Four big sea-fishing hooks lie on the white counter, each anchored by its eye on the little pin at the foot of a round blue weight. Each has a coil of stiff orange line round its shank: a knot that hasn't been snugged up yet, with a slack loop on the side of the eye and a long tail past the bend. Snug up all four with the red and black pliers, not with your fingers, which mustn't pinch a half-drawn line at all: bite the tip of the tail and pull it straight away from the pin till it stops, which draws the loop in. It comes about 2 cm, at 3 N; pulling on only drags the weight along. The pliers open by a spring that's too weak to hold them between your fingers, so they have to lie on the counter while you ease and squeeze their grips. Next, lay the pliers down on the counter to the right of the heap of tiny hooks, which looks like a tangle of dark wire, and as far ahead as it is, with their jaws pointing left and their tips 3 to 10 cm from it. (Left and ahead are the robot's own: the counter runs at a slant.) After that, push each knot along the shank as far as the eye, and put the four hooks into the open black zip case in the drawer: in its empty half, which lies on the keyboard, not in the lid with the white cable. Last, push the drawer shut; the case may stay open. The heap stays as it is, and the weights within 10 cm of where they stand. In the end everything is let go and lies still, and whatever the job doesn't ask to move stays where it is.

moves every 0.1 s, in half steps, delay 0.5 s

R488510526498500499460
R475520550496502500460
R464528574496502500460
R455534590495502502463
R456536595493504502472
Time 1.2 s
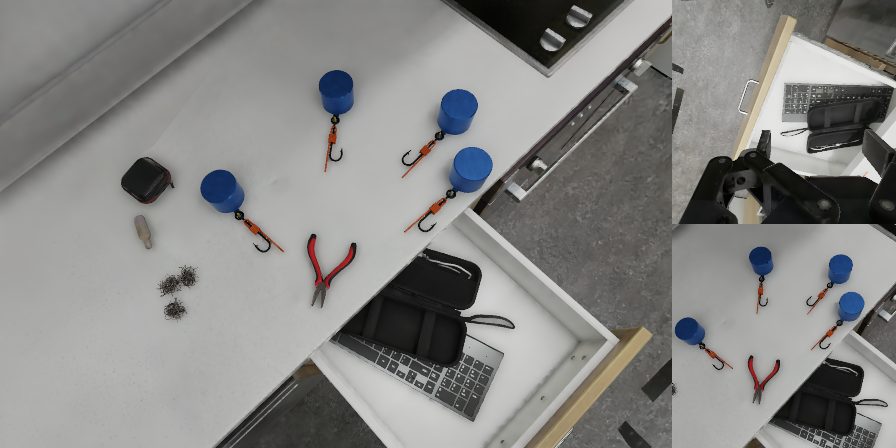C572 R537619205499597522410489541081e469545091

R458534595493504502481
R459532598493504502490
R459532598493504502500
R461532599494504504500
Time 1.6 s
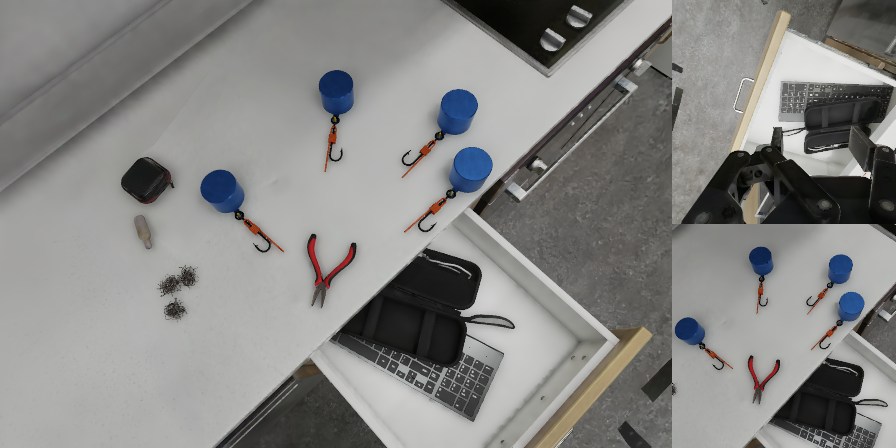C572 R534622210500598521409491541057e471542094

R459532598494506504500
R459534598494506504500
R458534600493506502500
R456534599493504502500
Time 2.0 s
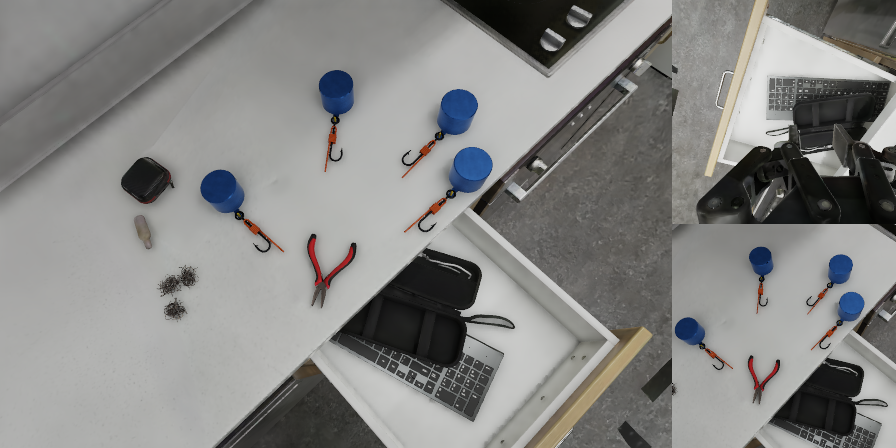C572 R527627223500598518410493542033e477536105

R456536599492504504500
R456536599494504504500
R456536599494504504500
R456538601495506502500
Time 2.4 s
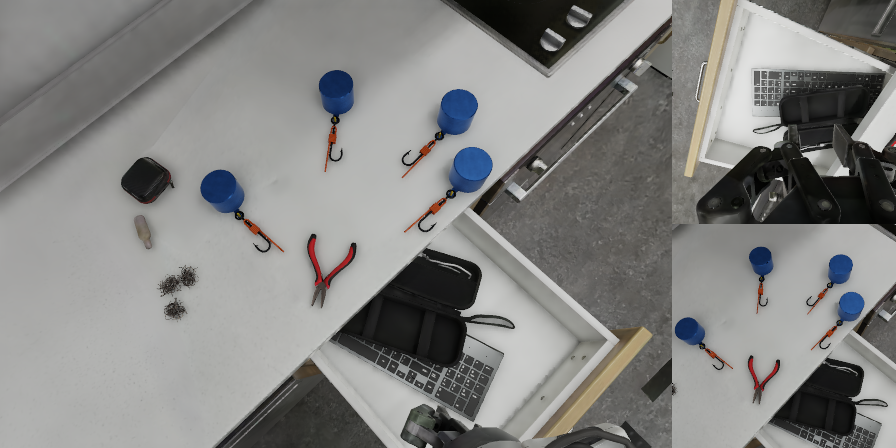C572 R521632235500599515410494544033e482531118

R456538599493506502500
R459538598493504502500
R461540599492504499500
R466538592492504499500
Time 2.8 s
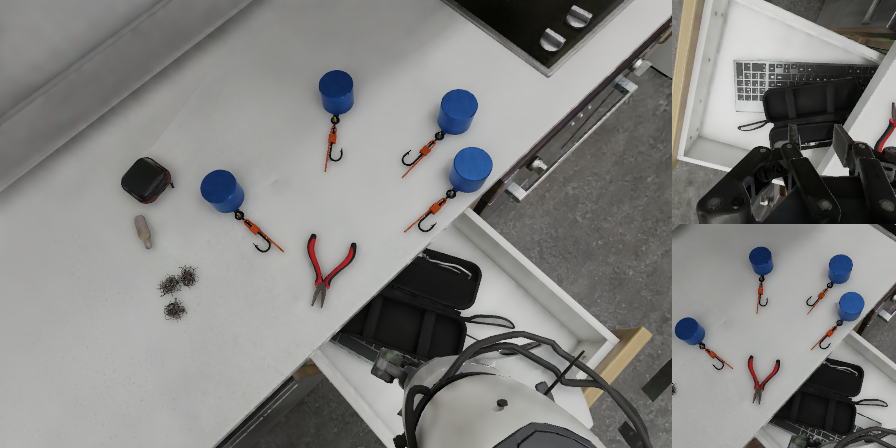C572 R515636248501599512411495544033e485528132

R466540592492504499500
R466542592492504499500
R470538581492504499500
R469540578490504498500
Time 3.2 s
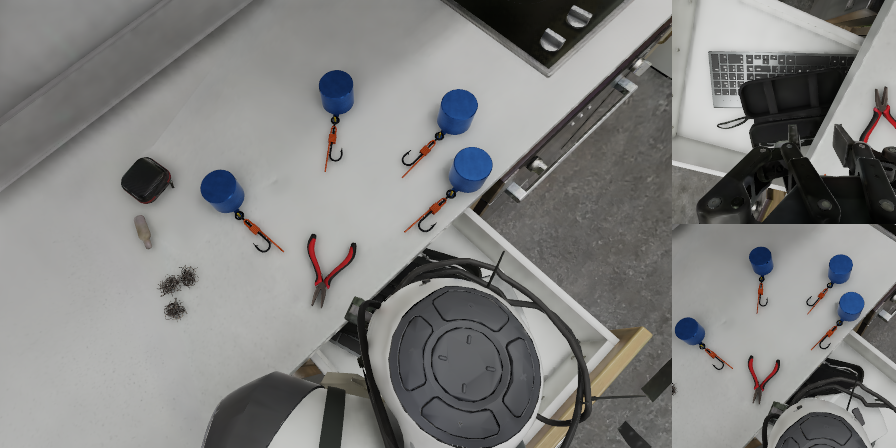C572 R508641260499600509411495546033e489528146

R471538572490504498500
R474536565490504498500
R480526548490502498500
R483524539490502498500
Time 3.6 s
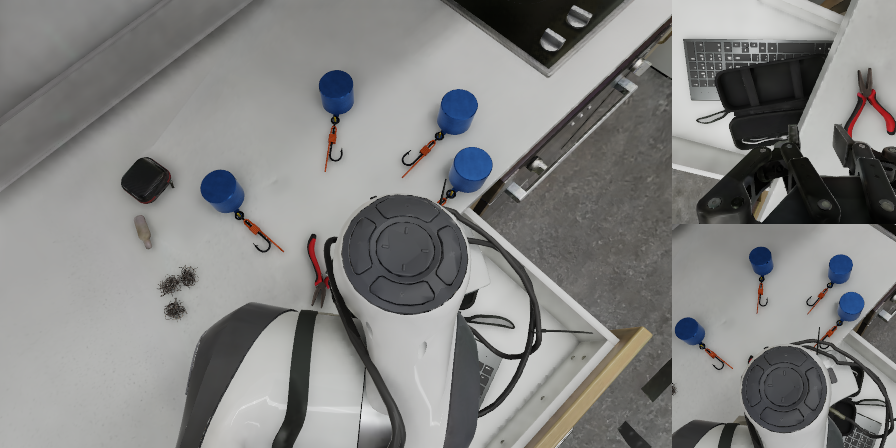C572 R503646273499600507412496547033e492531159

R488518532490502498500
R488516527491502496500
R489516524493502497500
R491516518493502497500
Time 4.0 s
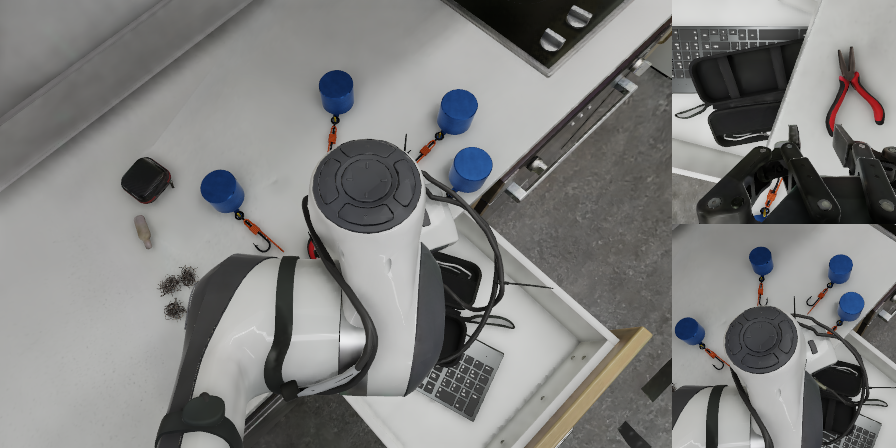C572 R498651283499600505412497548033e493535171

R493514514493502497500
R493514512493502497500
R493512512493502497500
R494512511493502497500
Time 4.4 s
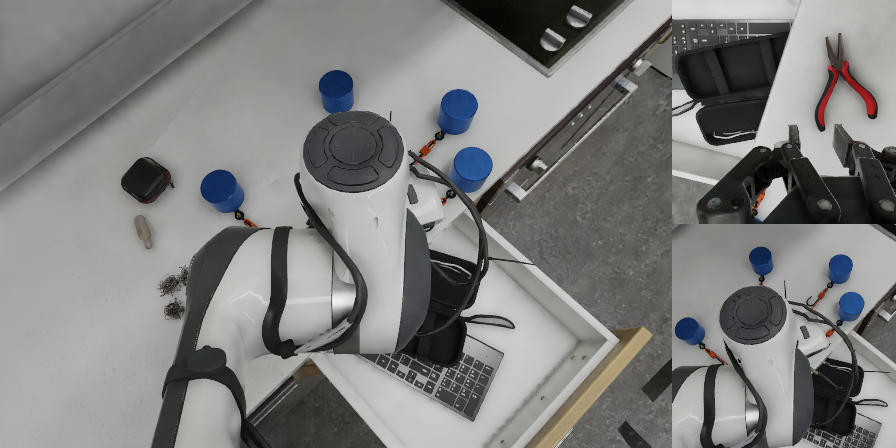C572 R496653288499600503413498548033e494538177

R496510505493502497500
R499508502493502497500
R501506498493502497500
R501504496494502498500
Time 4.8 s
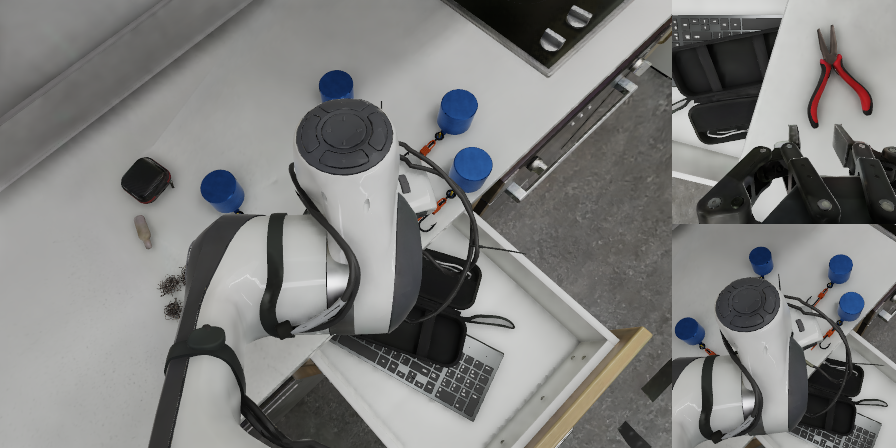C572 R494655291499600503413498549033e494540180

R502504494494502498500
R500504494495502496500
R500504496
R499504497
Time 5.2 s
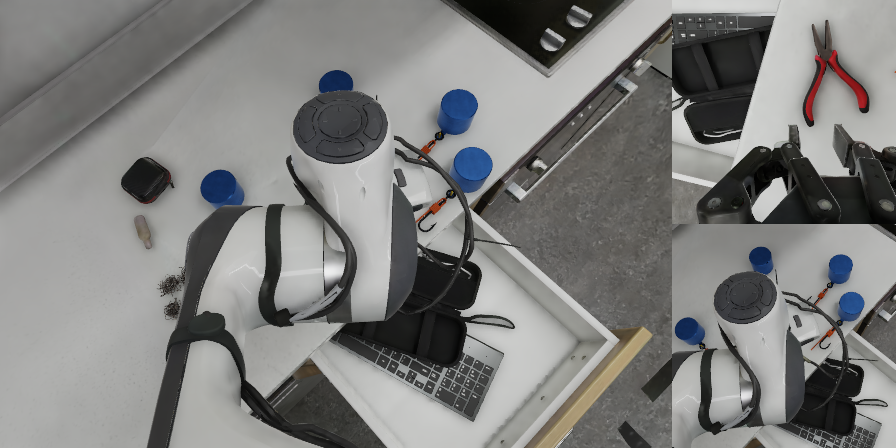C572 R494656293499600502413498549033e495541182

hold
hold
hold
hold
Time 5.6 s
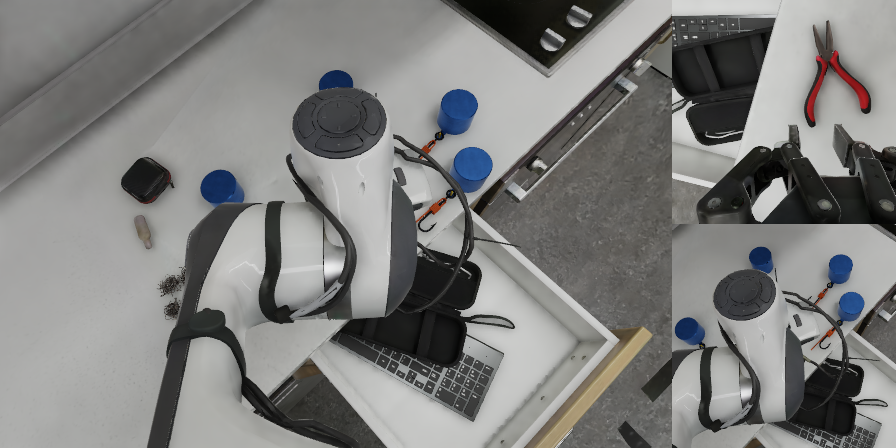C572 R494656293500600500413499550033e495542182

hold
R499518497
R496538494
R494554493
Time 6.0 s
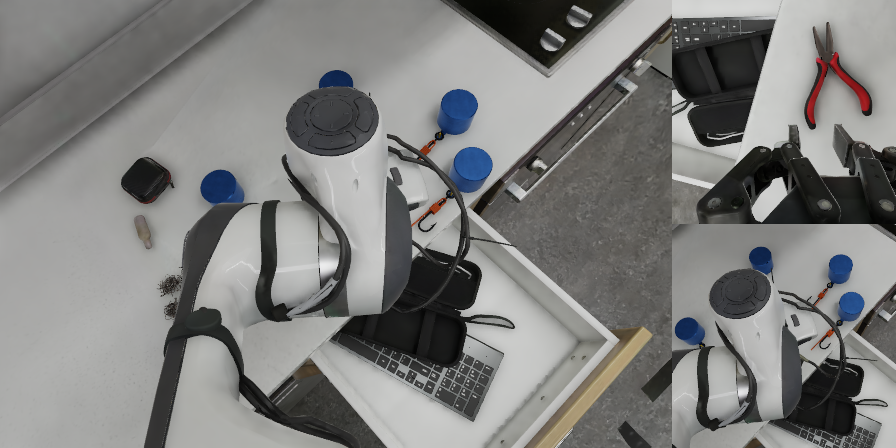C572 R494656292500600499413501550033e494542183

R493562495502498501500
R494548500
R496542500
R497534501
R498532499
R498524499
R500522500
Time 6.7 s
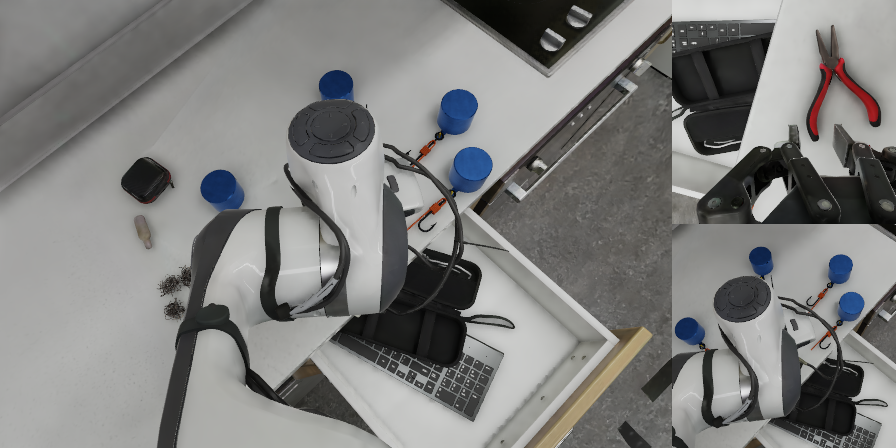C572 R493663291500600497413502550033e495544185

R500520500
R502520501
R502520501
R502518501
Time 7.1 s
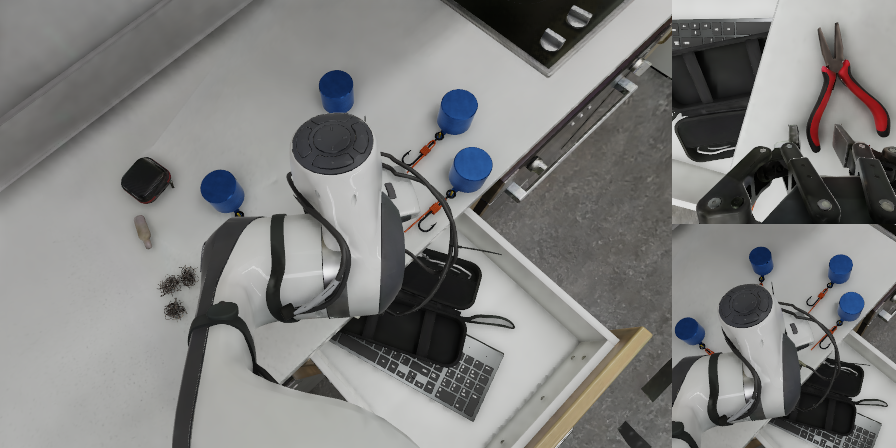C572 R492668291500600497413502549033e495545187

R502516501
R503516499
R503518499
R503518499
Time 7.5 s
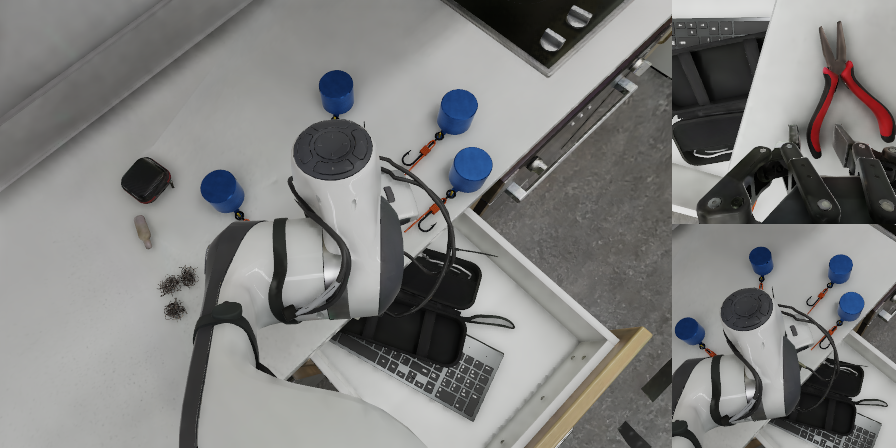C572 R492670291500600497413501549033e495546188

R503518499
R503518499
R503518499
R501516498
R501516496
R501516496
R501516496
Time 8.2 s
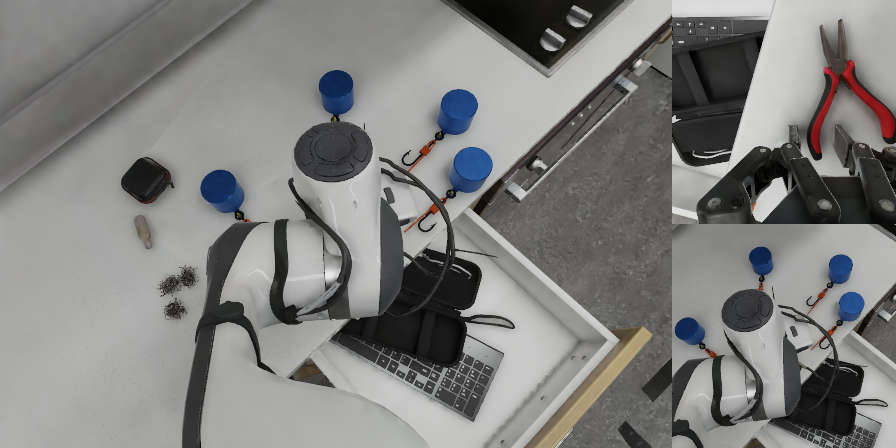C572 R492671292500600497413501549033e495546189

R501516496
R501516496
R501516496
R501516496
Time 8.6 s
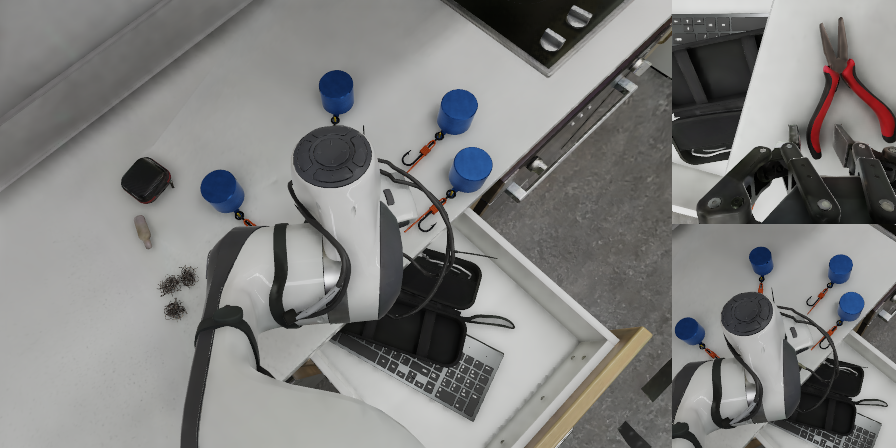C572 R492671292500600499413501549033e495546188

R501516496
R501504496
R501494496
R501494496
R501494496
R501494496502500501467
R501494496502500501467
R501494496500500500469
R502494494500500500478
R500494494500500500487
R500494494500500500488
R500494494500500500488
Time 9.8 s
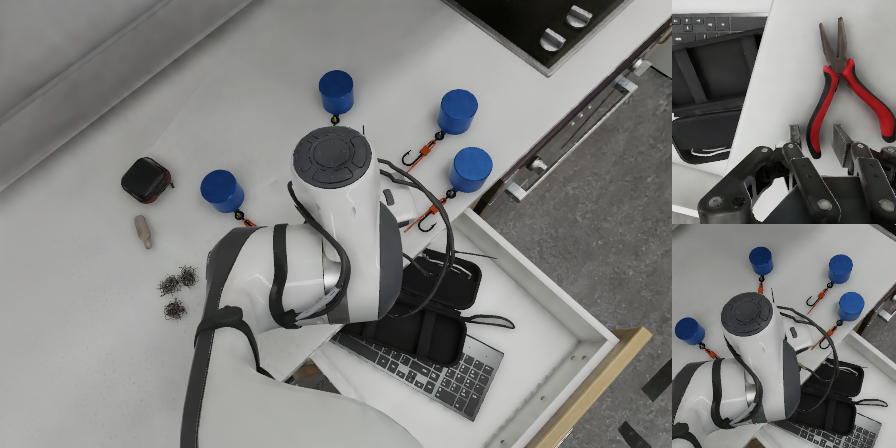C572 R492671292500600499413501549027e495546188

R500494494500500500488
R500494494
R500494494
R500494494
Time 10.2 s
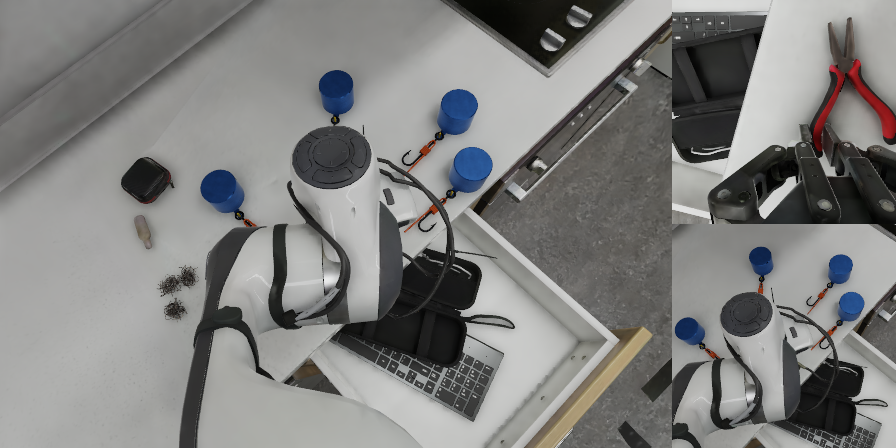C572 R492670292500600499413501549013e495546188

R500494494
R501494496
R500494500
R502480507
R501466513
R500438513
R498412512
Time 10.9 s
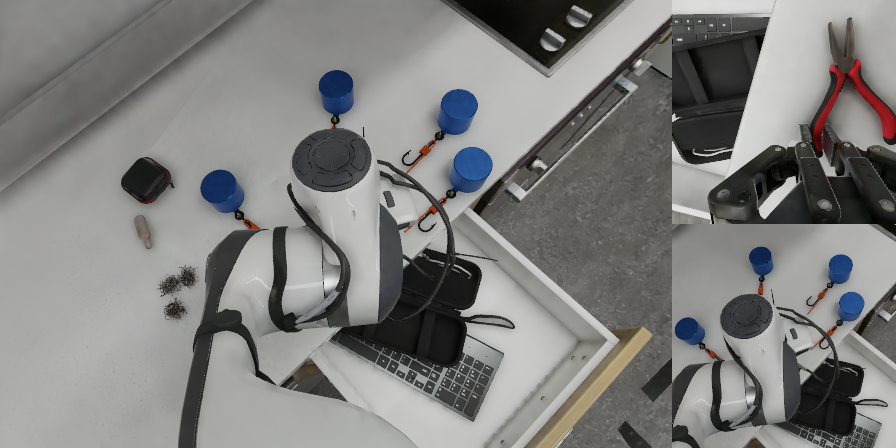C572 R492670291500600499413501549013e495546188

R497426507497456501490
R494448504497414503490
R492476504495380502490
R494492504495364502490
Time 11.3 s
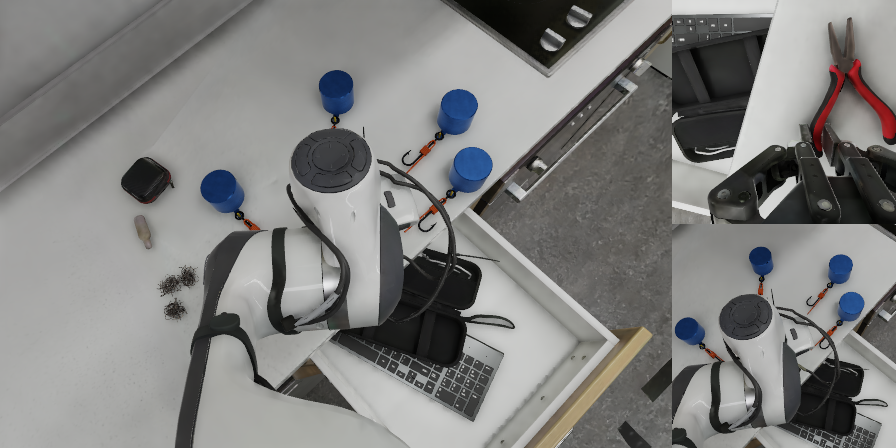C572 R493668291501600500413501549013e495545186

R500498506495358502490
R502500507495354502490
R504502508496354500490
R501502509496352500490
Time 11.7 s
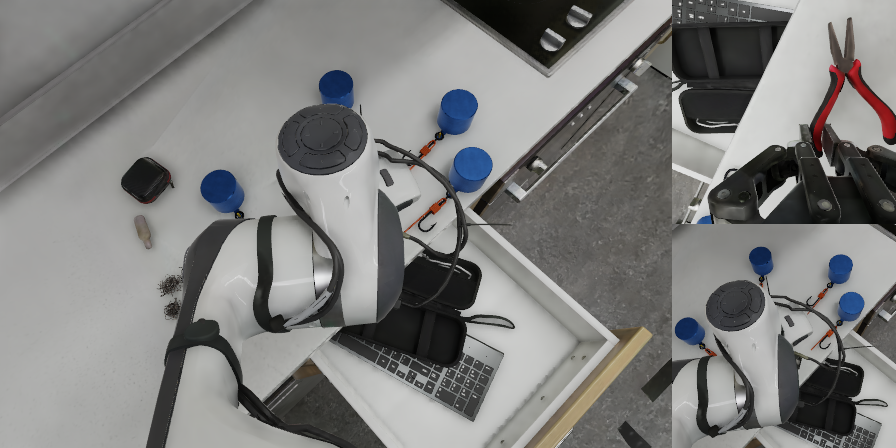C572 R493659292502600501404502527013e494542183

R501502509496352500490
R500502511495352502490
R502502511497352503490
R501502513497352503490
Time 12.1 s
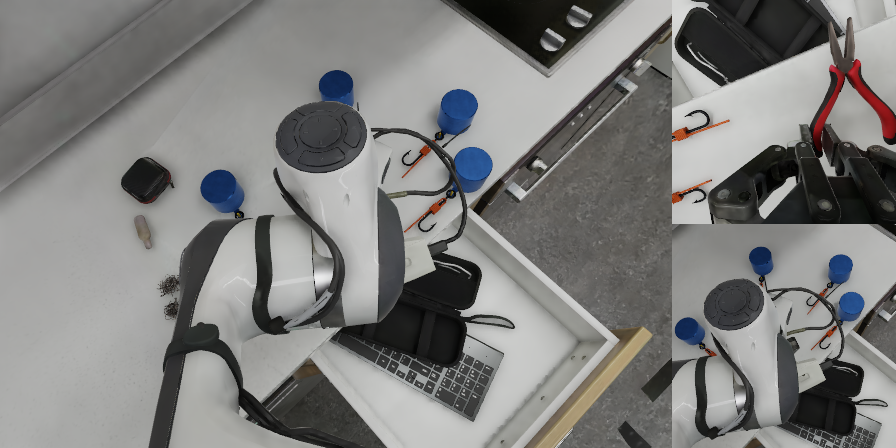C572 R492658291501600501410502457013e496542182

R503500514497352503490
R501500513497352503490
R480476531497382503490
R456454550499410504490
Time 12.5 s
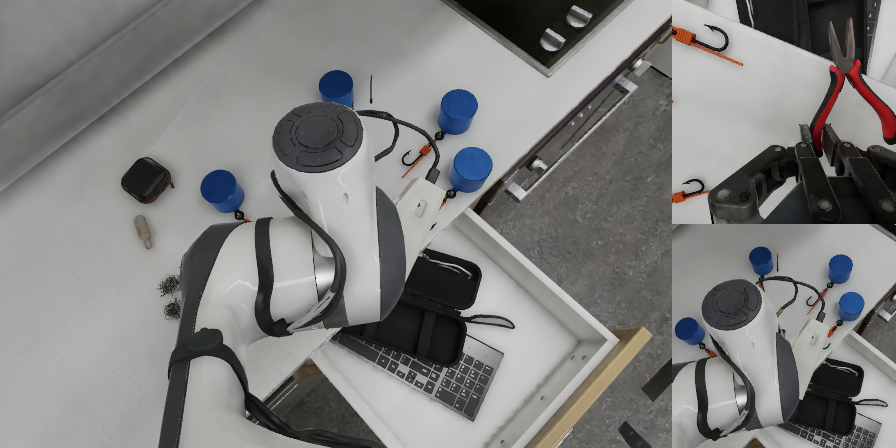C572 R491658291502600501463502407013e498542182

R436454568499434504490
R425466581499448504490
R423484584498456506490
R425512585498458506490
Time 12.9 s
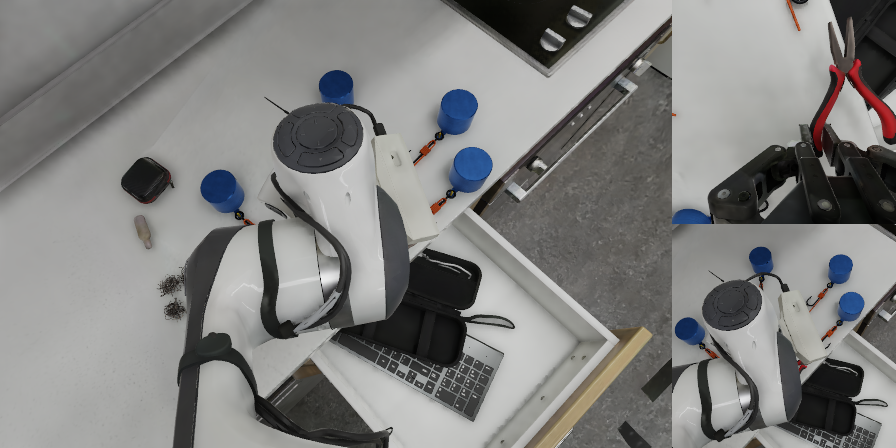C572 R491659290502600501536500407013e500542182

R435530582498458506490
R450534571496466505490
R470542557496466505490
R485542546496468505490
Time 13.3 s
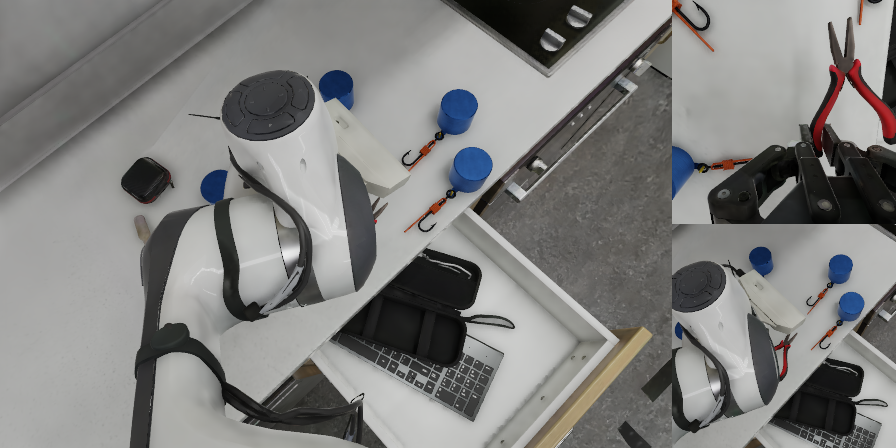C572 R482653295503600501566499424013e500544185

R495540537498468506490
R497528531498476506490
R497522531500480506490
R497518531500482506490
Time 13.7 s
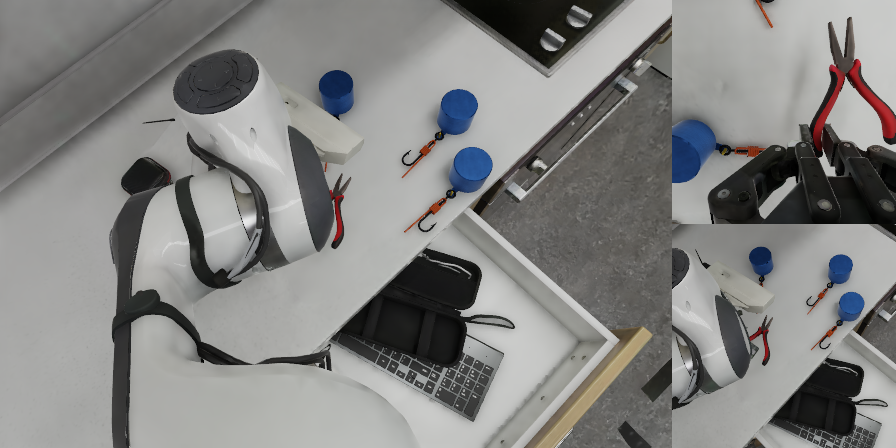C572 R472656302503600502579499439013e499550192

R498516529502482507490
R498518529502482507490
R498518529502482507490
R497518531504482508490
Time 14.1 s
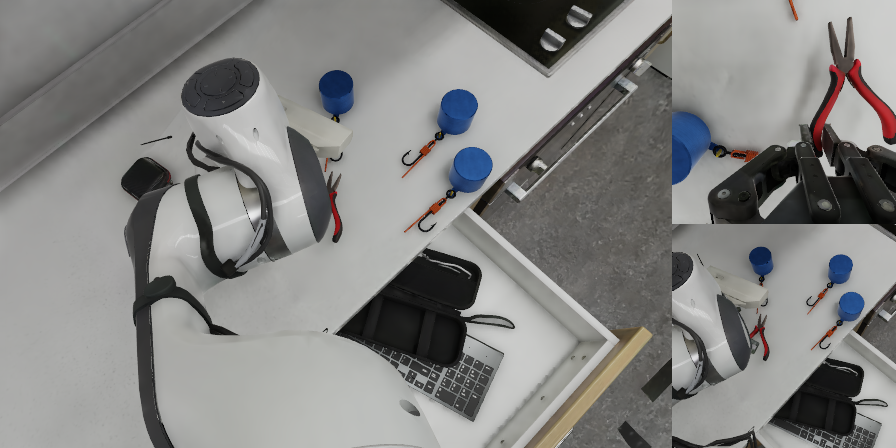C572 R471662304503600500587498450013e500554196

R497516531504486508490
R497510531504490508490
R500504530504494506490
R499500532504496506490
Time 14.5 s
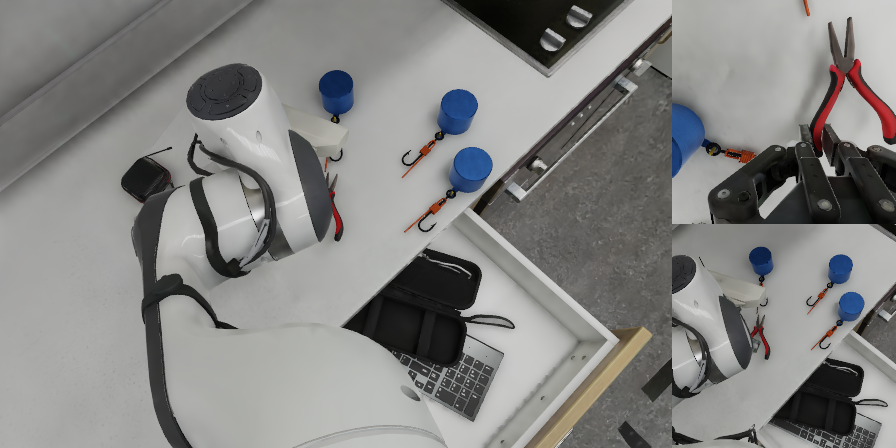C572 R471665304503600499591497458013e500556198

R499500532504498508490
R498500529504498508490
R499502525502500507490
R502502518
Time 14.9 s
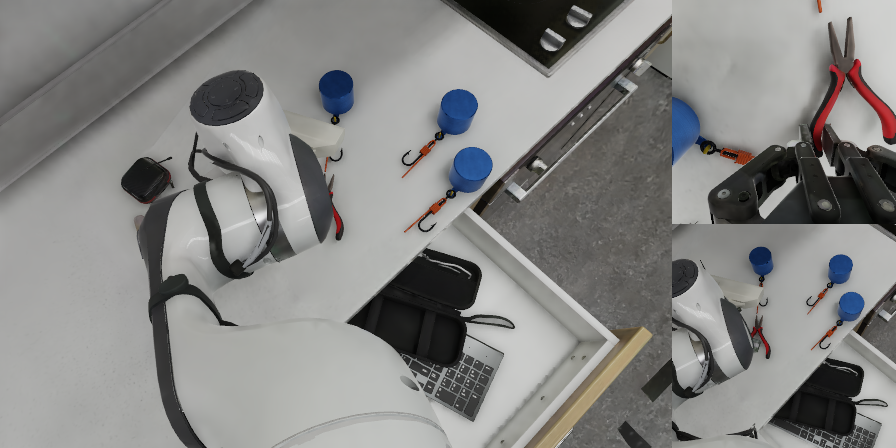C572 R471667304503600499593497463013e500557198

R500502511
hold
hold
R498498495
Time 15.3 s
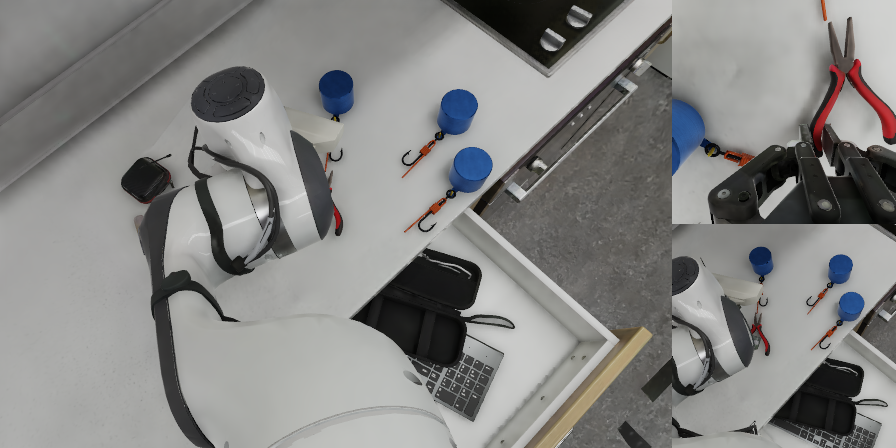C572 R471667306502600500593498464013e501558199

R500498494
R503498493
R505498493
R505498493
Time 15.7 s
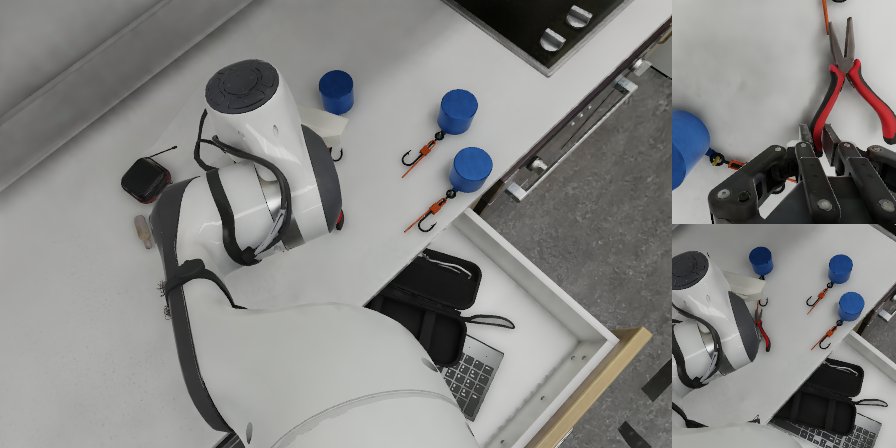C572 R471668308499600500593501464013e502560200

R505498493
R505498493
R503498493
R502498494
R502498494
R501498496
R501496496
R502498505501498498490
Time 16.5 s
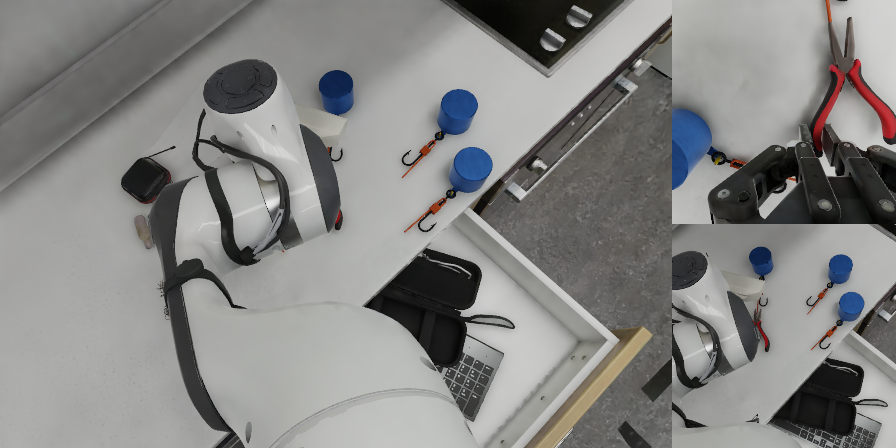C572 R471668308499600500593501464013e502560201

R500500511
R500504517501494498490
R499506519
R497510518
R496514518
R496518516
R496522516
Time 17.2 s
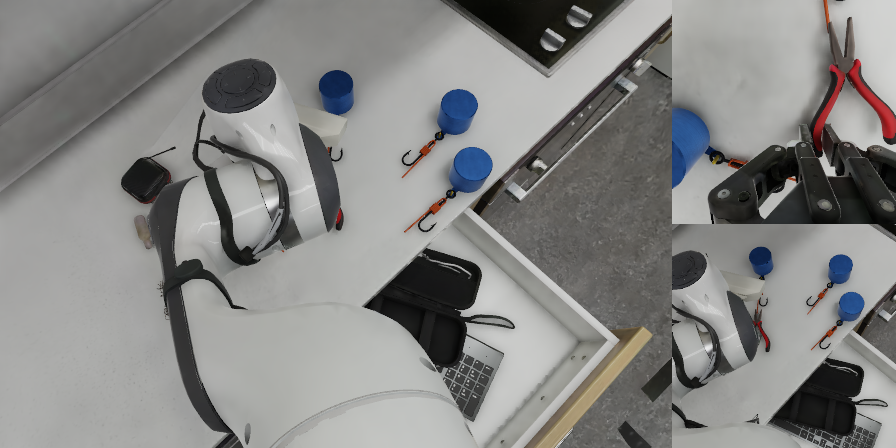C572 R471667308500600500594500465013e502560201

R496520518
R496518518
R493516519
R493514519
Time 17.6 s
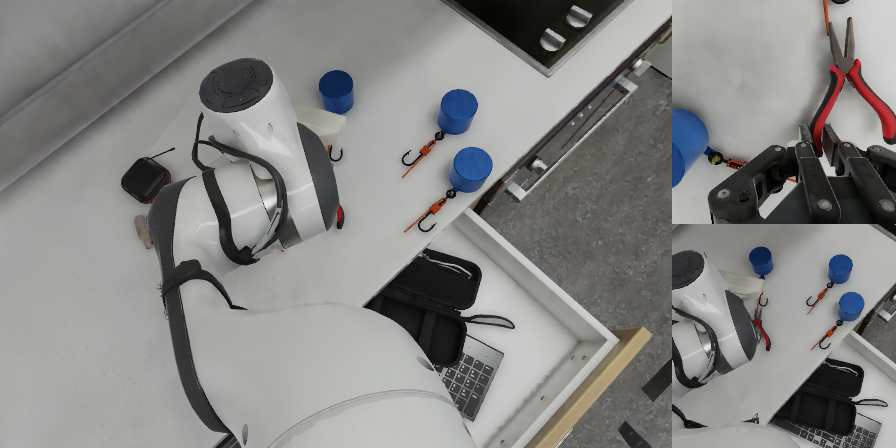C572 R471667308501600500594499466013e502560201

R493514519
R495512519
R496512518
R497510514
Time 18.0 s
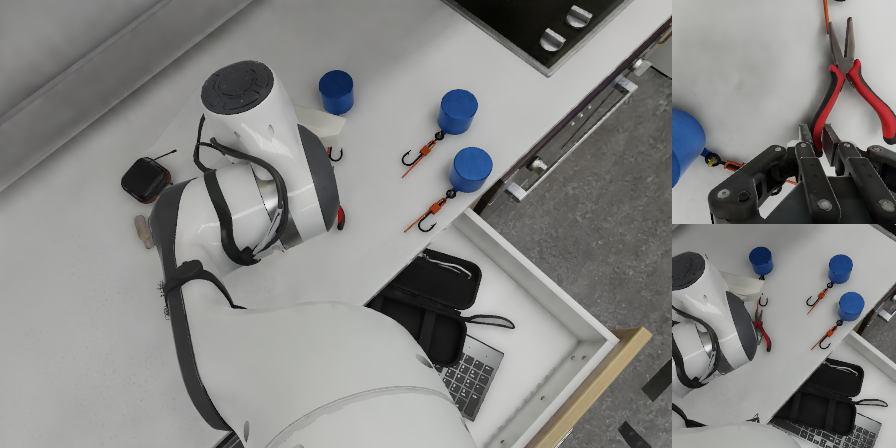C572 R472668308501600500594499466013e502560201

R496506509
R499502504
hold
hold
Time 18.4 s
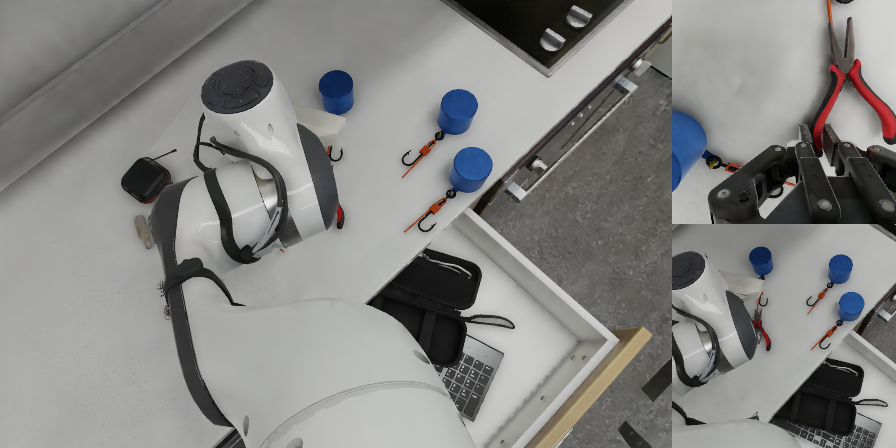C572 R471669309501600500594499466013e502561202

hold
hold
hold
hold
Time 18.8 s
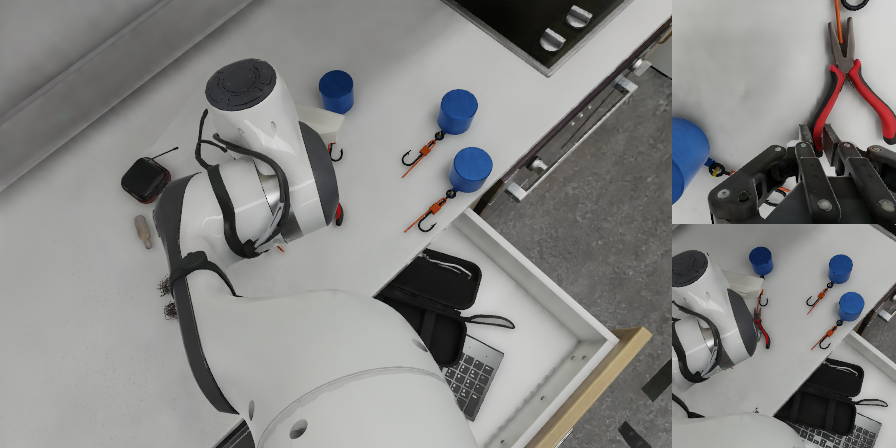C572 R471670310500600500594500467013e501563203

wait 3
R501488498
R501478498
R501478498
R501480496
R500486487
R501490479497498501490
R504492474
R502494471
R504494474499498502490
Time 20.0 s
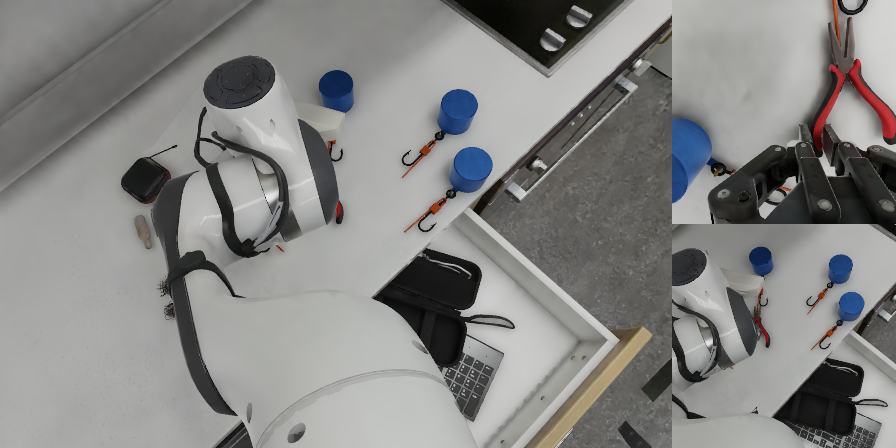C572 R471669311500600501594500467013e501562203

R504494478499496502490
R503494482
R501496485
R500500487
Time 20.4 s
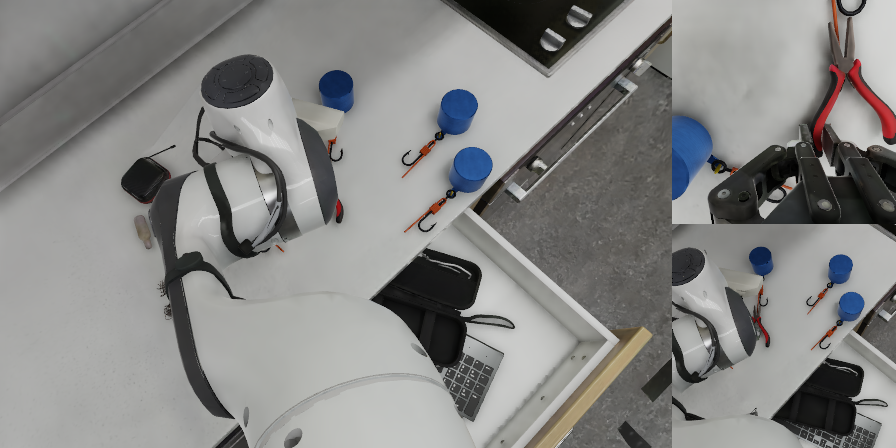C572 R471669311501600501595500468013e501562202

R500504489
R499506491
R498506493
R498504495
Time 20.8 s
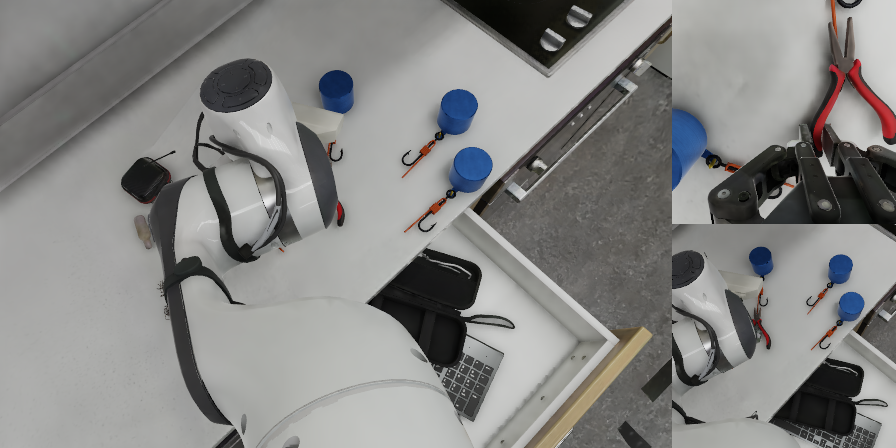C572 R471669309501600500595499469013e501561202

R497502497
hold
hold
hold
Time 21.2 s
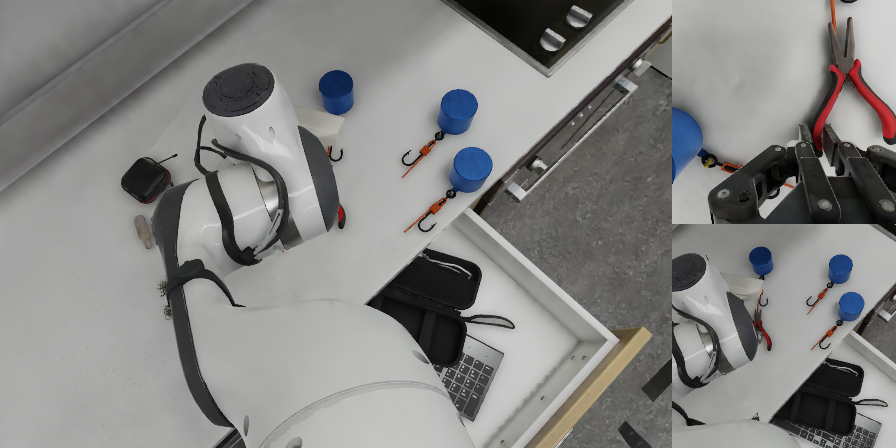C572 R472670308501600500595499469013e502561201

hold
hold
R499498497
R499496497
R499496497
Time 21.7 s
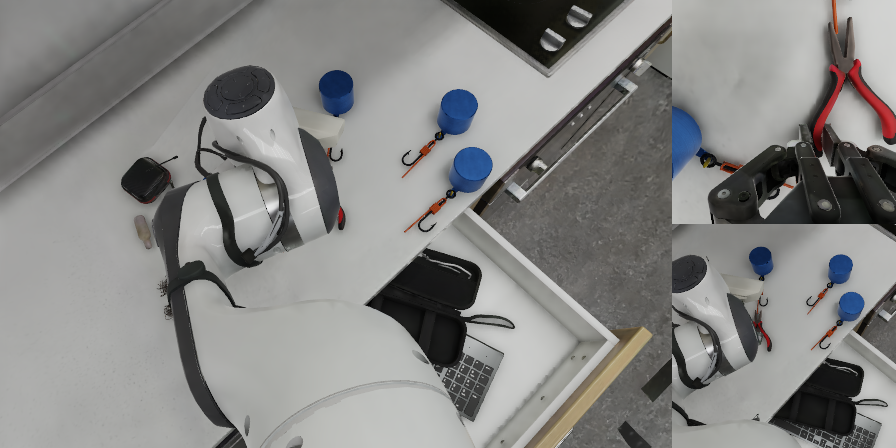C572 R472670308501600500595499470013e502561201

R499498497
hold
hold
hold
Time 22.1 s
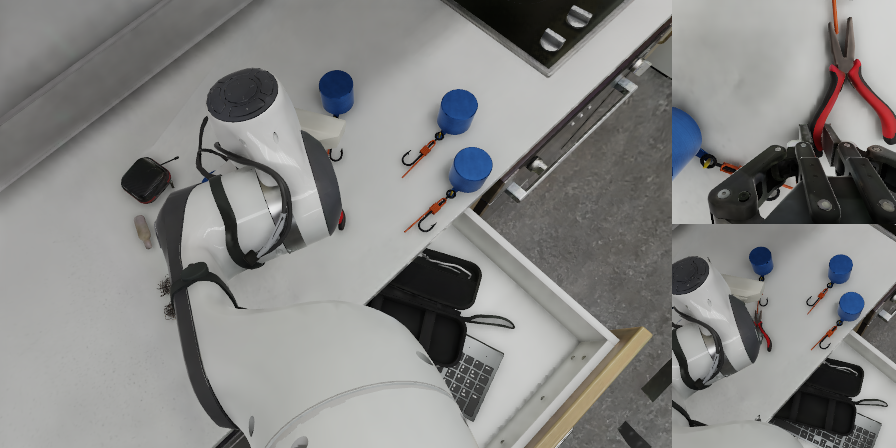C572 R472670308500600500595500469013e502560201

hold
hold
R500500500500500500522
R502502501500500500522
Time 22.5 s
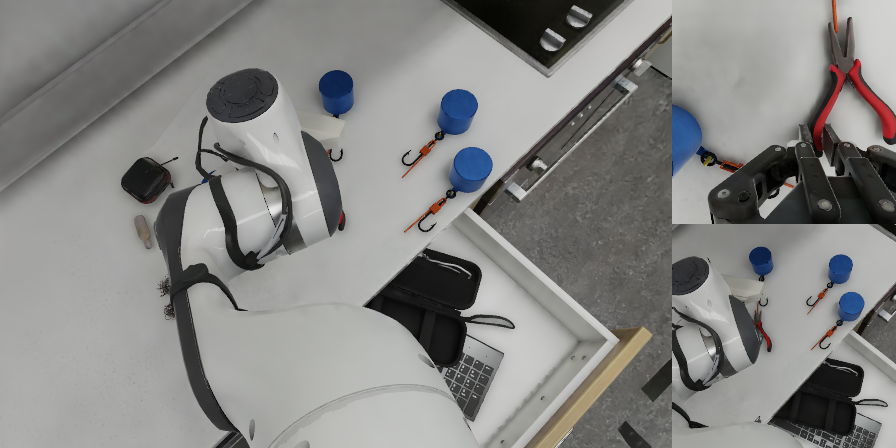C572 R472670308500600500595500470013e502560201

R502488501500500500522
R502476501500500500513
R500464500
R501458498498496499500
R517468506496486499540
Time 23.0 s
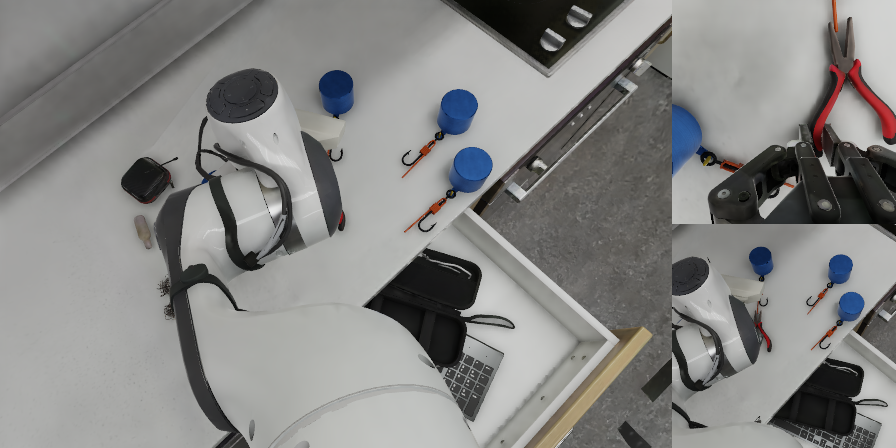C572 R471670308500600500595500470017e502560201

R533482515494476498540
R551498530494472500540
R556510538494470500536
R544516536494478500528
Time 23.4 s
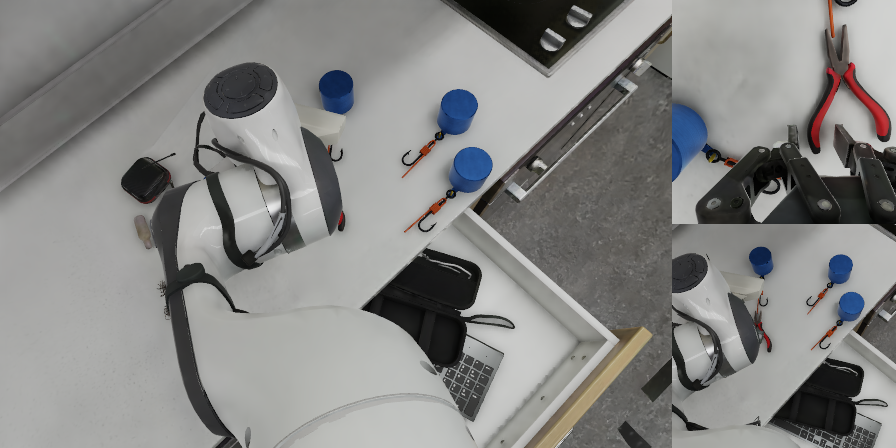C572 R472667309500600502595501470035e502559200

R526526529494486500519e530554533
R510532519494494500511e527550530
R503536516494496500500
R506540513
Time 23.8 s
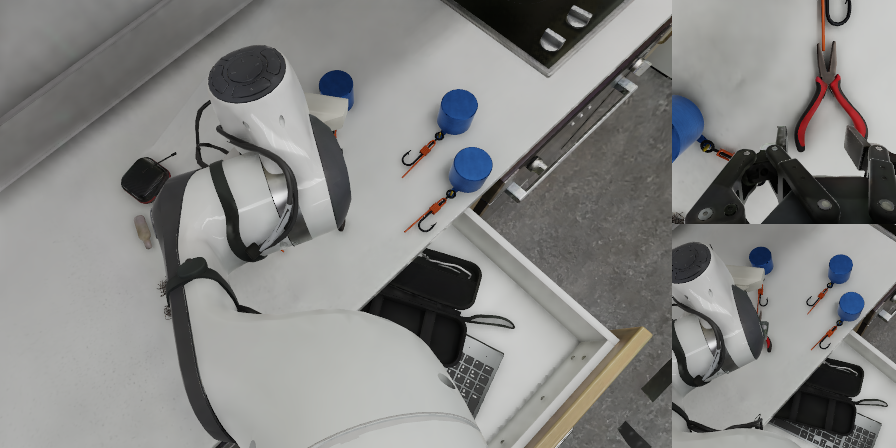C572 R476662310500600503598500481058e503558199

R507542511
R505540508
R505532508e523538519
R506528507e527534514
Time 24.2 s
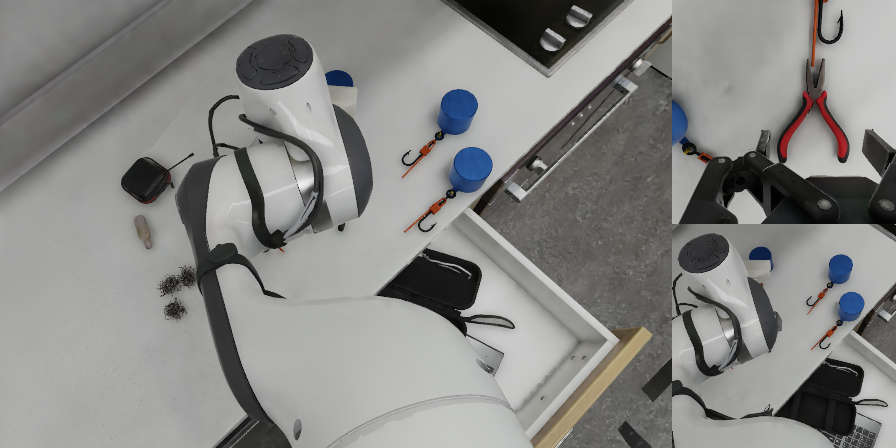C572 R480664313499600502599501489082e506561201

R506524502
R507524498499506497500
R507520492497506497500
R504516489497506497500
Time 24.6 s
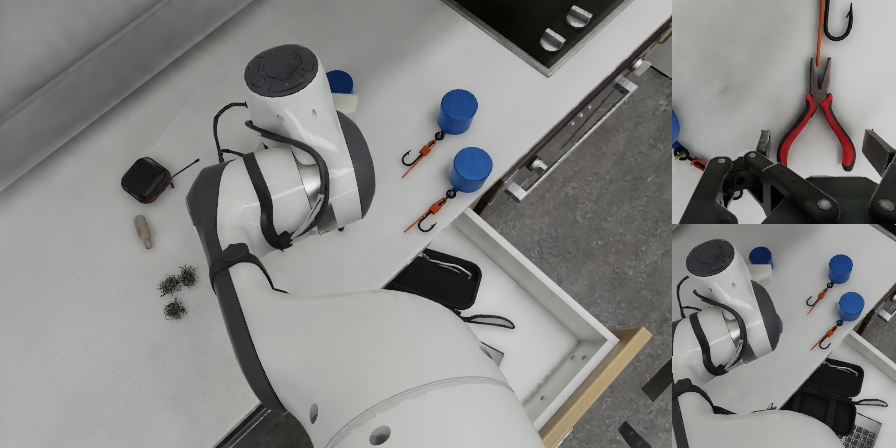C572 R480668312499600501599501490082e508564202

R505514493499506497500e518514503
R508512496500504496500e518514504
R508512501500504496500
R509514504499506497500
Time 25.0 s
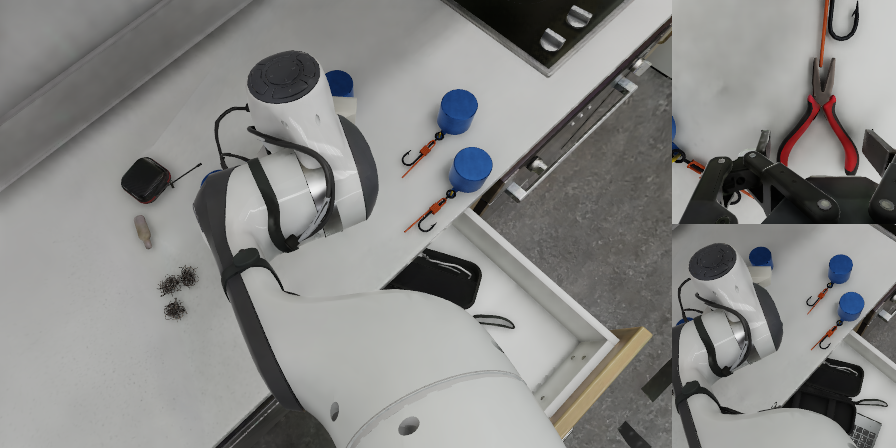C572 R480670312498600501600502491082e510565202

R507514505499506497500
R507514505499506497500
R505512504
R505508504
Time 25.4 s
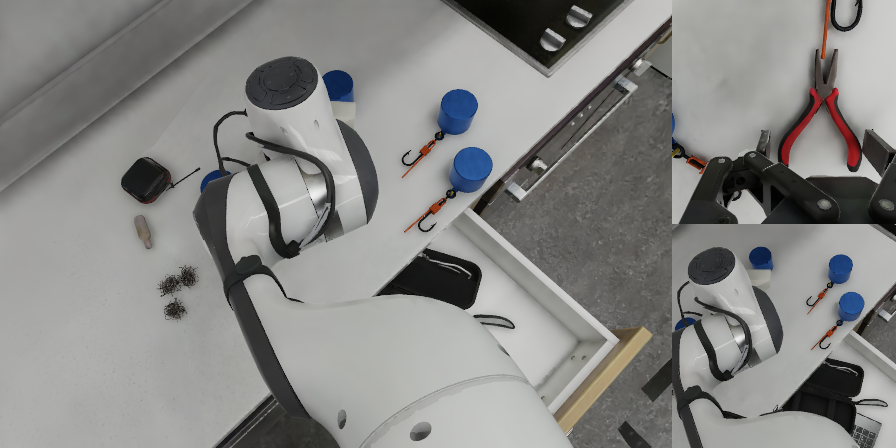C572 R479670311499600501600502491082e512565202

R503502503
R502498505
R500496504
R501496503
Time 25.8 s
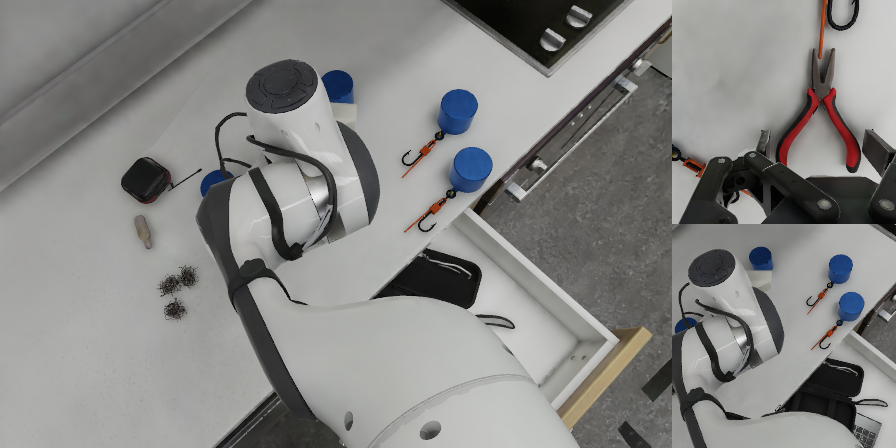C572 R480671311499600501599501490082e513566202

hold
hold
hold
hold
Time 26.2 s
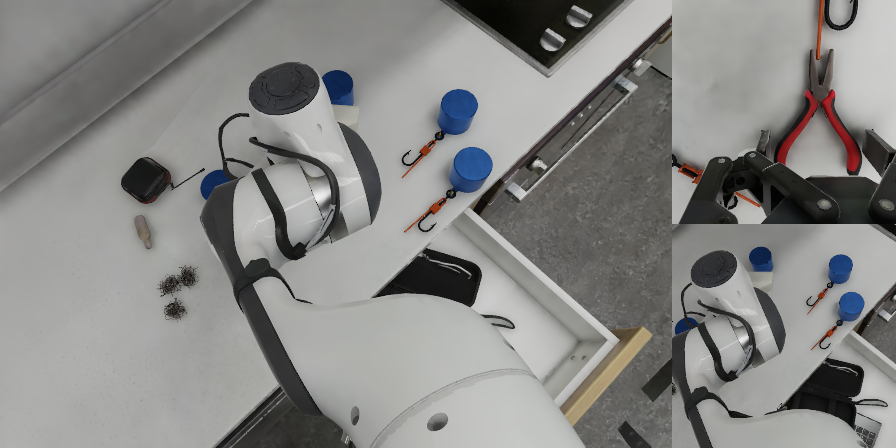C572 R480672311499600501599501488082e513567203

R498500499498498499493
R498498499500498500493
R497496501500498500484
R497496501500498500490
R498496499500498500477
R501496498500498500486e511506500
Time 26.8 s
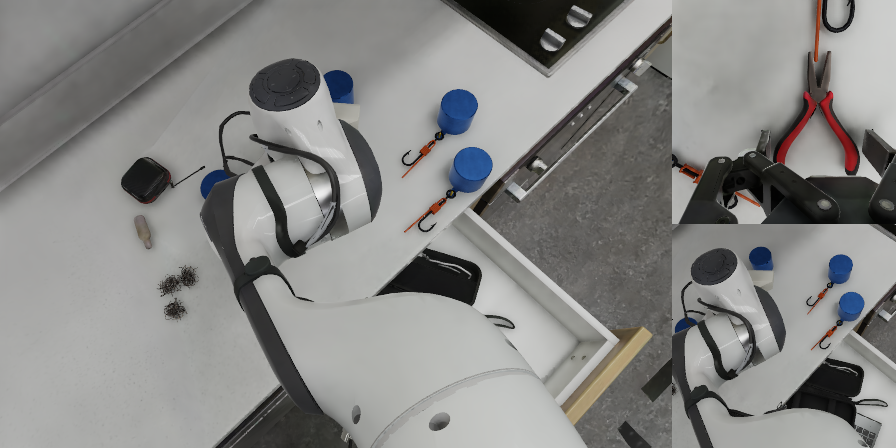C572 R480672311500600500599501488081e513567203

R501498498500500500475e513508499
R500500496500500500479
R501500492499502502479
R500500487499502502479
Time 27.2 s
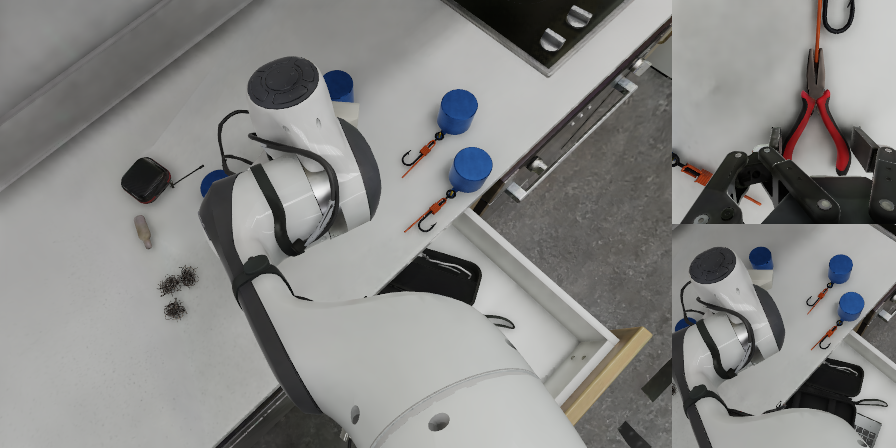C572 R480671311500600500599500488064e513567203

R501500481
R499500474
R499500470
R500500472e522488482
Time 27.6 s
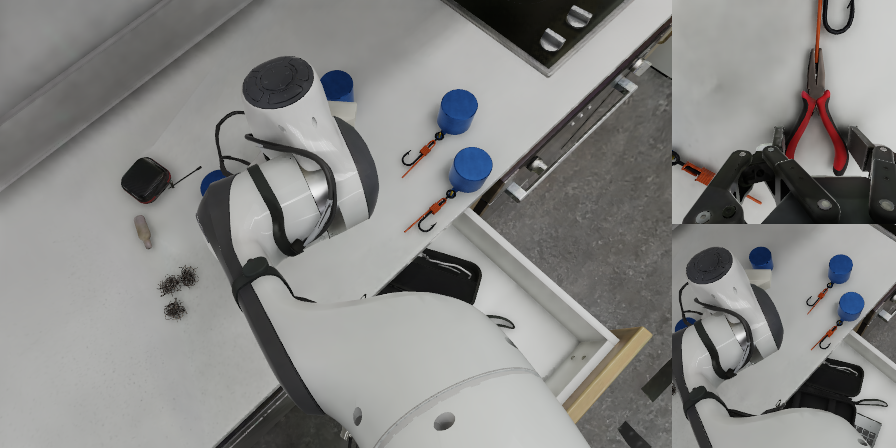C572 R480671311500600500599500489059e514568203

R499500468e522486481
R498500465
R498498465
R499500470
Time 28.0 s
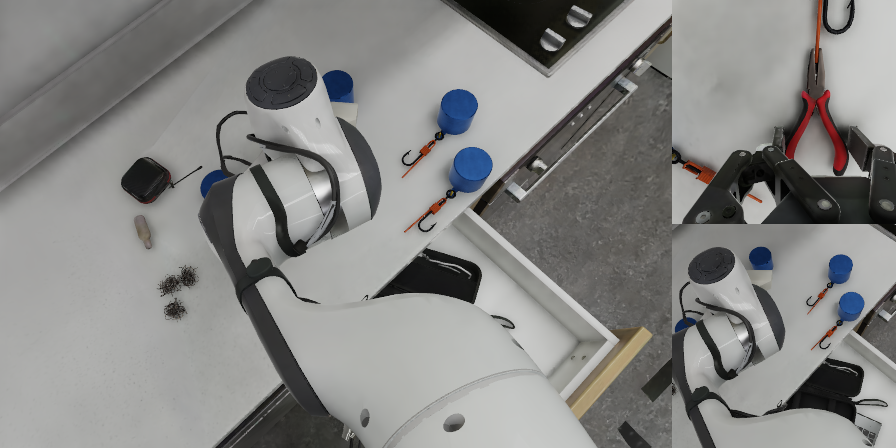C572 R480671311499600500599501489059e515568202

R499500474
R500500477
R501500479
R501498479
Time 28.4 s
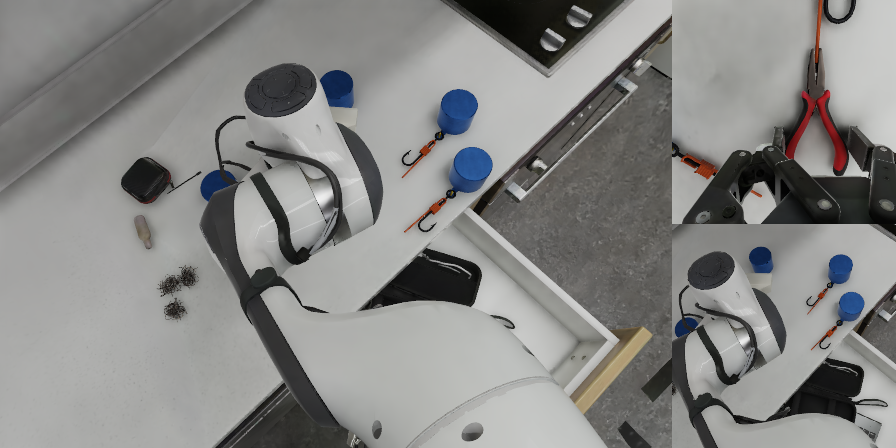C572 R480671309499600500599501489059e517567201

R501498481
R501498485
R502498490
R502498490
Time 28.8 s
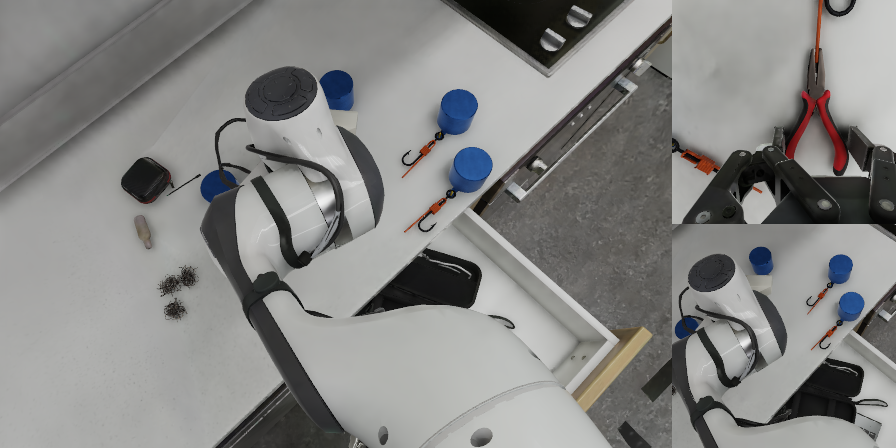C572 R479671308499600500599501488059e518567201

R501498492
R501498492
R500500494
hold
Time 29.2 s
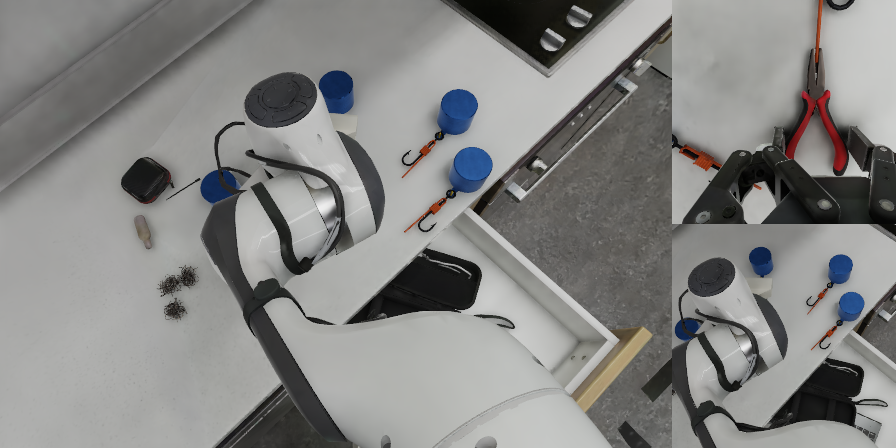C572 R479671306499600500599501488059e518566200

hold
hold
hold
R500500500500500500523
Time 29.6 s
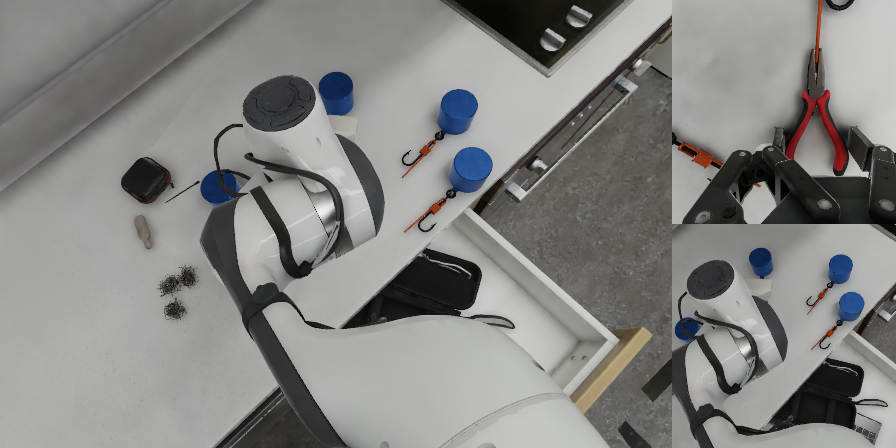C572 R479671306500600501599500488059e518565199

R503498499500500500523
R503492499500500500523
R502482505500500500515
R503468514502500501507
R503458516
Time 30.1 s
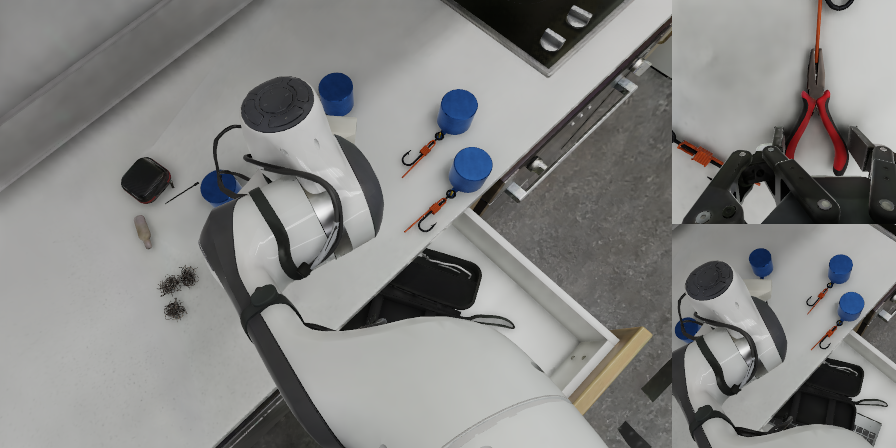C572 R480671305500600501599500488059e518565199

R489458511501512503460
R478460507500522504460
R461470500500532504460
R454478498501536503463
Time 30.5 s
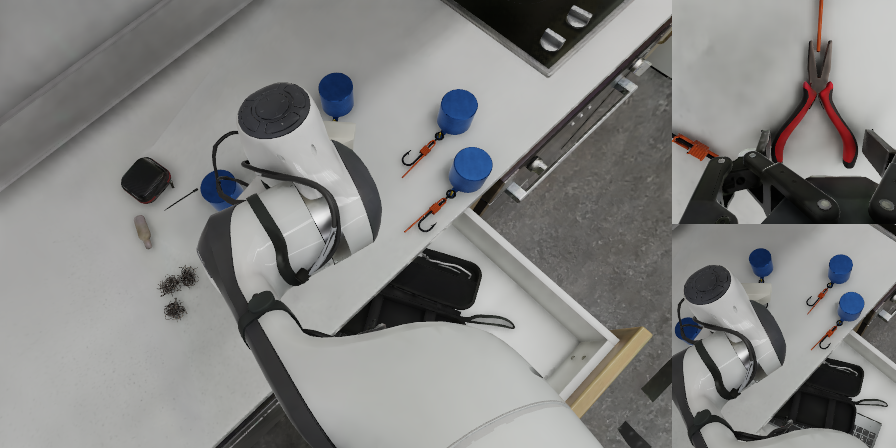C572 R480671303501600500599499489082e518564198

R459486502501530503472
R463488507501530503481
R470490512503530503490
R480494518503524503500
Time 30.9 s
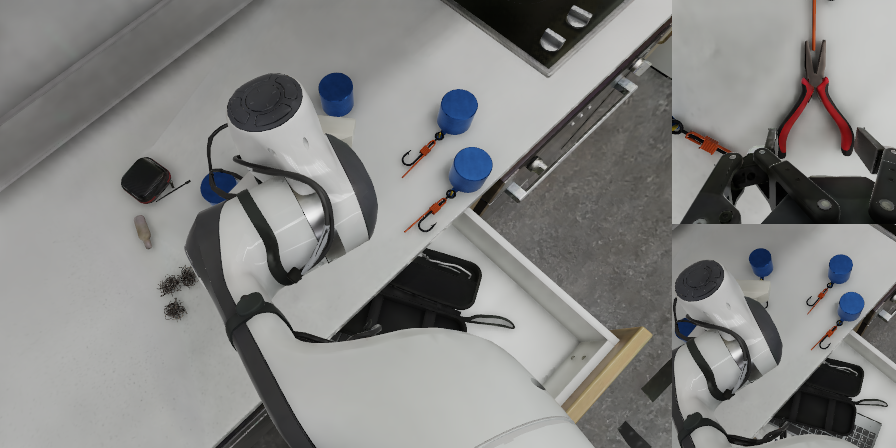C572 R478666303501600500598499482066e517561197

R487498523506514502500
R492504527506506502500
R495508530506504502500
R494508534507502503500
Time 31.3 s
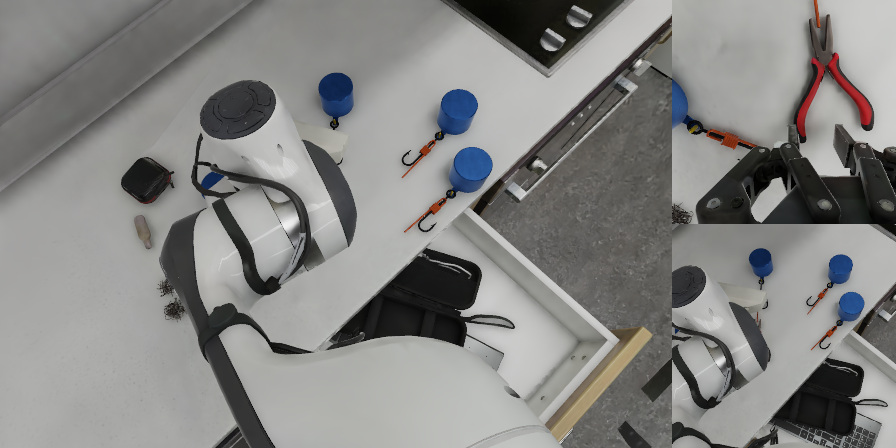C572 R473666299501600498594498467034e515559196

R493510536507500503500
R490512537507500503500
R492510538507500503500
R492510538507500503500
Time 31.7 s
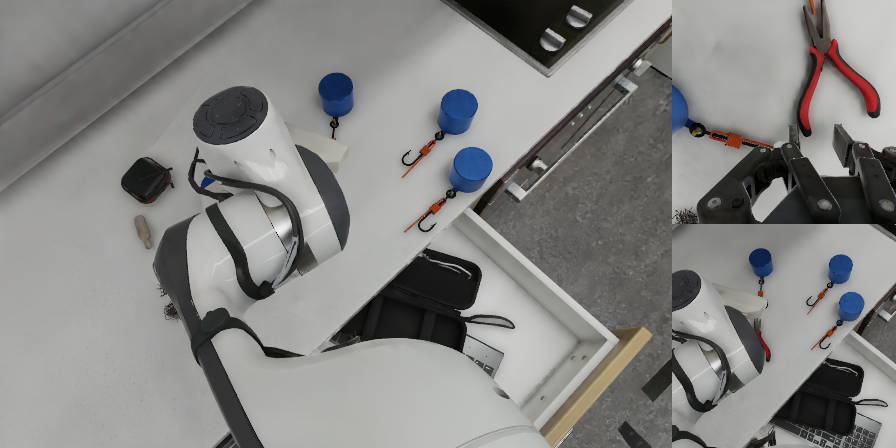C572 R471667297501600497592498460033e514559196

R494510538507500505500
R493508540507500505500
R493506540507500505500
R493506540507500505500
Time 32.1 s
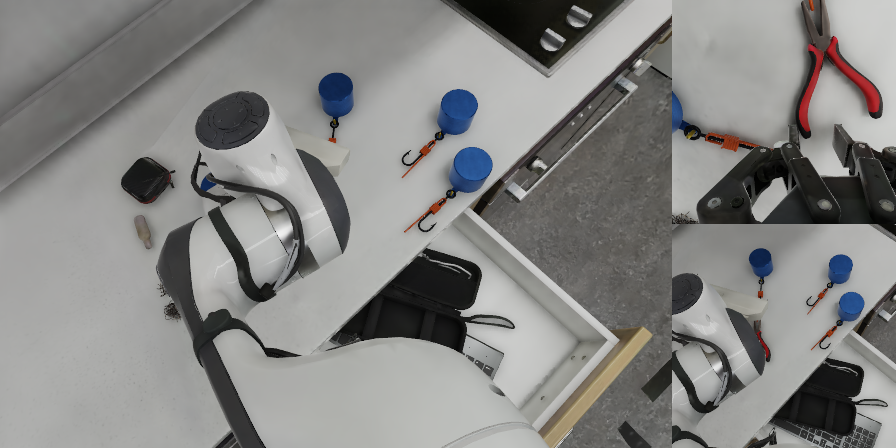C572 R471668297502600497591497459033e514559197

R493506540507500505500
R493506540507500505500
R493504536507500505500
R491502529
R492500521
R496500511
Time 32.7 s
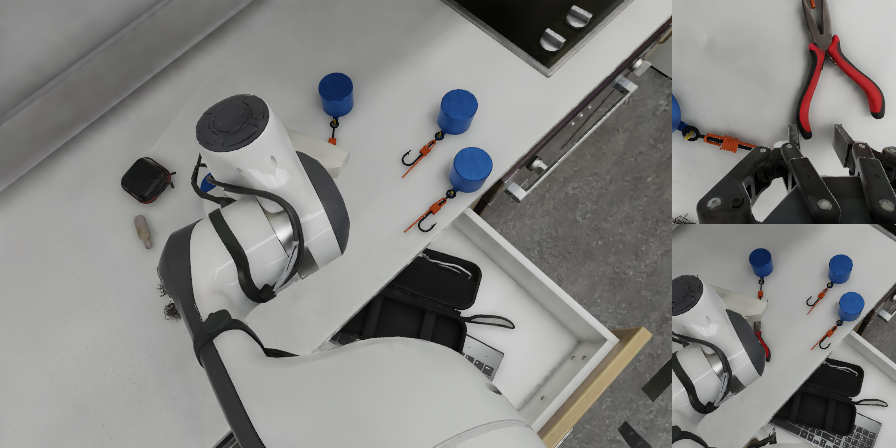C572 R471669297502600497591497459033e514559197

R500500506
hold
R503500497
R503498497
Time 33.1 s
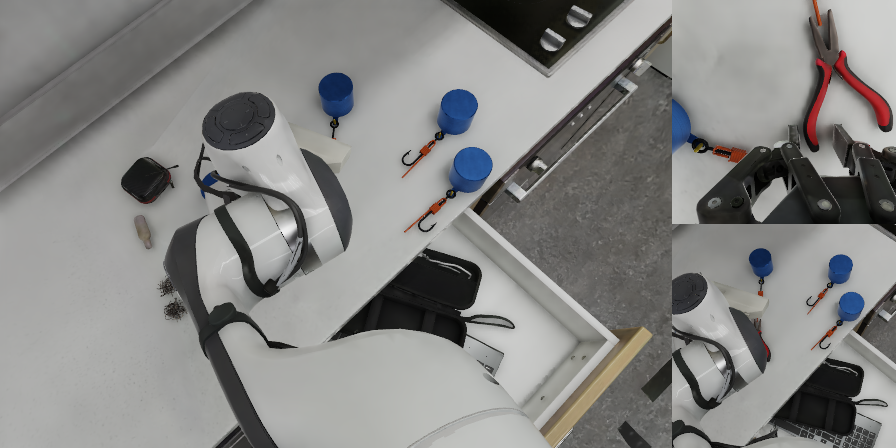C572 R471670301500600500591500458033e514561198

R503498497
R501498496
R501498496
R501498496
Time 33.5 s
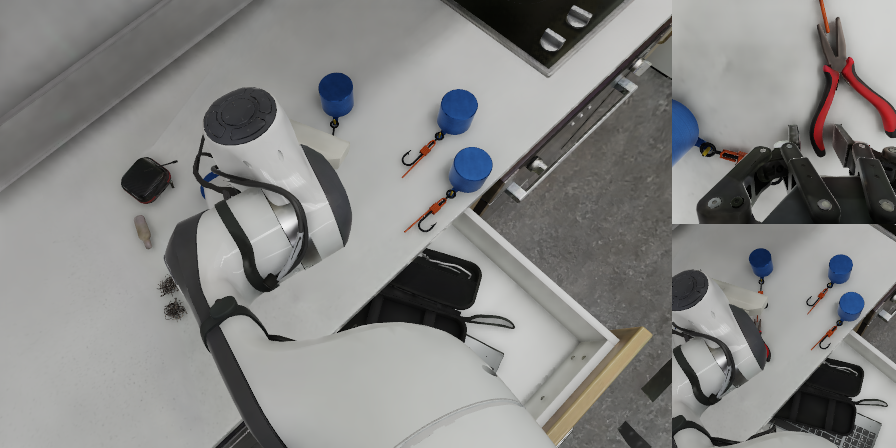C572 R470670302499600501591501459033e514562199

R501498496
R501498496
R501498496499500497467
R501498496499500497467
R502498494499500497469
R502498494498500499479
R500498494498500499487
R500498496498500499488
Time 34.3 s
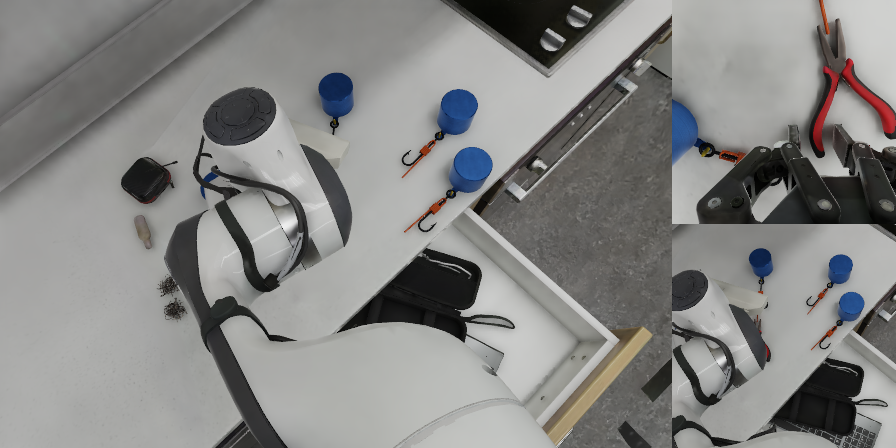C572 R470670302499600501591501459032e514562199

R500498496498500499488
R500498496
R500498496
R500498496
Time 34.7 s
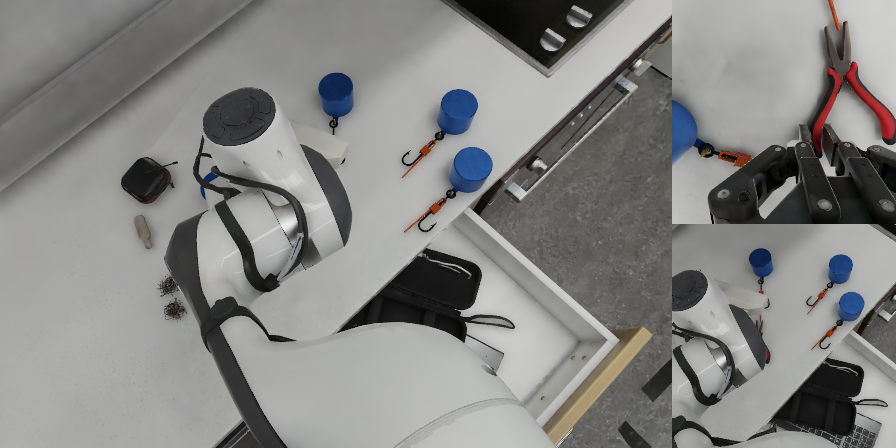C572 R470670302500600501591501459013e514562199

hold
hold
hold
R499484497
R498470493
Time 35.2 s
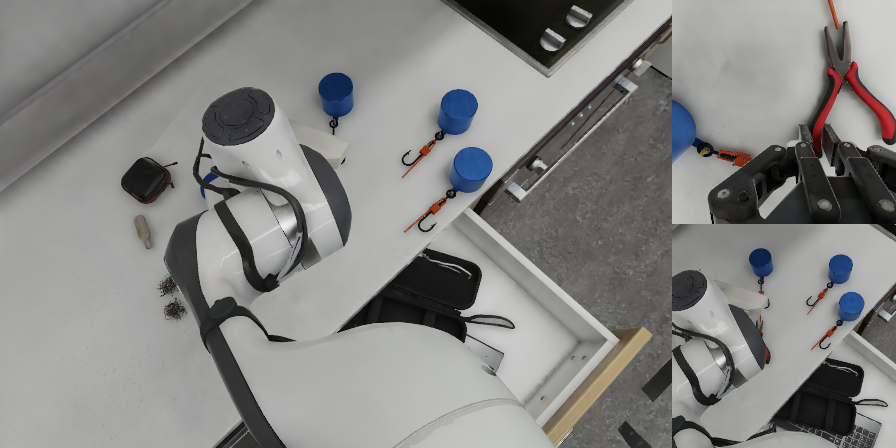C572 R471670302500600500591500459013e514562199

R519454505502518501490
R540442517502534501490
R566452533501544503490
R582468544501546503490
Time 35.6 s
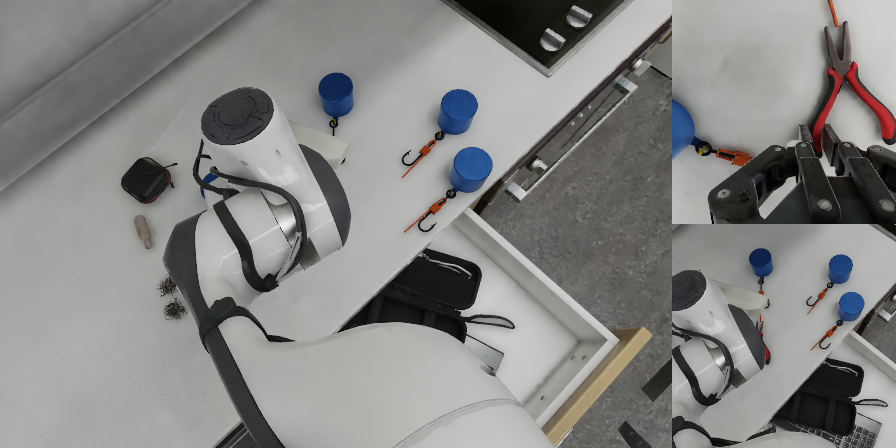C572 R471670302500600500591500459013e513561199

R579488545500542504490
R573502545500540504490
R559510541500538504490
R547516541500534506490
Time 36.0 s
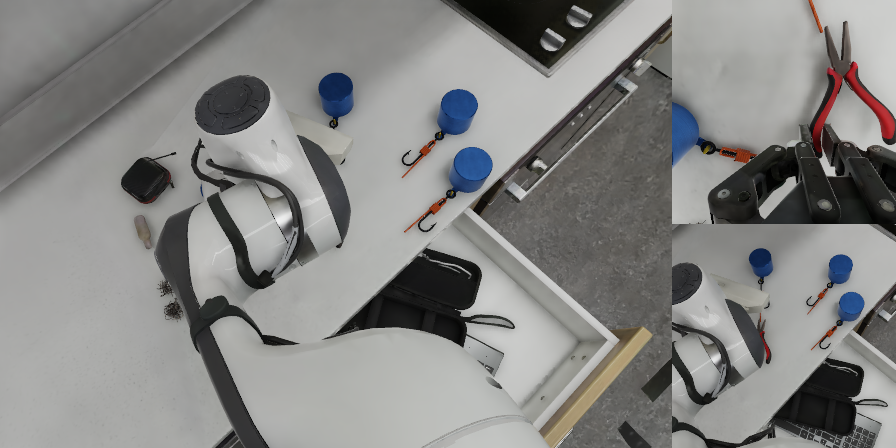C572 R473665303501600500588499453013e513560197

R535518537500530506490
R522520532500524506490
R514524526500524506490
R507528522500522506490
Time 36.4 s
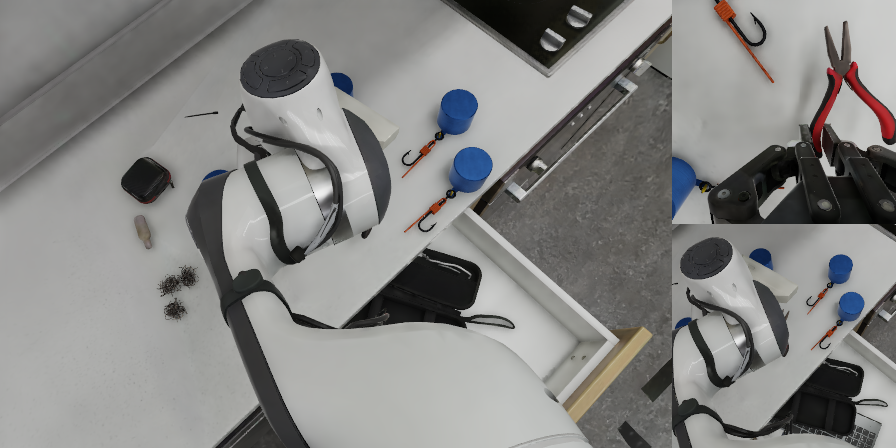C572 R485660308503600501578498437013e514560197

R505532521500522506490
R506532519500522504490
R505534521500522504490
R505532521500522504490
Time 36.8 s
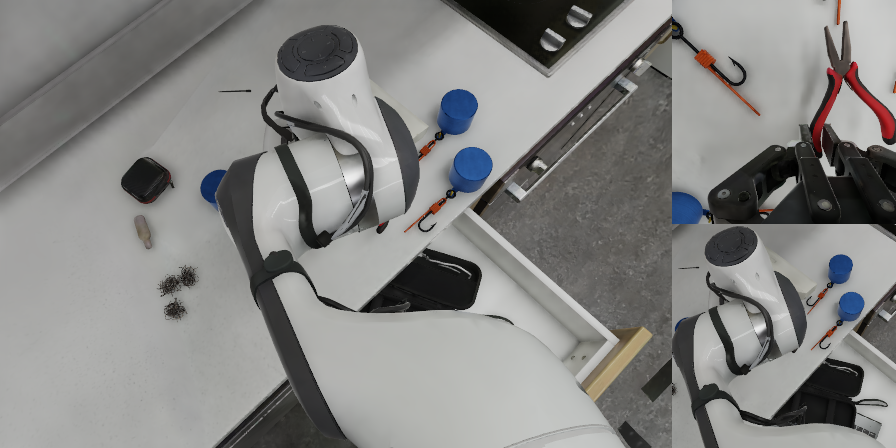C572 R492661311502600501569499428013e515562198

R502530522500520504490
R501526520502514505490
R499522519502510505490
R498518516502508505490
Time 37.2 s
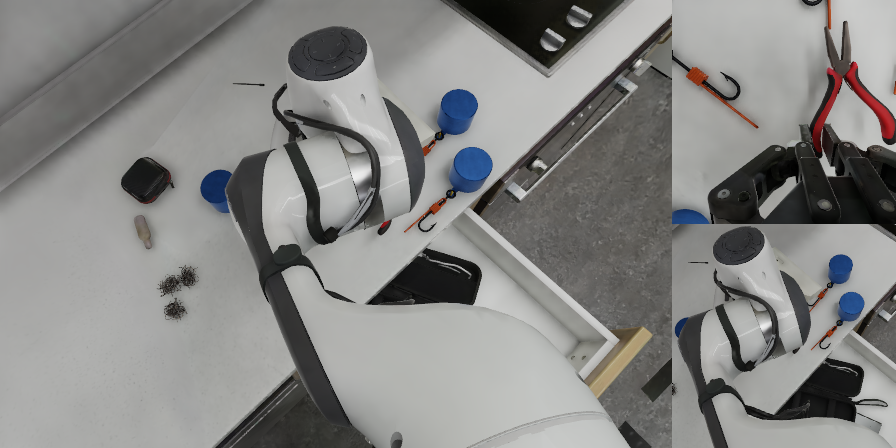C572 R493663312502600500563498422013e515563199

R497516518502508505490
R497516518502506505490
R498518516502506505490
R497516514502504505490
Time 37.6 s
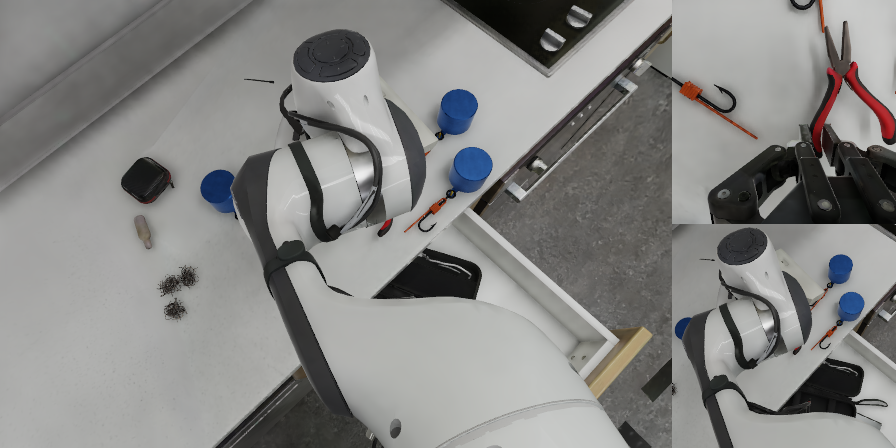C572 R494665312503600499558498418013e515565200

R497512514
R496506509
R498502506
hold
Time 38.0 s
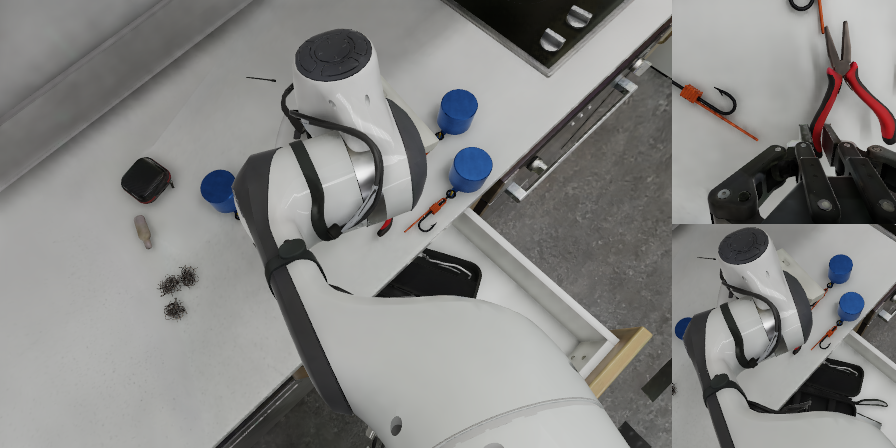C572 R494665313502600499557498418013e515565201

hold
hold
hold
hold
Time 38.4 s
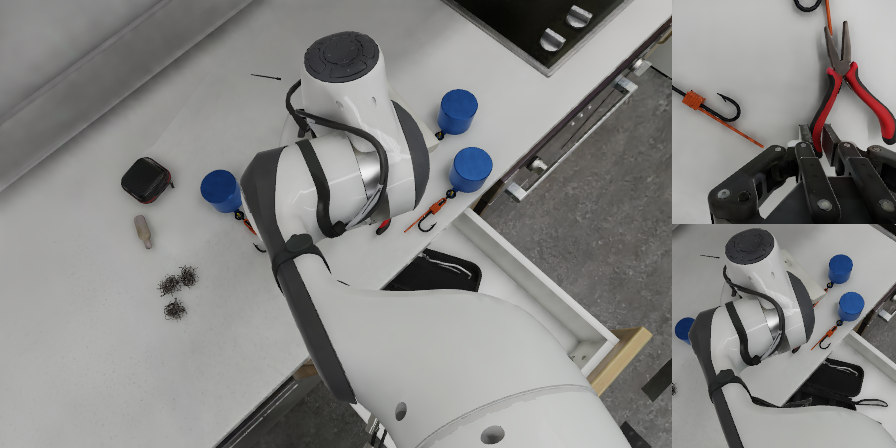C572 R494668314500600500555500417013e515567202

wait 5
R503500497
R504504495
R504508495
R504512495
R503514497
R501516496
R499514497
R499512497
R498510499
R498508499
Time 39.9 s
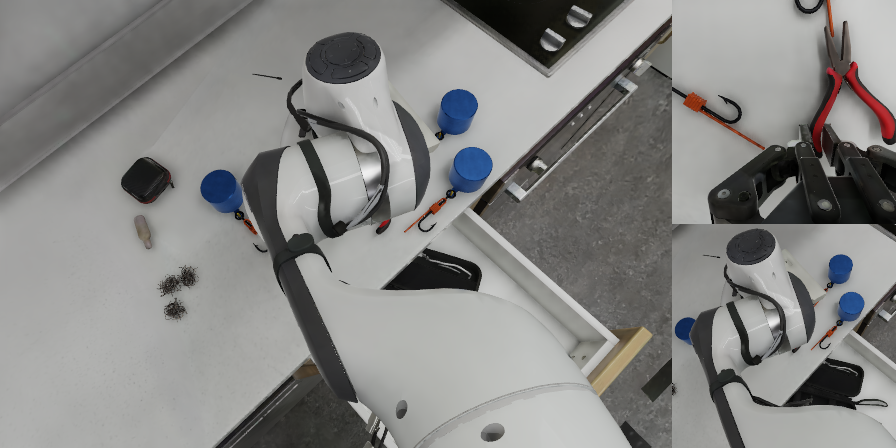C572 R494668315500600500555500417013e516567202

R498508499
R498508499
R500508500
R500506500
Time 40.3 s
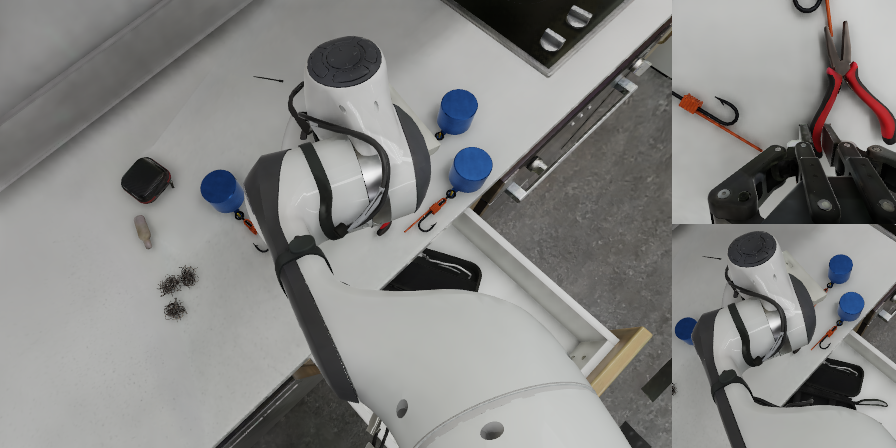C572 R494669314500600500555500417013e516567202

R502504501
hold
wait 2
R502502501501500498522
R503504499501500498522
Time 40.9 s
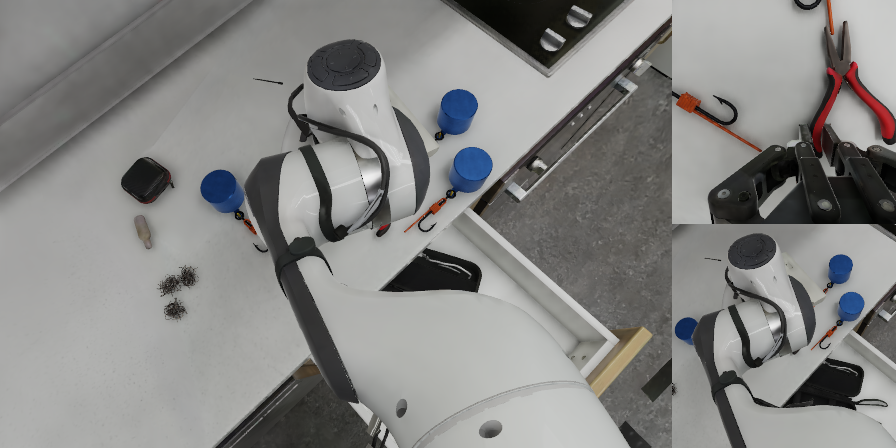C572 R494670314500600500555500417013e516567202

R503490499501500498521
R501476498500500500513
R501462496500498500505
R501450496500496500500
R519454494498484499540
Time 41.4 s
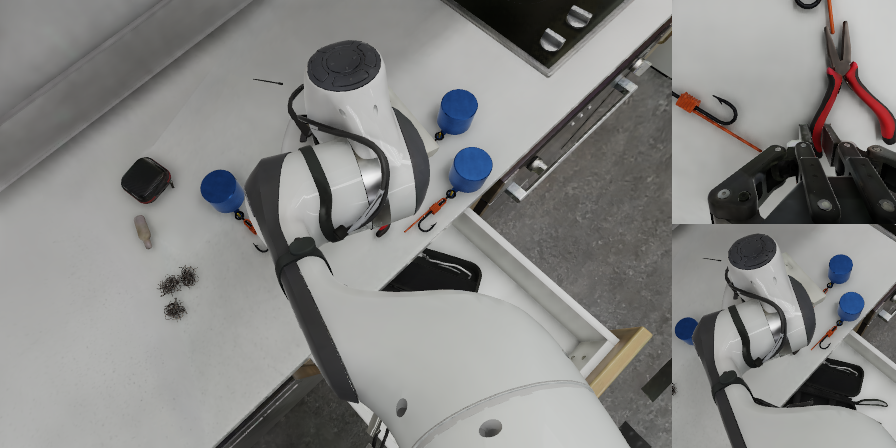C572 R494670314500600500555500417017e516567202

R538464491496472500540
R561482486496464500540
R570494484493464502537
R555496484493470502528
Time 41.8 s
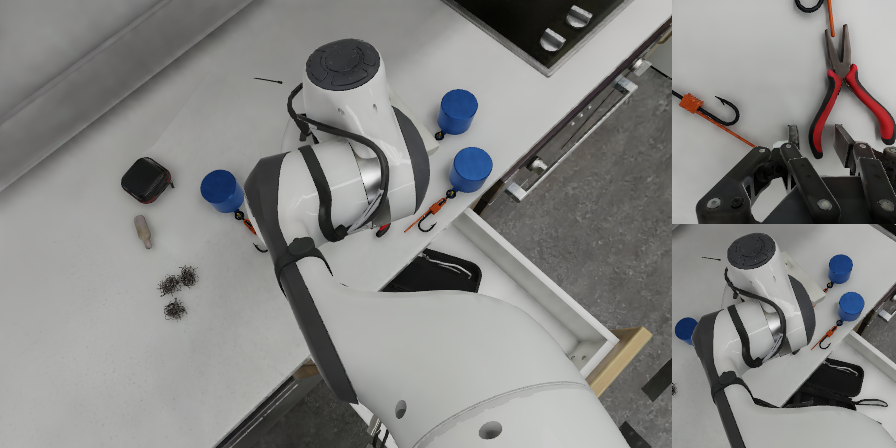C572 R494669315501600501556501417034e516567202

R531502486495480502519
R507508488495488502511
R495516490495492502500
R493522491495494502500
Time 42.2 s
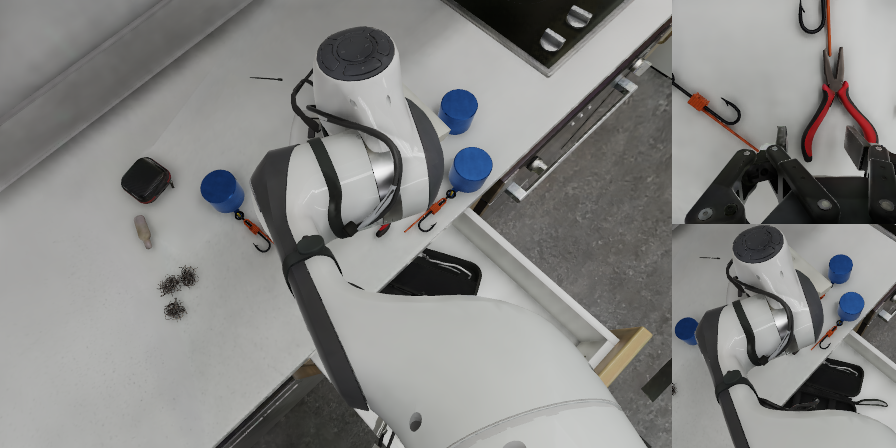C572 R500665315501600503565501424058e517566200

R493526491495494502500
R493526491497494503500
R492520493
R490514492
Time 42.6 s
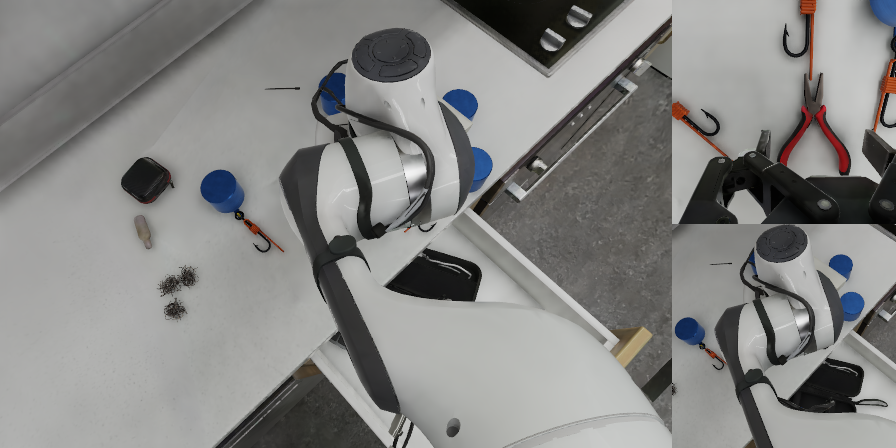C572 R506666315501600502571501429082e520566199

R488510491
R489506489
R490504488
R489500485
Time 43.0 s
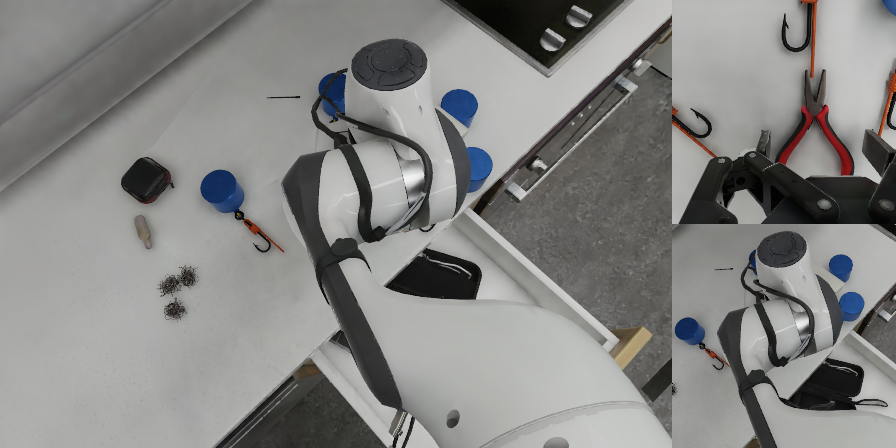C572 R505670314501600501571500430082e520568200

R492498488
R495494490
R497492490
R499490491
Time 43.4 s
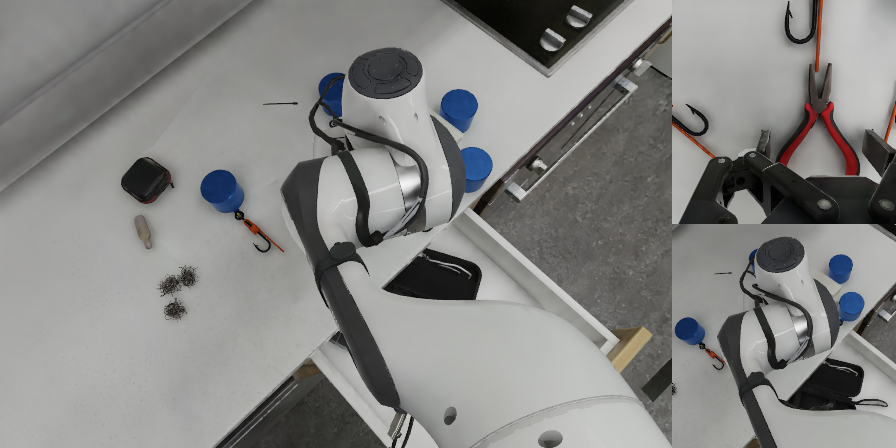C572 R504672313500600500572500431082e520568200

R499490491
R499492491
R501492492
R502494494
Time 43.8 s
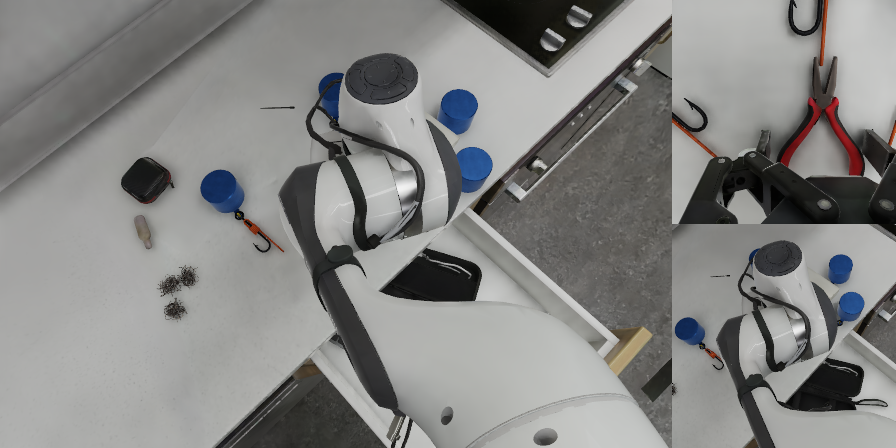C572 R503673312500600500572500431082e520568200

R501496496
hold
hold
hold
hold
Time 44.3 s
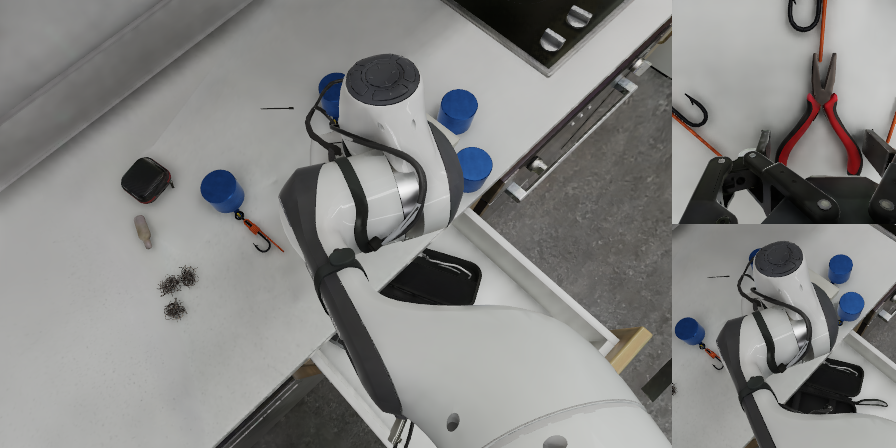C572 R503672312499600500573501431082e521568200

hold
R500498500500502500493
R500498500500502500493
R500496500500500500484
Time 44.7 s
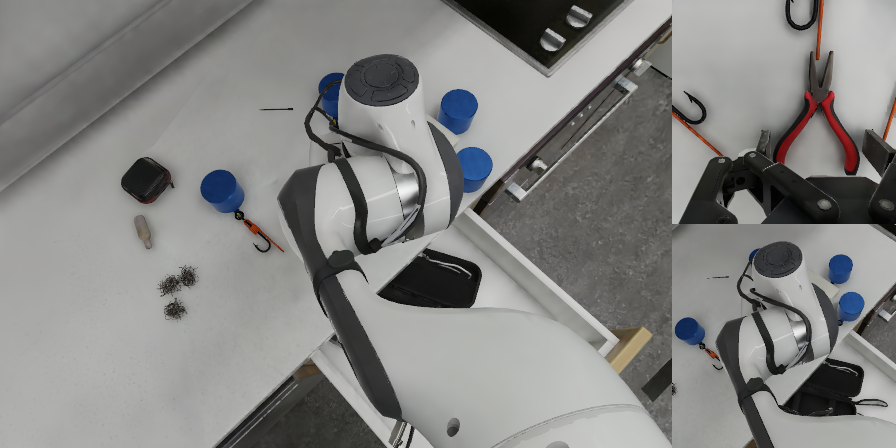C572 R503672311500600500573500431082e521567199

R499496502500500500490
R497496501500500500477
R496498500500500500486
R496498499500500500475
R494500498498500499480
R491500495498500499480
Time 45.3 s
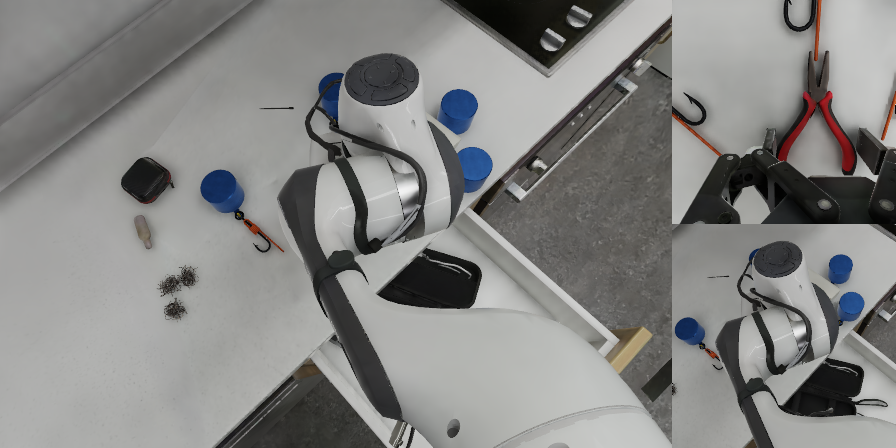C572 R503671311500600501572500431069e521567199

R488500491498500499480
R483500487
R480500484
R479500482
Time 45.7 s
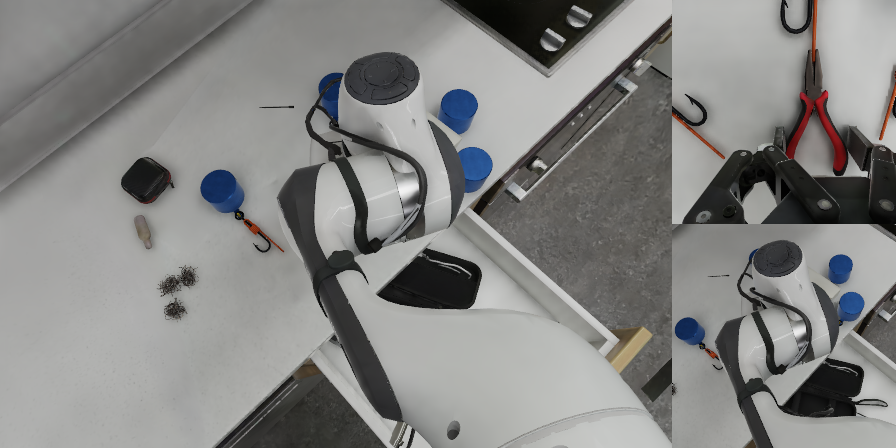C572 R503671311500600501572500431058e521566199

R477500481
R475500480
R475500480
R478500483
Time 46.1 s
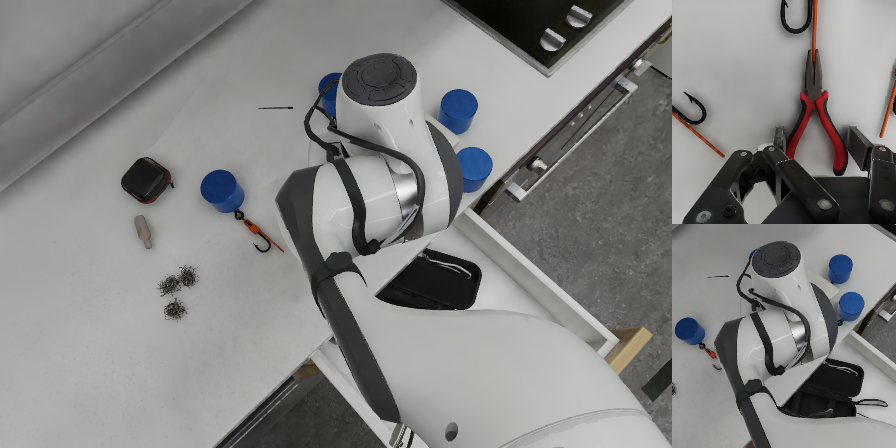C572 R503671311501600501572500430058e521566199

R483500487
R486500493
R488500493
R489500496
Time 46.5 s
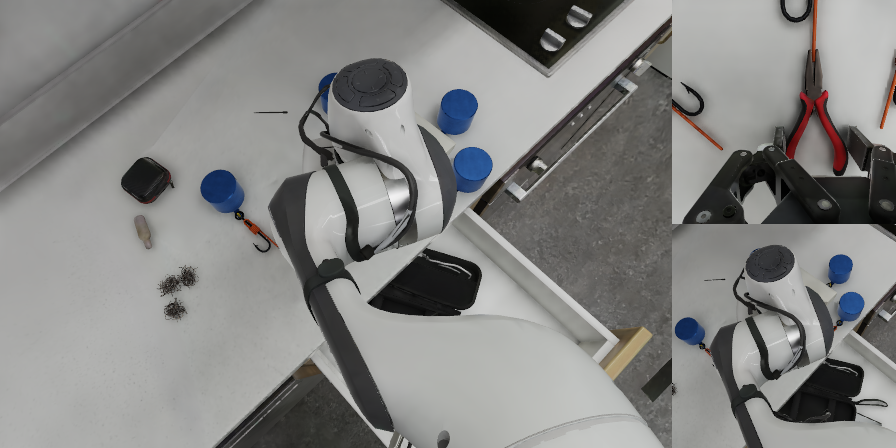C572 R501671309502600500572499430058e520565198

R490500498
R490500498
R490500498
R490500498
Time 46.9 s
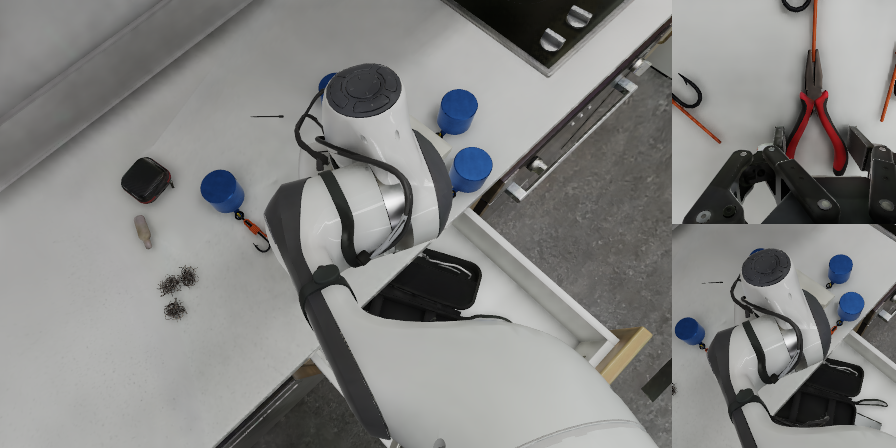C572 R500671308502600500572499430058e520564197

R490500498
R493500497
R494500498
R494500498
R496500499
hold
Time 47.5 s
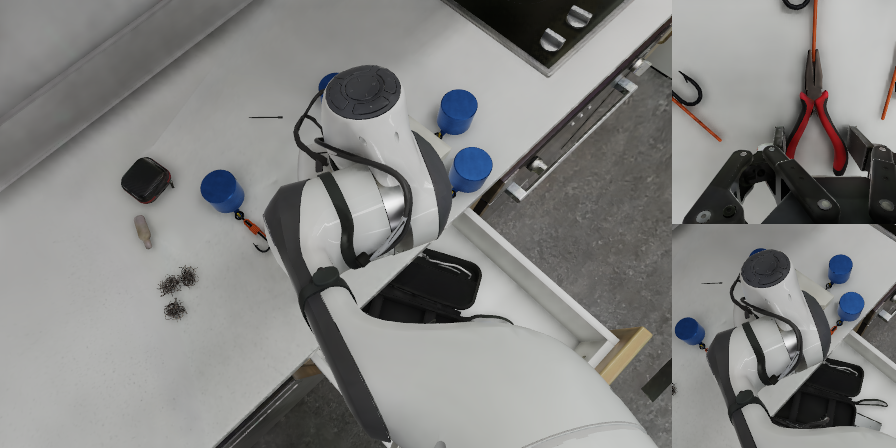C572 R500671307502600500572499431058e520564197

hold
hold
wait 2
R503498499499498502524
R504498500500498500524
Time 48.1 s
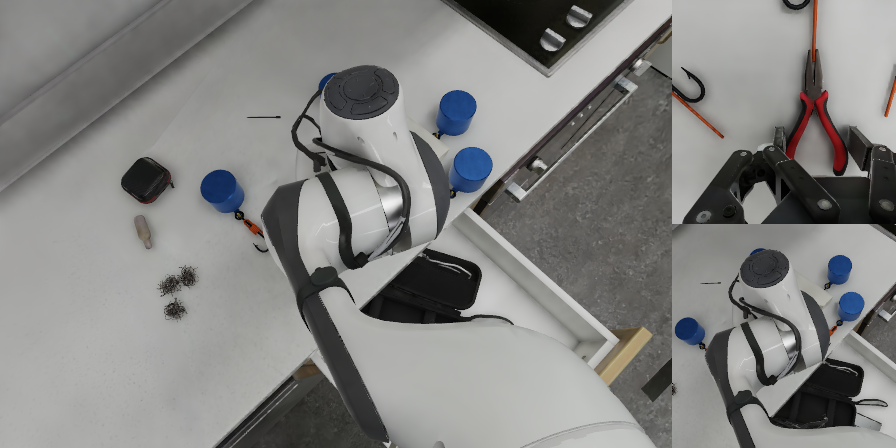C572 R499671307501600500572500431058e520563197

R504490500500498500524
R514484503501498498516
R525470507501500496507
R531460508
R536460494502494494460
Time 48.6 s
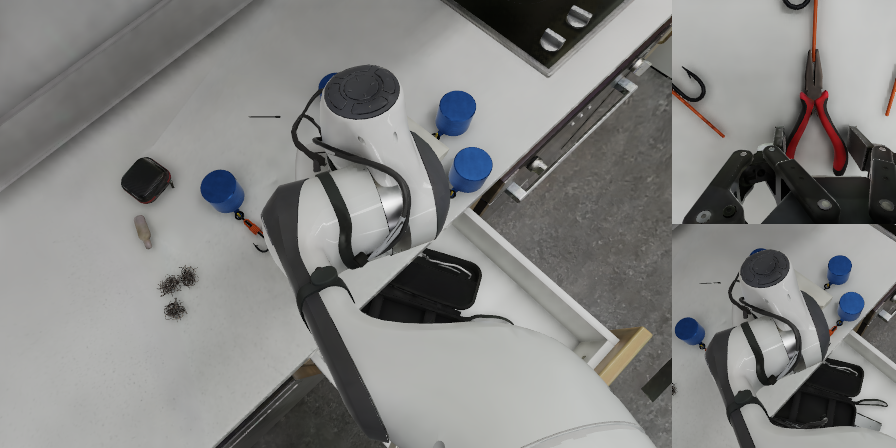C572 R498671307500600500572500431062e520563197

R539462482500486494460
R541472464500478494460
R543482454500474496461
R540488462500480496470
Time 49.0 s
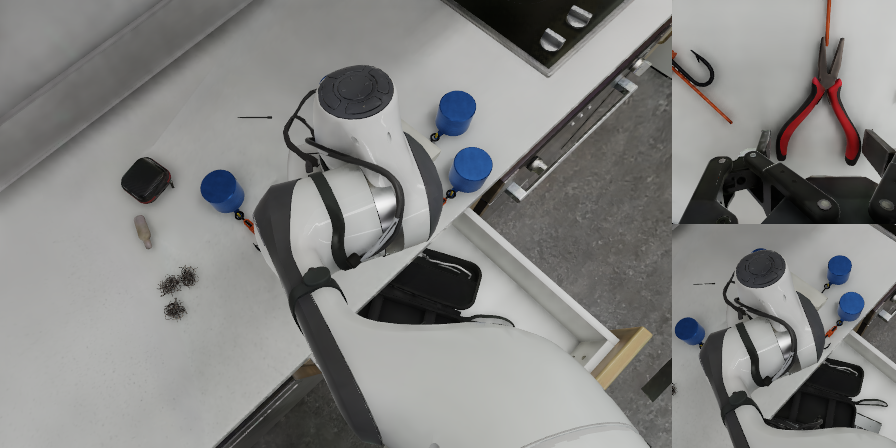C572 R495670307498600500572501431081e520563197

R538490472502480494479
R535492481504480495488
R530494494506484496500
R530498505506490496500
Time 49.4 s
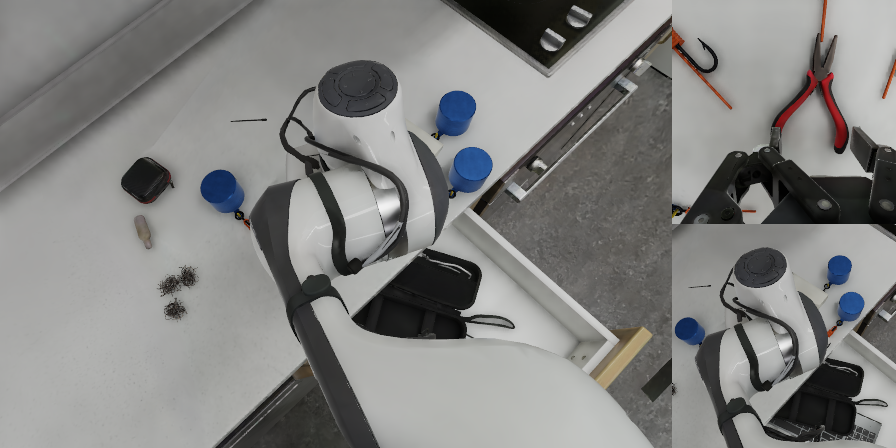C572 R496666304498600500577501437059e520560194

R530502511508496495500
R530506518508498495500
R532506518508498495500
R535506522507500494500
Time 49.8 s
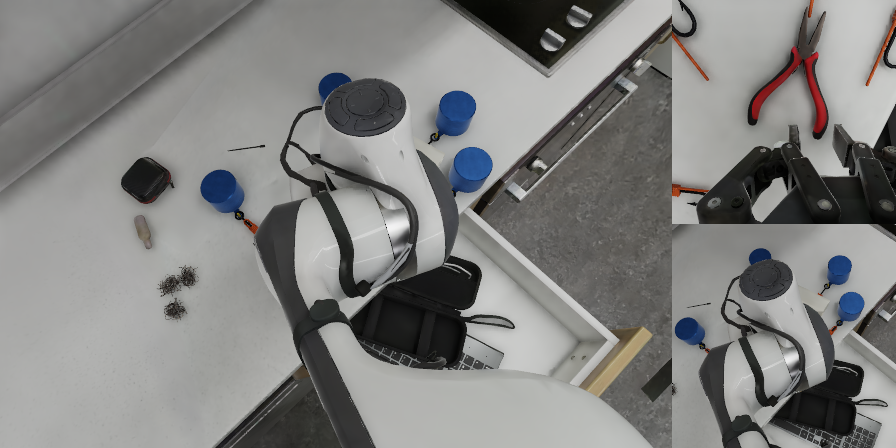C572 R497666297498600497584500445033e522557190

R536510524507500494500
R537508527508500495500
R537510527508500495500
R534510528508500495500
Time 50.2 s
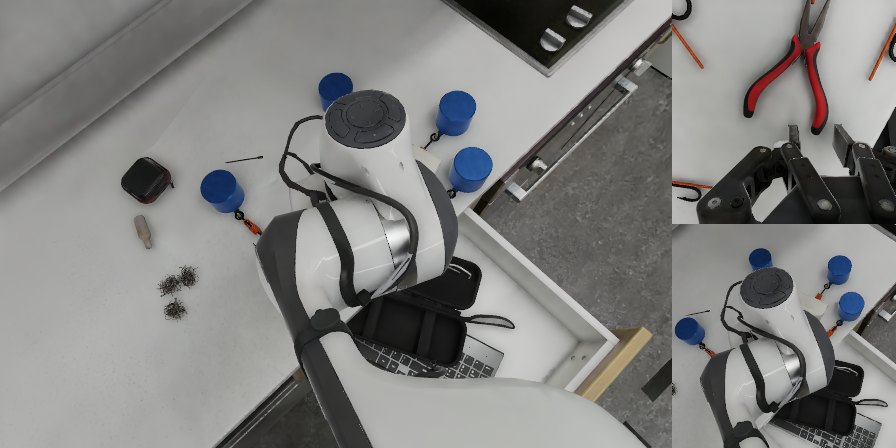C572 R497667295497600497585501447033e522556189

R534508528508500495500
R534504530508500495500
R534502530509500493500
R534502530507500492500
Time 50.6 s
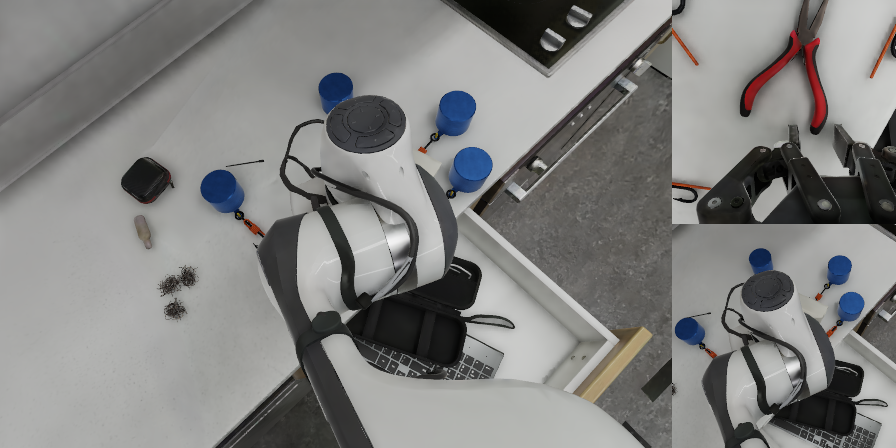C572 R497669295497600497585501447033e523556189

R534502530507500492500
R529502526507500494500
R519500522
R508500518
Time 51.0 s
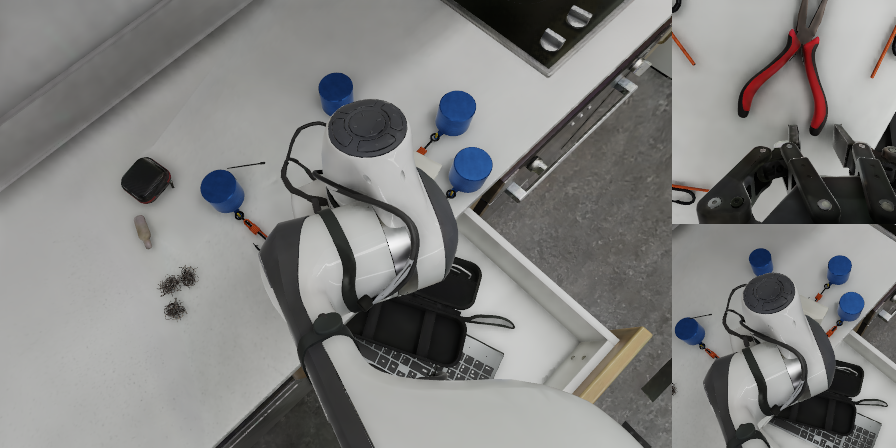C572 R497669294497600497585501447033e523556189

R500500511
R495502507
R495502502
hold
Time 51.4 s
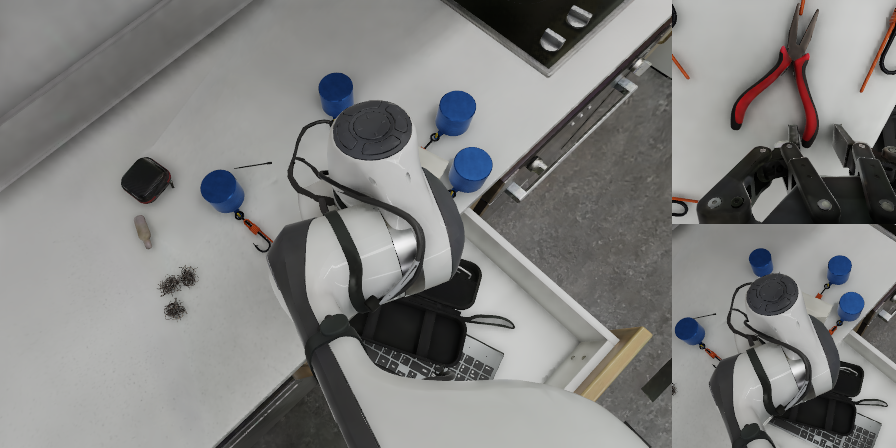C572 R501670296500600500585500448033e523557189

hold
hold
R503498497
R503498497
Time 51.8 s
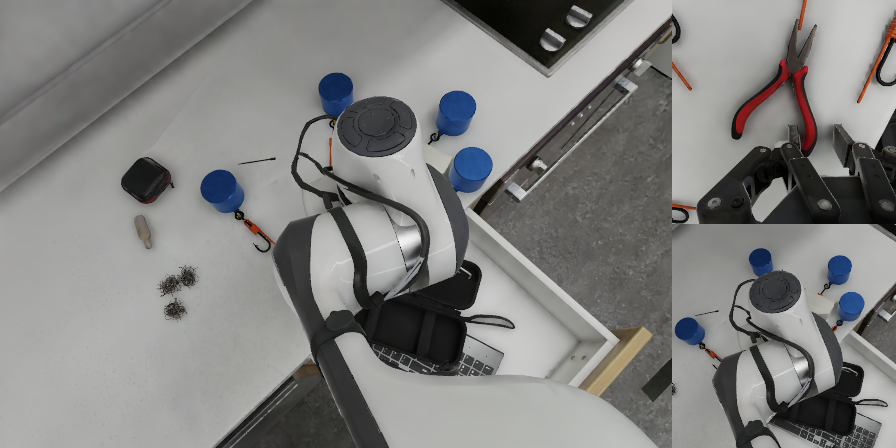C572 R501670298500600501585500448033e523557190

R501498496
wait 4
R501498496498500499467
R501498496498500499467
R501498496498500499469
R501498498500500500479
R501498498500500500487
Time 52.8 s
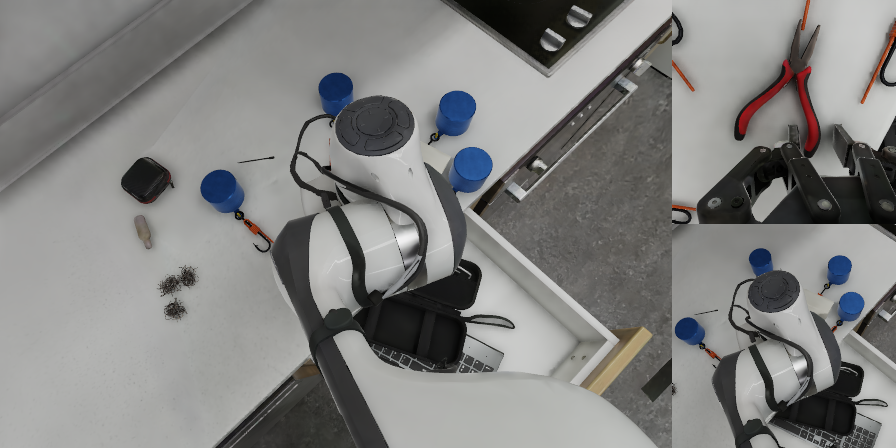C572 R501670299500600501585500447033e523558190

R500498500500500500488
R500498500500500500488
R500498500
R500498500
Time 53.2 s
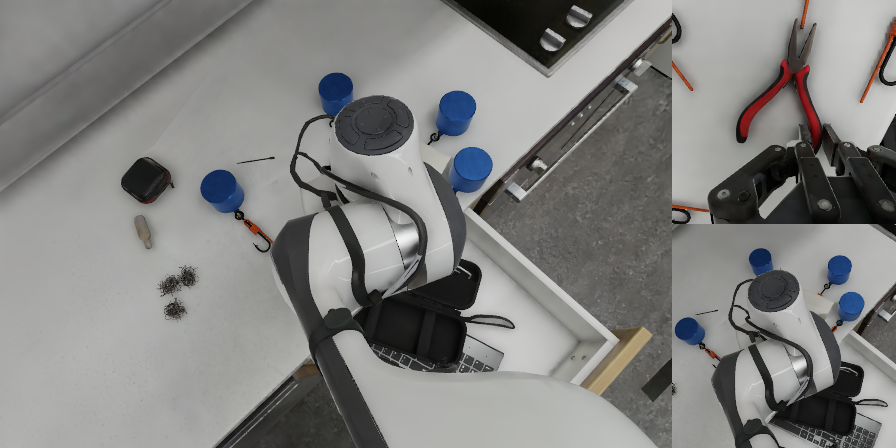C572 R501670298500600500585500447013e523558190

R500498500
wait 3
R497484497
R494470493
R495454468500502500490
R498442442499504502490
R502456420499506502490
R507474407
R508492409
R504502422501504503490
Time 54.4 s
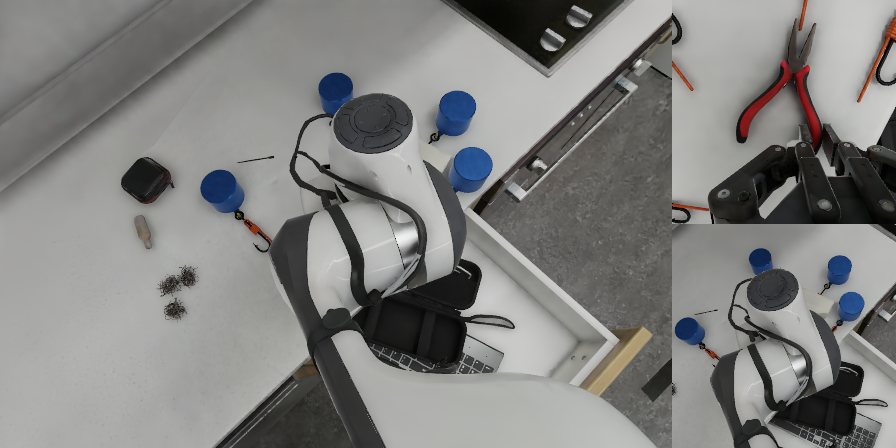C572 R501668298501600500585499448013e523557189

R498504442505502504490
R497508458505502504490
R496510471507502503490
R493512480507502505490
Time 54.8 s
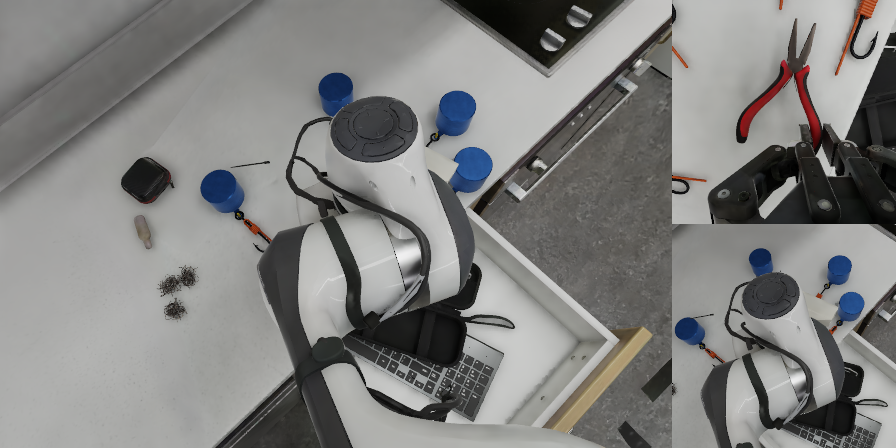C572 R502662290501600499584498446013e522550183

R493512485507502505490
R494512487507502505490
R494512487507504503490
R495512490507504503490
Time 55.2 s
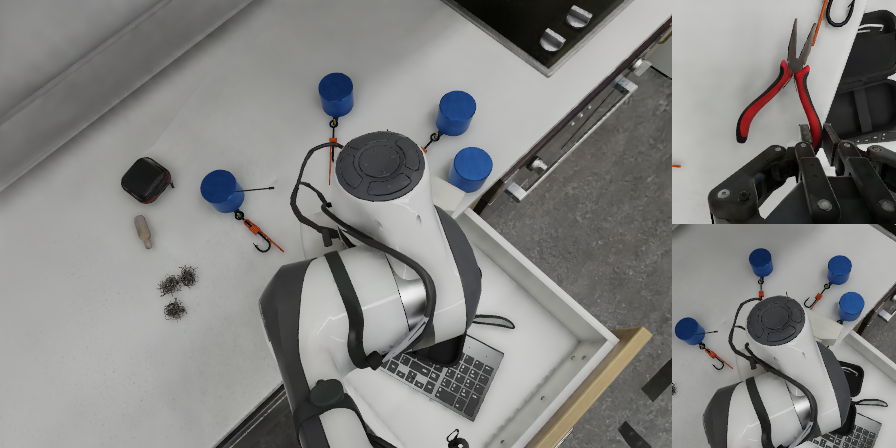C572 R503663282502600497583497444013e521546178

R496506492507502503490
R500502496507502503490
R500498500508500501490
R500496500506500500490
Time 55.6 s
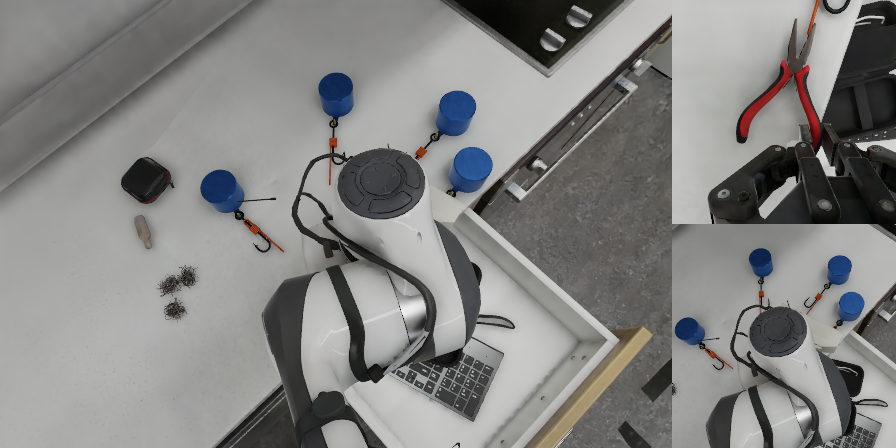C572 R503666280501600497583497444013e521546177

R499496502506500500490
R499496502506500500490
R500498500506500500490
hold
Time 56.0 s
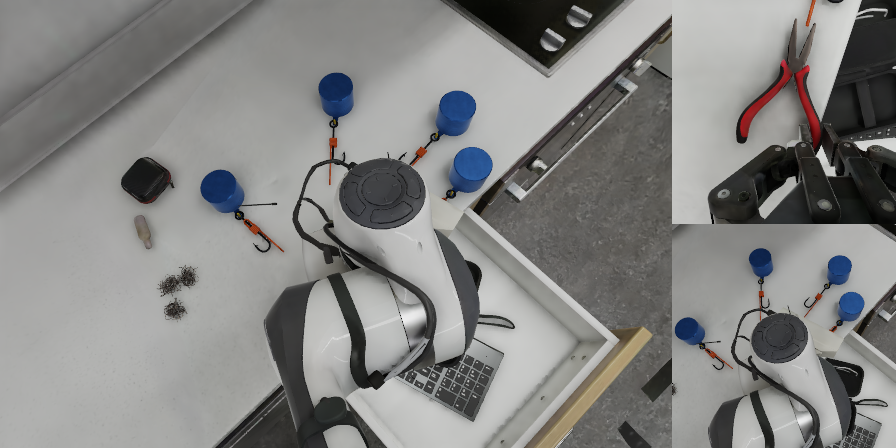C572 R502667279501600497582498443013e521546177

hold
hold
R496498500
R495498502
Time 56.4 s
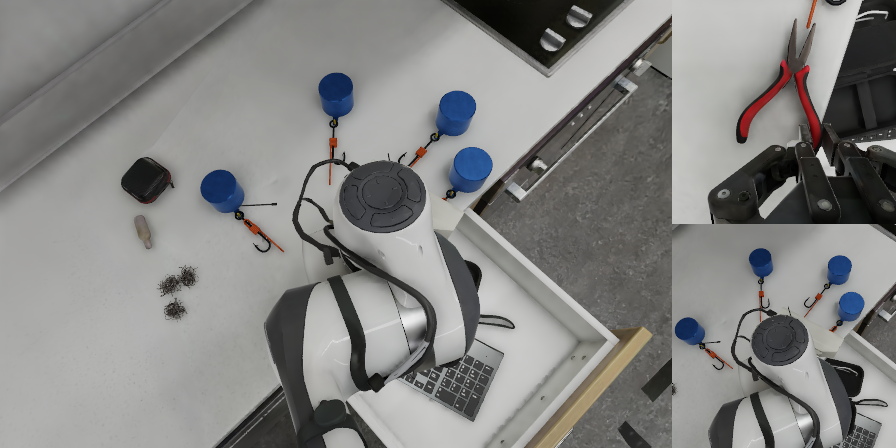C572 R502667279501600499582499443013e521545177

R495498502
R496498500
hold
hold
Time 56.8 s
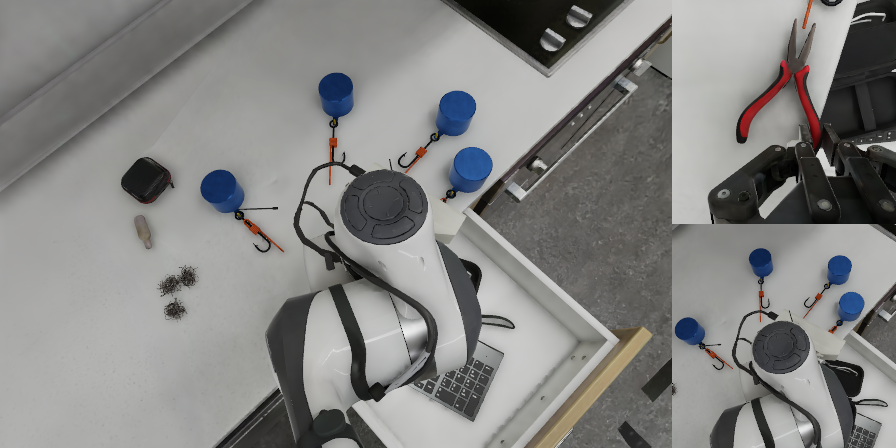C572 R503667278501600501582499443013e520544176

hold
hold
R506502502499502502490
R509504504499504502490
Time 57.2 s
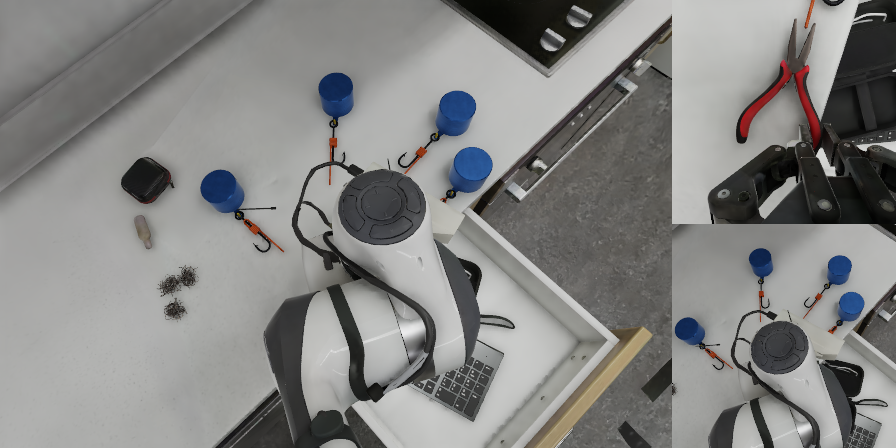C572 R503667279501600501582500443013e520544176

R509508504
R507512505
R502516505
R500520504
R500520504
R502518507
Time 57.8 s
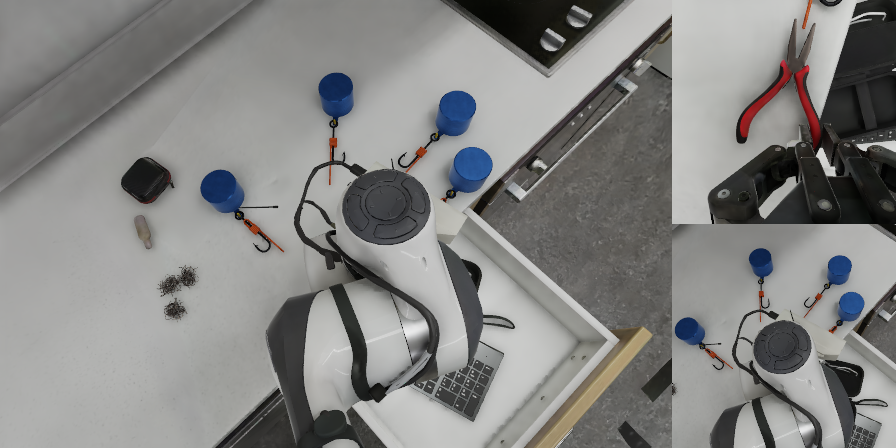C572 R503667279500600501582500442013e520544175

R501516509
R501514509
R501512509
R501512509
R501512509
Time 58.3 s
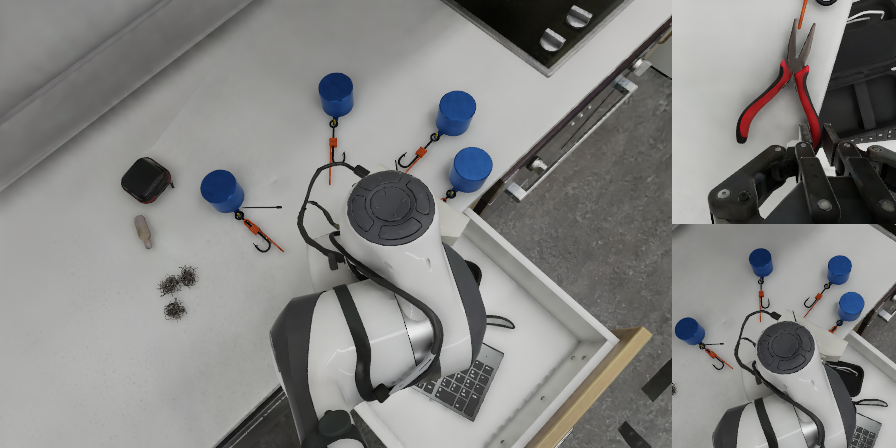C572 R503667278500600500581500442013e521544175

R501510509
R501506509
R501500509
R502496507
R502496505
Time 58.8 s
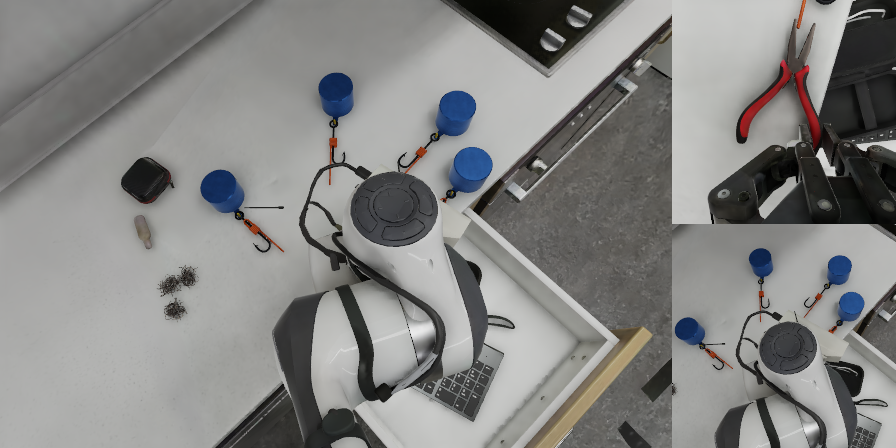C572 R504668278499600500581501441013e521545176

hold
hold
hold
R500500496
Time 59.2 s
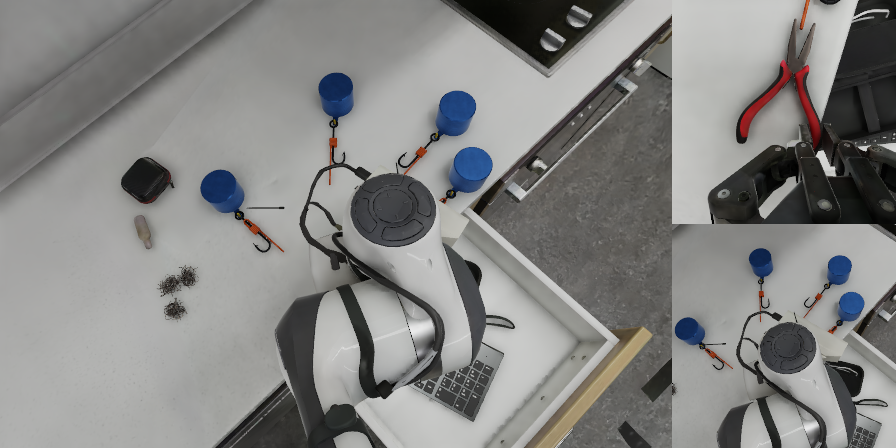C572 R503670279499600501581501441013e522546177

hold
hold
hold
hold
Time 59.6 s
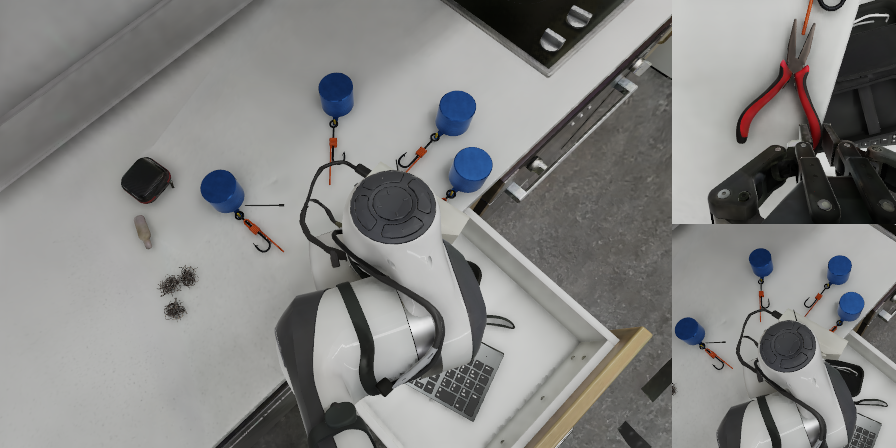C572 R504669280500600501581501441013e522546177

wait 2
R501502498498500499522
R500504500498500499522
R500490500500500500522
R501476503500500500513
R502464501500504500505
R501454498
R501460515499516502540
R501470530497528501540
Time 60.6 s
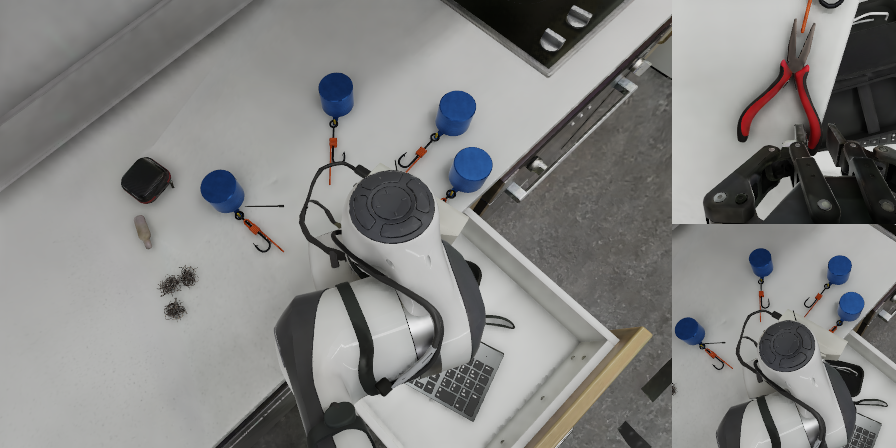C572 R504669279500600500581500441025e522546177

R501486549497536501540
R496500561499536504536
R493510553498526506528
R493518536498516506519
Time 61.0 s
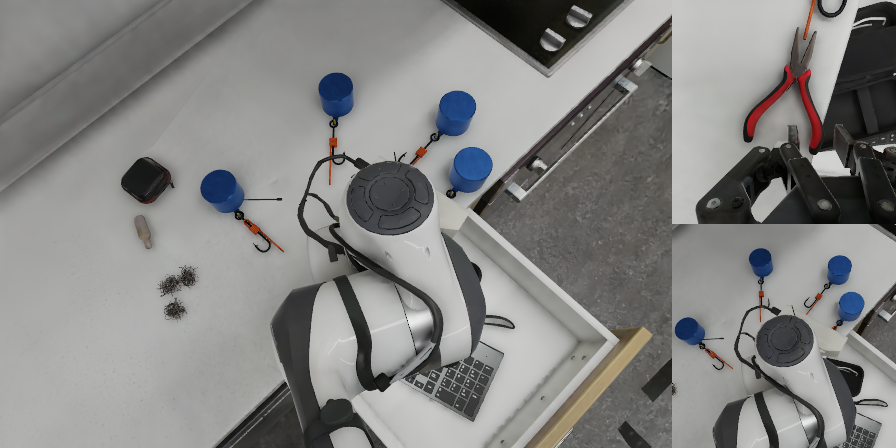C572 R504666281500600501580500440036e521546177

R497524518498508506511
R501528509499504504500
R502532505
R500532504
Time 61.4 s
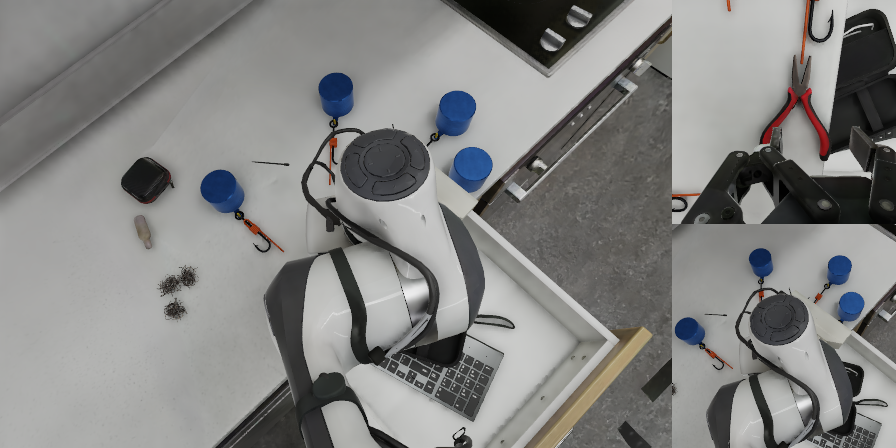C572 R504663287502600501570499429067e520547180

R499532504
R498526506
R494522504
R492518504
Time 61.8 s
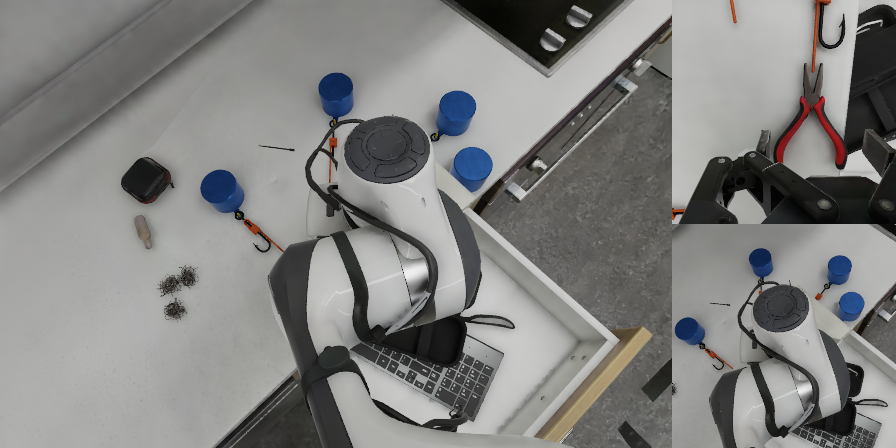C572 R503666290501600500567500425082e521550183

R490516503
R489514500
R488512498
R491512496
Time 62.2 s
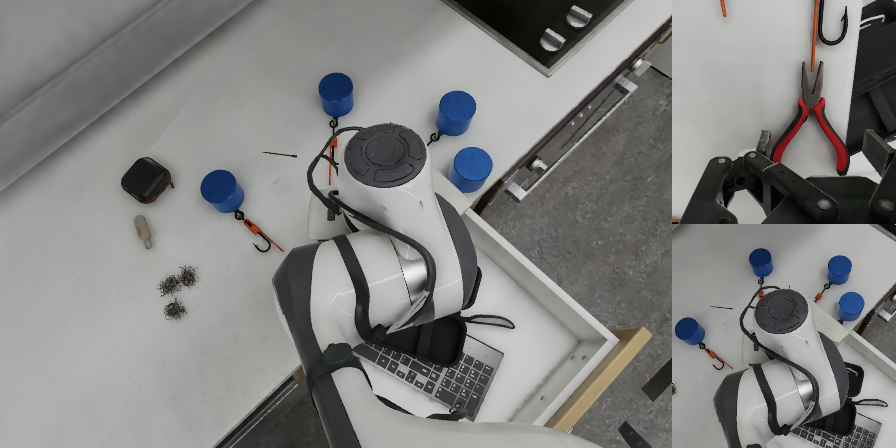C572 R503669289501600499566498425082e522551184

R494510498
R496508499
R498506499
R498506499
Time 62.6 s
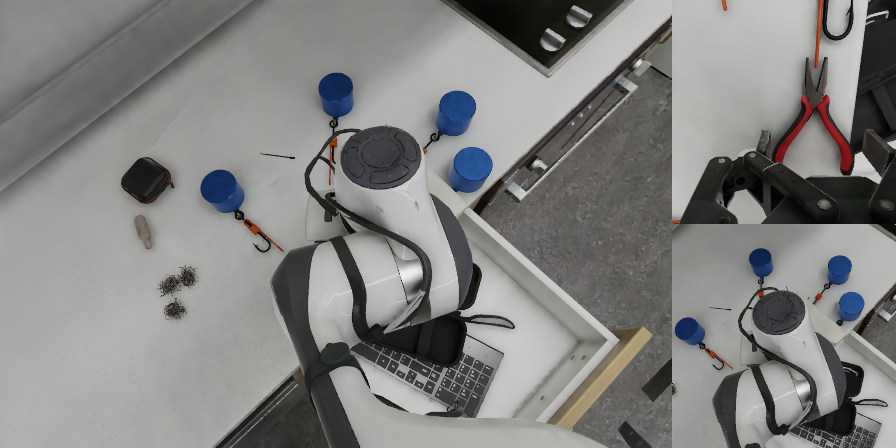C572 R502670289501600498566498425082e522552185

R498506499
R501506498
R503504497
R503500497
R503498497
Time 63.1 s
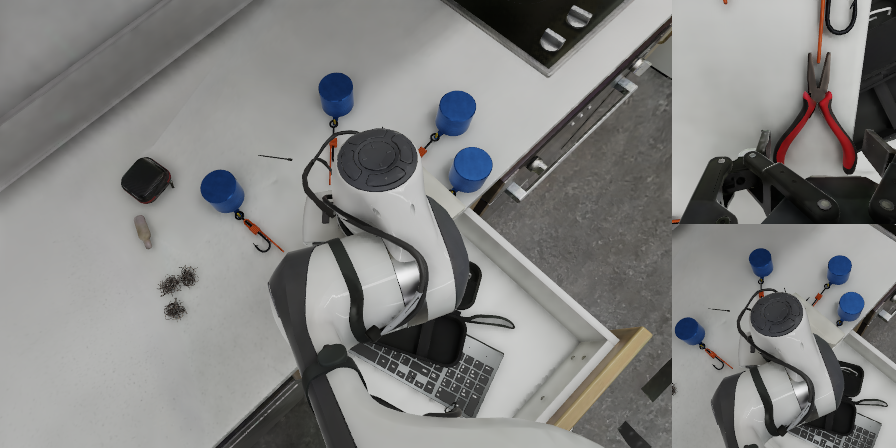C572 R501671289500600498566499425082e522552185

R503496497
R503494497
R503496497
R503496497
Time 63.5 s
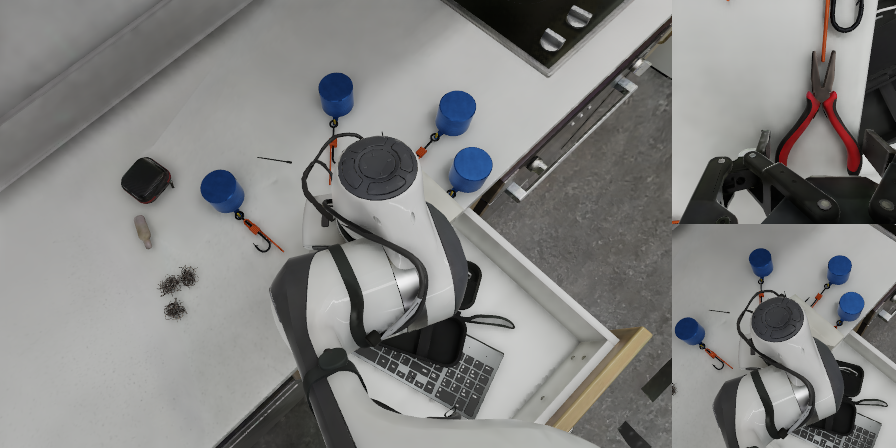C572 R501672289500600500566500425082e522552185

hold
hold
hold
hold
R497498501499500502493
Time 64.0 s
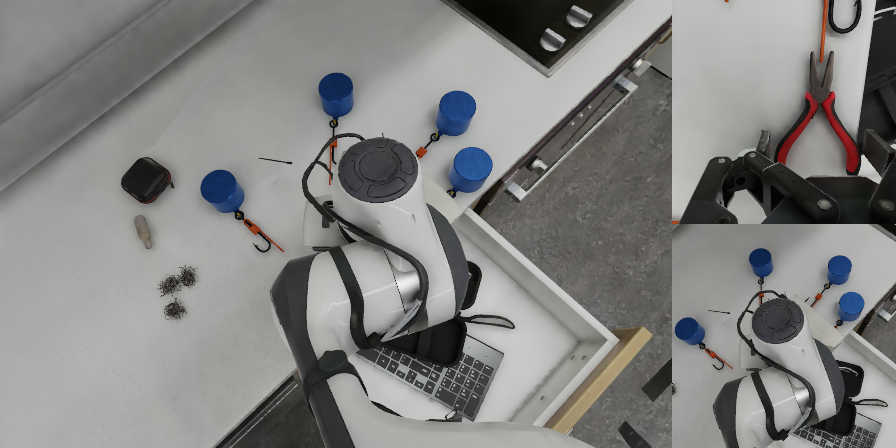C572 R501672289500600501566500425082e521551185

R497496501499500502493
R497496501499500502484
R498496499497500501490
R496496499497500501478
R494498498497500501486
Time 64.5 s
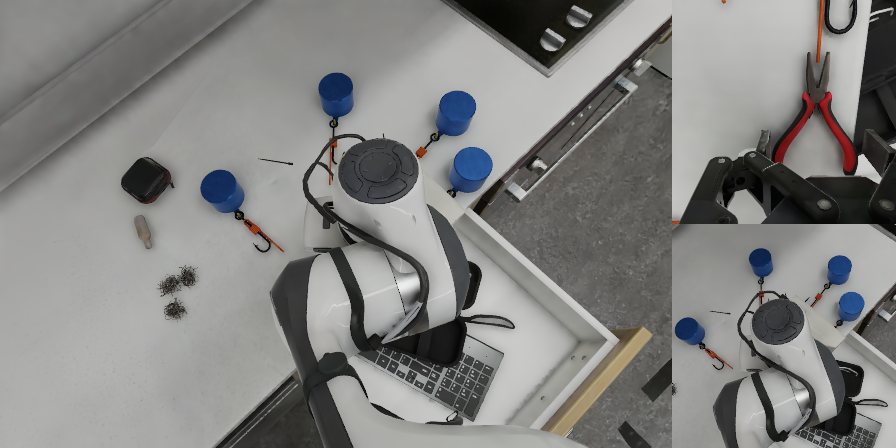C572 R502672288500600500566500425081e521551184

R493498495497500501475
R491500495497500501482
R488500491497500501482
R483500487497500501482
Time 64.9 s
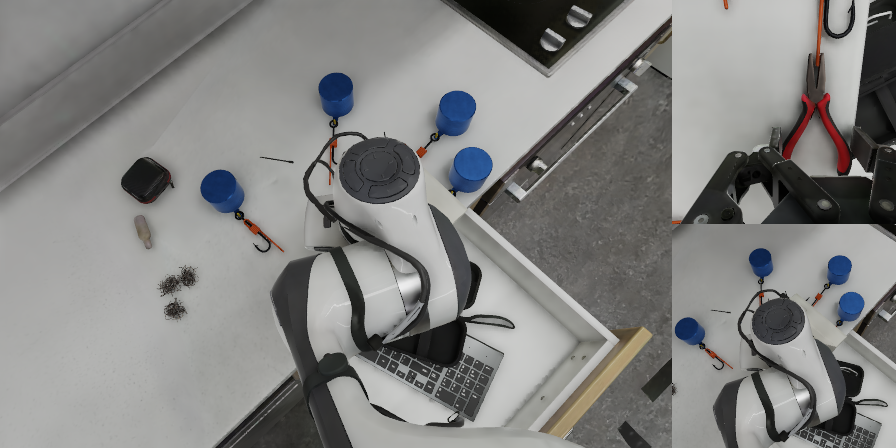C572 R502671289501600501566501425064e521551184

R478500483
R475500480
R474500479
R477500483
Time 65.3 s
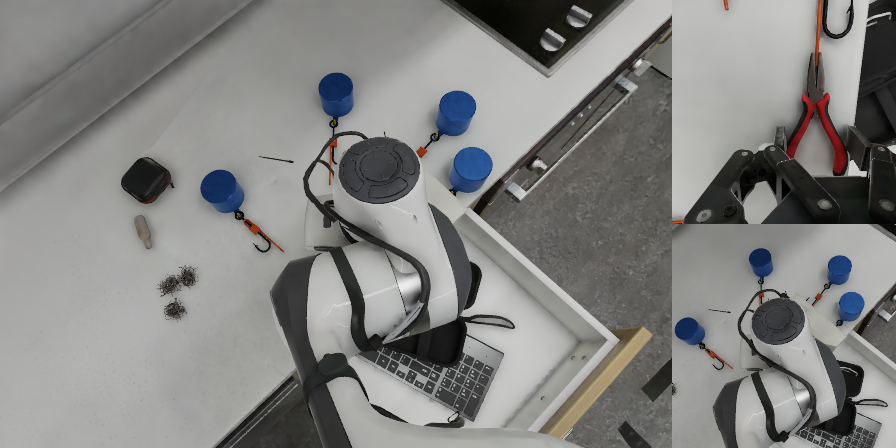C572 R502671289501600501566500425057e521551184

R475500482
R473500481
R473500481
R477500483
R480500486
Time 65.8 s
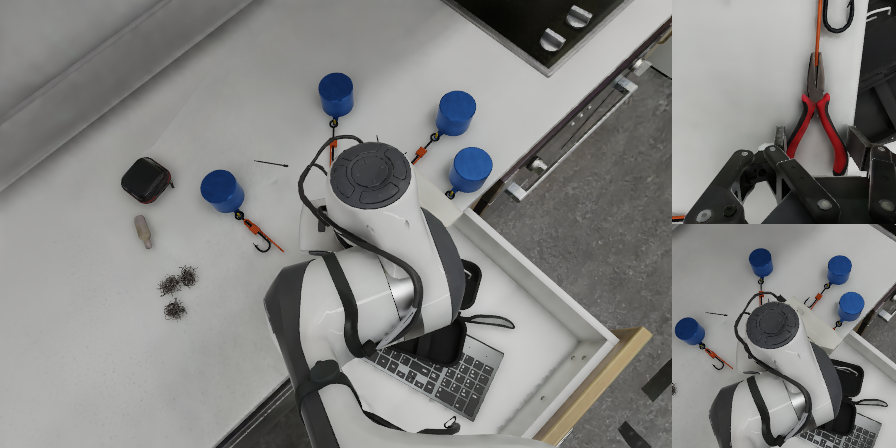C572 R501671287502600501566500425057e520550183

R481500489
R482500491
R484500492
R486500493
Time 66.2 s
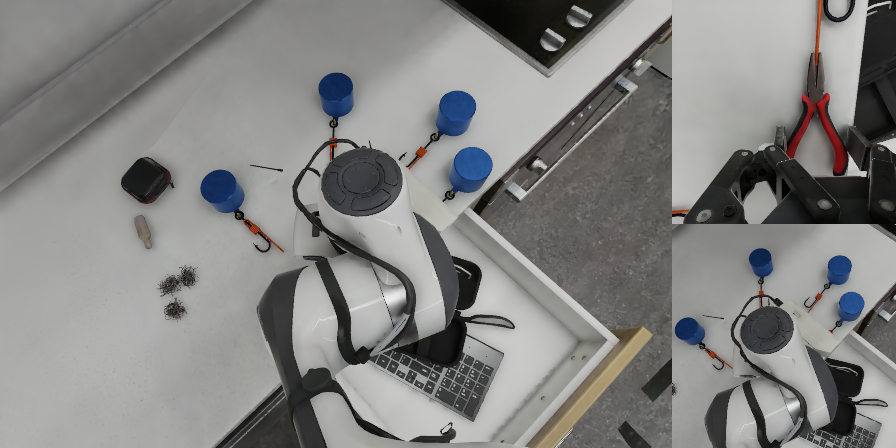C572 R499671286502600501566500425057e520549183

R486500493
R486500493
R486502493
R486502493
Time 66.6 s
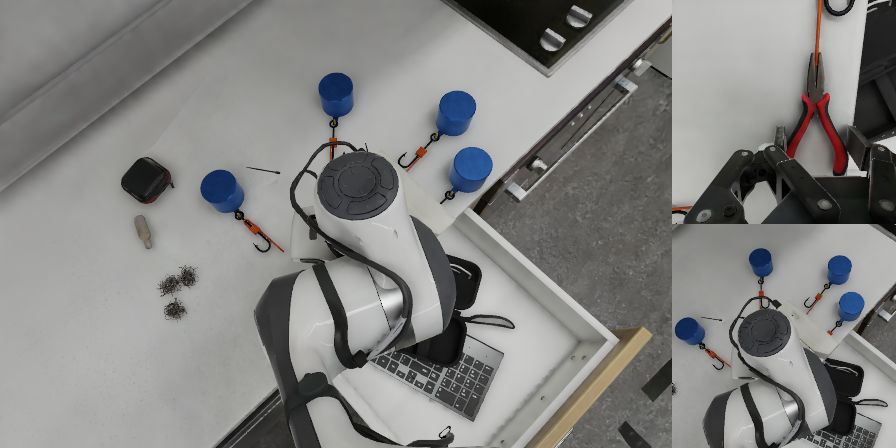C572 R499671285502600501566500425057e519548182

R486502493
R486502493
R488502493
R488502491
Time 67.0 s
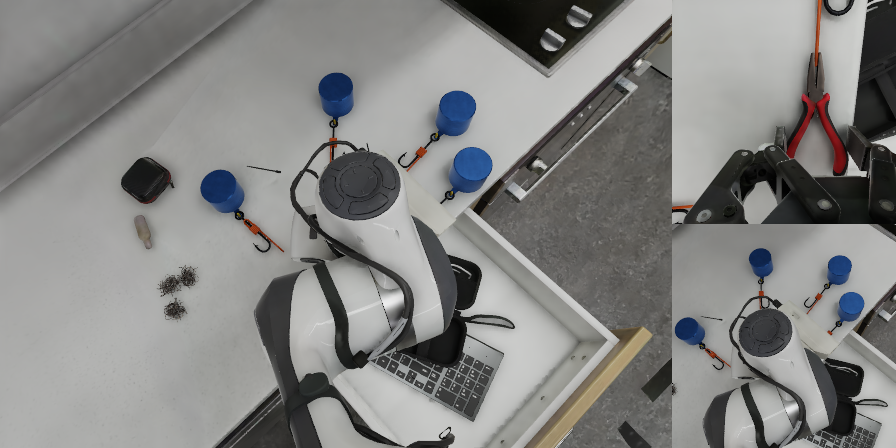C572 R498670285501600501566500425057e519548182

R490502492
R490502492
R489502494
R489502494
R489502494
R489502494
R489502494
R489502494
R489502494
R495500496497500501525
R501500498497500501525
R501492498497500501525
R509484504498498499517
R518470509501500498509
R522460508
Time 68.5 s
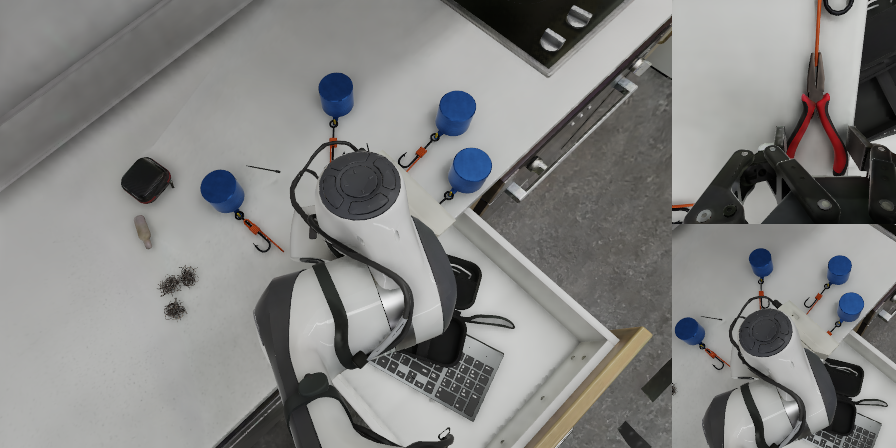C572 R498670285501600501566500425057e519548182

R527460495500490496460
R530462483498482495460
R532472467498474495460
R533480457500470496464
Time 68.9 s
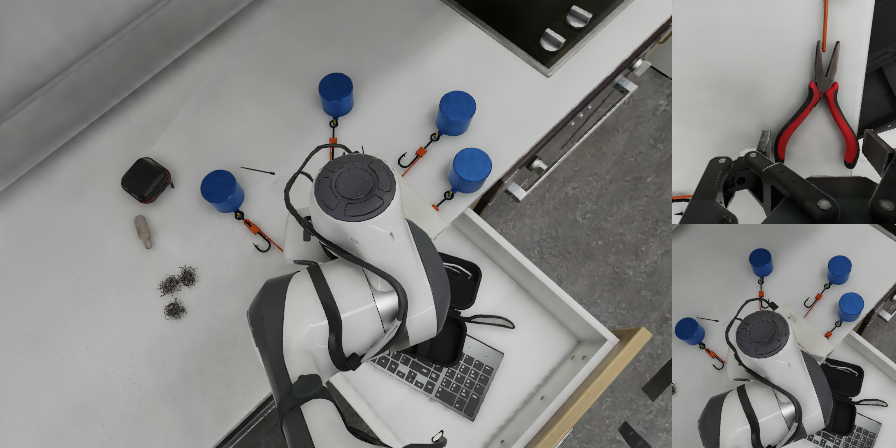C572 R495670284499600500565501424082e519548182

R530486464500474496472
R530488473501476496481
R527488485503474497491
R524490498505480498500
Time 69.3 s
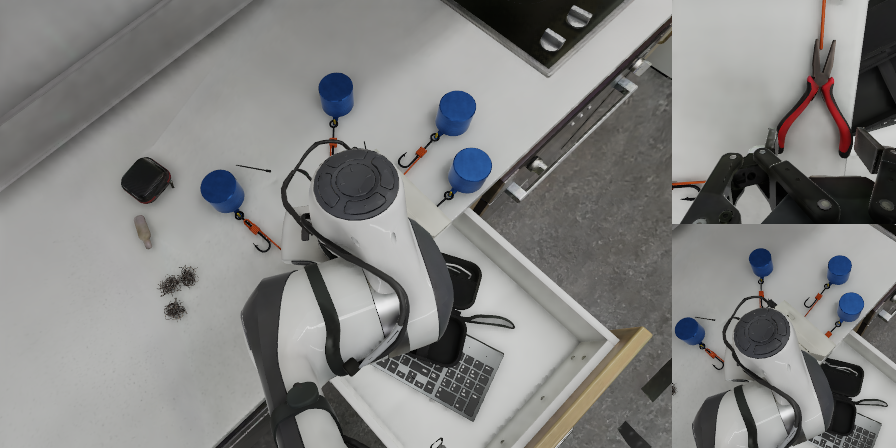C572 R495666283498600501568502426066e519546179

R522494508505486498500
R520500516505492498500
R520502520505492498500
R521502523508494496500
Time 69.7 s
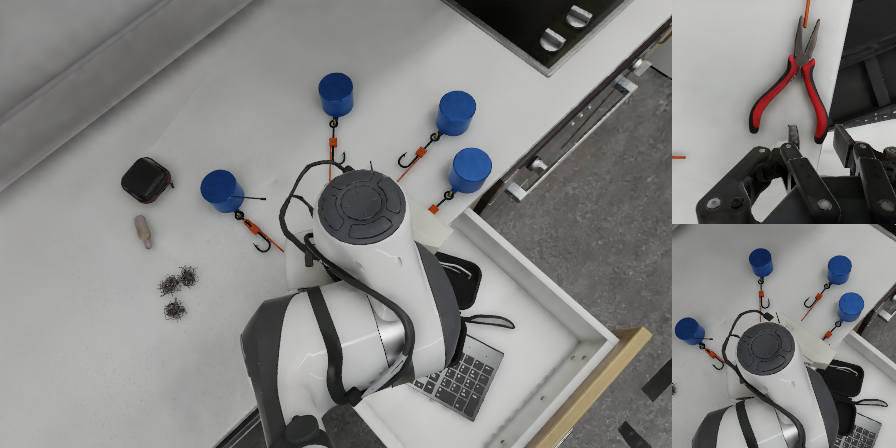C572 R496666276499600498576500434034e518543175

R522506526508494496500
R524510528508494496500
R526508529506494496500
R525508531506494496500
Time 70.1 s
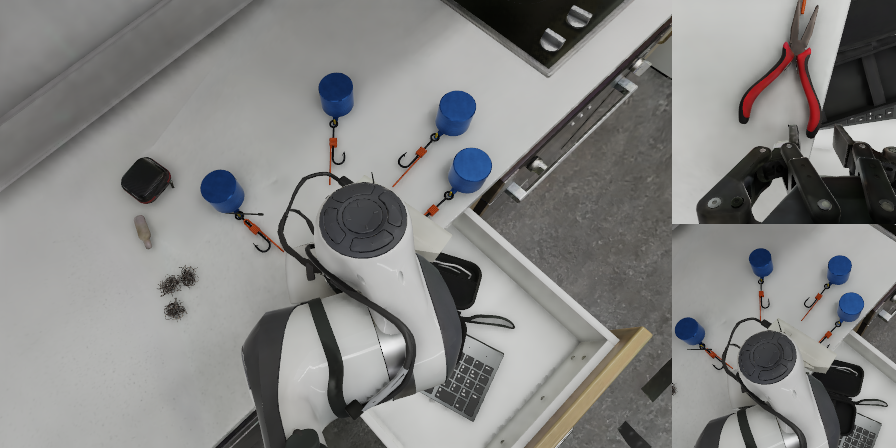C572 R497667273499600497578499438033e518542174

R522506532506494496500
R522506534506494496500
R519504535508494496500
R519502535508494496500
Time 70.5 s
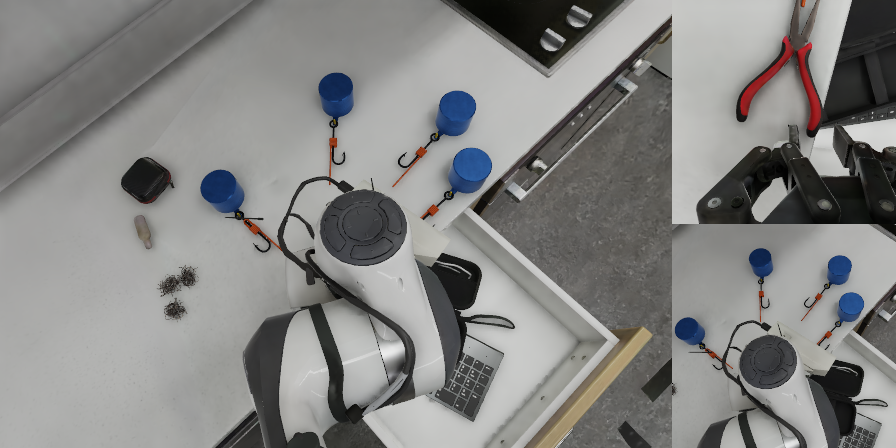C572 R496668272498600498579500438033e518542174

R519502535506494496500
R520502533506494496500
R516500532505496498500
R510498525
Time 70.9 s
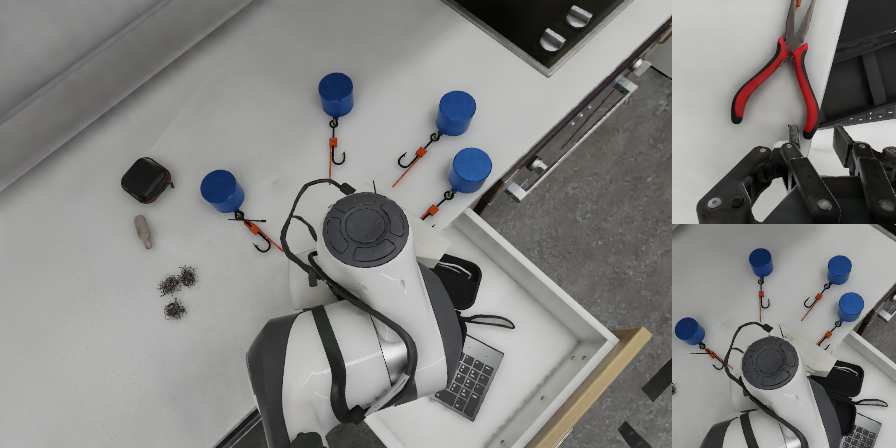C572 R497669272498600497579500438033e518542174

R504498517
R501500509
hold
hold
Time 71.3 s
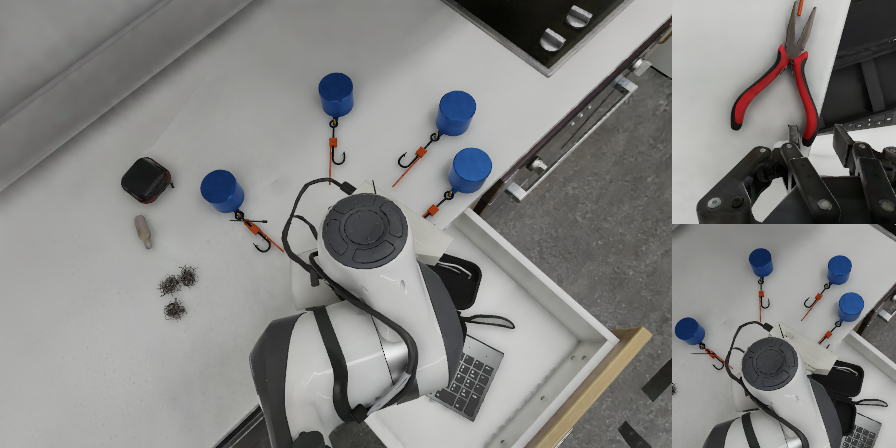C572 R498670273500600499579499439033e518543174

R501500496
R501498496
R501498496
R501498496
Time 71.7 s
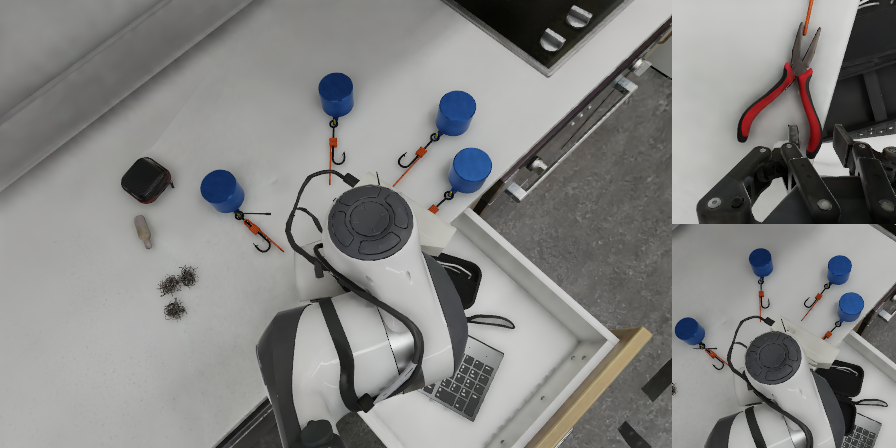C572 R499669276500600501580501440033e519544176

R501498496
R501498496
R501498496
R501498496
R501498496498500499467
R501498496498500499467
R501498496498500499469
R501498496498500499478
R501498496500500500487
R501498498500500500488
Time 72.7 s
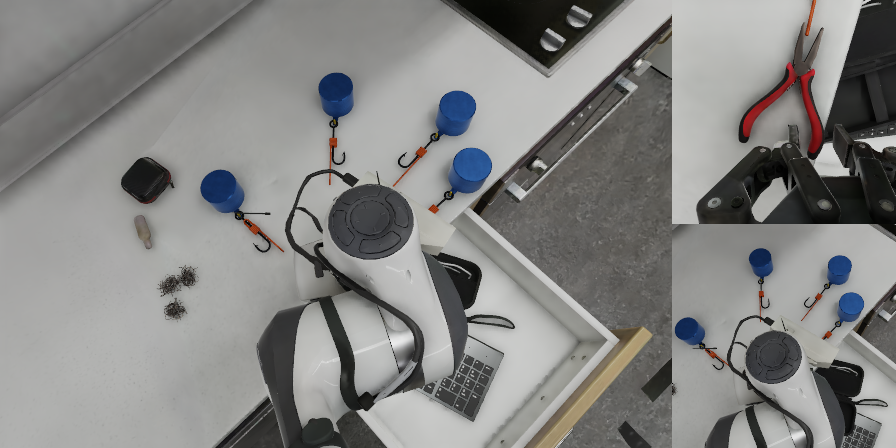C572 R499670277500600501580501440032e520544176

R501498498500500500488
hold
hold
hold
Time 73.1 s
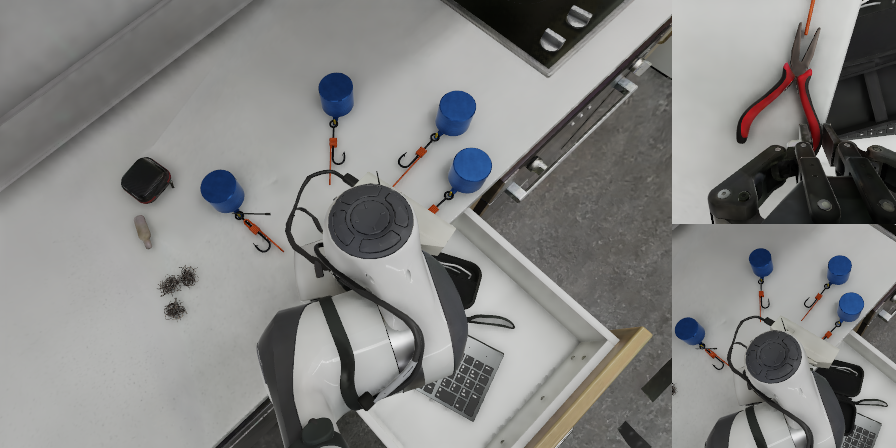C572 R499670276500600500580500440013e519544176

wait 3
R498484495
R494470493
R494472493500548500490
R494478493500594500490
R496490494501630498490
R498498495499648497490
R497502497500656496490
R496500500501660496490
R496500505504660495490
R495500507506660496490
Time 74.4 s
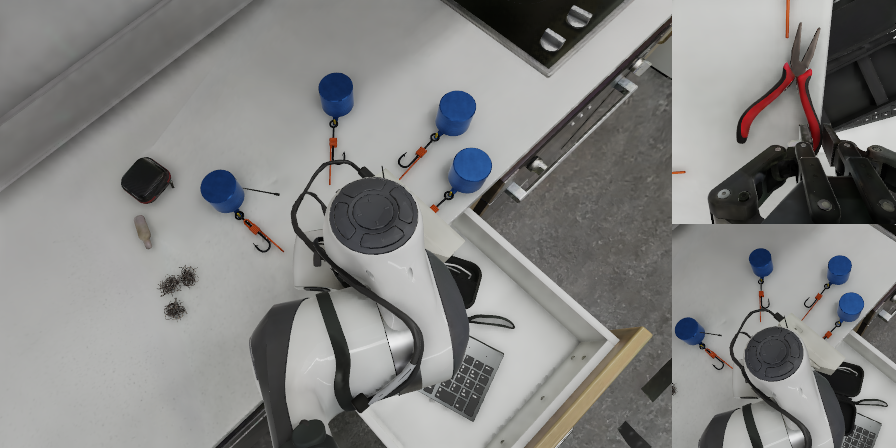C572 R499666276499600500562501422013e517542174

R496502505506662496490
R497504503505662498490
R497508501503662497490
R496510500503662497490
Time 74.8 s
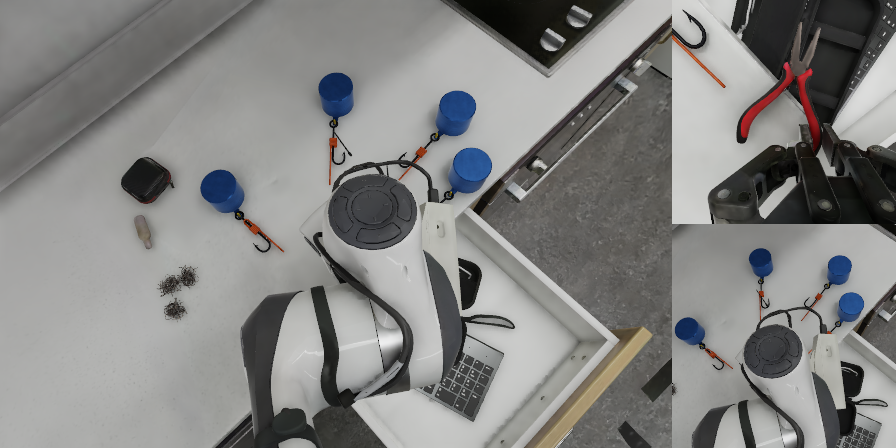C572 R499666275500600498489498401013e511540175

R496510500503662497490
R494512500503662499490
R494512498503662499490
R495514496503662499490e469496503
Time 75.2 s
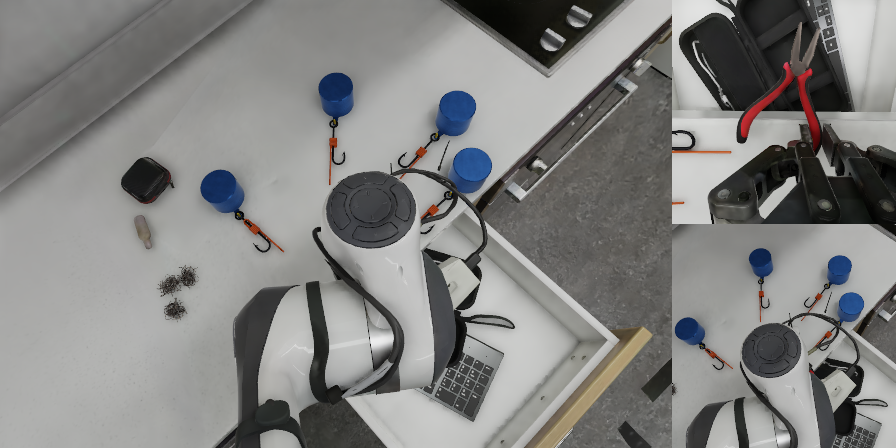C572 R499665276500600498420499440013e506539175

R496516494501662498490e469496503
R494516493501662498490
R493516491501660498490
R493518491501660498490
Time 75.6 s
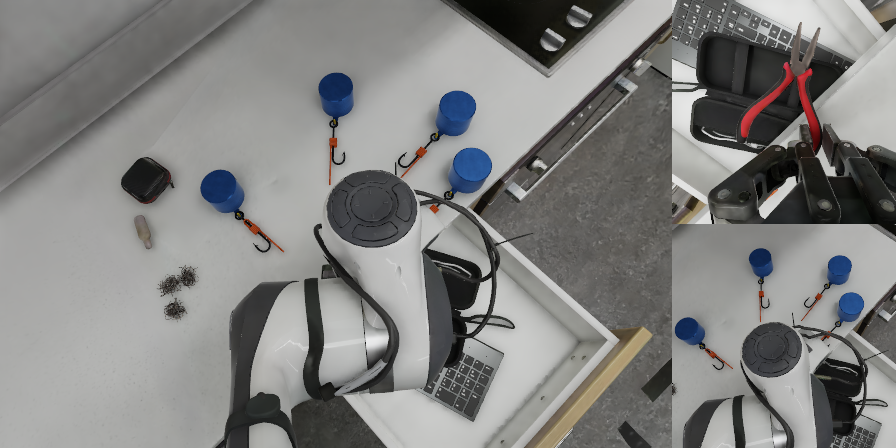C572 R500664277500600498402500518013e503538175

R478504502501630498490
R463488514500600500490
R448494525500572500490
R445504528498554499490
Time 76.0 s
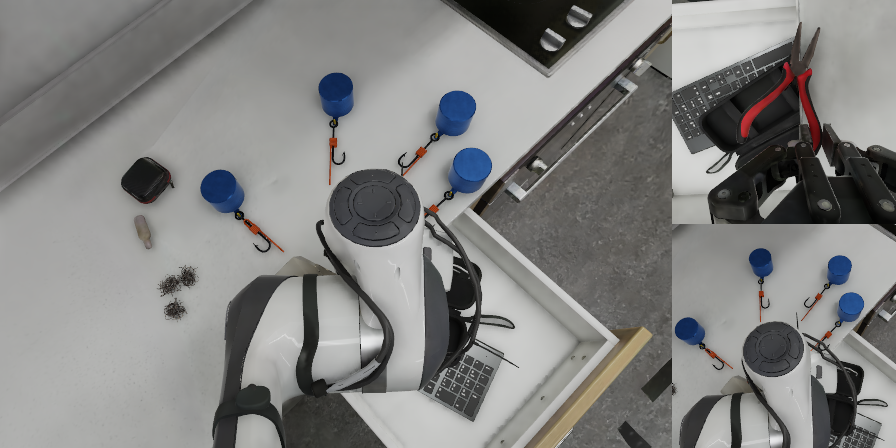C572 R500664277499600499446501584013e499538175

R450518524494542500490
R461530519491532501490
R475536516491524501490
R484546513491522501490
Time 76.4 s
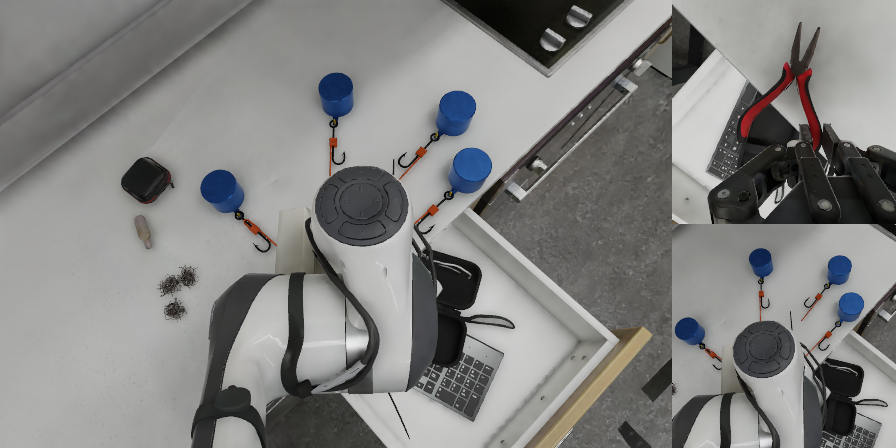C572 R497661279499600501506499600013e496537174

R490552509492522499490
R491554507492522499490
R491556507492522499490
R491554507494520498490
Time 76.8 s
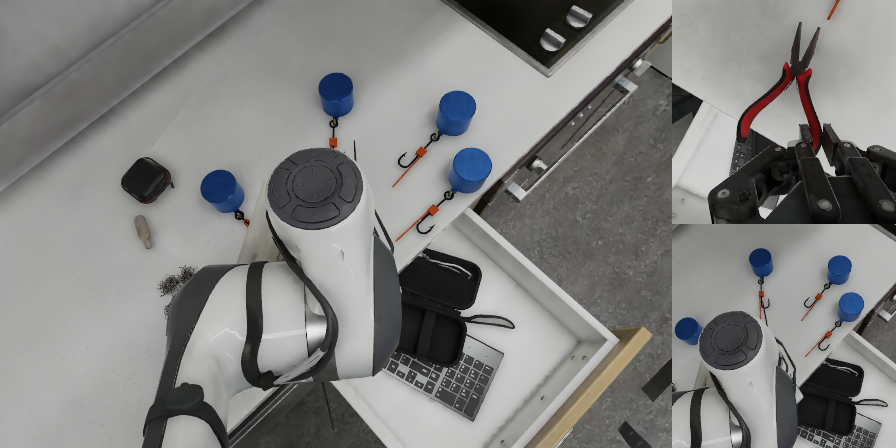C572 R490658283499600503526497597013e494537175

R493554508494520498490
R495550509494516498490
R497546507496512499490
R497542507497508497490
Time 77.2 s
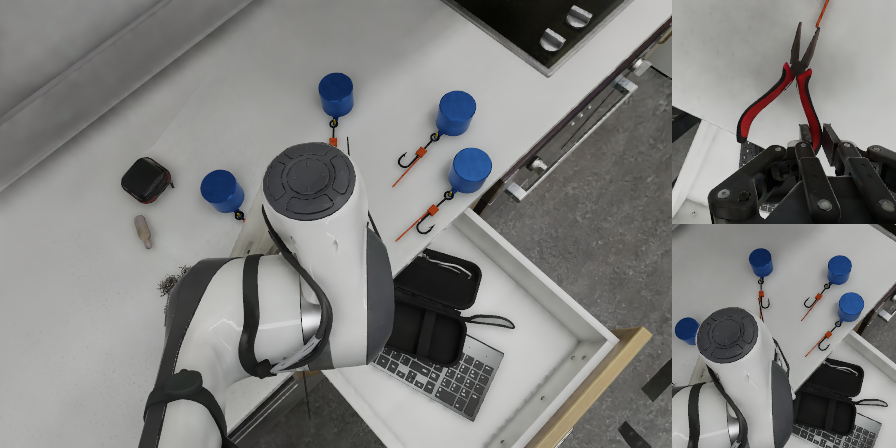C572 R488660284499600502535499594013e494538177

R500540506497504497490
R497538507
R500538506
R500534506
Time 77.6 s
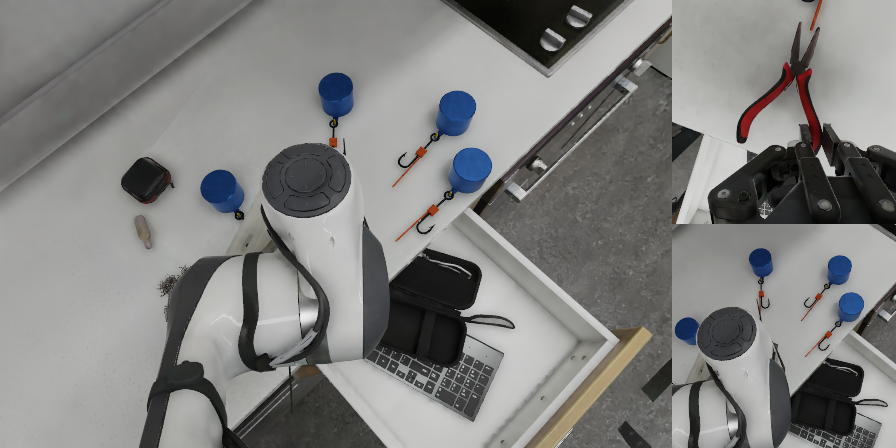C572 R487662284498600501542500591013e494539179

R500524506
R500512506
R500502504
R502494501
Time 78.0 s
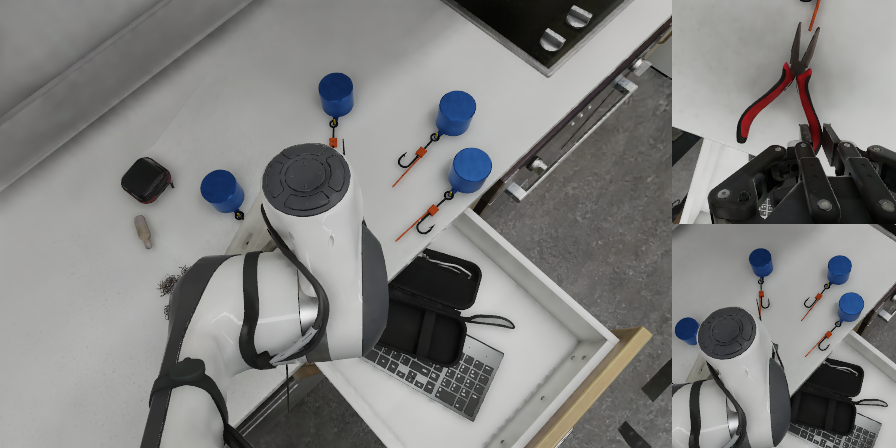C572 R487663284499600500543500590013e494540180

R501494498
R501494496
R500496494
R500496494
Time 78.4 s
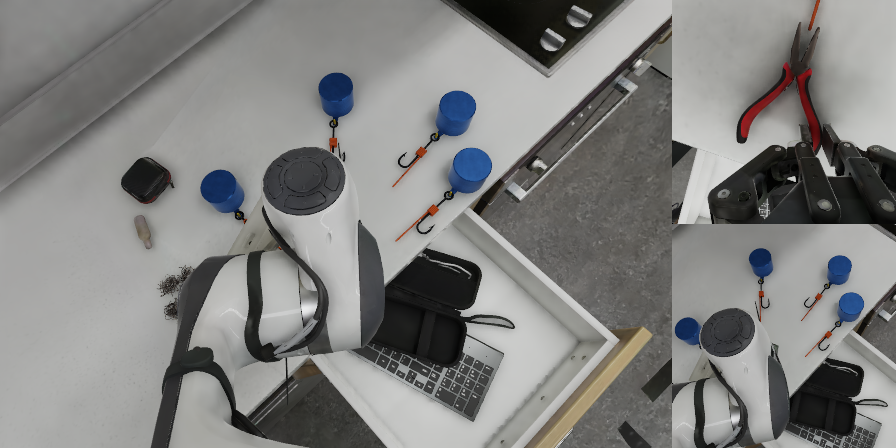C572 R487668285500600499544501590013e495542183

R500496494
R500496494
R500496494
R500496494
R500498494
R500500494
R500500494
R500500494
hold
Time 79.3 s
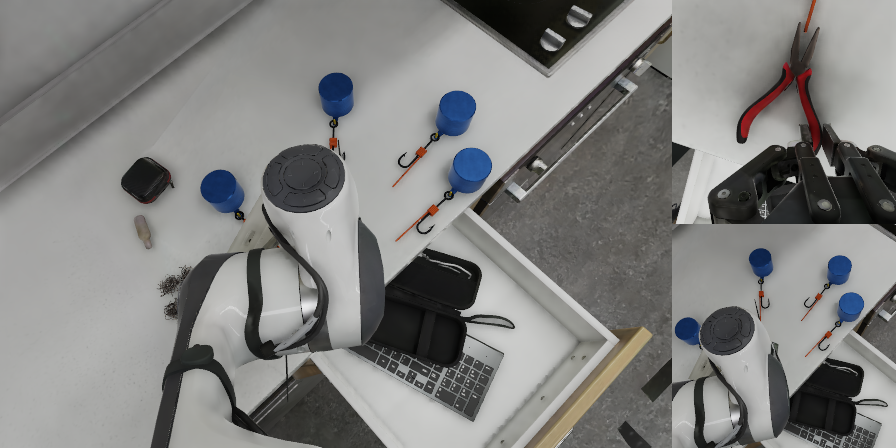C572 R487667286500600500544500590013e495542183

hold
hold
hold
hold
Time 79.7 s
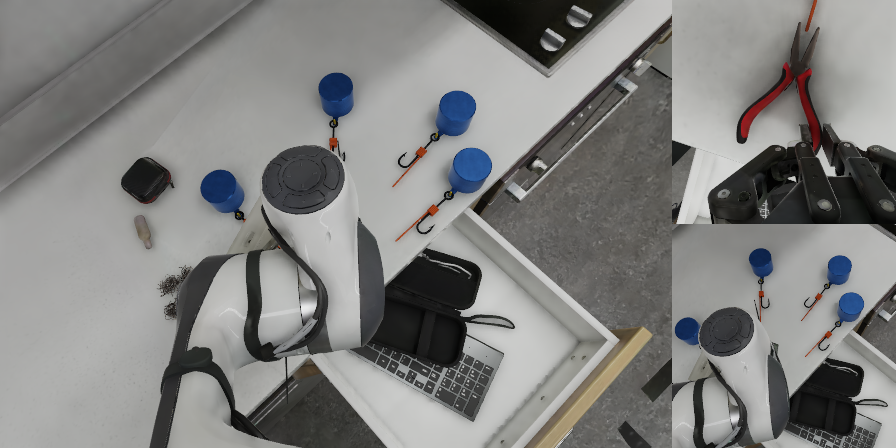C572 R487667285500600500544500590013e495542182

R496502500499508502490
R490504498499514502490
R490508498499514502490
R489512500499510502490
R493514502
R494516504
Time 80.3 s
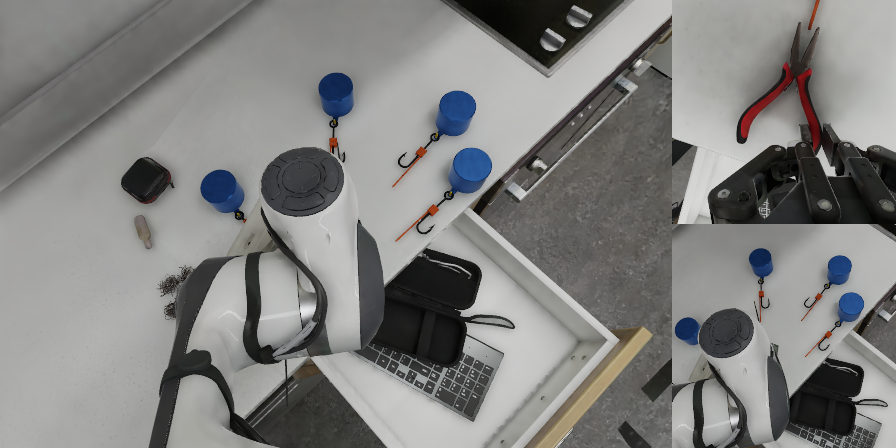C572 R487667284500600500544500590013e494541182

R496514505
R495512507
R495510509
R496510511
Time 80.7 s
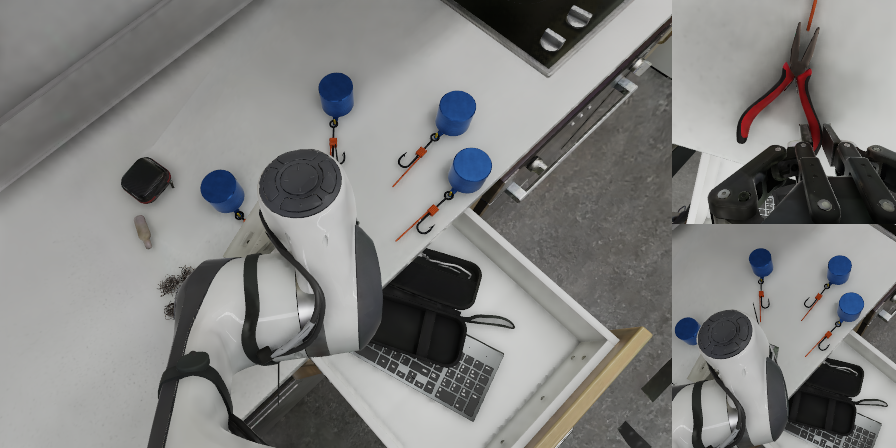C572 R486668284500600499548501588013e494541182

R496510511
R496510509
R495510507
R495506507
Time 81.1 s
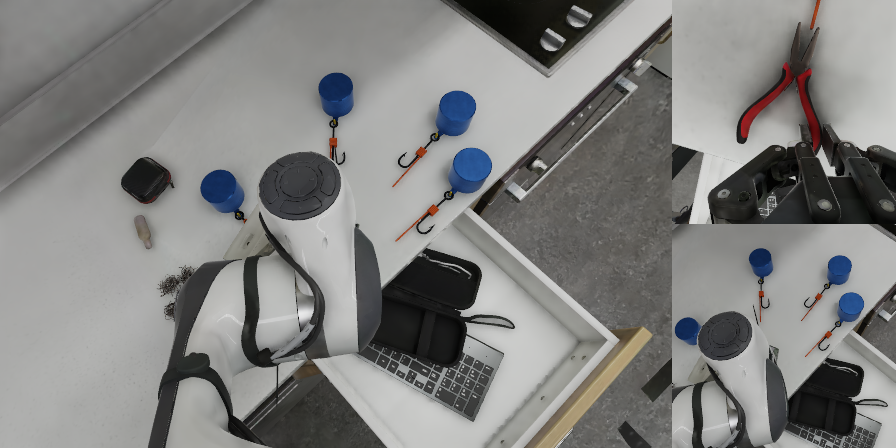C572 R486668283500600499549501587013e494542182

R496502505
R498498506
R498498506
R499498504
hold
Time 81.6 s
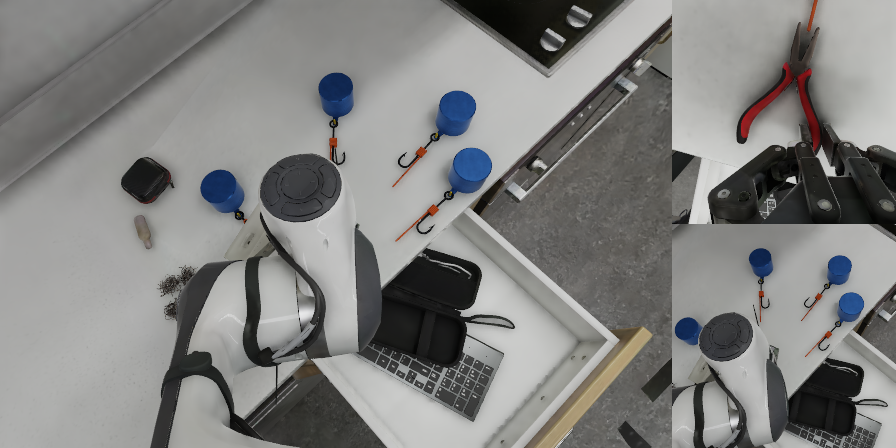C572 R486669284500600499549501587013e494542183

hold
hold
hold
hold
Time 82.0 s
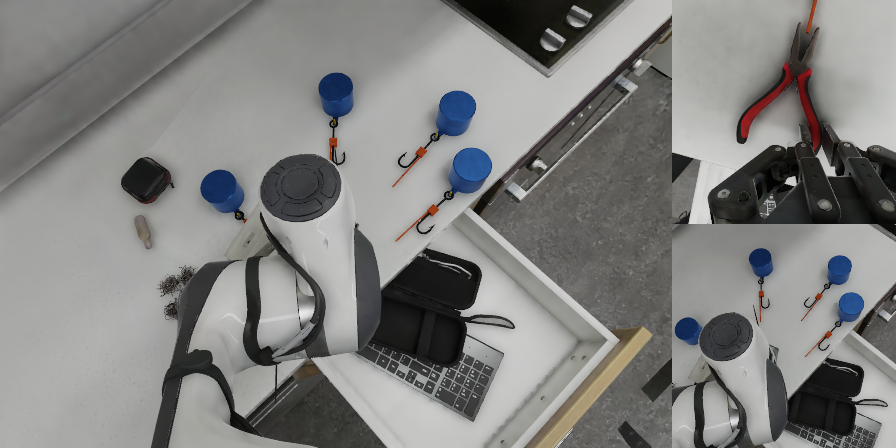C572 R486669284500600499550501587013e494542183

R501500498500498500522
R501502496500498500522
R501488496500498500521
R501474496500498500513
R501462496500502500505
R503454493498504499500
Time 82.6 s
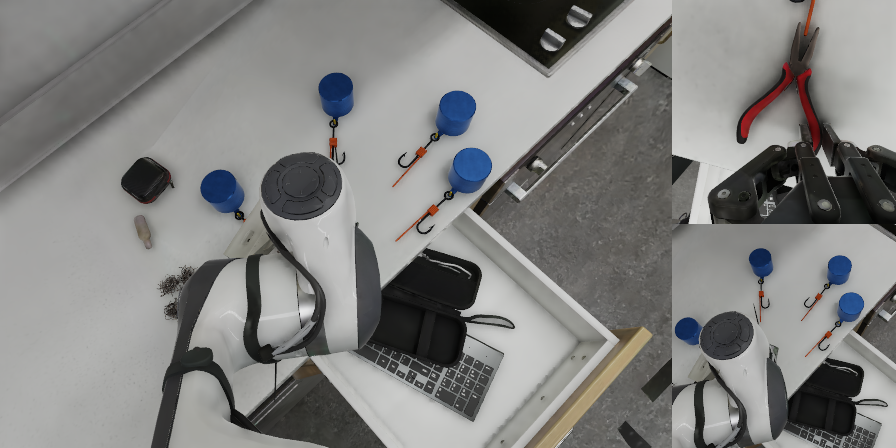C572 R486669285499600500550501587013e494542183

R484462485496516499540
R465472478496530499540
R443488474496540499540
R436498472496540499538
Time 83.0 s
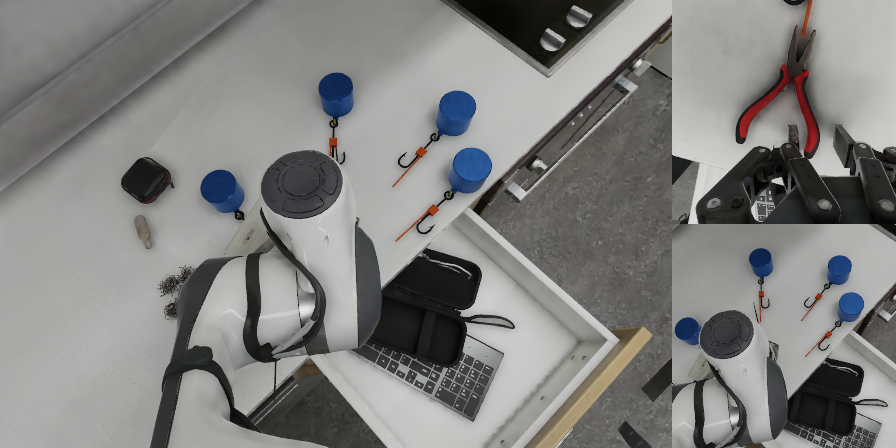C572 R486669285499600500550500586034e494542183

R452502474497532497529
R478506474497520497521
R500512478497512497513
R511520481497506497500
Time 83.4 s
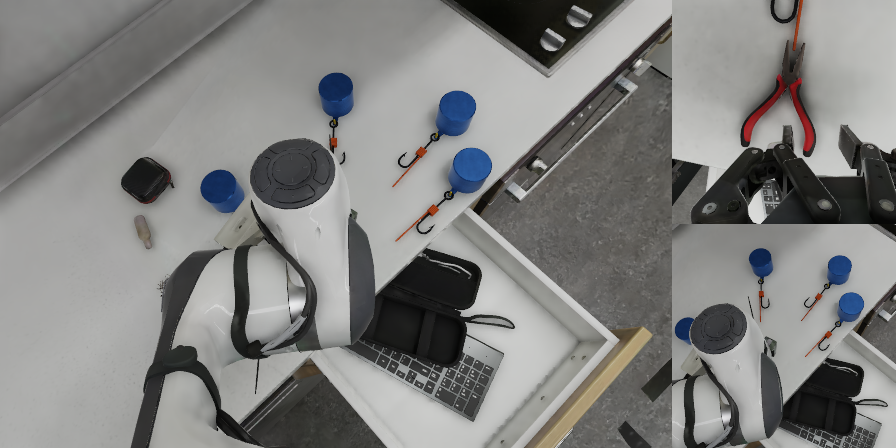C572 R483665286498600501558500582048e493541182

R513526483
R510530485
R507532486
R506528489
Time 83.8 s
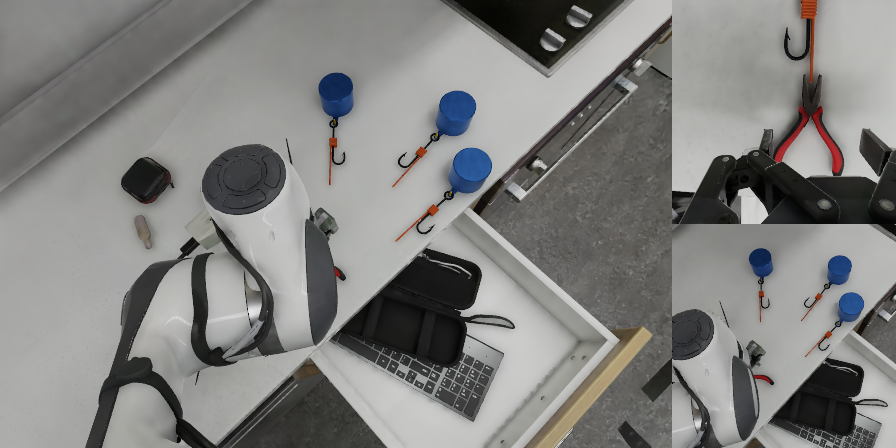C572 R474665285498600501569501573080e490541182

R509522488
R512518485
R514514486
R515510484
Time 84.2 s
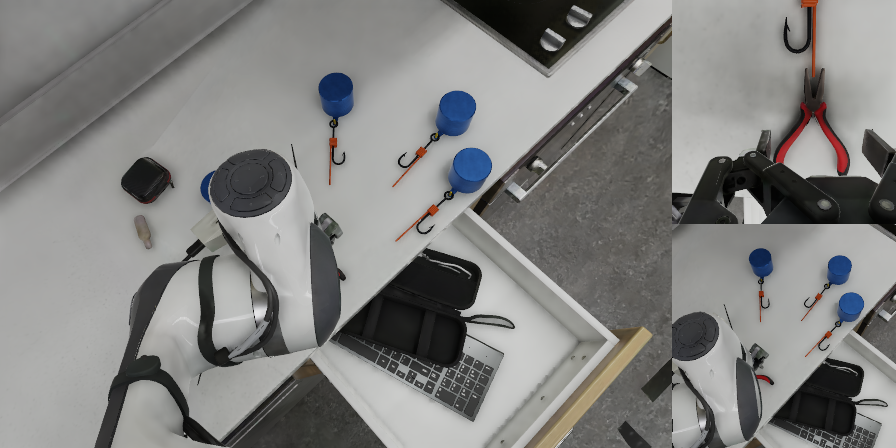C572 R475668284498600499570502571081e491542183

R517506483
R515504484
R512502485
R511500487
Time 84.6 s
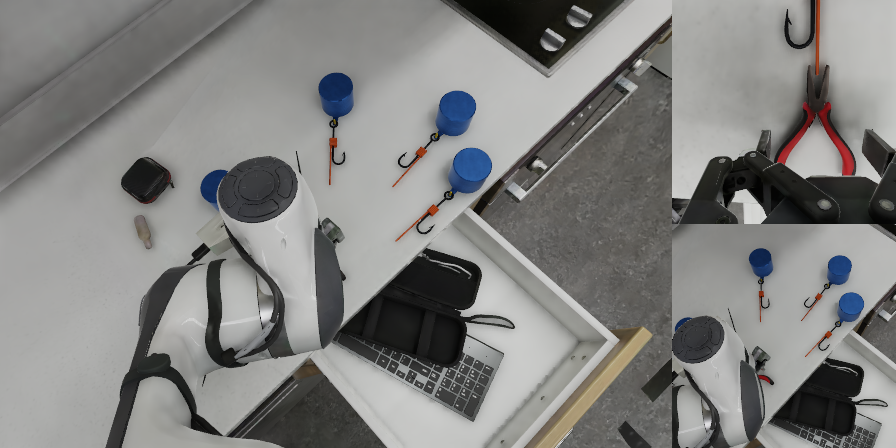C572 R475671283498600498570503571081e491543184

R509498488
R511498489
R510494491
R509494493
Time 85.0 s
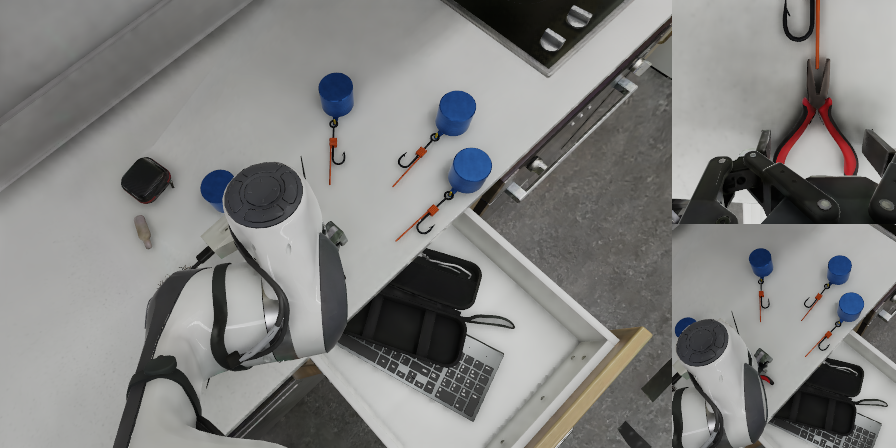C572 R476672282498600498571503571081e491543184

R506494496
hold
hold
R495502502
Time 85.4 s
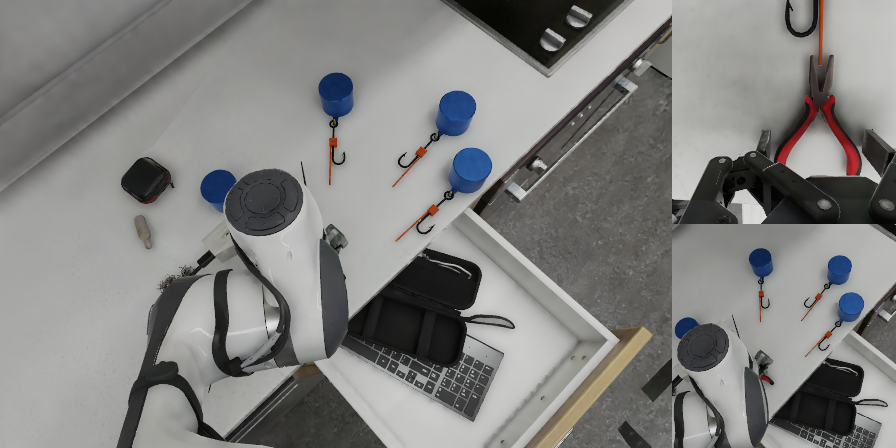C572 R477672281499600499570502571081e491542183

R495504502
R495504502
R497504503
R499504504
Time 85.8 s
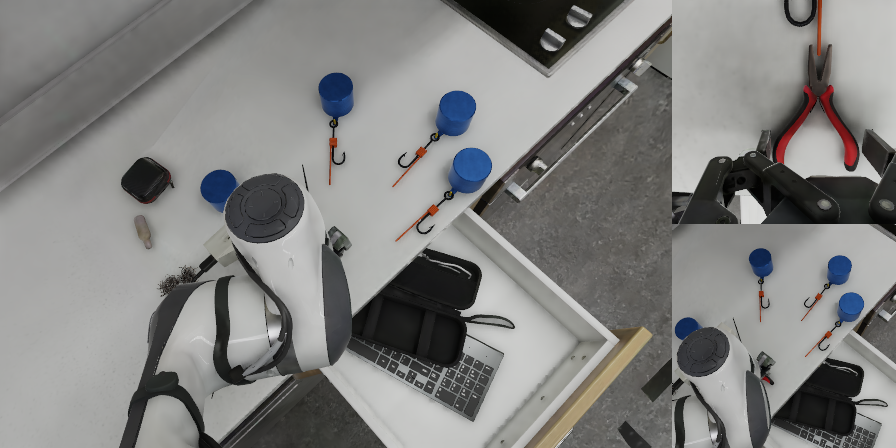C572 R478671280500600499570500571081e491541182

R499504504
R499504504
R499504504
R499504504
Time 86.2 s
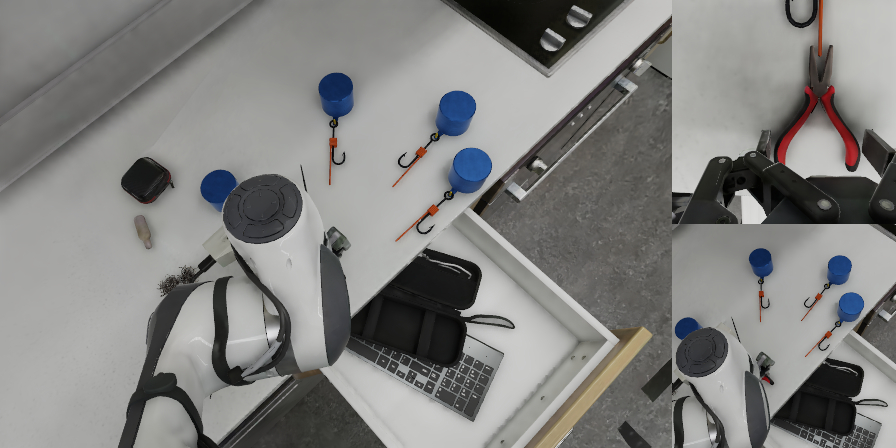C572 R478671280500600500570500571081e491541182

R499506504
R499504504
R499504504
R499498504500500500493
R499494504500500500493
R499492502500500500484
R498494499499500502490
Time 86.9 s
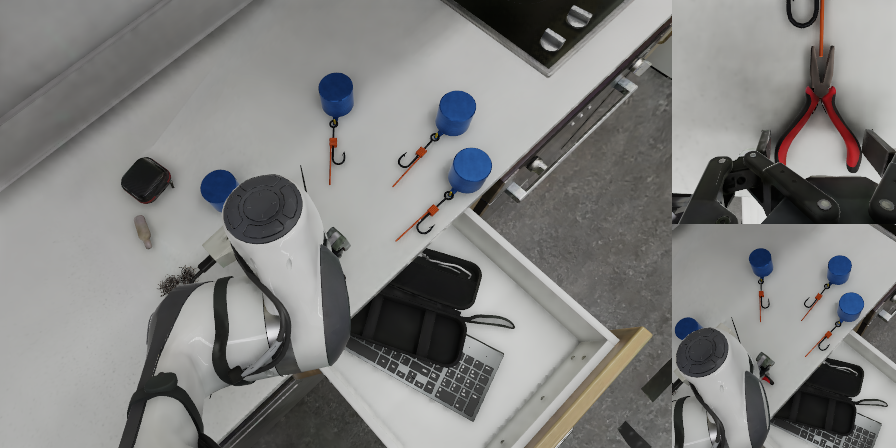C572 R478672280500600499570501571081e491541182

R499494497499500502477
R501494496499500502486
R500494496499500502475
R500494494497500501477
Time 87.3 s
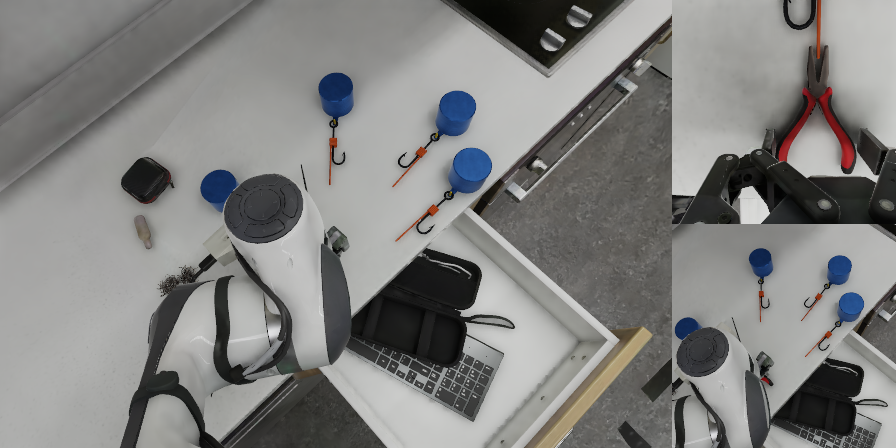C572 R478672281500600500570500571074e491541182

R504494489497500501477
R510494485497500501477
R514494480
R518494475
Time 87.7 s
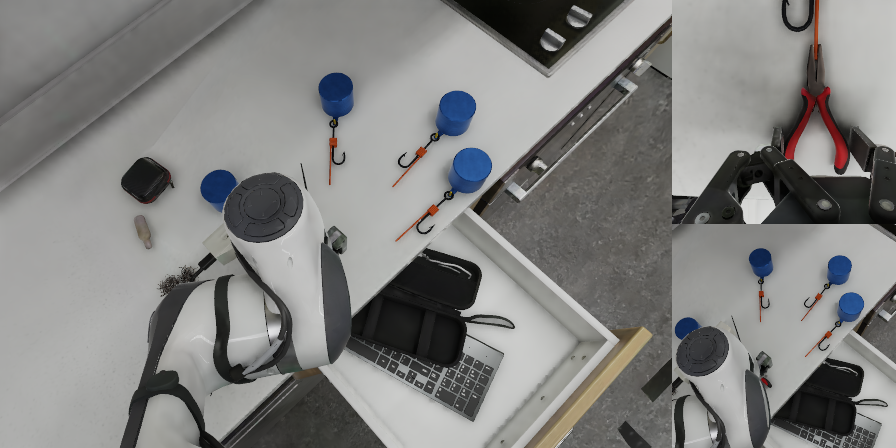C572 R478671281500600500570500571061e491541182

R522494470
R522494470
R525494467
R529494464
R529494462
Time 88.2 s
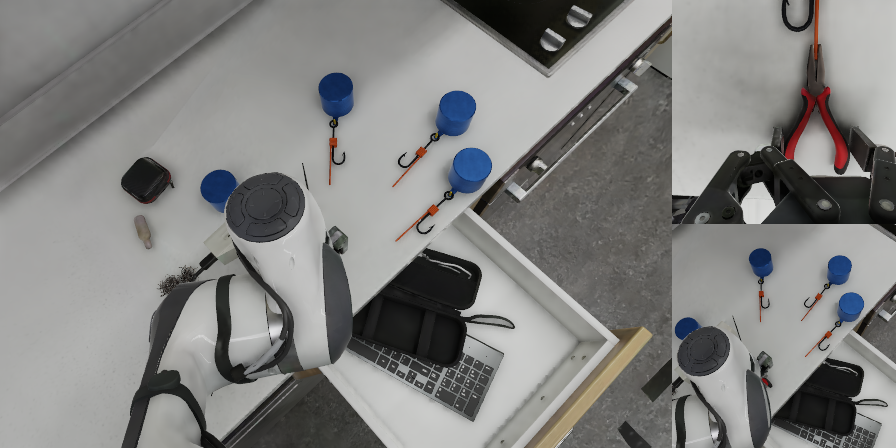C572 R478671281500600500570500571061e492541182

R528494466
R522494470
R516494474
R514494475
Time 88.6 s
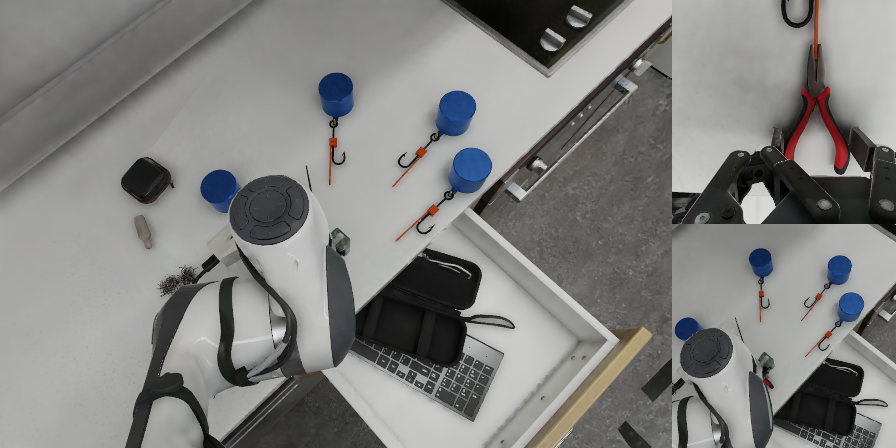C572 R479671280500600500571500571061e492541182

R513494477
R512494479
R510494485
R509496486
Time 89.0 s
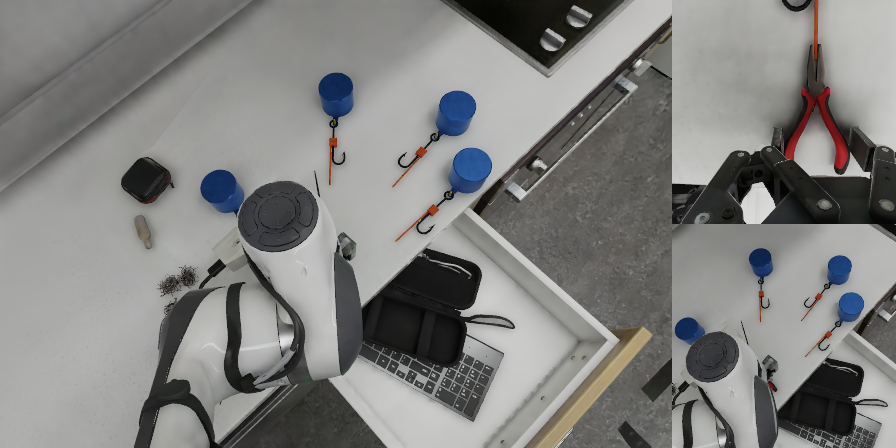C572 R481671278500600500571500571061e492540180

R508496490
R507498494
R503500497
hold
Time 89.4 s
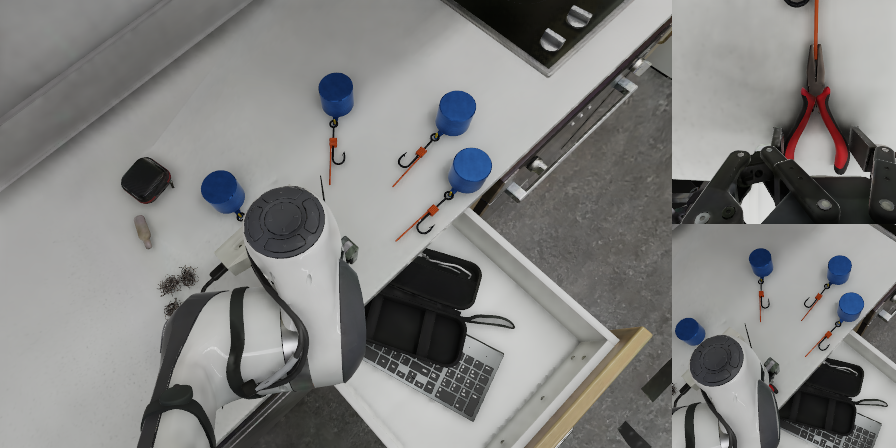C572 R482671277499600500571501571061e492540179

hold
hold
R500500500500500500521
R501498498500500500521
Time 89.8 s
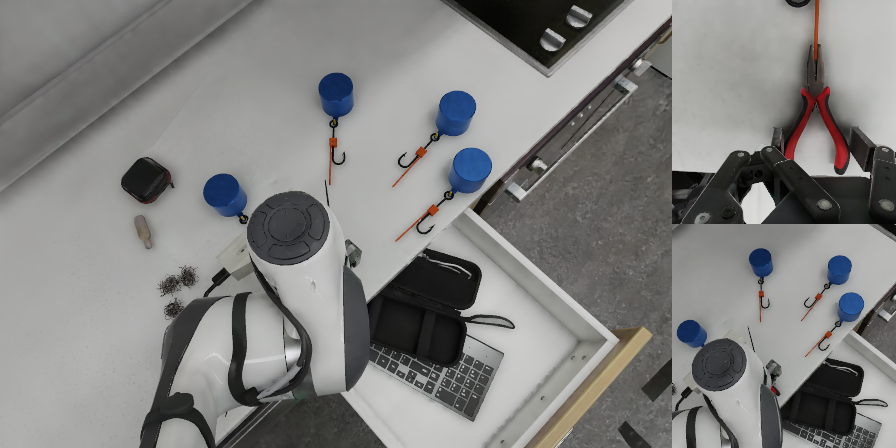C572 R483670276499600500570501571061e492539178

R501492498500500500521
R497484503500500500513
R488470510502500501505
R482460513
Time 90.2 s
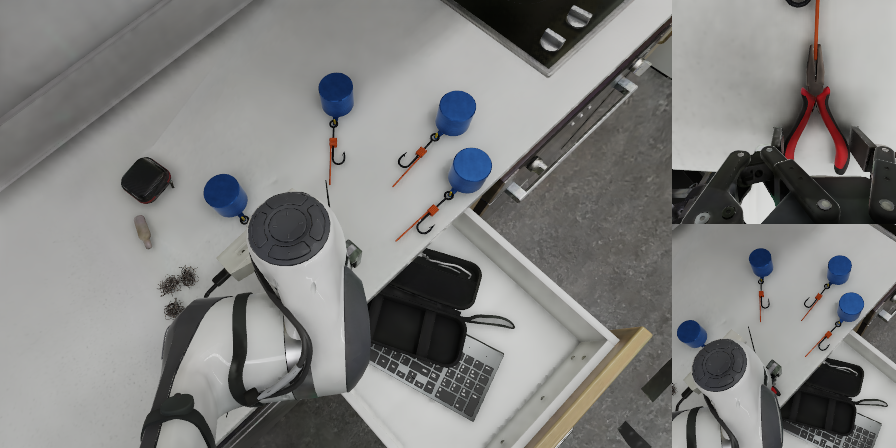C572 R483670276499600500570501571061e492539178

R491460518504494501460
R500464522504486501460
R516474525501478503460
R526484529501476503463
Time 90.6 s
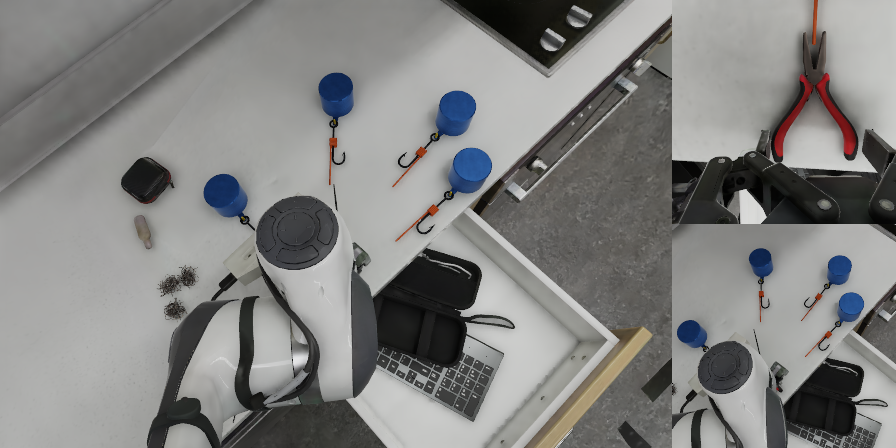C572 R485670274500600498570501571082e492538177

R521490529501482503472
R511494532503482503481
R504496534503480503490
R496502533503484503500
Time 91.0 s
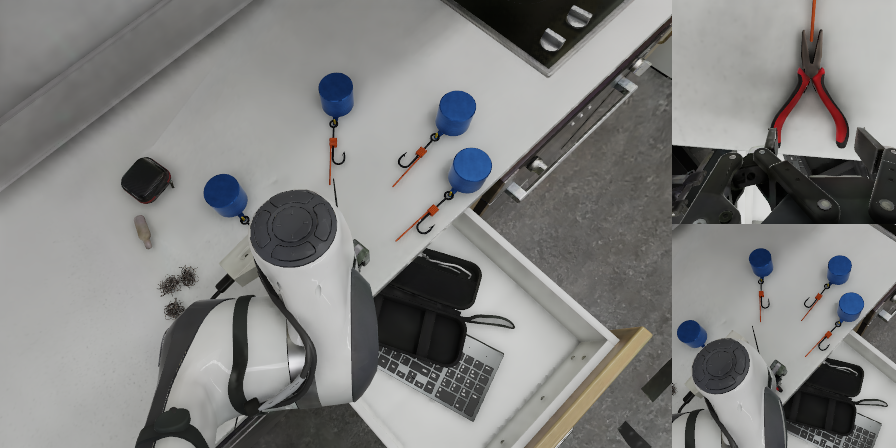C572 R487666273501600499567500575066e492537174

R490506533503492503500
R485512533
R484518532
R484520532
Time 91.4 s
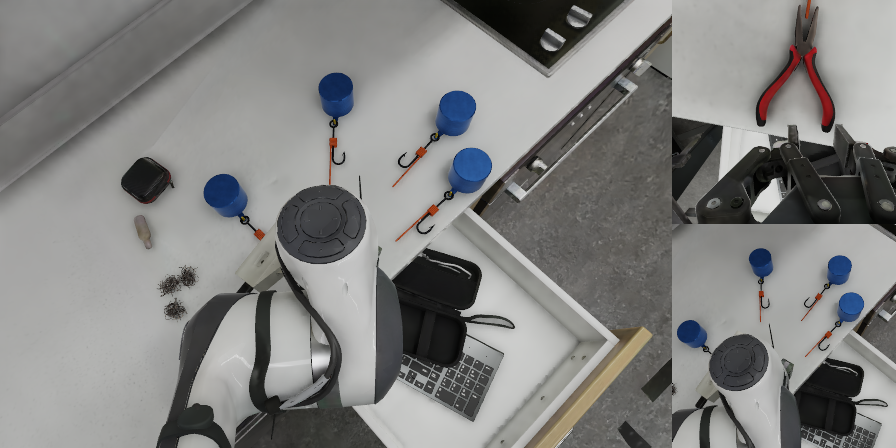C572 R492665274501600499558500581034e493536173

R483524534
R484526537
R484522537
R485520539506500502500
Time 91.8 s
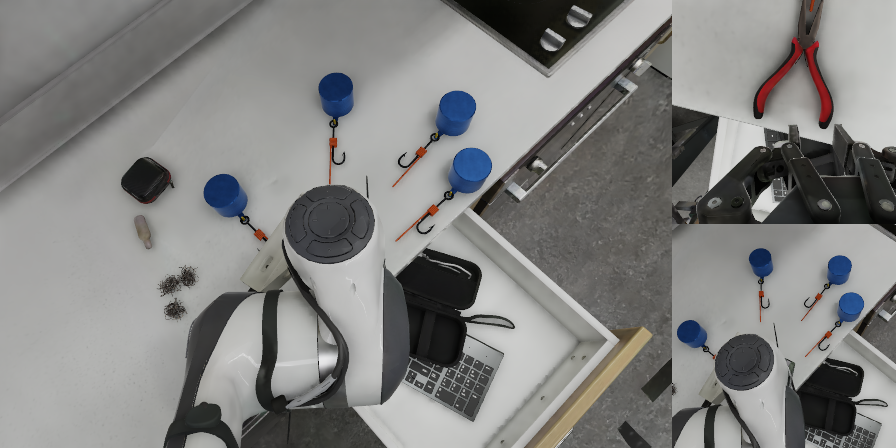C572 R494665274501600499554501584033e493536174

R485518541506500502500
R485518541506500502500
R485518541506500502500
R485518541506500502500
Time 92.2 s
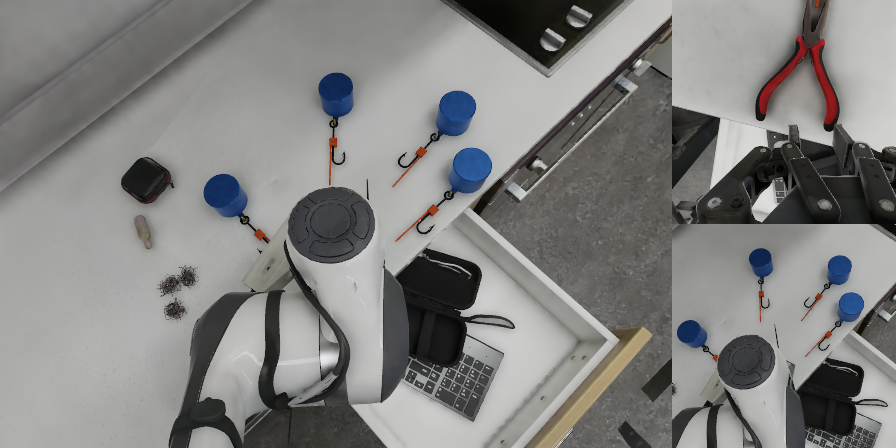C572 R493667273501600497554502584033e494537175

R485518541506500502500
R485518539506500502500
R487518529
R492510516
R498498506
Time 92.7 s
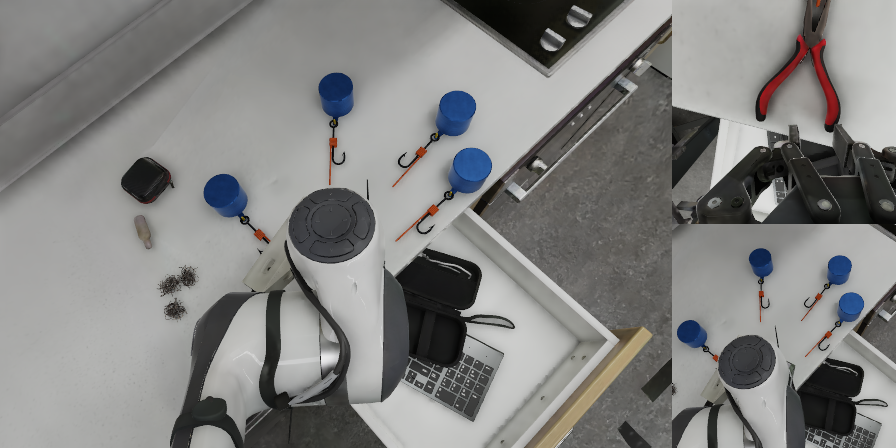C572 R493667273501600497554502584033e494537175

R501492498
R503492493
R503492493
R504492491
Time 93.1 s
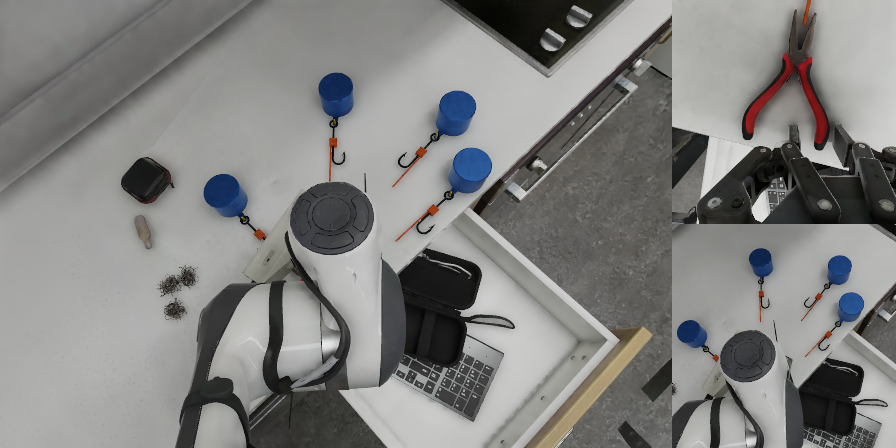C572 R492670277499600499554501584033e495539179

R504492491
R503492493
R501494492
R502494490
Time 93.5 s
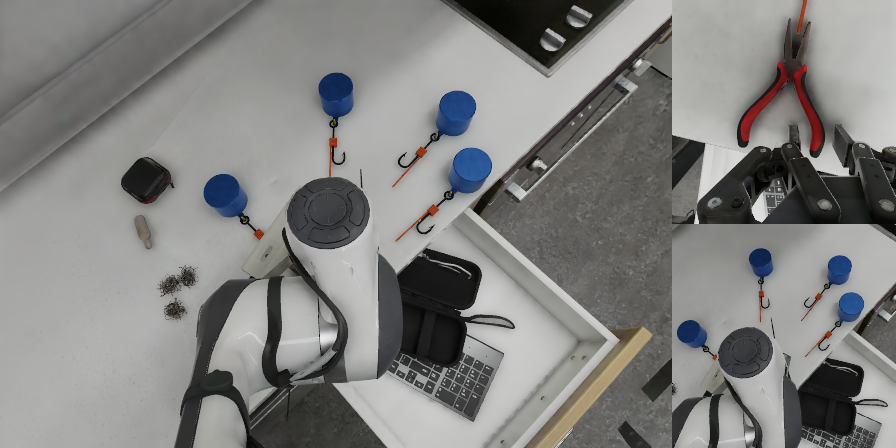C572 R491670279499600500554501584033e495540180

R500496489
R500498489
R501500492
R500500494
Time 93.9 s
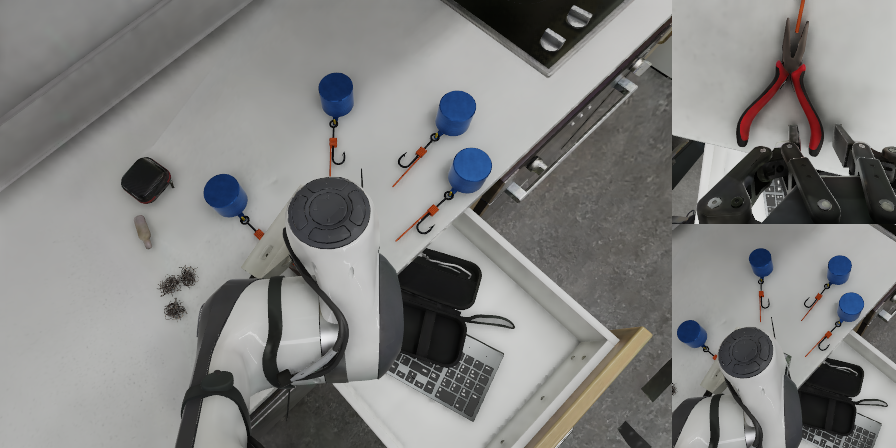C572 R491670279499600500554500584033e495540180

hold
hold
hold
hold
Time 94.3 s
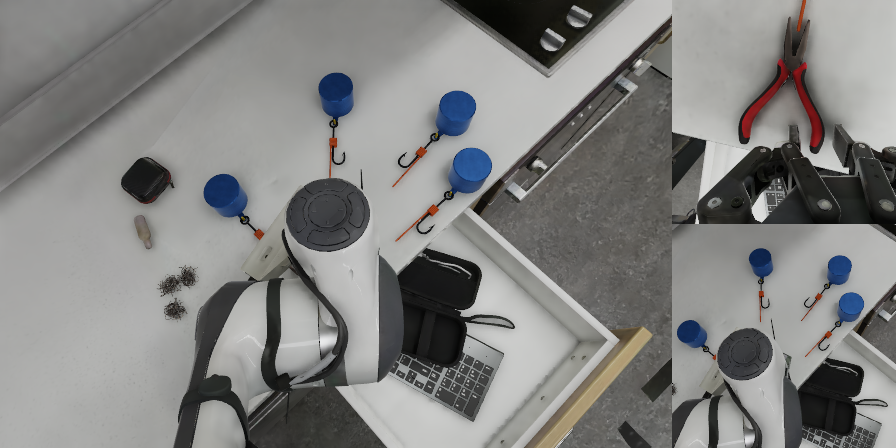C572 R491670278500600500554500584033e495539179

hold
R497500507500488500500
R493500514500476500500
R493500514500478500500
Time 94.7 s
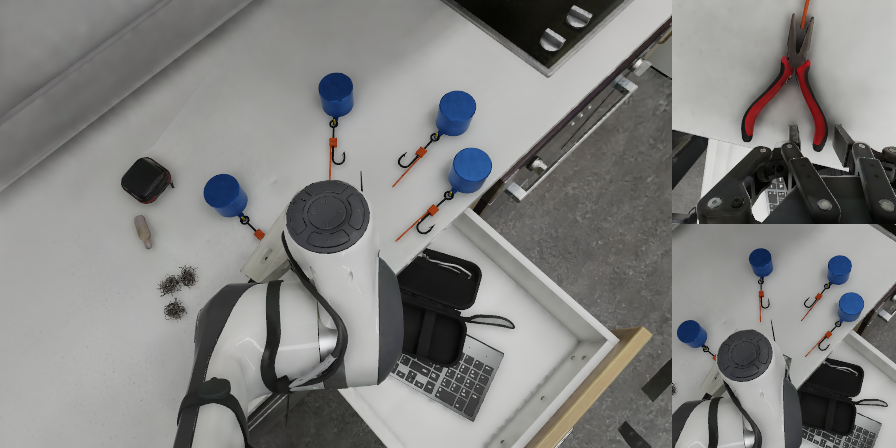C572 R492670277500600499554501584033e495539178

R497500514499484502500
R500502513499490502500
R502502511499492502500
R501502513499494502467
R500502513499494502467
R500504513499496502469
R498506510499498502479
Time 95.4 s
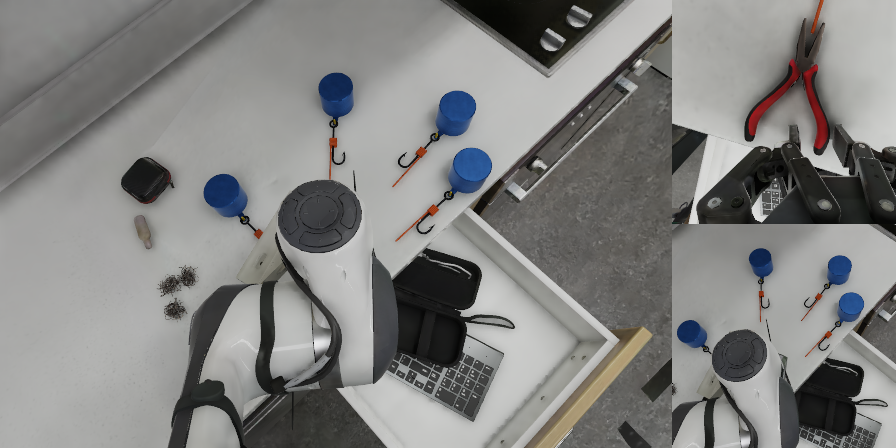C572 R490669278500600499548500588033e495539178

R498508506499500502487
R496508505499500502488
R496508505501500503489
R496508505502500501488
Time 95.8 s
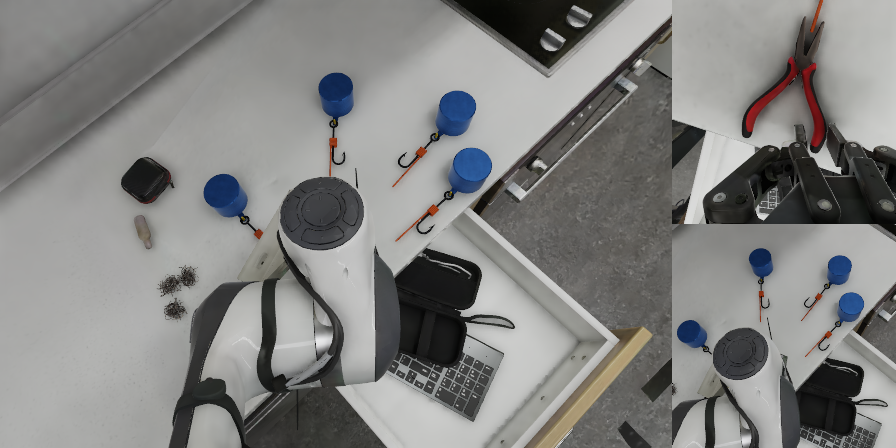C572 R491669278500600500546500589017e495539178

R496508505
R496508505
R496508505
R496508505
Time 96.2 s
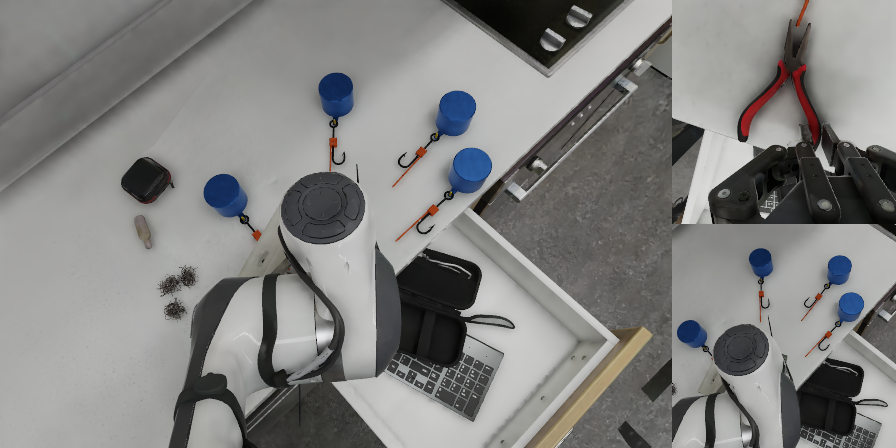C572 R491668279500600499545501589012e495539179

R496508505
R496508505
R499494502
R503480499
R476462491502490501490
R447446482502480501490
R421448472502476501490
R410452462500476500490
R409462453500476500490
R438470455501484498490
R445482454501484498490
R452486456501486498490
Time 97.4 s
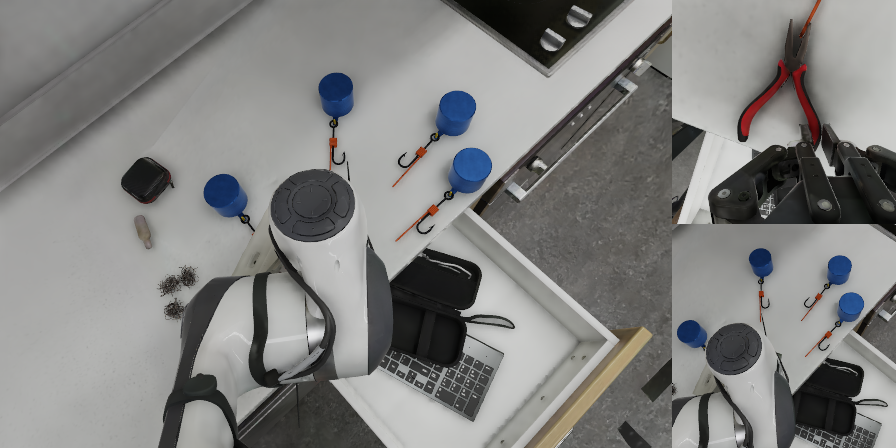C572 R487667279499600499540501592012e494539179

R453490459501486498490
R456490462501486496490
R469488469503490497490
R482494474503490497490
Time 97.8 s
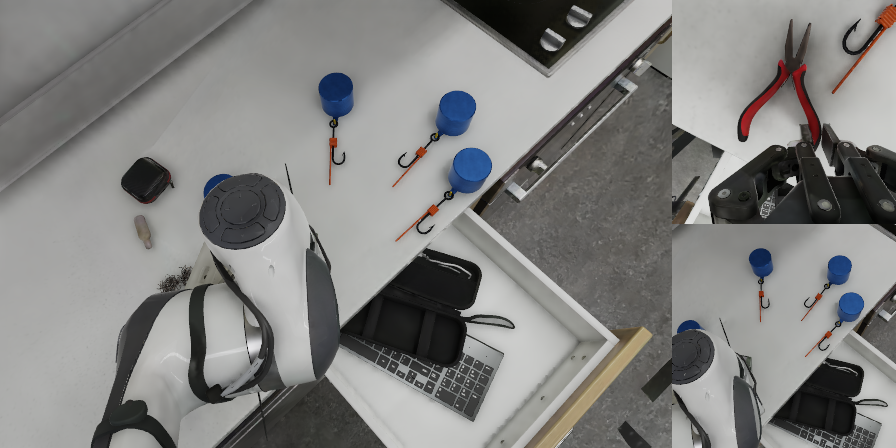C572 R473664277498600499528501596012e491538177

R495498479505490498490
R500502483506490496490
R500506487506490496490
R500508489506490496490
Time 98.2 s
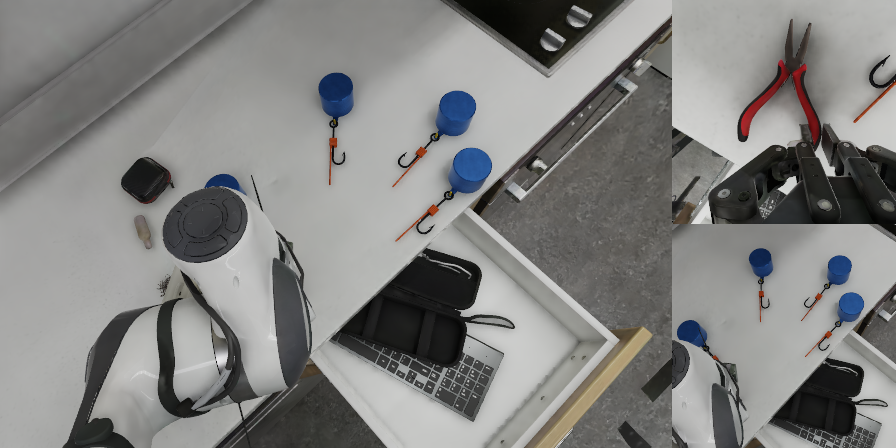C572 R465666274498600498521503598012e490538176

R499510491506490496490
R498510493506490496490
R498506493508492496490
R498506493507494498490
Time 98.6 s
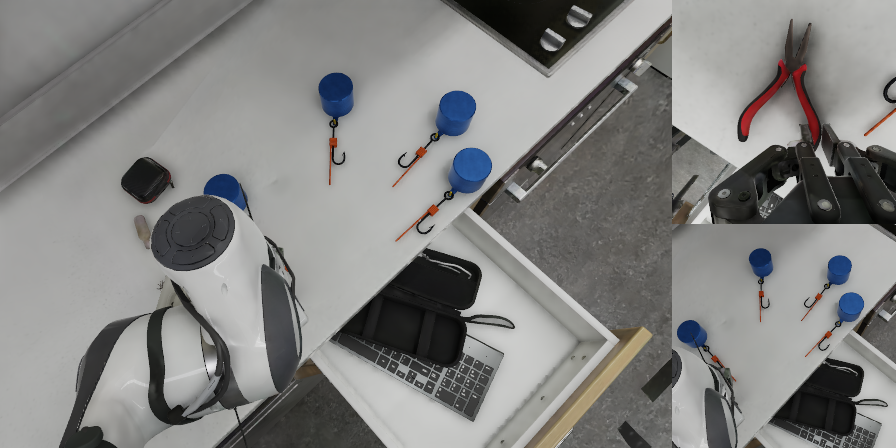C572 R463667272498600497516504599012e489538176

R498506493507496498490
R498506493507496498490
R498506493507498498490
R498506493505498498490
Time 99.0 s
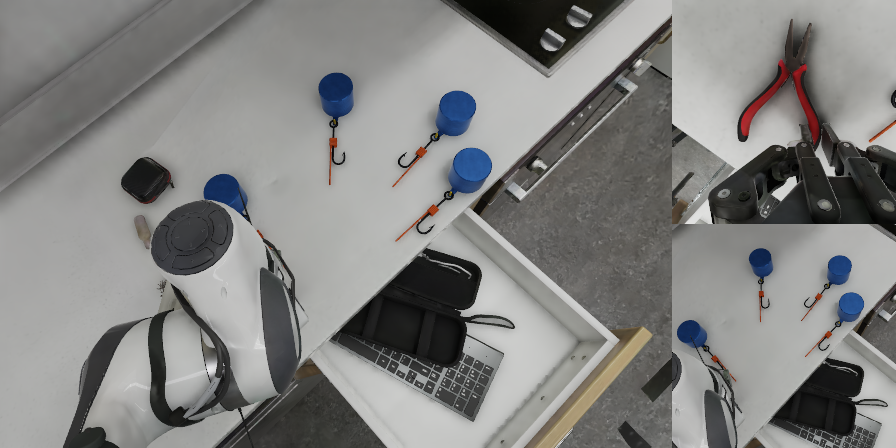C572 R463668271498600497512504599012e489538177

R498506493505498498490
R498506493505498498490
R498506493505498498490
R498506493505498498490
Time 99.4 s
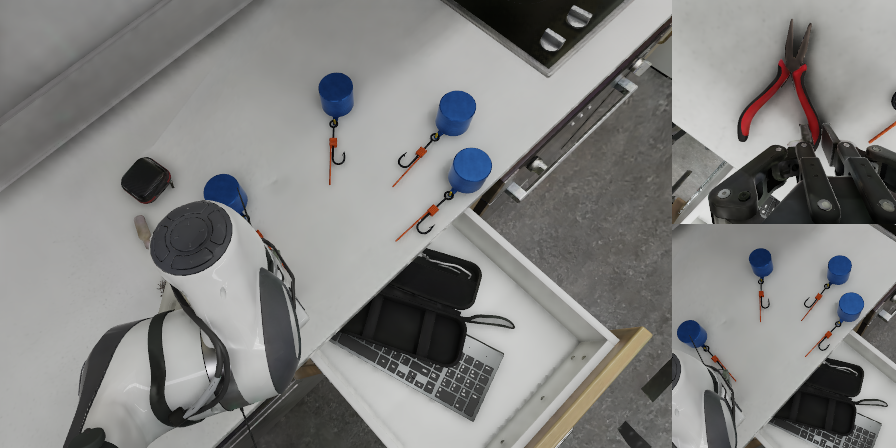C572 R463668271498600497511504599012e489538177

R498506493
R498506493
R498506493
R498506493
R498508493505500498517
R498510493505500498517
R498506493505500498517
R502500494503500497508
R506474496
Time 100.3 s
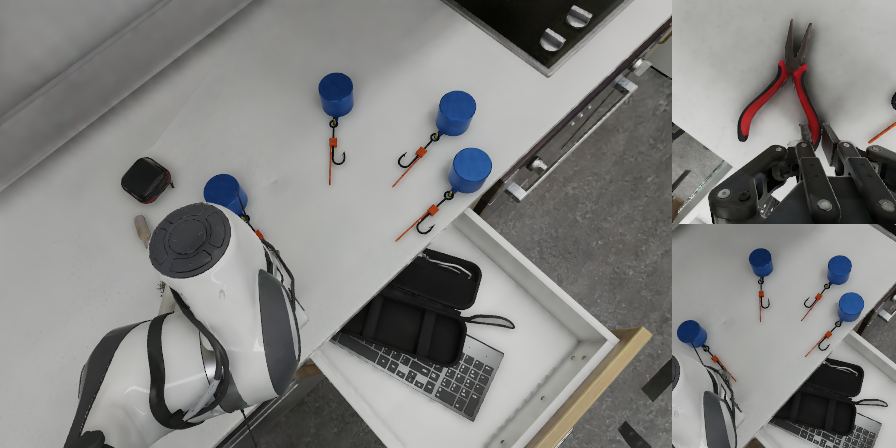C572 R463669271499600497510503599012e489538177

R507452498
R507452498505454498500
R506456496503408497500
R508464490503374497500
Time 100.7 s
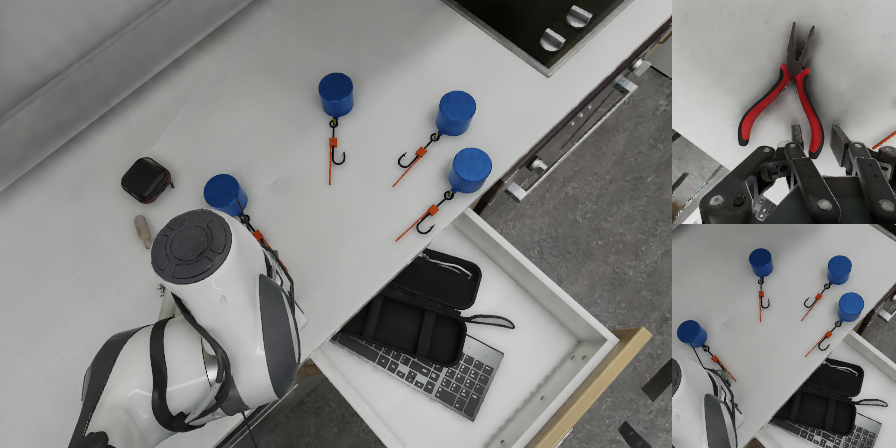C572 R462670271498600498509503600028e489538177

R511472487501358496500
R516476487501350496500
R519478488502346494500
R519482488500344494500
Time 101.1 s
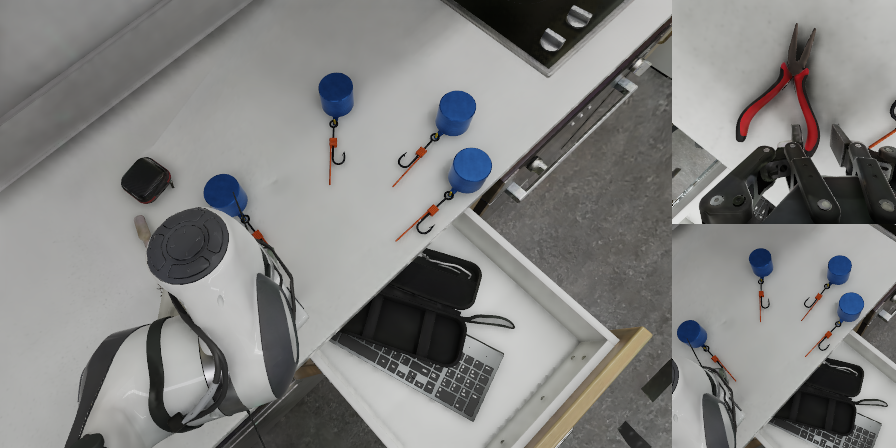C572 R462668272498600499497501600028e489538177

R518484487500342494500
R516486487500346494500
R515488489500388494500
R517490489500388494500
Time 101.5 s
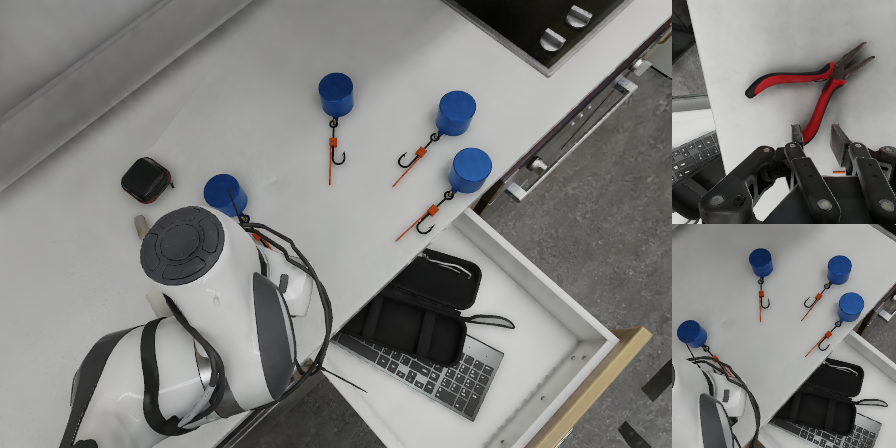C572 R460667273497600500433498574028e490538176

R511482517504414495500
R506472547508432501500
R502468563509456504500
R498474580513464505500e510518529
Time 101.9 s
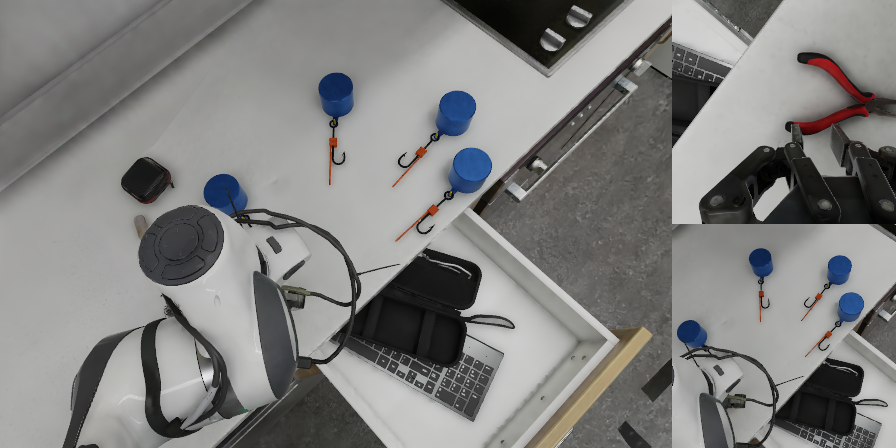C572 R460666273497600500400497505028e492537176

R494484590514468507500e512526541
R492490589514472507500
R489500592514472507500
R487506587515472506500
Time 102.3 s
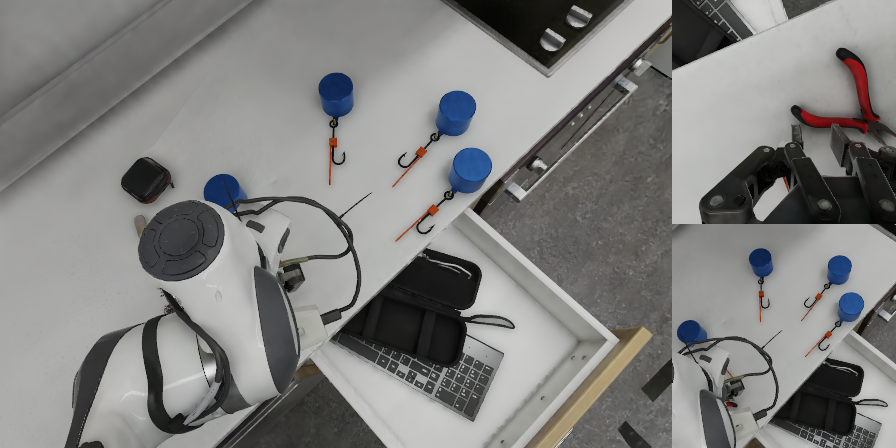C572 R460664275497600502407497462028e493538177

R485508580515474506500
R490506560512482502500
R489510545515482501500
R489512534515480501500
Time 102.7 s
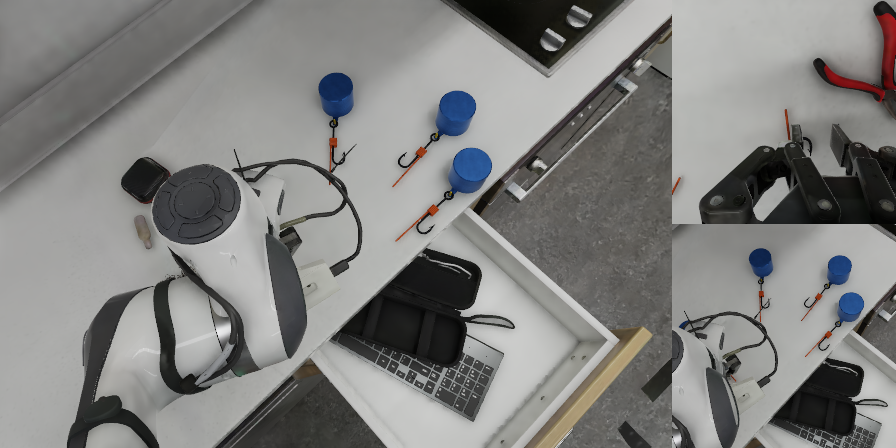C572 R458662287491599507415496447028e496541182

R489514528515480501500
R490512522513482500500
R493508519511486500500
R496506516509492499500
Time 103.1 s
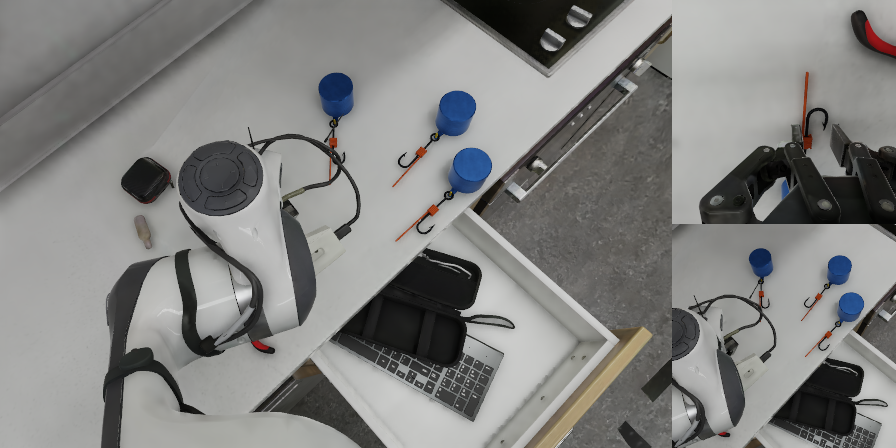C572 R456664296485598511422495437028e499546188

R501506513508496496500
R502506511506498496500
R503506510504498495500
R505502508
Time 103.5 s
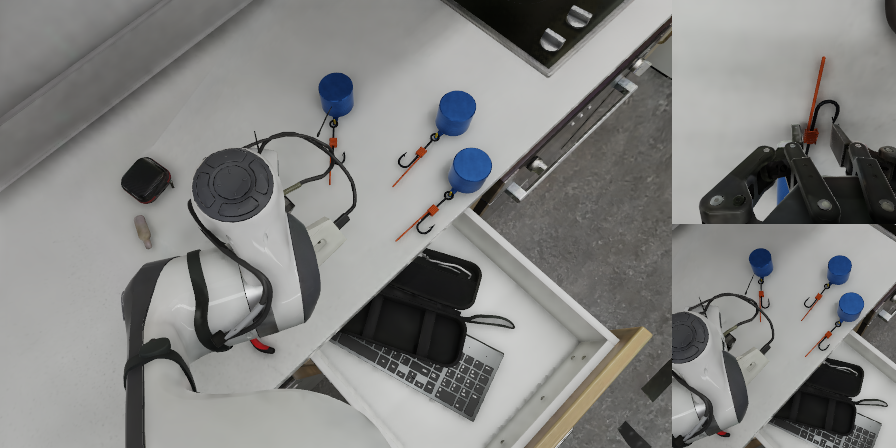C572 R454668299481597515428497430028e500549191

R506498507
R506498507
R506498507
R506498507
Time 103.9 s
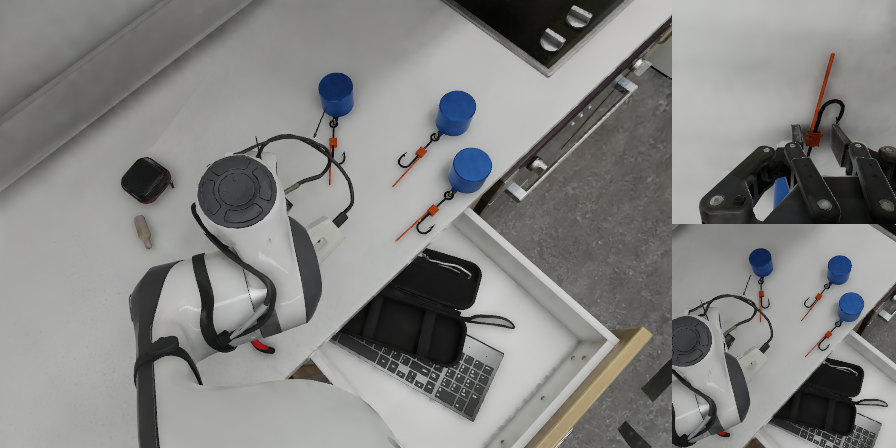C572 R453670300480597517430498429028e501551193

R506498507
R505498504
R505498504
R503498503
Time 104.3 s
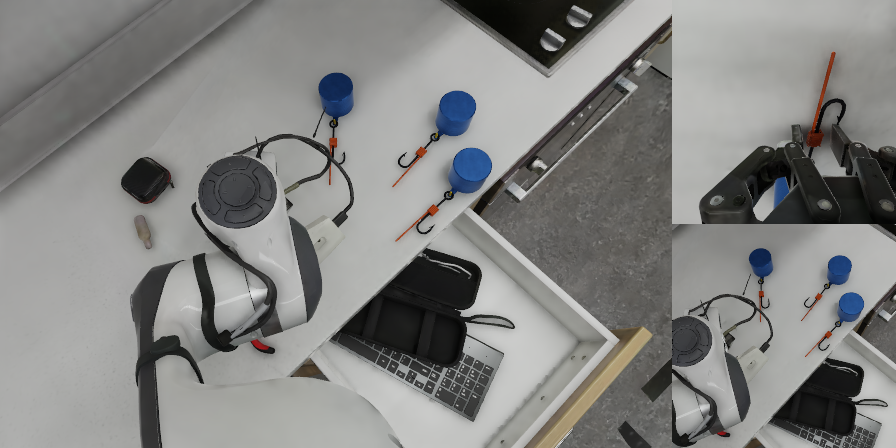C572 R453670301480597517430498428028e501551193

hold
hold
hold
R501498496
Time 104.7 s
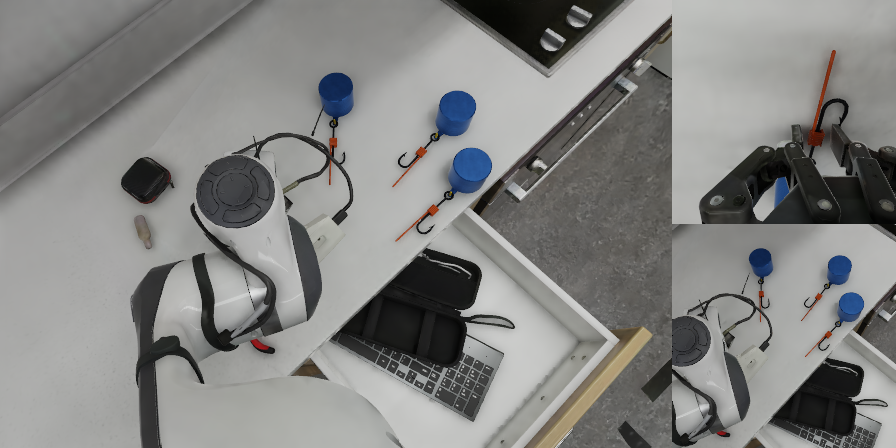C572 R453670301481597517431499428028e500551193

R501498496
R501498496
R501498496
R501498496
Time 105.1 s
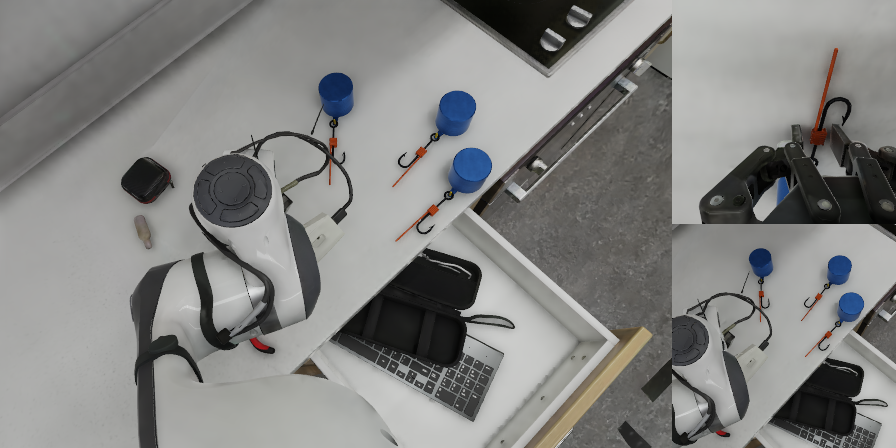C572 R453670302482597518431500428028e500551193

R496494499499510502472
R491492501496522505472
R491492501496518505475
R489494500497512503484
R493494502497506501487
R496494500497504501487
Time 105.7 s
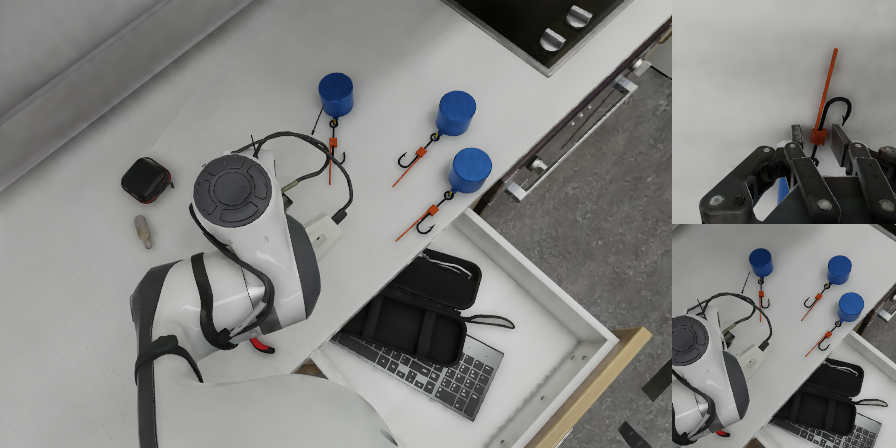C572 R453670302482597518430500429027e500551193

R491494507499502502487
R486494514
R482494519
R479496522
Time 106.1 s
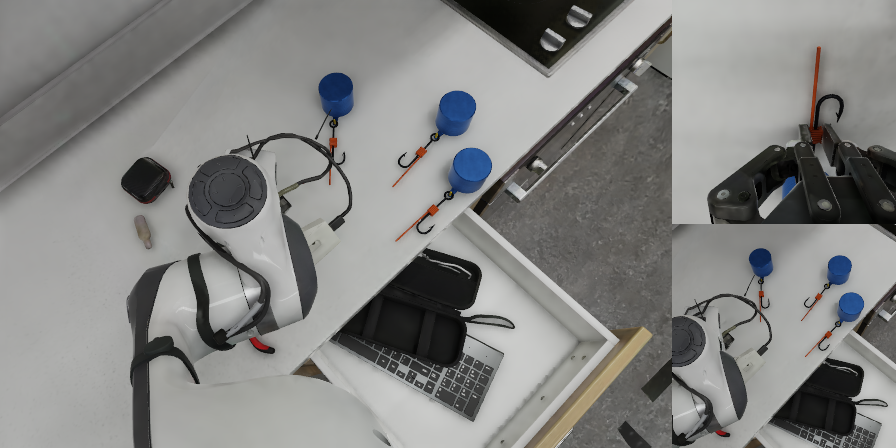C572 R452670302482597518425499434013e499551193

R478496524
R481498523
R481502523
R481504523
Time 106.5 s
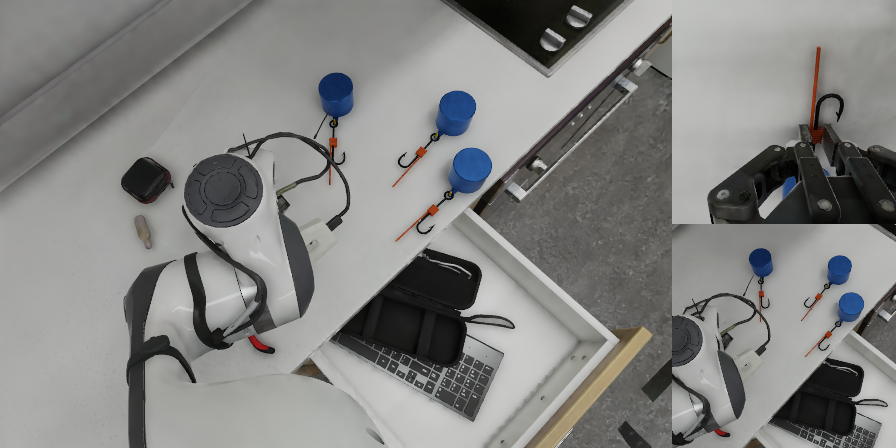C572 R452670303483597519424499435013e498551193

R480506525
R484506520
R488506515
R489504513
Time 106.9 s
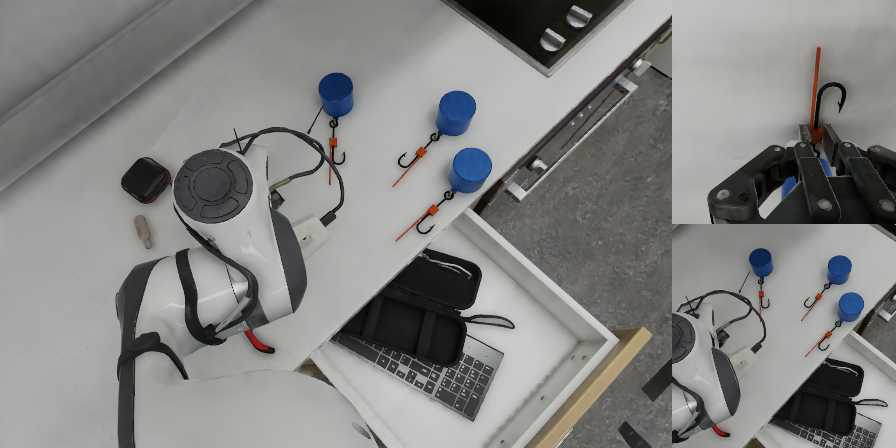C572 R450668305483596520424500435013e497551194

R489504513
R489504513
R489504513
R489504513
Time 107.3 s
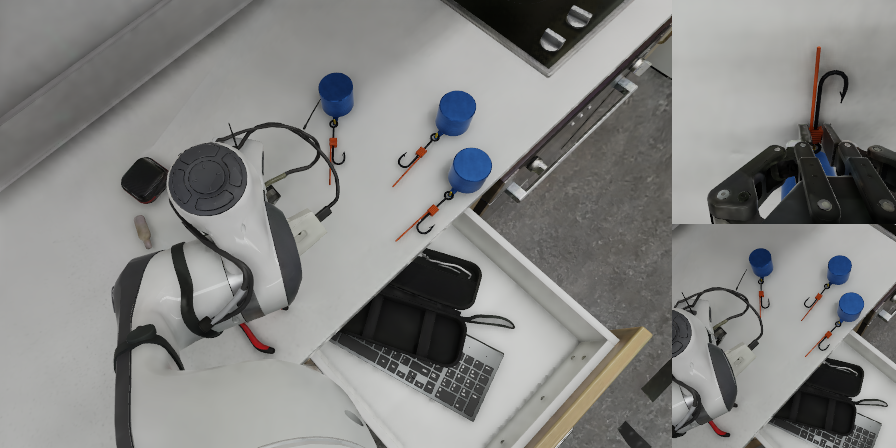C572 R448669306483596520424500435013e497552195

R489502511
R489500511
R490498509
R491498507
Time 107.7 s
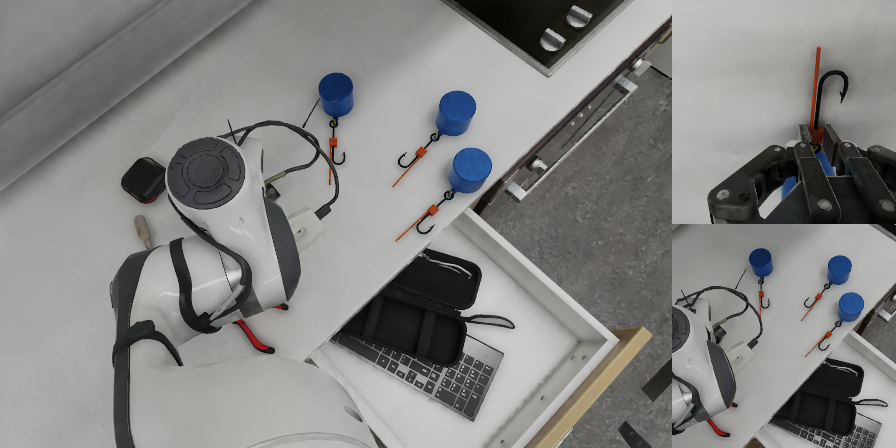C572 R448669306483597518424499435013e496553196

R489498507
R490496505
R490496505
R490496505
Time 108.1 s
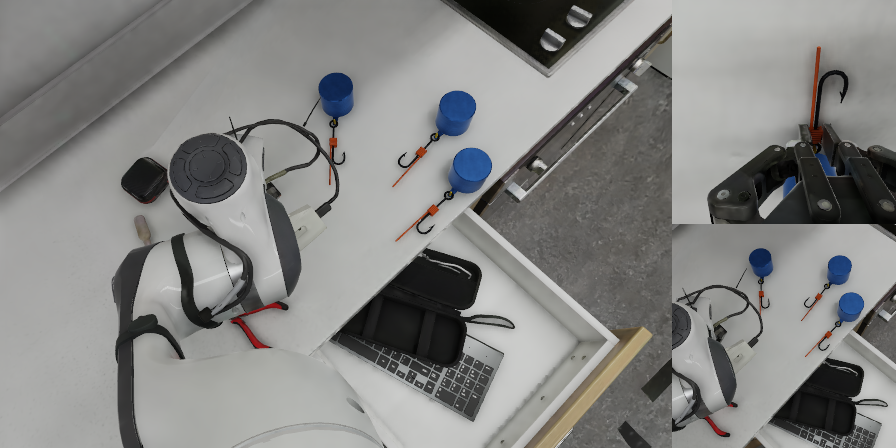C572 R448669307483597517424498435013e497554196

R490496505
R490496505
R490496505
R490496505
R490496505
R496494499
R502490494
R503474493
R505456493
R526440476
R550422459
R572432439499494502490
R591454417496486499490
R600480399495480496490
R577494409495484496490
R573500408495484496490
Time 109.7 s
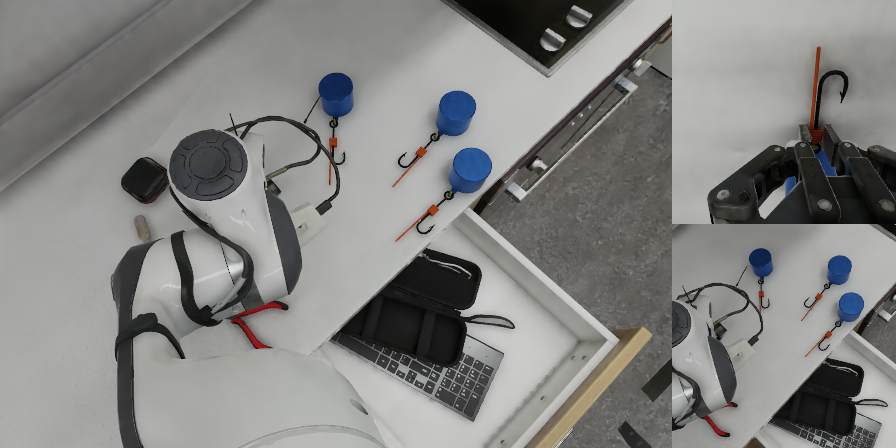C572 R449667308482597519423498436013e497553195

R574500406497482497490
R581498402497480497490
R573498414499484497490
R575498413499484497490
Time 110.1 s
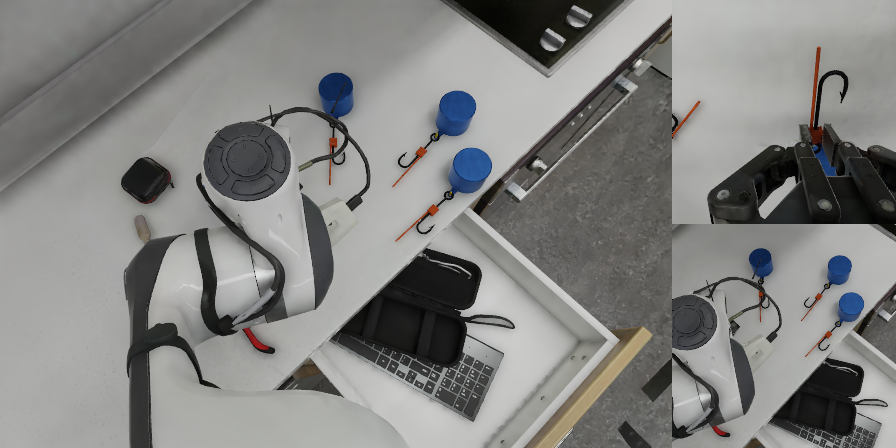C572 R460660304481596519426499432013e502548189

R576498411499482497490
R585500406499480497490
R572500416500484496490
R573500414500484496490
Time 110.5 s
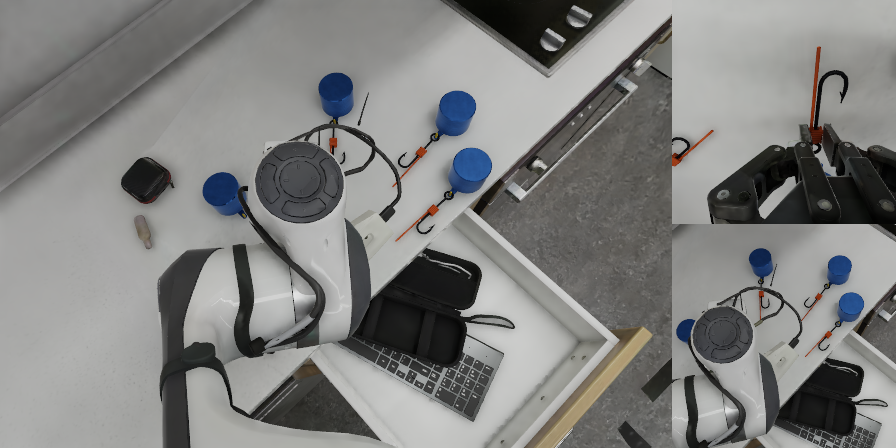C572 R469660297480596517432498427013e505544184

R574500410500484496490
R583500405500482496490
R571500413498484495490
R572500412498484495490
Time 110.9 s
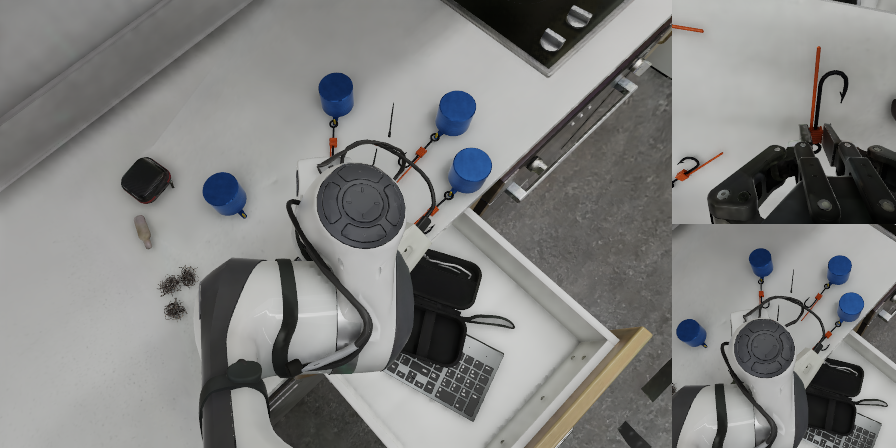C572 R479660291478596515438498422013e507541178

R573502408498482495490
R579502404498480495490
R567502412496484494490
R567512412496484494490
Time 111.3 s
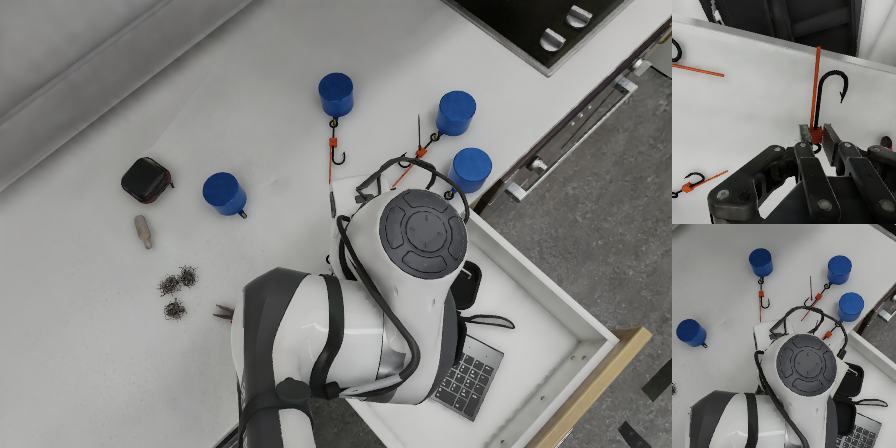C572 R490661285477596515443499418013e509539173

R565522411497482497490
R569532406497480497490
R554526420497486497490e476484474
R536544432497486497490e493494491
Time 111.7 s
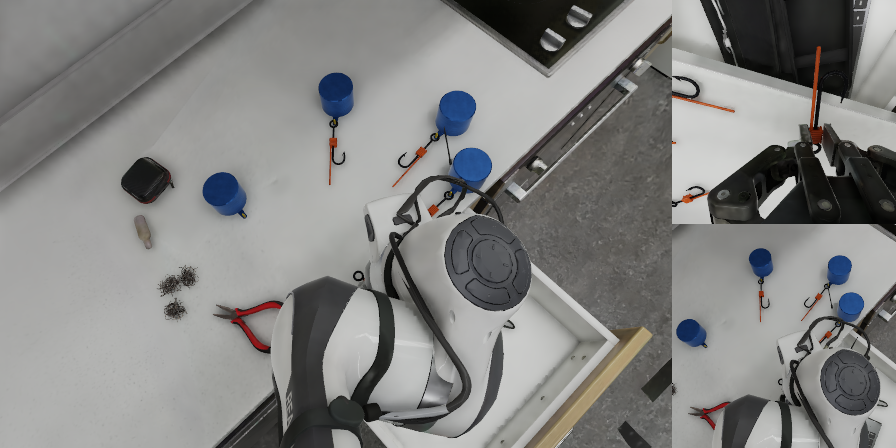C572 R500661278476596514450500413013e509537169

R519564445499484497490
R507578453499482497490
R505570463501484498490
R502568471501488498490
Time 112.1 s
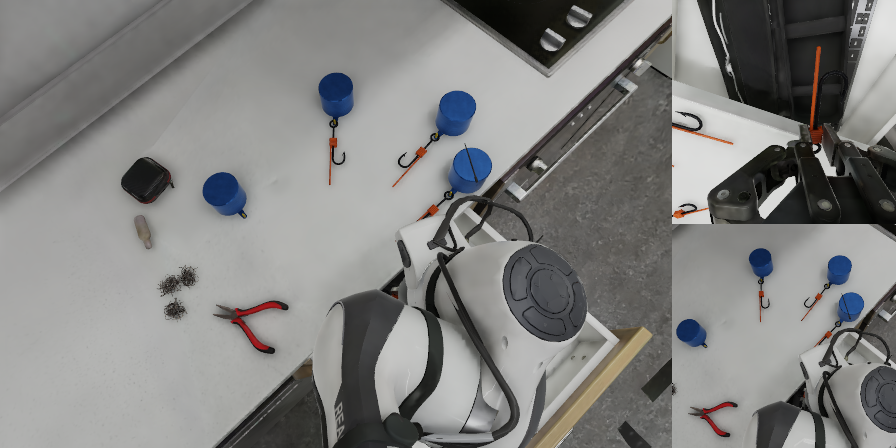C572 R510664271476596512457501410013e510536167

R502562477501492498490
R501556479501494496490
R499548480
R499538480
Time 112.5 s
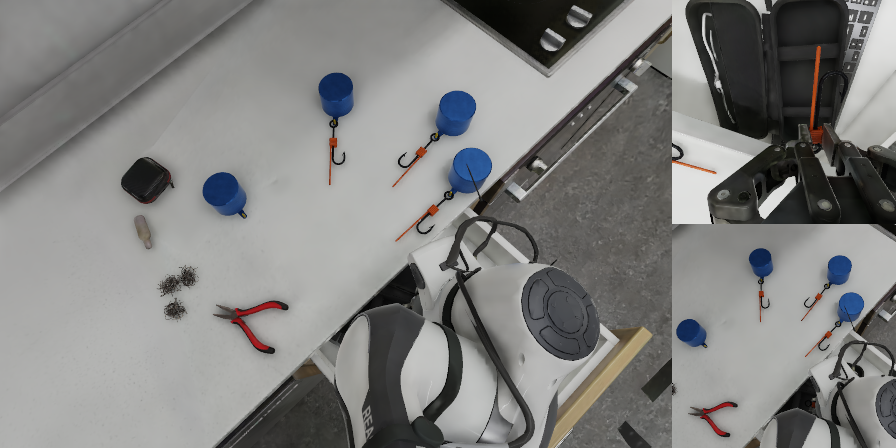C572 R513671267475596509463500407013e513538168

R501530481
R503526482
R503524482
R503524482
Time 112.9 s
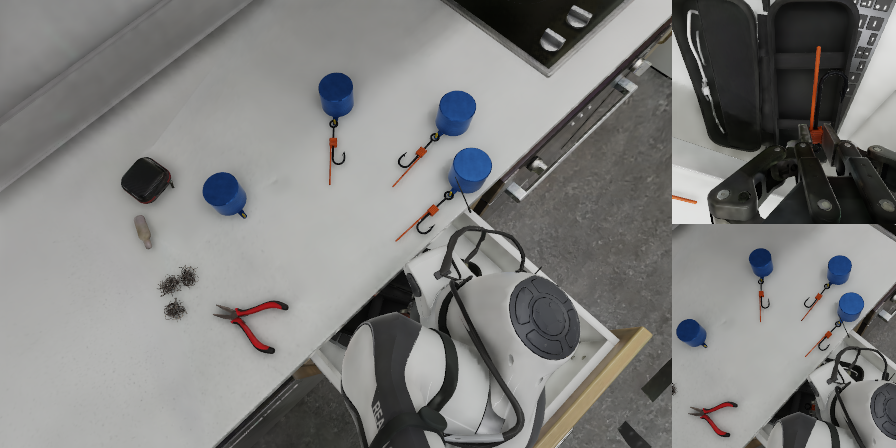C572 R512680266475596508466499406013e518541172

R503522482
R504516482
R504510482
R506506483
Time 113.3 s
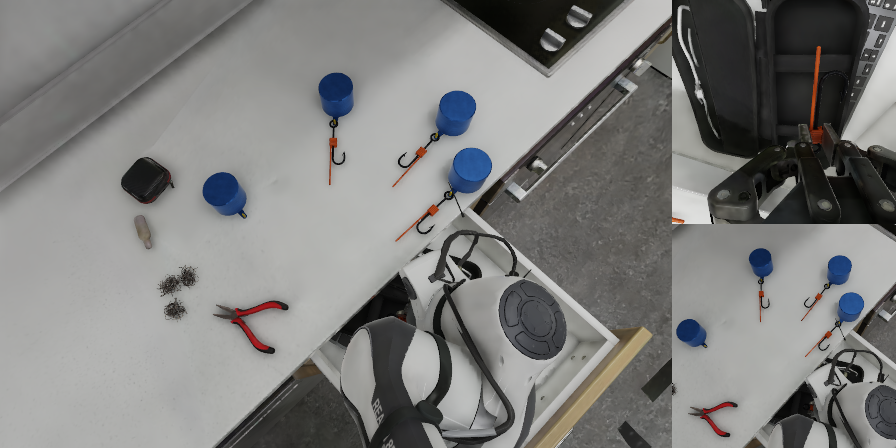C572 R512684266475596508467500405013e520544174

R506504483
R506502483
R504502482
R502502484
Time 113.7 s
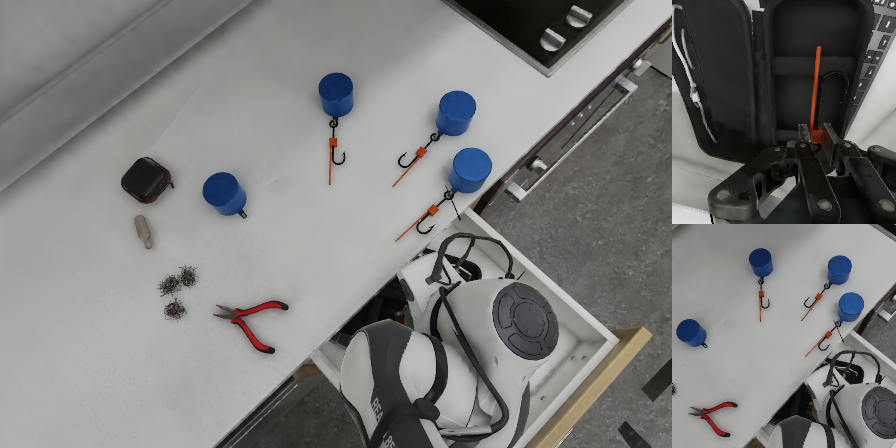C572 R511687266475596508468500405013e521545176

R501500485
R502496488
R503494493
R504492495
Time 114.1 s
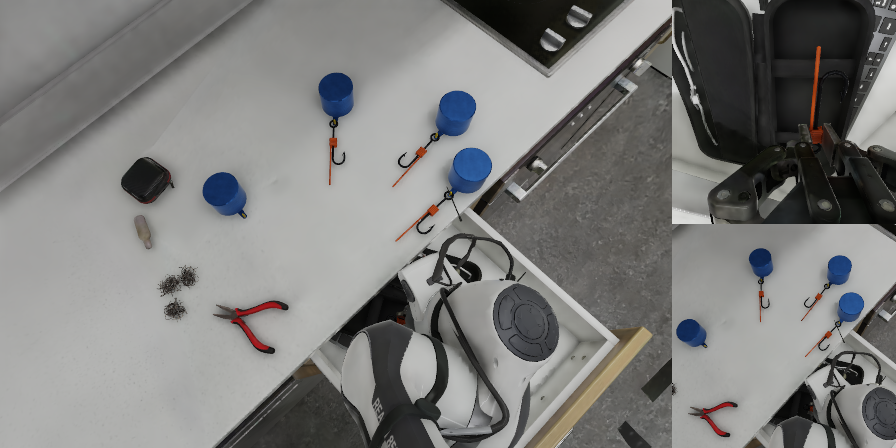C572 R512688266475596509467500406013e521545176

R503492497
R501496498
hold
hold
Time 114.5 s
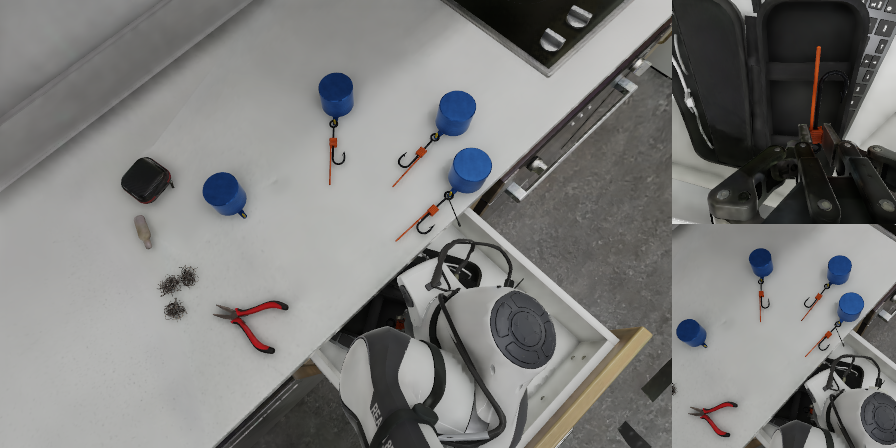C572 R511689264475597509467500406013e521545176

hold
hold
hold
R492520504
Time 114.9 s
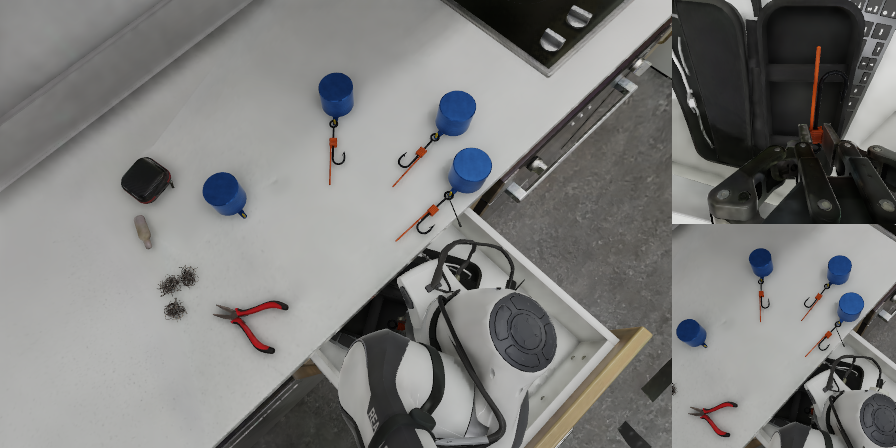C572 R512688264477597509467501406013e520544175

R487536506499502502490
R485542507
R485548511
R487548512
R491544514
R493540514501502503490
R494530515
R496528518
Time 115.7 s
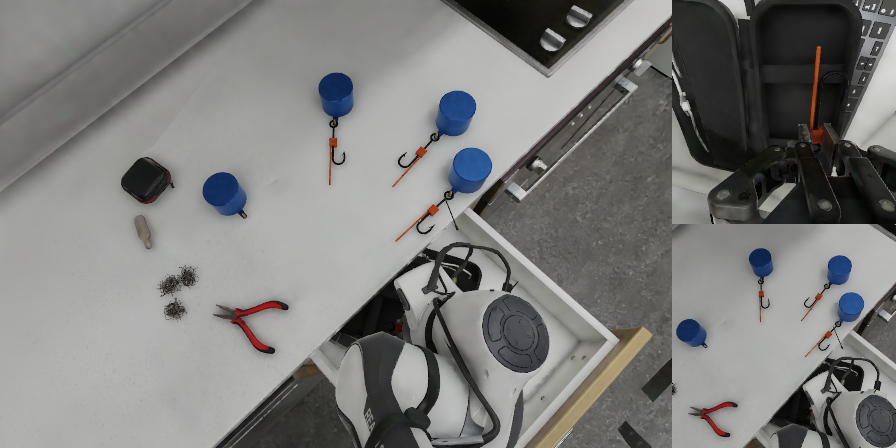C572 R511690263477597508466500406013e520545176

R497528518
R497530518
R497530518
R498526516
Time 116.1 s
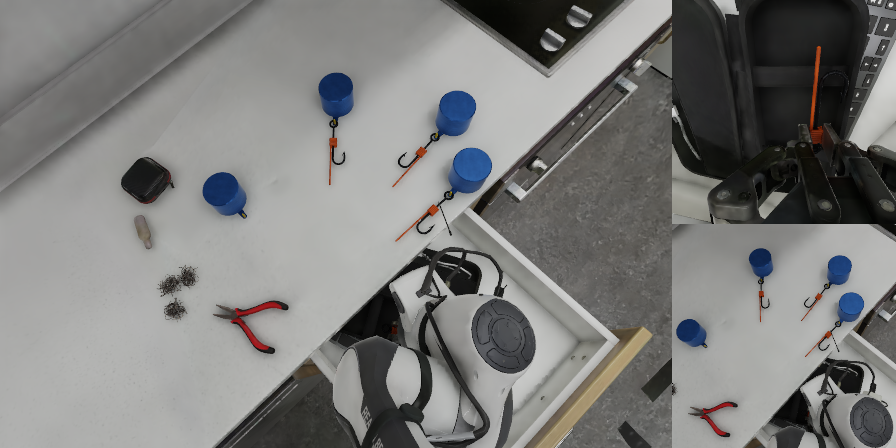C572 R510695263477597508466499406013e522547179

R498522516
R500518517
R500514517
R498514516
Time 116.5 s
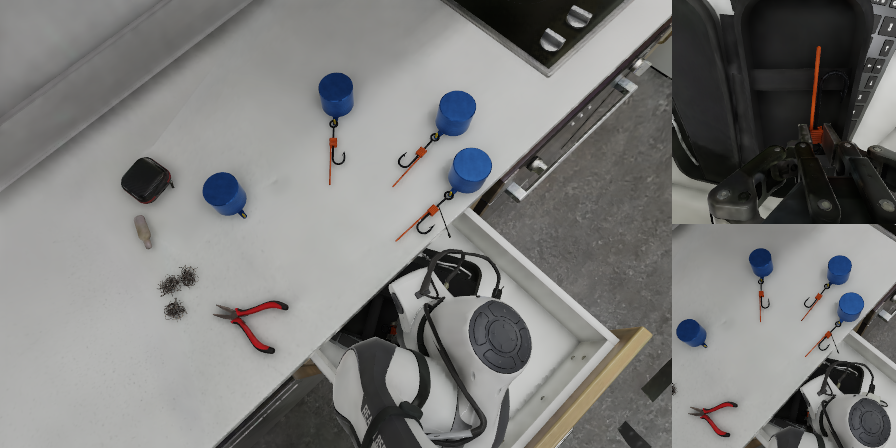C572 R509697263477597508465499406013e522549180

R497512514
R498510510
R500506506
hold
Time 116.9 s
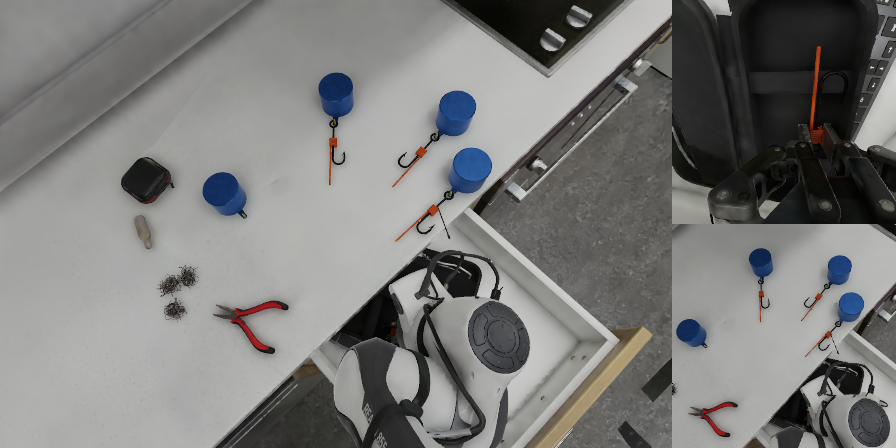C572 R509698263476597508465499406013e523550181

hold
hold
hold
R499498497
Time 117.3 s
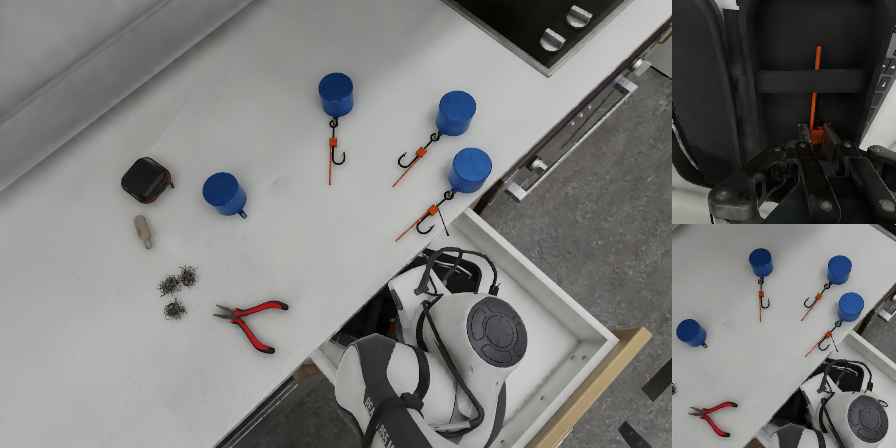C572 R509700265476597509466500406013e524551183

R499498497
R499498497
R501498498
R501498496
R501498496
R501498496500502500514
R501500496500502500512
R501498496500502500512
R501496496
R501474496
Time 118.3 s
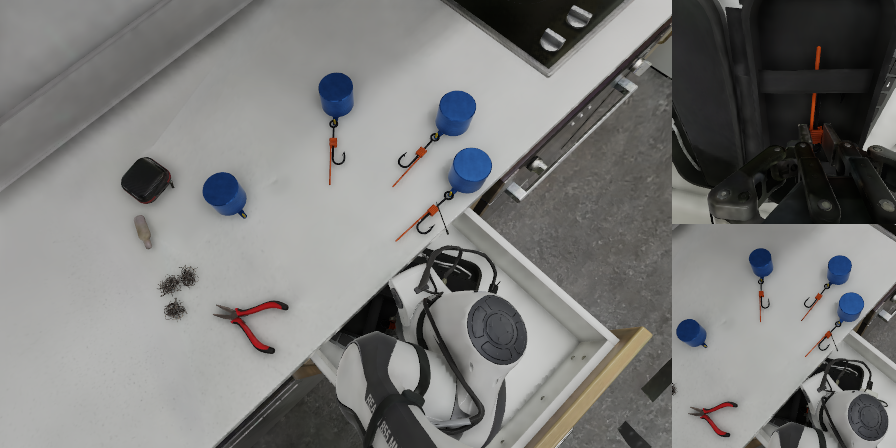C572 R509700265475597509466500406013e525552183

R504454495
R507412492
R510378485
R506396479487538506500
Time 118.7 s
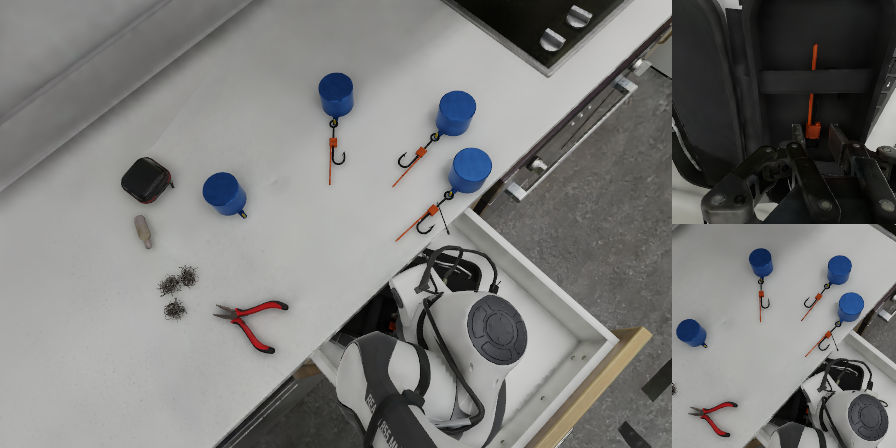C572 R509700265476597509465500406026e524552183

R505430474478574509500
R495466473470604512500
R489488477467618515500
R487496482464624516500
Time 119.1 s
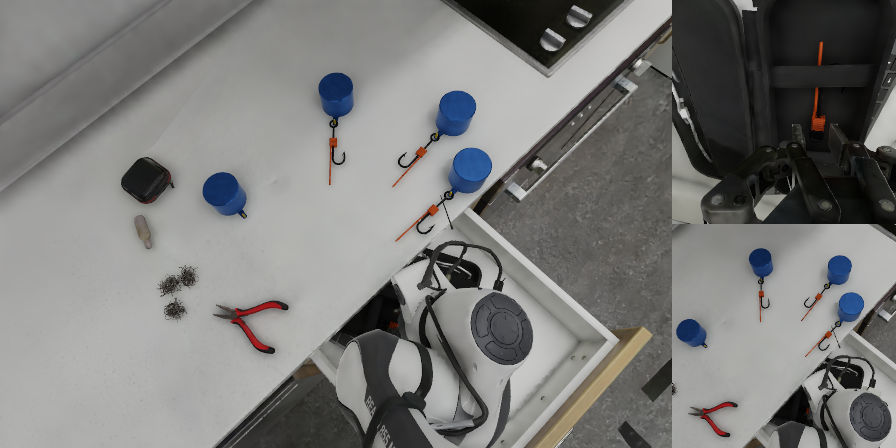C572 R510695267476597511464502407026e523549181

R490494488464628516500
R491492490464628516500
R490490492464630516500
R495448490475602510500
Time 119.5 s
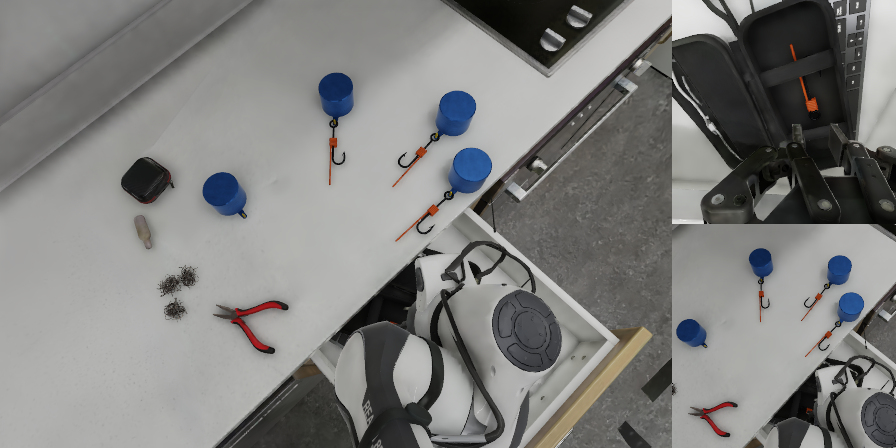C572 R513684266477597511433493426026e517542175

R500404487483574500500
R507372498490554492507
R511354506492546486507
R511386528493538485505
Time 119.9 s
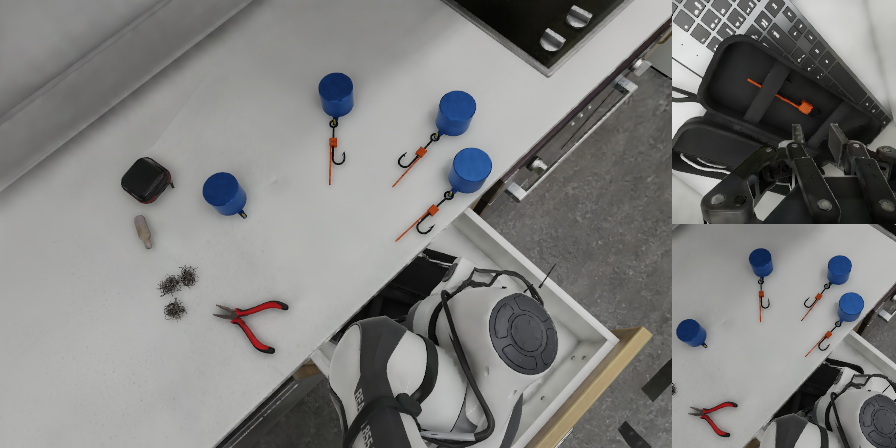C572 R513685265478597510403480485026e512541175

R512424547492532486500
R513462563493526489500
R516492577494526493500
R517510585494526493500
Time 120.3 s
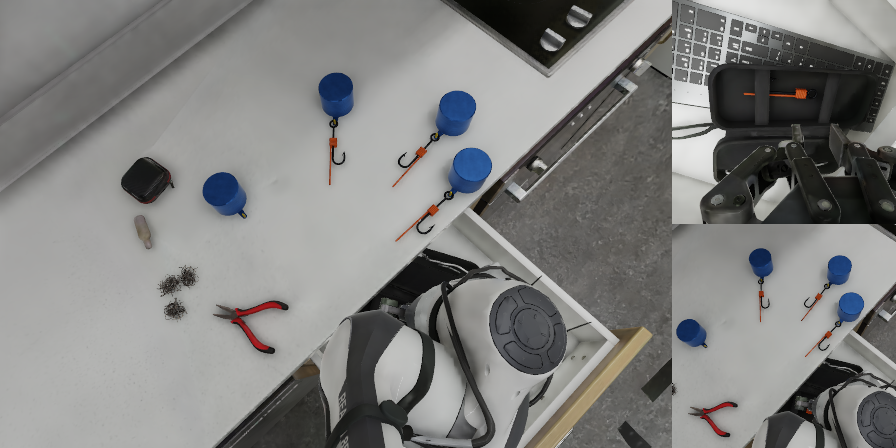C572 R515674268483598512406481527030e505537171

R517520592493524495500
R517526598494524493500
R518526601494524493500
R518526599494524493500
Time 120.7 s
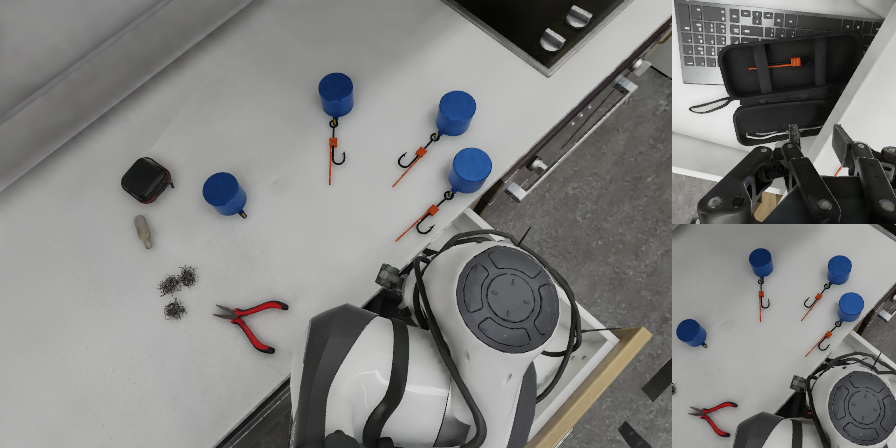C572 R517659275495599516410489543032e500534166

R522530596495526492500
R525534588495526492500
R524536577495524492500
R520536555493518495500
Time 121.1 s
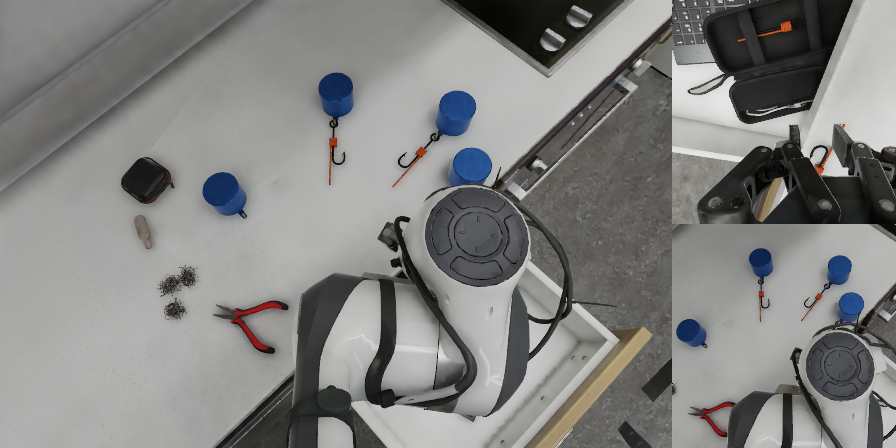C572 R520658288503598518416493554032e502538174

R521542540494518493500
R522546527494518493500e493538547
R523548519494518493500
R518548515496514494500
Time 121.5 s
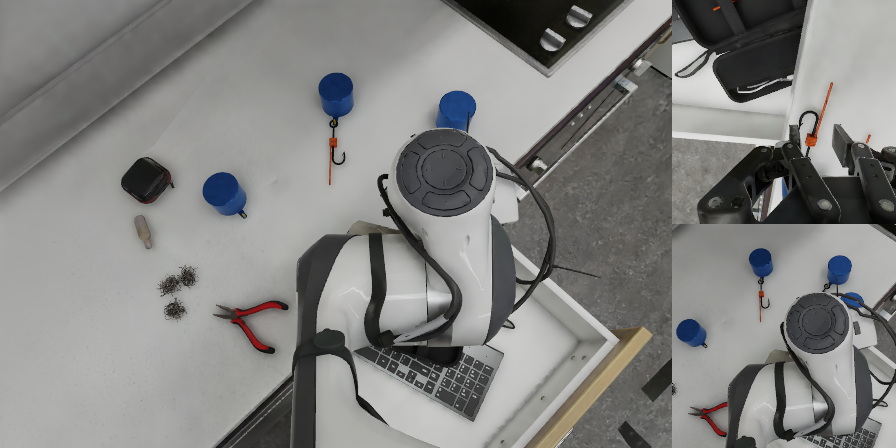C572 R522658301510598519424496564032e503543182

R517544513496512494500
R514544509495508496500
R512544509496504499500
R510546508
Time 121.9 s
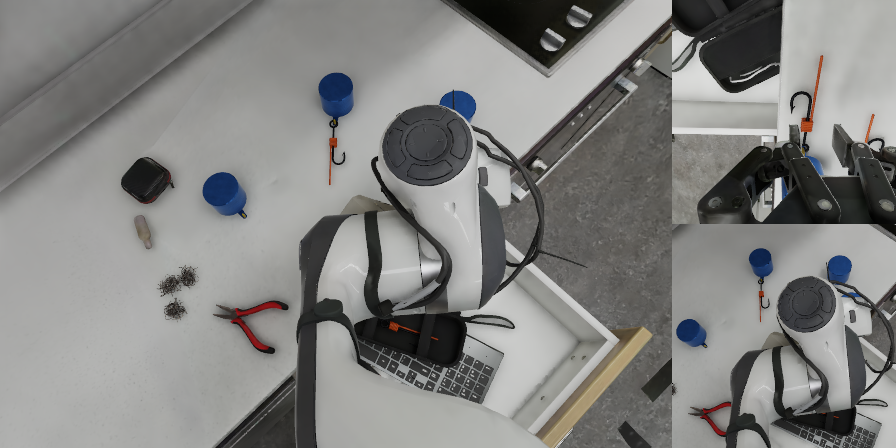C572 R524661308515597519430497571032e503547188

R508546507
R509542505
R507536505
R505530504
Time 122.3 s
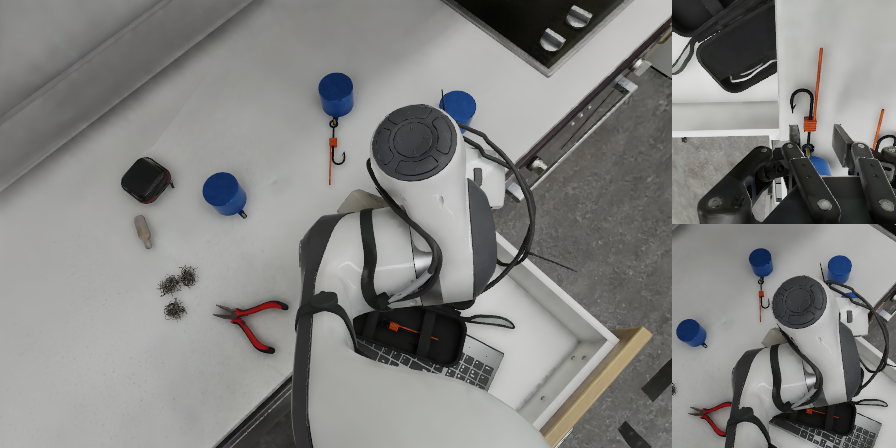C572 R526663309519597518434499575032e502549191

R505528504
R505528504
R503526503
R503520503
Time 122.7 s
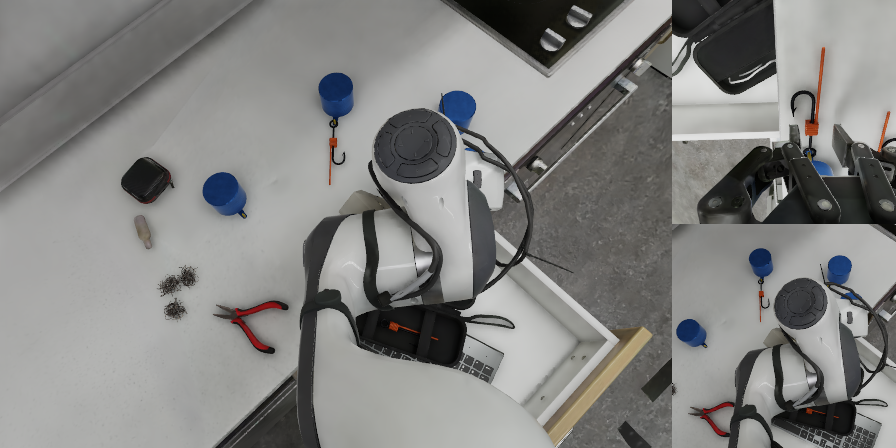C572 R526666309519597518435499576032e502550192

R501510503
hold
R501496498
R500496496
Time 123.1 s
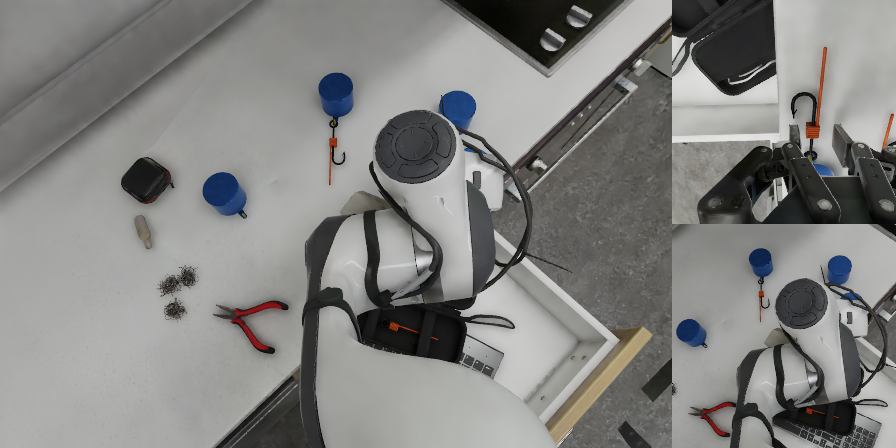C572 R527668309519597517435499576032e502551193

R500496494
R500498494
R500498494
R500498494
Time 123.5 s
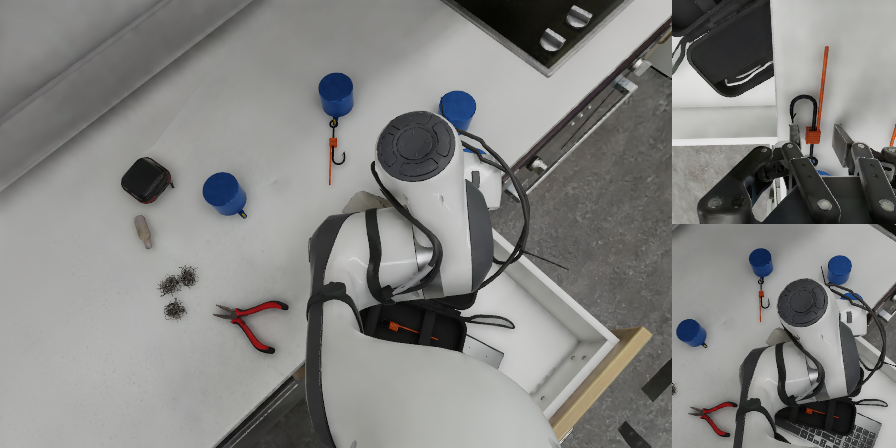C572 R527670310519597517435500576032e503553195

R500498494
R500498494
R500498494
R503496497498498499468
R509496499496496499468
R511496500498496499471
R509496504498496499480
R507498503500498500487
R505498504500498500487
R511498511500498500487
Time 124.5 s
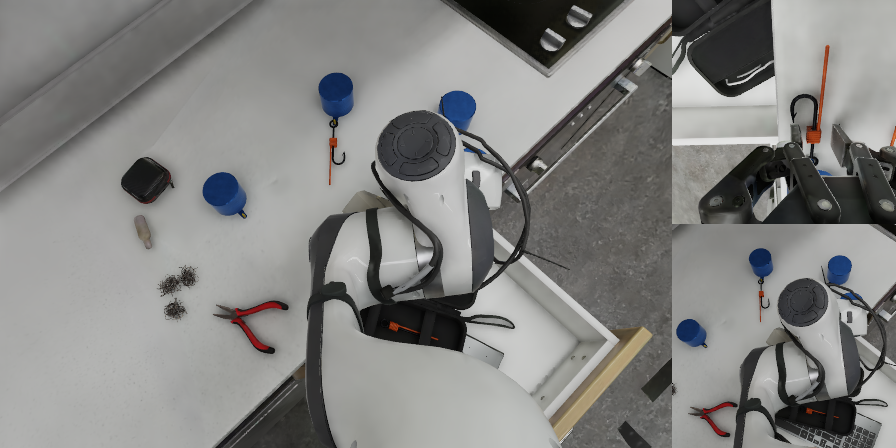C572 R527670310519597517435500576025e503553195

R515498516
R522498521
R523500524
R525504524
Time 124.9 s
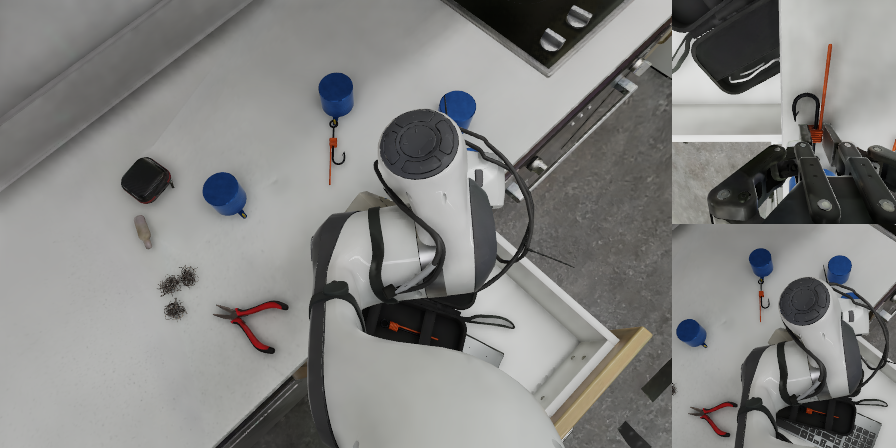C572 R528670310520597516434501575014e503553195

R525506524
R525506524
R527506525
R527506525
R524506522
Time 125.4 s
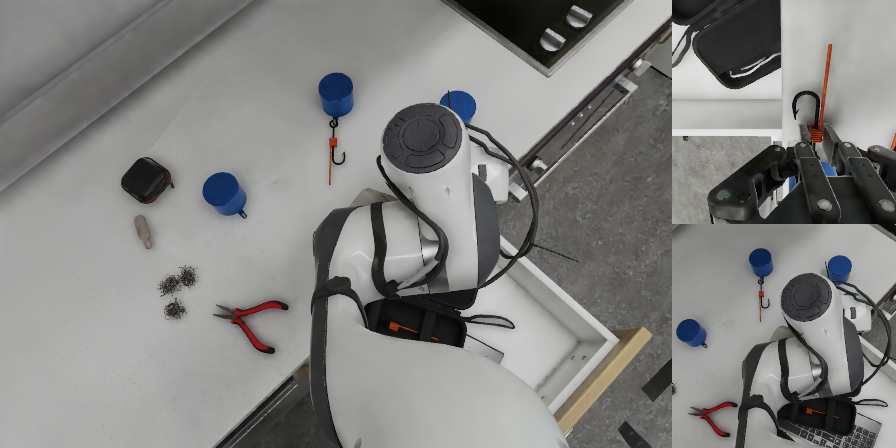C572 R530669311520597516433502575014e503553195

R519506518
R514506514
R513506511
R511506511
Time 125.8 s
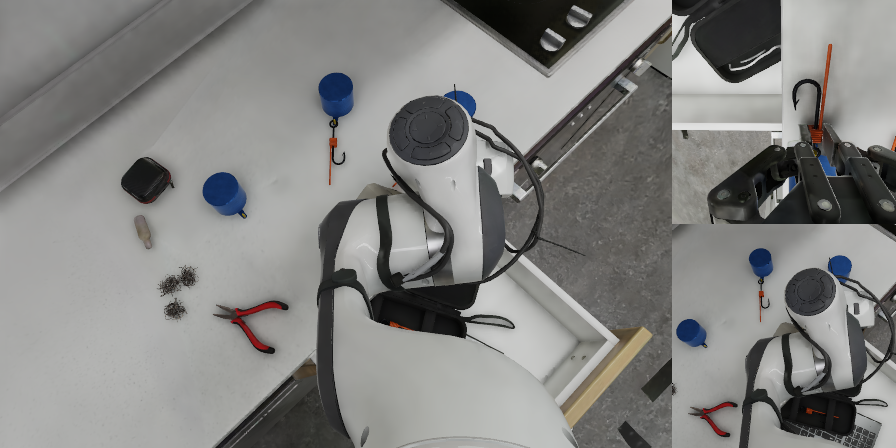C572 R532669313521597516433502574013e504555196

R511506511
R511506511
R511504511
R511504511
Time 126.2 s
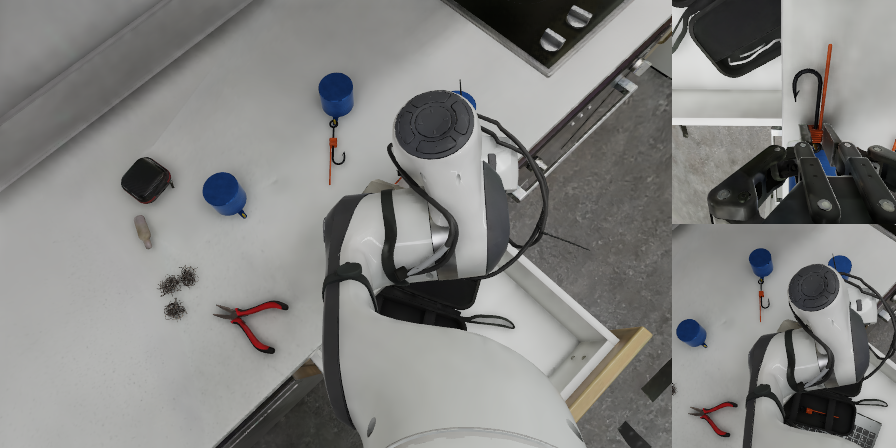C572 R533669314521597516433502574013e504556197

R512504509
R512504509
R512502509
R512502509
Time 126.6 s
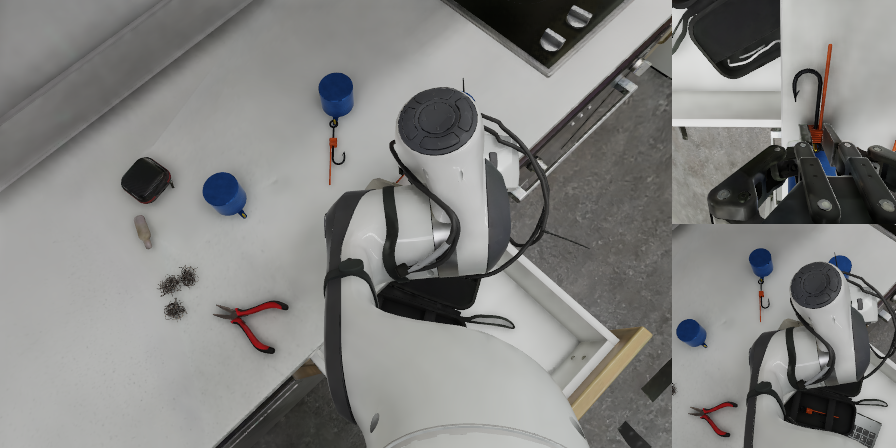C572 R533669314520597515433502574013e504556197

R512502509
R504500501
R498496495
R496480492
R496462492
R486446469
R475430446
R475438446493460495490
R473456447483418487490
R474478456475386482490
R479492464472372479490
R483498470472366477490
R484496475473362475490
R485496477473360475490
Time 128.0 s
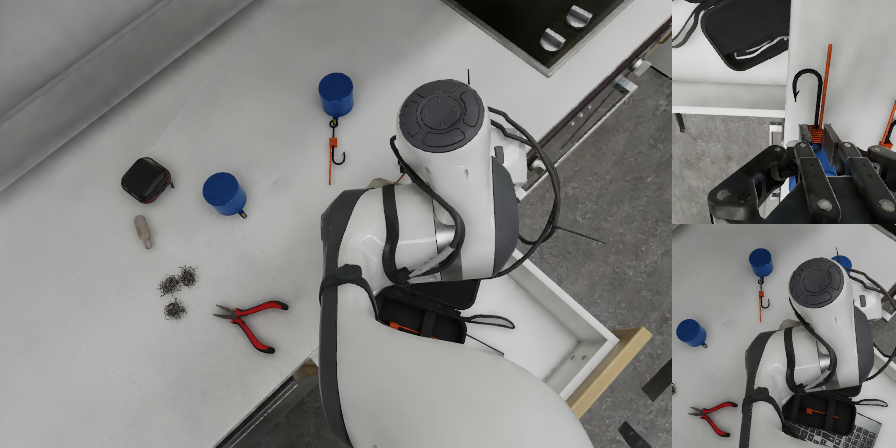C572 R532662313520597517426504567013e504552194

R484496481471360474490
R473496453480394486490
R463498428485426499490
R457498409489452507490
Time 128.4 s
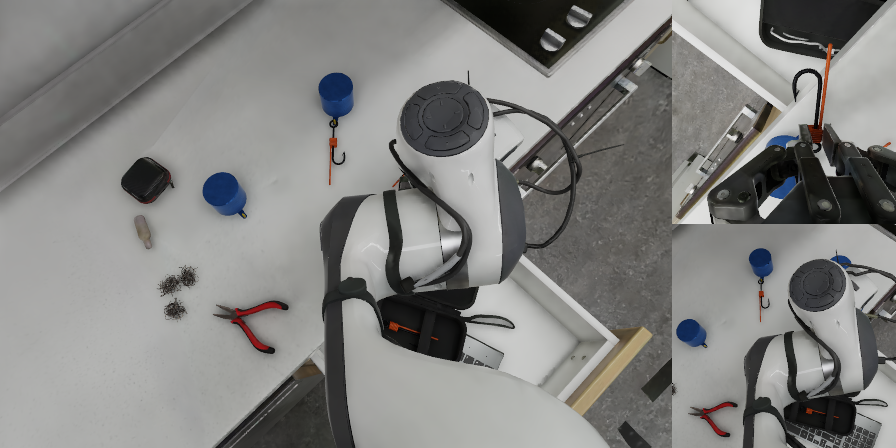C572 R531661310519597516402518509013e507551191

R453494393494464511490
R449490387497470514490
R446490382499472515490
R447492380500474513490
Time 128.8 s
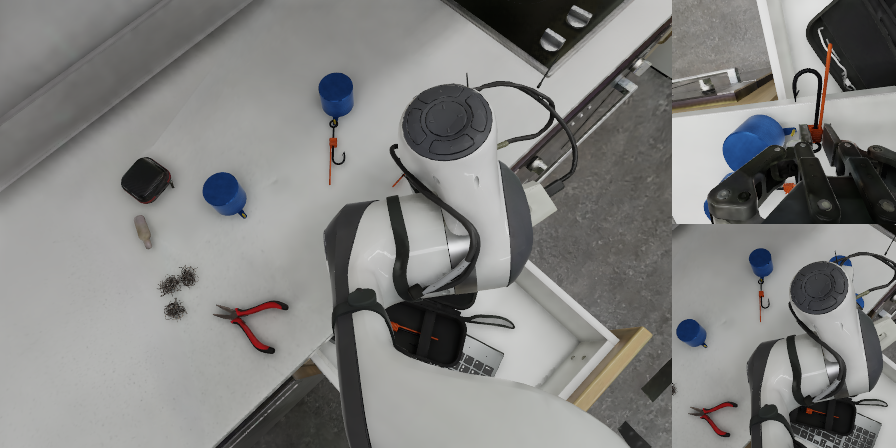C572 R530661308518597516419524447013e510550189

R449494378502474511490
R451496379502476511490
R456512385504476512490
R458526390505476510490
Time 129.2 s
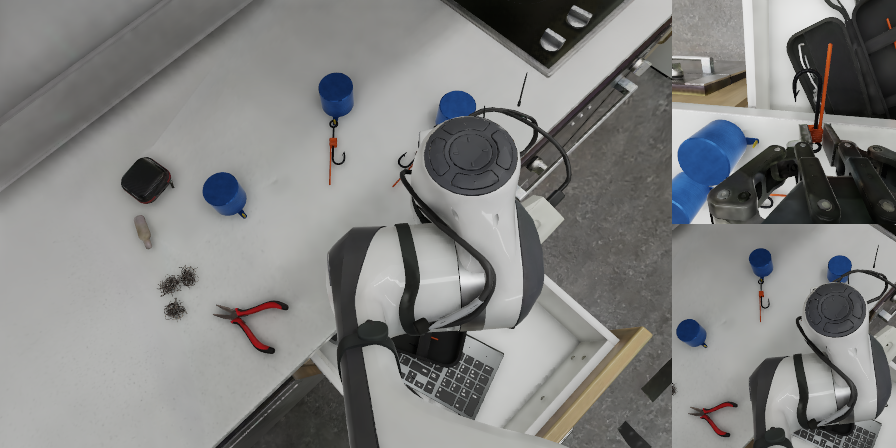C572 R526662297509599512429515431013e511545182

R463536401505476510490
R469556424505476508490
R475570448505476508490
R477576466505478510490
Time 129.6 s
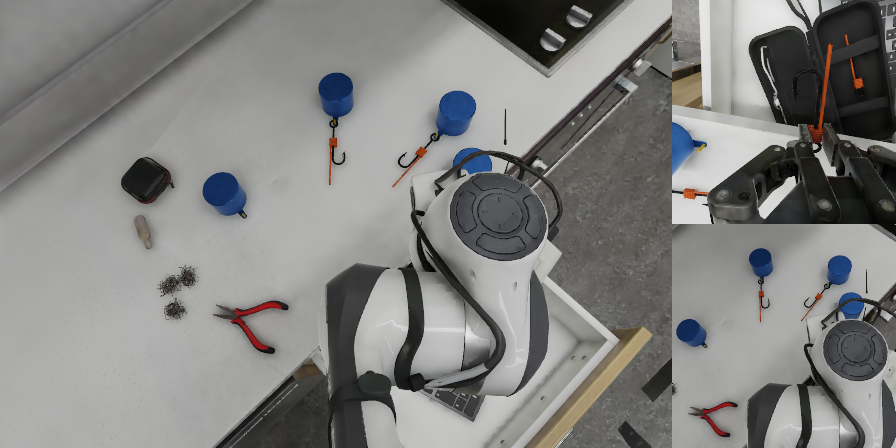C572 R520663283497599511438507421013e510540174

R476586485507476515490e540530536
R475592497508476518490e553544546
R482586502507478515490
R485578507507486509490
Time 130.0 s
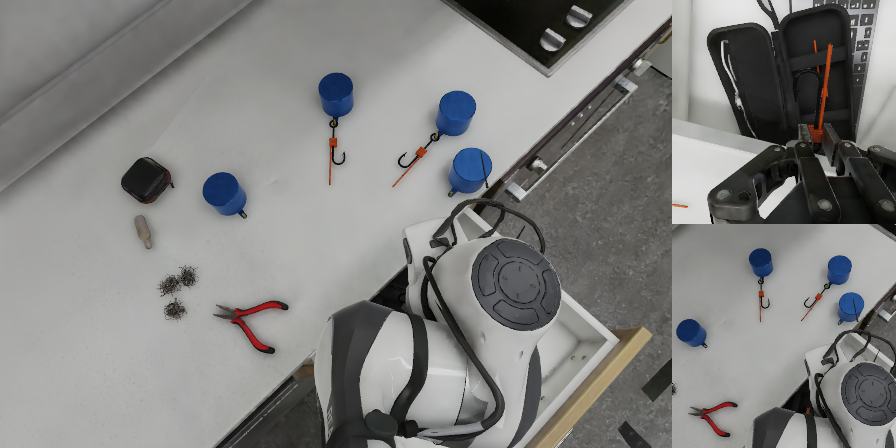C572 R515670271488599509449502414013e509537170

R487566512507494505490
R489556513506498500490
R491544512
R494536511504500495490
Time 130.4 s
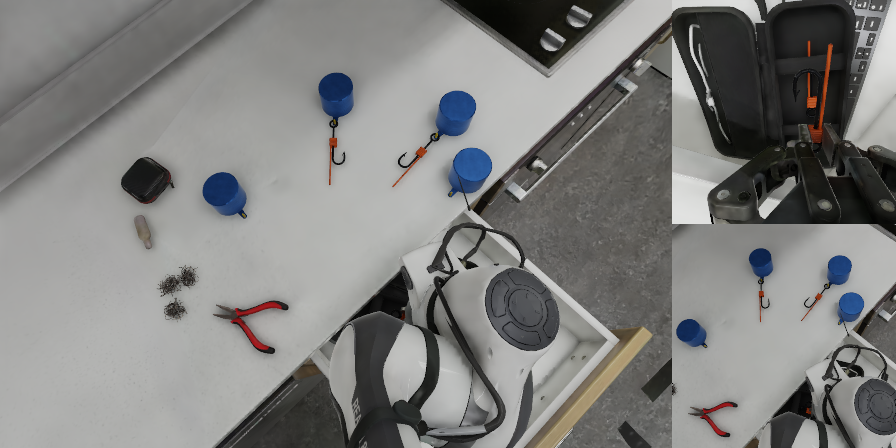C572 R513682267479598507461498408013e515541174

R495528509505500493490
R497524507505500493490
R498522506503500493490
R498520506503500493490
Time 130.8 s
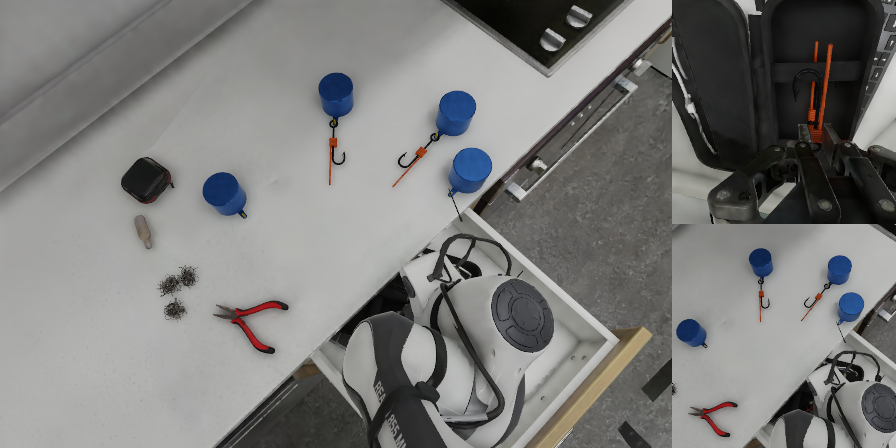C572 R511692267473596507465497406013e522548179

R498520506503500493490
R496516505505500493490
R496512505505500493490
R496506505505500493490
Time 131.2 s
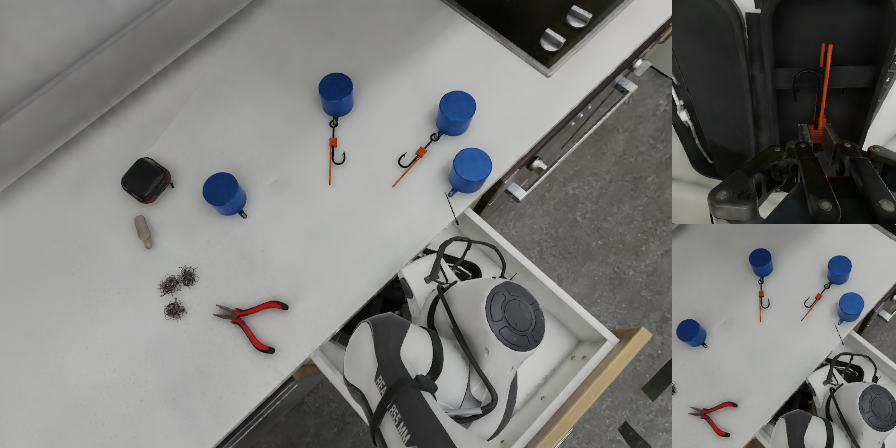C572 R511697267473596508465498406013e523551182

R496502505503500493490
R496500505503502493490
R497500503503502493490
hold
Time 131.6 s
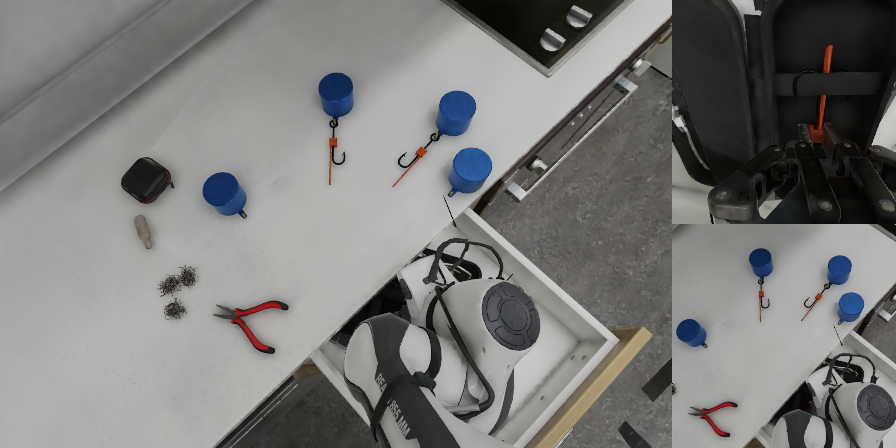C572 R511699267473596507465498406013e524552184

R497498497
R498498493
R501496492
R502496490
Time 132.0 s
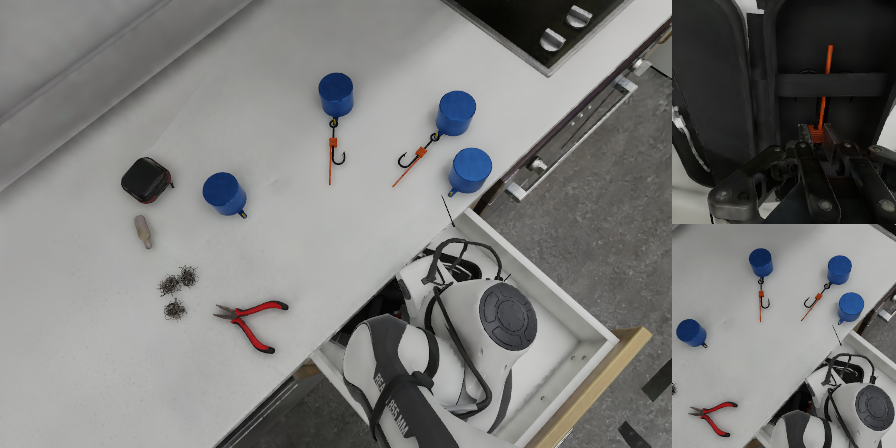C572 R511700268474596508466499406013e524553184

R502496490
R501496492
R501496496
R501496498
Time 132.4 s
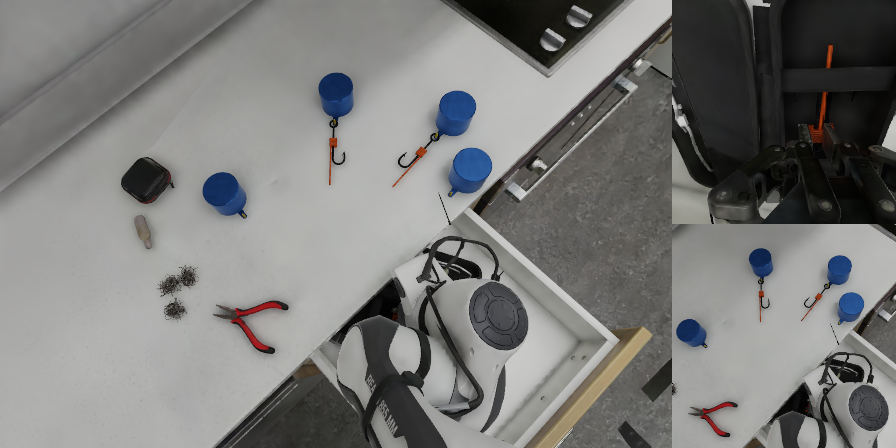C572 R510700269476597509465500406013e523553185

hold
hold
hold
hold
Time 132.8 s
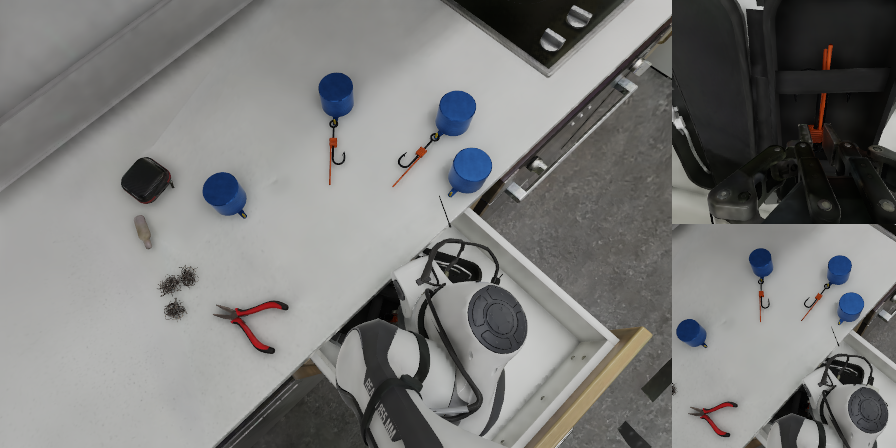C572 R510700268476597509465500406013e523552185

R501500503499500502514
R501502503499500502512
R501500503499500502512
R501498503
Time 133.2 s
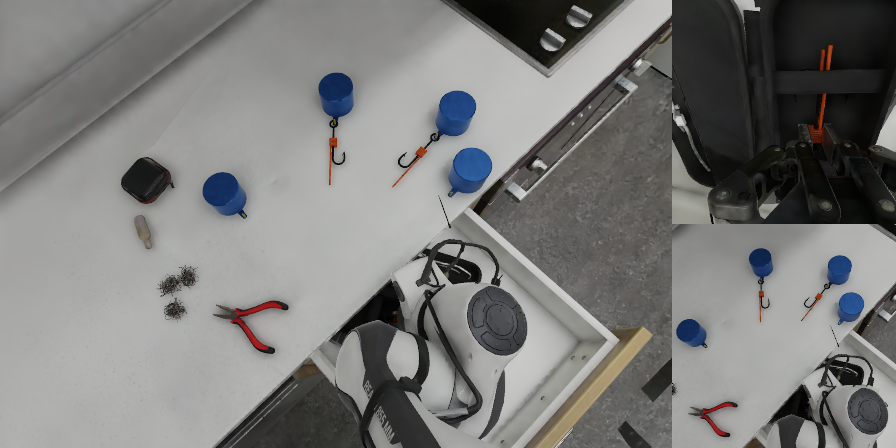C572 R510700268477597509465500406013e522552185

R502476501
R504456501
R507412498
R507374492
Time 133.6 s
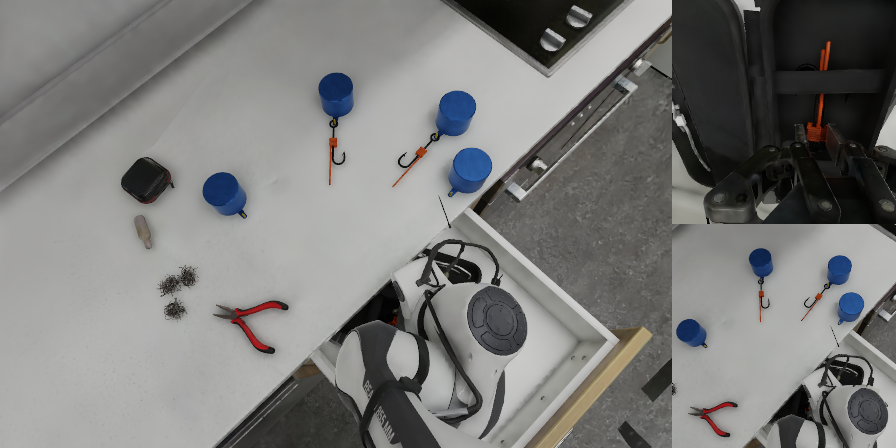C572 R510700268477597509465500406023e522552185

R504394489488542508500
R501428485477584511500
R492468482469616514500
R487492484464632516500
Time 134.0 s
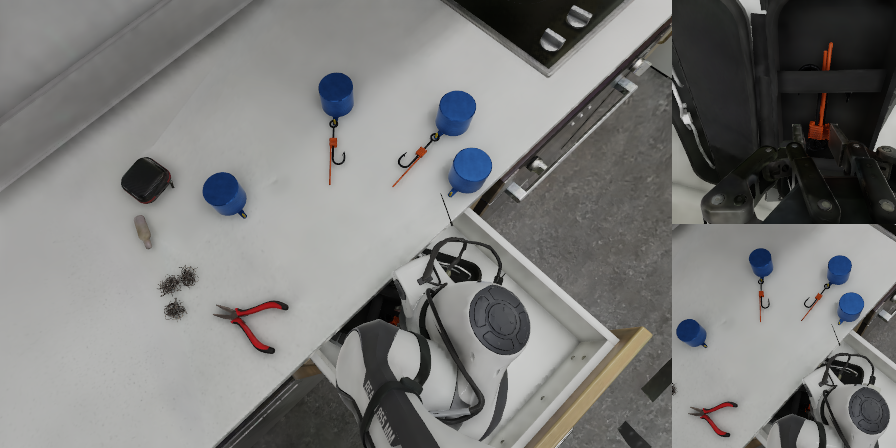C572 R511697268477597510465501406026e521550183

R492456486473610509507
R498410489480584501507
R504366491487564495505
R506340489492554493500
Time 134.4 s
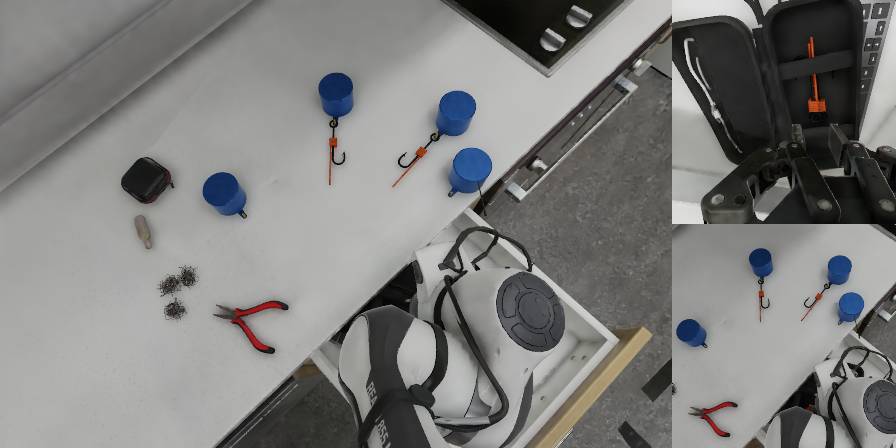C572 R514683269477597510442495418026e516543176

R505352521495550492500
R504374551495548492500
R502424575494542493500
R503468593494536498500
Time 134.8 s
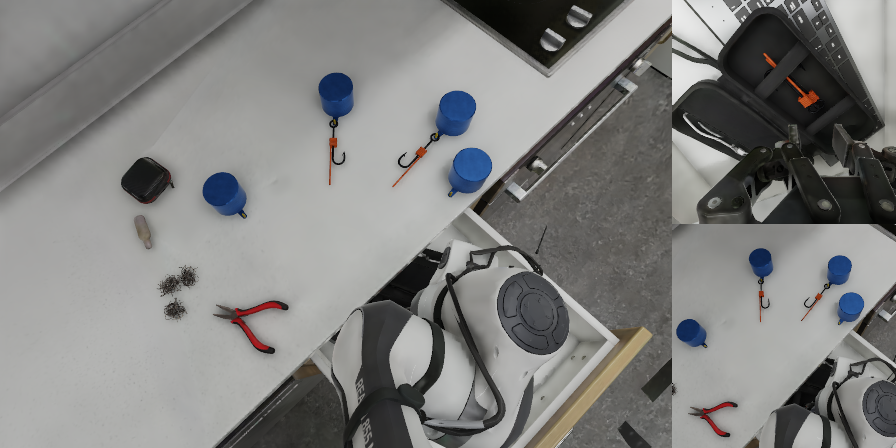C572 R515678269480597510409485461033e510540174

R505502600494532500500
R505520579493522502500
R504528585493522502500
R506526592495524502500
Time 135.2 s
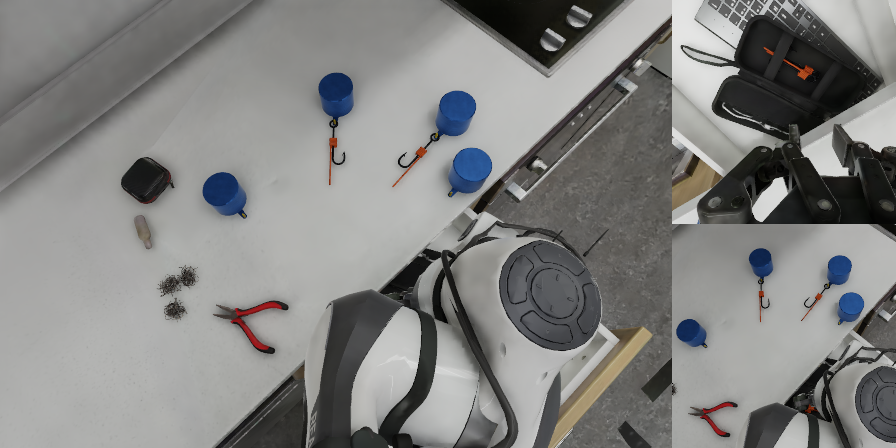C572 R517655273489599513401491487032e500533165

R506522605496526500500
R503520582496518500500
R504522585494520500500
R507524590494522500500
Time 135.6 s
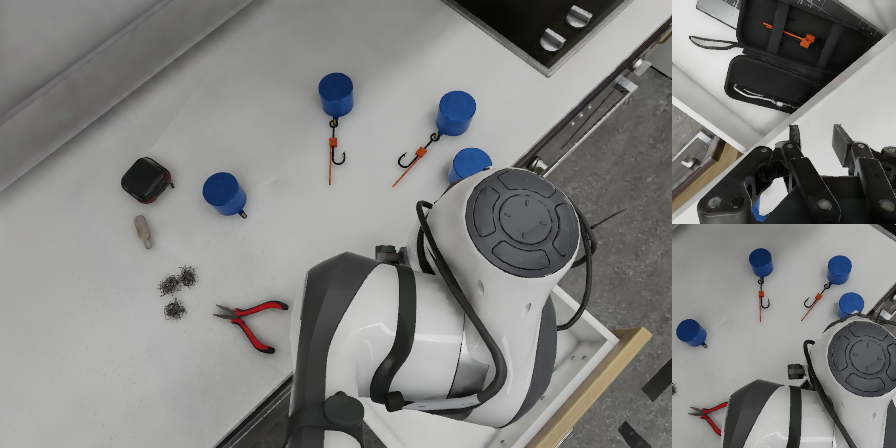C572 R517650285495599515400494503032e501535169

R509524602494526498500
R505526583496520499500
R506530586496522499500
R509530591496524499500
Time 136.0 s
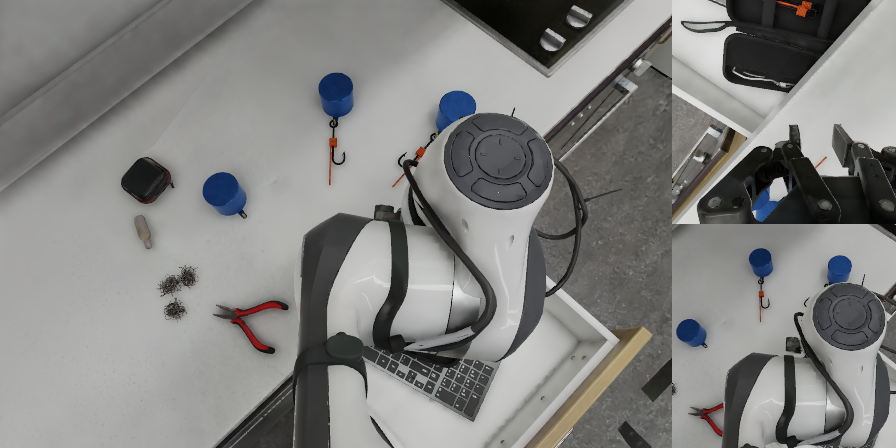C572 R518651296498599516401496515032e505540177

R511528602497528497500
R508530582496520499500
R509540585496522499500
R514548588497526497500
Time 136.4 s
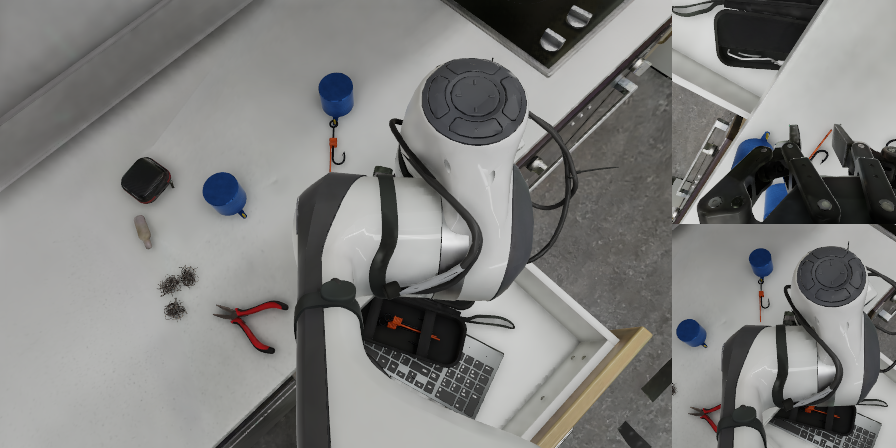C572 R518650308502599517404497526032e506545185

R516550589497528497500
R517568581498530495500
R520580567500532496500
R521586553500530496500
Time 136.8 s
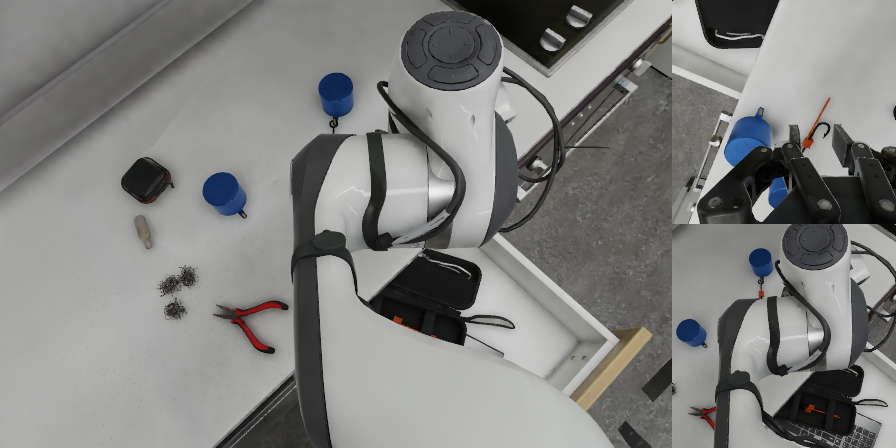C572 R519649320506598518408498538032e505552193

R520584537500528496500
R517576528500526496500
R514568520501522496500
R511562517501520496500
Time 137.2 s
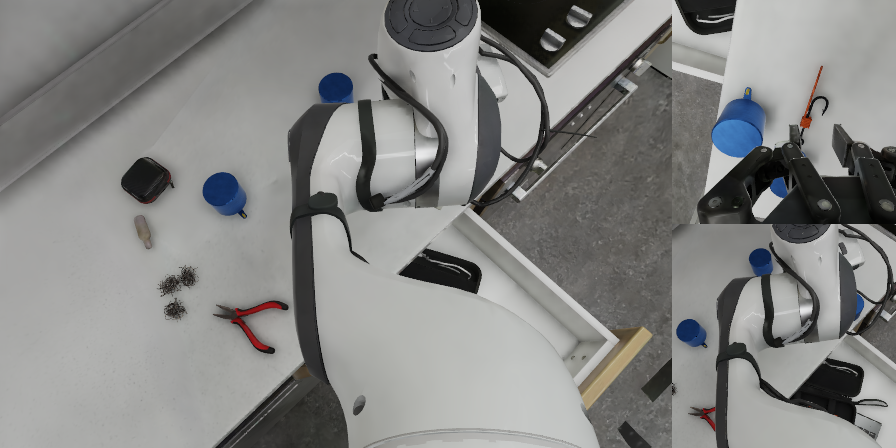C572 R521652330510598519414499551032e504560201

R510554514501514496500
R508554512501508498500
R507554511
R507556509
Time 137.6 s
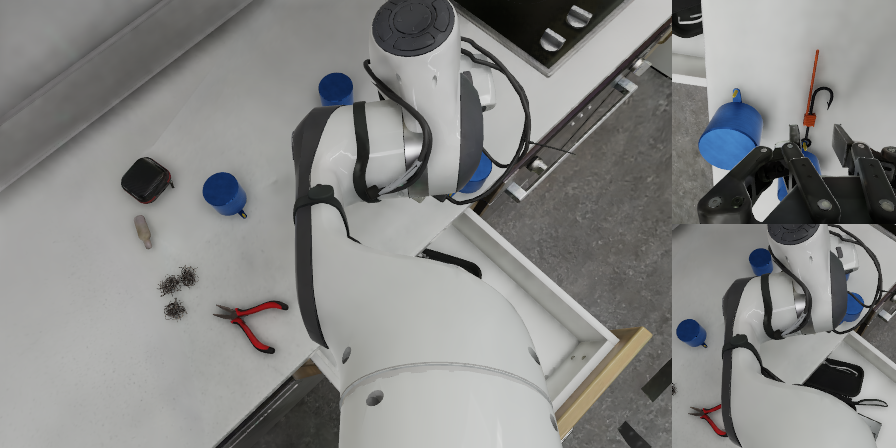C572 R523659335515597518423500563032e503567206

R507558509
R505552508
R505548508
R504542508
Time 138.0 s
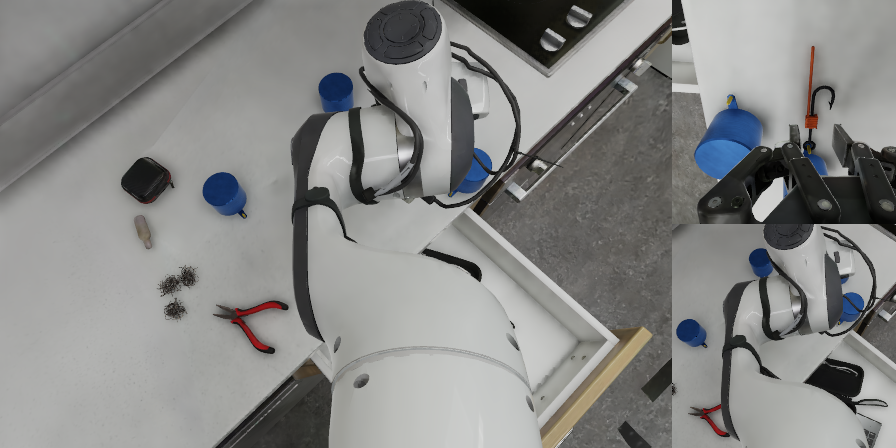C572 R523662336517597518427500569032e502570207

R504540508
R504540506
R504540506
R502536505
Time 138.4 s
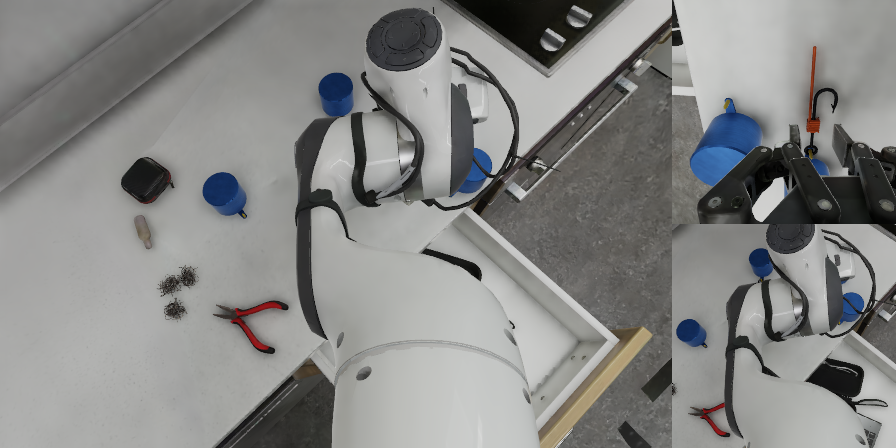C572 R524665336517597519428500569032e502571208

R502524505
R500510504
hold
hold
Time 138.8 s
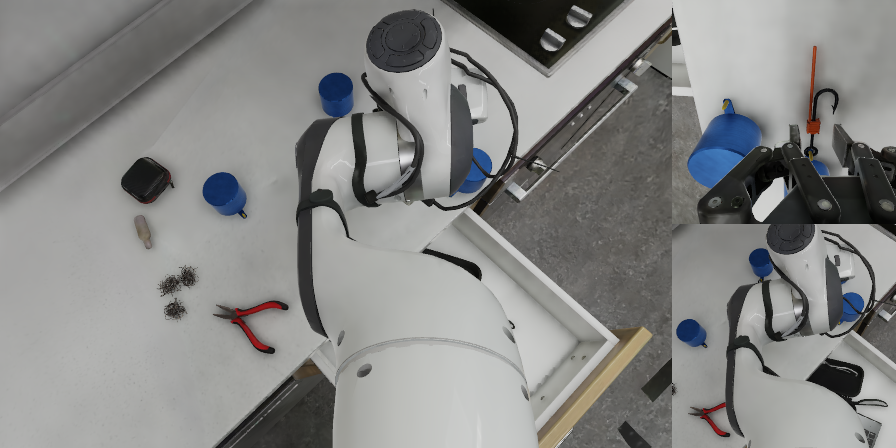C572 R524666336517597518428500569032e502572208

R501498498
R500498496
R500498496
R500498496
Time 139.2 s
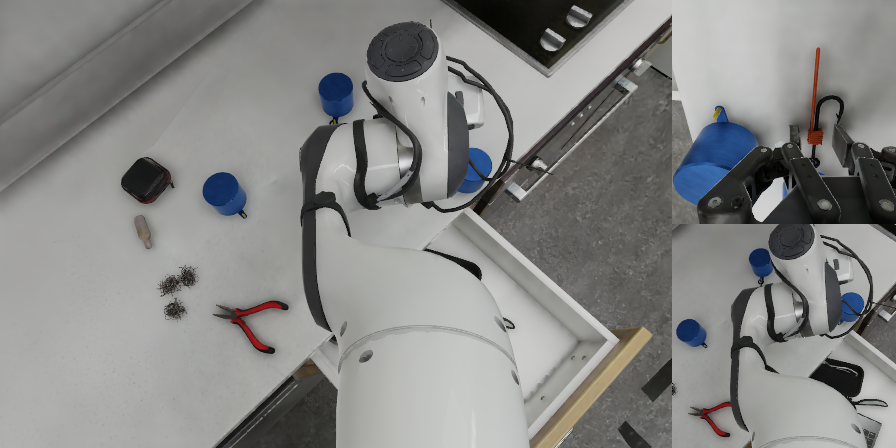C572 R524670337518597518428500569032e502575210

R500498496
R500498496
R500498496
R500498496
R503498497498498499468
R508498501496496499468
R510498502496496499471
R509498504498496499480
R506502502498496499487
R504504501498496499487
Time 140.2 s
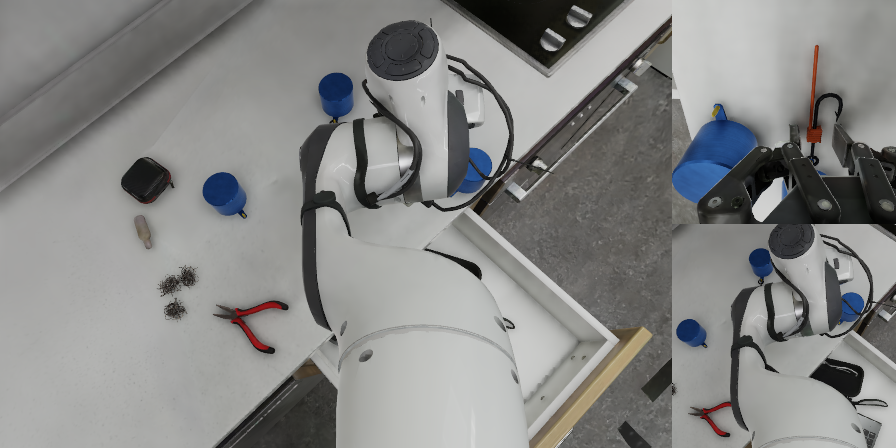C572 R524670337518597518428500569031e502575210

R510504508497496501487
R516504515
R520504520
R521504523
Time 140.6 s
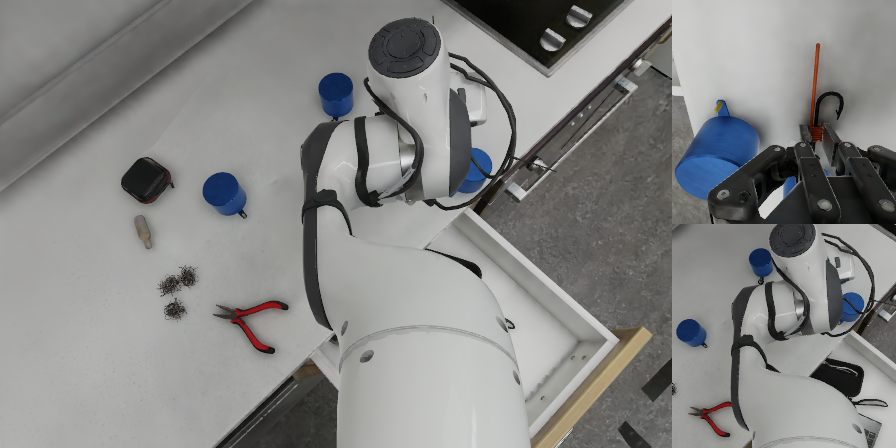C572 R525669337518597518427501569013e502575210

R521504525
R518504522
R518504522
R518504520
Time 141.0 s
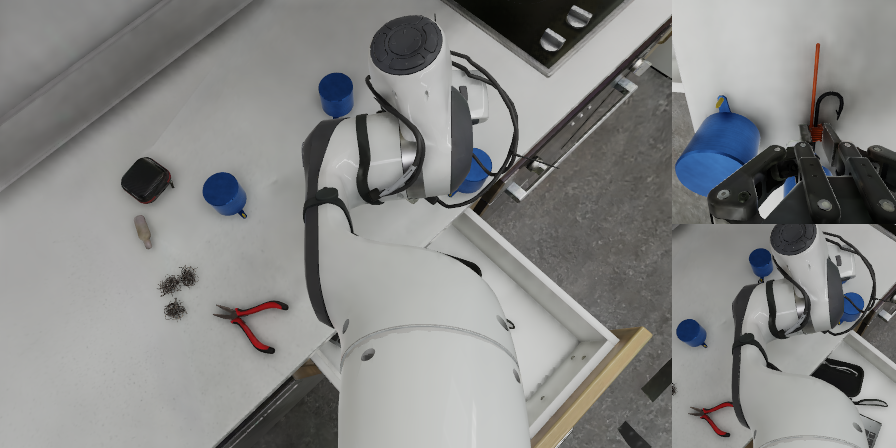C572 R526669338518597518427501568013e502576210

R518504520
R515504516
R512504513
R509504510
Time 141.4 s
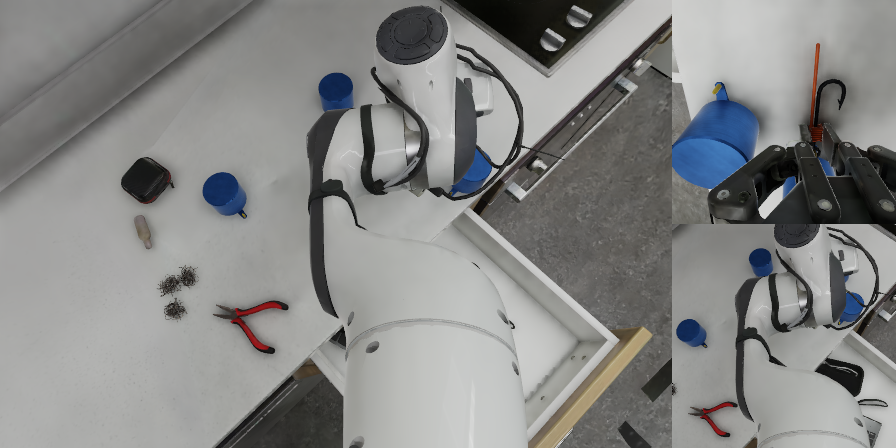C572 R528669340519597517427502568013e503580212

R509504510
R509502510
R509502510
R510502508
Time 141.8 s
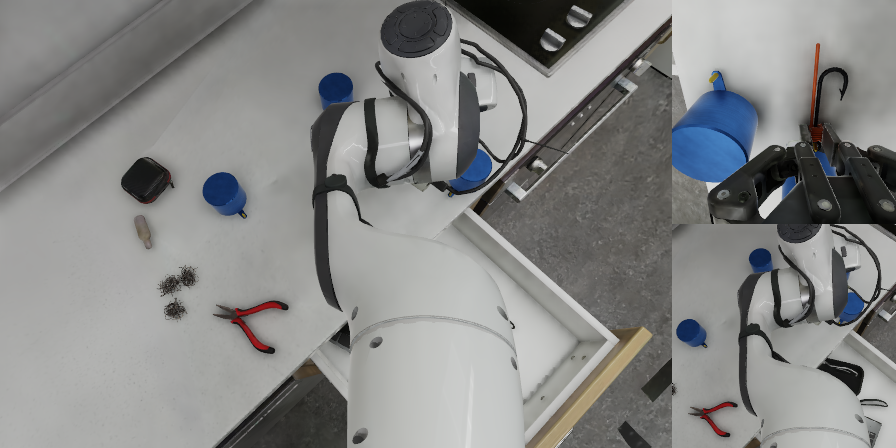C572 R529669342519597517427503568013e503583213

R510502508
R509502505
R507502505
R506502502
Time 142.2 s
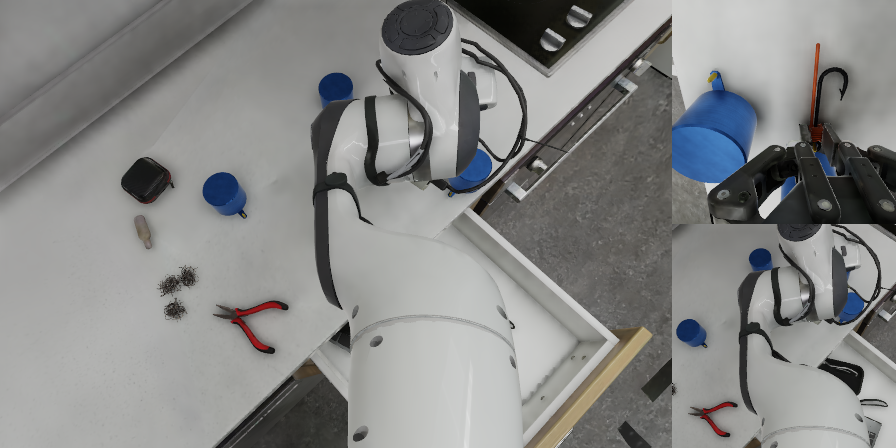C572 R529669342519597516427503568013e503584213

hold
hold
hold
hold
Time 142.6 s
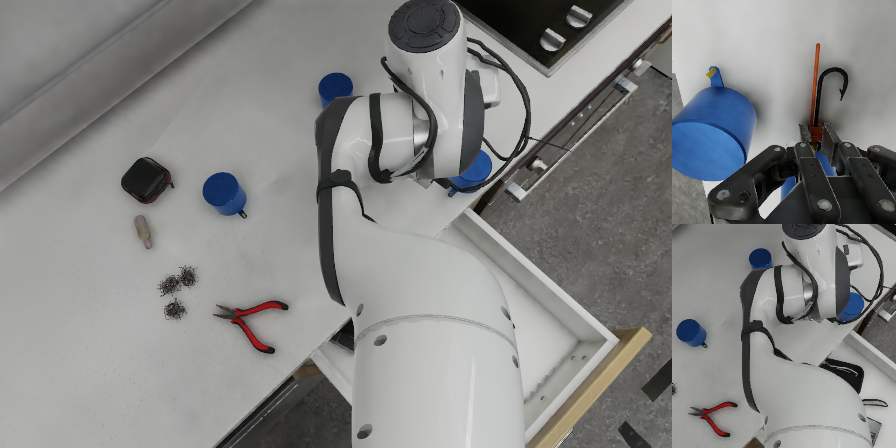C572 R530669343518597517426502568013e504585214

hold
R498498499
R499496497
R497478497
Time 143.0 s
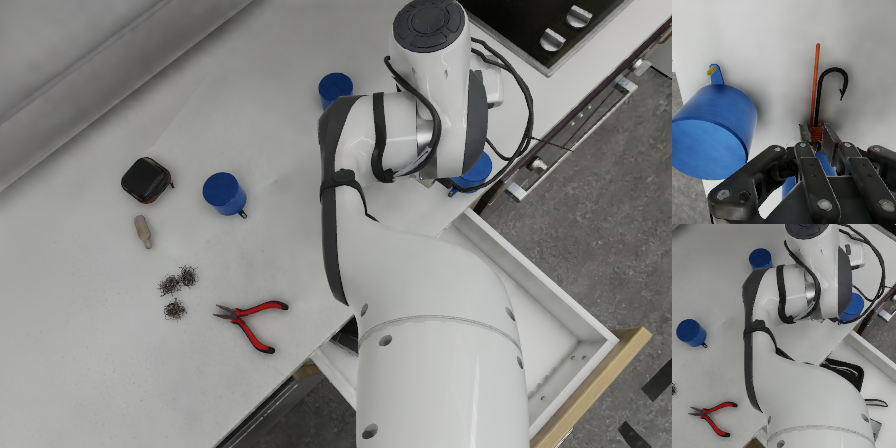C572 R531669343517597517426501568013e504585214

R497462497
R493432485
R488404474
R487410472493462491490
R483434466482424485490
R481464465474396478490
R482486463471382474490
R479496464469376474490
R476494467467374473490
R471480442474402484490
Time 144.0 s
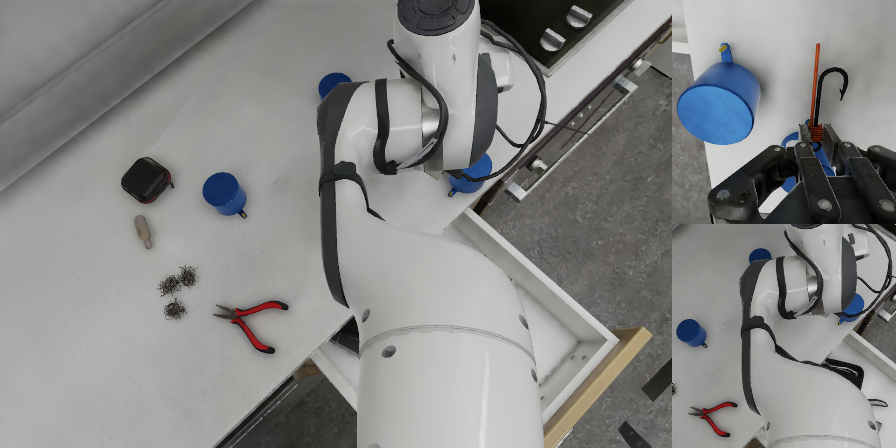C572 R531660344518596520420502560013e504582212

R465470416479430492490
R463462399481454499490
R463464382485464501490
R459472369489470502490
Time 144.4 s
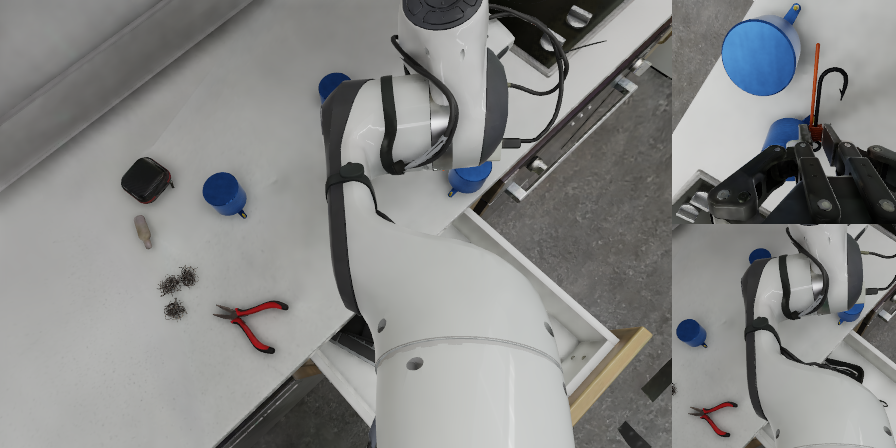C572 R532659344518596521402517505013e507579211

R455484357488472504490
R457490375490478505490
R459492371490478505490
R457492369492478505490
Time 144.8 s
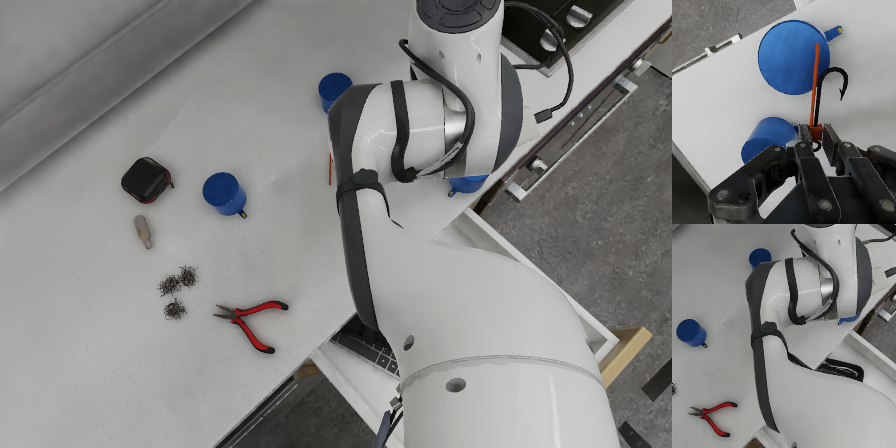C572 R531657338514597519407519468013e510573207

R458494362492476505490
R461492381494482504490
R463490377494480504490
R462490375494478504490
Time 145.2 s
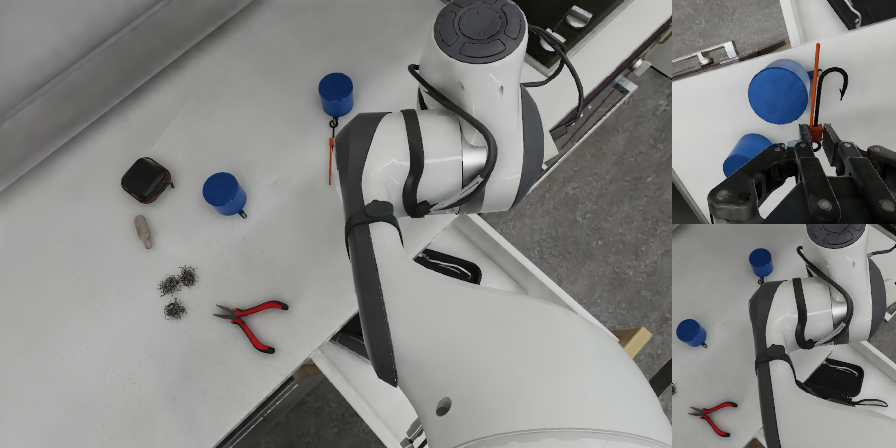C572 R529655326509598518412516456013e512561199

R459490365494476504490
R465490382495482502490
R467490379495480502490
R465490376495478502490
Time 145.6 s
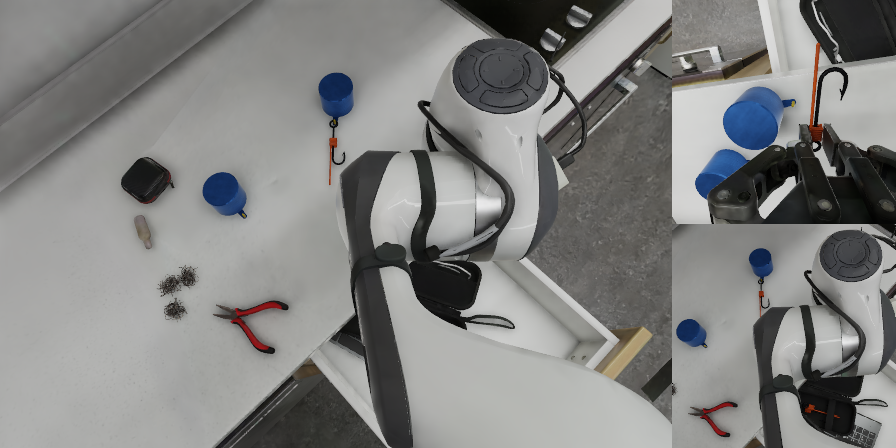C572 R527656314504599516417512446013e513553191

R464492367496476505490
R468492386497482503490
R470492382497482501490
R468494379497480501490
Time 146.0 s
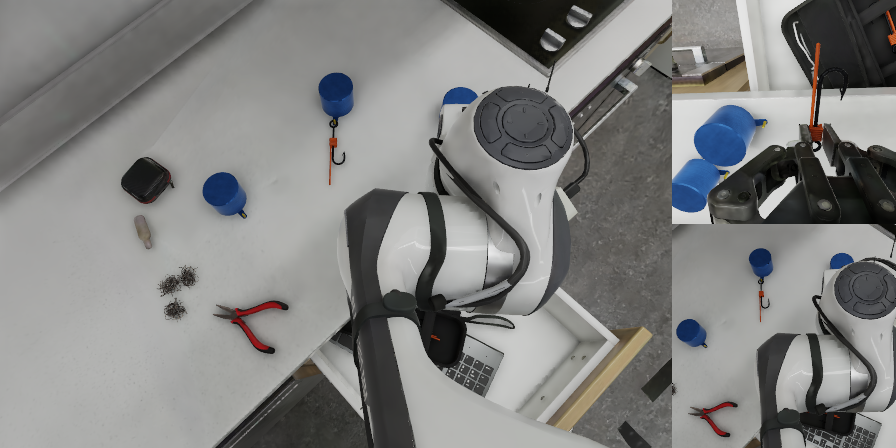C572 R525656302499599515422509437013e513546182

R468494370497476501490
R472494387496482499490
R472510391498482499490
R471528395497480501490
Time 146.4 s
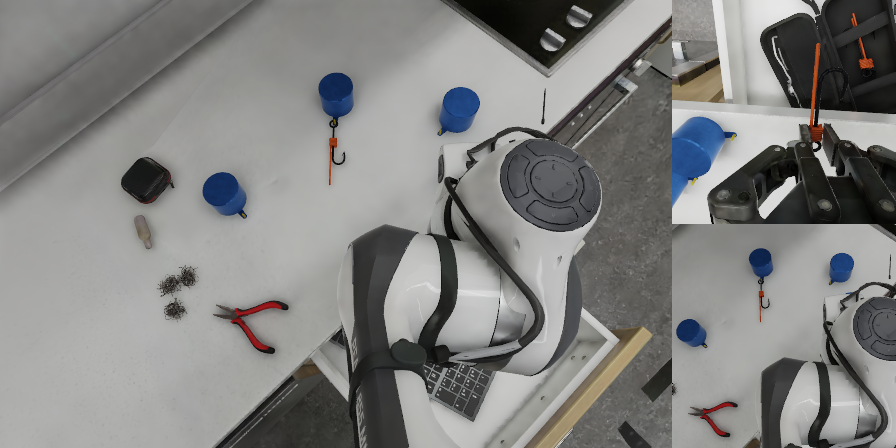C572 R523656290493599514430505429013e511540175

R468544392499476502490
R472564410499476504490
R472576432499474504490
R473584452499474504490
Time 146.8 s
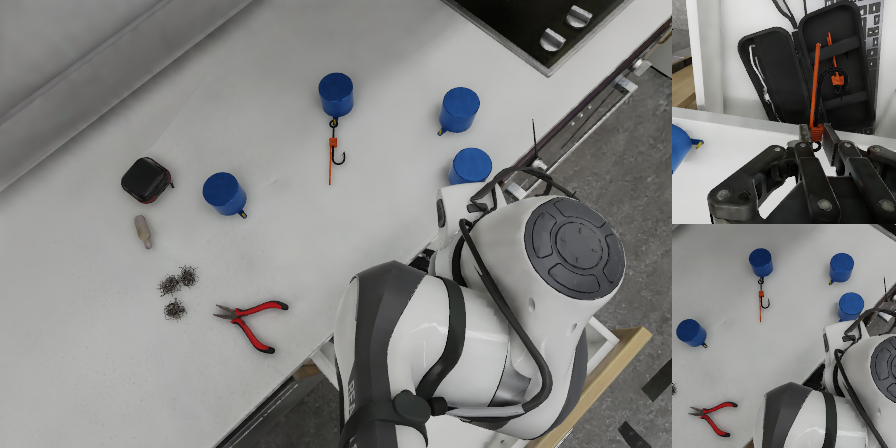C572 R521657278488598513437503422013e507536168

R471592470502474507490
R472600479501472509490
R474598484501472509490e548538550
R478592485500480506490e539538549
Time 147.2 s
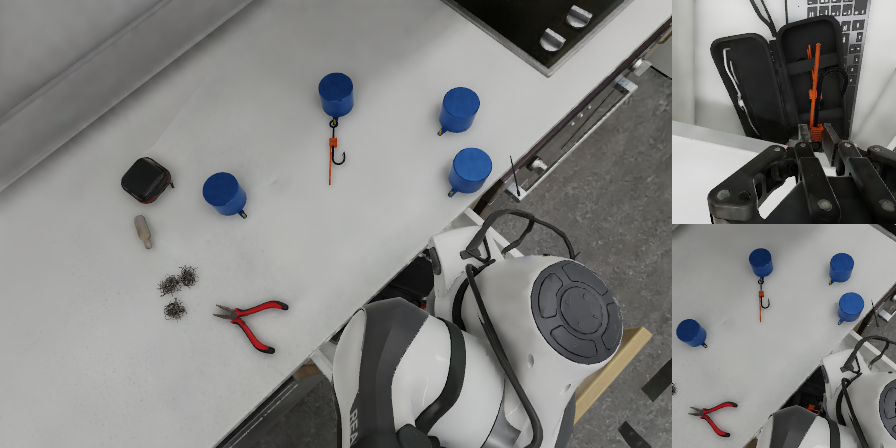C572 R519664267483598512447501415013e506535166

R482580491497488501490
R481564495498494499490
R480550497497496497490
R482530496497496497490
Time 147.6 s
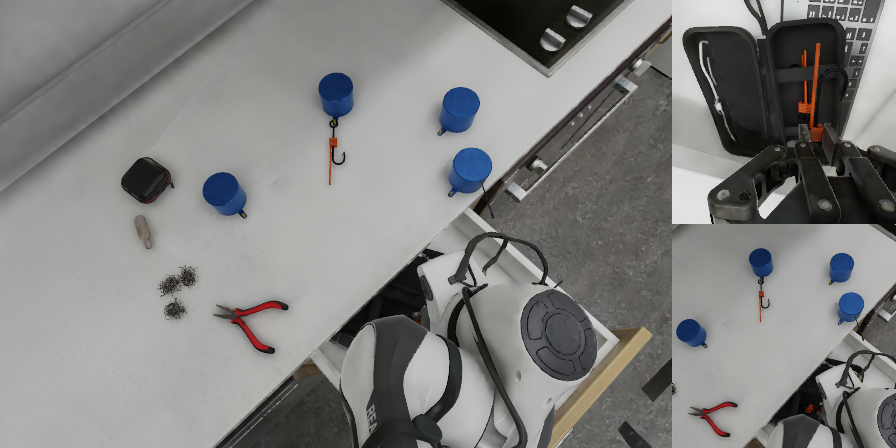C572 R517677264478597511459501409013e512538170

R485522494497496497490
R488518493497496497490
R488518491495496496490
R489520489495496496490
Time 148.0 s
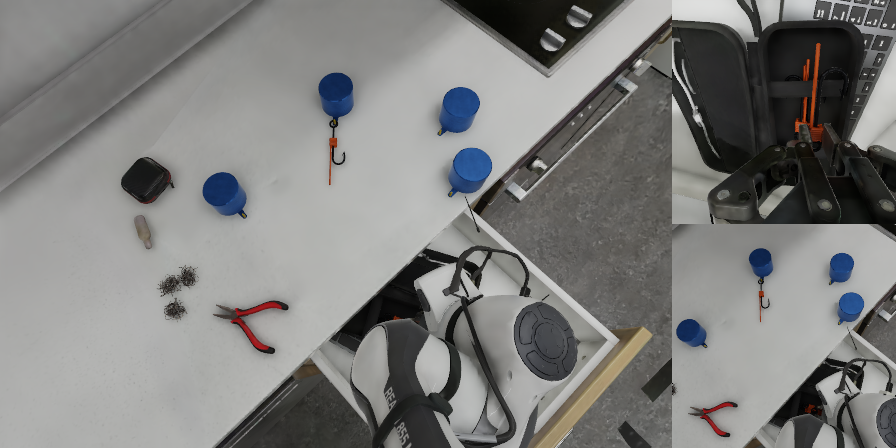C572 R516690263475596511463501407013e519544177

R488520491496496494490
R486520491498498495490
R486518491
R485512490
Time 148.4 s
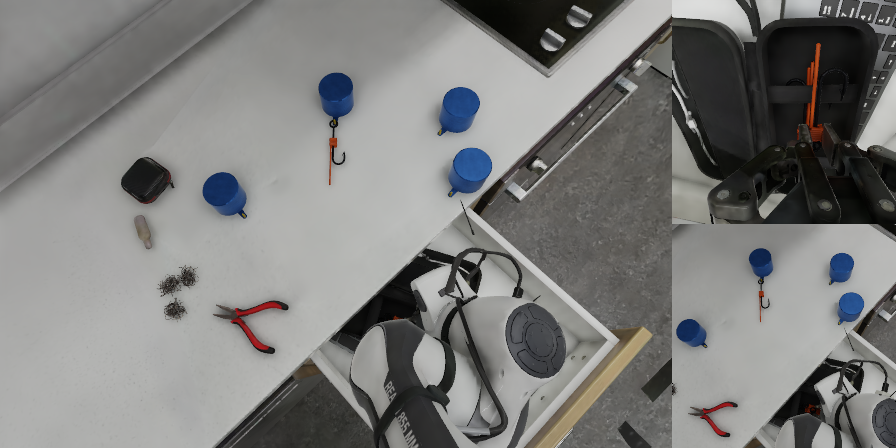C572 R515694264474596511464501407013e521547179

R487506489495498496490
R487500489495496496490
R487498489495496496490
R488500487495496496490
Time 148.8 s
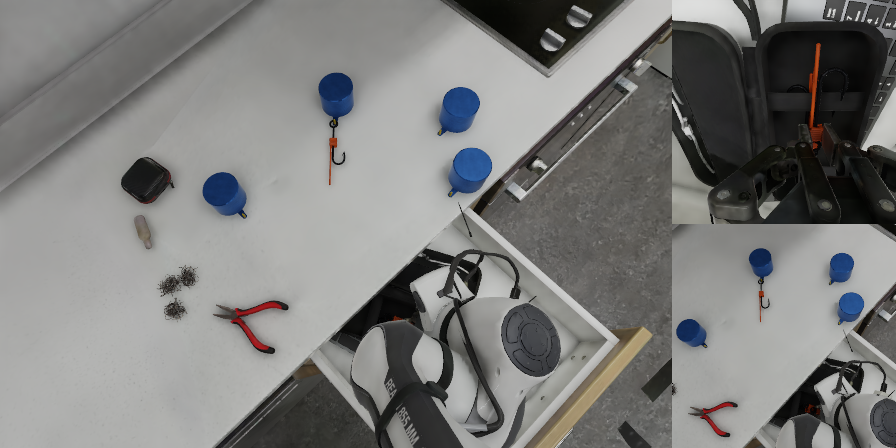C572 R515697264475596511464501407013e522549181

R488500487495498496490
R488498487495498496490
R490496488
R493494489
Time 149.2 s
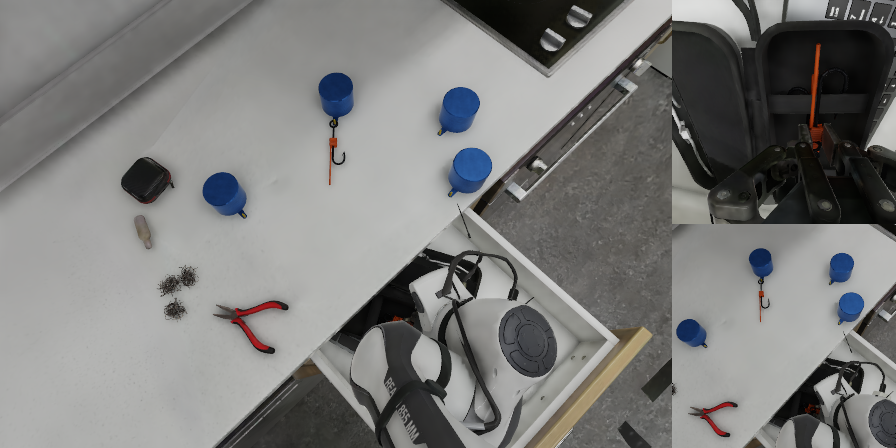C572 R515699264475596511464501407013e522550182

R498494489
R502492488
R502492488
R501494492
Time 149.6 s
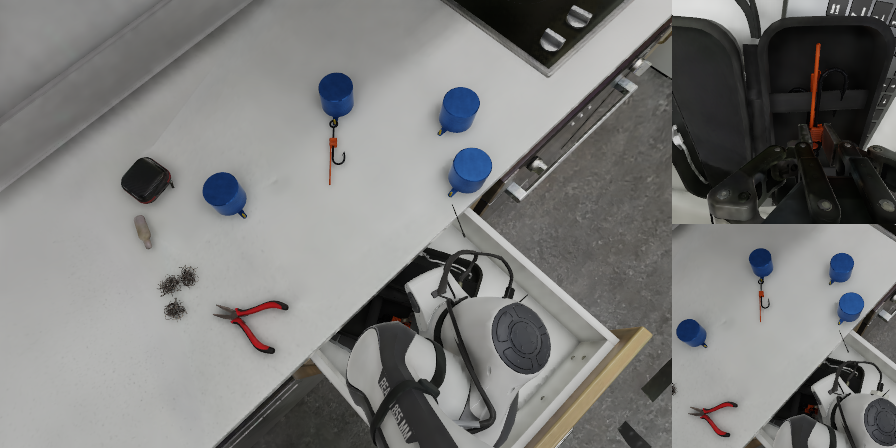C572 R514699264476596510465501406013e521550183

R502496494
hold
hold
hold
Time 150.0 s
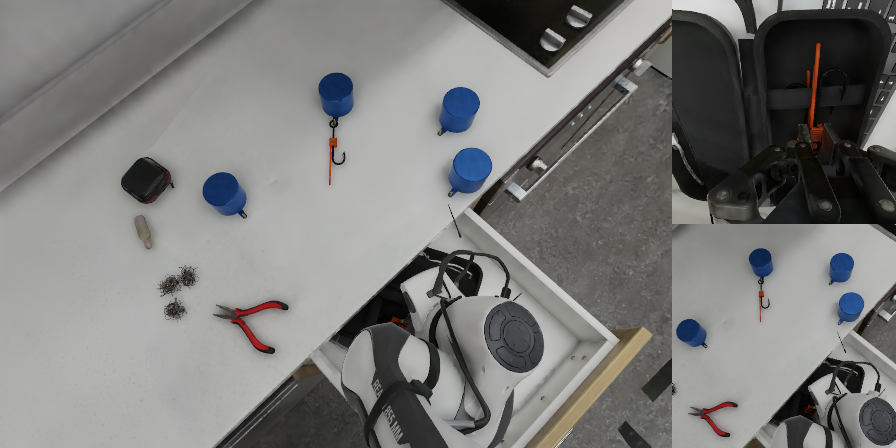C572 R513699264476597509465500406013e521550183

hold
R499502502499500502514
R499502502499500502512
R500500504499500502512
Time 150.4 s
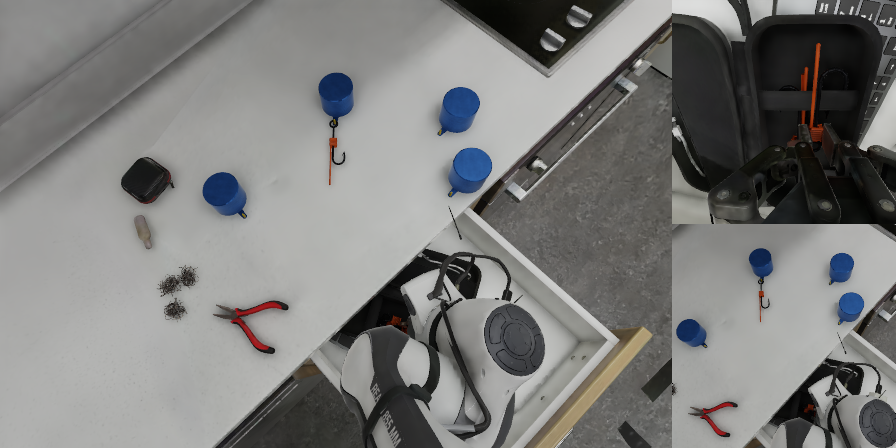C572 R514699263477597509465500406013e520549182

R500498504
R502476505
R505456504
R510412502
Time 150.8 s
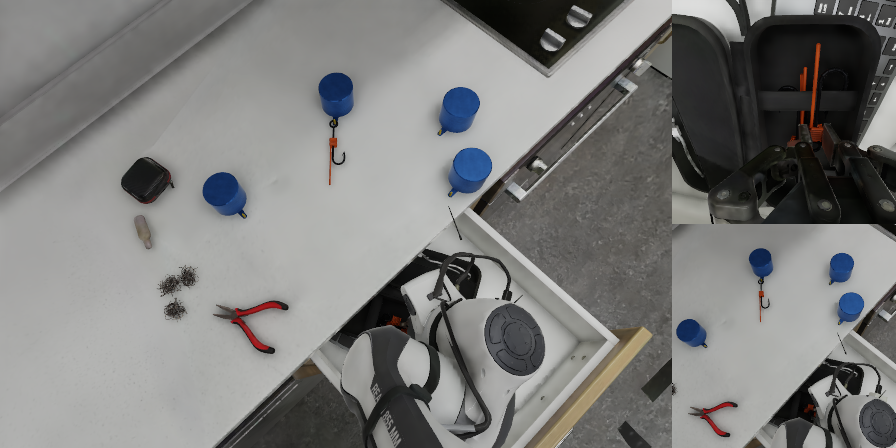C572 R514699262477597508465500406017e520549182

R513376500
R513350499502516501507
R513340494501530498507
R499348515500540496505
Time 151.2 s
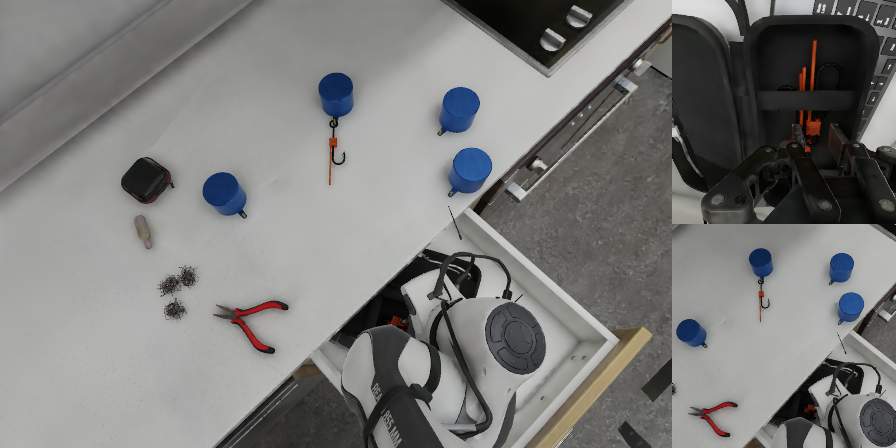C572 R514698262476597508465499406026e519548181

R484360530498546495500
R466404556499542497500
R454444577500538500500
R451476591501536503500
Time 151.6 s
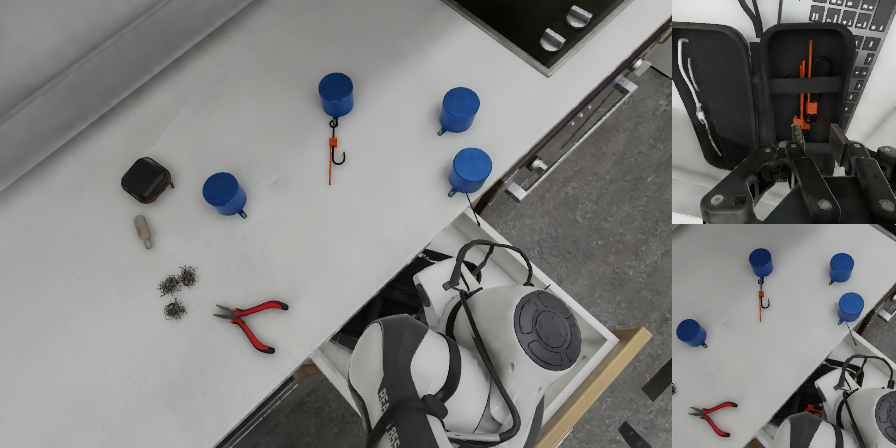C572 R517682263477597508462499408030e514541174

R464498572501524503500
R466510579501524503500
R469516589501526503500
R464516606501530503500
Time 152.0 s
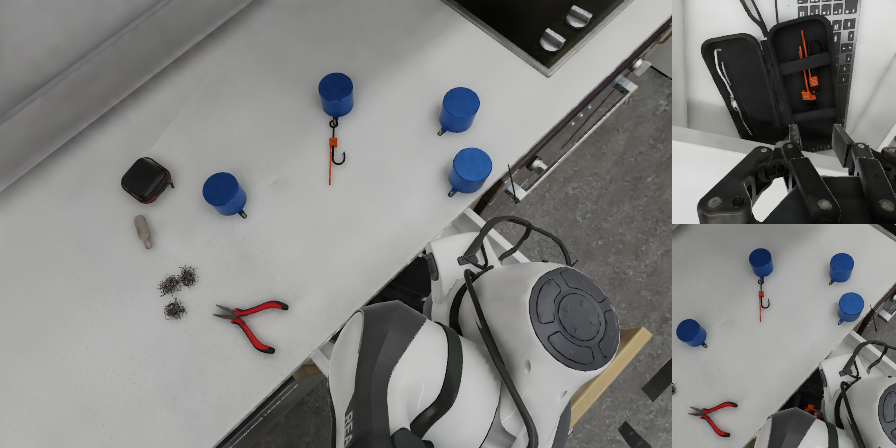C572 R517662268483598511443500418032e503534165

R471516589503522503500
R469518593505522504500
R468518597503524503500
R464518608503528503500
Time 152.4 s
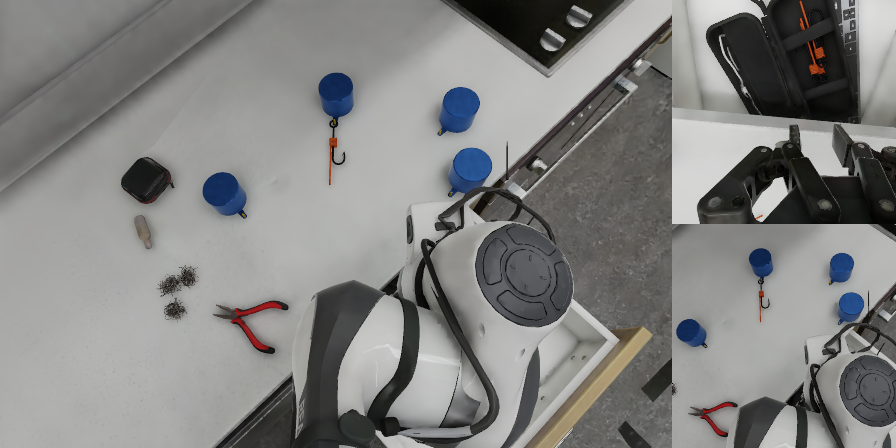C572 R511659276486598513432500427032e502535167

R468518591503522503500
R466520592503522503500
R467522594503526503500
R463522604503530503500
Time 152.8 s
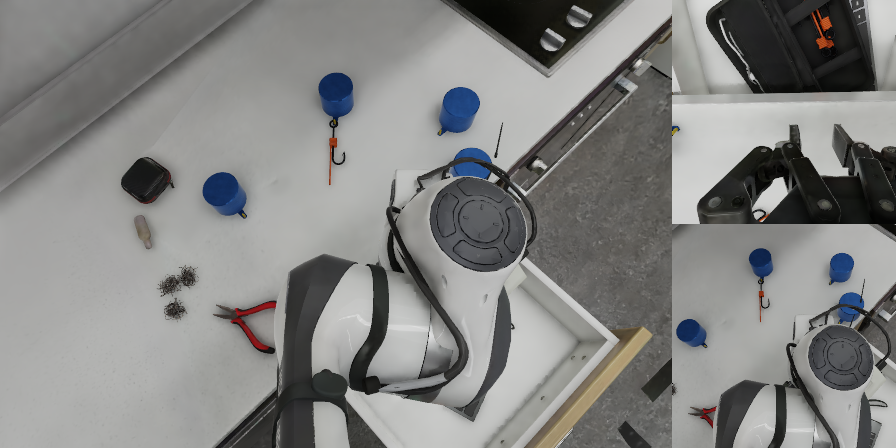C572 R506659286488598514423500436032e504538173

R470522585501522503500
R468524586501522503500
R468526591501524503500
R462524601501528503500
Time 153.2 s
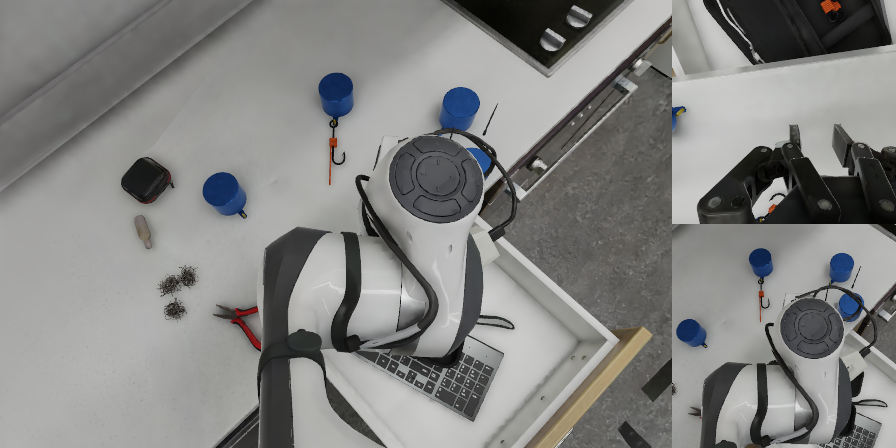C572 R502658297491598517416501446032e505542180

R470526581499520502500
R466530584499522502500
R466530590499524502500
R462530601501528503500
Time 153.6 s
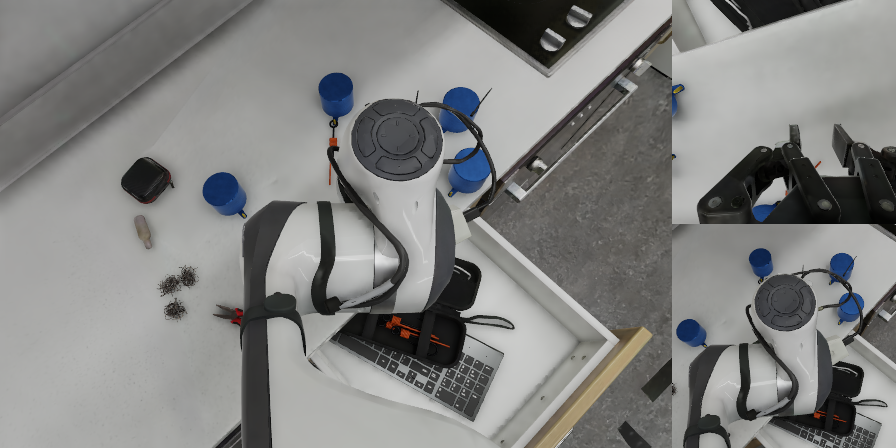C572 R497658308493598519410502457032e504546187

R459536609501532503500
R462542607501532503500
R467546599501530503500
R478546577501522503500
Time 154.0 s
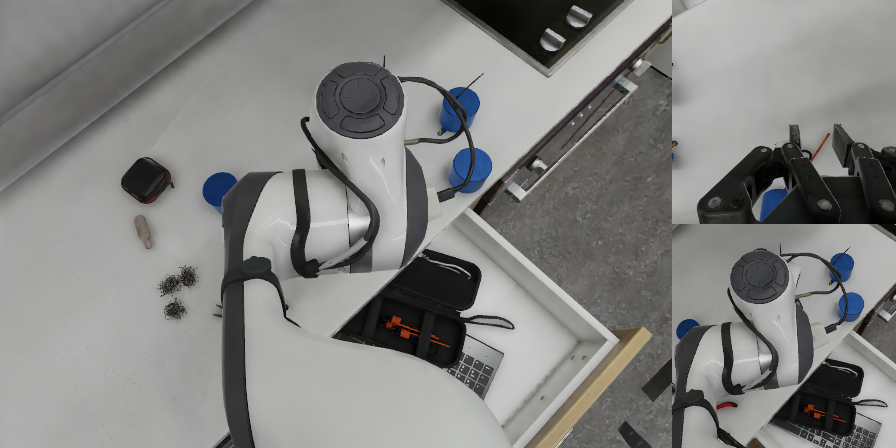C572 R493657318495598521405502469032e501552193

R487552563501522503500
R494556551502522501500
R496558545502520501500
R494558538502518501500
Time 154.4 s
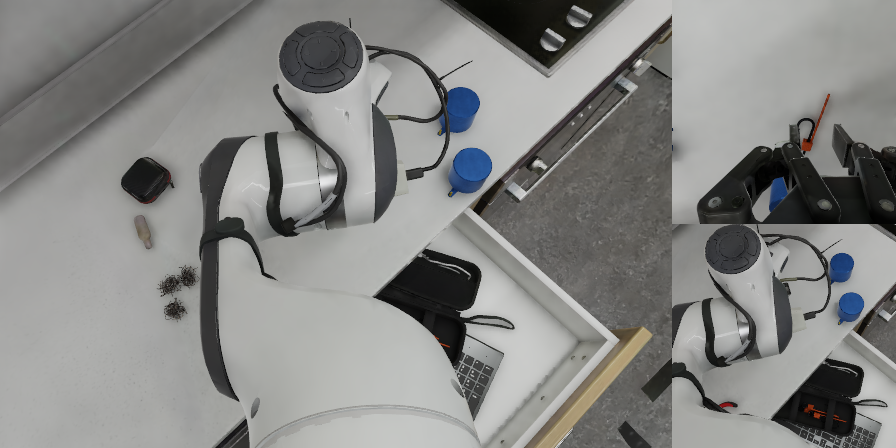C572 R488657330498597523401502484032e498559201

R494556534500516500500
R494554528500510500500
R496554522
R496556516
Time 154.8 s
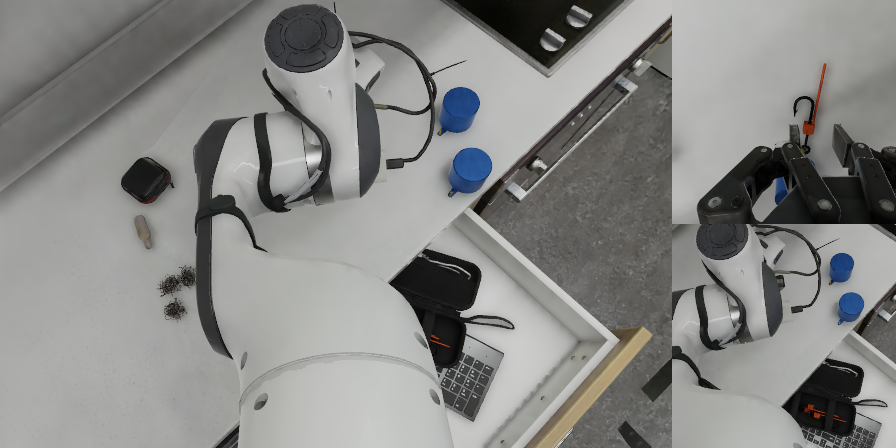C572 R486659338500597524400501496032e495566206

R497556514
R496552511
R496546511
R494540511
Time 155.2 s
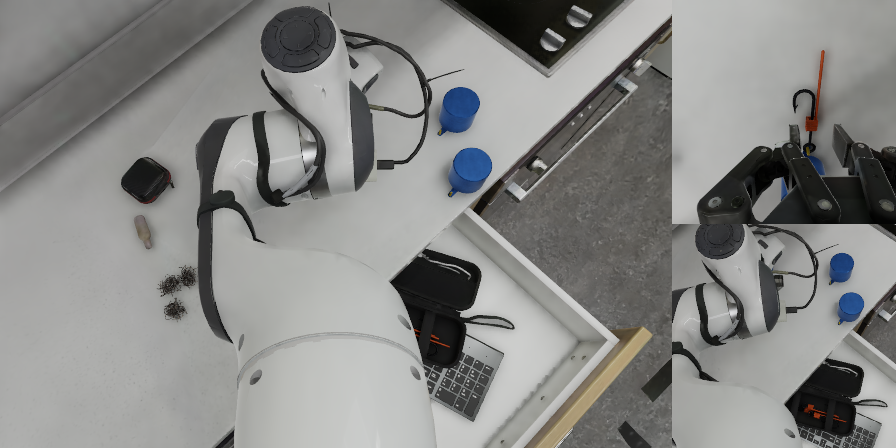C572 R486662342501597525400500504032e493570209

R495538509
R495536509
R495538507
R495534507
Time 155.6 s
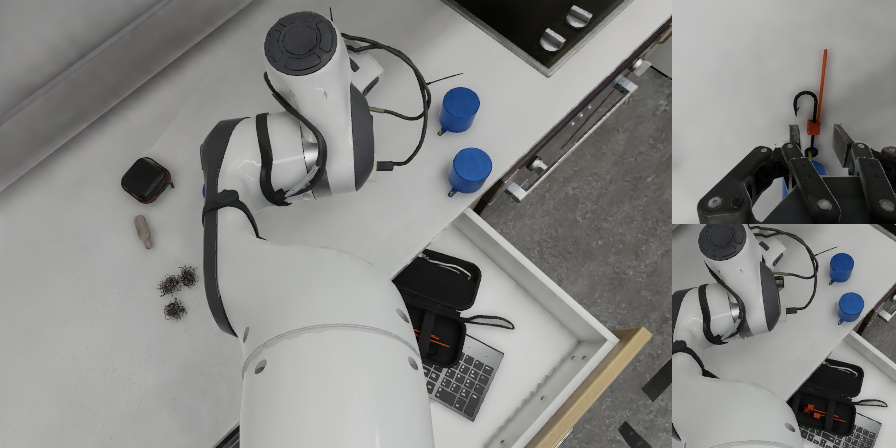C572 R486665342501597525400500505032e493573210

R497524507
R499510508
R499500508
R500496504
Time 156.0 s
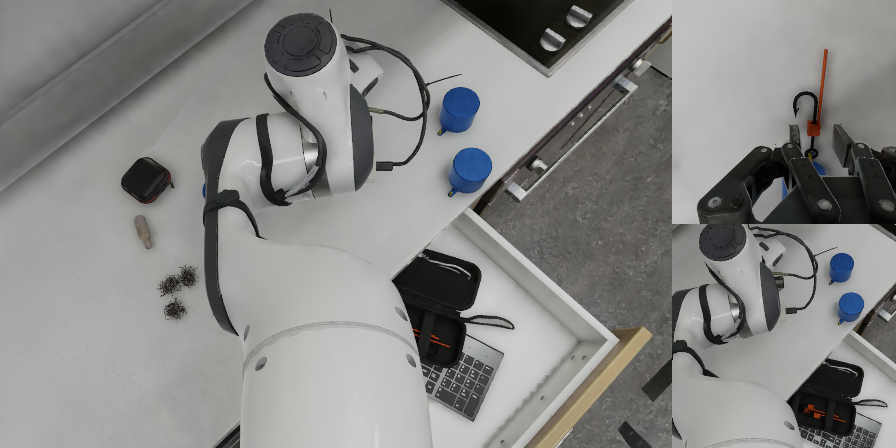C572 R486666342501597525400500505032e493574210

hold
hold
hold
hold
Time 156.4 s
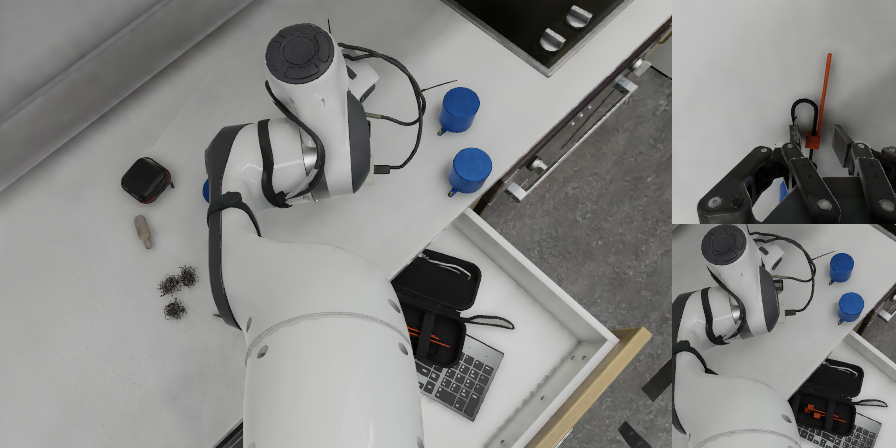C572 R485670343502597524400501504032e493576212

hold
R501500503
R504500508499502502500
R503500510
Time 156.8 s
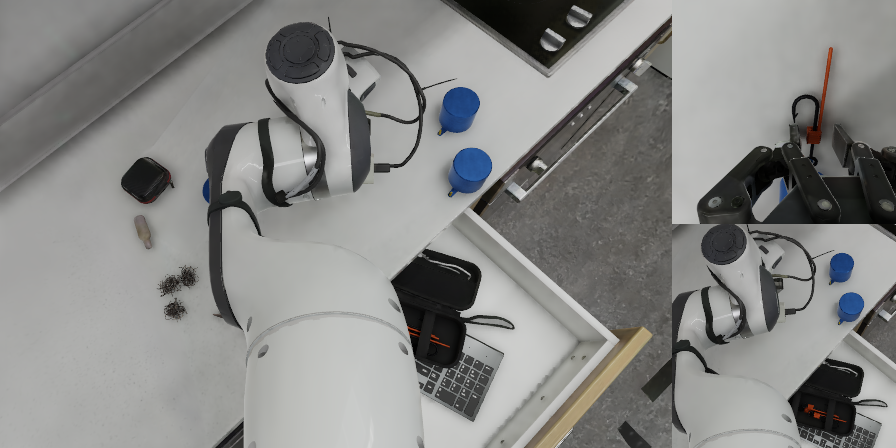C572 R485670344502597525400501505032e493577212

R504500508
R500500504
hold
R500500500497500501468
R500500500497500501468
R499500497497500501471
R499500497497500501480
R498500495497500501487
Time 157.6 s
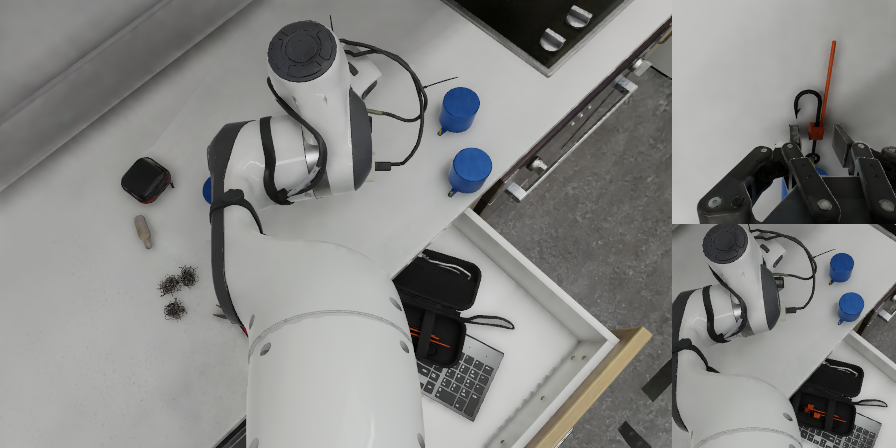C572 R486670345502597526400500505032e493578212

R497500497497500501487
R497500497497500501487
R497500497
R497502497
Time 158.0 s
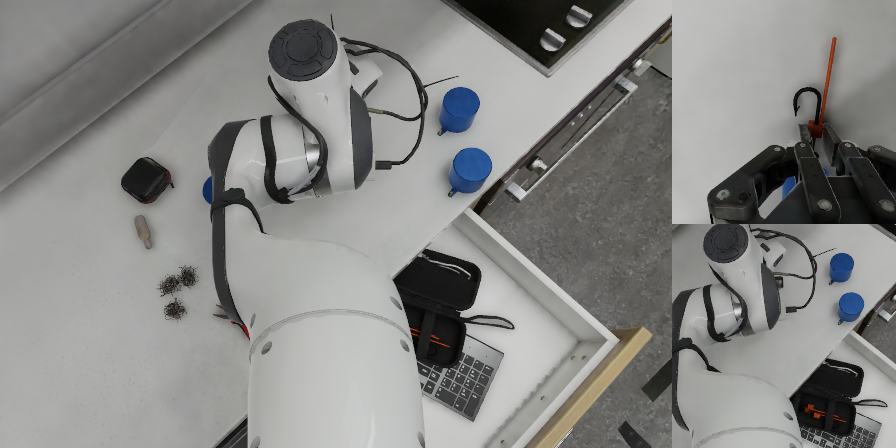C572 R486670346502597526400500505014e493578212

R497502497
R497502497
R499502497
R498502499
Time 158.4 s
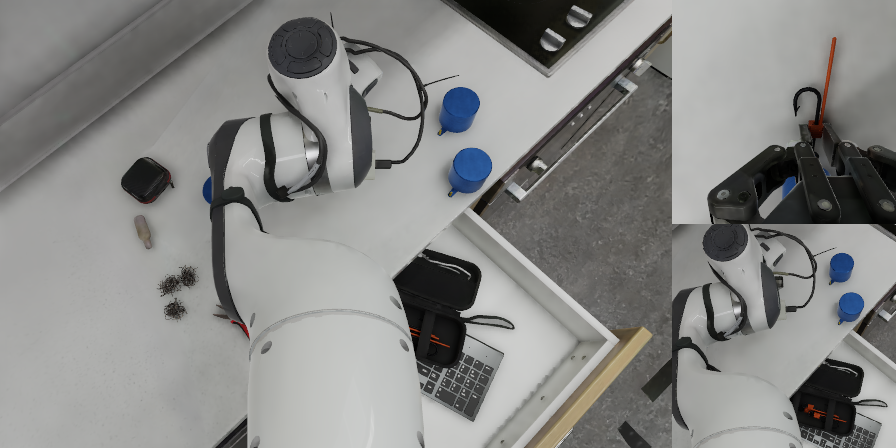C572 R486669345502597525400501505013e493578213

hold
hold
R499502508
R500502517
R501500526
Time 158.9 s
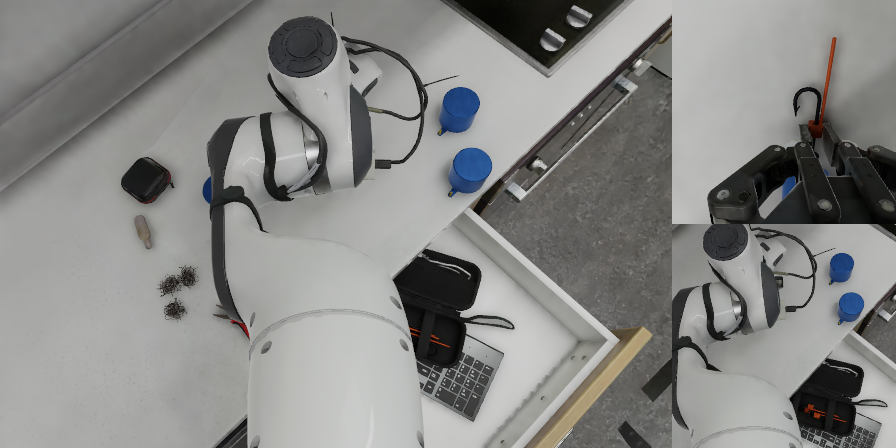C572 R486669345501597525400500506013e493579213

R501500532
R502502535
R503502533
R503502533
R502502535
R502502535506498500490
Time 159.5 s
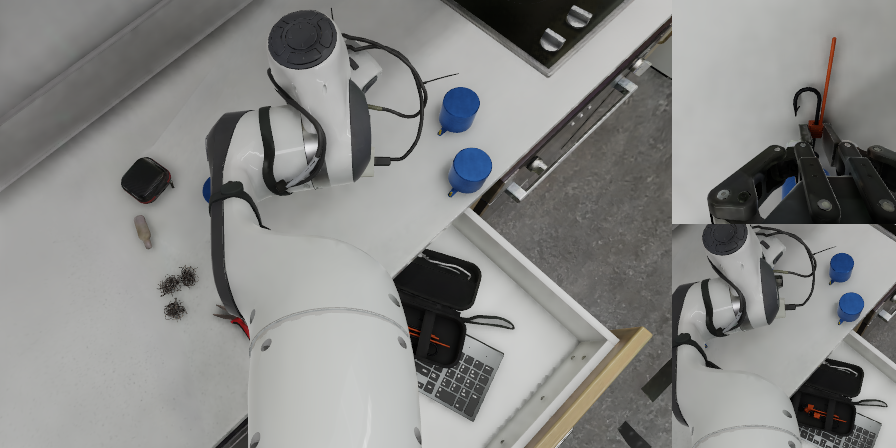C572 R486669346502597523400500506013e492581213

R501502530506498500490
R501502526506498500490
R503500520
R501500520
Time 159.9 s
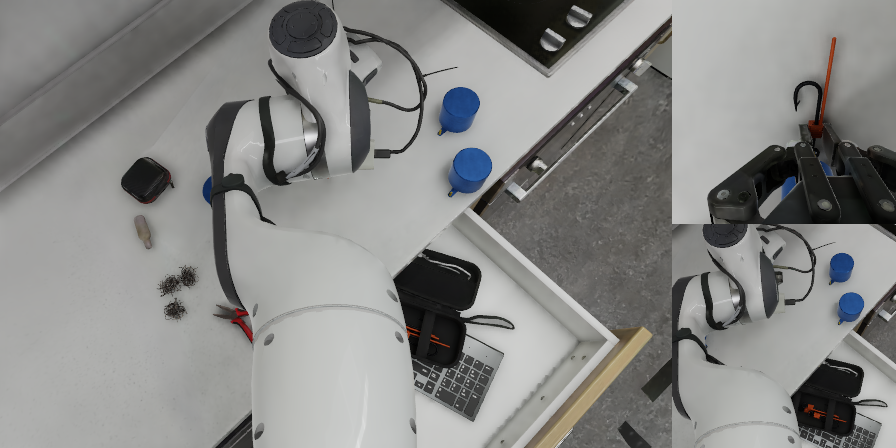C572 R486669348501597522400500506013e492585215

R502502518
R503502516
R501500513
R502500511
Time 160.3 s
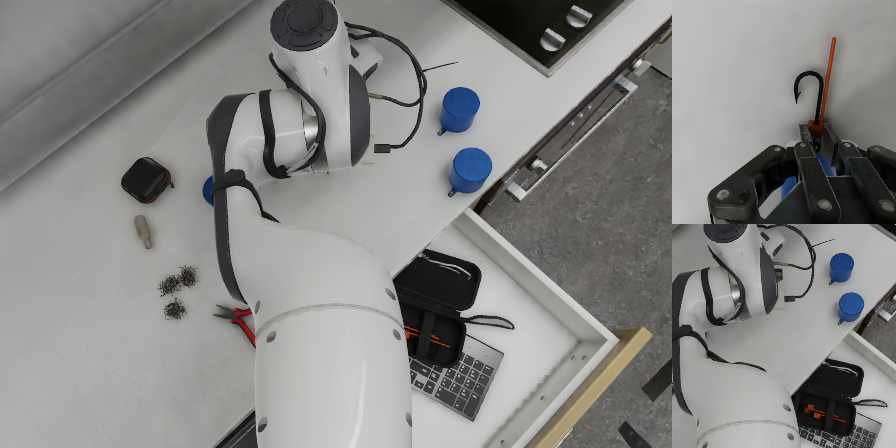C572 R486670350501597522400500506013e491589216

R501502509
R501502509
R502500507
R502500507
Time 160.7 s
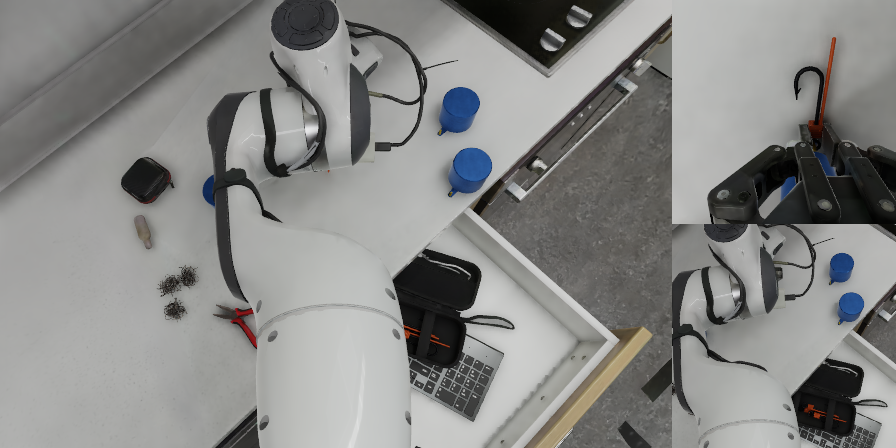C572 R486670351501597523400500506013e491590216

R502500507
R502500507
R502500507
R502500507
R502500507
R502500507
R502500507
R500498500
R500494494
R499478491
R500462489
R509444465
R516428440
R527430412496490499490
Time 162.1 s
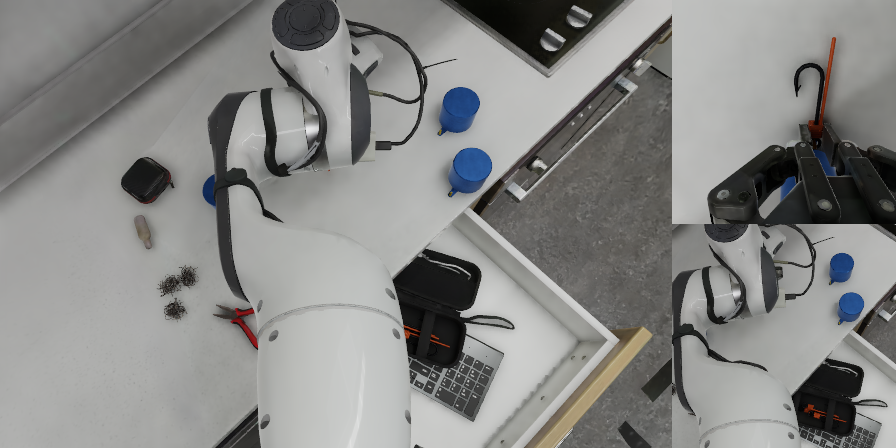C572 R486670352501597524400500505013e491591217

R537440384493480497490
R538462369488474498490
R535478355488470498490
R531488349488468498490
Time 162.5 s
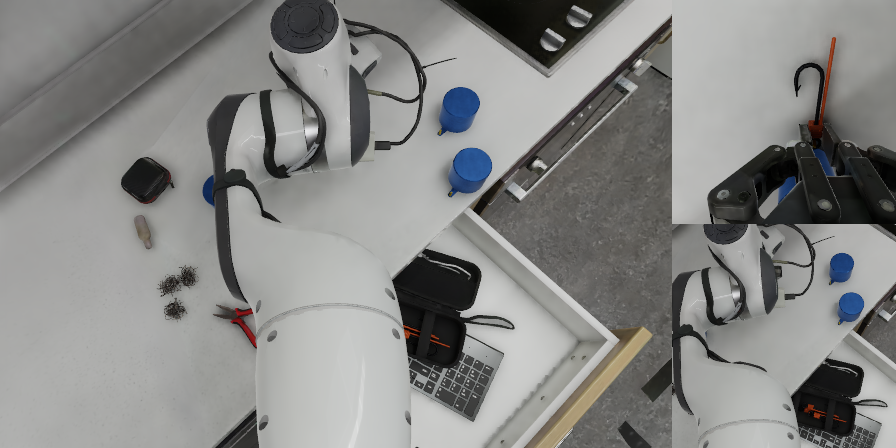C572 R485668352501597526400499505013e492588216

R527490348488468498490
R526488345488466498490
R524486345488464498490
R523484348490464498490
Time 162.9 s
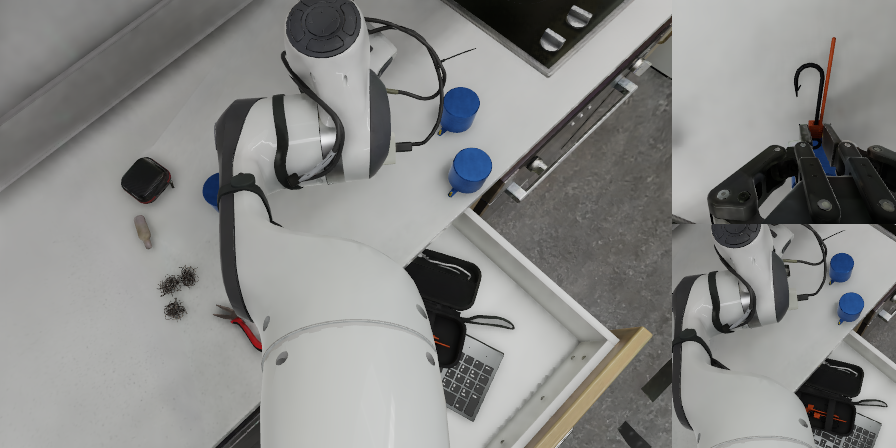C572 R491661346500596528400501496013e495574210

R524484351492464499490
R524486351493464497490
R523486353493466497490
R523486353494466498490
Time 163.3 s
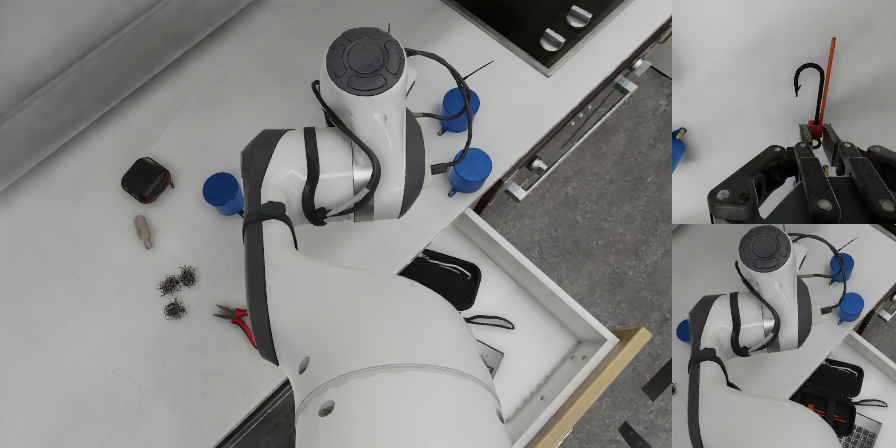C572 R497662333496597524402501481013e501563203

R523484355494464498490
R522484357495464496490
R522486357495464496490
R522486357495464496490
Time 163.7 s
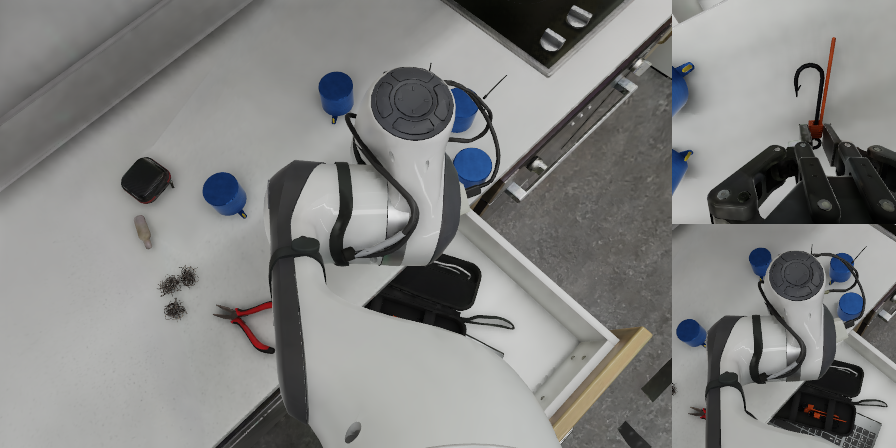C572 R502663319492597522407500464013e505554195

R521486358497466497490
R523486359497466497490
R523488359498464495490
R522490361498464495490
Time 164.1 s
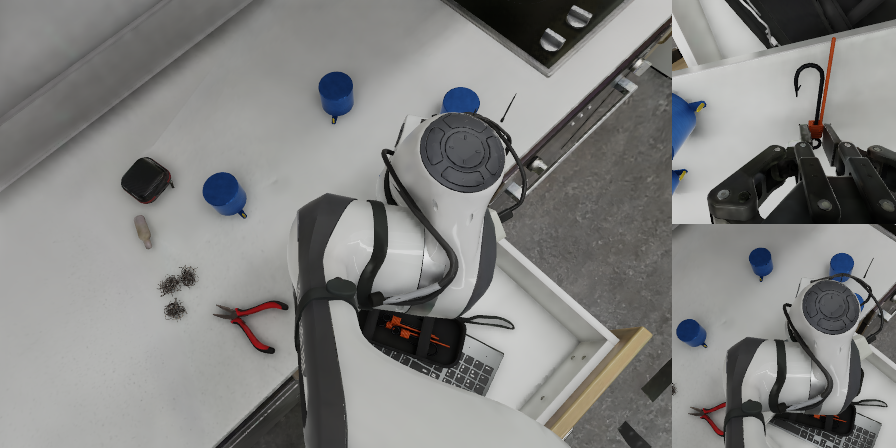C572 R508663305488597519414499449013e508547186

R518504366498464495490
R515520369498464495490
R510528378498466495490
R501548400497464497490
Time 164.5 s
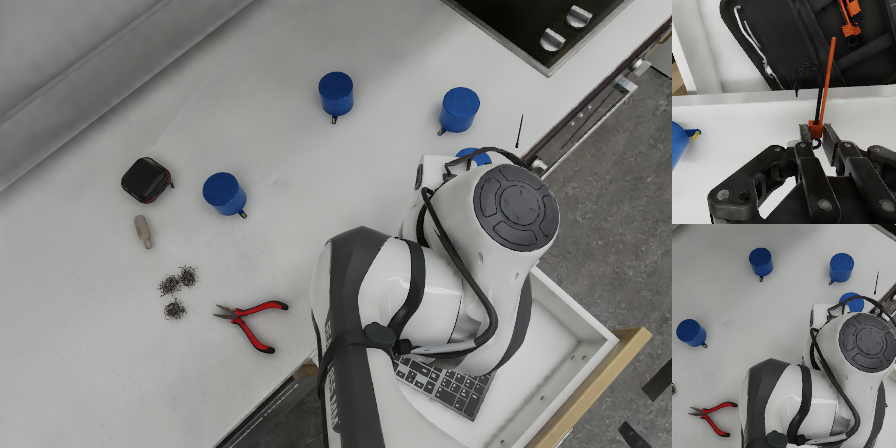C572 R513663291483597517424498435013e509542178

R492564420499464497490
R485568439499466497490
R478580457500464500490
R475586469499462502490
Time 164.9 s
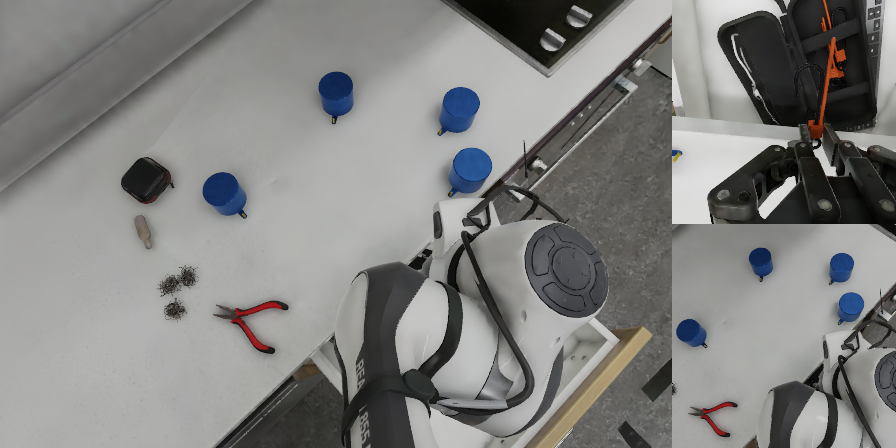C572 R518665278480597515436499423013e509538172

R479578475499464502490
R484572479500474500490
R489558485498482499490
R490548486499488497490
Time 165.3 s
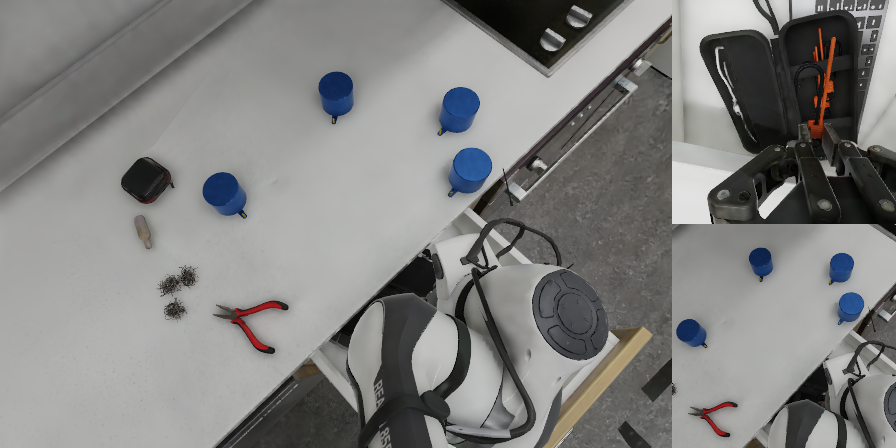C572 R519675269479597513449500414013e511539172

R492536486497492497490
R493528485497492497490
R493522485495494496490
R492516486495494496490
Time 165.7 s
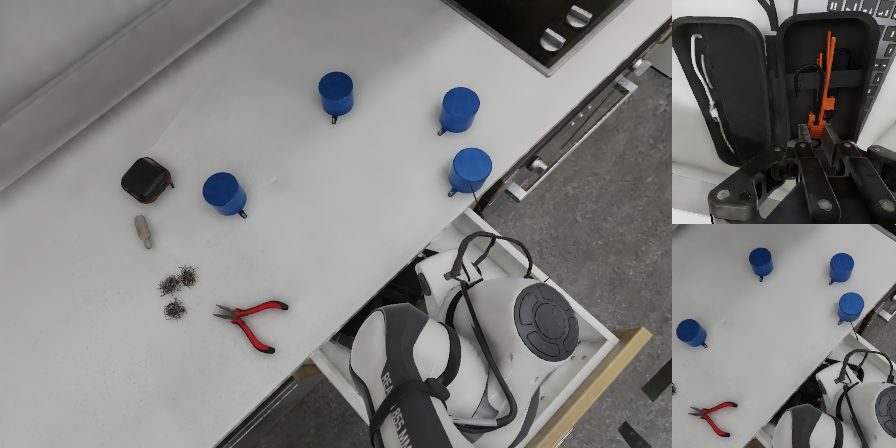C572 R516688268475596511461501408013e517544178

R492514486495494496490
R492512486498494495490
R492512486498494495490
R491510484495494496490
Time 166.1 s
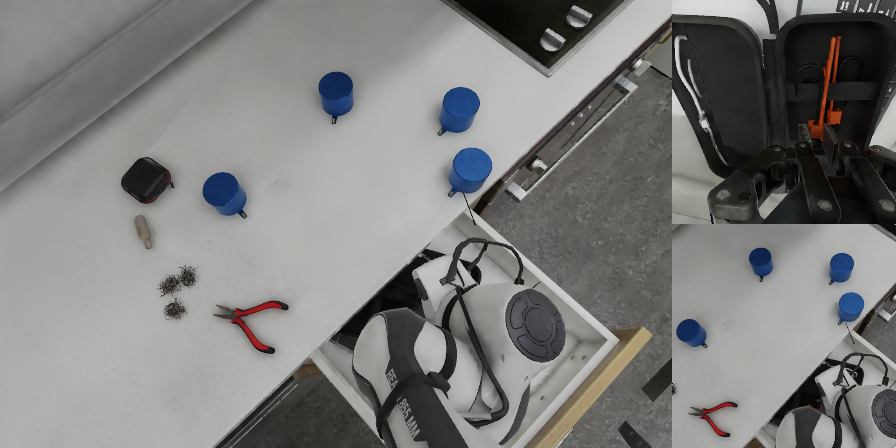C572 R516695268474596511462501407013e521549181

R491504484495494496490
R493498485495494496490
R493494485496494494490
R492494482496494494490
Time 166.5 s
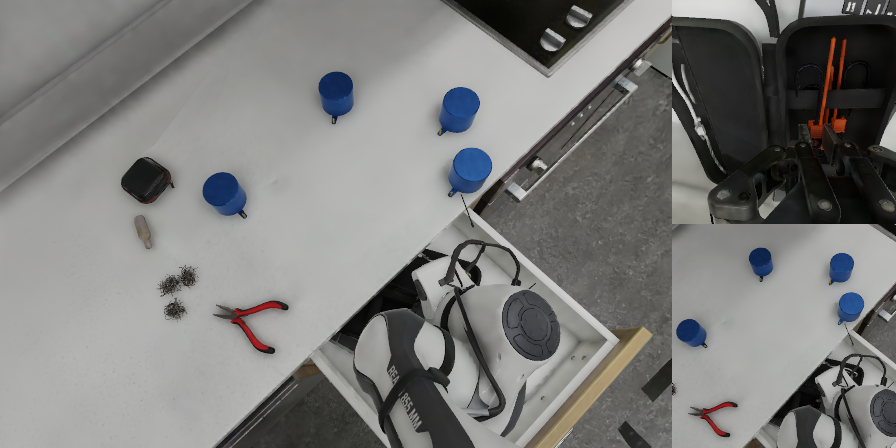C572 R516698268474596511462501407013e523551183

R492494482495494496490
R492494482495494496490
R492494482495496496490
R492494482
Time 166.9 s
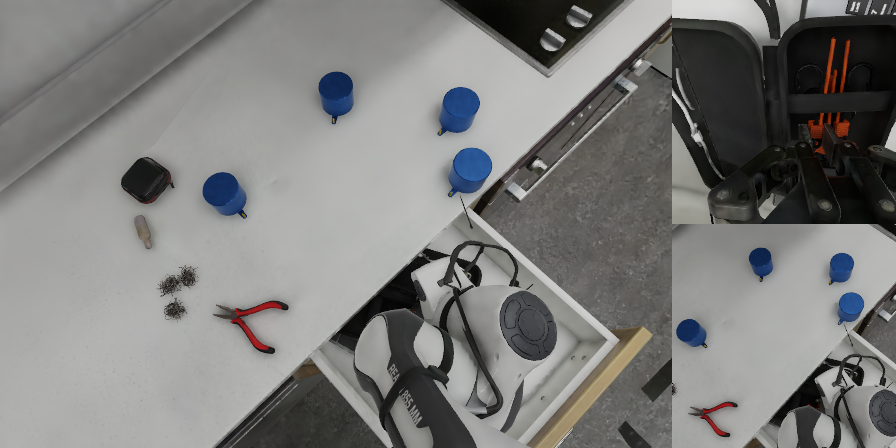C572 R516699268474596511463501407013e523552184

R494492483
R496492483
R499490485
R502492490
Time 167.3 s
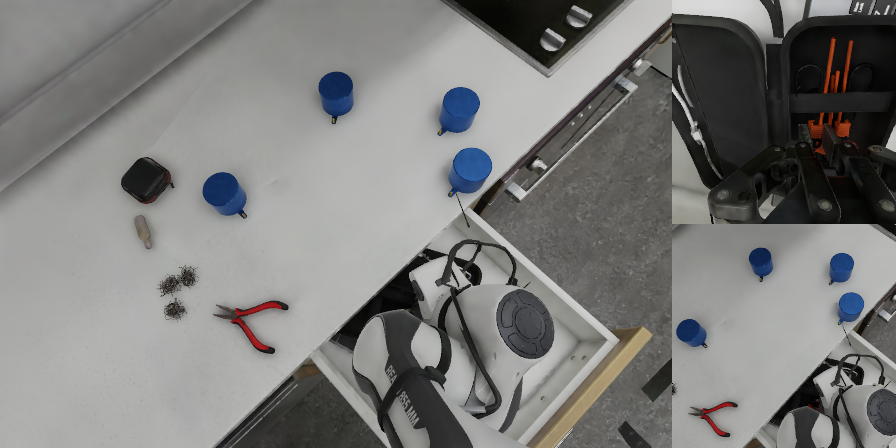C572 R516700268475596511465501407013e523552184

R502492494
R503496499
hold
hold
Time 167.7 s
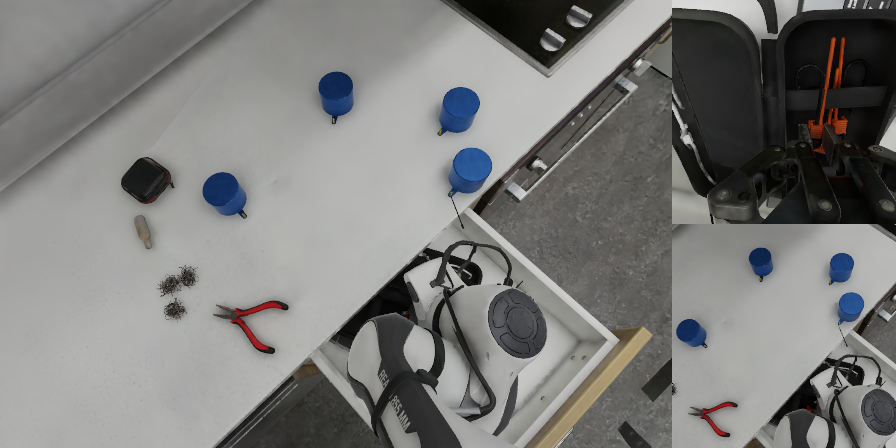C572 R515700267476597509465500406013e522551184

hold
R499502504
R499502504
R499502504
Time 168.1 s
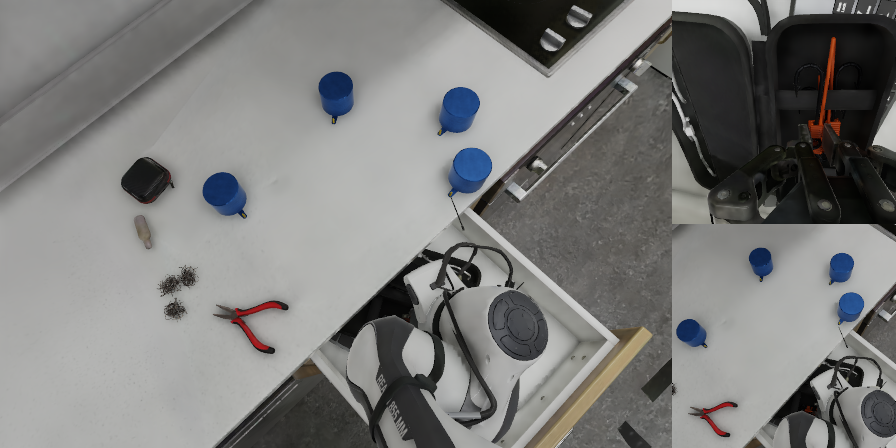C572 R515698266477597508465500406013e521550183

R499502504
R499502504
R499502504
R499502504501500503514
R499504504501500503512
R499502504501500503512
R499500504
R501478503
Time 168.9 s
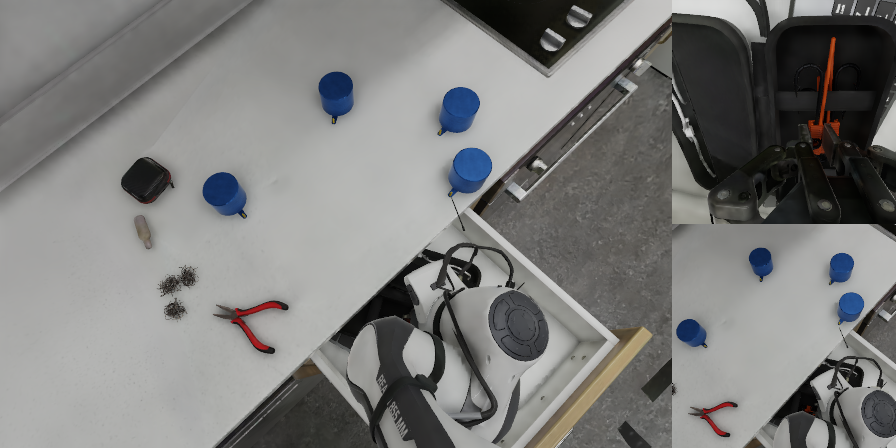C572 R515698266477597508465500406013e521550183

R503458503
R513414499
R524374492
R538348478505504504500
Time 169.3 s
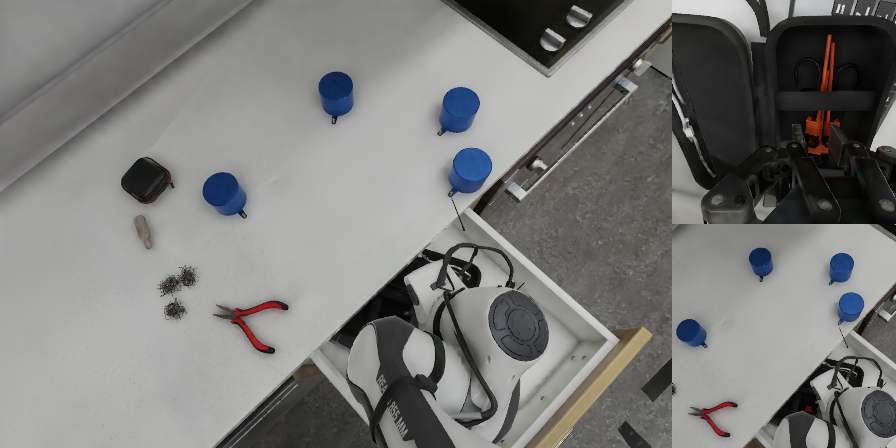C572 R515698266477597508465500406026e521550183

R547338466509510505500
R555374444511512506500
R559412424511512506500
R561446412509510505500
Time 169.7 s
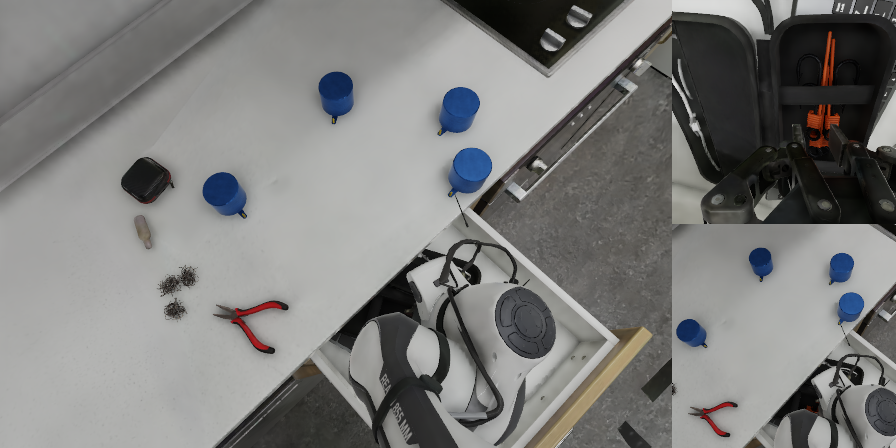C572 R516694266476597509465499407026e520548180

R541470432507506505500
R540482434507506505500
R540488434509508505500
R550490425508510507500
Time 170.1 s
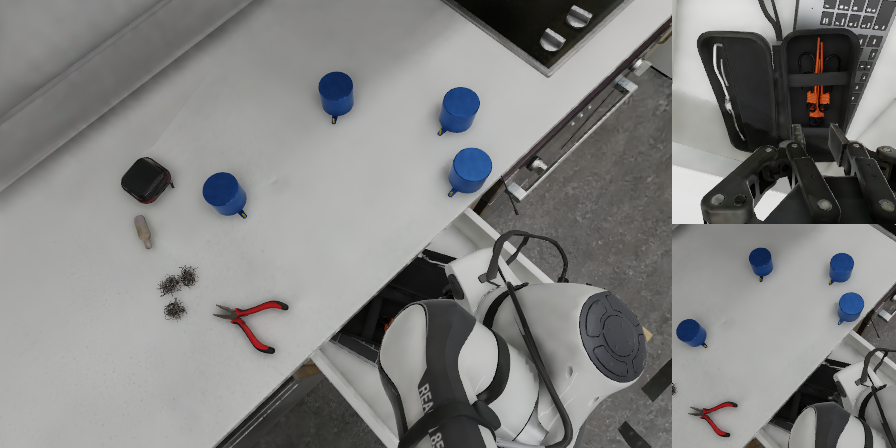C572 R523673265472595514459502409026e514538169

R540490438507506505500
R547488437507506505500
R551486434509508505500
R558486426511510506500
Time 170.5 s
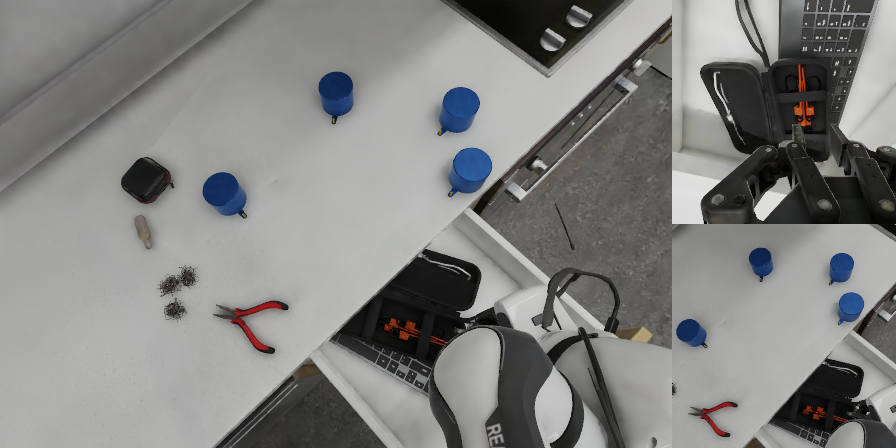C572 R531669255470593519454503411026e510534162

R545488438509508504500
R545488436509508505500
R545488436509508505500
R555486429510510508500
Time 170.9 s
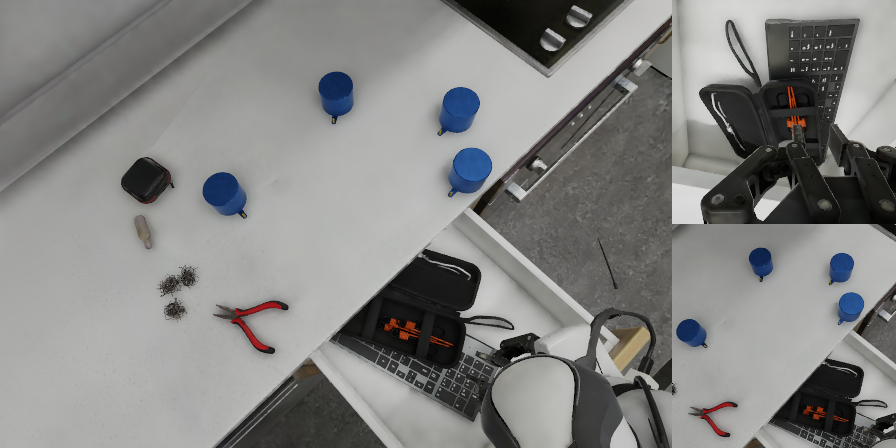C572 R538669247467592522450503413026e509533158

R543486443509508505500
R546488440509508505500
R548488439511508506500
R555488433510508508500
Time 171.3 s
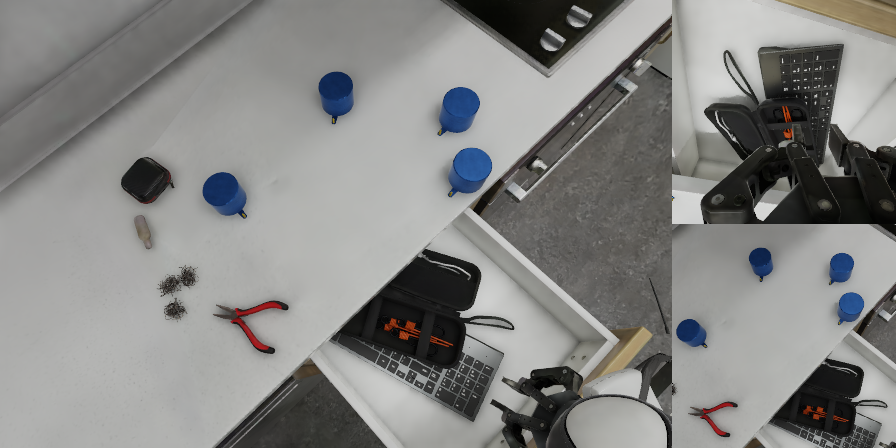C572 R546669238465590527446504416026e509532156

R543488448509508505500
R548490447510508508500
R551492449512508509500
R560496441513508511500
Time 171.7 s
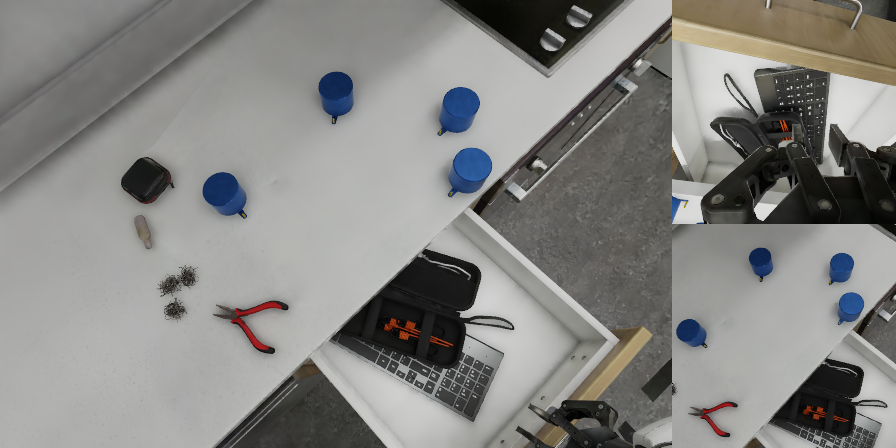C572 R554669229463587531442504419026e511532153

R550498457510506508500
R542526469511508511500
R534554478510508512500
R527560485510508512500
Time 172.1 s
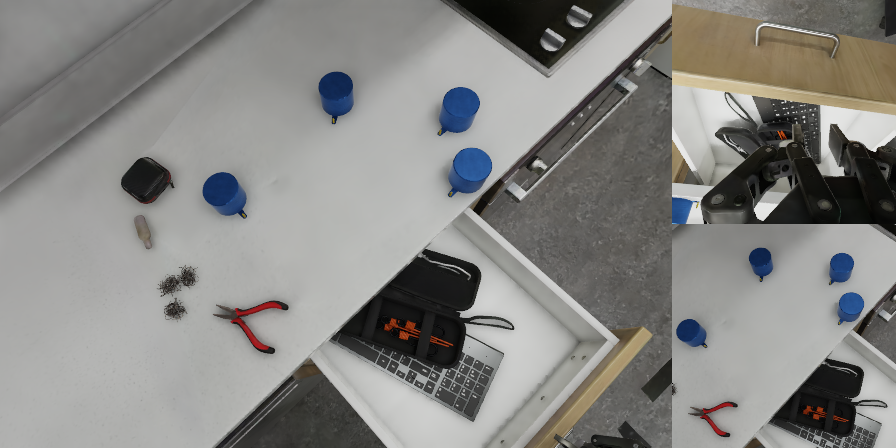C572 R561669219461585535438504422026e513532150

R520568497512508513500
R515564510513510511500
R511560517512510509500
R511552517511510506500
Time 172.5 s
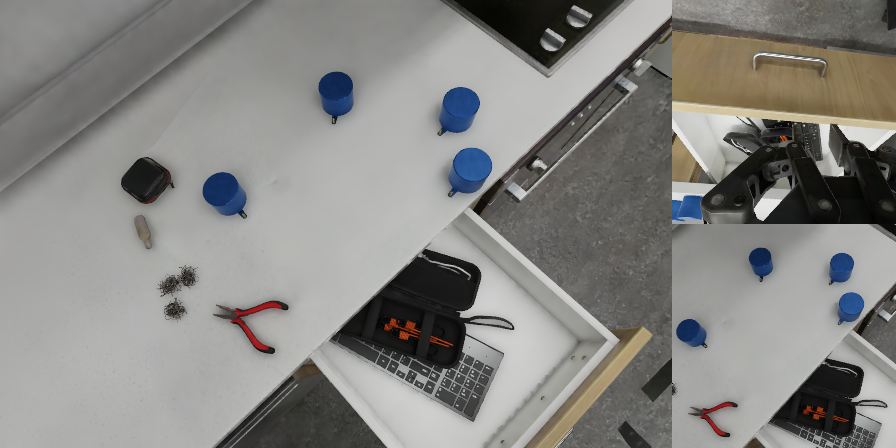C572 R567669212459582540434503425026e517533148

R514538514508508501500
R515530512506506500500
R515526512506506500500
R512524513506508500500
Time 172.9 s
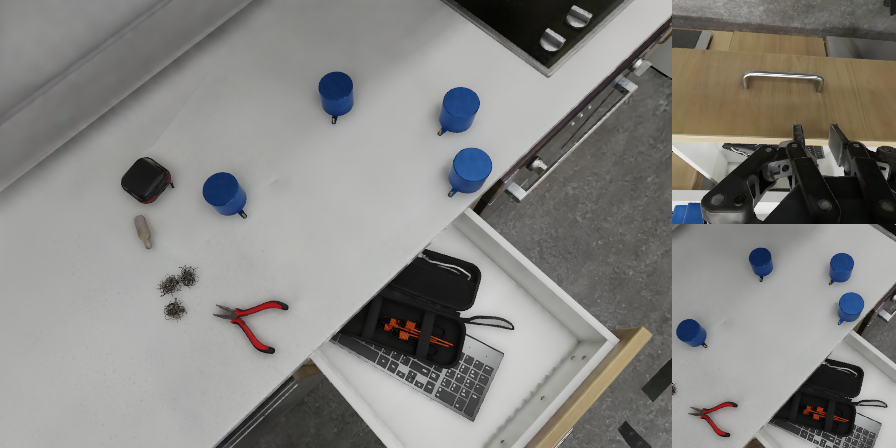C572 R567678210454577544431500428026e526537148

R510526512506508500500
R510526512506508500500
R510526512506508500500
R511524511506506500500
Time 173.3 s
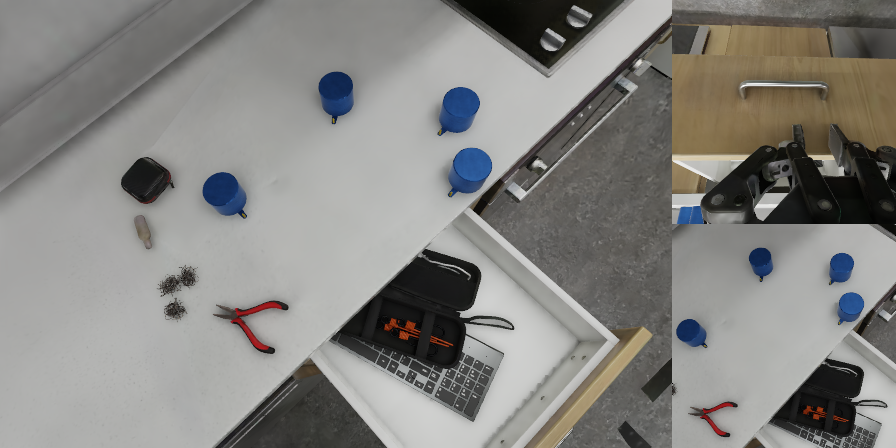C572 R566683212452574547429499429026e532541148

R514518509505506498500
R515514506506504496500
R516510504504504495500
R516508504504504495500
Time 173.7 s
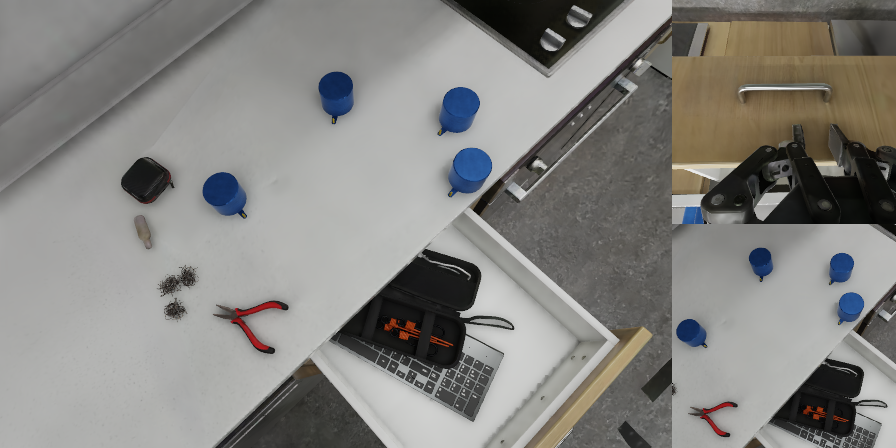C572 R566685213451572549427498431026e535543148

R516508504504504495500
R511506504
R507506503
R503504503
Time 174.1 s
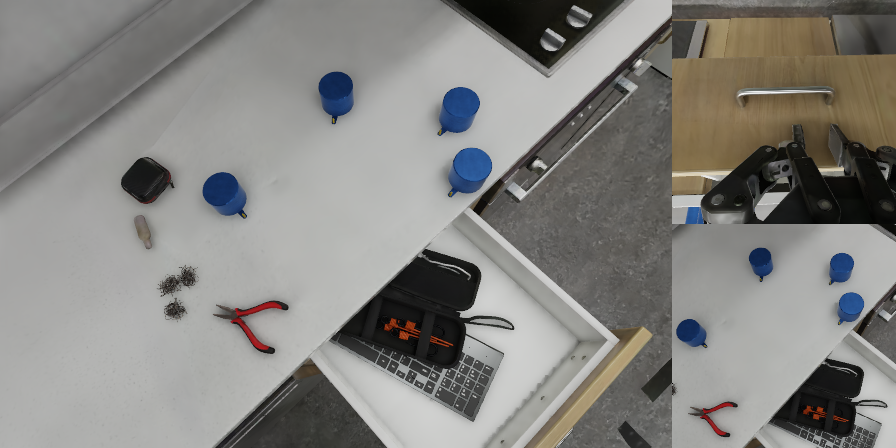C572 R565687214451571550427497432026e537544148

hold
hold
hold
hold
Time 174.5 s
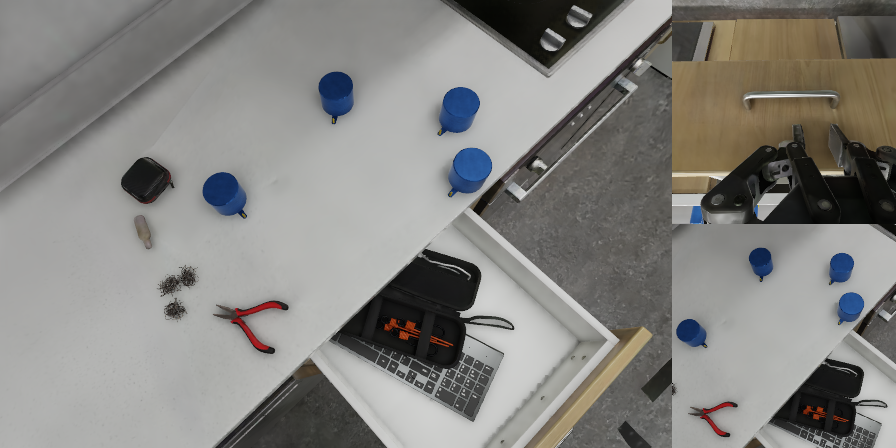C572 R567688214453571552426499433026e537544148

hold
hold
R494498504
R490498509
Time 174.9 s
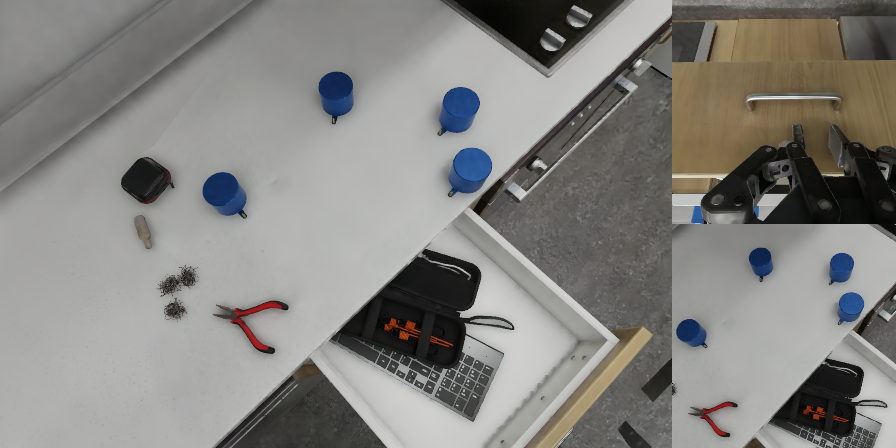C572 R567688214453571553425500433026e538545148

R484498513
R481500516
R477502515
R475502514
R470504517
R467504520
R456502531
R446500542
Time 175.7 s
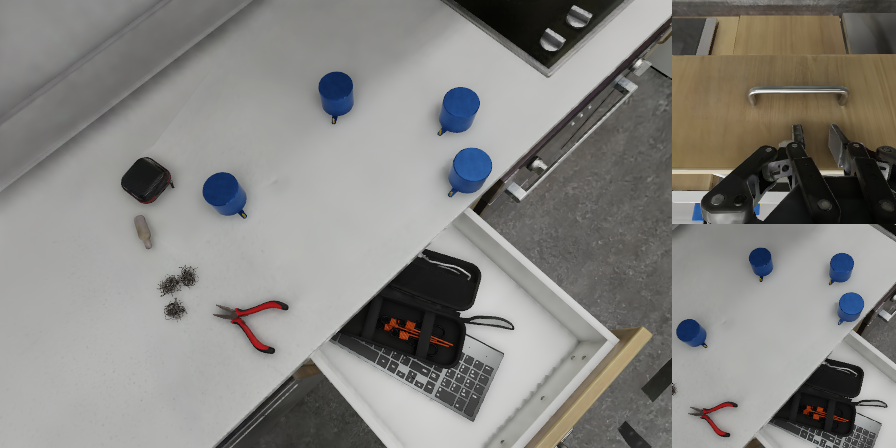C572 R566688217453570553425501433026e538545148

R434500552
R426500562e483494522
R416500569e482494525
R412498574
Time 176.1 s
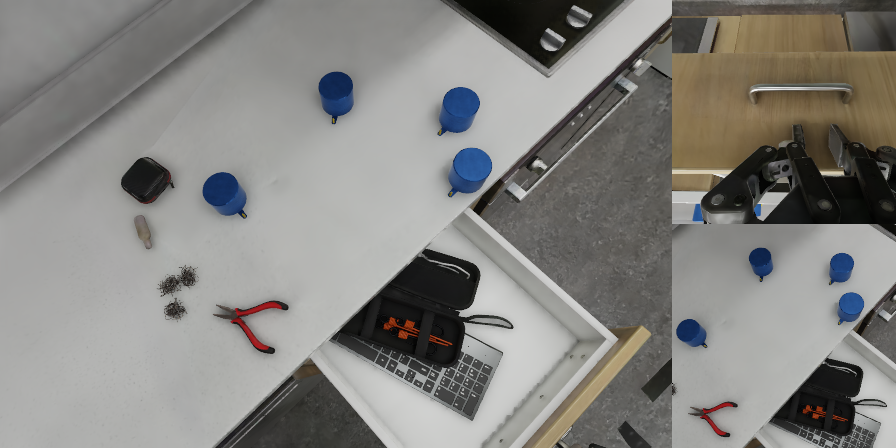C572 R565688219454571554425501434026e537545149

R427498558
R424498559494498504500
R424500561494498504500
R423500563494500504500
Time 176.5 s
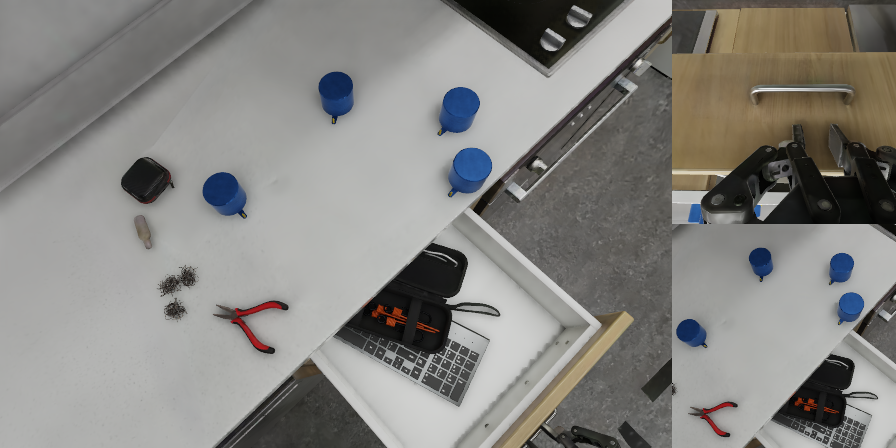C572 R559688225454571554425502434026e537544151

R416500571496500505500
R412500576496500505500
R412500574496500505500
R412500576496498505500
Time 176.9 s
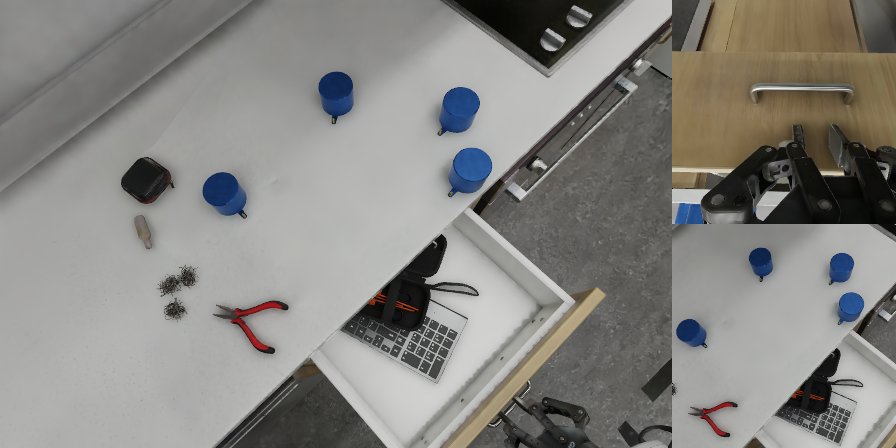C572 R551688235454571554426503433026e535544154

R411502578496498505500
R416502575496498505500
R415502579496500505500
R414502581496500505500
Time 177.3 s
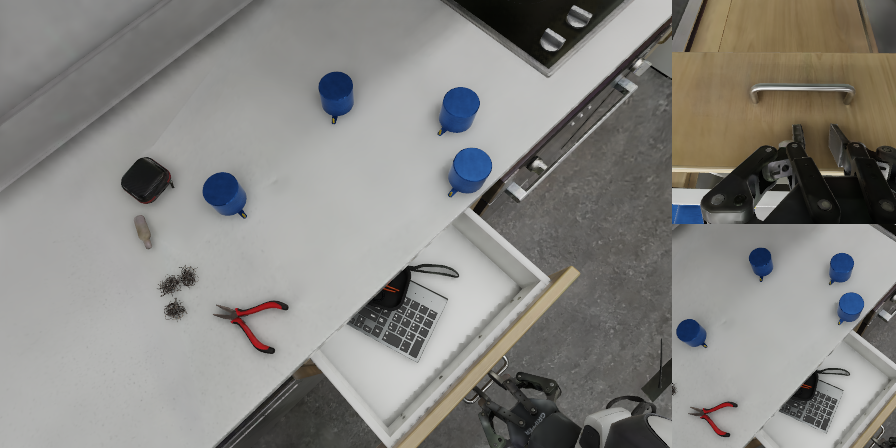C572 R542688244455571554425503434026e534545158

R417502580498500506500
R414502581498500506500
R413502583498500506500
R427502569498500506500
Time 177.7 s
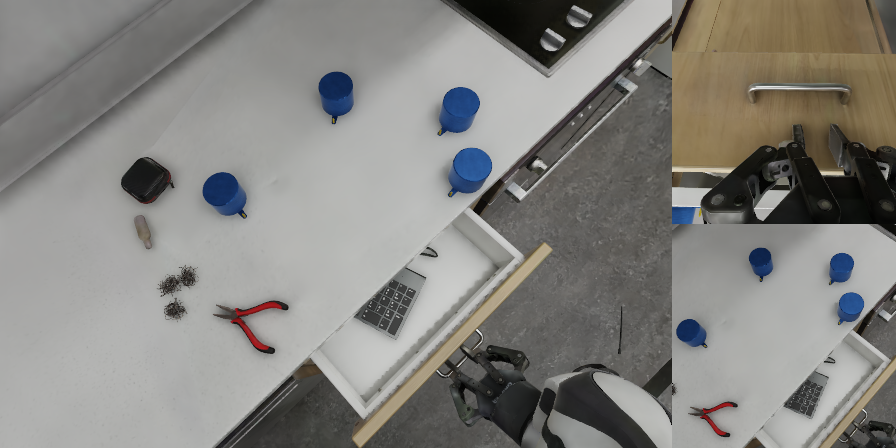C572 R532688254455572553426502433026e533546163

R428502567498500506500
R434502563498500506500
R447502551
R450502548
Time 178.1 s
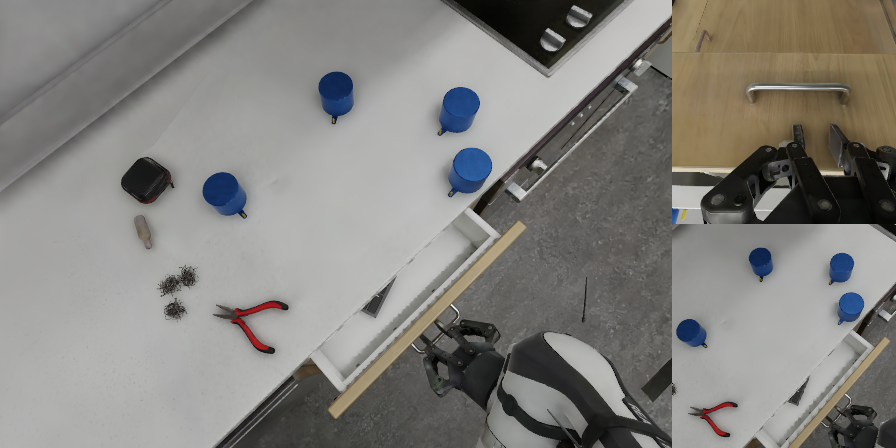C572 R523688264455572553426502433026e533548168

R453502544
R461502537
R461504535
R464504533
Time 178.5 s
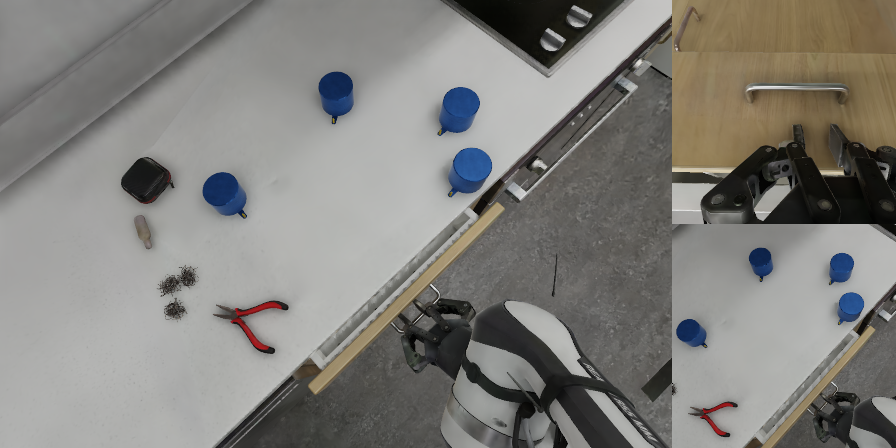C572 R515688272454571553426502433026e533551173

R467502530
R468502529
R468502529
R471502526
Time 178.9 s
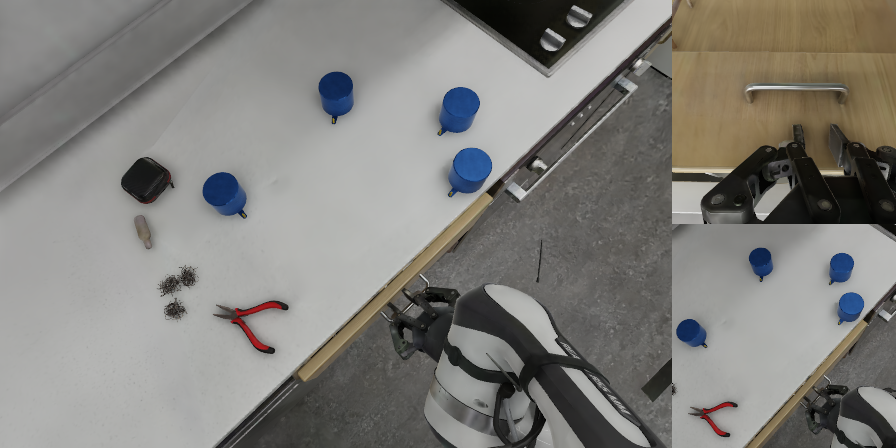C572 R511688276454571553426502433026e533552175

R471502526
R471502526
R474502522
R476502519
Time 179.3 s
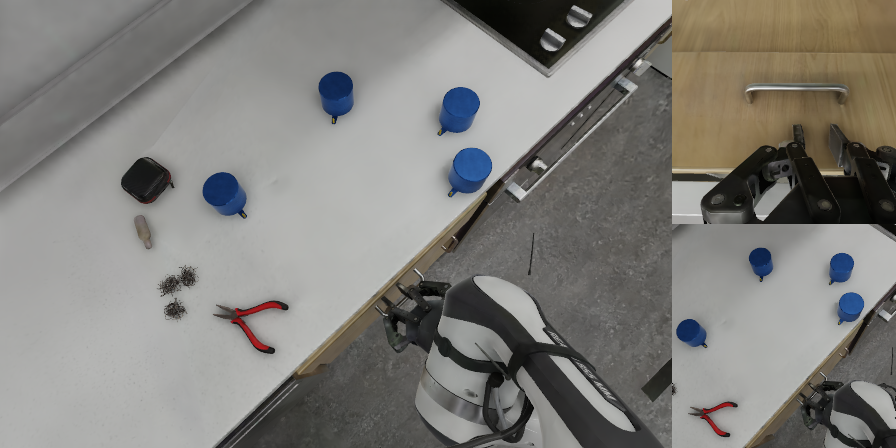C572 R509688279453571553426501433026e533553177

R479502516
R482502515
R482502515
R482502515
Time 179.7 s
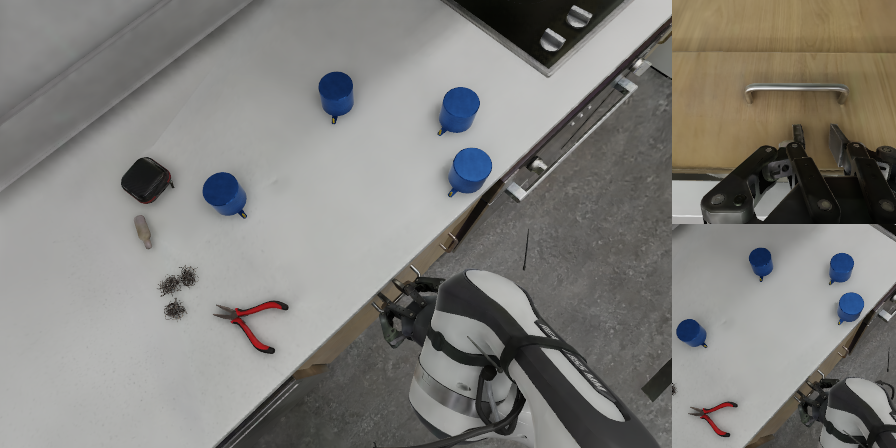C572 R507688280453571553426501433026e533554178

R482502513
R486502508
R492502504
R492500504
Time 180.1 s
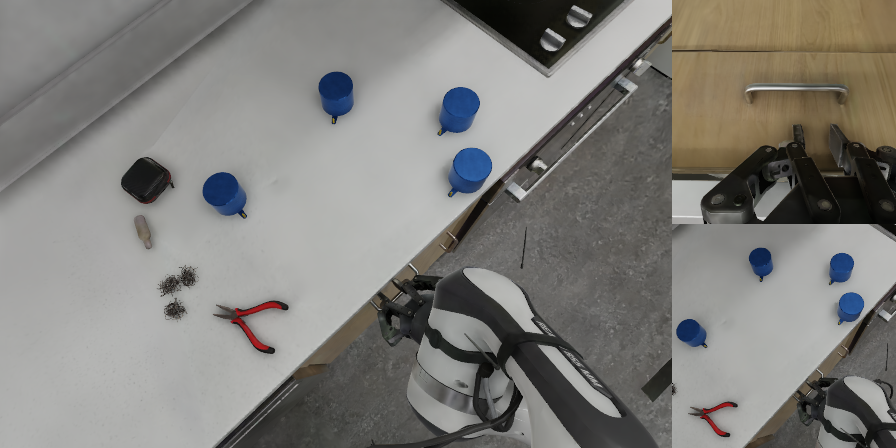C572 R507688281453571553426501433026e533554179

R494500504
R494498504
R494498504
R494498504
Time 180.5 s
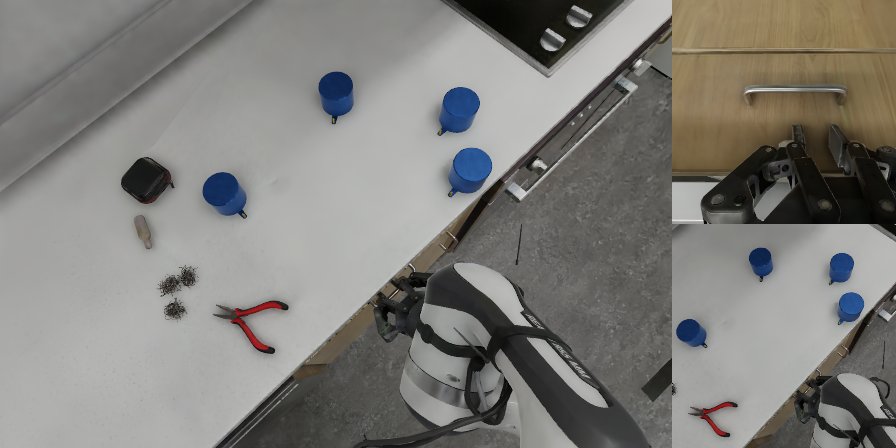C572 R505688282454571552425501433026e532555180

R494498504
R494498504
R494498504
R494498504
R509490486499498502535
R525484467499498502535
R542470452501498503533
R558456432500498500524
R569436419501498498515
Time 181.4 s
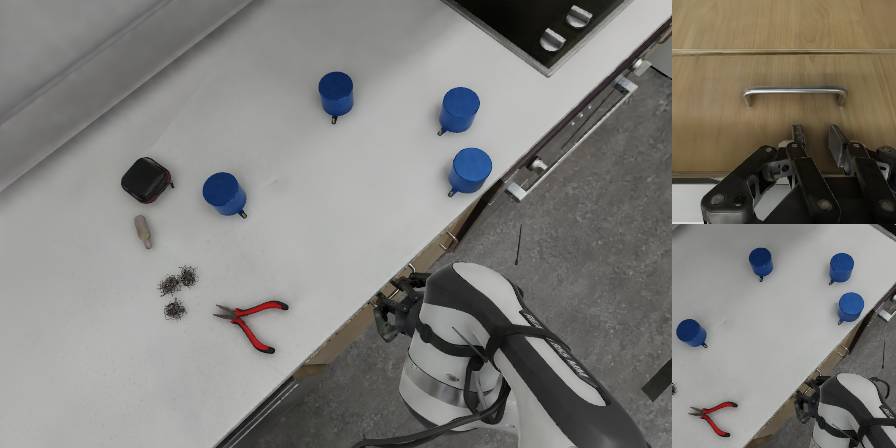C572 R505689282454572552425500434026e532555180

R569424408499496497507
R563410406497496497500
R556404403495496496500
R538428416493496495500
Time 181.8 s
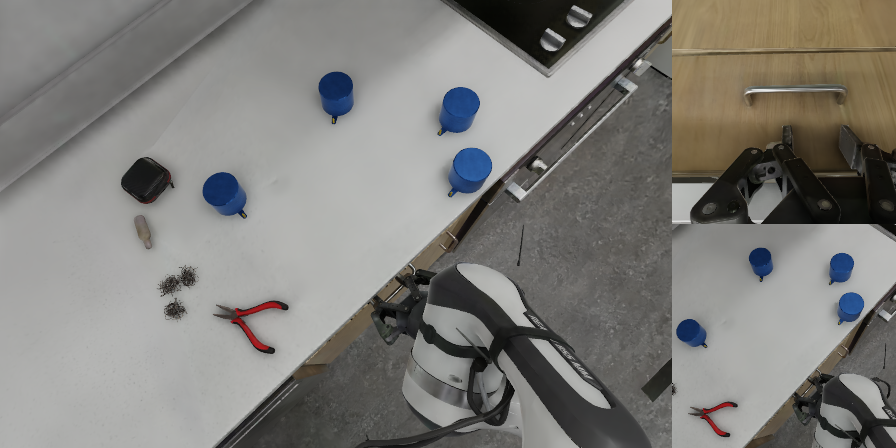C572 R506688282453571553425499434049e532554179

R524456426493496495500
R511482438493494495500
R508496445493494495500
R509500452494496498500
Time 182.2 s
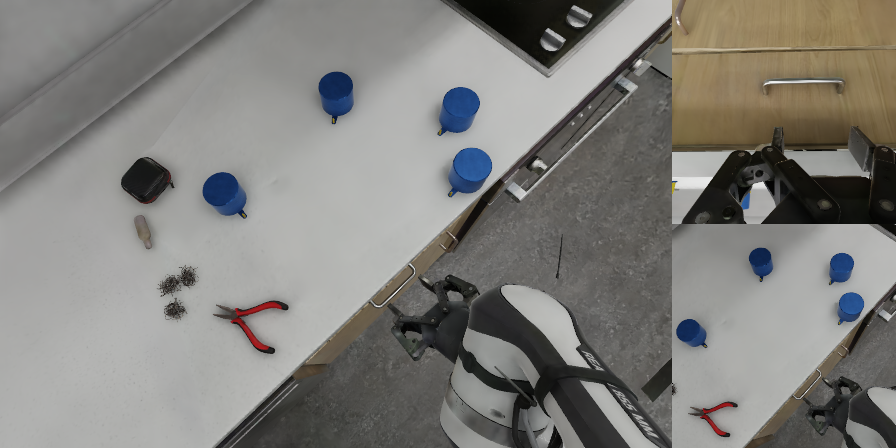C572 R515678277452569555424500435060e528546171

R511500455494496498500
R511496464
R510494474
R505494487
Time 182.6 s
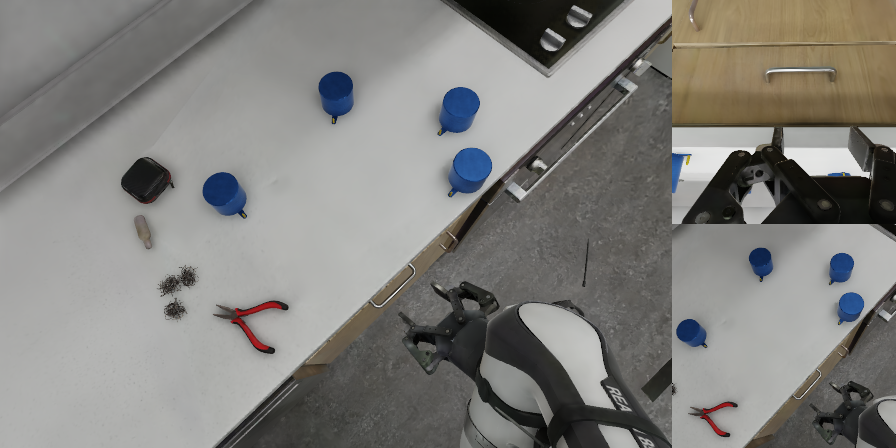C572 R517671273453569555425501434060e521540166

R499496497
R497498503
R498500506
R498502506
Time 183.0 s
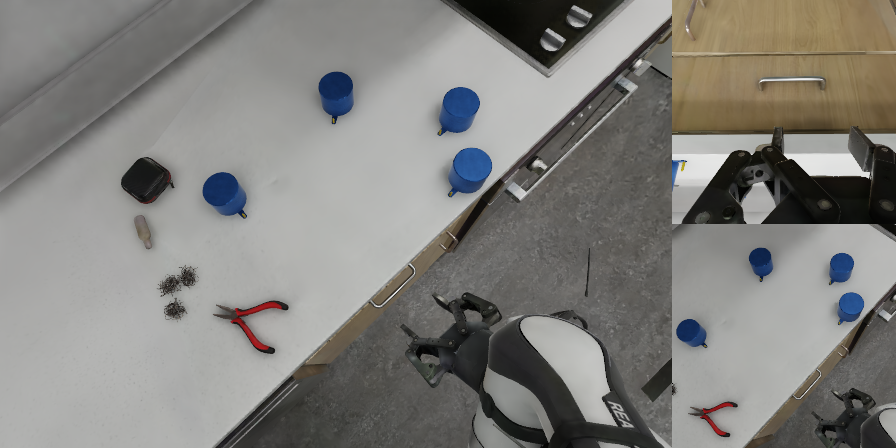C572 R518671268453571552426499433060e520539164

R498502506
R498502506
R500502506
R500502506
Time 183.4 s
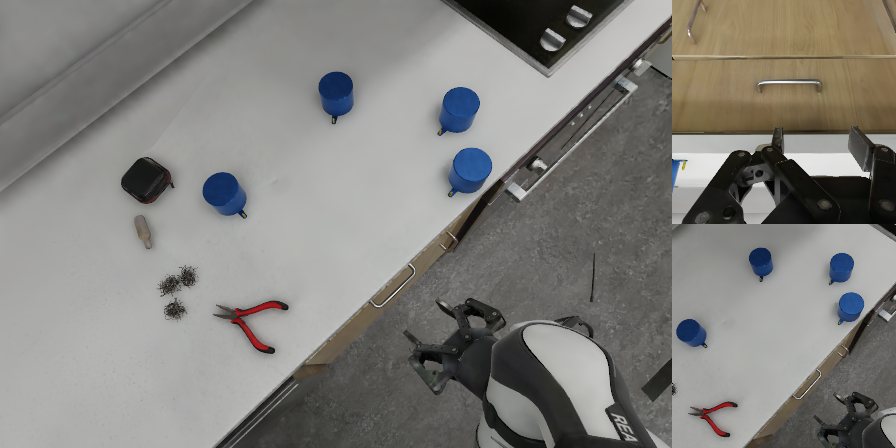C572 R519670266453572552426500433060e518537163

R500502504
R500502504
R500502504
R500502504
R500502504
R502502505
R502502505
R502502505
R503502503
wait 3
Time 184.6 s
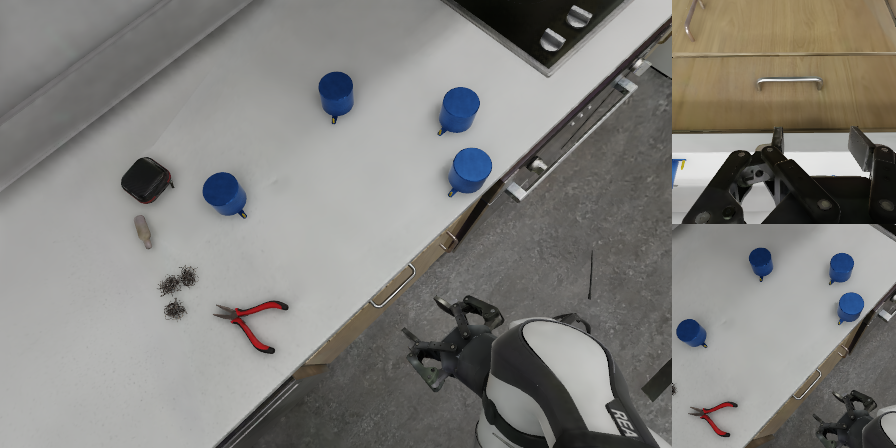C572 R518671267452571552426499433060e519538164

done
